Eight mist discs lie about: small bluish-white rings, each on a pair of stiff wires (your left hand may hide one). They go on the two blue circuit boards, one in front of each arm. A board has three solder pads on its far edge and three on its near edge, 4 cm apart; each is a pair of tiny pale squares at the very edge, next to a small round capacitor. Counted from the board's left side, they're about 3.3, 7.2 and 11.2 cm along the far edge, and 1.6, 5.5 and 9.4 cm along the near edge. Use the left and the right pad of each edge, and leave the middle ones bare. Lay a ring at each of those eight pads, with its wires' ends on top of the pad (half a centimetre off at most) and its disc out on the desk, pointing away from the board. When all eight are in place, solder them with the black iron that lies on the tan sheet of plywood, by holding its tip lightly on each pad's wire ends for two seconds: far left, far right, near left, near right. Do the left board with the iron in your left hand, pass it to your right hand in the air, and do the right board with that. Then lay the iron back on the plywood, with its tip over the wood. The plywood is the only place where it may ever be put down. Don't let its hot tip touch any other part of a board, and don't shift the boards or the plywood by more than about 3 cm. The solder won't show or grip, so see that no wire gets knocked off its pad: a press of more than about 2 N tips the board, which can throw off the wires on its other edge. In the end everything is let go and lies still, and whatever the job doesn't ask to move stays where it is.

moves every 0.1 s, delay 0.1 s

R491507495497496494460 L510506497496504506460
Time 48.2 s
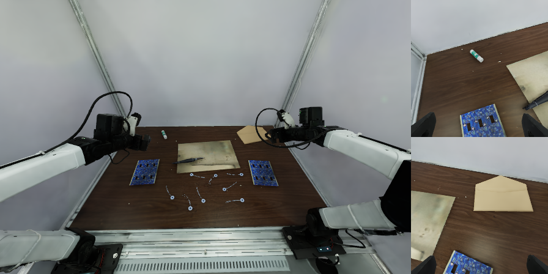C540 R587610388473559576595504531094 L426604374509553584597516480094

R482513490494492487460 L519513495492508512460
R476519486492488482460 L527518493489511518460
R472521484491485479475 L531515493489513520474
R474518485491485478480 L528509494490514520480
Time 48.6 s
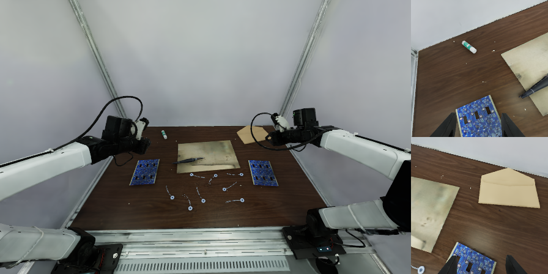C540 R582615384472567569592498539045 L432611372510562578593522470044

R476515487492485477492 L525508494491514520493
R476514487492484478500 L525509494490514520500
R477515486491483478500 L526512493489516520500
R477516485491483479500 L527513493489517520500
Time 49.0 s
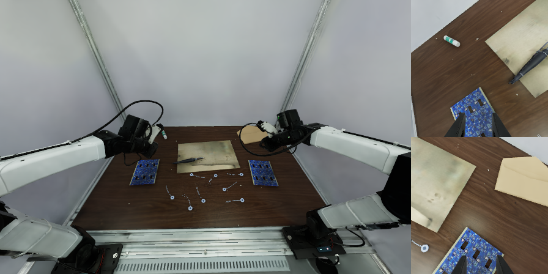C540 R572623378476579556581484556032 L443617369509574567580534451030

R476516485490482480500 L526512492489517519500
R476516484490481481500 L526512492489518518500
R476516484490480482500 L527512491488519517500
R476516484489480482500 L527513491488520517500
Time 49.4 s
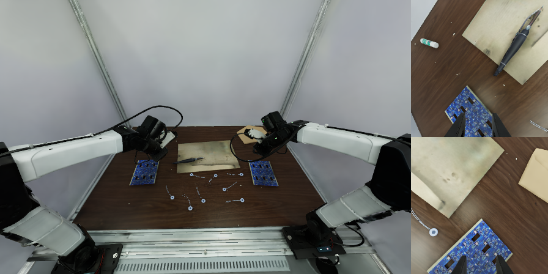C540 R563629374482588543566479572032 L452623367507583555564539433030

R475515483489479483500 L528514490487521516500
R475515483488479484500 L529514489487522514500
R476516482488478485500 L529514488486522513500
R476516481487478486500 L530514487485523512500
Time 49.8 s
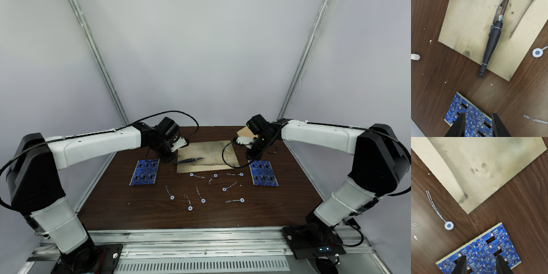C540 R555634370486594531549479585032 L460628366504589545546539420030

R476517480487477487500 L531515486485524511500
R475517480486477488500 L531516485484524510500
R475516479486476489500 L529517484484525510500
R474516478485476490500 L530516484483525509500
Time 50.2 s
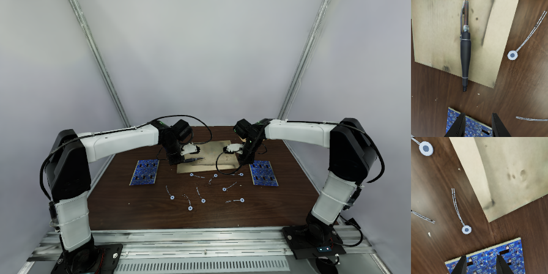C540 R546641365494599515525487596032 L471635363502595531521530407030

R474516477484476491500 L529515483483525508500
R482510480487482494500 L520509484487519505500
R491504484490488497500 L517508483487518505500
R499498488494494498500 L514507483487517504500
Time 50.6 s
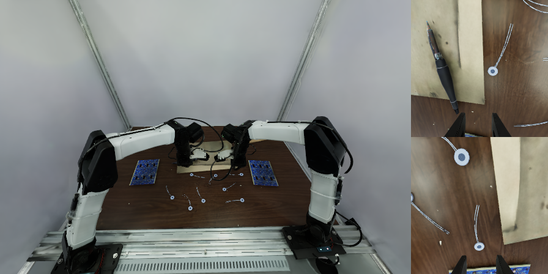C540 R539646362499600505507495600032 L478640362501598520503520402030

R501495492496496499500 L518505487488517503500
R500495494497497500500 L513506487490513502500
R499494495498498500500 L509506485490512503500
R499495496 L507503486491510502500
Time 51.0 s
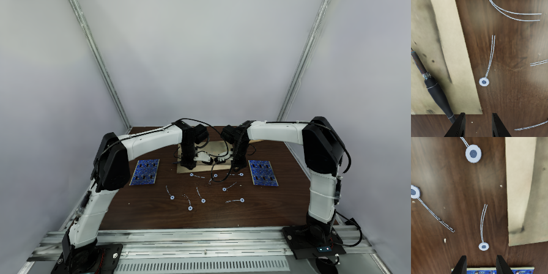C540 R540646360500600502504498600032 L483643360500599511489511401030

R499496497 L509500490492510501500
R499498498 L509502489492509501500
R499499498 L508502488492509501500
L508502488492509501500
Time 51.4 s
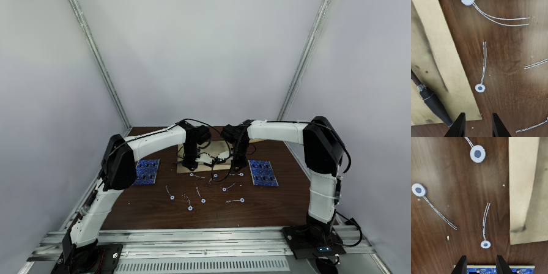C540 R540646359500600500503500600032 L486645359500600507482507402030

L508502488492509501500
L506500489493507501500
L503499490494505501500
L502498491495503500500
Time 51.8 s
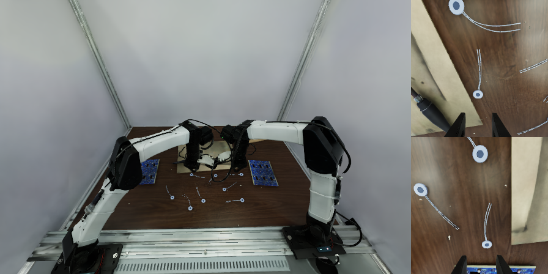C540 R540646359500600500503500600032 L487646359499600504477503403030

L502497492496502500500
L502497492497502500500
L502497493497502500500
L502497493497502500500
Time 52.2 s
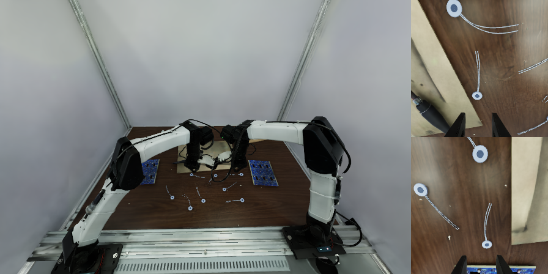C540 R540646359500600500503500600032 L488646358499600503476503403030

L501498495
L499500497
L498501498
hold
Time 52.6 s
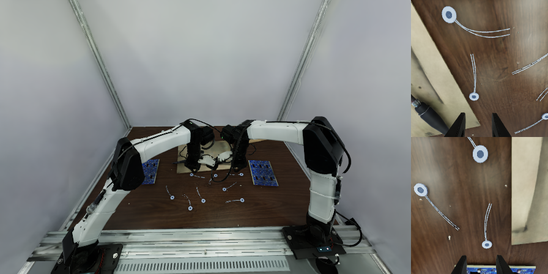C540 R540646359500600500503500600032 L489645357500600501475501403030

hold
hold
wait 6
R503510503500500500488 L502512502500499500489
R505520505500500500488 L505523503500500500489
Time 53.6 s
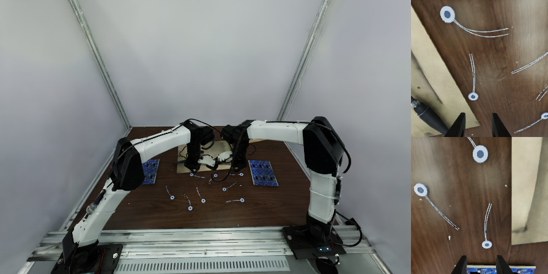C540 R540646359500600500503500600028 L488645356500600500474500403027

R505520504500500500492 L505522503500500500492
R508526503 L507526505
R508528503 L508524506
R509530504 L509522506
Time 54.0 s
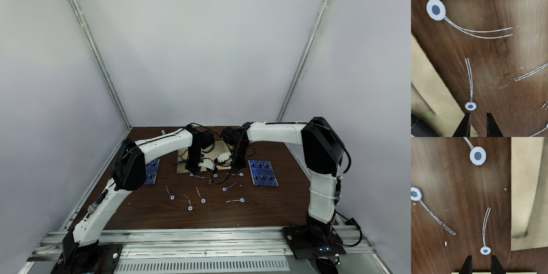C540 R539648360499600502503498600020 L488651356498600499474498403019

R509527504498501498500 L509516505
R508526503497501498500 L507515504
R507526501497501498500 L506513503
R508527500497501497500 L505513502
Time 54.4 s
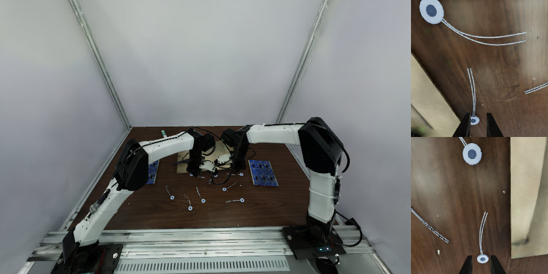C540 R539652361497600503503497600020 L489656357498600499474499403019

R509527499496501497500 L505512502
R509524499496501497500 L505509503
R509524499497501497500 L505510502
R509524498497501497500 L505511502
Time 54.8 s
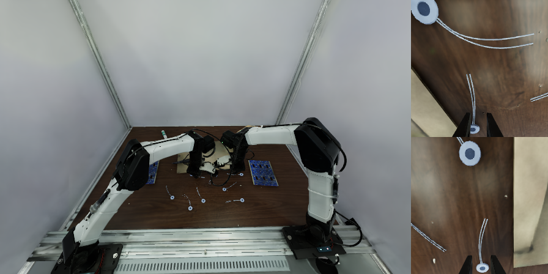C540 R539655361497600503503497600020 L490659357499600499474499403019

R509524498497501497500 L504512502
R509522498496501497500 L504509501
R509520498496501497500 L504506501
R510518498496501497500 L503505501
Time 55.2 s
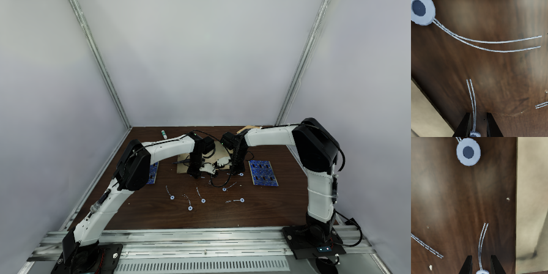C540 R539657361497600503503497600020 L490660358499600499474499403019

R510516497496501497500 L504505501
R510516497496501497500 L503505501
R510516497496501497500 L503505501
R509515497497501497500 L503505501
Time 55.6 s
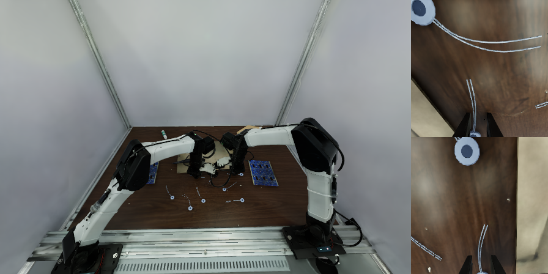C540 R540659361498600502503498600020 L490660358499600499474499403019

R506510498498500498500 L504505501
R502503499 L503505501
R502503499 L503505501
R502503499 L503505501
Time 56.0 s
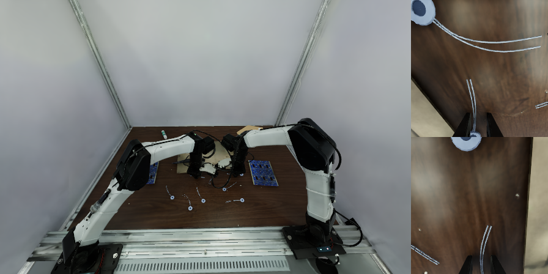C540 R541660361499600500504500600020 L490660358499600499474499403019

R502503499 L503505501
R502503499 L503505501
R502503499 L503505501
R502503499 L503505501
R502503499 L503505501
R502503499 L503505501
R502503499 L503505501
R502503499500500499495 L503505501501500499495
R502503499500500499495 L503505501501500499495
R502503499500500499494 L503505501500500499494
R502503500500500499494 L503505500500500499494
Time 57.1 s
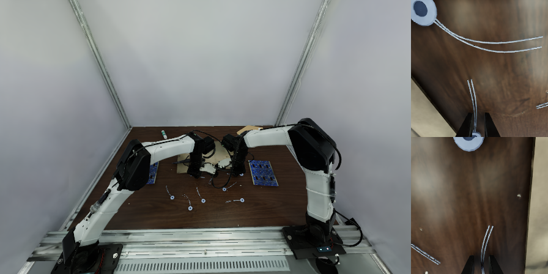C540 R541660361499600500503500600016 L490660358499600500474500403015

R502503500500500499495 L503505501500500499495
R502503500500500499495 L502505501500500500495
R502503500500500499495 L502505501501500500495
R502503500500500498495 L502505501501500500495
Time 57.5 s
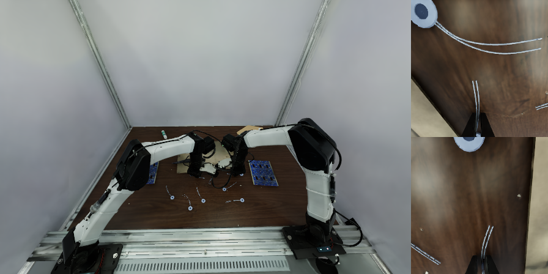C540 R541660360498600500503500600007 L490660358499600500474500403003

R502503500500501499495 L501505501
R502503500 L501505501
R502503500 L501505501
R502503500 L501505501
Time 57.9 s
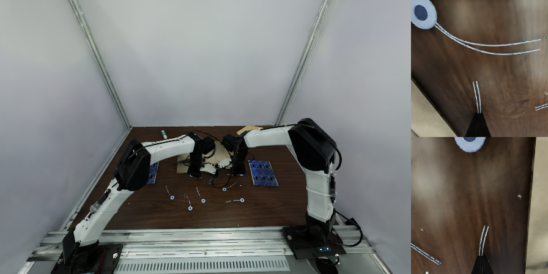C540 R541660360498600500503500600002 L490660358499600500474500403002

R502503500 L501505501500500500507
R502495500500501499507 L501497501
R502487500 L501489501
R504477498500508499500 L497476500501492500500
R505466498501516499500 L494463498501483500500
R512462493502523500500 L482461494502476499500
R517457489503528501500 L471458491503471499500
R521460486506530502500 L462461488504469498500
R525468483506531502500 L462462492507468496500
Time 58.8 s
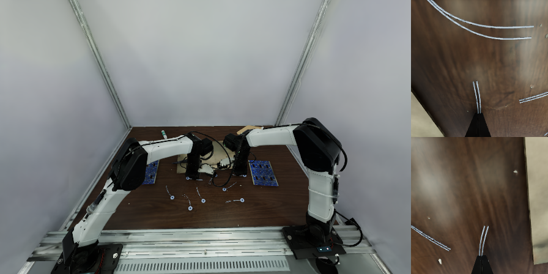C540 R545655357500600499524501597002 L483658351495600495494495400002

R527479481505531502500 L462469498509466495500
R527485483505531502500 L460476501509465495500
R525486486506531503500 L461480501509466495500
R522484489508531504500 L462481501509466495500
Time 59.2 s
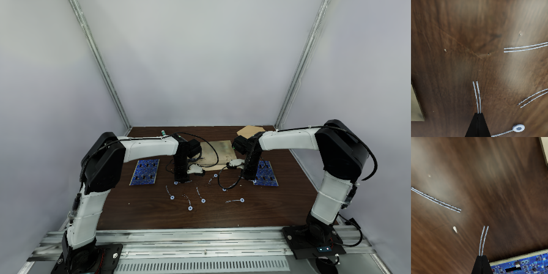C540 R555655349503600498545500589002 L471656346496600496519497402002

R520484490509531505500 L463480501510466496500
R520485490509531505500 L463480501510466496500
R521486489509531505500 L462481500510467496500
R522487489509531505500 L461482499509467496500
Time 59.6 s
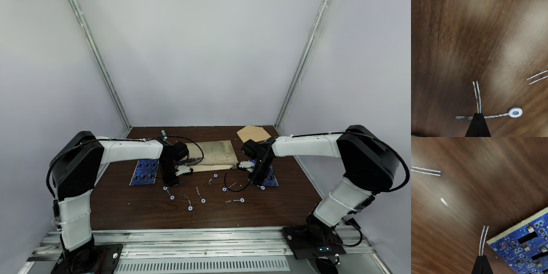C540 R564655342502600501570498571002 L457656340498600498549499413002

R522488489508531504500 L460483499509467496500
R522488490508531504500 L460484499508467496500
R523490490508531504500 L459486498508467497500
R524491489508531504500 L459487498508467497500
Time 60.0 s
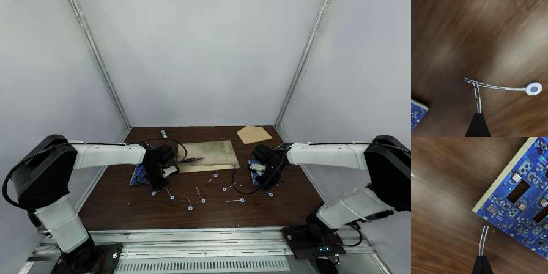C540 R573655336501600504587497550002 L445655336500600500572500431002

R524491488508530504500 L459488497508467497500
R524491488507530504500 L459488497508467498500
R525492488507530504500 L458488497507467498500
R526493486506530504500 L458489496507468498500
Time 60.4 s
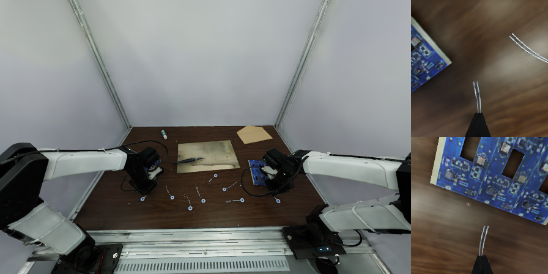C540 R581655331499600509597499524002 L432655331501600503589500455002

R518493490504522502500 L470489500506476499500
R510492495503514501500 L472490499506478499500
R503492500501507500500 L476490501506480499500
R502493501501505499500 L471493498505479499500
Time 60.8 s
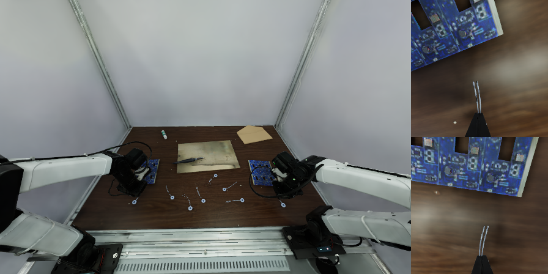C540 R585655328498599511600501508002 L424655328502600506597500475002

R502493501501504499500 L478491500505484500500
R502493502502503500500 L483491502505487500500
R501493503502502500500 L485491502504489500500
R500493504503501500500 L484492502504488500500
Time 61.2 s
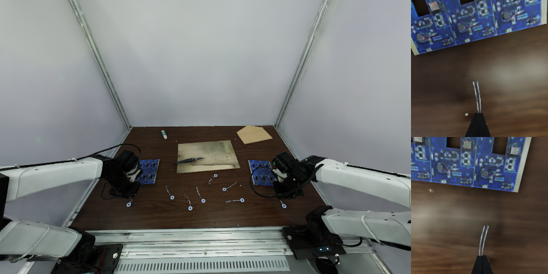C540 R586655327500599510600500506002 L418655327502600507599499487002

R499493505 L484491502504488500500
R498494505 L486491502504490500500
R498496504 L487491501504490500500
R498498502 L487492501504491500500
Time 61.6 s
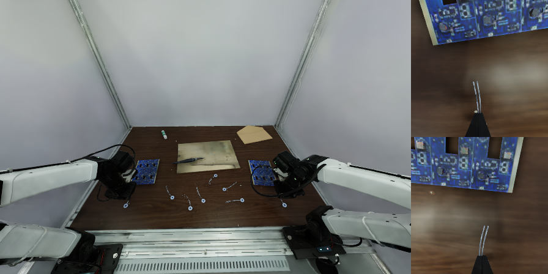C540 R586653328500599512600500504002 L415655326501600508600499495002

L487492501503491500500
L490492503503493501500
L493492504503494501500
L495492504503496501500
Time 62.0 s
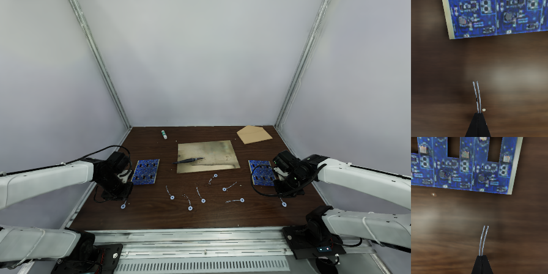C540 R586653328500599513600500504002 L413655325501600508600499499002

L495492503503496501500
L495492503503496501500
L495492504503496501500
L496492503503497501500
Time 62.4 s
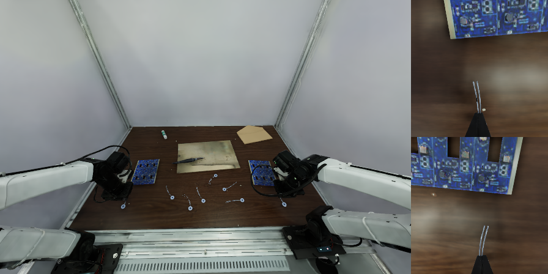C540 R586653328500599513600500504002 L413655325501600510600498501002

L497494502
L498496501
L498498501
L498498501
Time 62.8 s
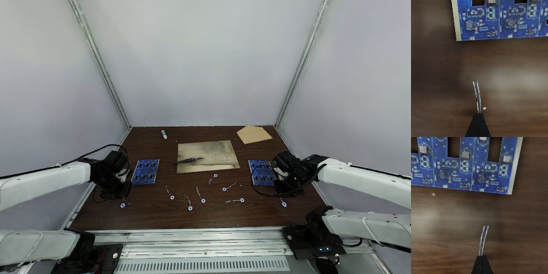C540 R586653328500599513600500504002 L412654325501599511600498503002

L499498502
L500498503
L501498503
L501498503
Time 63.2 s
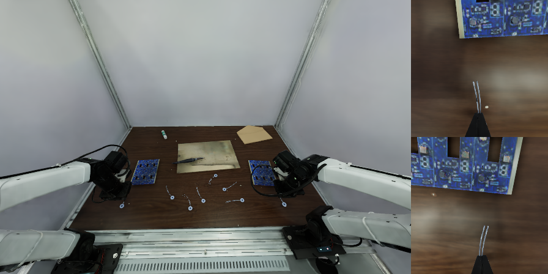C540 R586653328500599513600500504002 L411654325500599511600499503002

L501499503
L501499502
hold
hold
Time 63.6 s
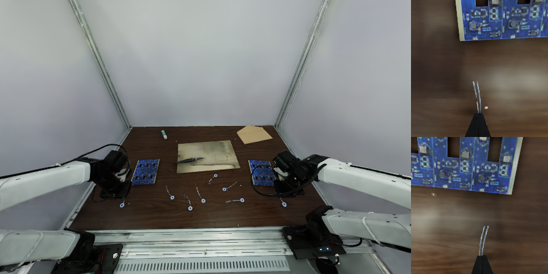C540 R586653328500599513600500504002 L412653326500599511600499503002

hold
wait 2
R498502508500502501500 L500503509
R497503513500504501500 L499504517
R496504516500504501500 L499504520
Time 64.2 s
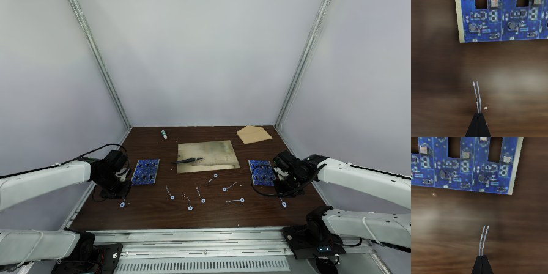C540 R585653328500599512600500504002 L412653326500599511600499503002

R495505516500505501500 L499506521
R496506516501505502500 L500506518
R497507514501506502500 L500507516502501499500
R498507513501506502500 L500507515
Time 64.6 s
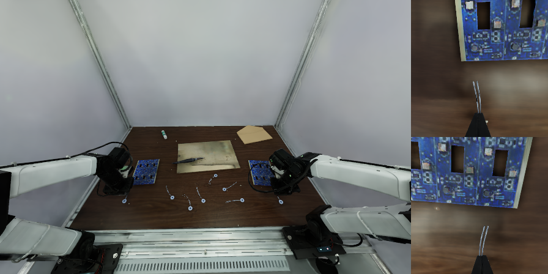C540 R584655332501599512600499502002 L411655331500600509600500504002

R498505510501505502500 L500505513
R499506508501504501500 L501506510
R500507505501503501500 L501508507
R500509504 L501510506
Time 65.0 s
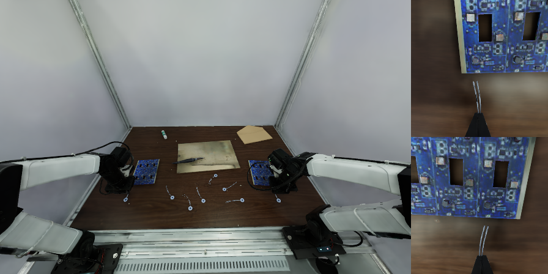C540 R583656334500599513600500499002 L411657334500599510600500505002

R501510502 L501510504
R503509499 L500508501
R504509497 L500507499
R505508495497501500500 L500506497
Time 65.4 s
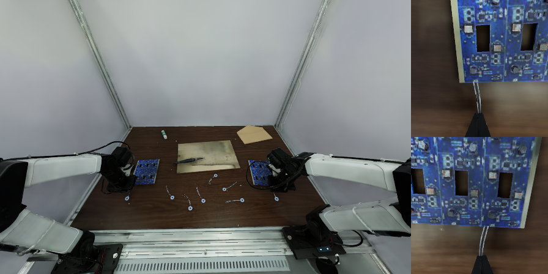C540 R582657336499599515600501499002 L411658336500599512600500505002

R505508494497501499500 L500506497
R505508493497501499500 L500506496
R505508493497501499500 L500506496
R504507494497501499500 L499506495
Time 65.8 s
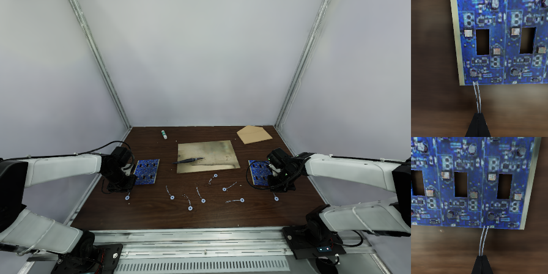C540 R583657336499599515600501498002 L411658336500599513600499504002

R503504497 L499504496
R501502499 L500502498
hold
hold
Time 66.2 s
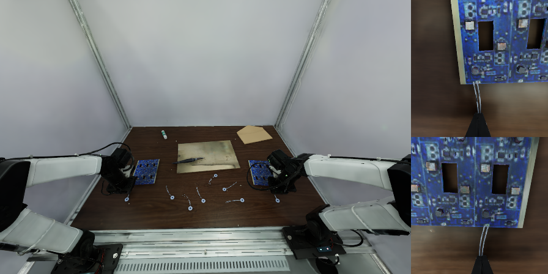C540 R584659335500599513600500497002 L410659335500599511600500504002

hold
hold
L502500499
L503500499
L503500499
L502500499
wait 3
L502500499
L502500499
L502500499
hold
hold
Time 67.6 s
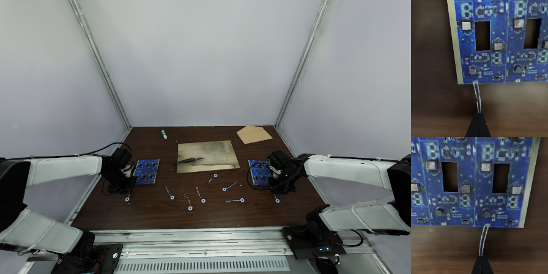C540 R584659335500599512600500497002 L411659335500599511600500503002

hold
R500499500500500500514 L500500499500500500514
R500500500500500500506 L500500499500500500505
hold
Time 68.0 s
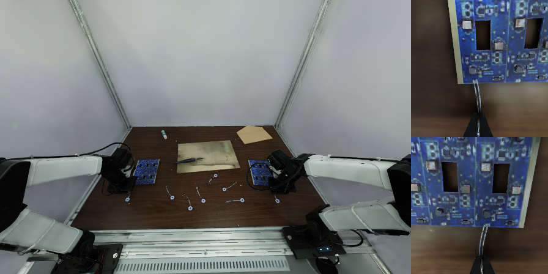C540 R584659335500599512600500497012 L411659335500599511600500504011

hold
hold
hold
hold
R500499500500500500525 L500498501500500500525
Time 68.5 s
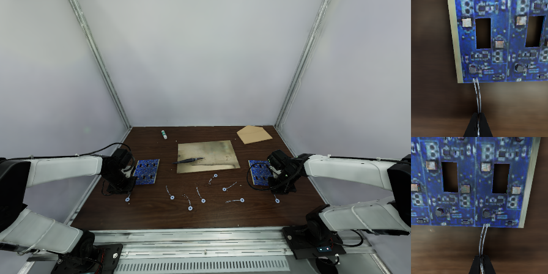C540 R584659335500599512600500497006 L411659335500599511600500504005

R500497500500500500525 L500497501500500500525
R500488500500500500518 L500488501500500500517
R500480500 L500479500
R491470499499492500500 L510468501499493499500
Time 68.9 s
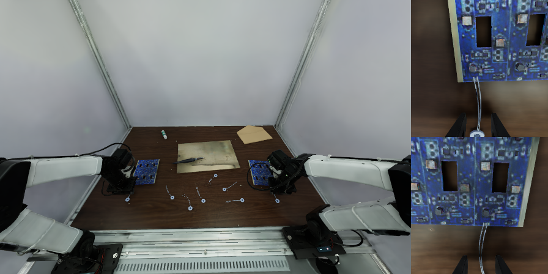C540 R584658334500599512600500497030 L411659333500600509600500504029

R482462499499484499500 L520459505500487498500
R473472496497479498500 L534468506499483498500
R469484491496477497500 L540482502497480498500
R471496488495479496500 L541494498495479499500
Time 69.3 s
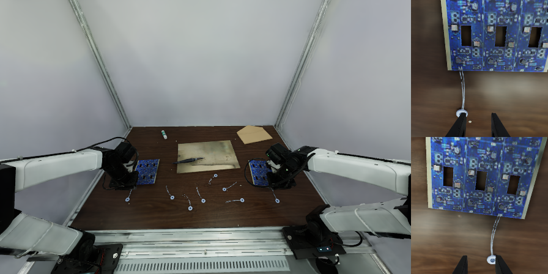C540 R577649335498599513599501513030 L420650335502599511599497512029

R471501489495480496500 L541501499495478499500
R469500493496481497500 L541502503496477499500
R468498496497481498500 L542500506498478499500
R466499497498481499500 L543500507498478499500
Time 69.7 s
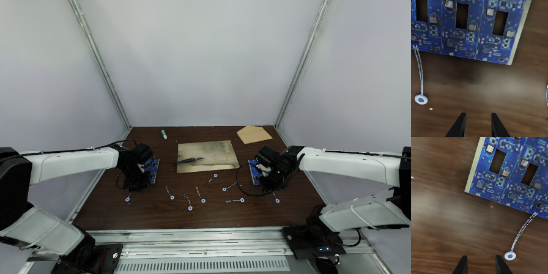C540 R570650331500600508596498530030 L432652333501600505597498526029

R465499497498480499500 L545500507498478500500
R465499497498480499500 L544500506497478500500
R459500497498478500500 L544501505497476500500
R454500496498475500500 L544501505496474500500
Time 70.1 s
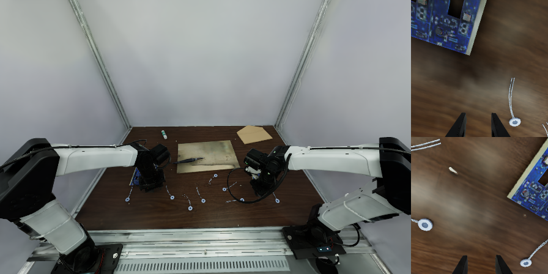C540 R561651330501600505588497547030 L447653335501600504591497542029

R464500497499481501500 L529500504497479500500
R464500498499481501500 L516498503498486500500
R468500498499482501500 L502497501499491501500
R465500497499481501500 L498496503500495501500
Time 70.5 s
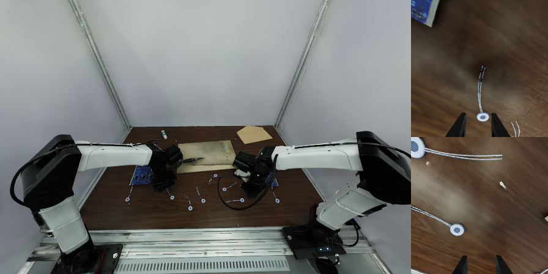C540 R551652328500600503578498563030 L457654335502600501583497556029

R473500497499485501500 L499496503500497501500
R478499497499487501500 L499496504
R480498499499489501500 L499496504
R479499499499489501500 L500497504
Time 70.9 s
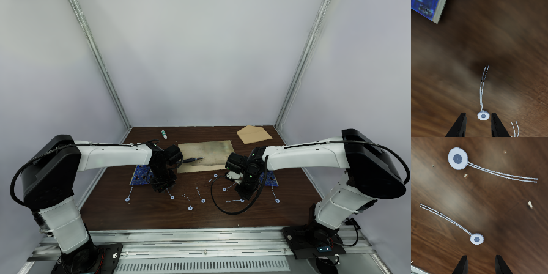C540 R544653327500600502569499573030 L457654335502600501581498558029

R481500498499490500500 L498500502
R484500497499491500500 L498501501
R484499497499491500500 L498501501
R484499497499491500500 L498501501
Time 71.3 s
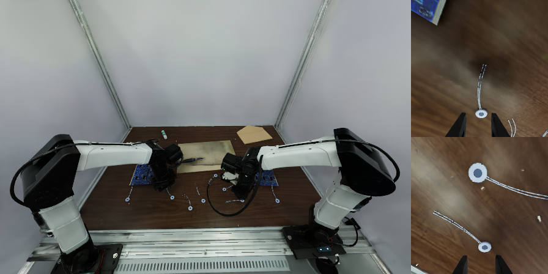C540 R540653327500600501563499578030 L457653335502600501581498559029

R484499497499491500500 L499501501
R488499497499493500500
R491499497500475500500
R493498497500456499500
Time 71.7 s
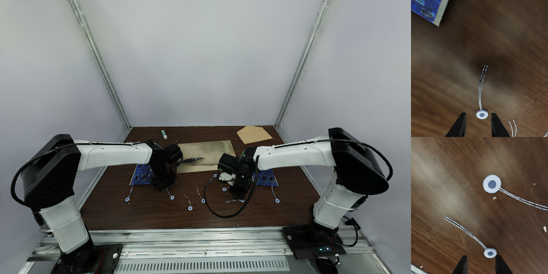C540 R537653327499600501557500582030 L456653335502600501581498559029

R494499498500440499500
R494498498500430499500
R494499498500446499500
R495499498500464500500
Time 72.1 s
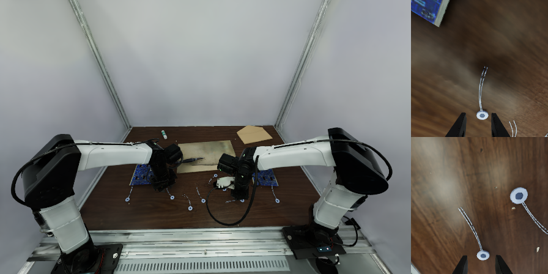C540 R537653327499600501507499600030 L456653335501600501581498559029

R495499498500480500500
R495499498500489500500
R496499498499493499500
R496499498499495499500
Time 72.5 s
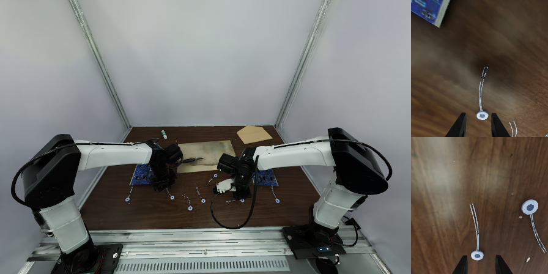C540 R537653327499600501493499600030 L456653335501600501581498559029

R496499498499497499500
R497499498
R500500498
hold
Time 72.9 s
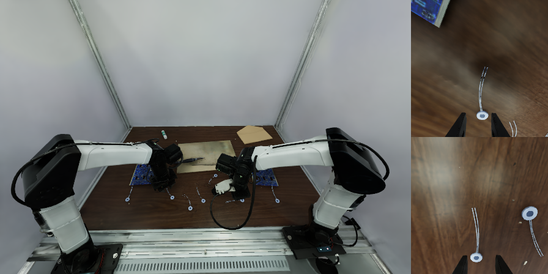C540 R535653327499600501489499599030 L456653335501600501581498559029

hold
hold
hold
hold
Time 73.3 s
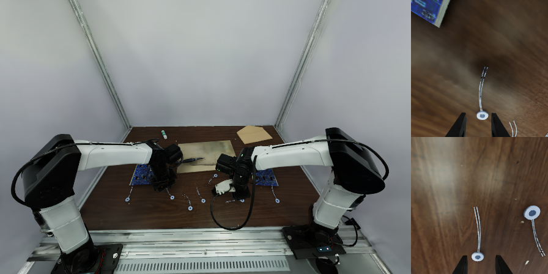C540 R536653326500600500489500599030 L456653335501600501581498559029

R500506499500501501495 L500506501500500500495
R501511498500501501495 L499511501500500500495
R502512498500501501495 L499512501500500500494
R503515497500501500494 L498514500500500500494
R504516498500501499495 L497515499500500500495
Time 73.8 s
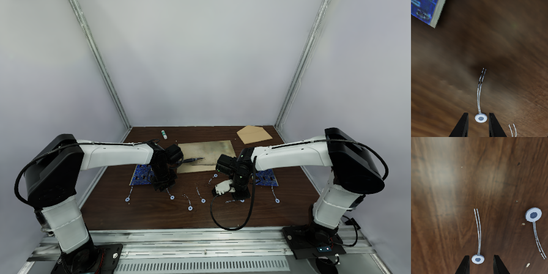C540 R536654326499600500489500599025 L457654336501600501581498559023

R503517498 L496517498
R503516498 L496517498
R502515498 L497516498
R502514499 L497516498
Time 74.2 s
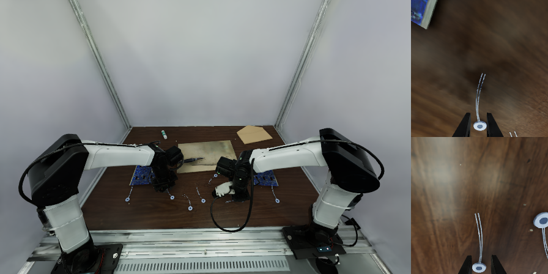C540 R536657326500600500489500599021 L457657336502600501581498559019

R502514499 L496515497
R503512499 L496512497
R503509499 L496509497
R503507499 L496507497
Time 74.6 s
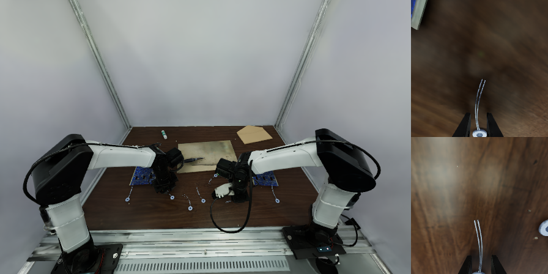C540 R536659326500600500489500599021 L457659336502600501581498559019

R504506498 L496507497
R504506498 L495507497
R505506498 L496506497
R504504498 L497504498
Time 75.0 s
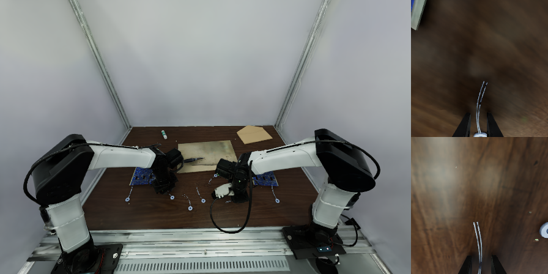C540 R536660326500600500489500599021 L456660336502600501581498559019

R501502500 L498503498
R502502500 L498503498
R501502500 L498503498
R502502500 L498503498
R502502500 L498503498
R502502500 L498503499
R501502499 L498503498
R501502500 L498503498
R502502500 L498503499
R501502500 L498503498
R502502500501500500495 L498503498499501501495
R501502500501500500495 L498503498499501501495
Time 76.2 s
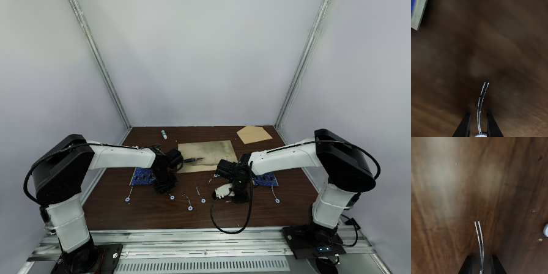C540 R536660326500600500490500599021 L456660336502600501581498559019

R502502499500500500494 L499503499499501501494
R502502499500500500494 L500503500500500500494
R502502500500500500494 L500502500500500500495
R502502500500500500495 L501502501500500500495
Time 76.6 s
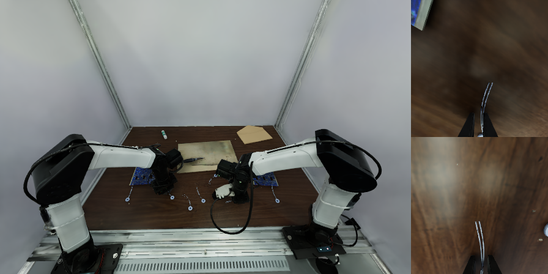C540 R536660326499600500490500599012 L456660335501600500581499559010

R501502500500500499495 L501502500500500500495
R502502500500500499495 L501502501500500500495
R502502500500500499495 L501502500
R502502501 L501502500
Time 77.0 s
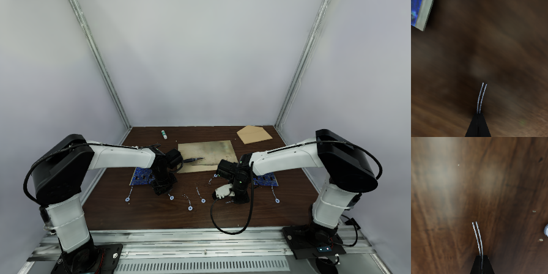C540 R536660325498600500490500599002 L456660335501600500581499559002

R502502501 L502502501
R502502501 L501502501
R502502501 L501502501
R502494500 L501494500
R502486500 L501486500
R506473501501508499500 L497473499502506500500
R509460502502517500500 L492461498504513500500
R519460504504522501500 L479461497505517500500
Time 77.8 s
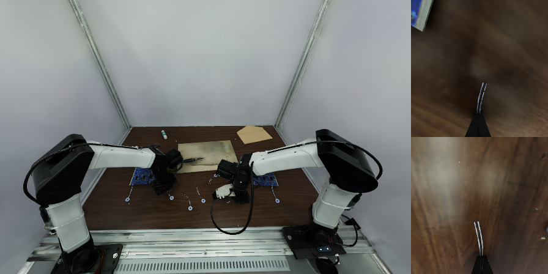C540 R537660325500600499492501600002 L455660335500600500582500557002

R525463509506525503500 L467463495507519499500
R527473509506522503500 L461473493506517500500
R536486509504522500500 L456486489504517502500
R537494508503522500500 L458491490505519502500
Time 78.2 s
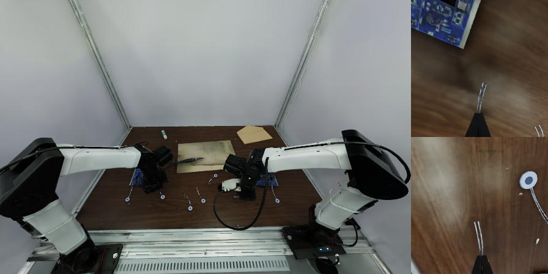C540 R545652326499600503514497599002 L444654333500600504590498543002

R534495508503521501500 L462493492505518501500
R533493510505521502500 L466491496507519500500
R529492511506520503500 L473490501508519499500
R526493511506519503500 L476491501508518500500
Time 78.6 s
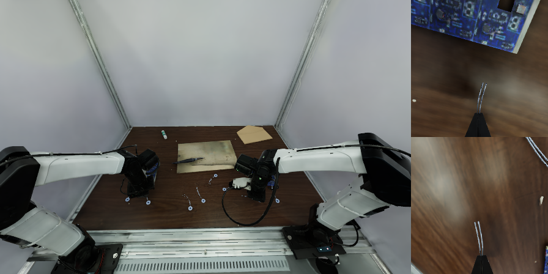C540 R557654326502600504533496594002 L431656329499600505595500530002

R517492510506514503500 L485490502507514500500
R513492510506512503500 L494489504506510499500
R511492510506510504500 L501488506505507499500
R512493510505511503500 L502489506504504498500
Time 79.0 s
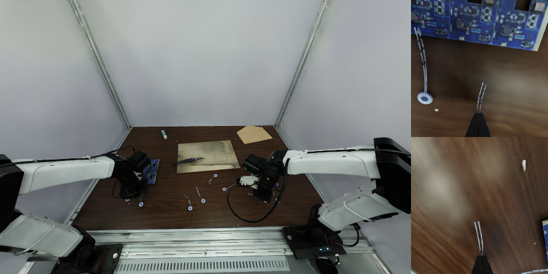C540 R562654327502600505544494590002 L427656328499600508598500520002

R511493510505510503500 L502489505504502498500
R508492510505508503500 L502489504504501498500
R508493509505507503500 L502490503503500498500
R508492509505507503500 L502492502
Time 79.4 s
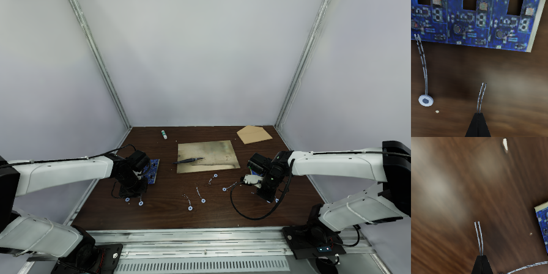C540 R566655328501600507552494585002 L427654329500599511598498518002

R507492509505507503500 L501496501
R505492509504506502500
R502492508504525504500
R500492507504544506500
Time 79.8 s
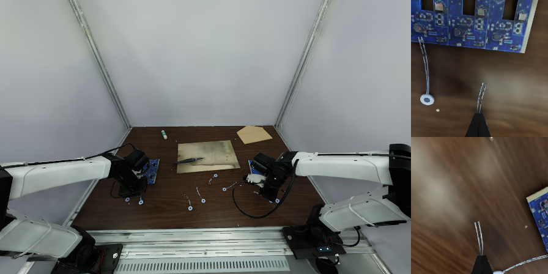C540 R568655328501600508557493582002 L427654329500599511598498518002

R499492507504561508500 L501498501
R499492507504570509500 L501498502
R499492507504575509500 L501499502
R499492507503577509500
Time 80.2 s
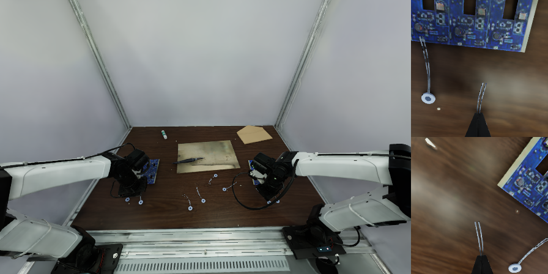C540 R568655328501600508592496538002 L427653329500599511598498518002

R499492507504558507500
R499492507504538505500
R499492507504520504500
R499492507504511502500
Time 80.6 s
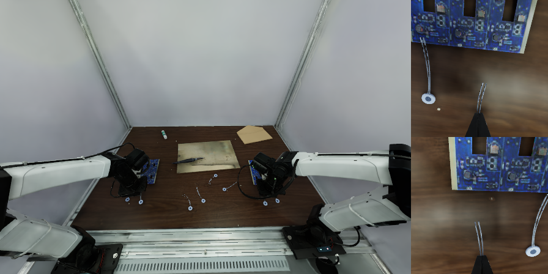C540 R568655329501600508600500494002 L427653329500599512598498518002

R500492507503506502500
R500492506503503501500
R500493505
R499494504
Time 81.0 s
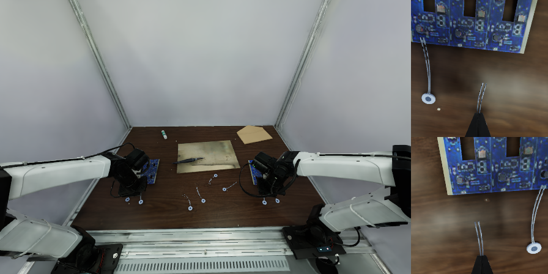C540 R569654329500599510599501487002 L427653329500599512598498518002

R499496503
R499497502
R499498501
hold
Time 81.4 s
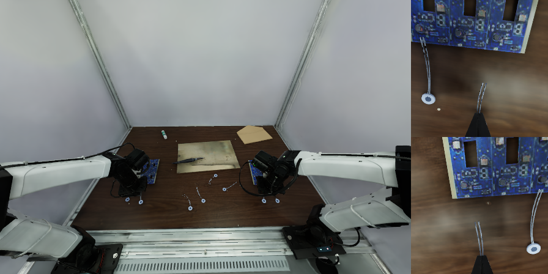C540 R568653330499599512599502487002 L427653329500599511598498518002

hold
hold
hold
hold
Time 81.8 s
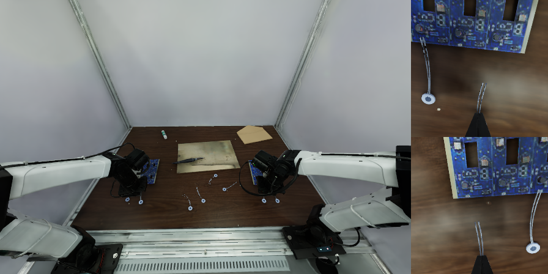C540 R568653330500599511599502488002 L427653329500599511598498518002

R498503505 L502502508501501501500
R496504510 L503503515501502501500
R496505511 L503503516
R495507510500499500500 L503504517501503500500
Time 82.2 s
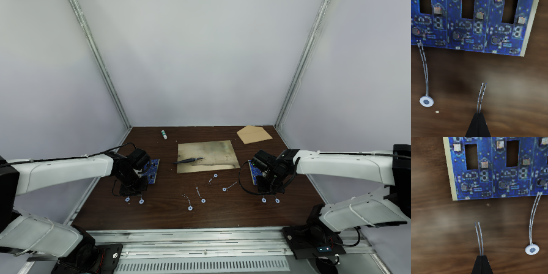C540 R568653332501599510599500488002 L428654332499600510598499518002

R494508509 L503505514502504500500
R493508509 L503506513502504500500
R494508509 L504506512502504499500
R494506508 L503503510502503499500
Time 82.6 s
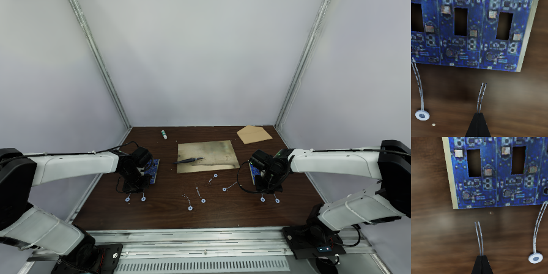C540 R568655333502600509599499489002 L428656334499600510599499516002

R495506507 L503504509502503499500
R495508505 L503505506
R496510504 L502507504
R497510503 L501507503
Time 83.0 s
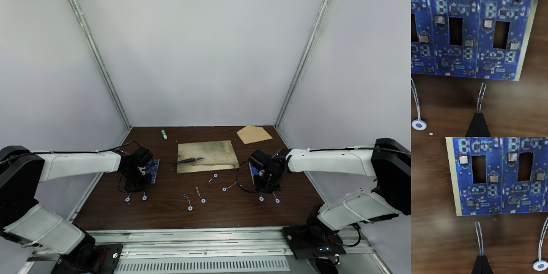C540 R567656335501599511599500489002 L429658336500599511599499515002

R499509501 L501505502
R500508499 L500505500
R501507498 L500504498
R502508497 L499504498
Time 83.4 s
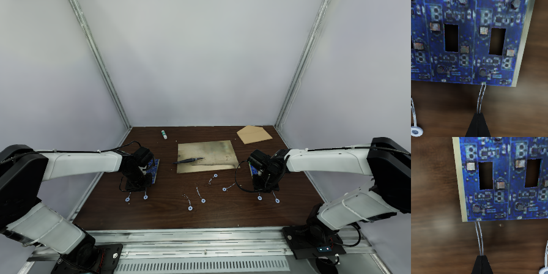C540 R566657336500599512599501489002 L429658338500599512599498515002

R502508497 L499503497
R503507497 L499504497
R502505497 L499503496
R501502499 L498504496
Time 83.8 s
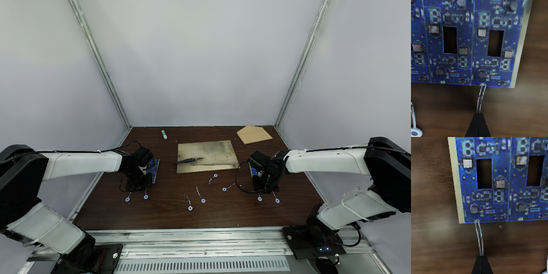C540 R566659335500599511599501489002 L429658338500599513599498514002

L498503495
L499502496
L499501498
hold
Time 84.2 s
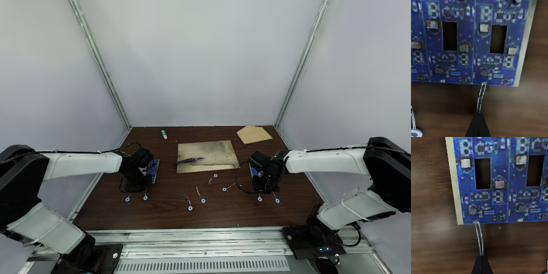C540 R566659335500599511599501489002 L429659337500599512599498513002

hold
hold
hold
R499500499
R498500498
R498500498
R498500499
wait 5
R499499500500500500506 L500499500500499500505
R499499500500500500506 L500499500500499500505
R499499500500500501506 L500499500500499500505
L501499500
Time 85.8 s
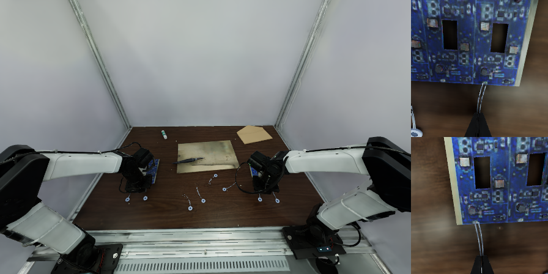C540 R566659335500599511599501489004 L429659337500599512599499513003

L500499500
L501500500
R500498501501500500526 L501498500500500500526
R500497501501500500526 L501497500500500500526
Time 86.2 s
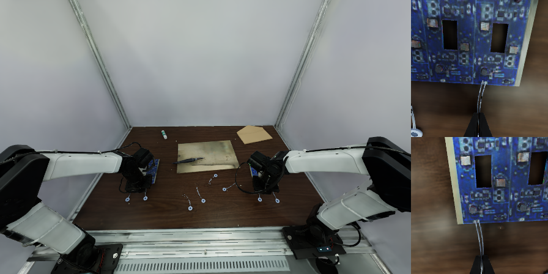C540 R566659335500599510599501489008 L429659337500599512599499513008

R500488501501500500518 L501489500500500500517
R500479501 L501480500
R490468503501501500500 L510468500499508500500
R480460506501502501500 L521458503498516500500
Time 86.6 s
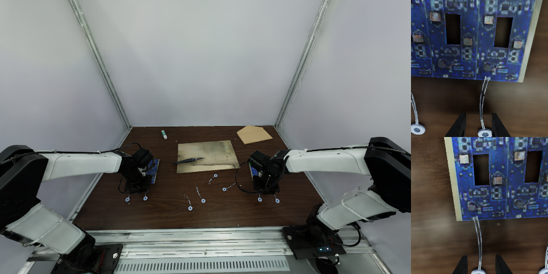C540 R566656335500600510599501489030 L428657336499600510599500513029

R468469508500503501500 L534466504498521500500
R463484507498504499500 L540480499496524501500
R467498504496504497500 L535495494494522502500
R465504504496505497500 L534503493492522503500
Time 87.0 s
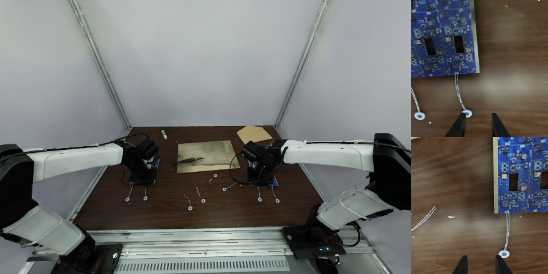C540 R554648339499599511599503487030 L439648338502599510600499494029

R462501507498505499500 L536502496493522502500
R462499509499505500500 L537499500495520501500
R459500509499505501500 L540499500496521500500
R459501509499505500500 L539500499495522500500
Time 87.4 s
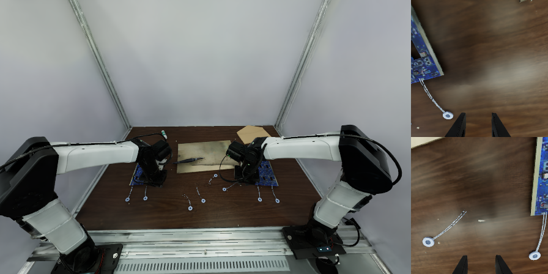C540 R543649341500600509599502484030 L449649338501600505597500476029

R462500507499504500500 L536500498495521500500
R460501507499504500500 L539500498495522499500
R460501507498504499500 L540501497495522499500
R463501507498504499500 L538500497496521499500
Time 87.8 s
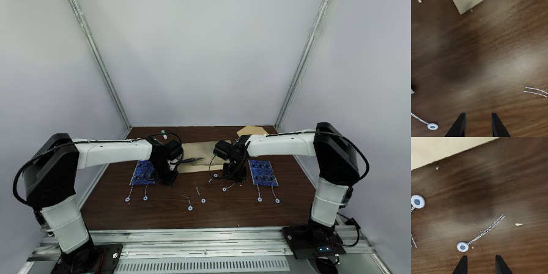C540 R530650345499600508598502480030 L460650338502600501591498458029

R461502507498504499500 L539501497495522499500
R477501501498503499500 L526500496496516500500
R488499498498502498500 L516500497497511500500
R498499495 L506500496497506500500
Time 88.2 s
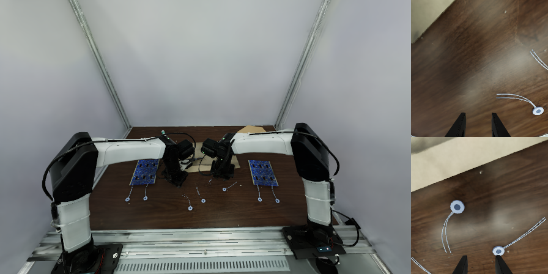C540 R520651347499600508597503477030 L470650339504600499583496445029

R501499496 L503499497498504500500
R499499498 L504499498498503500500
R499500498 L504499498499503500500
R498500498 L504500499
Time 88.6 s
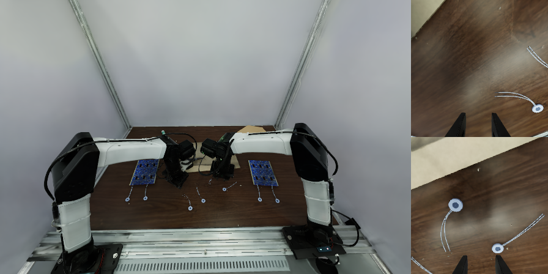C540 R520650347500600507597501476030 L469650338503600497582496443029

R499501498 L503501498
L502501499
hold
hold
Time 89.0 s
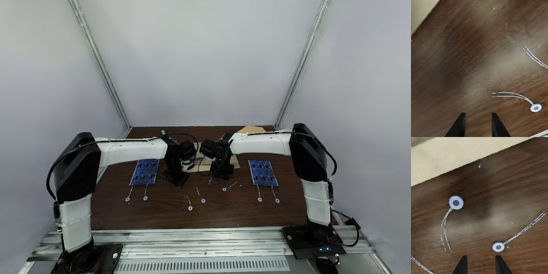C540 R520650346501600506597501477030 L470650338503600497581496442029

hold
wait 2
L491500495501506500500
L483500489502513500500
R489500503500501501500 L474500484503519501500
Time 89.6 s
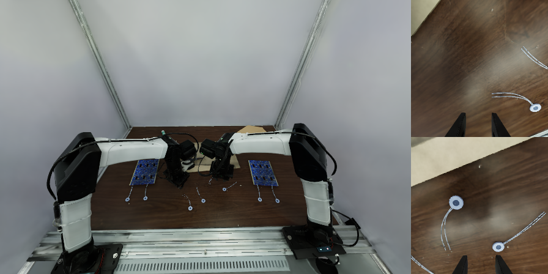C540 R520650346501600506597501477030 L469651337502600496579496439029

R479501505 L469496482504521500500
R480500505 L480491492506516498500
R479501502500501500500 L483491495507516498500
R484500500499502499500 L484495497507515499500
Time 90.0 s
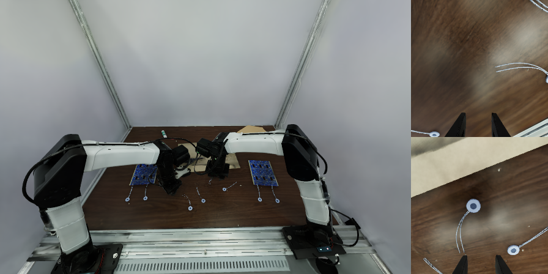C540 R514651348500600507597502476030 L463650331502600495567495426029

R482498502 L481499494506514500500
R487499501 L483498496505511500500
R495499499 L486496499505509499500
R500499497 L487497500505508499500
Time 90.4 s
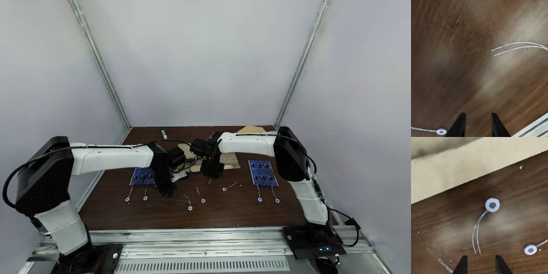C540 R509651349500600507597502475030 L460651328501600496558496419029

R501498498 L486498499505508500500
R500498499 L485498499505507500500
R499498499 L485498500505506500500
R499498499 L485498500505506500500
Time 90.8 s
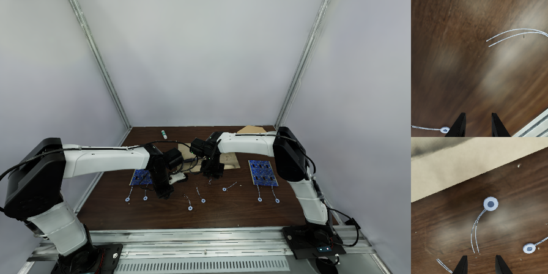C540 R510651349501600506597501475030 L457650326501600497550497414029

R499499499 L487498501505505500500
L489498502504503500500
L492498503504501500500
L492499504504500500500
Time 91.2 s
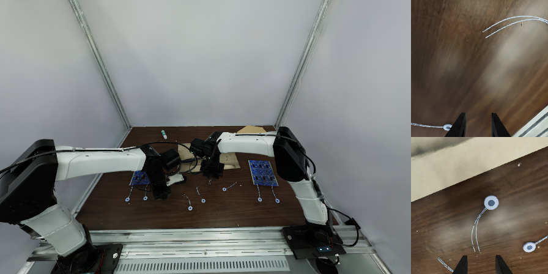C540 R509651349501600506597501475030 L456650325501600498546498411029

L492499504504499500500
L493499503504499500500
L494499503503499500500
L497499503
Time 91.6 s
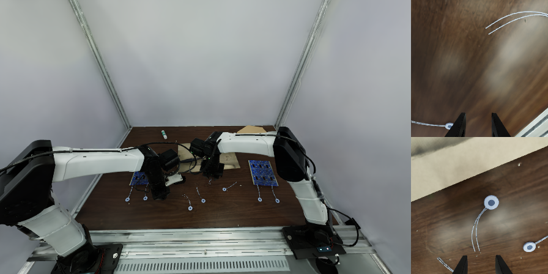C540 R509651349501600506597501475030 L454650326501600501546500411029

L499500502
hold
hold
hold
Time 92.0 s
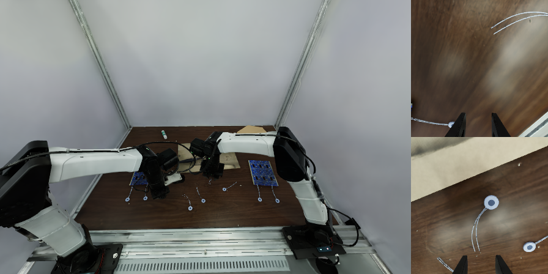C540 R509651349501600506597501475030 L454650327501600502547501412029

hold
R499508499500501500495
R499514499500501500495
R498516498499501500495
R500520498499501500494
R499519499499501500495
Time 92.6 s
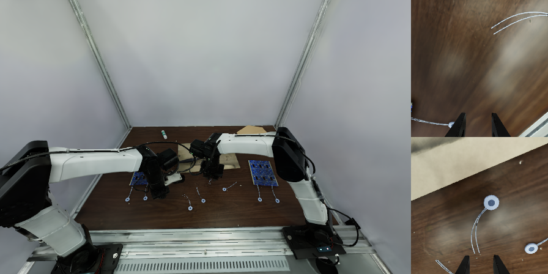C540 R509653348501600506597500474024 L454650327501600502547501412029

R500517500
R498515501
R499513500
R500513500
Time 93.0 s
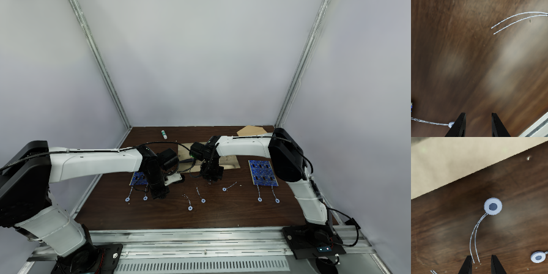C540 R509656348501600505596500473021 L454650327501600502547501412029

R500514500
R500514500
R500512500
R501509500
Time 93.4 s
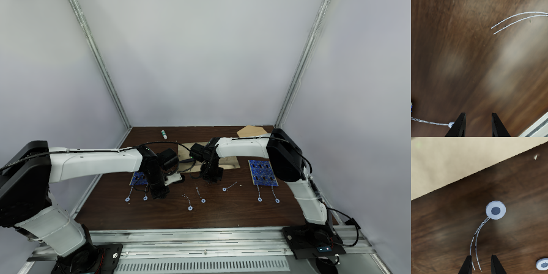C540 R509659348501600505596501473021 L454650327501600502547501412029

R501507499
R501506499
R501505499
R500503500
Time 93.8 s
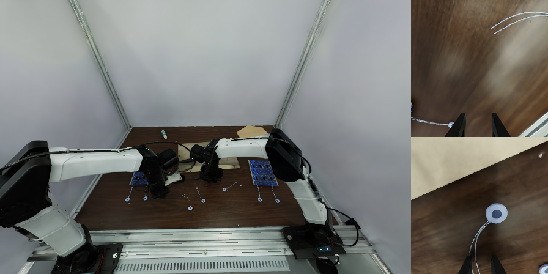C540 R509660348501600505596501473021 L454650327501600502547501412029

R501503500
R501503500
R501503500
R501503500
R500502500
R500502500
R501502500
R501502500
R501502500
R501497500
R501491500
R498492501500502500500
R495492503
R494493503
R494495503
R496498503
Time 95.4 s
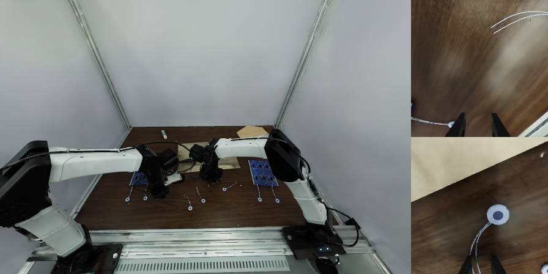C540 R508660348501600505596501472021 L454650326501600502547501412029

R496501502
R496504502
R497503502
R497503502
R497503502
R497503502
R497503502
R497503502
R497503502
R497503502
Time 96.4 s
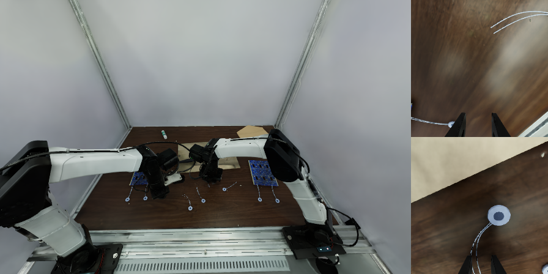C540 R508660348501600505596500471021 L454650326501600502547501412029

R497503502
R497503502
R497503502
R497503502
R497503502
R497503502
R497497501
R497492502
R494492503
R491492503
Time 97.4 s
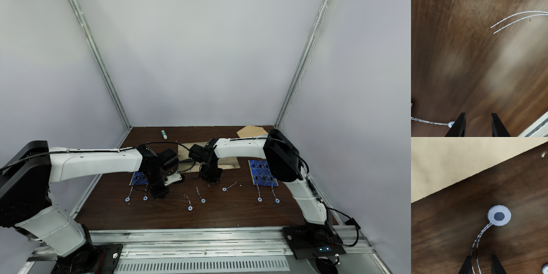C540 R508660349502600505596500471021 L454650326501600502547501412029

R490493503
R494495502
R497496500
R499499500
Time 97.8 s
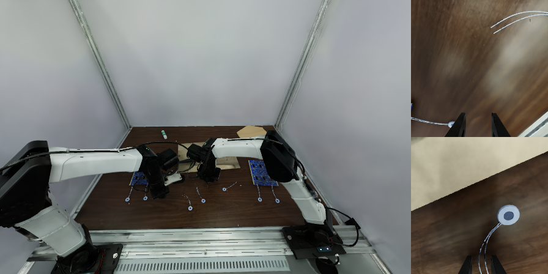C540 R506660349501600505596500471021 L454650326501600502547501412030

R499502500
R499502500
R499502500
R499502500
R499502500
R499502500
R499502500
R499502500
R499502500
R499502500
R499502500
R499502500
R499502500
R499502500
R499502500
R499502500501500500495
R499502500501500500495
R499502500501500500494
R500502500500500500494
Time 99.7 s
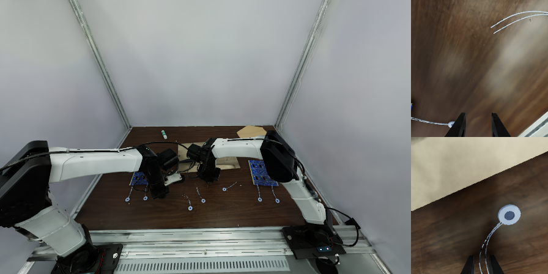C540 R506660349501600505596500471017 L454650326501600502547501412030

R500502500500500500495
R500502500500500500495
R500502500500500500495
R500502500500500500495
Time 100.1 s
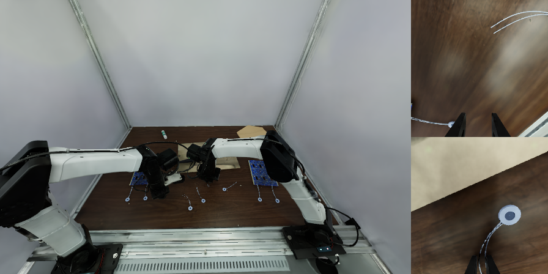C540 R506660350501600505596500471008 L454650326501600502547501412030

R500502500500500500495
R500502500500500500495
R500502500500500500495
R500502500500500500495
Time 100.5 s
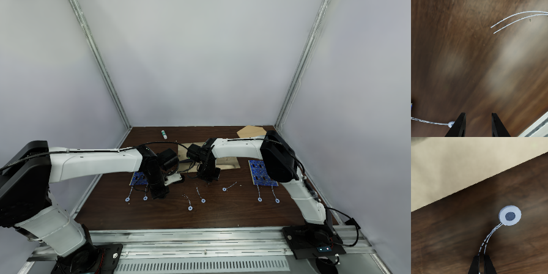C540 R506660350501600505596500471007 L454650326501600502547501412030

R500494499500500500507 L513501504499508500500
R500486499 L525501507498516499500
R504473501499498500500 L537501512497524499500
R508460502499496500500 L545498514497528497500
R521459509498495501500 L543497511497528497500
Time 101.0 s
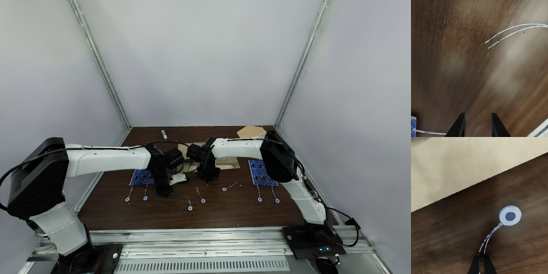C540 R505659350501600505596500471007 L461651330499600500533500406030

R535461515498494501500 L538497507496526496500
R544464517498494501500 L531497503496524497500
R550464522499494502500 L530497503495523497500
R548465523500493503500 L530497503495523497500
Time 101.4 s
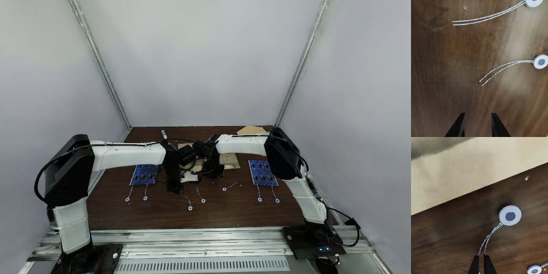C540 R513657352503600501597497475007 L470651333501600499514498401030

R544469520501492504500 L531497504495522497500
R543473521501492504500 L531498502496522497500
R543475522501492505500 L531498502495522497500
R541475522502492505500 L530498501495522496500
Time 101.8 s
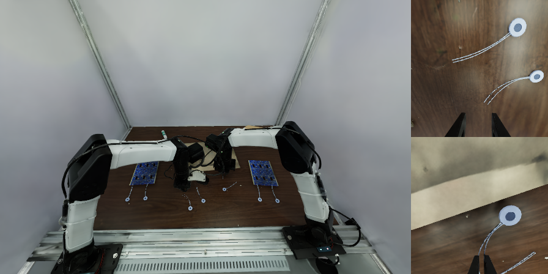C540 R529656359504600498598496479007 L480652336501600496492496400030

R542474523502492505500 L531498502495523496500
R542474523502491505500 L529498501495523496500
R541474522502491505500 L530498501495523496500
R543476521502491505500 L521498498496528496500
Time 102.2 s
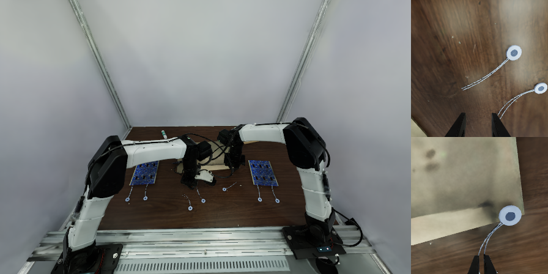C540 R541656366502600496598497482007 L489652340503600494473495404030

R544476520502491504500 L512498495497533496500
R543476519502491504500 L504497492498536496500
R542476520502491504500 L503496493498539495500
R540476518502491504500 L505496495499538495500
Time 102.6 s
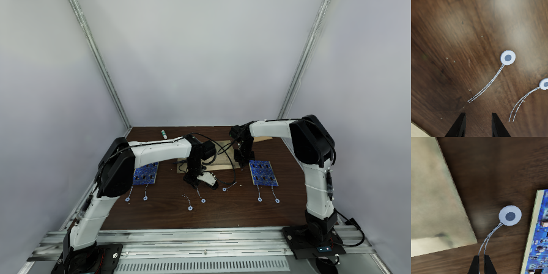C540 R553656371501600495599498486007 L490652340502600492451494413030

R536476515502491503500 L505496495499536495500
R531476513503492503500 L505496495499531495500
R520477508503493503500 L506496496499522496500
R516477506503494503500 L506496496499521496500
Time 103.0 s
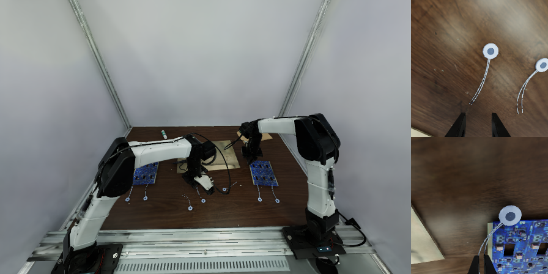C540 R563656377500600494600499490007 L490652339502600492427496432030

R515477505502495503500 L506496496499520496500
R516477506502495502500 L506496496499520496500
R516477506502496502500 L506496496499518496500
R515477506502496502500 L506496496499516496500
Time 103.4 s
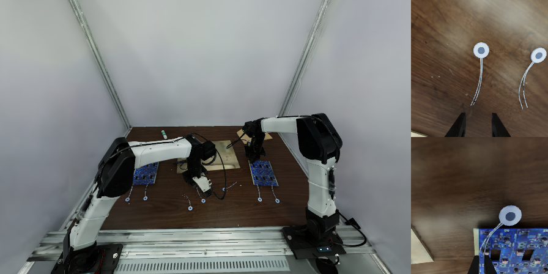C540 R567656378500600494600500494007 L490652339502600492416497446030

R513477505502497502500 L506496496498515496500
R513477506502497502500 L506496496498515496500
R513477506502497502500 L506496496499515496500
R510477505502498502500 L506496496498512496500
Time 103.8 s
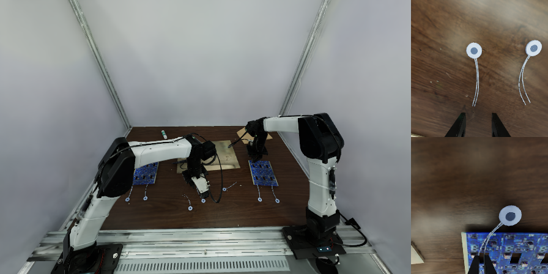C540 R570656380499600494600500496007 L490652339502600492410498457030

R507478503502498502500 L506496496498508497500
R505479502 L506496496498505497500
R504479502 L506496496498503497500
R504479502 L506496496498503497500
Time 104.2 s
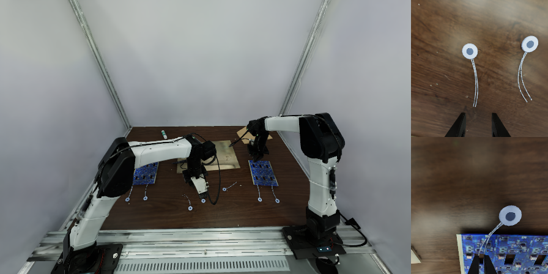C540 R571656380499600494600501497007 L490652339502600492408499461030

R504479502 L506496496498502497500
R504481502 L505496497498502498500
R503483501 L504497498
R501486500 L502498498
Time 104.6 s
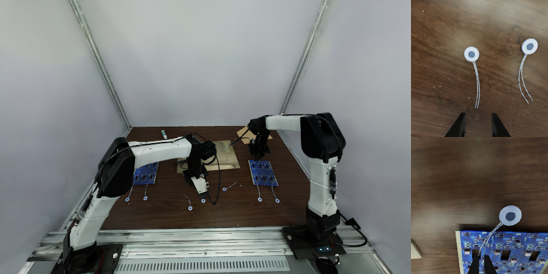C540 R572653380498600494600501498007 L492651339504599491407501463030

R499491501 L500501498
R499497501 L498503498
R499502500 L498503499
R499504500 L498502500
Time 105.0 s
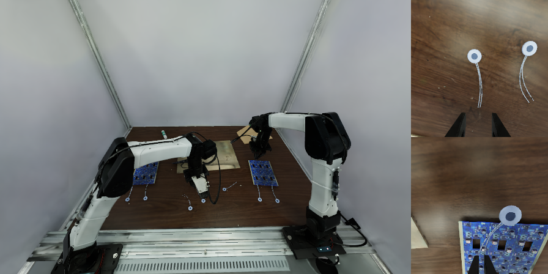C540 R572649380497600496600502498007 L492651338504599490407501464030

R499504500 L499502500
R499504500
R499503500
R500503500
R500503500
R500503500
R500503500
R500507510499498500500 L500507497501500500495
R500510518499497500500 L500512495501500500495
R499512524499496500500 L500516493501500500494
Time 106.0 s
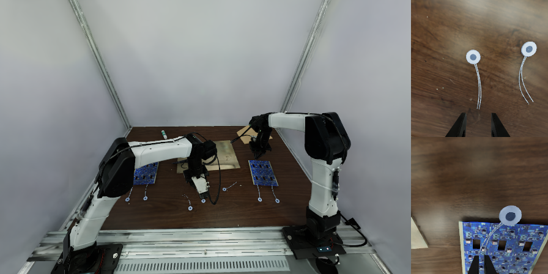C540 R571650383497600497600503499007 L492652337503599489407499464025

R501512518499496500500 L500512495501500499494
R502512512498496499500 L502510499502499498494
R502510508498495500500 L503508502502499498500
R501510510499495500500 L503508502
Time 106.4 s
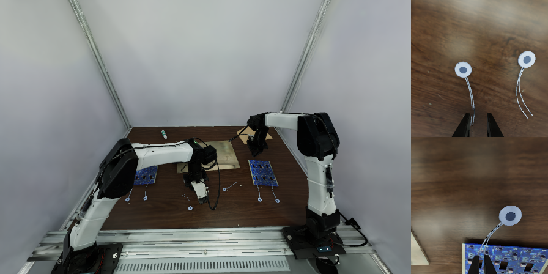C540 R571653388497600497600503502007 L491656335502599488406498465019

R502511508499495500500 L502508502
R503510506498497500500 L501509501
R503510505 L500510500
R502510505 L500510500
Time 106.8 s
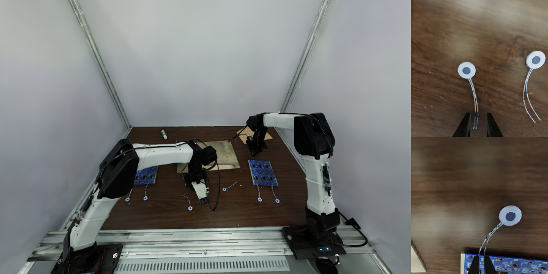C540 R571655390497600496600503505007 L492658336503599489406499465019

R502512503 L499512500
R501512502 L499512500
R501510502 L500510500
R502508502 L500508500
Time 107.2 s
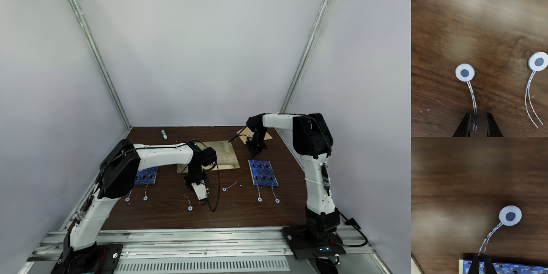C540 R571656390497600496600503506007 L492660336503599489406499465019

R502507501 L500506500
R502507500 L499505500
R502507500 L499505500
R502506500 L499504500
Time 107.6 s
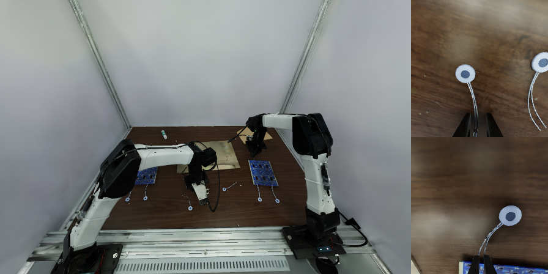C540 R571657390497600496600503506007 L492660336503599489406500465019

R501505500 L499503500
R501502500 L499503500
L499503500
L499503500
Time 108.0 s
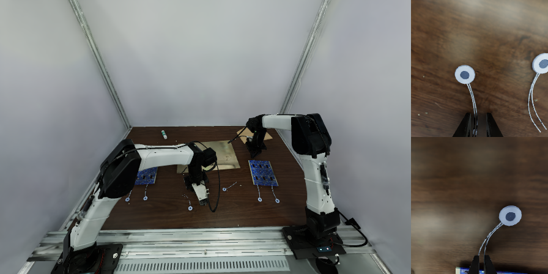C540 R571658390497600495600503506007 L492660336504599489407500464019

L499503500
L499503500
L499503500
L499503500
L499503500
L499503500
R500499499501500500514 L499503500500500500495
L499503500500500500495
L499503500500500500494
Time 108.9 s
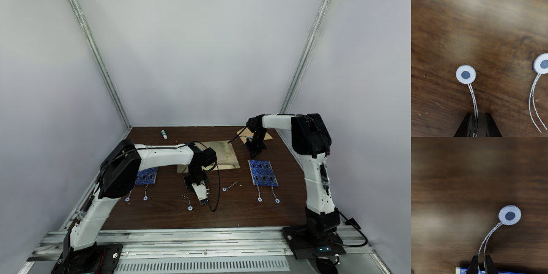C540 R571659390497600495600503506015 L492660336504599489407500464016

R500499499500500500494 L498503500500500500494
R500498499500500500495 L498503500500500501495
R500498500500500500494 L498503500500500501495
R500498500500500500495 L499502500500500501495
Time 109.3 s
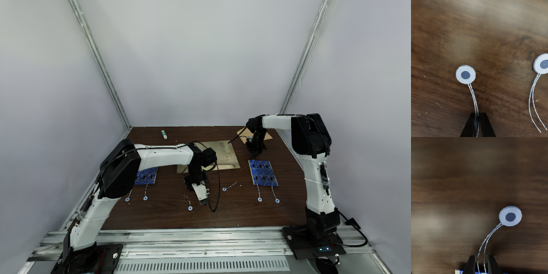C540 R572659390497600495600503506015 L492660336504599490407500464008

R500498500500500500495 L499502500500500501495
R500498500 L498502500
R500498500 L498503499
R499498500 L498502500
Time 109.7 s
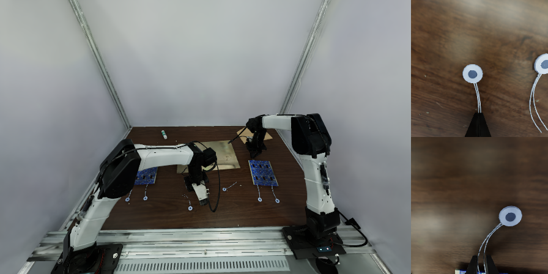C540 R572659390497600495600503506010 L492660336504599490407500464002

R499498501 L498502500500500501507
R499497501501500500520 L498494499
R500496501501500500520 L498486499
R499487501501500500515 L495473502500492502500
R500478500 L493460505501484502500
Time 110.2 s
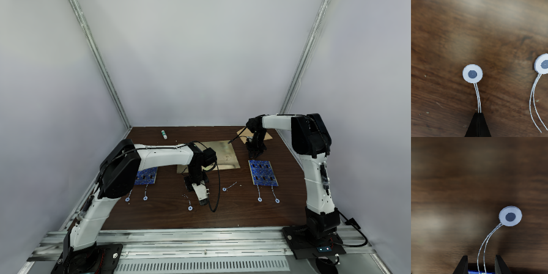C540 R572659390497600495600503506030 L492660336504599489407500463002

R495470494501493500500 L482458515502478502500
R490462490502487501500 L475459526503476501500
R488463488503484501500 L473462529504478500500
R481473480503481501500 L467464534505478499500
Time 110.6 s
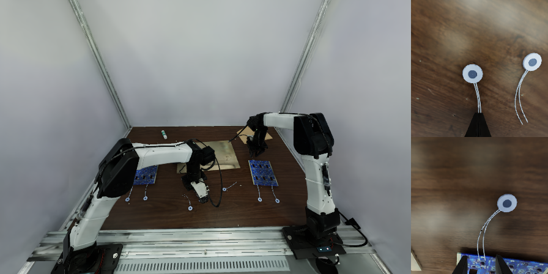C540 R572652389497600495599503512030 L486657339500599488416494447002

R474485472502478501500 L465468534506478499500
R473496468500479501500 L467472528505481499500
R472501467500478501500 L467474530505480499500
R472502470502478502500 L467476533506480499500
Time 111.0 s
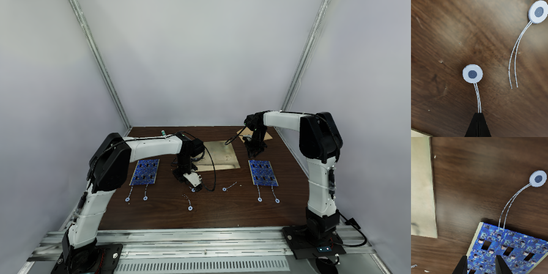C540 R565649380498600494595504531030 L475656346499599489428492431002

R474502474503480502500 L470476531506481498500
R472500473503479503500 L468475533507480498500
R470500474504479503500 L468474534508480498500
R472501475503480503500 L471474533508481498500
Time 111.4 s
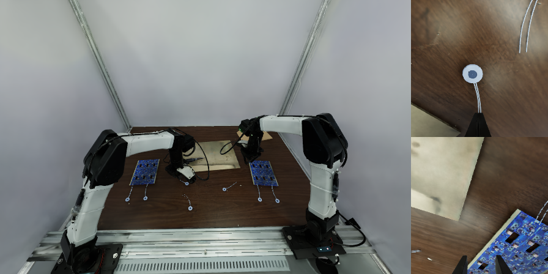C540 R559649371498600495588505547030 L466656353498599489441490420002

R471502472503480503500 L469474534508480498500
R470502472503479503500 L467475535508480498500
R473502473503481503500 L470475534508481498500
R471501472503480503500 L468475536509480498500
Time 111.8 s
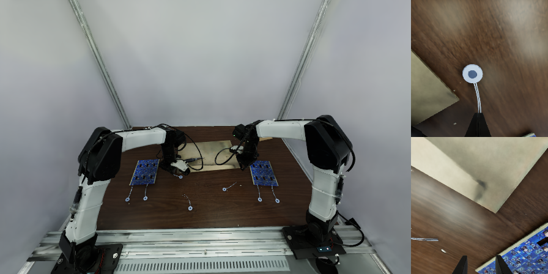C540 R551650362497600495578505563030 L456656360498600491458491410002

R471502471503479503500 L468476538509480498500
R473502473502481503500 L472476537509481498500
R474502473502480502500 L471476539509481498500
R477502476502482502500 L473477538509482499500
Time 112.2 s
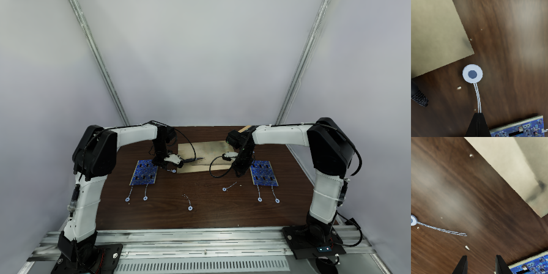C540 R544651353497600496564505577030 L446656367499600493476492403002

R480502479502483502500 L475481534508483499500
R484502482502486502500 L478485528506486500500
R489500490502482502500 L482487524505488500500
R493500495502479502500 L485486522505489499500
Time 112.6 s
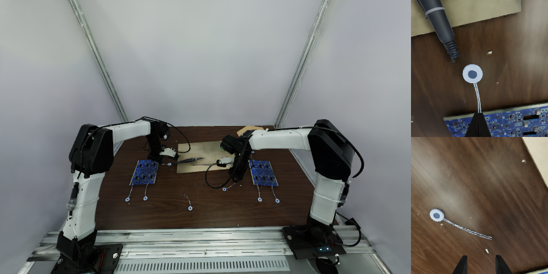C540 R538651347496600497550505587030 L438654375500600497492497400002

R495500498502477502500 L487484520505490499500
R496500498502478502500 L487484518505491499500
R496500498502480502500 L489483518505491499500
R497500498502481501500 L489484517504492500500
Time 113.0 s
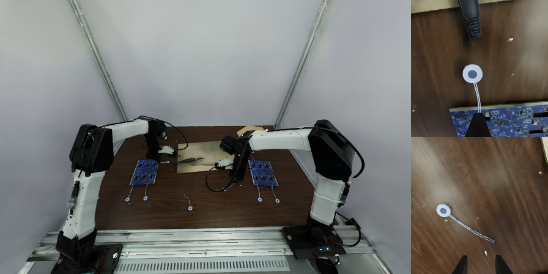C540 R538651347496600497535504594030 L435654378500600497500497400002

R497500497501482501500 L490484517504492500500
R497500497501482501500 L489485516504493500500
R497500497501486501500 L490485513504494500500
R497500497502469501500 L492484511504474499500
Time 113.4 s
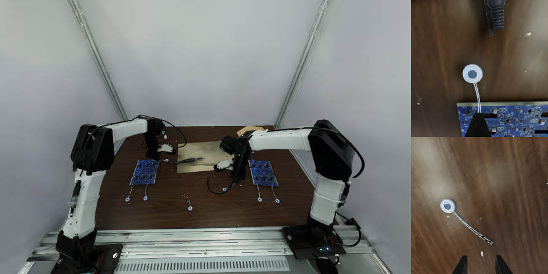C540 R538651347496600497519504598030 L433655380500600498506498400002

R497500497503452502500 L494484510503453499500
R497500497504435502500 L496484509503435499500
R497500497504427502500 L496484509503425499500
R497500497503443502500 L496484510503420499500
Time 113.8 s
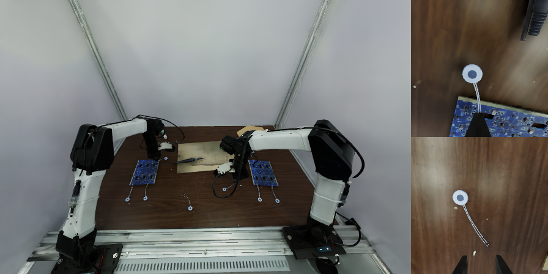C540 R538651347496600497481502598030 L432655380500600498542498409002

R497500497502462501500 L496484510503418498500
R497500497501480501500 L496484510503416498500
R497500497501489501500 L496484510503416498500
R497500497500494501500 L497484510503437498500
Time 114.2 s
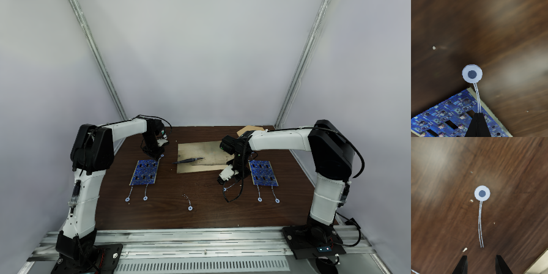C540 R538651347496600497446500584030 L432655380500600498595499470002

R497500497500496501500 L497484510504459499500
R498500497 L497484510504478499500
R498500497 L497484510504488499500
R499500498 L497484510504493499500
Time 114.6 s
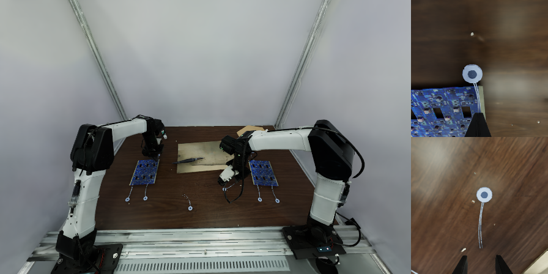C540 R537651347495600497443500582030 L432655380500600498600500501002

L497484510504496499500
L497485509504498499500
L497488506
L498492502
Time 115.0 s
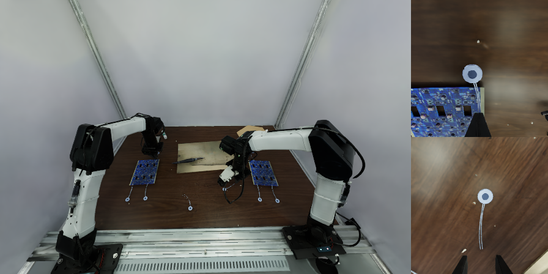C540 R537651346495600497443500582030 L431652383501600501600499506002

L500494501
L501494501
L501494502
L501495501
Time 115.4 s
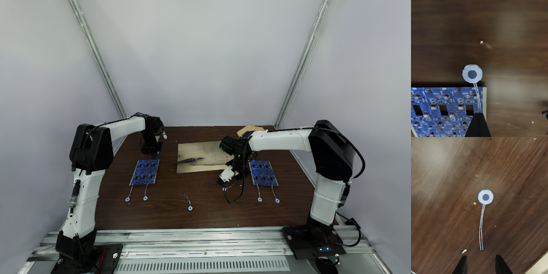C540 R537651346495600497443500582030 L431652382501600500600499506002

L501495501
L501495501
L501495501
L501496500
L501497500
L501498500
hold
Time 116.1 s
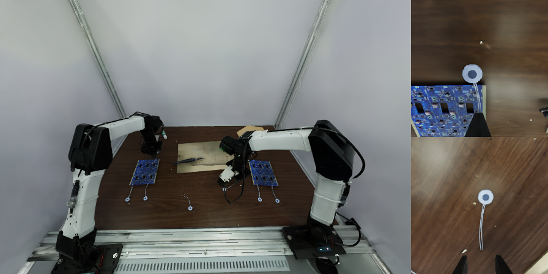C540 R537651346495600497443500582030 L431650383501600502600499506002

L500502499
L500502499
L500502499
hold
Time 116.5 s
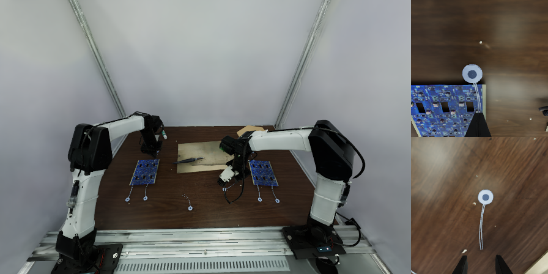C540 R537651346495600497443500582030 L431650383501600502600499505002

L500502499
L500502499
L500502499
L500502499
R499508499500500500495 L499504507499499500500
R498516498500500500495 L498506515
R498522498500500500495 L497509523499497500500
R497524499500500500494 L495518525498497501500
R496521500500500500495 L493525514495496502500
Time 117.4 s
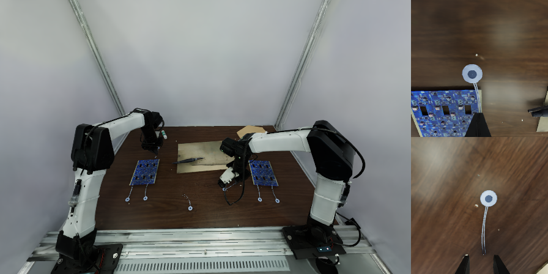C540 R538655346494600497444499583024 L432647389502600506600497506002

R496519500 L492527508494496502500
R497519499 L493524506495497501500
R498519498 L494521509496497501500
R499519497498499497500 L494521509497496501500
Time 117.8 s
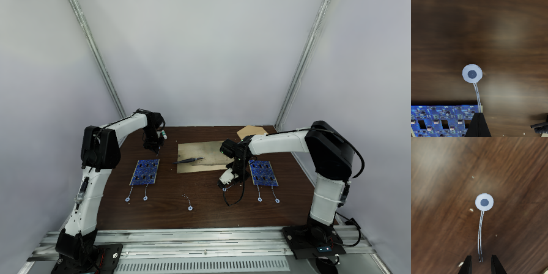C540 R537656347493600499444497583021 L431651392502600504600498507002

R499517497498499497500 L494521505496497501500
R499515497498499497500 L494522501496497501500
R500513497498499497500 L495523500496497501500
R501512497498499497500 L495524501497497501500
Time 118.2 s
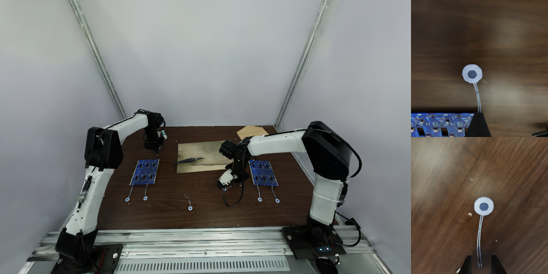C540 R536658347493600499444497583021 L431653393501600503600498507002

R501512497498499497500 L495524501497497501500
R501512497498499497500 L496524502497497501500
R501511497 L495524501497497500500
R501507499 L495524501497497501500
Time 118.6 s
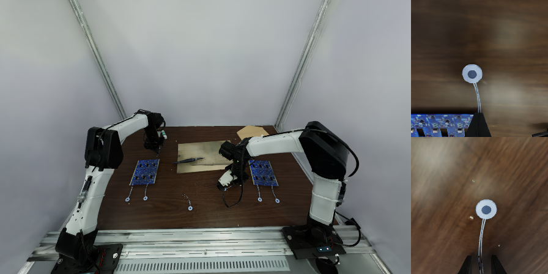C540 R536660346495600497444500583021 L431653393501600503600498507002

R500502500 L495522501497497500500
R500502500 L495522500497498501500
R500502500 L496520500497498501500
R500502500 L497514499498498501500
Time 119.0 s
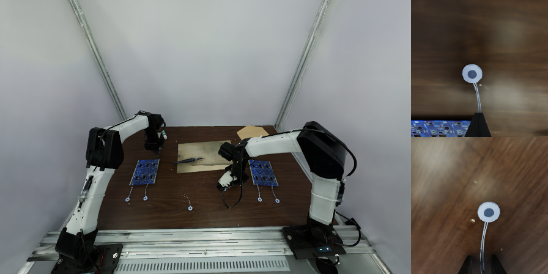C540 R536660346495600497444500583021 L430656394501600502600499508002

R500502500 L499506499
R500502500
R500502500 L500498500
R500502500 L500497499
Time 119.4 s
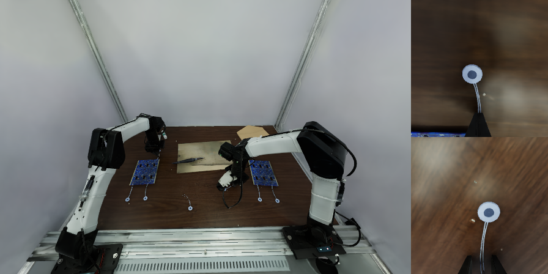C540 R536660346495600497444500583021 L430659394501600501600499509002

R500502500 L500497499
R500502500 L500497499
R500502500 L500497499
R500502500 L500497499
R500502500 L500497499
R500502500 L500497499
R500502500 L500497499
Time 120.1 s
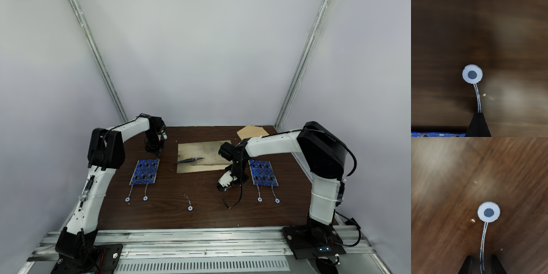C540 R536660346495600497444500583021 L430659394501600501600499510002

R500502500 L499497499
R500502500 L498496498
R500502500 L498497498
L499496498
R500502500 L499497499
R500502500 L499497499
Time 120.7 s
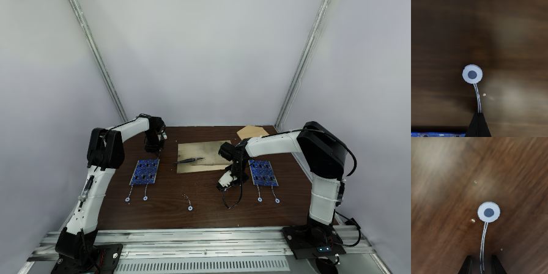C540 R536660346495600497444500583021 L430659394501600501600499510002

R500502500 L499497499
R500502500 L499497499
R500502500 L499497500
R500502500 L499497500
R500502500 L499497500
R500502500 L499497500
R500502500 L499497500
R500502500 L499497501
R500502500 L500497503
R500502500 L501497503
R500502500 L501497503
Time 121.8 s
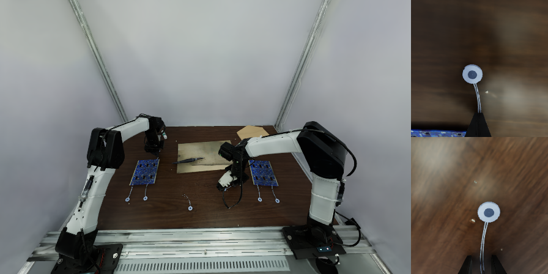C540 R536660346495600497444500583021 L429659393500600500600500510002

L501498503
L501497504
L501497504
R500502500 L501497503
R500502500 L501497504
R500502500 L501498503
L501498502
R500502500
R500502500
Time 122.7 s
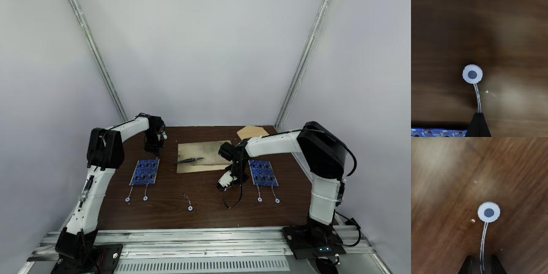C540 R536660346495600497443500583021 L429658393500600501600500510002

R500502500
R500502500
hold
R500502500
R500502500
R500502500
R500502500
R500502500500500500495 L500501500500500500514
R500502500500500500495 L500501500500500500505
R500502500500500500494
R500502501500500500494
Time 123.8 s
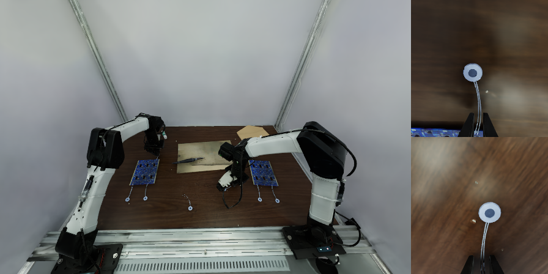C540 R536660346495600497443500582017 L429658393500600501600500510006

R500502501500500500495
R500502501500500500495
R500502501500500500495
R500502501500500500495
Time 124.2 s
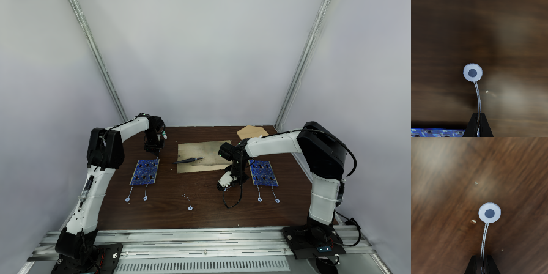C540 R536660346495600497443500582009 L429658393500600501600500510005

R500502501500500500495
R501502501500500500495
R501502501
R501502501
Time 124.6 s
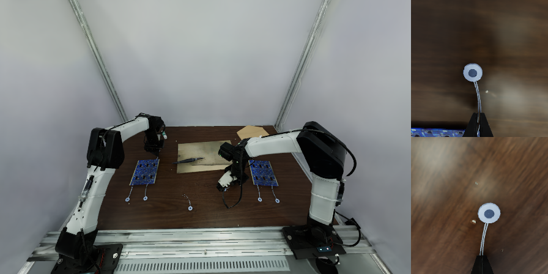C540 R536660346495600497443500582003 L429658393500600501600500510005

R500502501
R500502501500500500507
R501494501 L500499500500500500524
R501486501 L500498500500500500524
R504473503500509500500 L500489500500500500517
R508460505499517499500 L500480500
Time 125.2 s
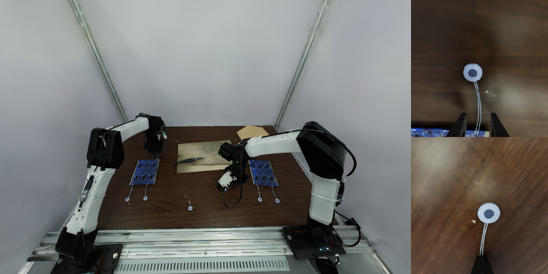C540 R536660345495600496444500583003 L429658393500600501600500510029

R519458513499523499500 L505471493499507499500
R530459520500526500500 L510465486499514499500
R534466519501523500500 L511471482497516499500
R537471520501522500500 L519480472497519499500
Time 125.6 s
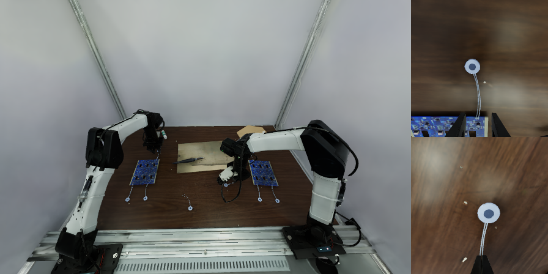C540 R542655350496600495462503593003 L429650393500600502600499503029

R536477517501521500500 L527491464496521499500
R535481515500519499500 L532500461496521499500
R538482516500520499500 L537503462497522498500
R540482518500521499500 L537505466499522497500
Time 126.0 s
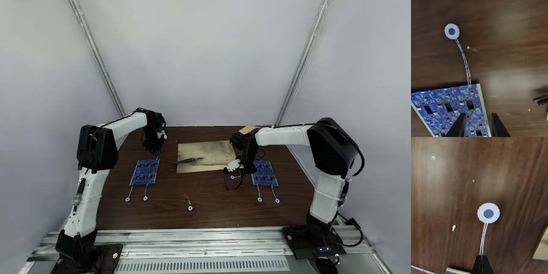C540 R551654356497600495480504598003 L435647382500600498599500485029

R537482516501520499500 L531506469499520497500
R538483516501520499500 L532505468500520496500
R539483516501520499500 L533504468500521496500
R537483515501519499500 L532505469500520496500
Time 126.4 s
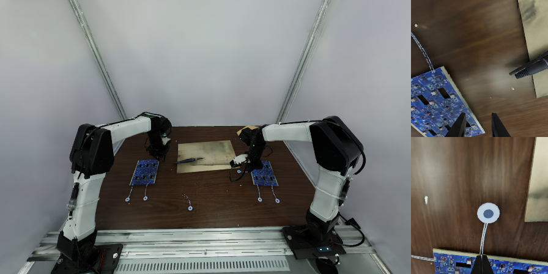C540 R561654362496600495499505600003 L443648372501600497594498466029

R539484517500520498500 L534505468500521496500
R538484518500521498500 L534506466499521496500
R535484517500519498500 L531507467499520496500
R536486520500520498500 L532506465499520496500
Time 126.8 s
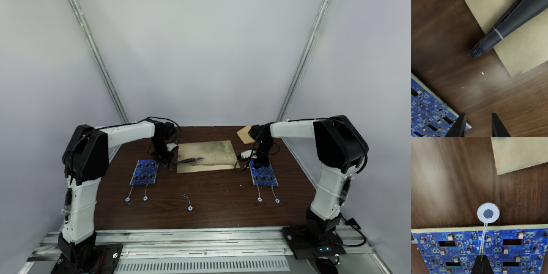C540 R572653368497600496519505598003 L452649362503600497585496448029

R537487520500520498500 L533506464499521496500
R535487519500519498500 L531506466498519497500
R535487519500520498500 L532506464498520496500
R533486518500521497500 L532507462498521496500
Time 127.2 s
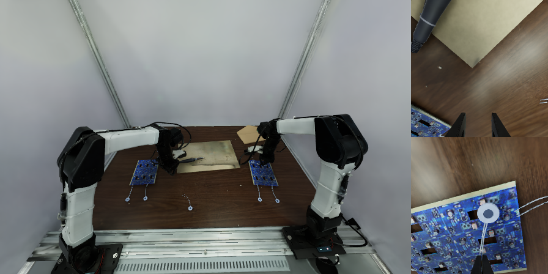C540 R581654373497600496535505594003 L459649354504600496575494435029

R530486516500520497500 L528507463498519497500
R522486510500529497500 L530506462498520497500
R513486503499535498500 L529505466498518496500
R507485500500538498500 L526507467498517497500
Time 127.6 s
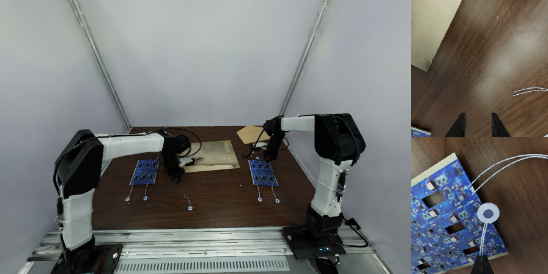C540 R589654378498600496557505582003 L468650343506600495560493420029

R504485500500534498500 L521507472498514497500
R504485501500533498500 L517506476498513498500
R504485501500530498500 L515505479498511498500
R504485501500528498500 L513505481498510498500
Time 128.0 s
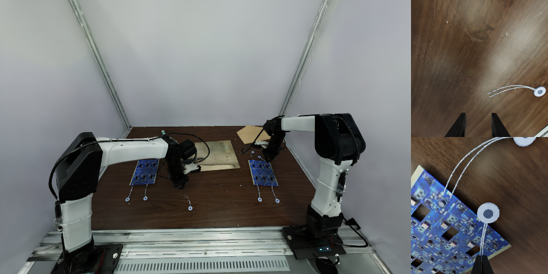C540 R589654378498600495577504564003 L473650337507600495550492414029

R504485501501524499500 L511505482497509498500
R504485501501521499500 L510505483497509498500
R504486501501519499500 L509505485497508499500
R504486501501518499500 L509505484497508499500
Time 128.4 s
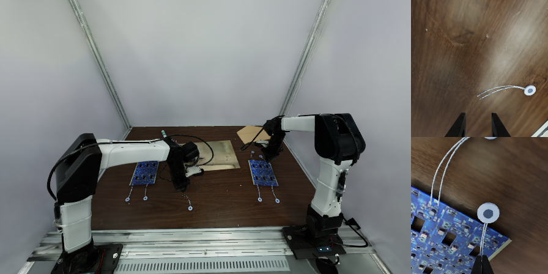C540 R589654378498600495589504545003 L476650334508600494543492410029

R504485501501518499500 L509506483497508499500
R504485501501514499500 L508506485497506499500
R504485501501530498500 L506506488499526498500
R504485501501547498500 L504505490502546497500
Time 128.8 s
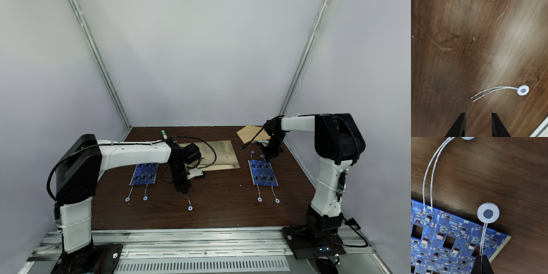C540 R589654378498600495595503532003 L477650332508599494536492407029

R504485501501542498500 L503505491504564496500
R504485501501530498500 L503505491505574495500
R504486501501517499500 L503505491505578495500
R503485501501510499500 L503505491505581495500
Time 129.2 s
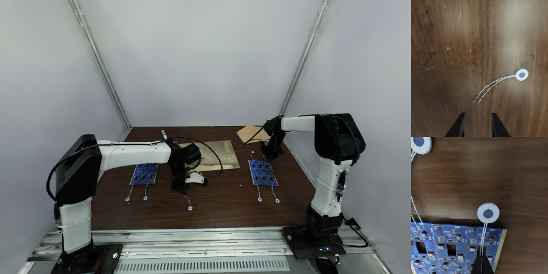C540 R589654378498600495600502500003 L478650332508600494478496403029

R503485501501506500500 L503505491503561497500
R503485501501504500500 L503505491501540498500
R503486501 L503505491499521499500
R503488501 L503505491498512500500
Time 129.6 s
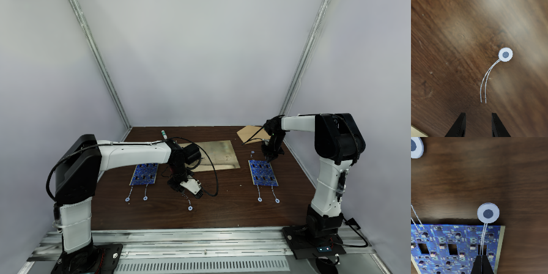C540 R589653378498600494600501496003 L478650332508600495436501423029

R503490501 L502505491498507500500
R502492501 L502505491497505500500
R500493502 L502505492497503500500
R500495503 L501504493
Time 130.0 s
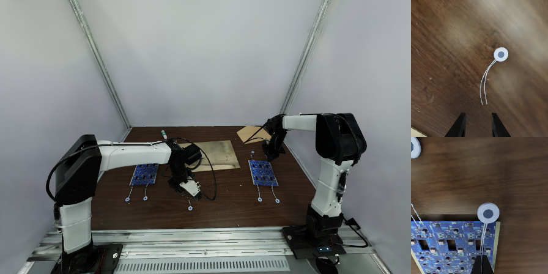C540 R590651377498600494600501494003 L478650332508600494431502427029

R500498502 L500504495
L499504496
L498504497
L498504498
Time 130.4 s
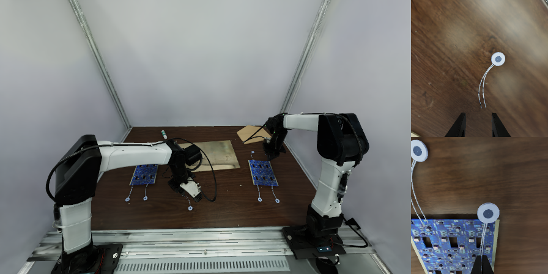C540 R590650378498600496600502494003 L479651330509599493431501428029

L498503499
L499502500
L499502500
L499502500
L499502500
L499502500
L499502500
L499502500
hold
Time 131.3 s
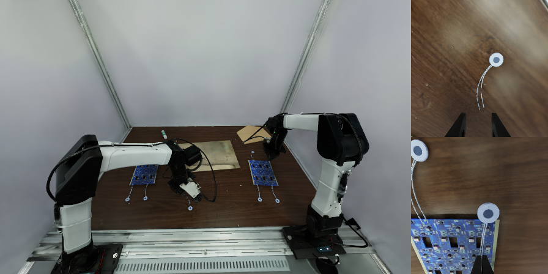C540 R590650378498600496600502495003 L478651330508599492431500428029

hold
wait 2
R501503508 L502508498501500500495
R502506516 L504516494501501500495
R503509524 L504523494500502500494
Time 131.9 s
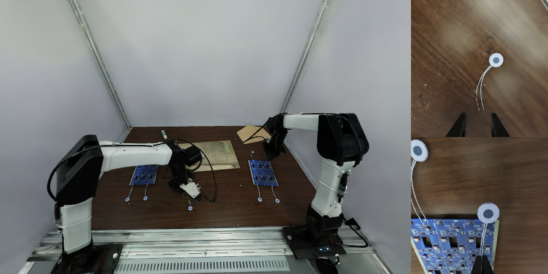C540 R590650379498600496600502495003 L478652330508599492431500428027

R503512527 L505524496501503500494
R502512518 L506517502502502499494
R501512513 L506511504502502498500
R501511510 L506506504503501497500
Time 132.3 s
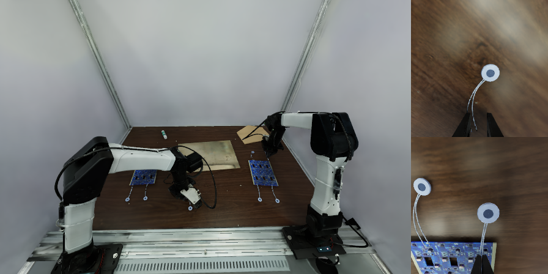C540 R591652386498600498600502494003 L478659327506599490430497429019

R501512511 L505505503502501498500
R501512510 L503506502
R501511507 L503504502
R500511505 L502504501
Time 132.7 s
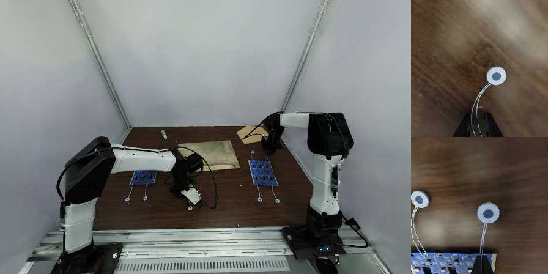C540 R591654389498600497600502495003 L479660328507599491430498428019

R500512504 L502503501
R500514504 L502503501
R500514503 L502503501
R500512503 L502503501
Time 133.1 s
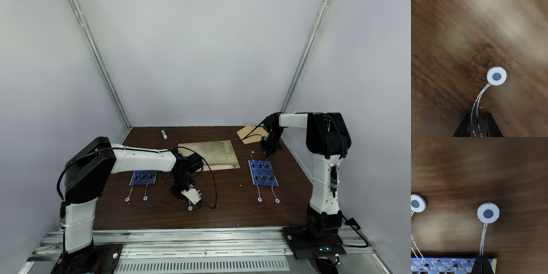C540 R591656389498600497600502495003 L479660328507599491430498428019

R500510502 L502503501
R500509501 L502503501
R500509500 L502503501
R500509500 L502503501
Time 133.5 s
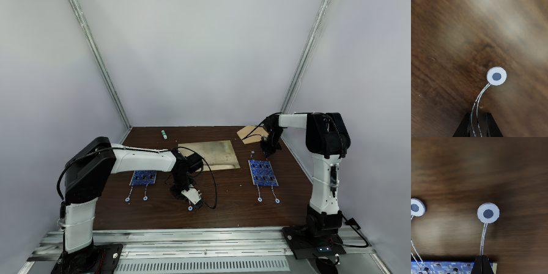C540 R591656390498600497600502495003 L479660328507599491430498428019

R500508500 L502503501
R500505501 L502503501
L502503501
R500498502 L502503501
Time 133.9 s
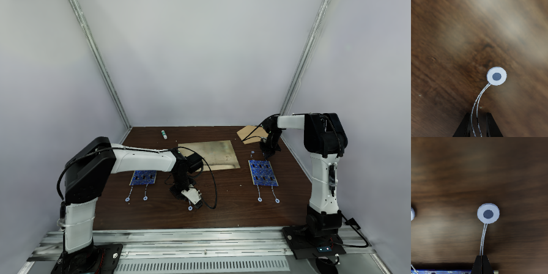C540 R591659389498600495600501495003 L479660328507599491430498428019

R500498502 L502503501
R500498502 L502503501
R500498501 L502503501
L502503501
L502503501
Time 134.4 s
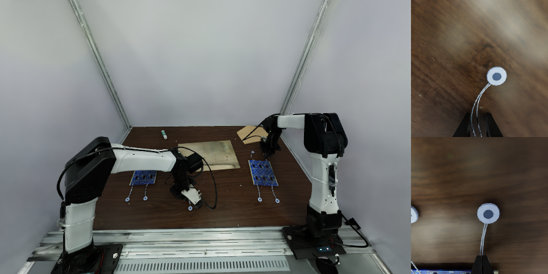C540 R591658390498600496600502495003 L479660328507599491430498428019

L502503501
L502503501
R501500499 L502503501
L502503501
L502503501
L502503501
L502503501
L502503501
L502503501
L502503501
L502503501
L502503501
L502503501
L502503501
L502503501
L502503501
R501500498 L502503501
L502503501
L502503501
L502503501
L502503501
L502503501
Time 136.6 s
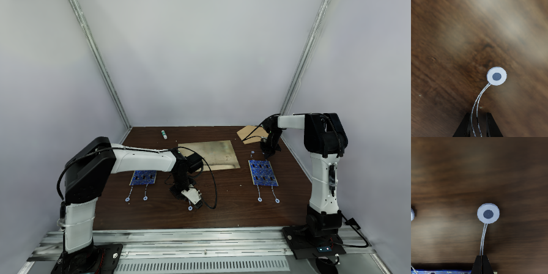C540 R591659389498600495600501495003 L479660328507599491430498428019

L502503501
L502503501
L502503501
L502503501
L502503501
L502503501
L502503501
L502503501
L502503501
R500498501501500500514 L502503501501501499495
R500498501501500500505 L502503501501501499495
L501503501501501499494
R500498501 L500503500501501500495
L500503499500501500495
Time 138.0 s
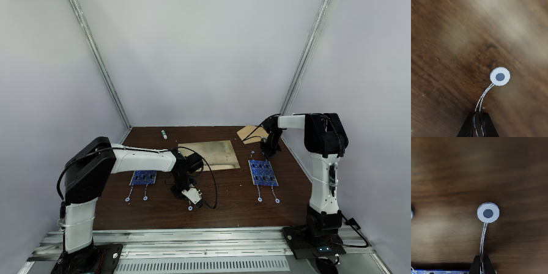C540 R591659389498600495600502495006 L479660329508599492430500428012

L499503499500501500495
L499503499500501500495
L499503499500501500495
L499503499500501501495
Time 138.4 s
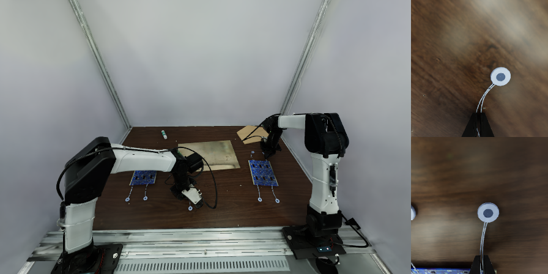C540 R591658389498600496600502495005 L480660329508599492430500429007

L499503499500501500495
R500500500500500499525 L499495499500501501507
R500499500500500499525 L499487499
R500489500500500500540 L496474501500493502500
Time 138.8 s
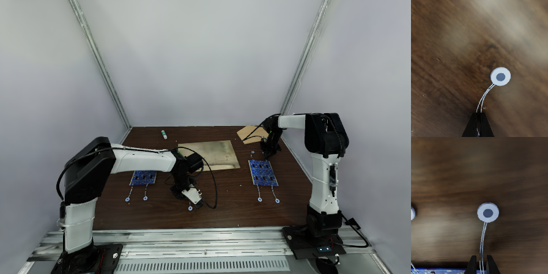C540 R592658389498600496600501495021 L480660329508599492430500429007

R499480500500500500527 L492461504500485503500
R498468499502500500519 L482459514500479503500
R497458499504500500500 L474458525502475502500
R497458499505500500500 L471462529503477501500
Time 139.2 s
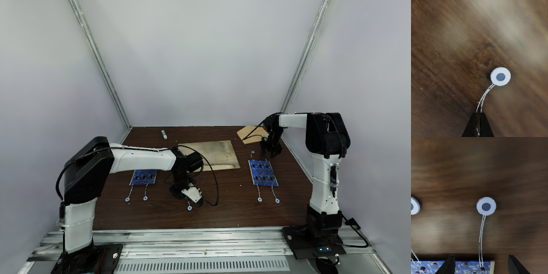C540 R592653389499600497600501495055 L477657329506599490439495421007

R491458491505501499500 L466468533504477502500
R487462483504501499500 L466474532504479502500
R483465476503501499500 L466478530504480502500
R478469468502501499500 L464479530504480502500
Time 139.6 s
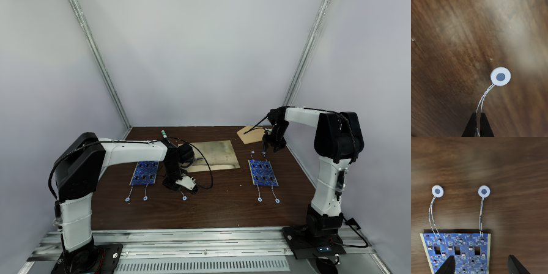C540 R590640387499600506600501494055 L467655338505599492457495410007

R476474464501501499500 L462479530504479502500
R477478463501502499500 L462480528503479503500
R479480466501502499500 L459482528503478503500
R481482469502503499500 L458482529503478504500
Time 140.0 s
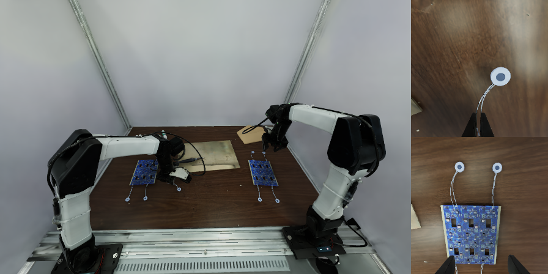C540 R584632378499600509600501496055 L459654345505600493473495404007

R484486475501503499500 L462482527503480503500
R490494483499503499500 L461482528503479503500
R494500491498503499500 L461483530503479503500
R498505495497502499500 L465483529503480503500
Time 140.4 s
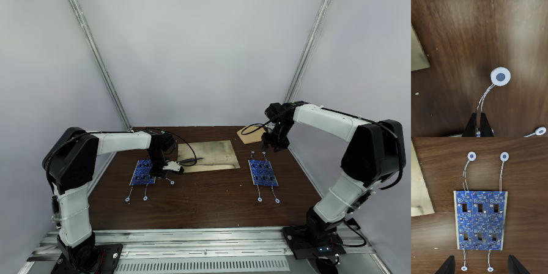C540 R580625371499599514600502495055 L446654353504600494495495400007

R498507496497502499500 L463483533504479503500
R498506496497501499500 L463485533503479504500
R498506497497501499500 L464488530502480504500
R497505498 L462489531502479504500
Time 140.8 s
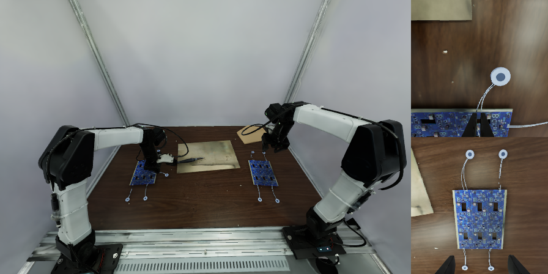C540 R580626371499599513600502493055 L438653360504600497511497401007

R498504498 L460488531502478504500
R498504499 L463487529502480504500
R500504500 L462487529502480504500
R500504501 L464487527502481504500
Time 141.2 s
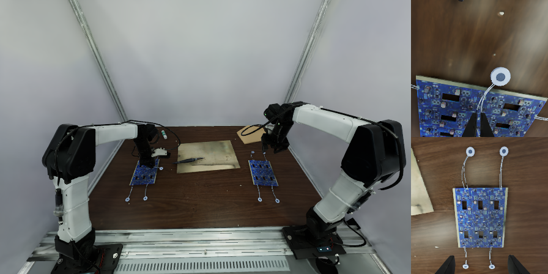C540 R580626370500599512600501493055 L428653369503600499530498405007

R500503501 L467487524502482503500
L471487520502484503500
L475487517501486503500
L478487515501487503500
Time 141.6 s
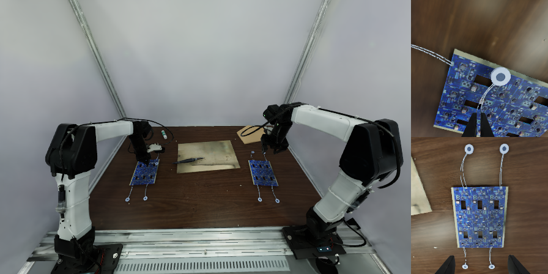C540 R580627370500599511600501493055 L420654375502600500544499410007

L481487514501488503500
L481487511501489503500
L482486510501490503500
L483486510502491503500
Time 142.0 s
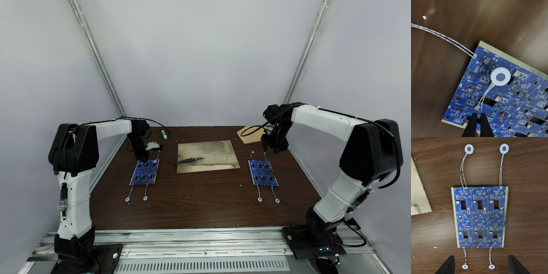C540 R580627370500599511600501493055 L416654378501600500553499415007

L483486510502491503500
L483486510502491503500
L485486510502493502500
L487486508502474502500
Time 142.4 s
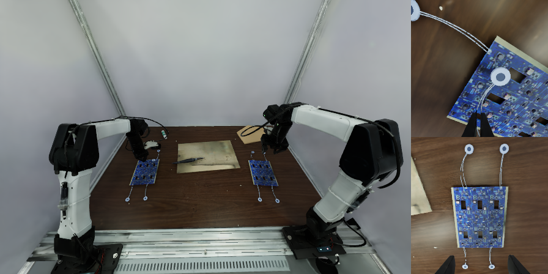C540 R580627370500599511600501493055 L414654379501600500557500418007

L489486505501455501500
L491486505501439501500
L491486505501430501500
L491486505501425500500
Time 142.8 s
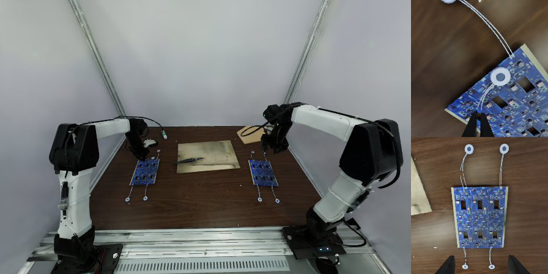C540 R580627370500599511600501493055 L413654380501600500582499442007

L491487505501423500500
L491487505502441501500
L492486505502461501500
L492486505502478501500
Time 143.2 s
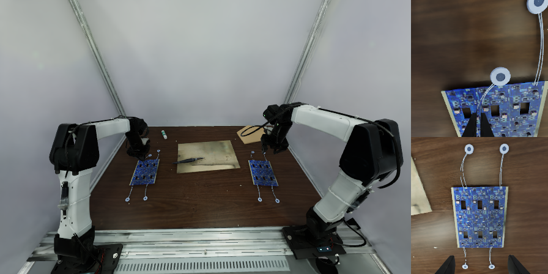C540 R580627370500599511600501493055 L413654380501600500600499503007

L492486504501488502500
L492487504501493502500
L492486504501495502500
L492488504502497502500
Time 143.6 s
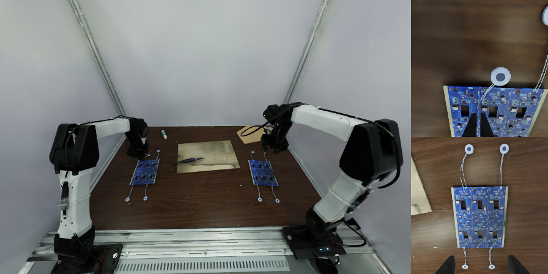C540 R580627370500599511600501493055 L413653380501600500599499511007

L493492502
L496495500
L498495501
L500495501
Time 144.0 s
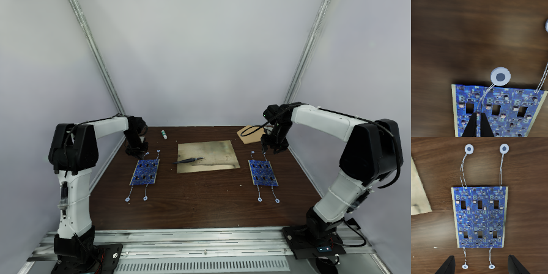C540 R580627370500599511600501493055 L411652380500600500599500514007

L500496502
L501496502
L501496502
L501496501
L501496501
L501496501
L501496501
L501497501
L501497501
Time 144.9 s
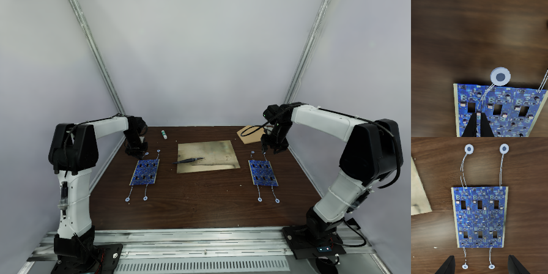C540 R580627370500599511600501493055 L411651380499600500599501514007

L501497501
hold
hold
hold
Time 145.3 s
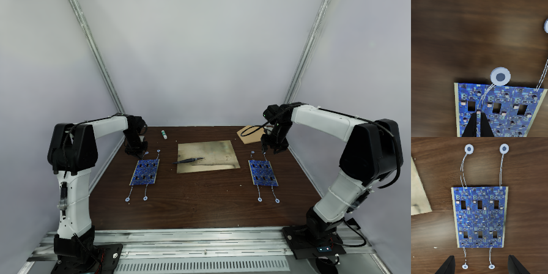C540 R580627370500599511600501493055 L411651381499600501599500514007

hold
L498503508
L496506516
L494510523
L492521521496500500500
L491530509493499500500
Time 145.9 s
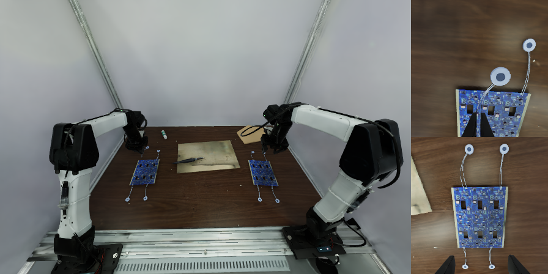C540 R580627370500599511600501493055 L411646389500600509599499513007

L491534503491499500500
L493530501493499500500
L494527505494499500500
L495527505495499500500
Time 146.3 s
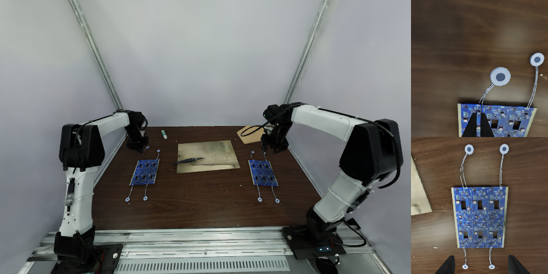C540 R580627370500599511600501493055 L410649391500600506599500513007

L495526502495499500500
L495528498494499500500
L495528497495499500500
L495531498495499500500
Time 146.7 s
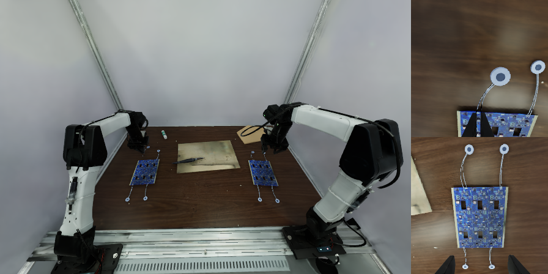C540 R580627370500599511600501493055 L410651392500600505599500513007

L495530498495499500500
L496530498495499500500
L496528498495499500500
L496527498496499500500
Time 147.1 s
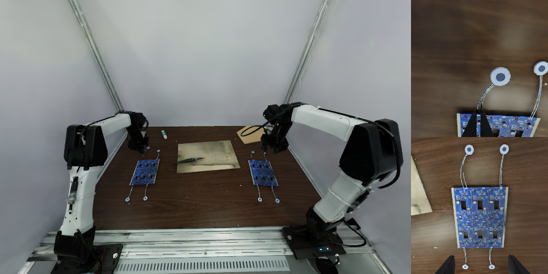C540 R580627370500599511600501493055 L409652392500600504599500513007

L496525498496499500500
L496525498496499499500
L496523497496499499500
L497517497497499500500
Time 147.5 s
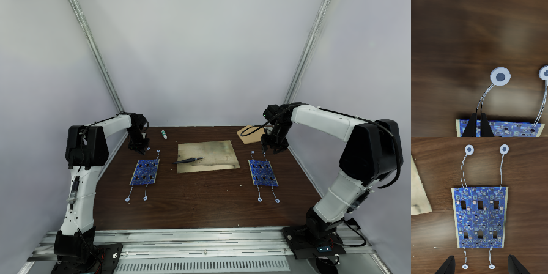C540 R580627370500599511600501493055 L408656393499600503599500513007

L499508497
L501501498
L502499499
L502498499
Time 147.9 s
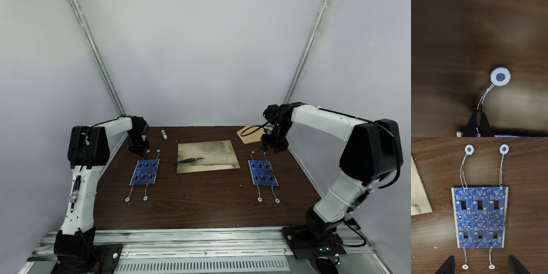C540 R580627370500599511600501493055 L408659392499600501599501514007

L502498499
L502498499
L502498499
L502498499
L501498499
L500498499
L500498499
L502497498
L503497497
L502497498
L502497498
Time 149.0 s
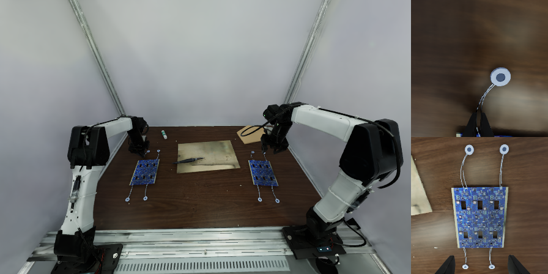C540 R580627370500599511600501493055 L408659392499600501599501514007

L502497498
L502497498
L502497498
L502497498
L502497498
L502497498
L502497499
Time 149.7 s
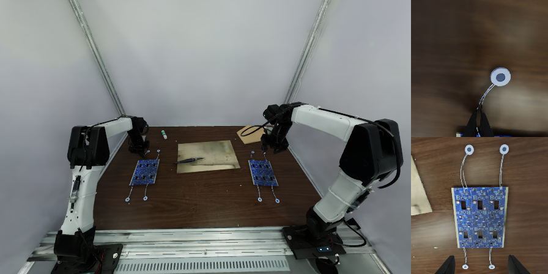C540 R580627370500599511600501493055 L408659392499600501599501514007

L501497500
L500497501
L500497500
L500497501
L500497501
L500497501
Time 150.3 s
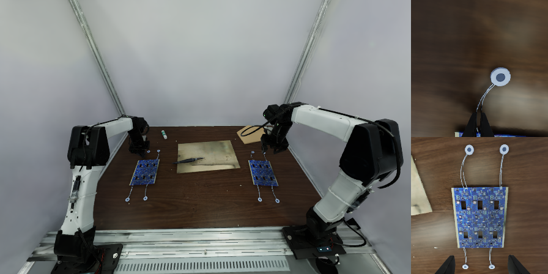C540 R580627370500599511600501493055 L408659391499600501599501514007

L499497502
L499498502
L499498502
L499498503
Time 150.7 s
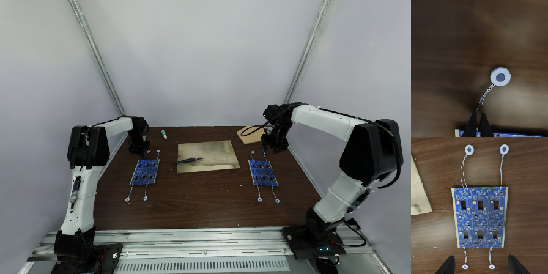C540 R580627370500599511600501493055 L408659391499600500599501514007

L499498502
hold
hold
hold
L500500501500501499514
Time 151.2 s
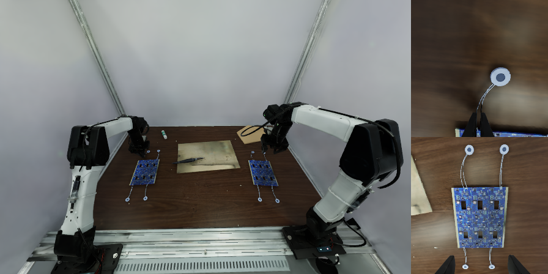C540 R580627370500599511600501493055 L408659391499600501599501514007

hold
hold
L501500501500501500494
L501500501500501500495
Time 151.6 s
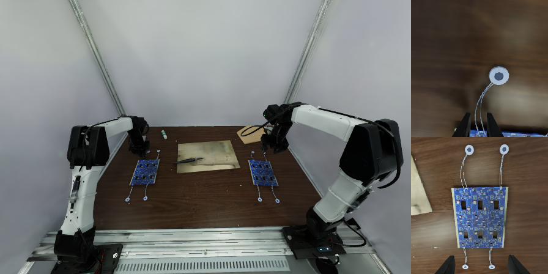C540 R580627370500599511600501493055 L408659391499600501599501514019

L501500501500500500494
L500500502500500500495
L500500502500500500495
hold
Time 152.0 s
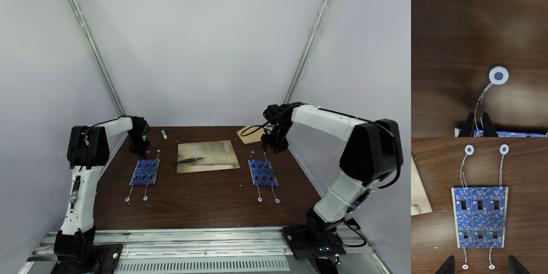C540 R580627370500599511600501493055 L408658391499600501599501514010

L500502500
L500503499
L500504499
L500503499499500500520
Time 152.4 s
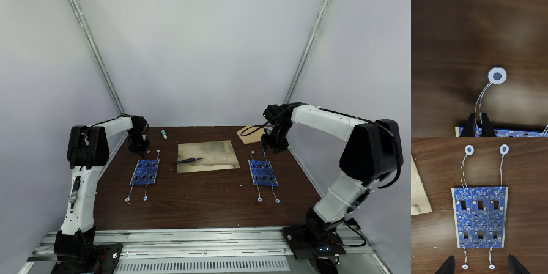C540 R580627370500599511600501493055 L409658391499600501599501514010

L500501499500500500520
L500492499500500500539
L500483499500500500526
L501468498501501500517
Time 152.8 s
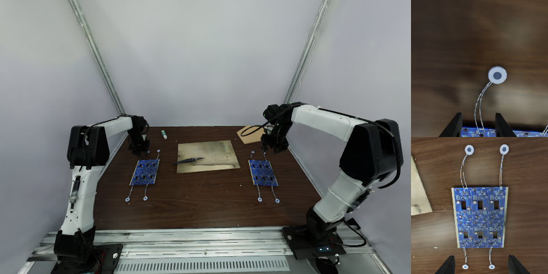C540 R580627370500599511600501493055 L409657391499600501599501514053

L502455496503502500500
L508447482504503500500
L513440469505503500500
L520440457505504500500
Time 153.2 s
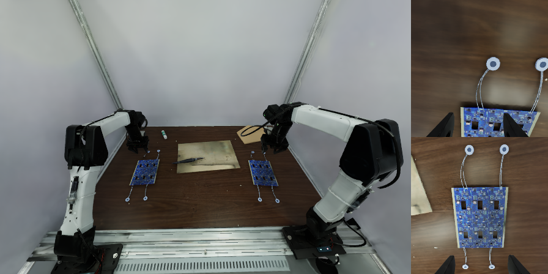C540 R580627370500599511600501493055 L409645390499600505599500513054

L525448449504504500500
L523463450503503501500
L519474455502501501500
L510488471
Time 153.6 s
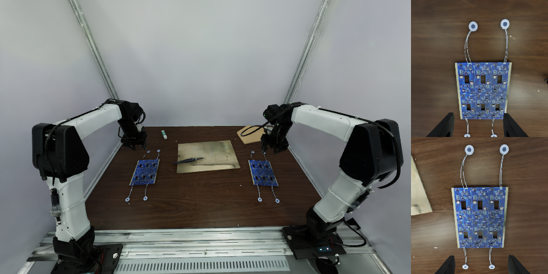C540 R580627370500599511600501493055 L418628375501599510600499505054

L503497485500497501500
L498504494499497502500
L496509495498497502500
L496508496498497502500
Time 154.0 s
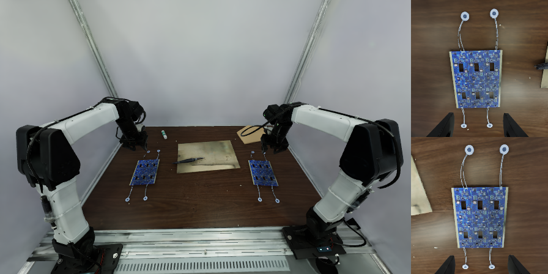C540 R580627370500599511600501493055 L420625372502599512600498504054

L496508496498497502500
L497506497499497501500
L498504499
L498501501
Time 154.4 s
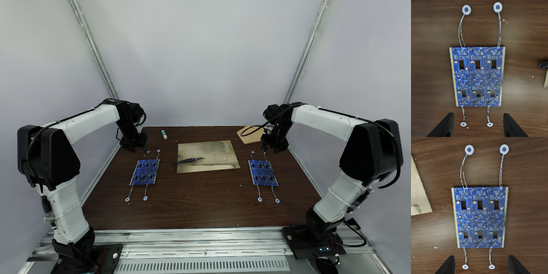C540 R580627370500599511600501493055 L420628370501600509600499507054

L499498503
L500497504
L500497503
L500498502
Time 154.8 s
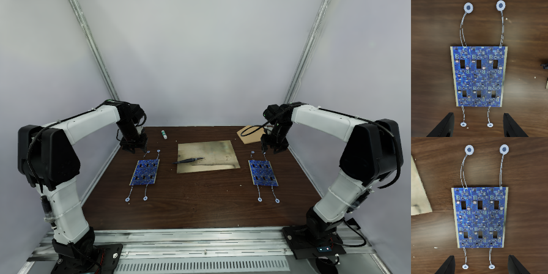C540 R580627370500599511600501493055 L419628371500600509600499507054

L500498501
L500498501
L500498500
L500498500
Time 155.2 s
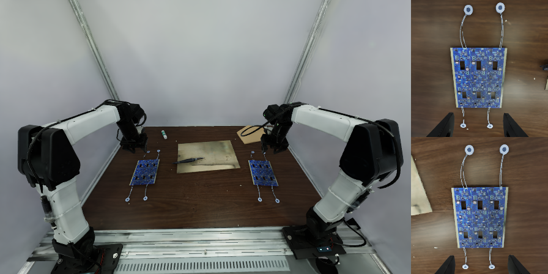C540 R580627370500599511600501493055 L419628371500599510600499507054

L500498500
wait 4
L510503502501508498500
L520506504502516495500
L530509506504523493500
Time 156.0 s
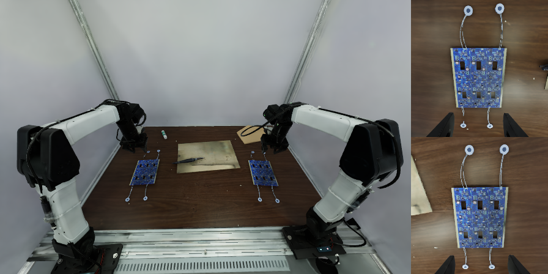C540 R580627370500599511600501493055 L420627372500599511600499505054

L536512506505527491500
L541514505505530490500
L542513506506530489500
L542512508508531489500
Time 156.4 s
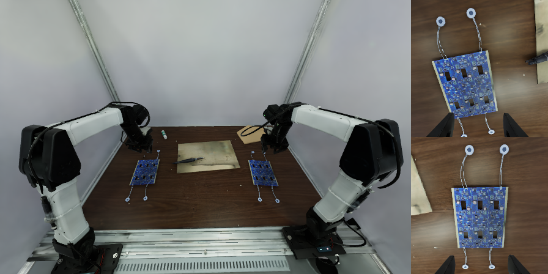C540 R580627370500599511600501493055 L427630373508599514599494485054

L542513508509531489500
L543514507510531489500
L544513507510531489500
L544513508511530489500
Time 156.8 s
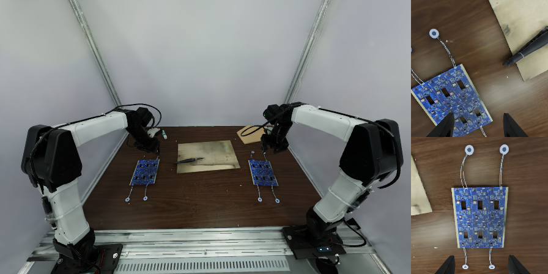C540 R580627370500599511600501493055 L438633375521596518589488457054

L545512509512530490500
L545515508513530490500
L545517507513530490500
L544519507513529490500
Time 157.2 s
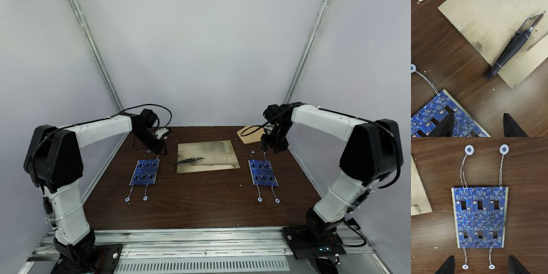C540 R580627370500599511600501493055 L448635378533592523575489435054

L544520508514529491500
L545521508515529491500
L546524507515529492500
L545525506515528492500
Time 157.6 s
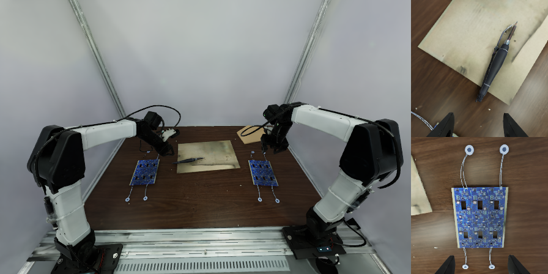C540 R580627370500599511600501493055 L458636380544586527557497418054

L545524506516528492500
L543523506516526492500
L539521505515524492500
L535519503513521493500
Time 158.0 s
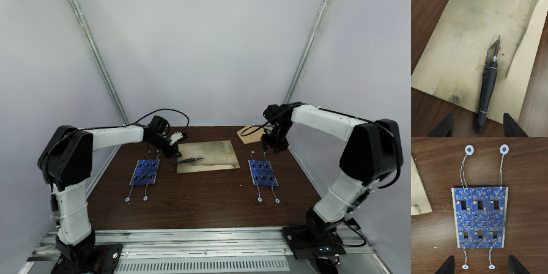C540 R580627370500599511600501493055 L467639382553580529541506409054

L526517501509516494500
L523516499507514495500
L521517498505512496500
L521519497505512496500
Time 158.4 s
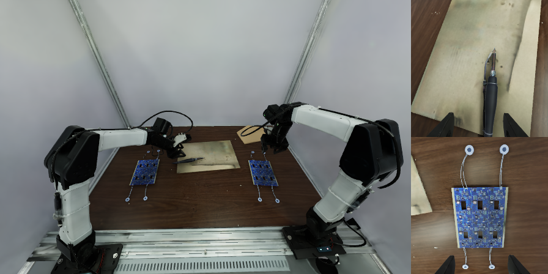C540 R580627370500599511600501493055 L472640385559574532530517406054

L521520496504512497500
L520521495504511497500
L519520495503511497500
L518519495503510497500
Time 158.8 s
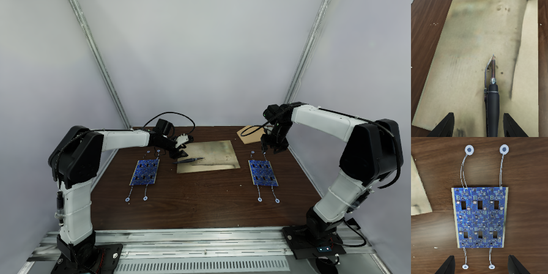C540 R580627370500599511600501493055 L476641385562572533524522406054

L515519494501509497500
L512518494500507497500
L510518493498506498500
L509519492498506498500
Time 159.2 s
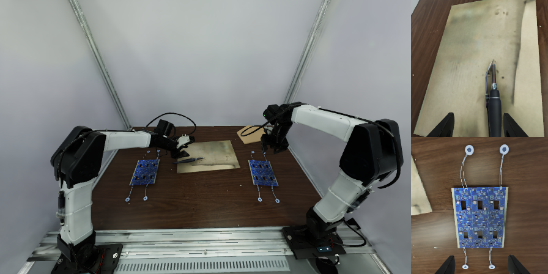C540 R580627370500599511600501493055 L477641386563570533522525406054

L509518492497506498500
L509518492497506498500
L508517492497505499500
L506512494498503499500
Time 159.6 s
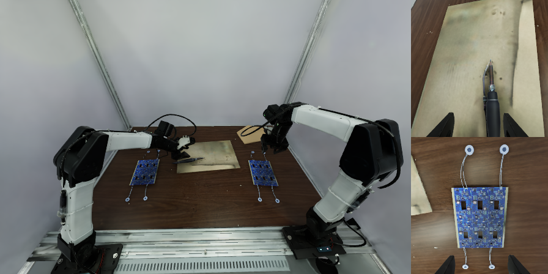C540 R580627370500599511600501493055 L478645385565570530519523405054

L503503497
L501497501
L500496502
L499497502
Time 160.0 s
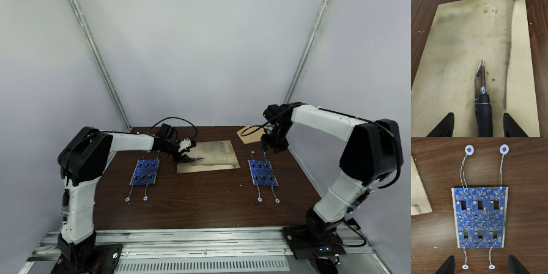C540 R580627370500599511600501493055 L480646383566570528517522404054

L498498501
L498498501
L499498501
L499498501
L499498501
L499498501
L499498501
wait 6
L502508501500499500495
L503516502500497500495
L504520502500497500494
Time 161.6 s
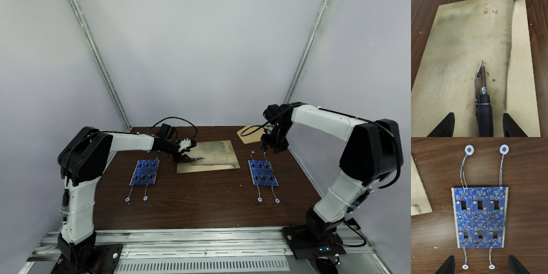C540 R580627370500599511600501493055 L480646384566569528517522404052

L502526502500496501494
L503529501499496501494
L502530500498496501494
L501528500498496501494
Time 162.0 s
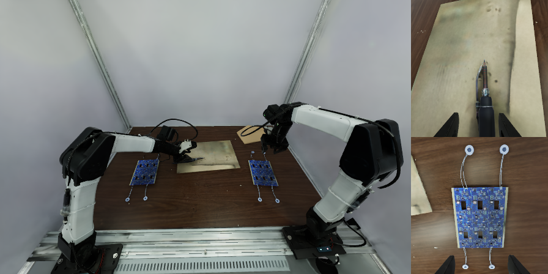C540 R580627370500599511600501493055 L480650384566569531520524405043

L501523501498496501495
L501522501499497501500
L501522500
L501524499
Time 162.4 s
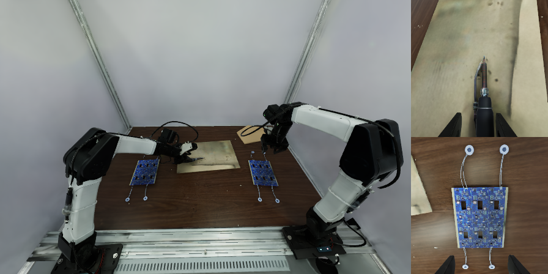C540 R580627370500599511600501493055 L481652385565569532521524405038

L500524498
L500521499
L500518499
L500515499
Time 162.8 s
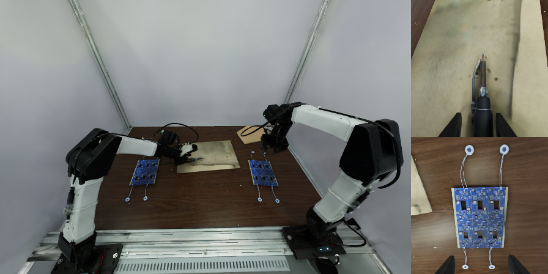C540 R580627370500599511600501493055 L481654385565569532521524405038

L500515499
L500515498
L500514498
L500510498
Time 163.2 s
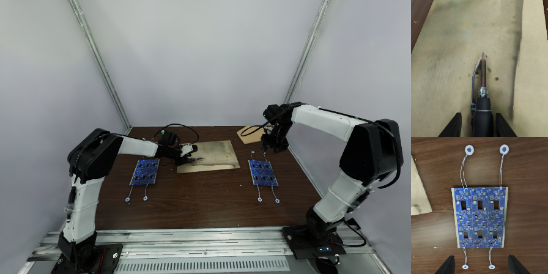C540 R580627370500599511600501493055 L481657384564569532522523405038

L500504500
L499502500
L499502499
L499502499
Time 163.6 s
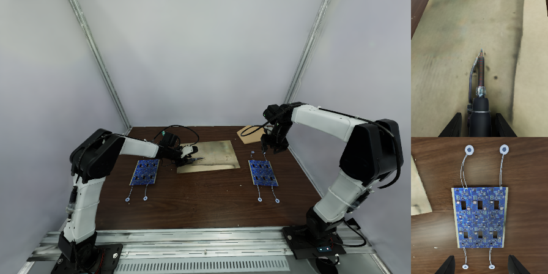C540 R580627370500599511600501493055 L481657385564569532523523405038

L499502499
L499502499
L499502499
L499502499
L499502499
L499502499
L499502499
L499502499499500500493
L499502499499500500493
L499501499499500500486
L499501499500500500486
L499501499500500500486
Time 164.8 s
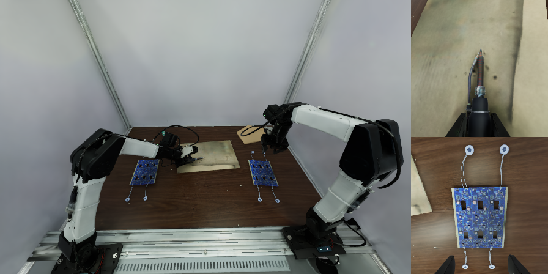C540 R580627370500599511600501493055 L481658384565569532522523405022

L499500500500500500487
L499500500500500500493
L500500500500500500493
L500490499500500500493
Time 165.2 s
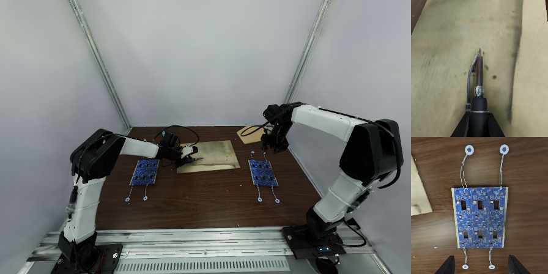C540 R580627370500599511600501493055 L481658384565569532522523405022

L500480499
L498463499495495503490
L496446498490489506490
L484435497487484509490
L474426497488482509490
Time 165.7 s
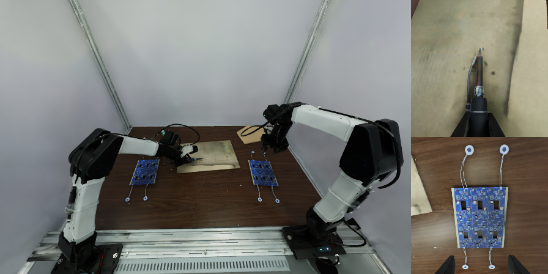C540 R580627370500599511600501493055 L479655383557577528527514405022

L463433496491481507490
L456446495492481507490
L458460497494484505490
L455469498494483505490
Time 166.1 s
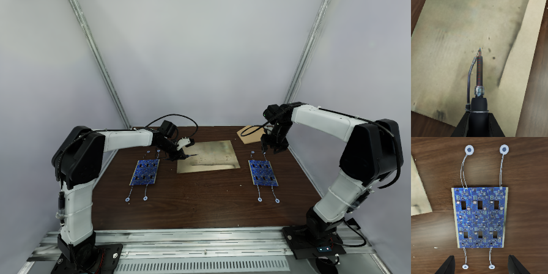C540 R580627370500599511600501493055 L469645379545585526541507409022

L454471498495483505490
L461469497498485504490
L458468496499485505490
L456470495498484505490
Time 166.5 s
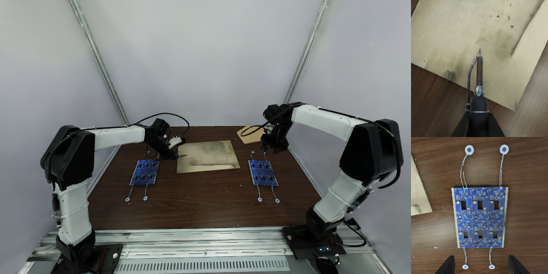C540 R580627370500599511600501493055 L456644377534591524553503415022

L460473495498485505490
L456475495498484506490
L454475493498483506490
L459475493499485506490
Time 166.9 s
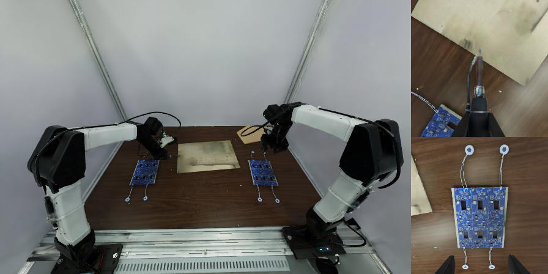C540 R580627370500599511600501493055 L444643375524594522564502423022

L456474493500483506490
L455475494500483507490
L459477493500484506490
L456477493500483507490
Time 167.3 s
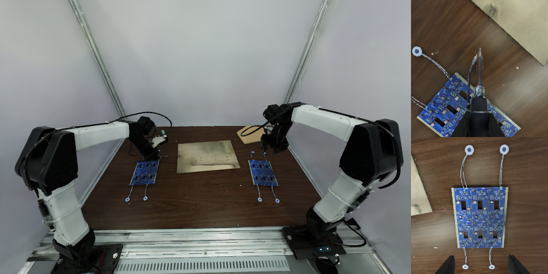C540 R580627370500599511600501493055 L432642373513597521575504433022

L454477492501482508490
L458477493501484507490
L456479493502483508490
L458481494502484508490
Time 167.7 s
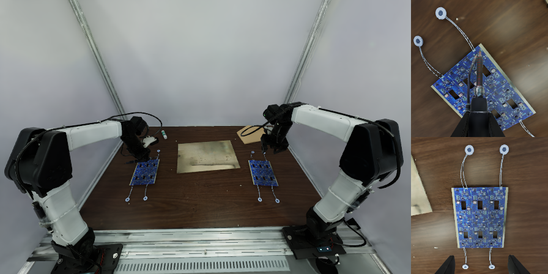C540 R580627370500599511600501493055 L420641370503598518583508445022

L461483493503485508490
L469482495503488506490
L476486497504488506490
L482489499504488506490
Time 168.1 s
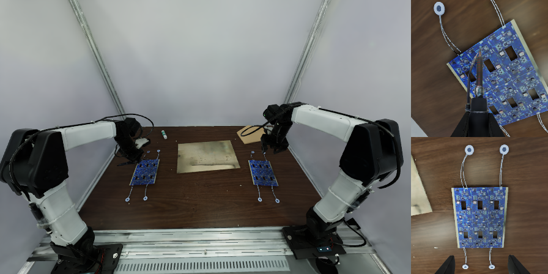C540 R580627370500599511600501493055 L411642368495599516588512455022

L485492500505487507490
L486492502505488506490
L489490505506490505490
L493491507506493504490
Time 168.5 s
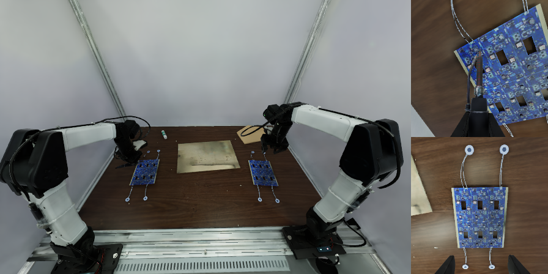C540 R580627370500599511600501493055 L408644366488598513591516463022

L495493508506496503490
L496496507505497502490
L496498507505498501490
L497496507505498501490
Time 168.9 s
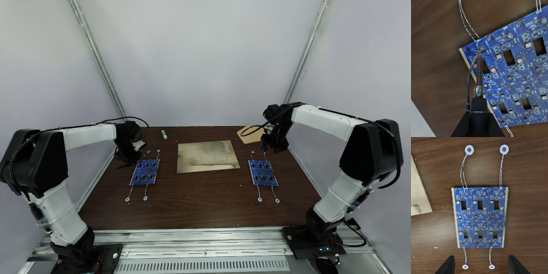C540 R580627370500599511600501493055 L407645366486598514592518465022

L498495508505499501490
L498492508505499501490
L498491508505499501490
L498491507504499501490
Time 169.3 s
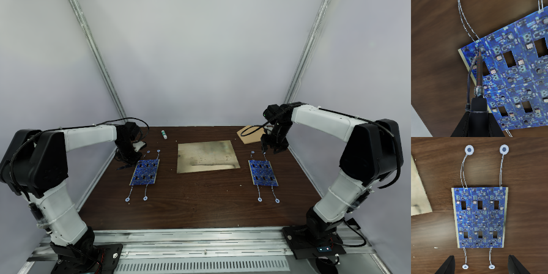C540 R580627370500599511600501493055 L407646366486598515592518466022

L498491507504499501490
L498491506504499501490
L499492506504499500490
L500492506503499500490
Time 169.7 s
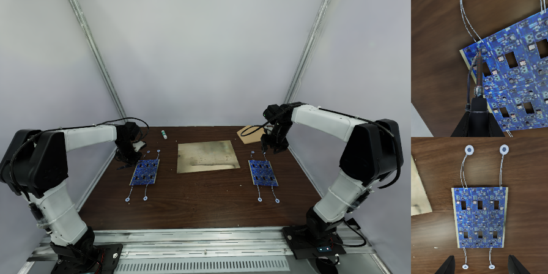C540 R580627370500599511600501493055 L406646367485598515592519466022

L500492505
L500492504
L500493504
L500493503
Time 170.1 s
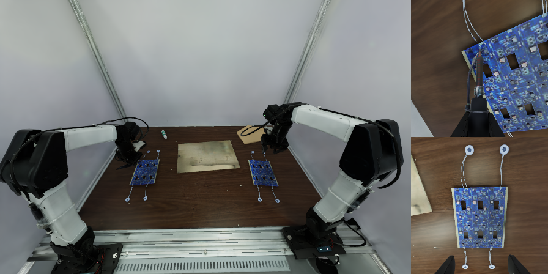C540 R580627370500599511600501493055 L406646367485597516592520467022

L500494502
L500496501
L500497500
hold
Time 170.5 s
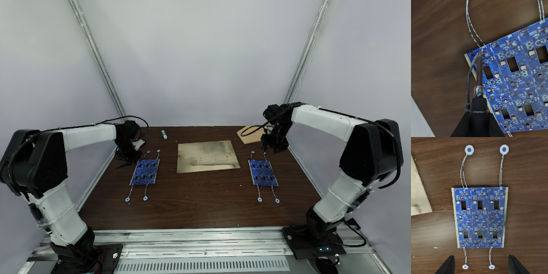C540 R580627370500599511600501493055 L406644368485597518592520467022

hold
L500500498
L500501498
hold
hold
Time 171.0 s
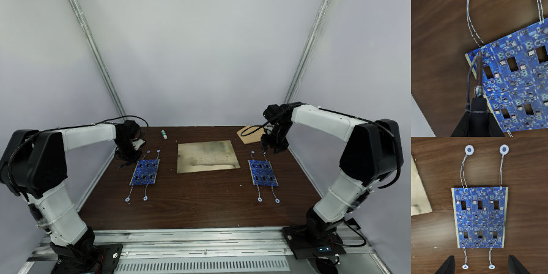C540 R580627370500599511600501493055 L406644368485597518592520467022

hold
L501501499
L502502499
L503504499
L503505499
L503507499
L502508499
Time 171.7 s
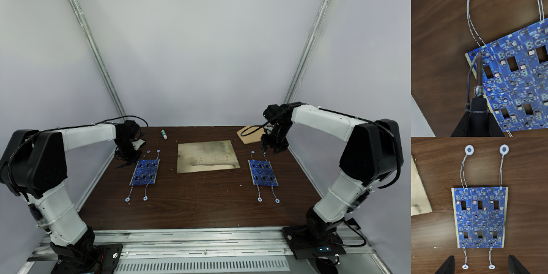C540 R580627370500599511600501493055 L406644368485597518593520468022

L502508499
L502509499
L502509499
L502509499
L501509498
L501509498
L501509498
L501507497
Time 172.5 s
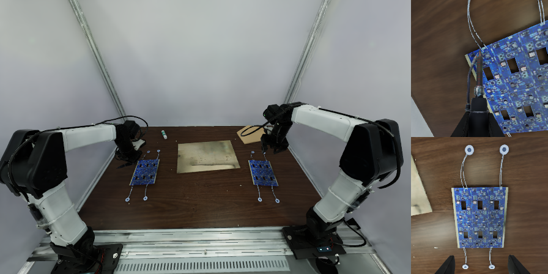C540 R580627370500599511600501493055 L406645368485597518593520468022

L501505499
L501503499
L501502499
L501502499
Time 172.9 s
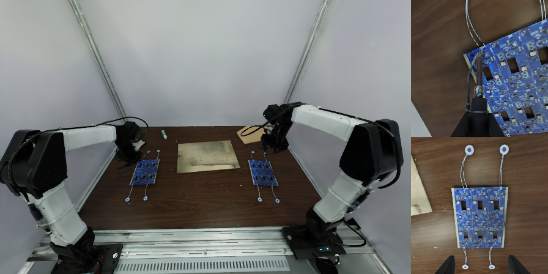C540 R580627370500599511600501493055 L407646368485597518593520468022

L500502499
L500502499
L499502499
L499502499
L499502499
L500502499
L499502499
L499502499
L500503499
L500503499
L500503499
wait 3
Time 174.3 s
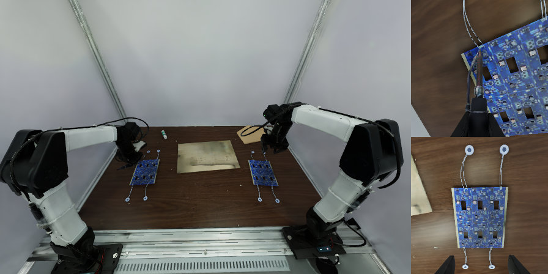C540 R580627370500599511600501493055 L407647368485597518593520468022

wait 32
L500498500
L500495499
L500486499
L501476498
L514474499
L528472501
L539475505
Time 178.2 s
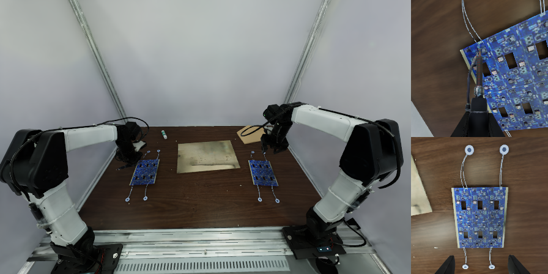C540 R580627370500599511600501493055 L409644366484598515592520467022

L540480507503499499490
L531487506502498499490
L522495505501497500490
L517497505501497500490
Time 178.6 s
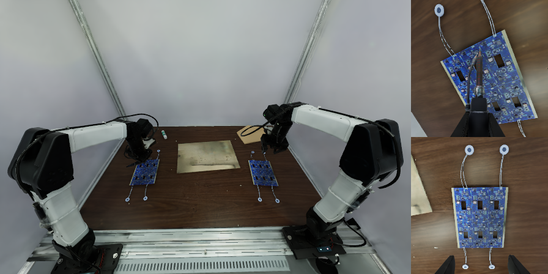C540 R580627370500599511600501493055 L422642367485597517591520465022

L514495506502497500490
L513493508502497500490
L511492508503498499490
L507494508503498499490
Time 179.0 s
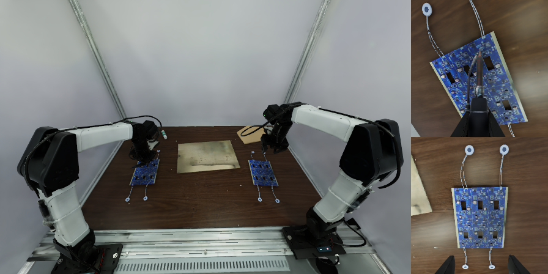C540 R580627370500599511600501493055 L425643367485597516592520466022

L504497507
L503499507
L503502507
L503502507
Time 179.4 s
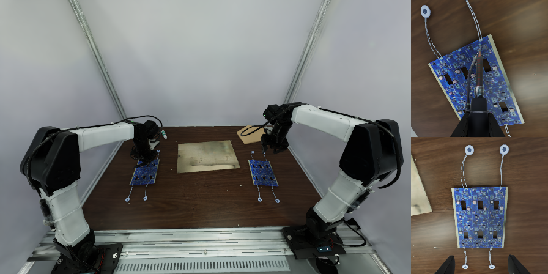C540 R580627370500599511600501493055 L426644368485597517592520467022

L503501505
L502500504
L501500503
L501499503
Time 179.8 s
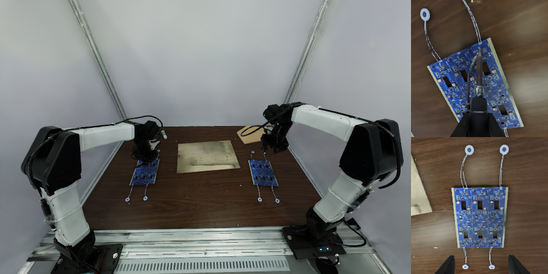C540 R580627370500599511600501493055 L426644368485597517592520468022

L501499503
L501499503
L501499503
L501499502
L501499502
L501498502
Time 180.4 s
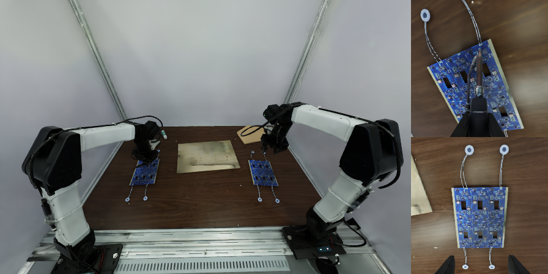C540 R580627370500599511600501493055 L426644369485597518593520468022

L500498502
L500498502
L500498502
L500498501
L500499502
L499501503
L499503504
L498505504
L499506503
L499506502
L499506501
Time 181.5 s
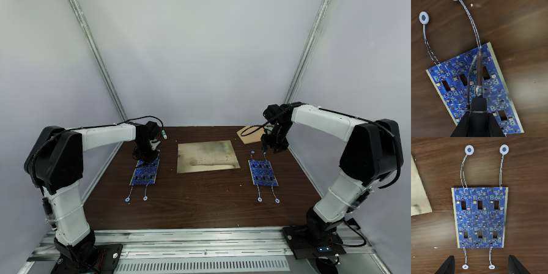C540 R580627370500599511600501493056 L427645370485597519593520468022

L498506499
L498506498
L498506497
L498505496
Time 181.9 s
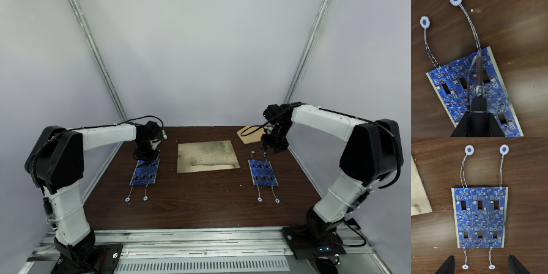C540 R580627370500599511600501493055 L427646371486597520593520468022

L497506496
L497505496
L497505496
L497505496
L498503497
L498502499
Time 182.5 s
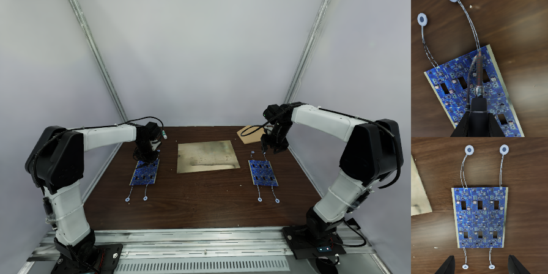C540 R580627370500599511600501493056 L427647370485597519593520468022

hold
hold
L499496500
L500493500
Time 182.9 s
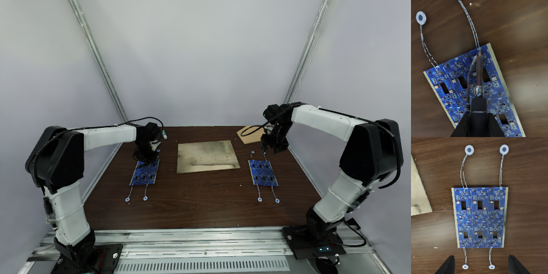C540 R580627370500599511600501493056 L426647370485597519592520468022

L500493499
L501493500
L500493499
L499493499
L499494499
L499496499
L499497499
L499498499
L500499499
L500500499
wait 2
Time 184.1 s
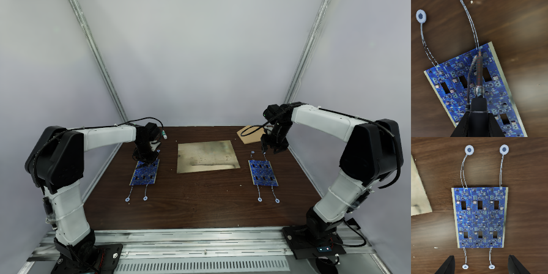C540 R580627370500599511600501493056 L426647369485597518592520468022

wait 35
L500497500
L500495500
L499485498
L499476496
L494475483500497501490
L490476472500494500490
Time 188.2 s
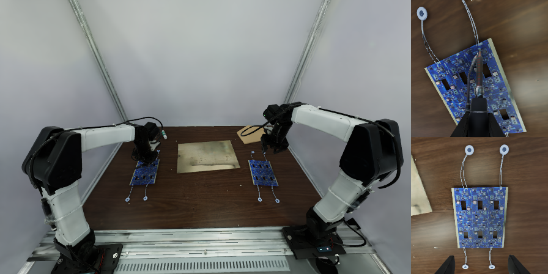C540 R580627370500599511600501493056 L425645368485597518592520467022

L490483471500493500490
L487493462498492501490
L487502459497490501490
L487506460497491502490
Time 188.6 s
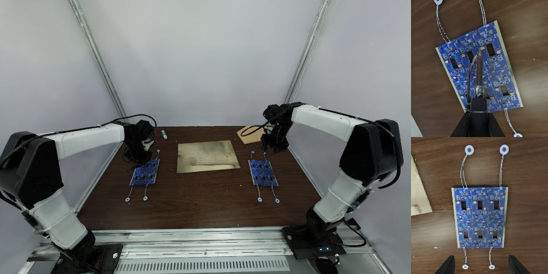C540 R580627370500599511600501493056 L422639358485597518595519474022

L486504459498490502490
L487501460500489502490
L488501463500490502490
L487502462499490502490
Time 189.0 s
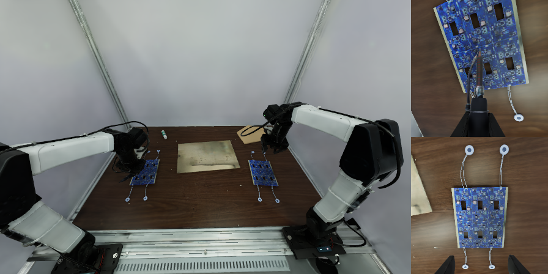C540 R580627370500599511600501493056 L418639345485597516597518482022

L486502465499490503490
L486504466498490503490
L488503472498492504490
L489505478498492504490
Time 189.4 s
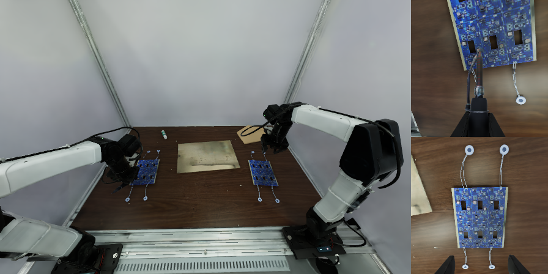C540 R580627370500599511600501493056 L416639336485598516598517489022

L490507481498492504490
L490509482497492504490
L491508484497493505490
L493505489498495505490
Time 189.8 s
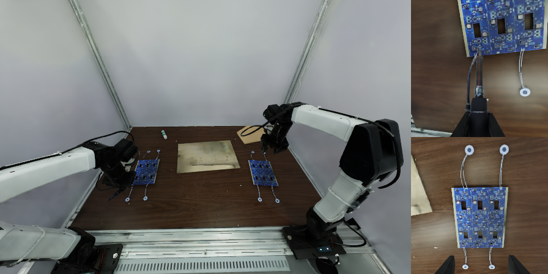C540 R580627370500599511600501493056 L414640330484598515599516496022

L494507492498495505490
L494509495498494504490
L493512496498493504490
L494513498498492504490
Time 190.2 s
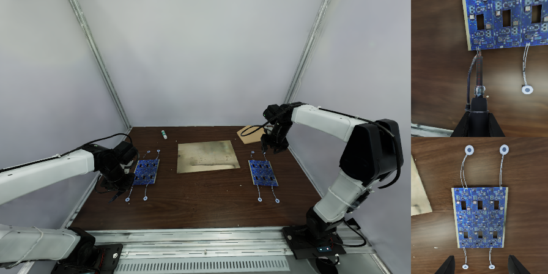C540 R580627370500599511600501493056 L413642328483598513599517499022

L495510500499494504490
L496508502499496504490
L496507502499497504490
L496507501498498505490
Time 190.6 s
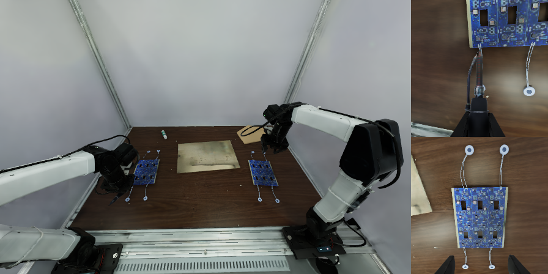C540 R580627370500599511600501493056 L413643328483598513599516503022

L496507500498498505490
L496507500498499505490
L496506501498499504490
L498503501
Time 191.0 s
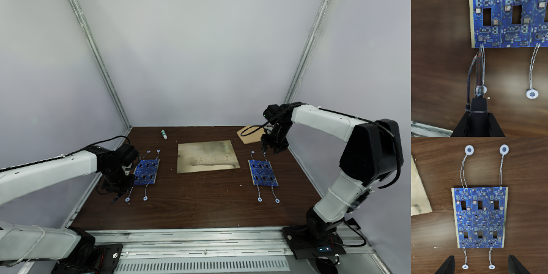C540 R580627370500599511600501493056 L412644328480597511598519505022

hold
hold
hold
hold
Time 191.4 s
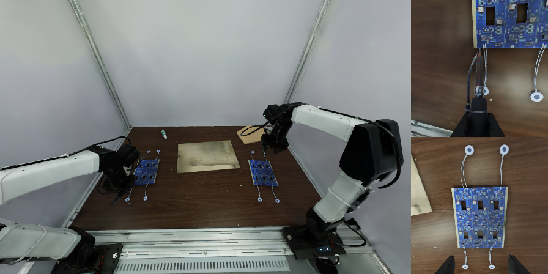C540 R580627370500599511600501493056 L412645328479597511598521505022

hold
L501500500
L502501500
L502503500
L503506500
L502507500
L501508499
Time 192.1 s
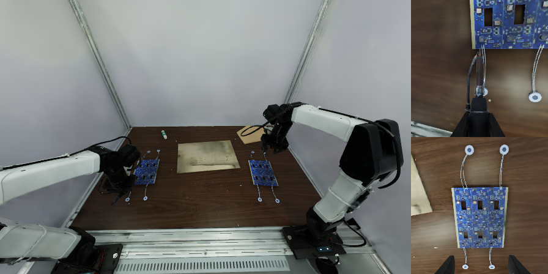C540 R580627370500599511600501493056 L413645329479597512598520504022

L500507499
L500506499
L500504499
L499504499
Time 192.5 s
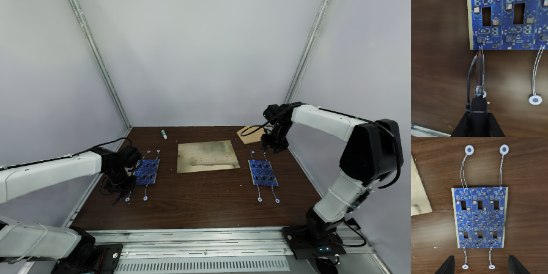C540 R580627370500599511600501493056 L413646329479597512598520504022

L499503498
L499503498
L499502498
hold
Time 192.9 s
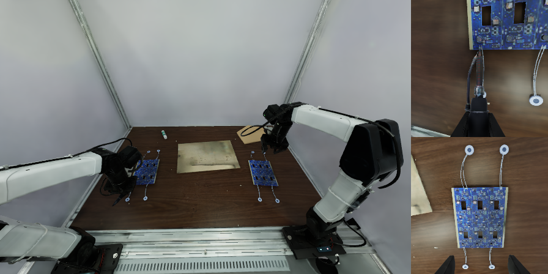C540 R580627370500599511600501493056 L413647329479597512598520504022

hold
hold
hold
L500501500
L501501500
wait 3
L500501500
hold
hold
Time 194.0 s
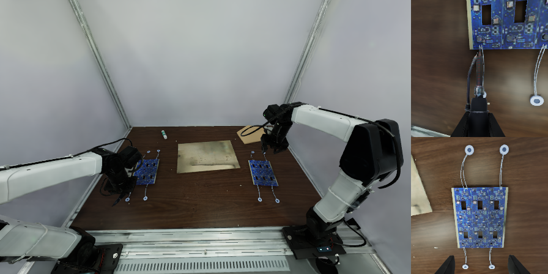C540 R580627370500599511600501493056 L413647328479597511598521504022

hold
hold
hold
hold
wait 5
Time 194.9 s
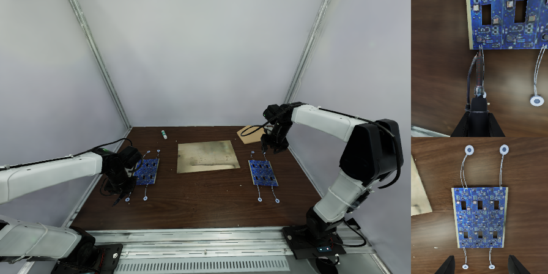C540 R580627370500599511600501493056 L413647328479597511598521504022

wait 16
L500498499
L500495499
L501485498
L501475497
L514474499500505500490
L524474502501508500490
L529478504502510500490
L520484504501506500490
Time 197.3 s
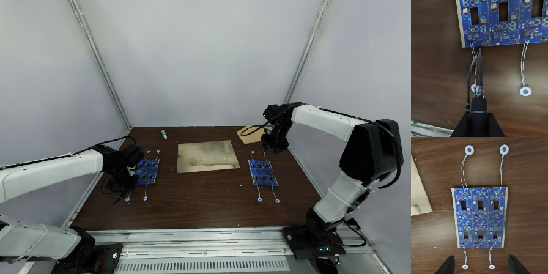C540 R580627370500599511600501493056 L419643328481597513598520496022

L515490504501506500490
L512493504501506501490
L514493505501508500490
L514493505502508500490
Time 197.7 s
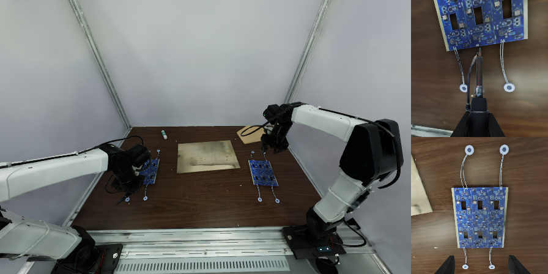C540 R580627370500599511600501493056 L422643328481597512598520490022

L511492508503506500490
L509492509504508499490
L507495509503509500490
L505498509503511500490
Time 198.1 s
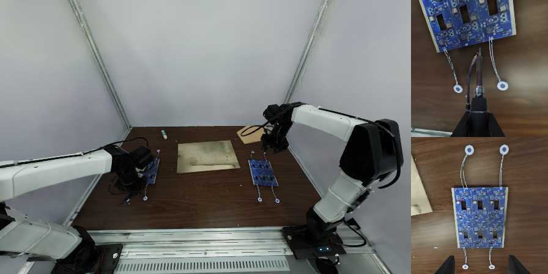C540 R580627370500599511600501493056 L425644328482597513597520484022

L504500507503512500490
L503500505502509500490
L501499502502507501490
L501497502502504501490
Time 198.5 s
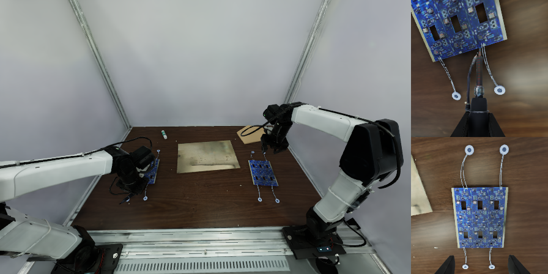C540 R580627370500599511600501493056 L426645330484597516595520477022

L500496502502503501490
L499496502
L499496502
L499496502
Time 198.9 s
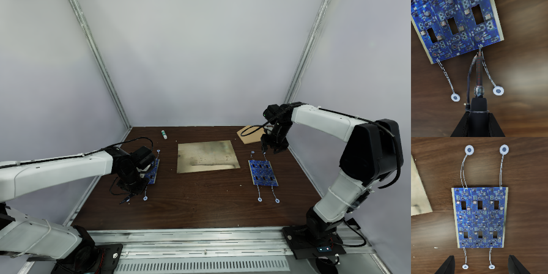C540 R580627370500599511600501493056 L427645330484597516595520475022

L499496502
L498496502
L498496502
L498496501
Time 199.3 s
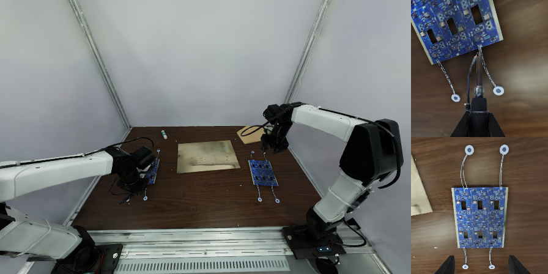C540 R580627370500599511600501493056 L427645330484597516594520474022

L499496501
L499497501
hold
hold
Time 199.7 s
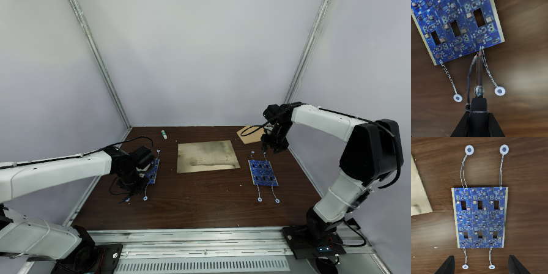C540 R580627370500599511600501493056 L426644330483597518594521474022

hold
L500501499
L500502499
L501504499
L501506499
L501507499
L500509499
L500509499
L500510499
L501508499
L501508499
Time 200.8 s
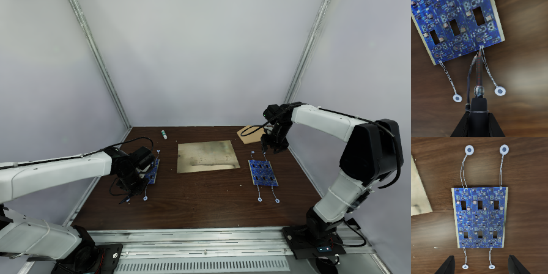C540 R580627370500599511600501493056 L426645330483597518594521474022

L501507499
L500507499
L500507499
L500507499
L500506499
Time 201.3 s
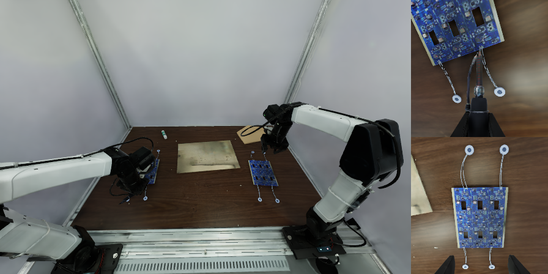C540 R580627370500599511600501493056 L426646330484597518594521474022

L500505500
L501503500
L500503500
hold
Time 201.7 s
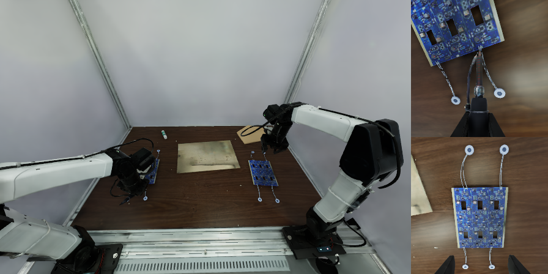C540 R580627370500599511600501493056 L426647330484597518594521474022

hold
hold
hold
hold
L500501499
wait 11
L499501499
hold
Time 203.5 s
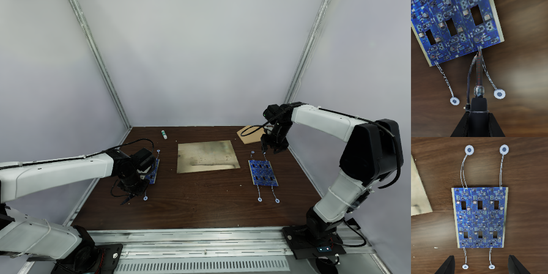C540 R580627370500599511600501493056 L426647330484597518594521474022

hold
hold
hold
hold
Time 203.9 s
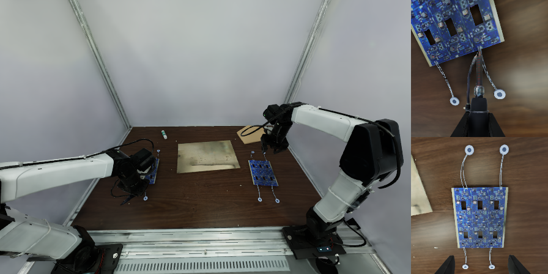C540 R580627370500599511600501493056 L426647330484597518594521474022

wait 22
L500497500
L500494500
L500485500
L500475500
L499473515
L499472532501501499490
L503477539503502497490
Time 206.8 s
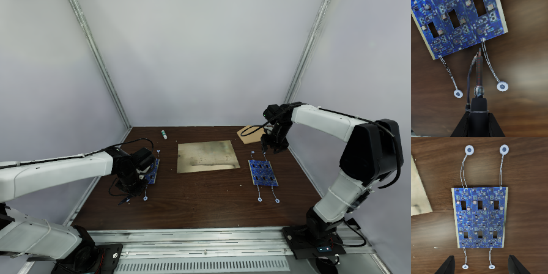C540 R580627370500599511600501493056 L425644330481597515594522473022

L503484546503502497490
L503489547503504497490
L504488548504504497490
L504487554505504497490
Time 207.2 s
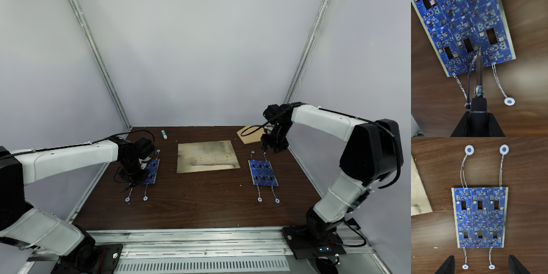C540 R580627370500599511600501493056 L423643341480597512594522473022

L505487557506504496490
L506487555507503496490
L505487555506503496490
L505487552506503496490
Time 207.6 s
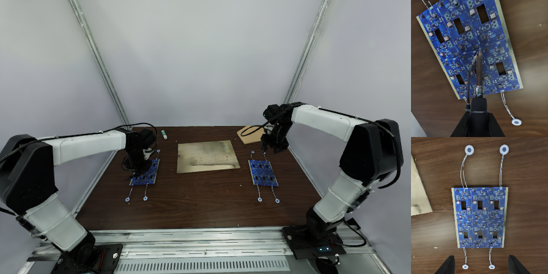C540 R580627370500599511600501493056 L423643352481597512593522471022

L505486551507503496490
L503487541506502497490
L502489534505502497490
L503490531505502497490
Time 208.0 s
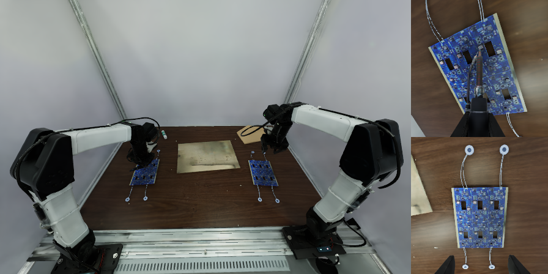C540 R580627370500599511600501493056 L423643363482597514593522469022

L502491529505502497490
L502491526505502497490
L502490523505501497490
L503491520506501497490
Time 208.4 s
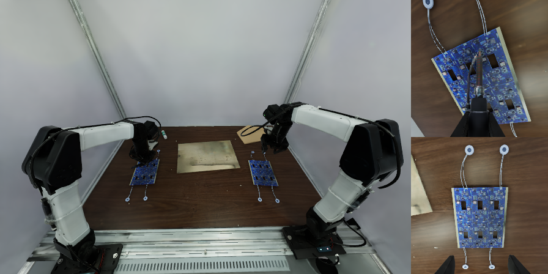C540 R580627370500599511600501493056 L423644367482597513592522467022

L503493518506501497490
L503495517506501497490
L503498517506501497490
L503498517506501497490
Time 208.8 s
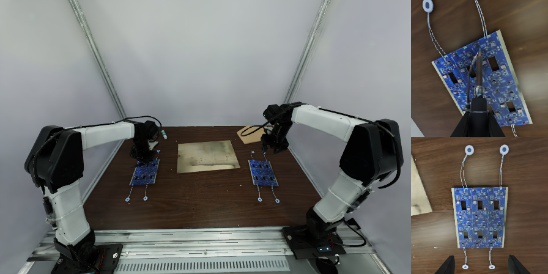C540 R580627370500599511600501493056 L423645368482597513592522466022

L502497516506500497490
L502496514506500497490
L502495513505500497490
L502495512505500497490
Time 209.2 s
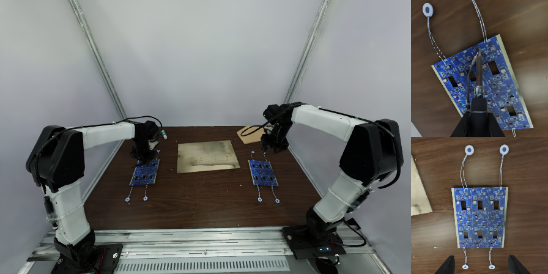C540 R580627370500599511600501493056 L423645369482597514592522466022

L502495512505500497490
L501495512505500497490
L502495509504500498490
L502495506503500499490
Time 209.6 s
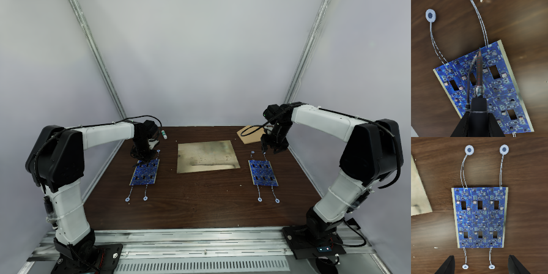C540 R580627370500599511600501493056 L423645371484597517592521467022

L502496504
L502496503
L502496502
L501496502
L501496502
L501496502
L501496502
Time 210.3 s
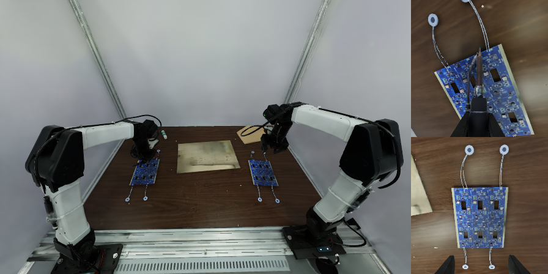C540 R580627370500599511600501493056 L423645372484597518592521467022

L501497501
hold
hold
hold
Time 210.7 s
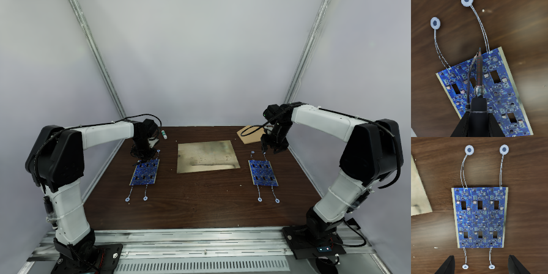C540 R580627370500599511600501493056 L423644372485597519592521467022

L500502499
L500504499
L500507499
L500510499
L500511499
L500513498
L499513496
L500514495
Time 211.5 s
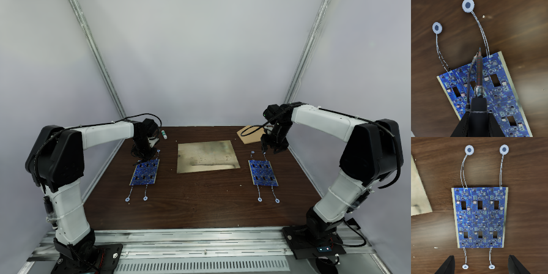C540 R580627370500599511600501493056 L424644374485597521592521468022

L500514494497500501490
L501514494497500501490
L501514493497500501490
L501514493497500501490
L500514493497499501490
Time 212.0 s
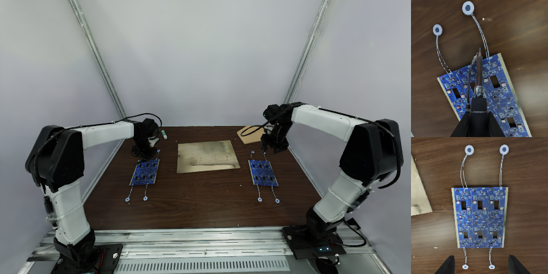C540 R580627370500599511600501493056 L424644374485597521592521468022

L499514493496499501490
L499514493496499501490
L499513493497499501490
L500511494497499501490
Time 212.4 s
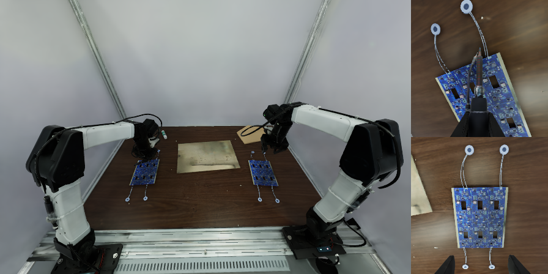C540 R580627370500599511600501493056 L424645373485597520592521467022

L500506497
hold
L500499502
L500498502
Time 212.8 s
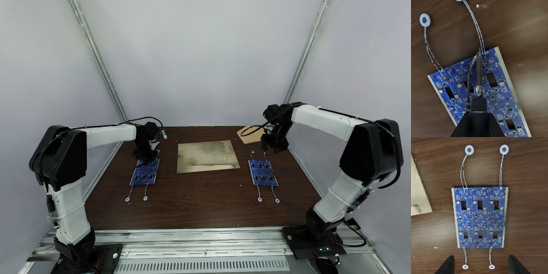C540 R580627370500599511600501493056 L424648372484597518592521467022

L500498502
L499498502
L499498502
L500498502
L500498502
L500498502
L500498502
L500498502
L500497502
L501497502
L501498501
L501500499
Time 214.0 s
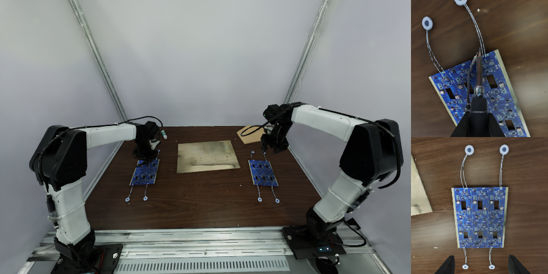C540 R580627370500599511600501493056 L424647373485597519592521468022

L501501498
L501501497
L502501497
L502501497
L502501497
L501501497
L501501498
L501501498
L500500498
L500501498
L500501498
L500501498
L500500498
L500501498
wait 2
L499500499
L498501500
hold
L499501501
L499501501
L499502501
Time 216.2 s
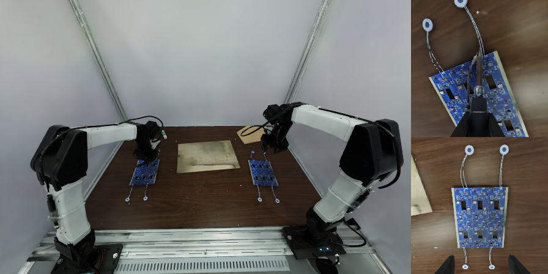C540 R580627370500599511600501493056 L425647373484597519592521468022

L498503501
L498503501
L499503501
L499503501
L499503501
L499503501
L500503500
L501503500
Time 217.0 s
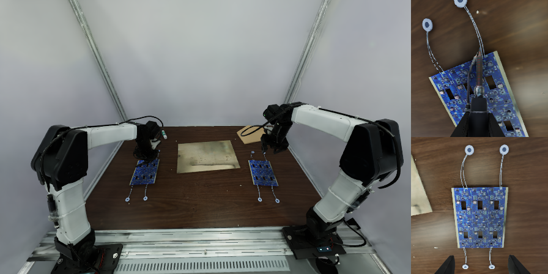C540 R580627370500599511600501493056 L425647373484597518592521468022

L501502500
hold
hold
hold
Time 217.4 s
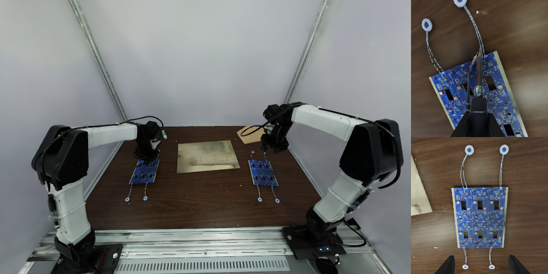C540 R580627370500599511600501493056 L425648373484597518592521468022

hold
L500500499
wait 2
L500499499
L500498499
L500497499
L499496499
L498497499
L497496500500499500490
L496497500
L495497500
L495497500
L495497500
L496497500
L495497500
L496497500
L496497500
L497497499
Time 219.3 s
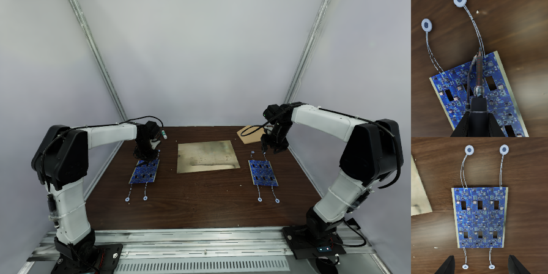C540 R580627370500599511600501493056 L424648373484597518592521468022

L500497500
L502497501
L502497501
L502497501
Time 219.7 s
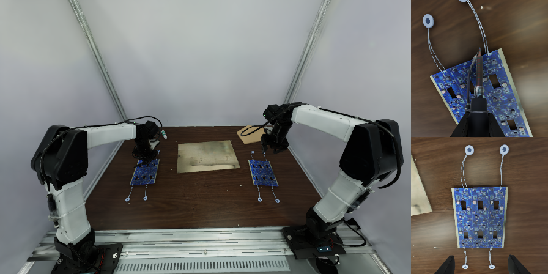C540 R580627370500599511600501493056 L423648372484597517592521468022

L502497501
L502497501
L502497501
L501497501
L500497502
L501497501
L503497501
L504497501
L505497501
L505497500501501500490
L505497500
L505497501
L504497501
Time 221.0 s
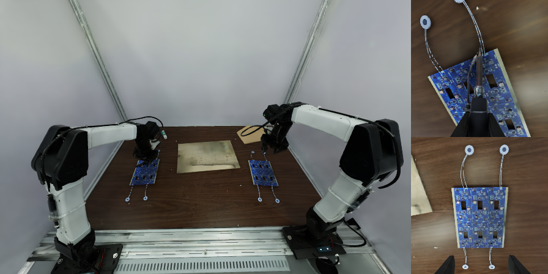C540 R580627370500599511600501493056 L424648372484597517592521467022

L503497501
L502497501
L502497501
L502497501
L501497501
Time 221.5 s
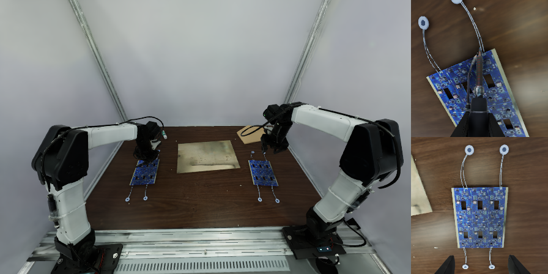C540 R580627370500599511600501493056 L425648372484597517592521467022

L500497502
L500497502
L500497502
L499498502
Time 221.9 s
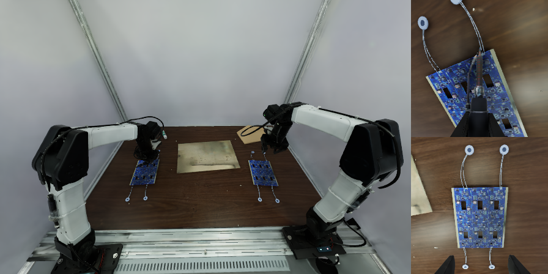C540 R580627370500599511600501493056 L426647372485597517592521467022

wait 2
L499498500
L499496500
L499493500
L500491500
L500491498
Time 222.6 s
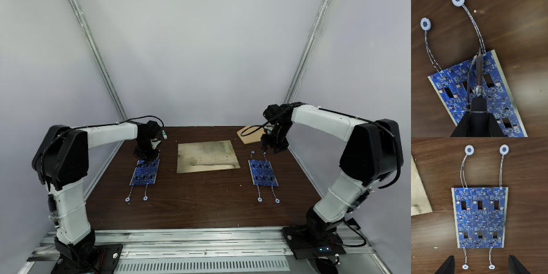C540 R580627370500599511600501493056 L426646372484597518592521467022

L501493495
L501495492
L502496491
L502499491
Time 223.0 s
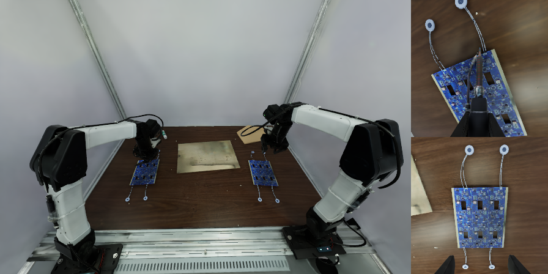C540 R580627370500599511600501493056 L426644372485597519592521468022

L500503491
L498506491
L497508491
L497508491
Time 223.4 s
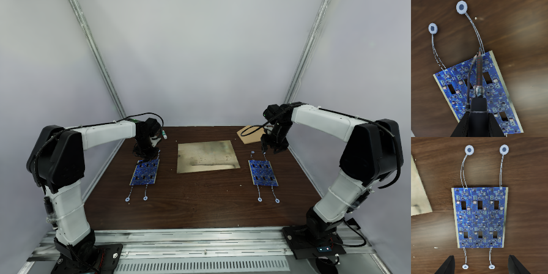C540 R580627370500599511600501493056 L427642372485597520592521468022

L497508491
L498507493
L499503496
hold
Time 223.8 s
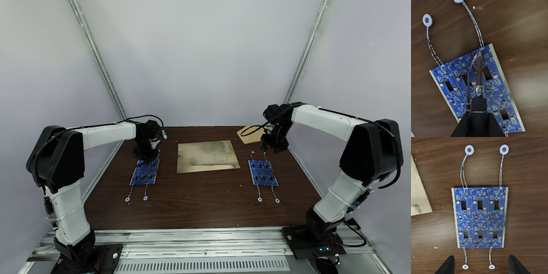C540 R580627370500599511600501493056 L426645370484597517592521467022

hold
hold
hold
hold
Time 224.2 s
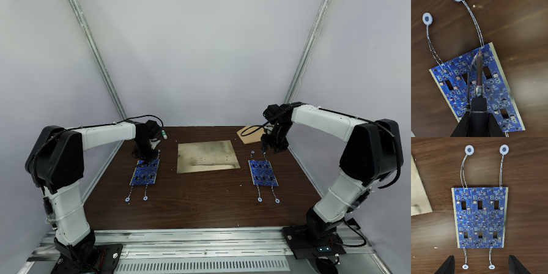C540 R580627370500599511600501493056 L426644370484597518592521467022

hold
L501501501
L501502500
L501504500
L501506500
L501505501
L501505502
L501504502
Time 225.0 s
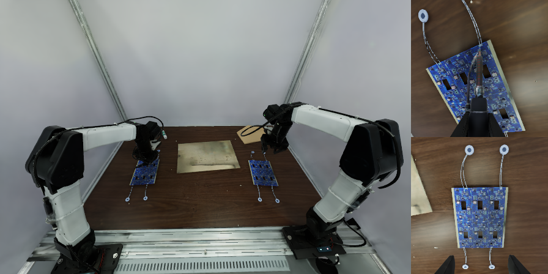C540 R580627370500599511600501493056 L426646369484597517592521467022

L501504502
L501502503
L501502503
L501501503
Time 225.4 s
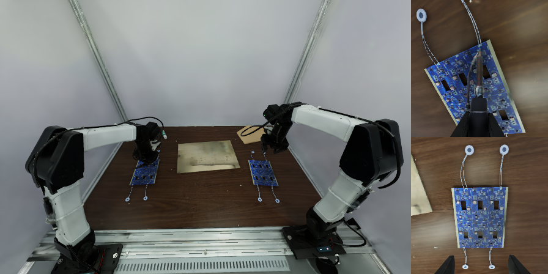C540 R580627370500599511600501493056 L426646369484597517592521467022

L501501503
L501501502
L500501502
hold
hold
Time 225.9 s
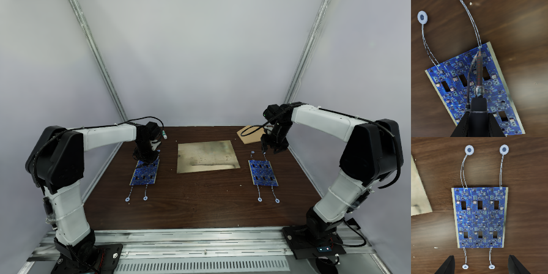C540 R580627370500599511600501493056 L426646369484597518592521467022

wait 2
L500502500
L500503500
L500503500
L500503500
L500503500
L500503499
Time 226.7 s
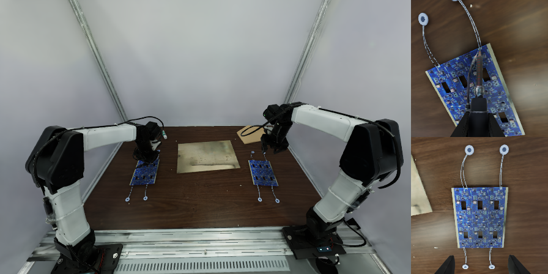C540 R580627370500599511600501493056 L426646370485597519592521468022

L500503499
L500503499
L499503499
L499503499
L500503499
L500503499
L499502499
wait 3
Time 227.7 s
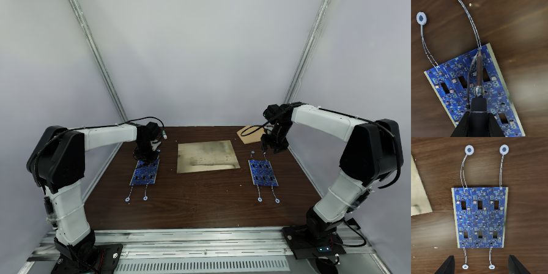C540 R580627370500599511600501493056 L426647370484597518592521468022

L500500499
L500501499
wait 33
L500498500
L500495499
L499486498
L499476496
L494474483500497499490
L490473470501494499490
L490475471503493498490
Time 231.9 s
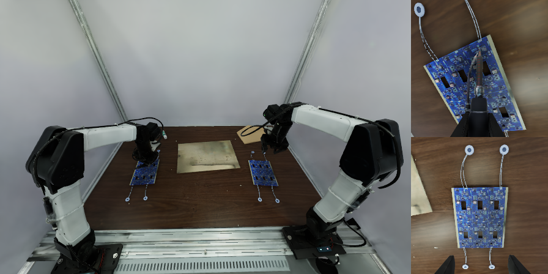C540 R580627370500599511600501493056 L425645365483597515592521468022

L489480467503492498490
L489486467503491498490
L489493467502491499490
L488493465503491499490
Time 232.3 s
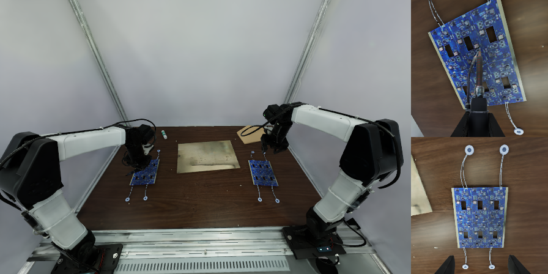C540 R580627370500599511600501493056 L421642355483598514594520474022

L488491466504490499490
L489492469504490499490
L488491469504490499490
L489493471504491500490
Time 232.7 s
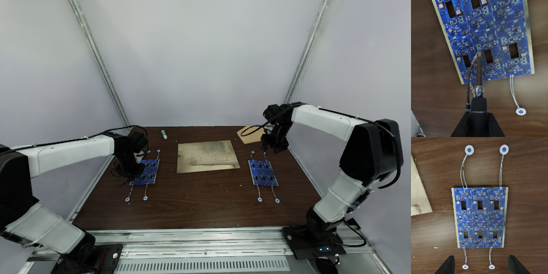C540 R580627370500599511600501493056 L418642342482598512596520482022

L488495471503491500490
L490494477503493501490
L491496483503492501490
L493498487502492501490
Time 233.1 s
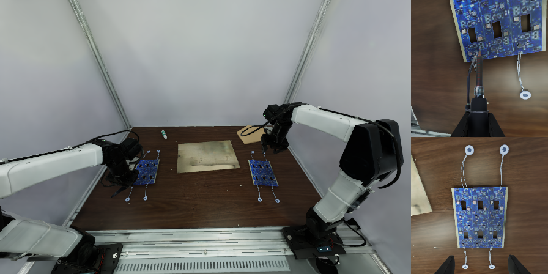C540 R580627370500599511600501493056 L415641333482598512598519489022

L493501488502492501490
L493500490502493501490
L495499494502495501490
L496499499503495501490
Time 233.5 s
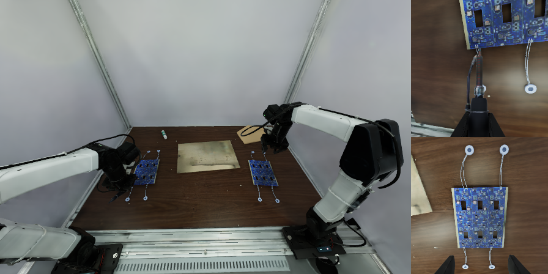C540 R580627370500599511600501493056 L413642328481598511598519496022

L497502501503494502490
L497505502502494502490
L498505504503493502490
L499503507504495501490
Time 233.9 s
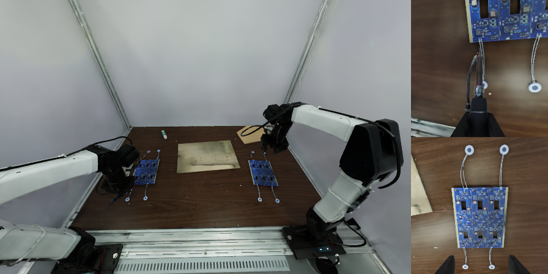C540 R580627370500599511600501493056 L413644326480598509598520501022

L499502507503496501490
L499501507503498501490
L499500507503499501490
L499500507502499501490
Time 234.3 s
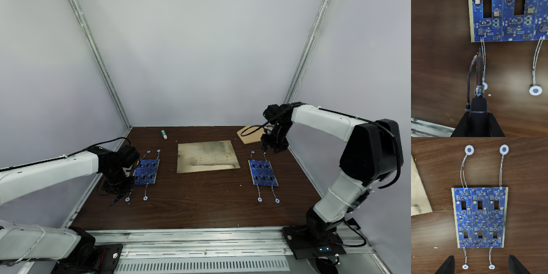C540 R580627370500599511600501493056 L413645326480598510598519504022

L499499507
L499499506
L499498506
L500497505
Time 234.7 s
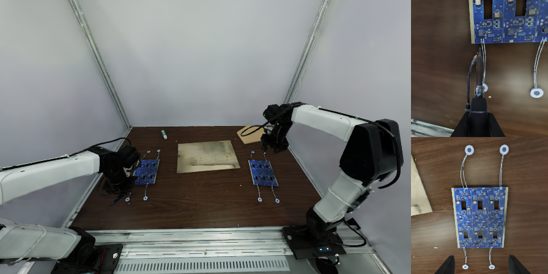C540 R580627370500599511600501493056 L413645327480597510598520504022

L500497504
L501497503
L501497503
L501497503
L502498503
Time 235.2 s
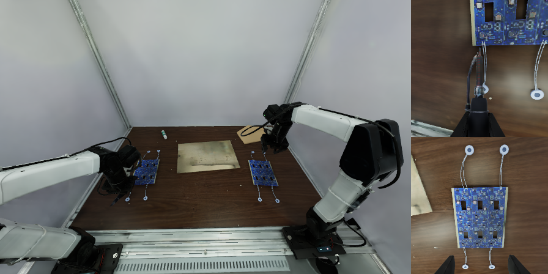C540 R580627370500599511600501493056 L412645328479597511598521504022

L501498502
hold
hold
hold
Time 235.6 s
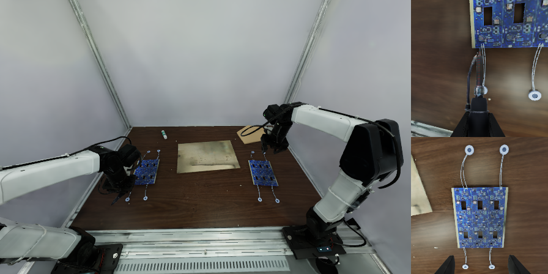C540 R580627370500599511600501493056 L413644328479597511598520504022

hold
L500501499
L501502499
L501504500
L501506500
L501508500
L500508499
L500508498
L499509496
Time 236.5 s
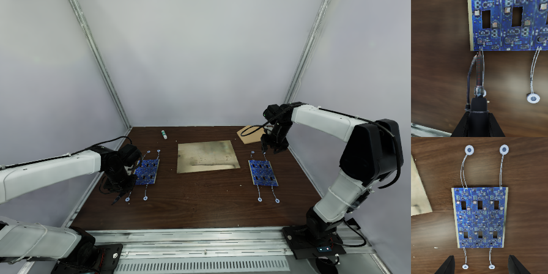C540 R580627370500599511600501493056 L413645329480597512598520504022

L499509495
L498508494
L498509493
L498508493
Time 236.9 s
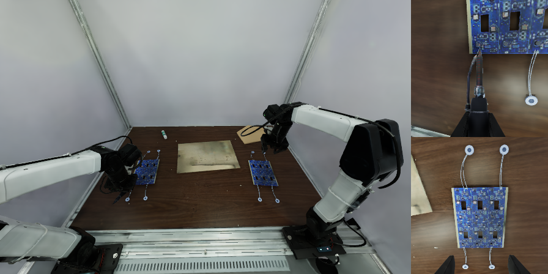C540 R580627370500599511600501493056 L413645330480597513598519505022

L498508493
L498507493
L498505495
L499503498
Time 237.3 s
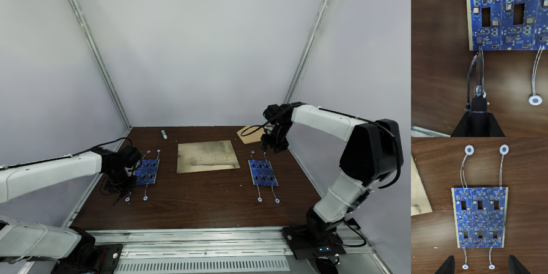C540 R580627370500599511600501493056 L413647328479597511598520504022

L500501500
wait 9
L500501500
hold
hold
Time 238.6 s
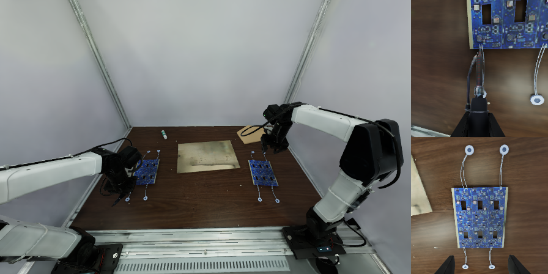C540 R580627370500599511600501493056 L413647328479597511598520504022

hold
hold
hold
hold
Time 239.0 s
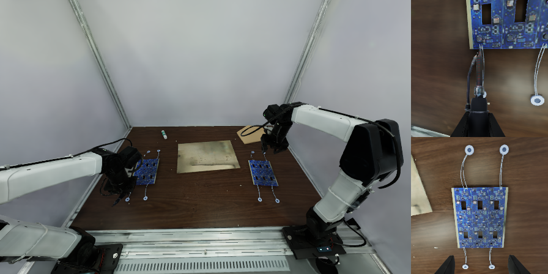C540 R580627370500599511600501493056 L413647328479597511598520504022

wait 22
L500497499
L500495499
L501485498
L501475498
L514473500500504500490
L524474503501508500490
L530479503501510500490
L521485502501507500490
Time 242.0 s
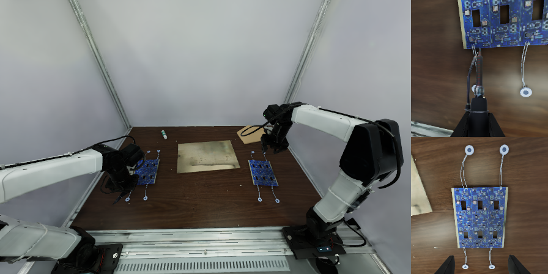C540 R580627370500599511600501493056 L419642329481597513598520496022

L516491502500506500490
L513493503500506500490
L515494504500508500490
L515494505501508500490
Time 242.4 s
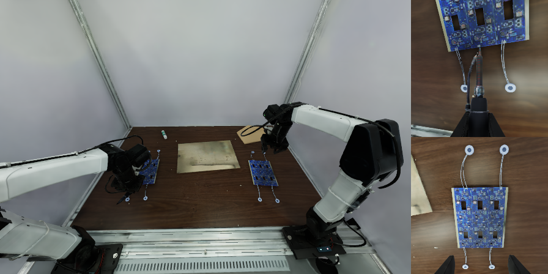C540 R580627370500599511600501493056 L423643328480597513597521490022

L513492507502507499490
L510494508503508499490
L507496508503509499490
L506499507502511499490
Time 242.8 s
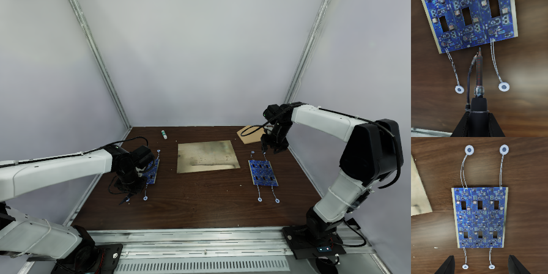C540 R580627370500599511600501493056 L425644329481597514597521484022

L505502505502512499490
L503502503501510500490
L502500501500507500490
L502497501501505500490
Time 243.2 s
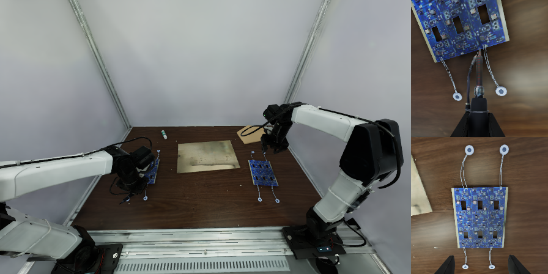C540 R580627370500599511600501493056 L426645330483597516595521477022

L502496501501503500490
L501496500
L501496500
L500496500
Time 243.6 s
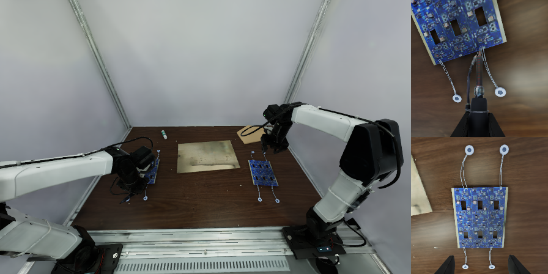C540 R580627370500599511600501493056 L426645330483597517595521475022

L500496500
L500496500
L500496500
L500496500
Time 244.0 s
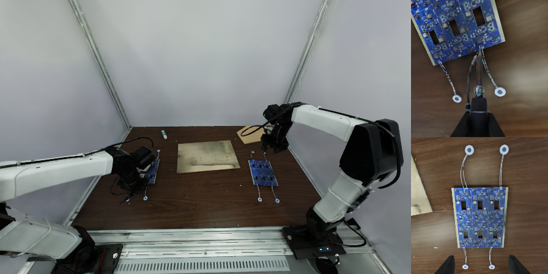C540 R580627370500599511600501493056 L426645330483597517594521474022

L499497500
L499497501
L500498501
hold
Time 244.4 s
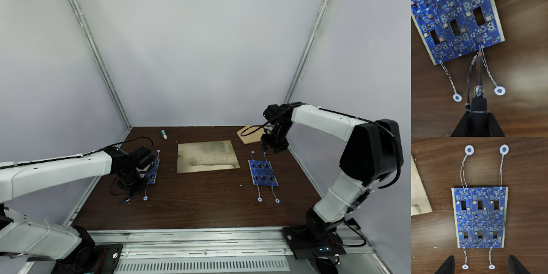C540 R580627370500599511600501493056 L426645330483597517594521474022

L500499502
L500499502
L501499502
L501499502
L500499502
L500499502
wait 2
L500501501
L500502501
L500504500
L500506500
L500508500
L499509500
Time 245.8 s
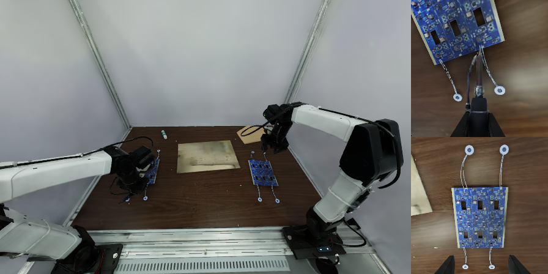C540 R580627370500599511600501493056 L426644330484597518594521474022

L499510499
L498511498
L498511497
L497511496
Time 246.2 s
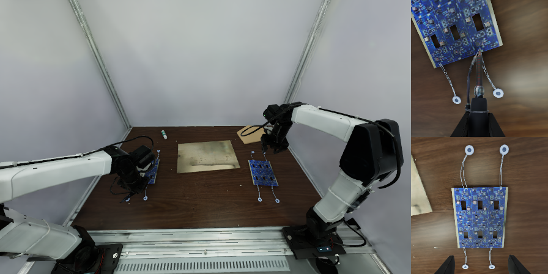C540 R580627370500599511600501493056 L427644331485597519595520475022

L496511495
L496511495
L496511495
L496510495
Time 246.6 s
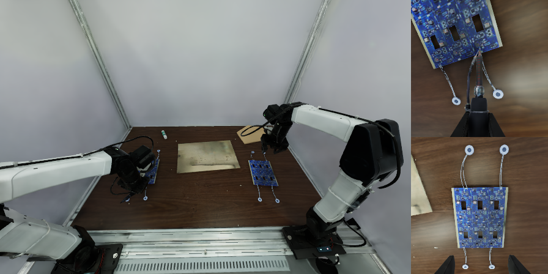C540 R580627370500599511600501493056 L427645331484597519595520475022

L498507497
L499503499
hold
hold
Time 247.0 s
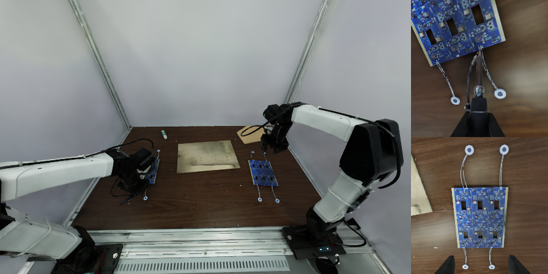C540 R580627370500599511600501493056 L426647330483597518594521474022

hold
hold
L500500500
hold
hold
hold
hold
hold
hold
L500501500
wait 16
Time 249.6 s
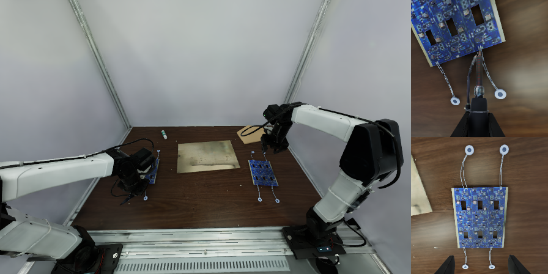C540 R580627370500599511600501493056 L426647330483597518594521474022

hold
hold
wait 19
R487499496504503506500 L500497499
R474498492508506512500 L500495499
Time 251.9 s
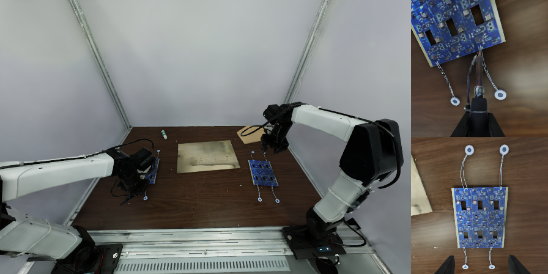C540 R580627370500599511600501493056 L426647330483597518594521474022

R461498488511509517500 L500485499
R453493488514510522500 L499475498
R450490493515512524500 L502462499505499494490
R451491495514513526500 L506450500512497488490
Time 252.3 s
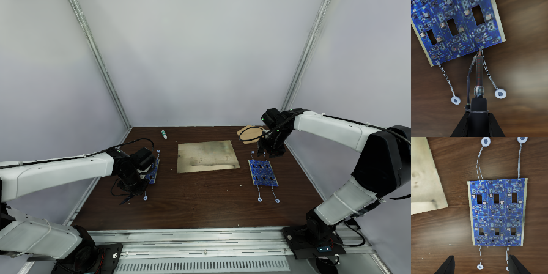C540 R570627364487597521598516487056 L426645329482597516594521474022

R450492496513513527500 L519451507518495481490
R449492496513513527500 L531456513520494478490
R449490497513513528500 L542470518518494476490
R448488498513512529500 L550479524518493474490
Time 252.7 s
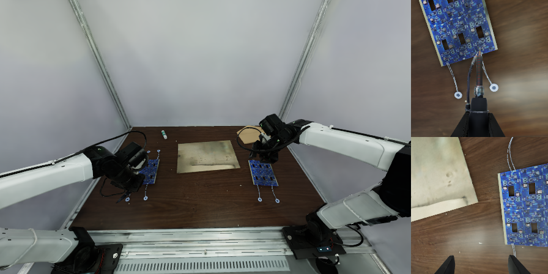C540 R557628359471590532591537480056 L430635331495595532597512479022

R449487499512512530500 L553481528520493472490
R449485499511512531500 L554482529520493470490
R448484499511511531500 L554482528520493469490
R448482499511511532500 L555478530520493468490
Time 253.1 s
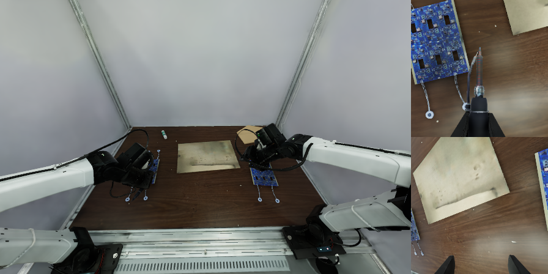C540 R544629355454579541578558476056 L442635336511588545599495485022

R449480499511511532500 L557475531521494466490
R450478500511511533500 L558474532521495466490
R451476501511511534500 L558474533520496465490
R451474501511511534500 L559474533519496465490
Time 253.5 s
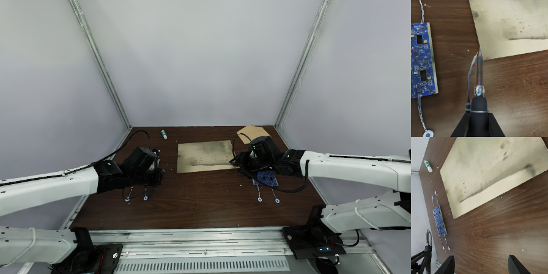C540 R532629350441566547563574476056 L454634342526578557597477487022

R452475501510510534500 L559470533519497464490
R452477500509509534500 L560466532519498463490
R454476499508508535500 L560463531520499462490
R454474497508508536500 L560460531520500461490
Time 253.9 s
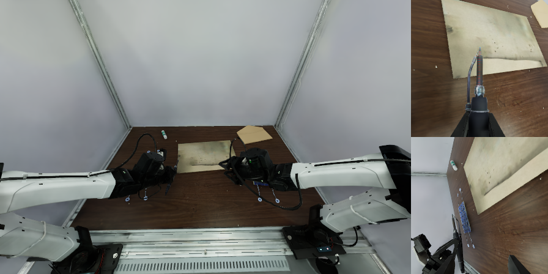C540 R517629347429545554540589477056 L468636350541561568588455486022

R457470497508507536500 L557459528519501461490
R463469497508506534500 L551456525518502464490
R471468499507505531500 L544454521517503467490
R482469501506504525500 L533454515514503473490
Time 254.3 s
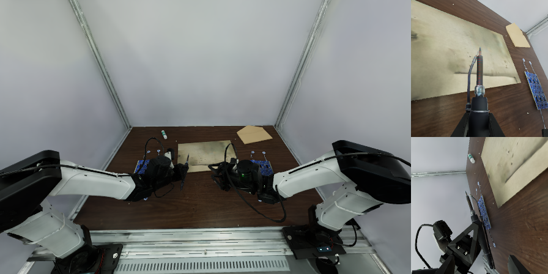C540 R506629344423529557520596479056 L479636356551545573578440482022

R491472502505504518500 L530454512513503475490
R496474502504503513500 L528455511512504477490
R498480501503502510500 L528458510512504479490
R498485500502501508500 L527461509510504481490
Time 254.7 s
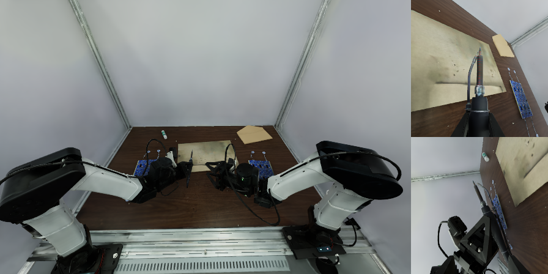C540 R503625345422517560507598482056 L484635359556533576569431479022

R498487500502501507500 L526458509511504481490
R498490499502500505500 L526455510511504481490
R499494500501500503500 L526455510511504481490
L525457509510504482490
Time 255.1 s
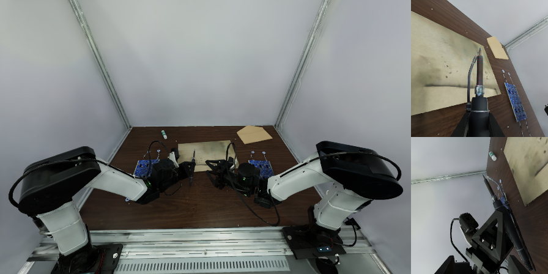C540 R502621345422511561501599483056 L487634360559527576565428476022

L522458507496500467490
R500503500 L519459505481496452490
R500504500 L516460504468492439490
R500503500 L515461504461491432490
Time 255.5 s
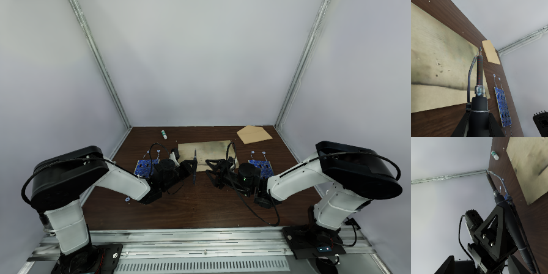C540 R502621345422510561500599484056 L489634361560524577550414487022

R500502500 L515463504471494445490
L515463504484497460490
L514464504495500475490
L514465504501502482490
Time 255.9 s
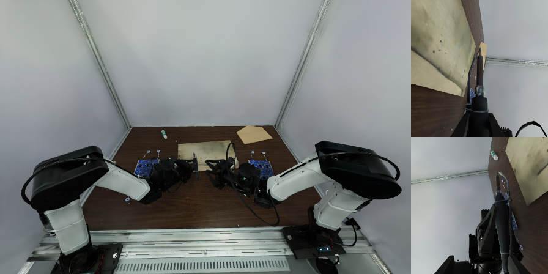C540 R502621345422511561501599483056 L489633361560522577512403519022

L514465504504503486490
L514465504506503488490
L513467503506503490490
L508476502505502493490
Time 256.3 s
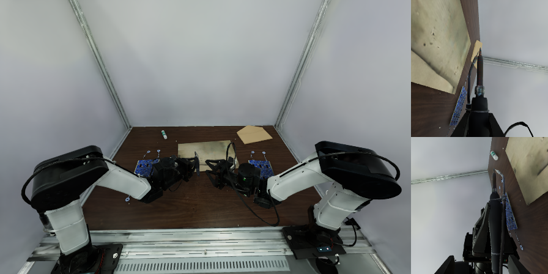C540 R502621345422511561501599483056 L491629362562518577503402520022

L504487499503501497490
L501494499
L500497499
L499498500
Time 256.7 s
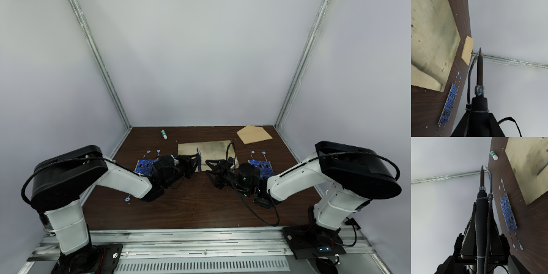C540 R502621345422511561501599483056 L493625362564512576498402518022

L499498500
L499498500
L499498500
L499498500
L499498500
L499498500
L499499500
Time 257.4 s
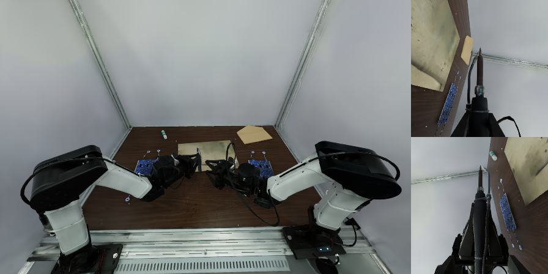C540 R502621345422511561501599483056 L493624362564512576498401517022

hold
L499503500
L499504500
L499504500
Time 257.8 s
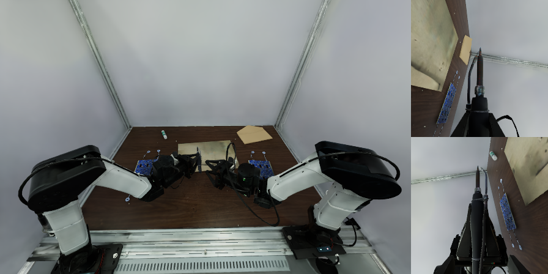C540 R502621345422511561501599483056 L493623362564511576498401516022

R491499506 L499503500
R484499511500501499500 L499503500
R483499512 L499503500
R482501512
R485503511
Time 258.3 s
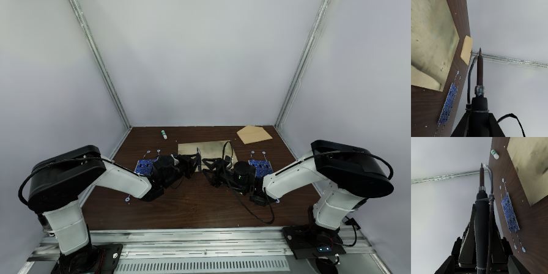C540 R498620347422511561501599483056 L493624362564512576499401517022

R485503511
R487502511
R491501510
R492501510
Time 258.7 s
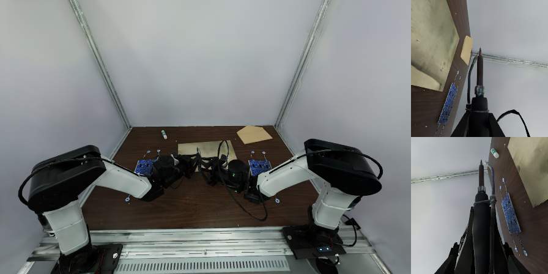C540 R494621349422512561502599483056 L493624362564512576499401517022

R492502510
R491501510
R491501510
R493501508
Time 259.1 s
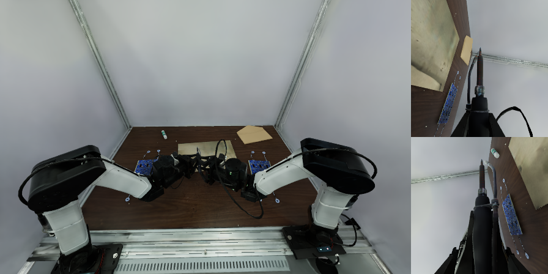C540 R492621350422512561502598483056 L493624362563512577499401517022

R494500506
R496500505 L502501498
R496500504 L503500497
R496500504 L503500497
R496500504 L503500497
R497500504 L503500497
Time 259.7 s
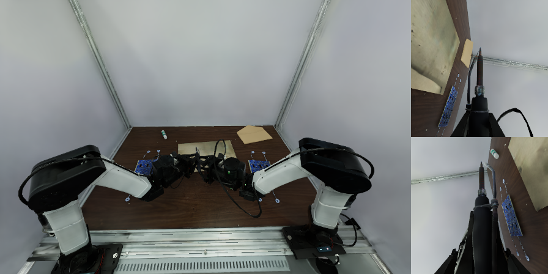C540 R491622351422513562502598483056 L492624363562513578499401517022

R498499503 L504499496
R499498502 L505499496500503498490
R499498502 L505499496500503498490
R499498501 L505499496500503498490
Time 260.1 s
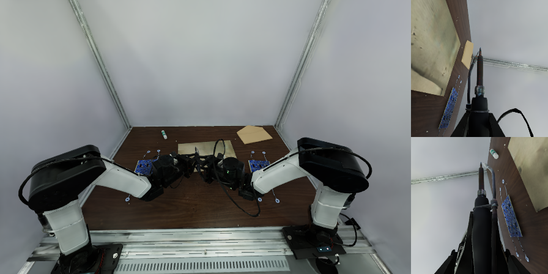C540 R491622351422513561502598482056 L491624363561513578499401517022

R499498501 L505499496500503498490
R500498501 L506498496501503498490
R500497501 L506498496501503499490
R500498501 L505498496501503499490
R500498501 L506498496501503499490
R500498501 L506498496500503498490
R500497501 L505498496500503498490
R500498501500501500493 L505498496500503498490
R500498501500501500493 L505498496501503499490
R500497501500501501486 L506499496500503499490
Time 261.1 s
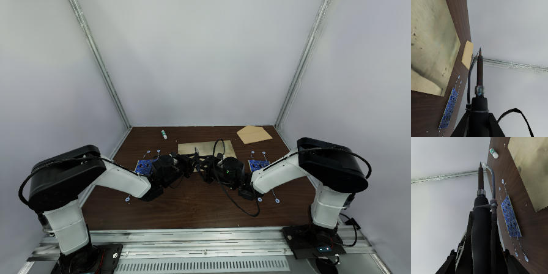C540 R491622351422513561503598483053 L491625363561513578499401517022

R500497501500501501486 L506498496500503499490
R500497500500501501486 L506497497500503498490
R500499498499500501486 L506496497501502498490
R499500497499500501486 L506496497
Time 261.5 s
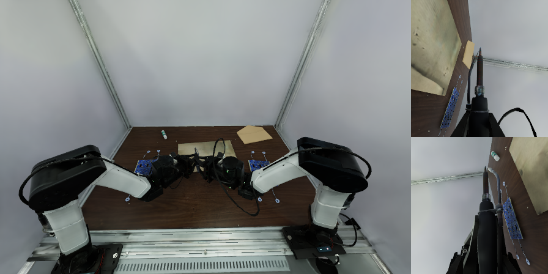C540 R491622353423512563502599483038 L491625363561513578499402517022

R499501497499499500486 L506497497
R499500497500499500486 L506500497
R499499497500499500486 L506501496
R498498497500499501488 L506502496
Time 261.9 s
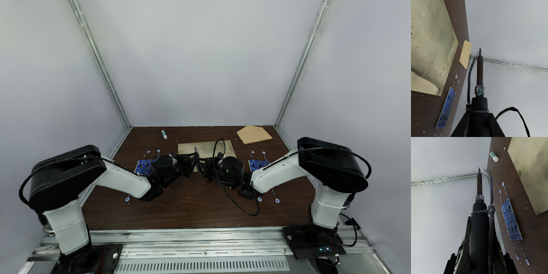C540 R491622353423513563503598483021 L491624363561511578497401516022

R498498497500499501493 L506502496
R499498497500499501493 L506502496
R498498497500499501493 L506502496
R498498497 L506502496
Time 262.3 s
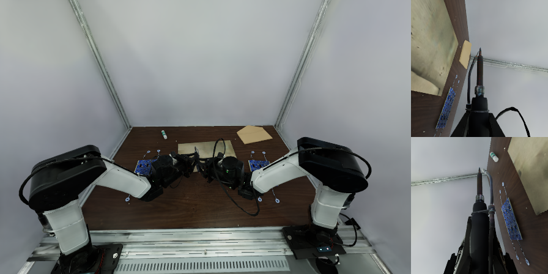C540 R491622353423513563503598483020 L491624363561511578497401516022

R498498497 L506502496
R498498497 L506502496
R498498497 L506502496
R499498497 L506502496
R498498497 L506502496
R498498497 L506502496
R498498497 L506502496
R498498497 L506502496
R498498497 L506502496
R498498497 L506502496
R498498497 L506502496
R498498497 L506502496500503501534
R498498497 L506502496500503501534
R498497497 L506503496500503502526
R498489497501499504490 L506507496498502503500
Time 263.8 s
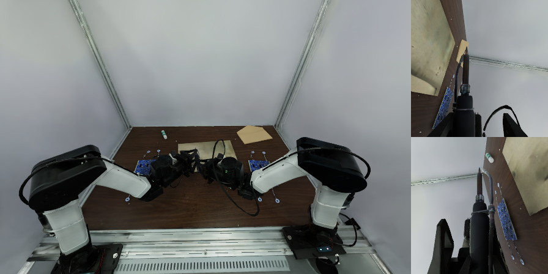C540 R491624353424517563506598481020 L491622364562509578495401515054

R498489497501499504490 L506508496498502503500
R498489497501499504490 L505508496498502503500
R498489497501499504490 L506507496498503503500
R498489497501499504490 L500506489498502503500
R498489498501499504490 L494505483498502503500
R505488492501499504490 L486505474498502503500
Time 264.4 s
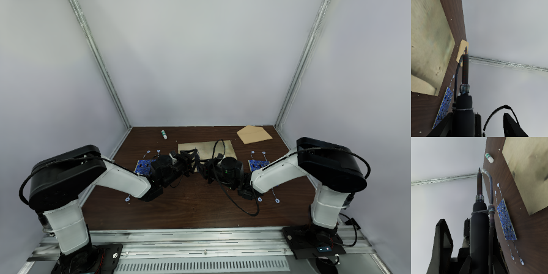C540 R491625352423517562507598481020 L491623363562509578495401515054

R513486488502500505490 L479502468498502503500
R527487484500501497490 L463499482497496510500
R541487483497502489490 L447500502496490518500
R549488488496502482490 L440505517495488526500
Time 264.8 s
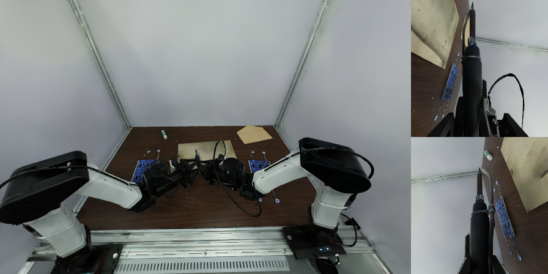C540 R495623350423519561508598480020 L492619347573510567499401517054

R552496493494502476490 L435517524494488534500
R555515499492501470490 L434536528490489540500
R543531500492501472490 L447544524490489536500
R542534500491500471490 L449539523490491535500
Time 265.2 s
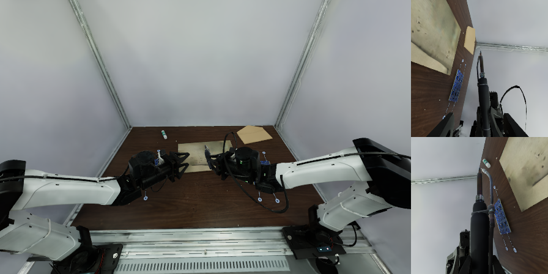C540 R506615350427530561520595478020 L482615350570522568514402517054

R541526499491498472490 L447532522491493535500
R547516502491497472490 L439525527491494537500
R552507504492497473490 L435519528492495537500
R552507502491495472490 L435521523491497538500
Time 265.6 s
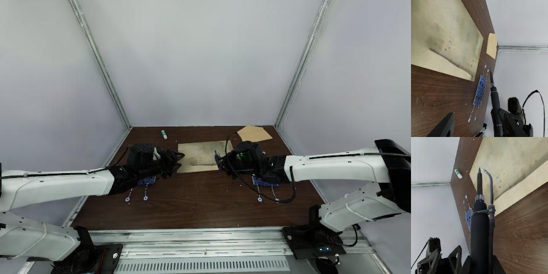C540 R518621353439554558544584469020 L473618356563543564538410522054

R552514497489494470490 L434527518489499540500
R553518495488493469490 L432529515487501540500
R555519494487492469490 L431529514486502540500
R556517494486492470490 L430532513485503540500
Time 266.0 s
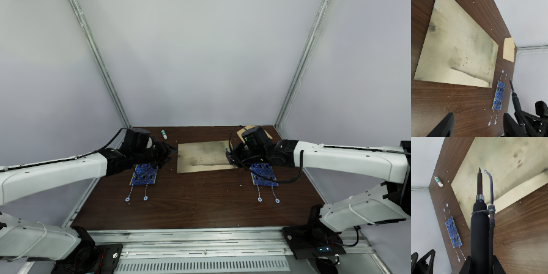C540 R529621357450569552561571465020 L464617360556557560557421522054

R556516494486491470490 L429535509483504540500
R555519493484491470490 L428533506482505540500
R555522491483490469490 L427529504482506539500
R555522490482490469490 L427527503481507538500
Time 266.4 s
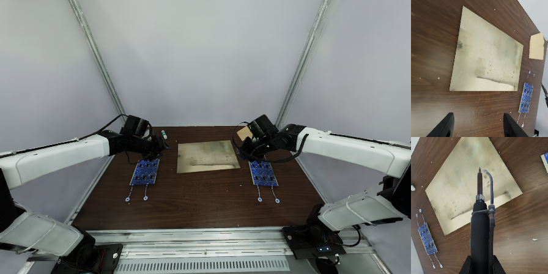C540 R543621360466583543577551462020 L453620366545574550577440522054

R555521490481490470490 L425526500480508538500
R553521489481490472490 L425525498480508537500
R543519487485492477490 L433523493482505532500
R535522485485492478490 L434521490482505530500
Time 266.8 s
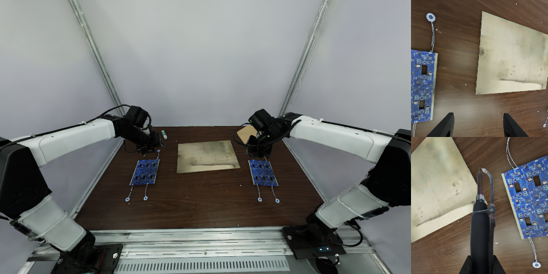C540 R556625363485595528589525463020 L443622372531588536591461516054

R528523485487493480490 L436518489483504529500
R525522488487494480490 L436515492484504529500
R522518488490496484490 L441515491486502525500
R520513488493498487490 L443514488485501524500
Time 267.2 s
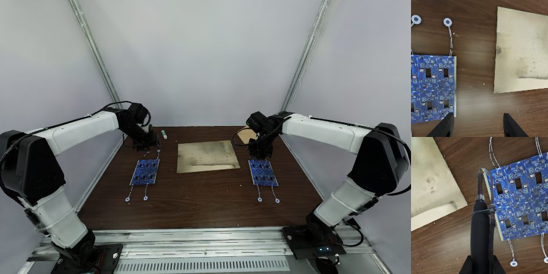C540 R560631362496598518594510468020 L437624374523593528596473510054

R518509488495499491490 L445513487486500523500
R516508489496500492490 L446511489486500522500
R515510489496500493490 L446511489487499521500
R515511489496500493490 L446511488487499521500
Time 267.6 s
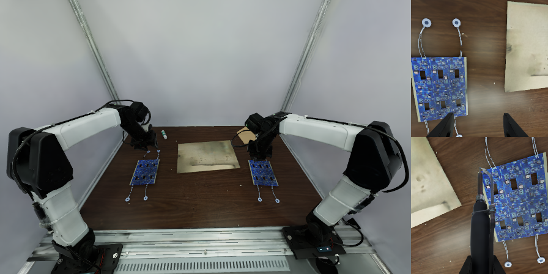C540 R561631362498599517595508469020 L434624374519595523597479507054

R515513489496500493490 L446510487487499521500
R515514489496501493490 L447509487487499521500
R515514488496501493490 L450509486488498519500
R515514487496501493490 L452508485489497518500
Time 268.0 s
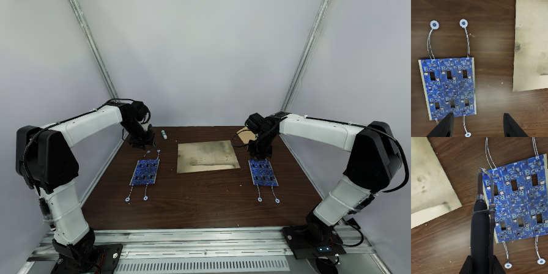C540 R561631363497598518595508469020 L431625375515597519599484504054

R515513487496501493490 L455508484489497517500
R515512488496501493490 L456507485490496516500
R515511488496501493490 L457507486491496516500
R513509489496501493490 L457507486491496516500
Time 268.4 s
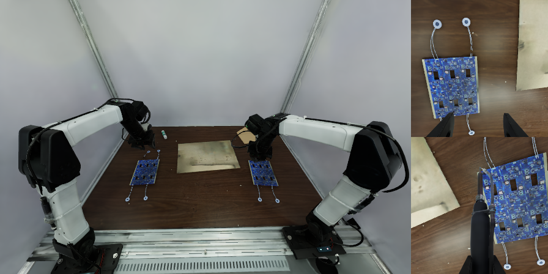C540 R562633362500599516595506469020 L430625375513598518599486503054

R510505492497501495490 L460507486491496515500
R506502494498500497490 L470506487492497513500
R504501495 L480504487494499510500
R502500496 L489502489496500507500
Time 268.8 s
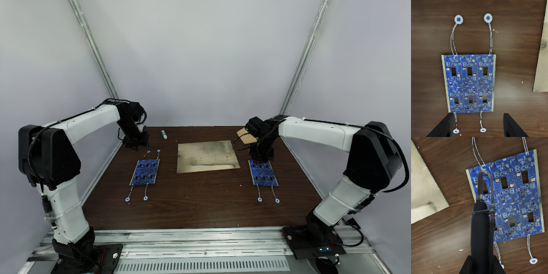C540 R564635360504599514595501468020 L421627373504599512600495507054

R500499498 L493500492497500505500
L497499495
R499498500 L499499498
R499498501 L502499500
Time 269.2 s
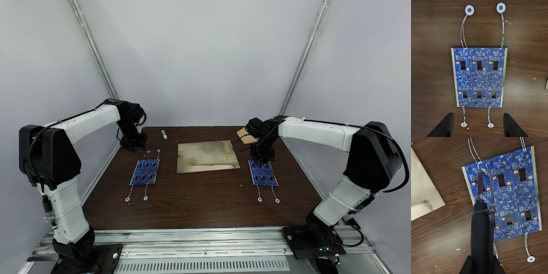C540 R565635359504599514595500468020 L419627371499600509600500507054

R499498500 L503499502
R499498501 L503499502
R499498501 L502499502
R499498501 L502499502
L502499502
L502499502
L501499502
L501499502
R499500503 L501499502
R500501505 L501499502
R500503506
R500506508
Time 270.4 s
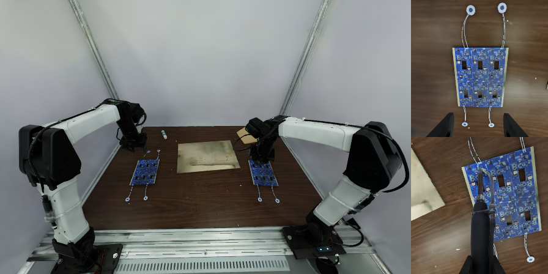C540 R565635360504599513595500468020 L419627371499600510600500507054

R498507507
R497509506
R497510504
R497511503
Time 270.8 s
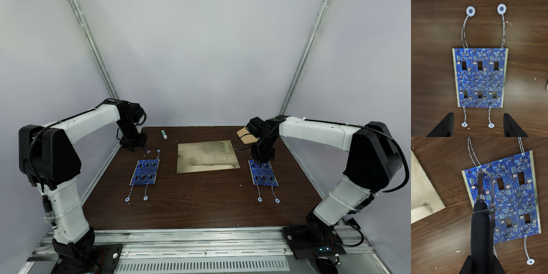C540 R565635361504599515595501468020 L419627372499600510600500507054

R498511502
R498510502
R498510501
R498510501
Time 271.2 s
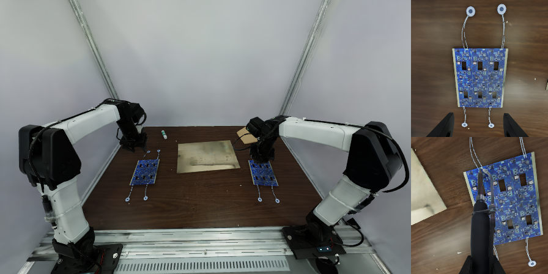C540 R565635361503599516595502469020 L419627372499600510600500507054

R499509501
R499507500
R499504500
hold
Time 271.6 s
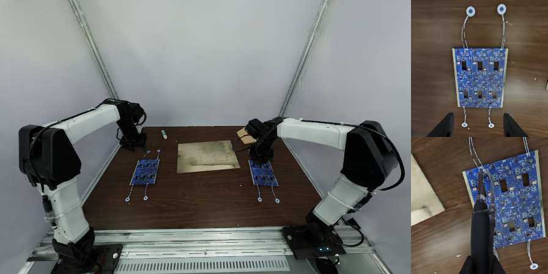C540 R565638361504599514595501469020 L419627372499600510600500507054

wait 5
R500501500
hold
hold
hold
hold
R500502500
R500502500
hold
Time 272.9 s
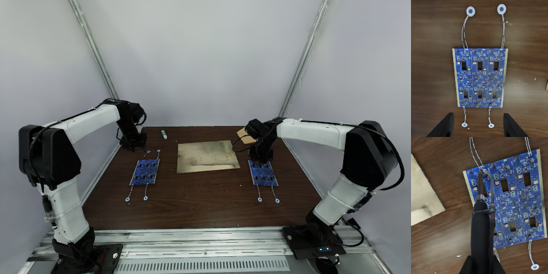C540 R565638361504599514595501469020 L419627372499600510600500507054

hold
hold
hold
hold
R500501500
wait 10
R500501500
hold
hold
hold
hold
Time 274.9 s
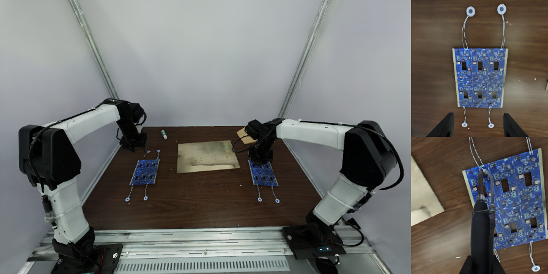C540 R565639362504599514595501469020 L419627372499600510600500507054

hold
hold
R500501500
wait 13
R501500499
R500501499
R500501499
R501500499
hold
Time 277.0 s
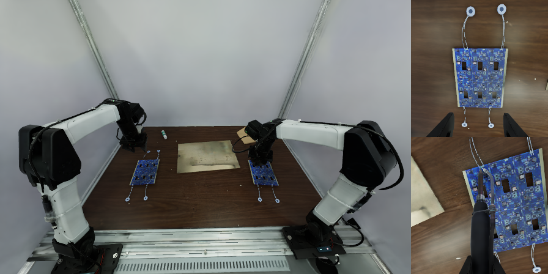C540 R565640362504599514595501469020 L419627372499600510600500507054

hold
hold
hold
R501500499
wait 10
R500497499
R500495499
R501485499
R502475499
R515473498
R527473498
R534477500503500501490
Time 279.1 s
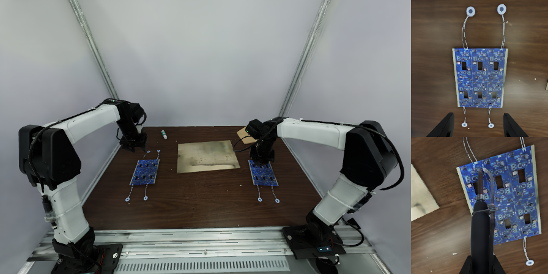C540 R567637360505599511595498468020 L419627372499600510600500507054

R534482500504499501490
R526490498502497501490
R520497499501496501490
R515498501502496501490
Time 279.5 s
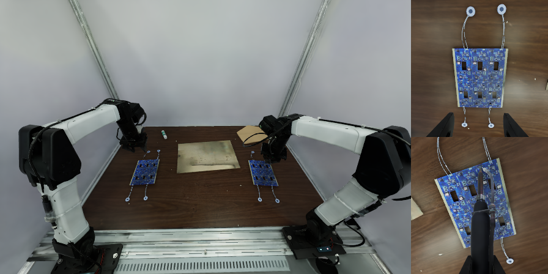C540 R579634360506599512594499465020 L419627372499600510600500507054

R512498502502496501490
R509496504504497502490
R504494507505497502490
R501497507505498503490
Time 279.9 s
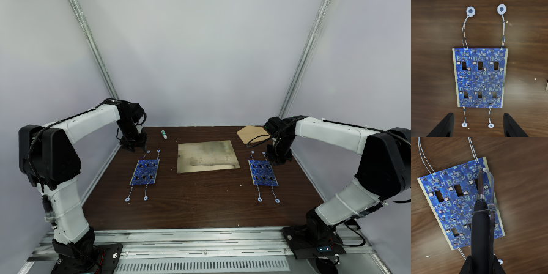C540 R584635358506599509594497466020 L419627372499600510600500507054

R498499508505498503490
R497501508505498503490
R497502509506499502490
R496499510506499502490
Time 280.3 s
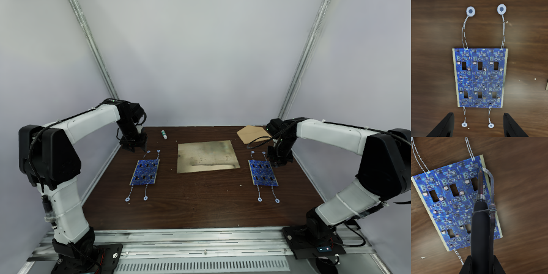C540 R585637357506599509594497467020 L419627372499600510600500507054

R496496510506499502490
R495493511506499502490
R496493510506499502490
R496493509505499502490
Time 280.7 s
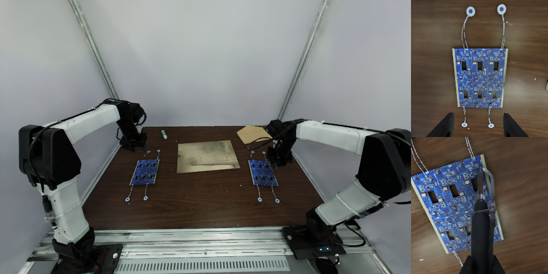C540 R585638358506599509594498467020 L419627372499600510600500507054

R496493509505499502490
R496493508505499502490
R497494507504499502490
R497495505503499501490
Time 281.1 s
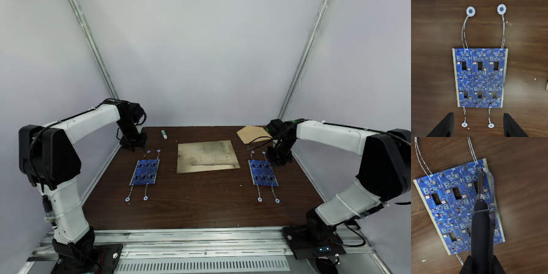C540 R584637359505599513595500468020 L419627372499600510600500507054

R498497503
R499498502
R499498502
R499498502
R499498502
R500499502
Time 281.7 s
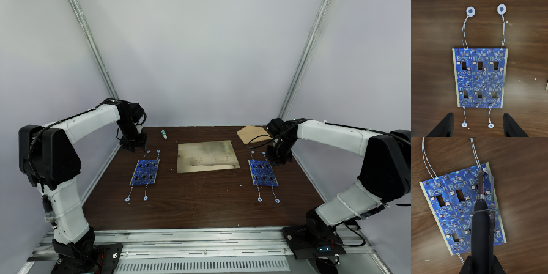C540 R584637360504599514595500468020 L419627372499600510600500507054

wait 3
R500502499
R500503499
R500505499
R501506500
R501507500
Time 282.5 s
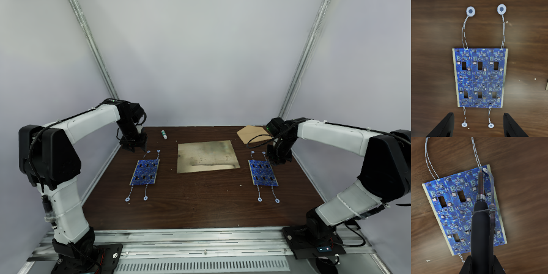C540 R584636360504599515595501468020 L419627372499600510600500507054

R501509499
R501509498
R501510497
R501510496
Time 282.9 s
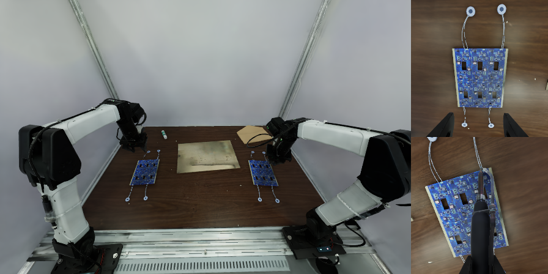C540 R584636361503599516595502468020 L419627372499600510600500507054

R501510495
R502510494
R502511494497501499490
R502510495
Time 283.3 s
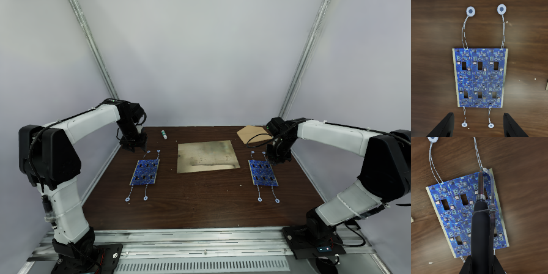C540 R584637361503599516595502468020 L419627372499600510600500507054

R501507496
R501504499
hold
hold
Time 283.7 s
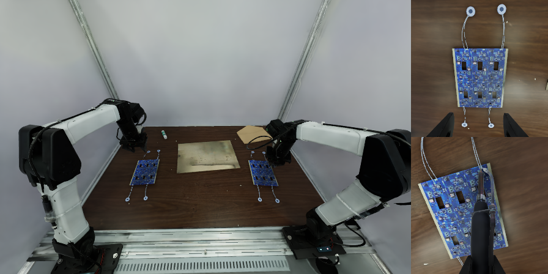C540 R584639360504599514595501468020 L419627372499600510600500507054

hold
hold
R500501499
hold
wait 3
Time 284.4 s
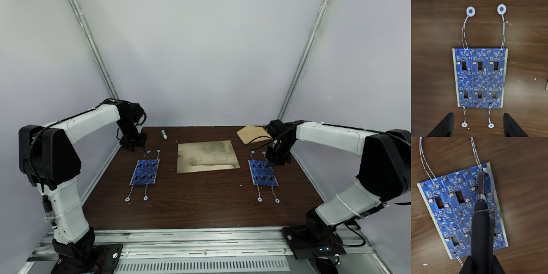C540 R584639360504599514595501468020 L419627372499600510600500507054

R501501500
hold
hold
hold
hold
hold
hold
R500501500
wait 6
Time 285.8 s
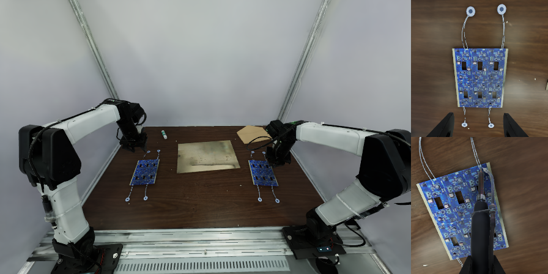C540 R584639360504599514595501468020 L419627372499600510600500507054

hold
hold
hold
hold
hold
hold
hold
hold
hold
hold
hold
hold
hold
R500501500
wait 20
R500498500
R500495499
R500485498
R500476496
R494474483500497500490
R488474471501494501490
R486477471502493501490
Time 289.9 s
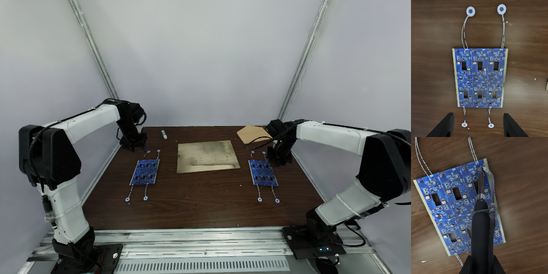C540 R584638358505599512595499469020 L419627372499600510600500507054

R484482463502492502490
R485490459501493501490
R486495461500494501490
R485494459500494501490
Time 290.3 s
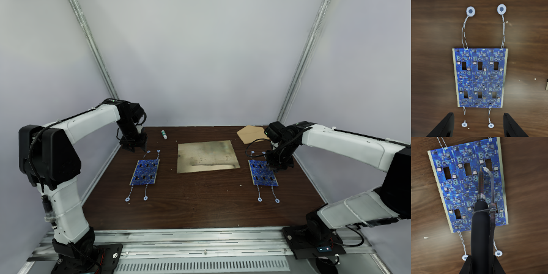C540 R578634346503599514598500480020 L419627372499600510600500507054

R484492461501494501490
R486493464500495501490
R487494462500495501490
R489494465500497501490
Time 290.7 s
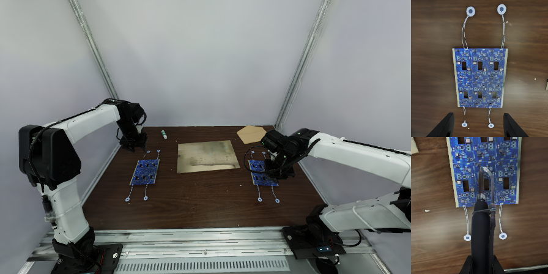C540 R573634337501599514599500488020 L419627372499600510600500507054

R489496465500497501490
R493495473500498501490
R496497478500499500490
R498499482500498500490
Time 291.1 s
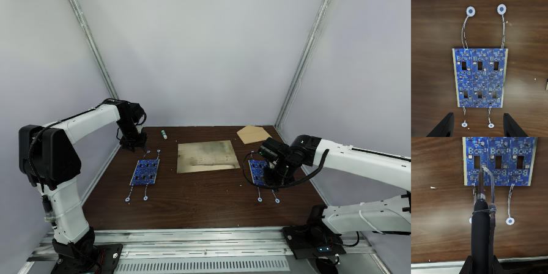C540 R569633327500599514600501495020 L419627372499600510600500507054

R497500483501497500490
R498500485
R498498490501499501490
R499499494501498501490
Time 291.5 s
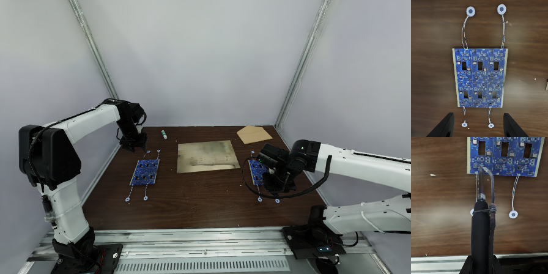C540 R568635323500599514600500499020 L419627372499600510600500507054

R500501496501497501490
R500504497501495501490
R499505498502494502490
R497501500502494503490
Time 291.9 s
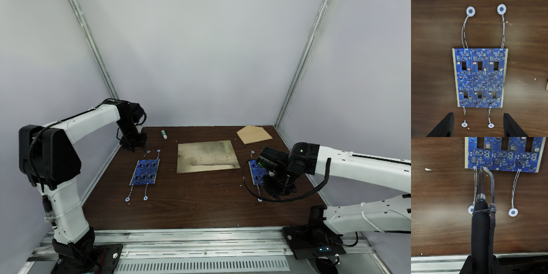C540 R569637322501599512600499500020 L419627372499600510600500507054

R496498500503495503490
R495495501502497503490
R496495500502497503490
R497495500502498502490
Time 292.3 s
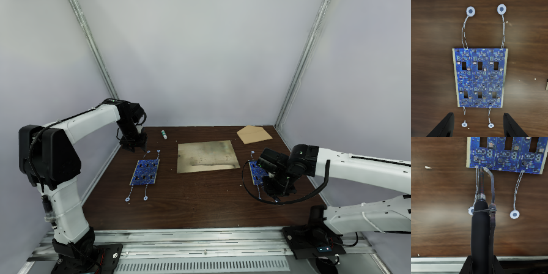C540 R568638322501599513600499503020 L419627372499600510600500507054

R497495500502498502490
R497495500501498502490
R498496500
R499497501
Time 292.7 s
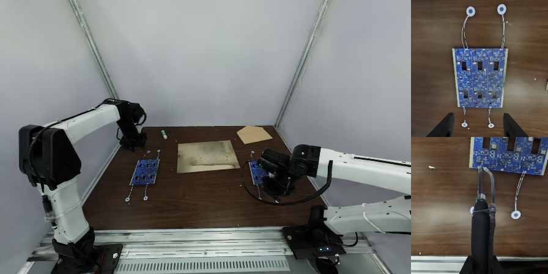C540 R568637322499599514600500505020 L419627372499600510600500507054

R499498500
R499498501
R499498500
R499498501
R499498500
R499498500
R499498500
hold
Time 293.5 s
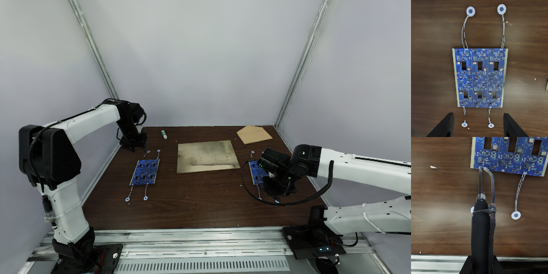C540 R568637322499599514600501505020 L419627372499600510600500507054

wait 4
R501501499
R501502499
R500504499
R501506499
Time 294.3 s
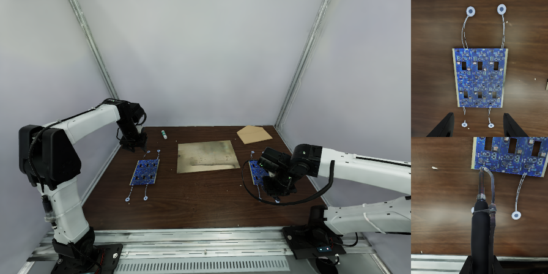C540 R568637322498599515600501505020 L419627372499600510600500507054

R501508499
R501509499
R501510499
R501510498
R501510498
R501509498
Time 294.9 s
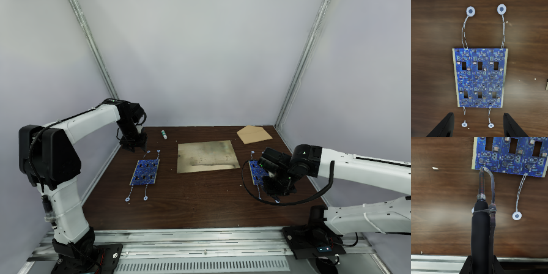C540 R568637322498599515600501505020 L419627372499600510600500507054

R501509498
R502509498
R502509498
R501507498
R500503500
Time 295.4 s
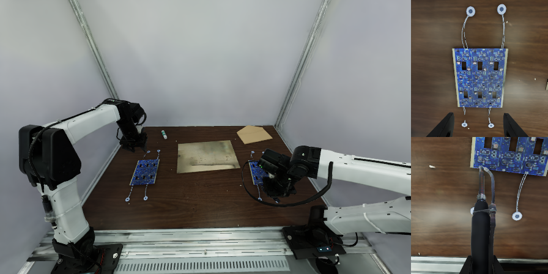C540 R568639321499599514600501505020 L419627372499600510600500507054

hold
hold
hold
R501497499
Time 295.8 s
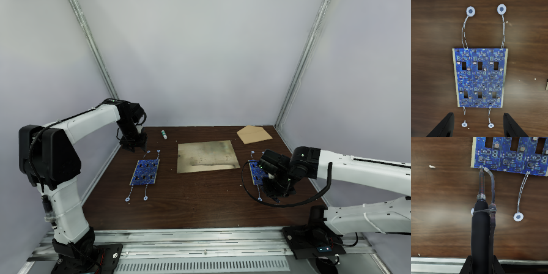C540 R568639322498599514600501505020 L419627372499600510600500507054

R501494499
R501494499
R501494499
R500494500
R499494500
R498495501
R497498501
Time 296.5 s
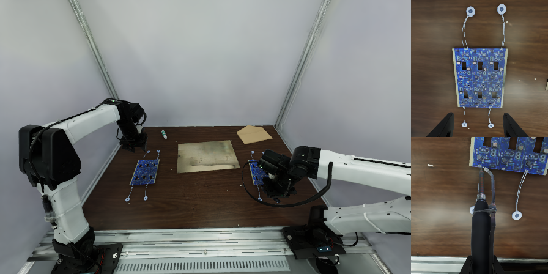C540 R568638321498599514600501505020 L419627372499600510600500507054

R498502500
R499504500
R499505500
R499506500
R499506500
R499506500
R499506500
R499506500
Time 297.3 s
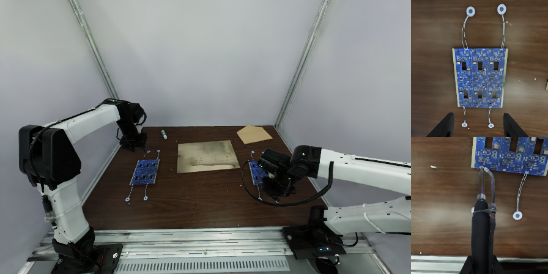C540 R568638322498599514600501505020 L419627372499600510600500507054

R500506500
R501505499
R501503500
hold
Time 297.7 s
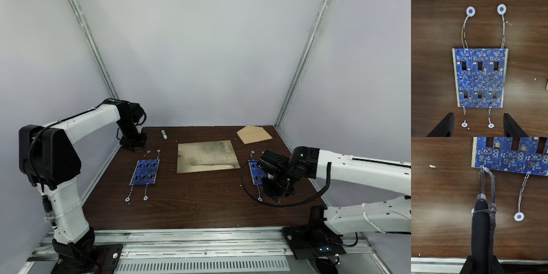C540 R567639321498599514600501505020 L419627372499600510600500507054

hold
hold
hold
hold
hold
hold
hold
hold
hold
hold
hold
hold
hold
hold
hold
hold
R500501499
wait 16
R500500500
R500501500
hold
hold
hold
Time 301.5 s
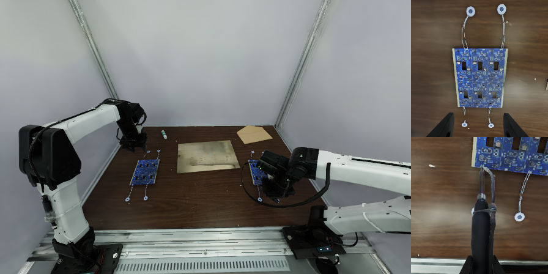C540 R567640321498599514600501505019 L419627372499600510600500507054

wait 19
R500498500
R500495500
R502485500
R503476499
R513474499501506500490
R520476500501510501490
R522482499501511501490
R523488499501512501490
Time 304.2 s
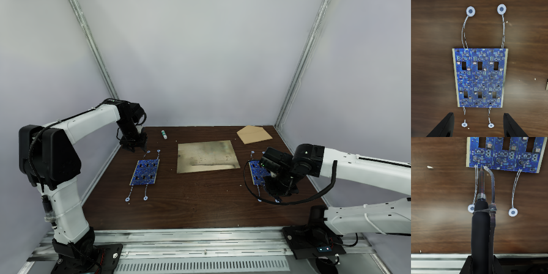C540 R571635321500599514600501498019 L419627372499600510600500507054

R519494499501510500490
R518497500501510500490
R517500499500509500490
R514500499500507499490
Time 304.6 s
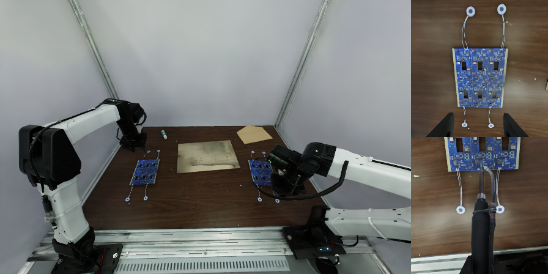C540 R575635321500599514599501490019 L419627372499600510600500507054

R509501499501507500490
R506503499501508500490
R505505499501509500490
R503505501502510500490
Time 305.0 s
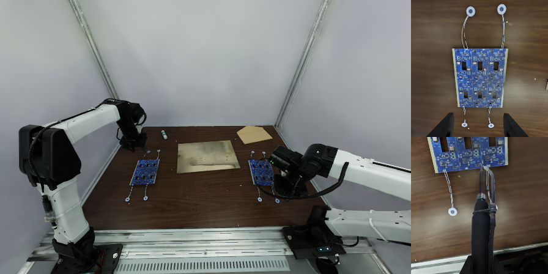C540 R578637320503599512598500482019 L419627372499600510600500507054

R501502503503508501490
R500500504503506501490
R501498505503503501490
R501497505503502500490
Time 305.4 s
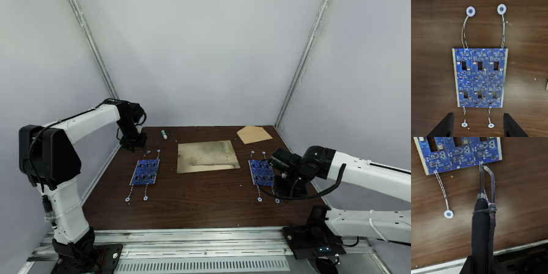C540 R578638320503599512597500475019 L419627372499600510600500507054

R501497504
R501497503
R501497503
R501497503
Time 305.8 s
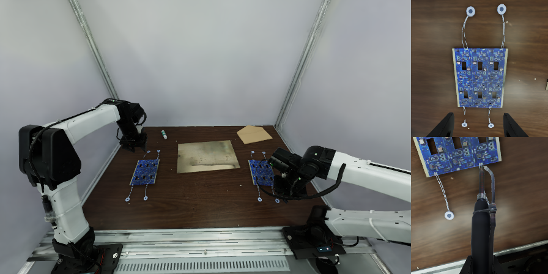C540 R579638320503599513597500474019 L419627372499600510600500507054

R501497502
R500497502
R499498501
R499498501
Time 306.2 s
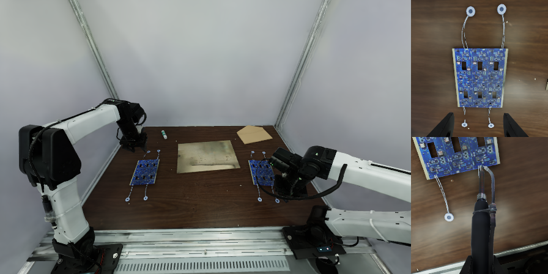C540 R579638321504599514597500474019 L419627372499600510600500507054

hold
hold
hold
hold
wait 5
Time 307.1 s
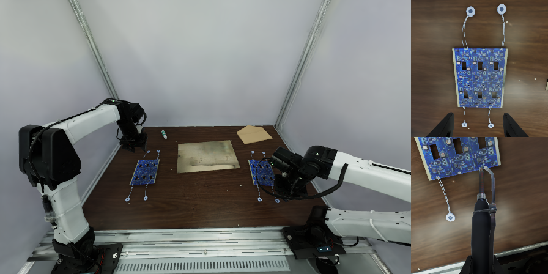C540 R579637321503599515597501474019 L419627372499600510600500507054

hold
R499501499
R498502498
R498504498
R498506499
R498507499
R498508499
R499508498
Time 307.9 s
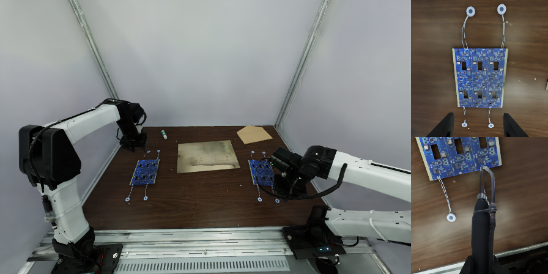C540 R578637321503599515597501474019 L419627372499600510600500507054

R500509497
R501509497
R502509497
R502509496
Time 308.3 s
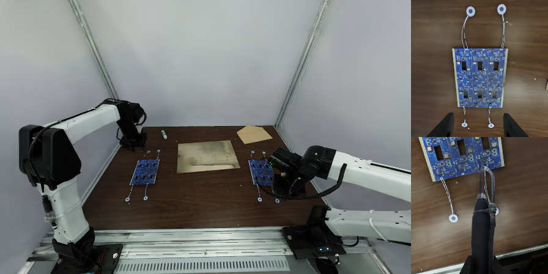C540 R578637322502599516597502474019 L419627372499600510600500507054

R502509496
R502507496
R501504498
hold
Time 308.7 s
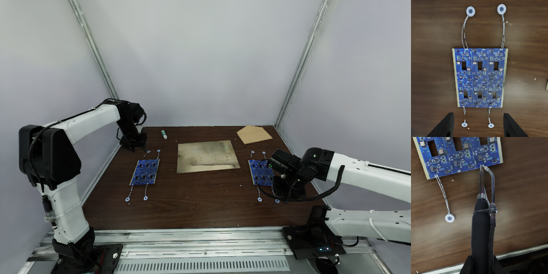C540 R578639321503599515597501474019 L419627372499600510600500507054

hold
hold
hold
hold
R500501500
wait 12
R500501500
hold
hold
hold
hold
hold
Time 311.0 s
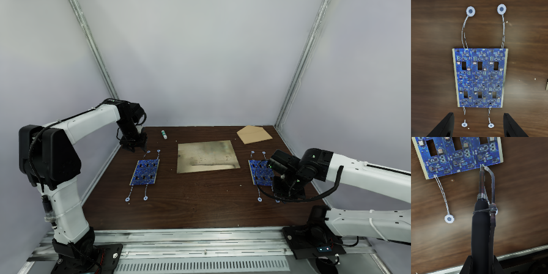C540 R578640321503599515597501474019 L419627372499600510600500507054

hold
hold
hold
hold
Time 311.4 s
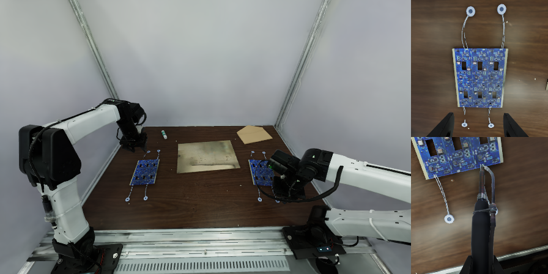C540 R578640321503599515597501474019 L419627372499600510600500507054

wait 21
R500498500
R501495500
R501485499
R502475498
R495461504502503498490
R489451510505506497490
R480463518506507495490
R476480524506509493490
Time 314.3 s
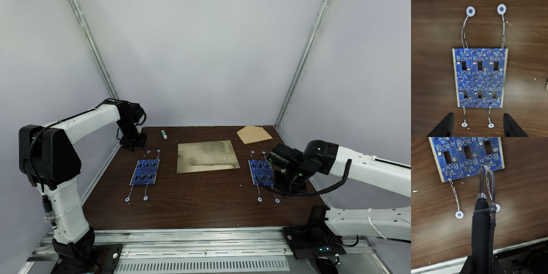C540 R575630323503598518596502473019 L419627372499600510600500507054

R475494528506510492490
R472498532507510493490
R466495537511509497490
R463495539512509498490
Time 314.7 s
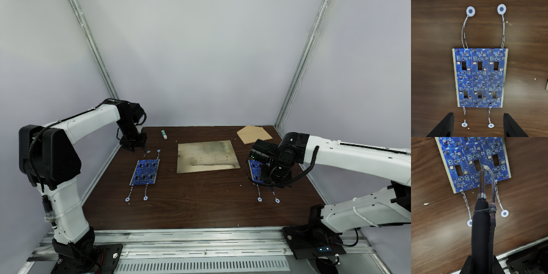C540 R566631331515597519594492466019 L419627372499600510600500507054

R462496539512509498490
R463497539512509498490
R463497539512508498490
R464496538512508497490
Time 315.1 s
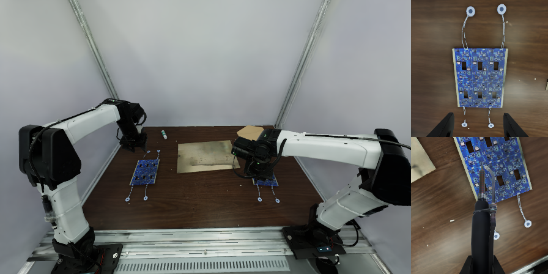C540 R554633341520595525591491460019 L419627372499600510600500507054

R464496538512508497490
R464496538511508497490
R466497537511508496490
R467496536511508496490
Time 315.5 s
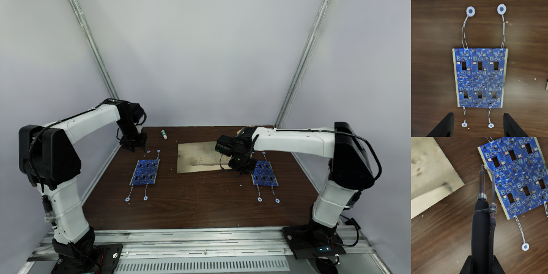C540 R542635352524592530588492453019 L419627372499600510600500507054

R469496535511507495490
R471496533510507494490
R472495532510507493490
R473496532510507493490
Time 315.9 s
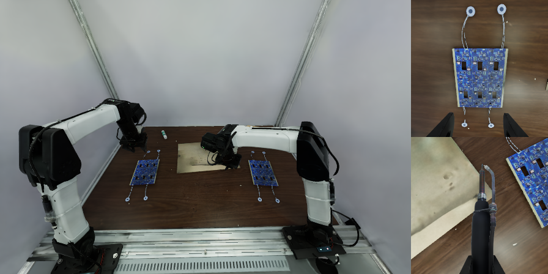C540 R530638363528589536585495447019 L419627372499600510600500507054

R475496531510507492490
R476496530510507492490
R477495530510507491490
R479495528509507491490
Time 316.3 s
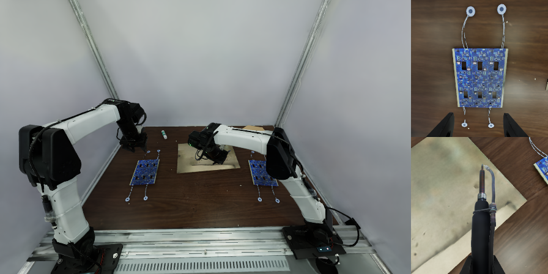C540 R519640372531586541582498443019 L419627372499600510600500507054

R484497525512503494490
R499495513508502493490
R509491503505501492490
R510484500504500494490
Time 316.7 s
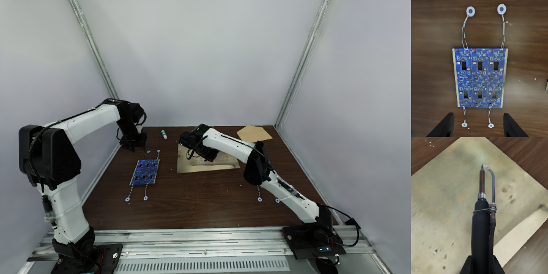C540 R511644380534582546580501440019 L419627372499600510600500507054

R509484500504500495490
R507486500504500496490
R507486500503500496490
R506487499503500497490
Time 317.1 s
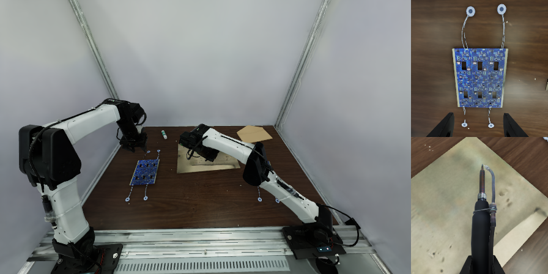C540 R512643380536580547580500440019 L419627372499600510600500507054

R504489500
R503492499
R503493499
R502494499
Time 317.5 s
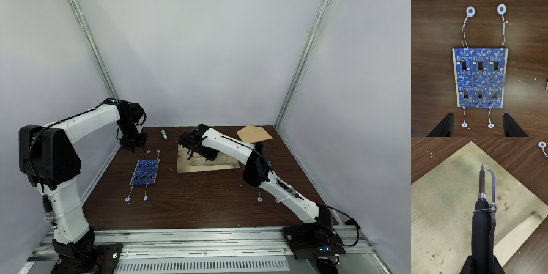C540 R513641380537579549580500440019 L419627372499600510600500507054

R502495498
R502495498
R502495498
R502495498
R502497498
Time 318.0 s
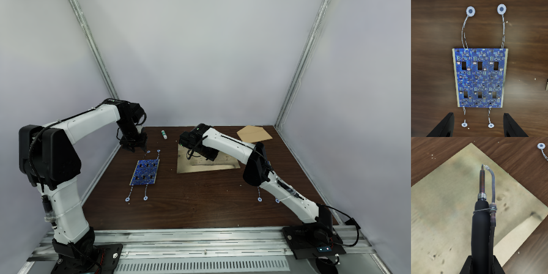C540 R513640380537579550580501440019 L419627372499600510600500507054

R502500498
R502503498
R501503499
R500502499
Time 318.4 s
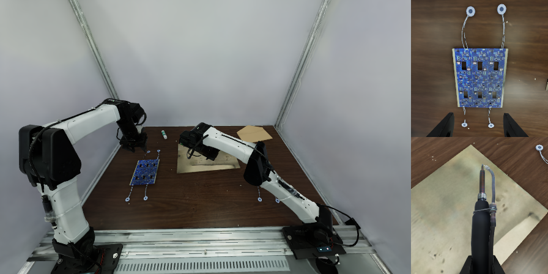C540 R513640380537579550580500440019 L419627372499600510600500507054

hold
hold
R501503499
R501504499
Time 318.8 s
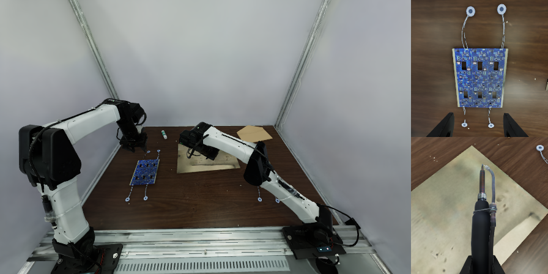C540 R513639380536579550580502440019 L419627372499600510600500507054

R502505498
R502505498
R503508498498500497490
R503508497497500497490
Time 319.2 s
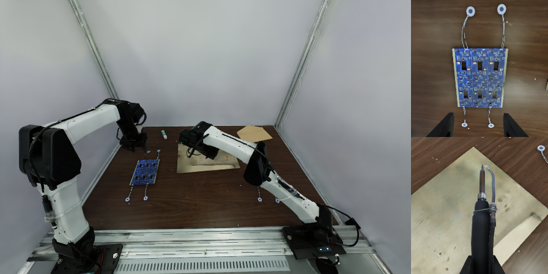C540 R512638381535579551580503440019 L419627372499600510600500507054

R507518507501498495490
R510528516504497492490
R507525517505497494490
R491512531514495504490
R483503537518494509490
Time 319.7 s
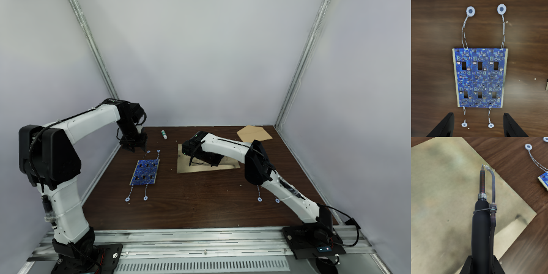C540 R519650378548575546580484443019 L419627372499600510600500507054

R486506537518495507490
R484498535517496510490
R483494533516498512490
R485497529514499511490
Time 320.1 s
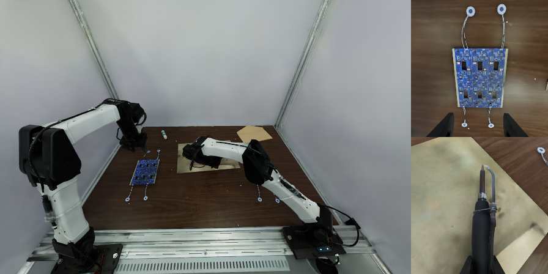C540 R519655380548572551583483446019 L419627372499600510600500507054

R486496527513499512490
R486496526513500511490
R487496524512500511490
R485495523511500512490
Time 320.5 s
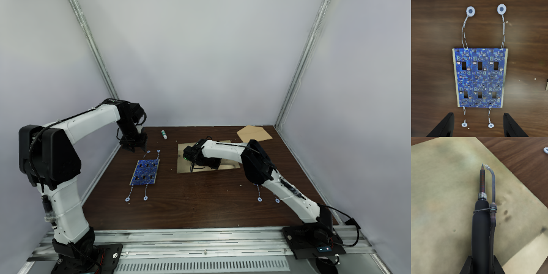C540 R519658382547570554583485447019 L419627372499600510600500507054

R486498522510500512490
R486501522509500512490
R486502521509501512490
R486502520508501512490
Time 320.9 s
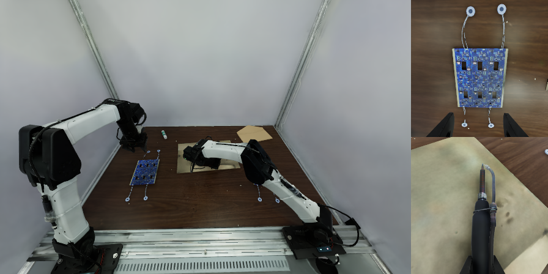C540 R519658383547569555583485447019 L419627372499600510600500507054

R487501520508501512490
R487501520508501512490
R487501520508501512490
R487501520508501512490
R486501519508501512490
R486501518507501512490
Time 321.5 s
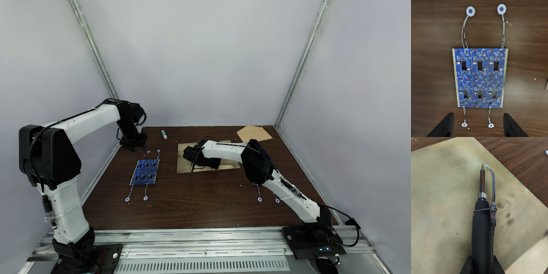C540 R519658383547568556584486447019 L419627372499600510600500507054

R486501516506501511490
R486501511505500510490
R486501507504500508490
R487502504503499507490
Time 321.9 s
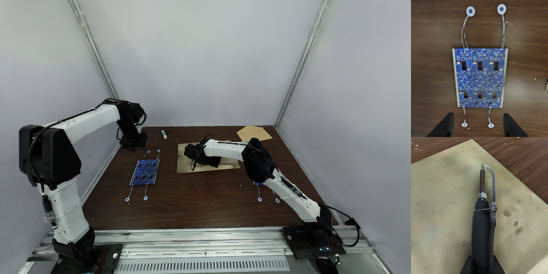C540 R519658387544568558583492445019 L419627372499600510600500507054

R488501503502499506490
R489501501501499505490
R491501500501499504490
R492501499501499503490
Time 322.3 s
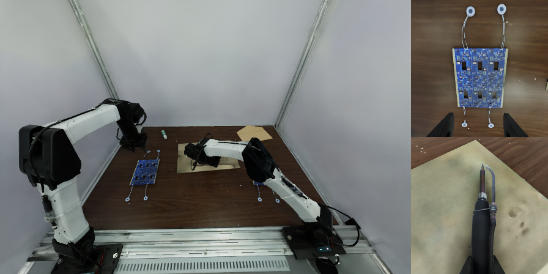C540 R518658388543568559584495445019 L419627372499600510600500507054

R493501499
R495501498
R497501497
R498501497
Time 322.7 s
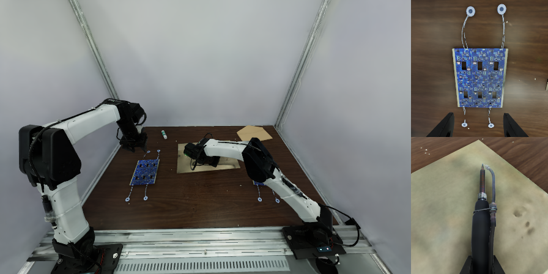C540 R517658388541569560584498445019 L419627372499600510600500507054

R499501498
R500501498
hold
R500501499
R500501499
hold
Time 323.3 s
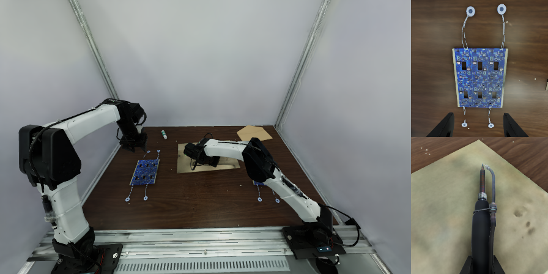C540 R517658389541569560584498445019 L419627372499600510600500507054

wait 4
R500501499499500500537
R500501499499500500537
R501500499500500499530
R500500500500500500500
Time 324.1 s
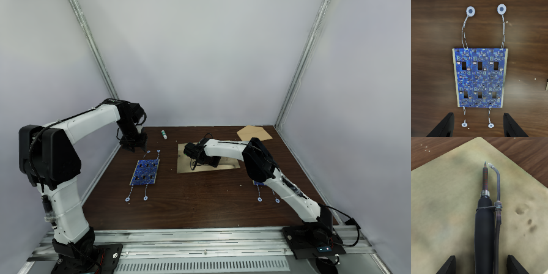C540 R516658388540570559584499445054 L419627372499600510600500507054

hold
hold
hold
hold
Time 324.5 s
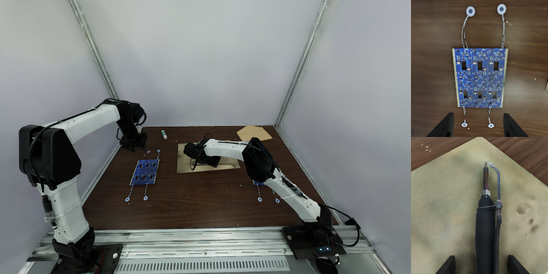C540 R516658388539570560584500445054 L419627372499600510600500507054

hold
R501490499
R502480499
R504463499
R508445499
R521442497498498499500
R534441494495495500500
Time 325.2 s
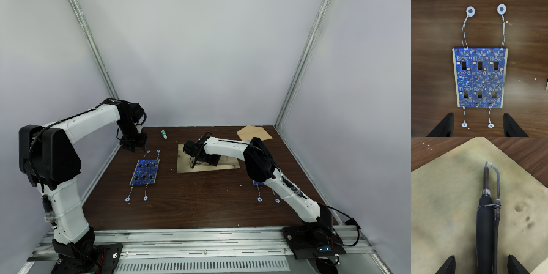C540 R515655387538573557584499446055 L419627372499600510600500507054

R539448493493494500500
R542457496492493502500
R542471499492492503500
R543485495490491501500
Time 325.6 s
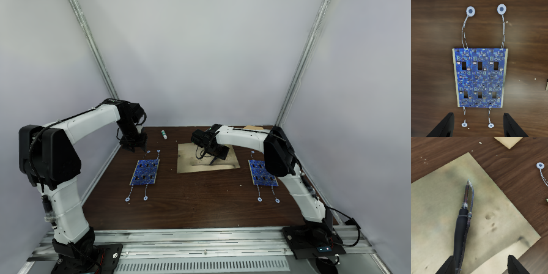C540 R527640383532580550587495452055 L419627372499600510600500507054

R542486493490490501500
R539482495491490503500
R538481495492490504500
R540480495491490504500
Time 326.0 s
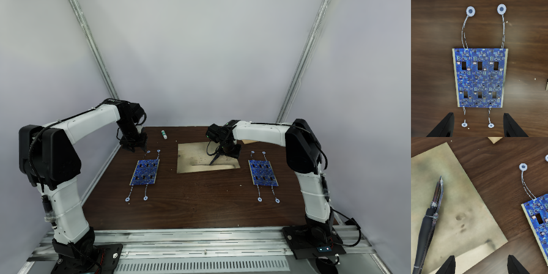C540 R540639379527587541591491460055 L419627372499600510600500507054

R542481494491489504500
R540484493491489503500
R542486491491488503500
R542486491490488503500
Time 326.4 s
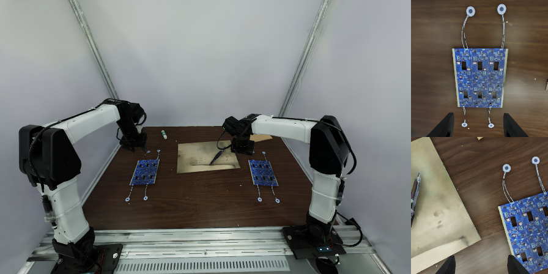C540 R553634377518593533595493469055 L419627372499600510600500507054

R541487490490488503500
R542487489490488503500
R540489486490488502500
R537491485490489501500
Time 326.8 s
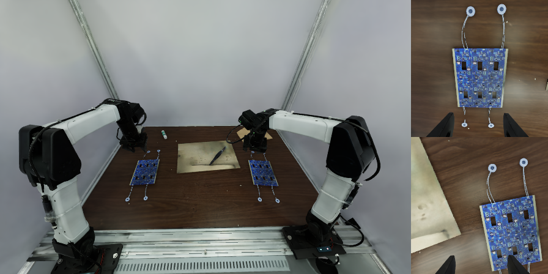C540 R564630375509596525597496478055 L419627372499600510600500507054

R531492487492490501500
R526494488492491500500
R523496488493491500500
R521496489493493500500
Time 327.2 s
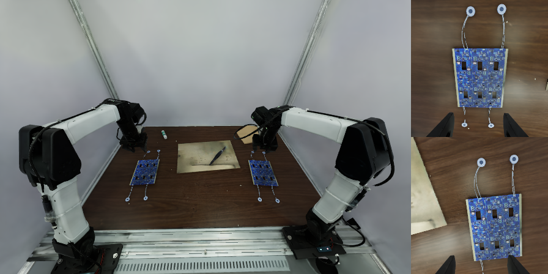C540 R572629373504598519599499486055 L419627372499600510600500507054

R519496491495494500500
R517495491495495499500
R515495492496496499500
R515494492496496499500
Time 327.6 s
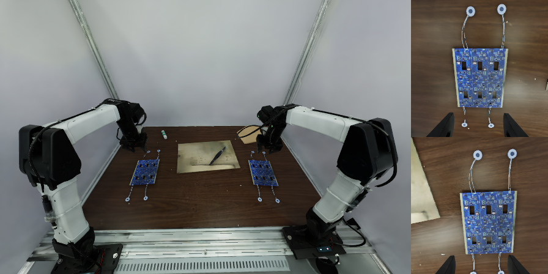C540 R575628371501599513600501491055 L419627372499600510600500507054

R516493494497497499500
R514493496498498499500
R510493497
R507492498
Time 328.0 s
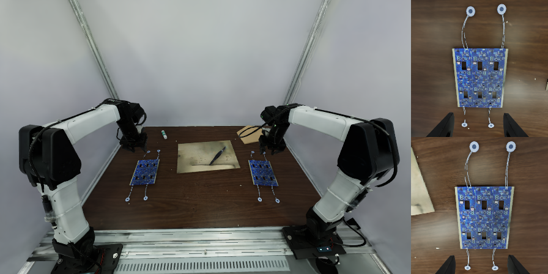C540 R578629370499600510600501494055 L419627372499600510600500507054

R506492499
R506492500
R507492500502500498500
R506493501502501498500
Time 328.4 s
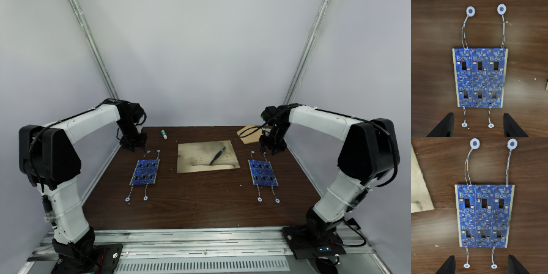C540 R578628369499600509600502495055 L419627372499600510600500507054

R506494502502501498500
R504496502
R503499502
R502501501
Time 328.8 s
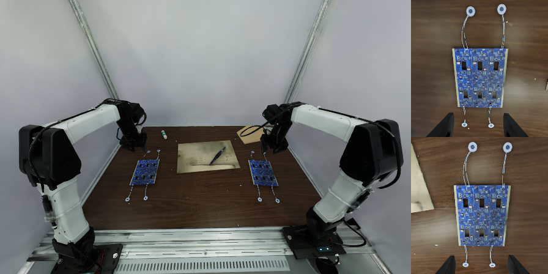C540 R579626369500599511600501495055 L419627372499600510600500507054

R501501501
hold
hold
hold
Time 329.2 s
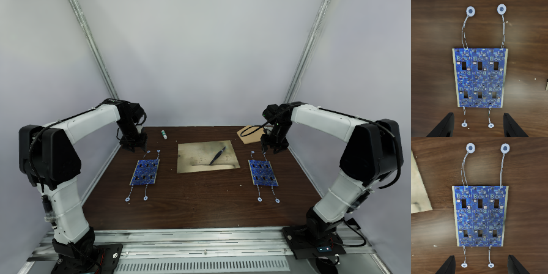C540 R579626370501599511600500495055 L419627372499600510600500507054

hold
hold
hold
hold
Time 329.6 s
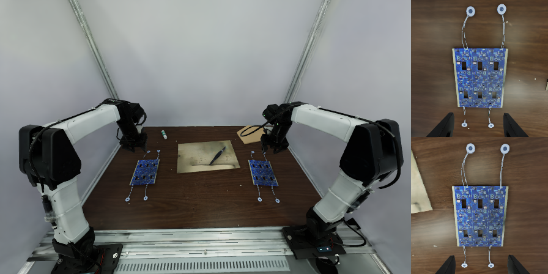C540 R579626370501599511600500494055 L419627372499600510600500507054

hold
hold
hold
hold
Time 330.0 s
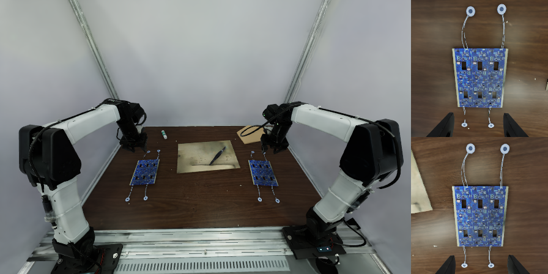C540 R579626370501599511600500494055 L419627372499600510600500507054

hold
hold
hold
hold
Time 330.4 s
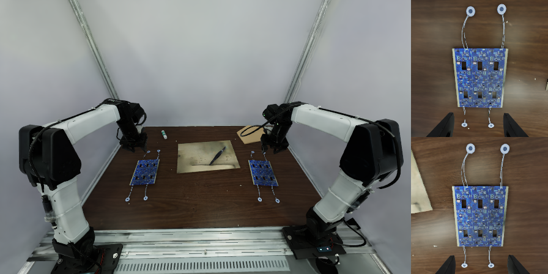C540 R579626370501599511600500494055 L419627372499600510600500507054

done
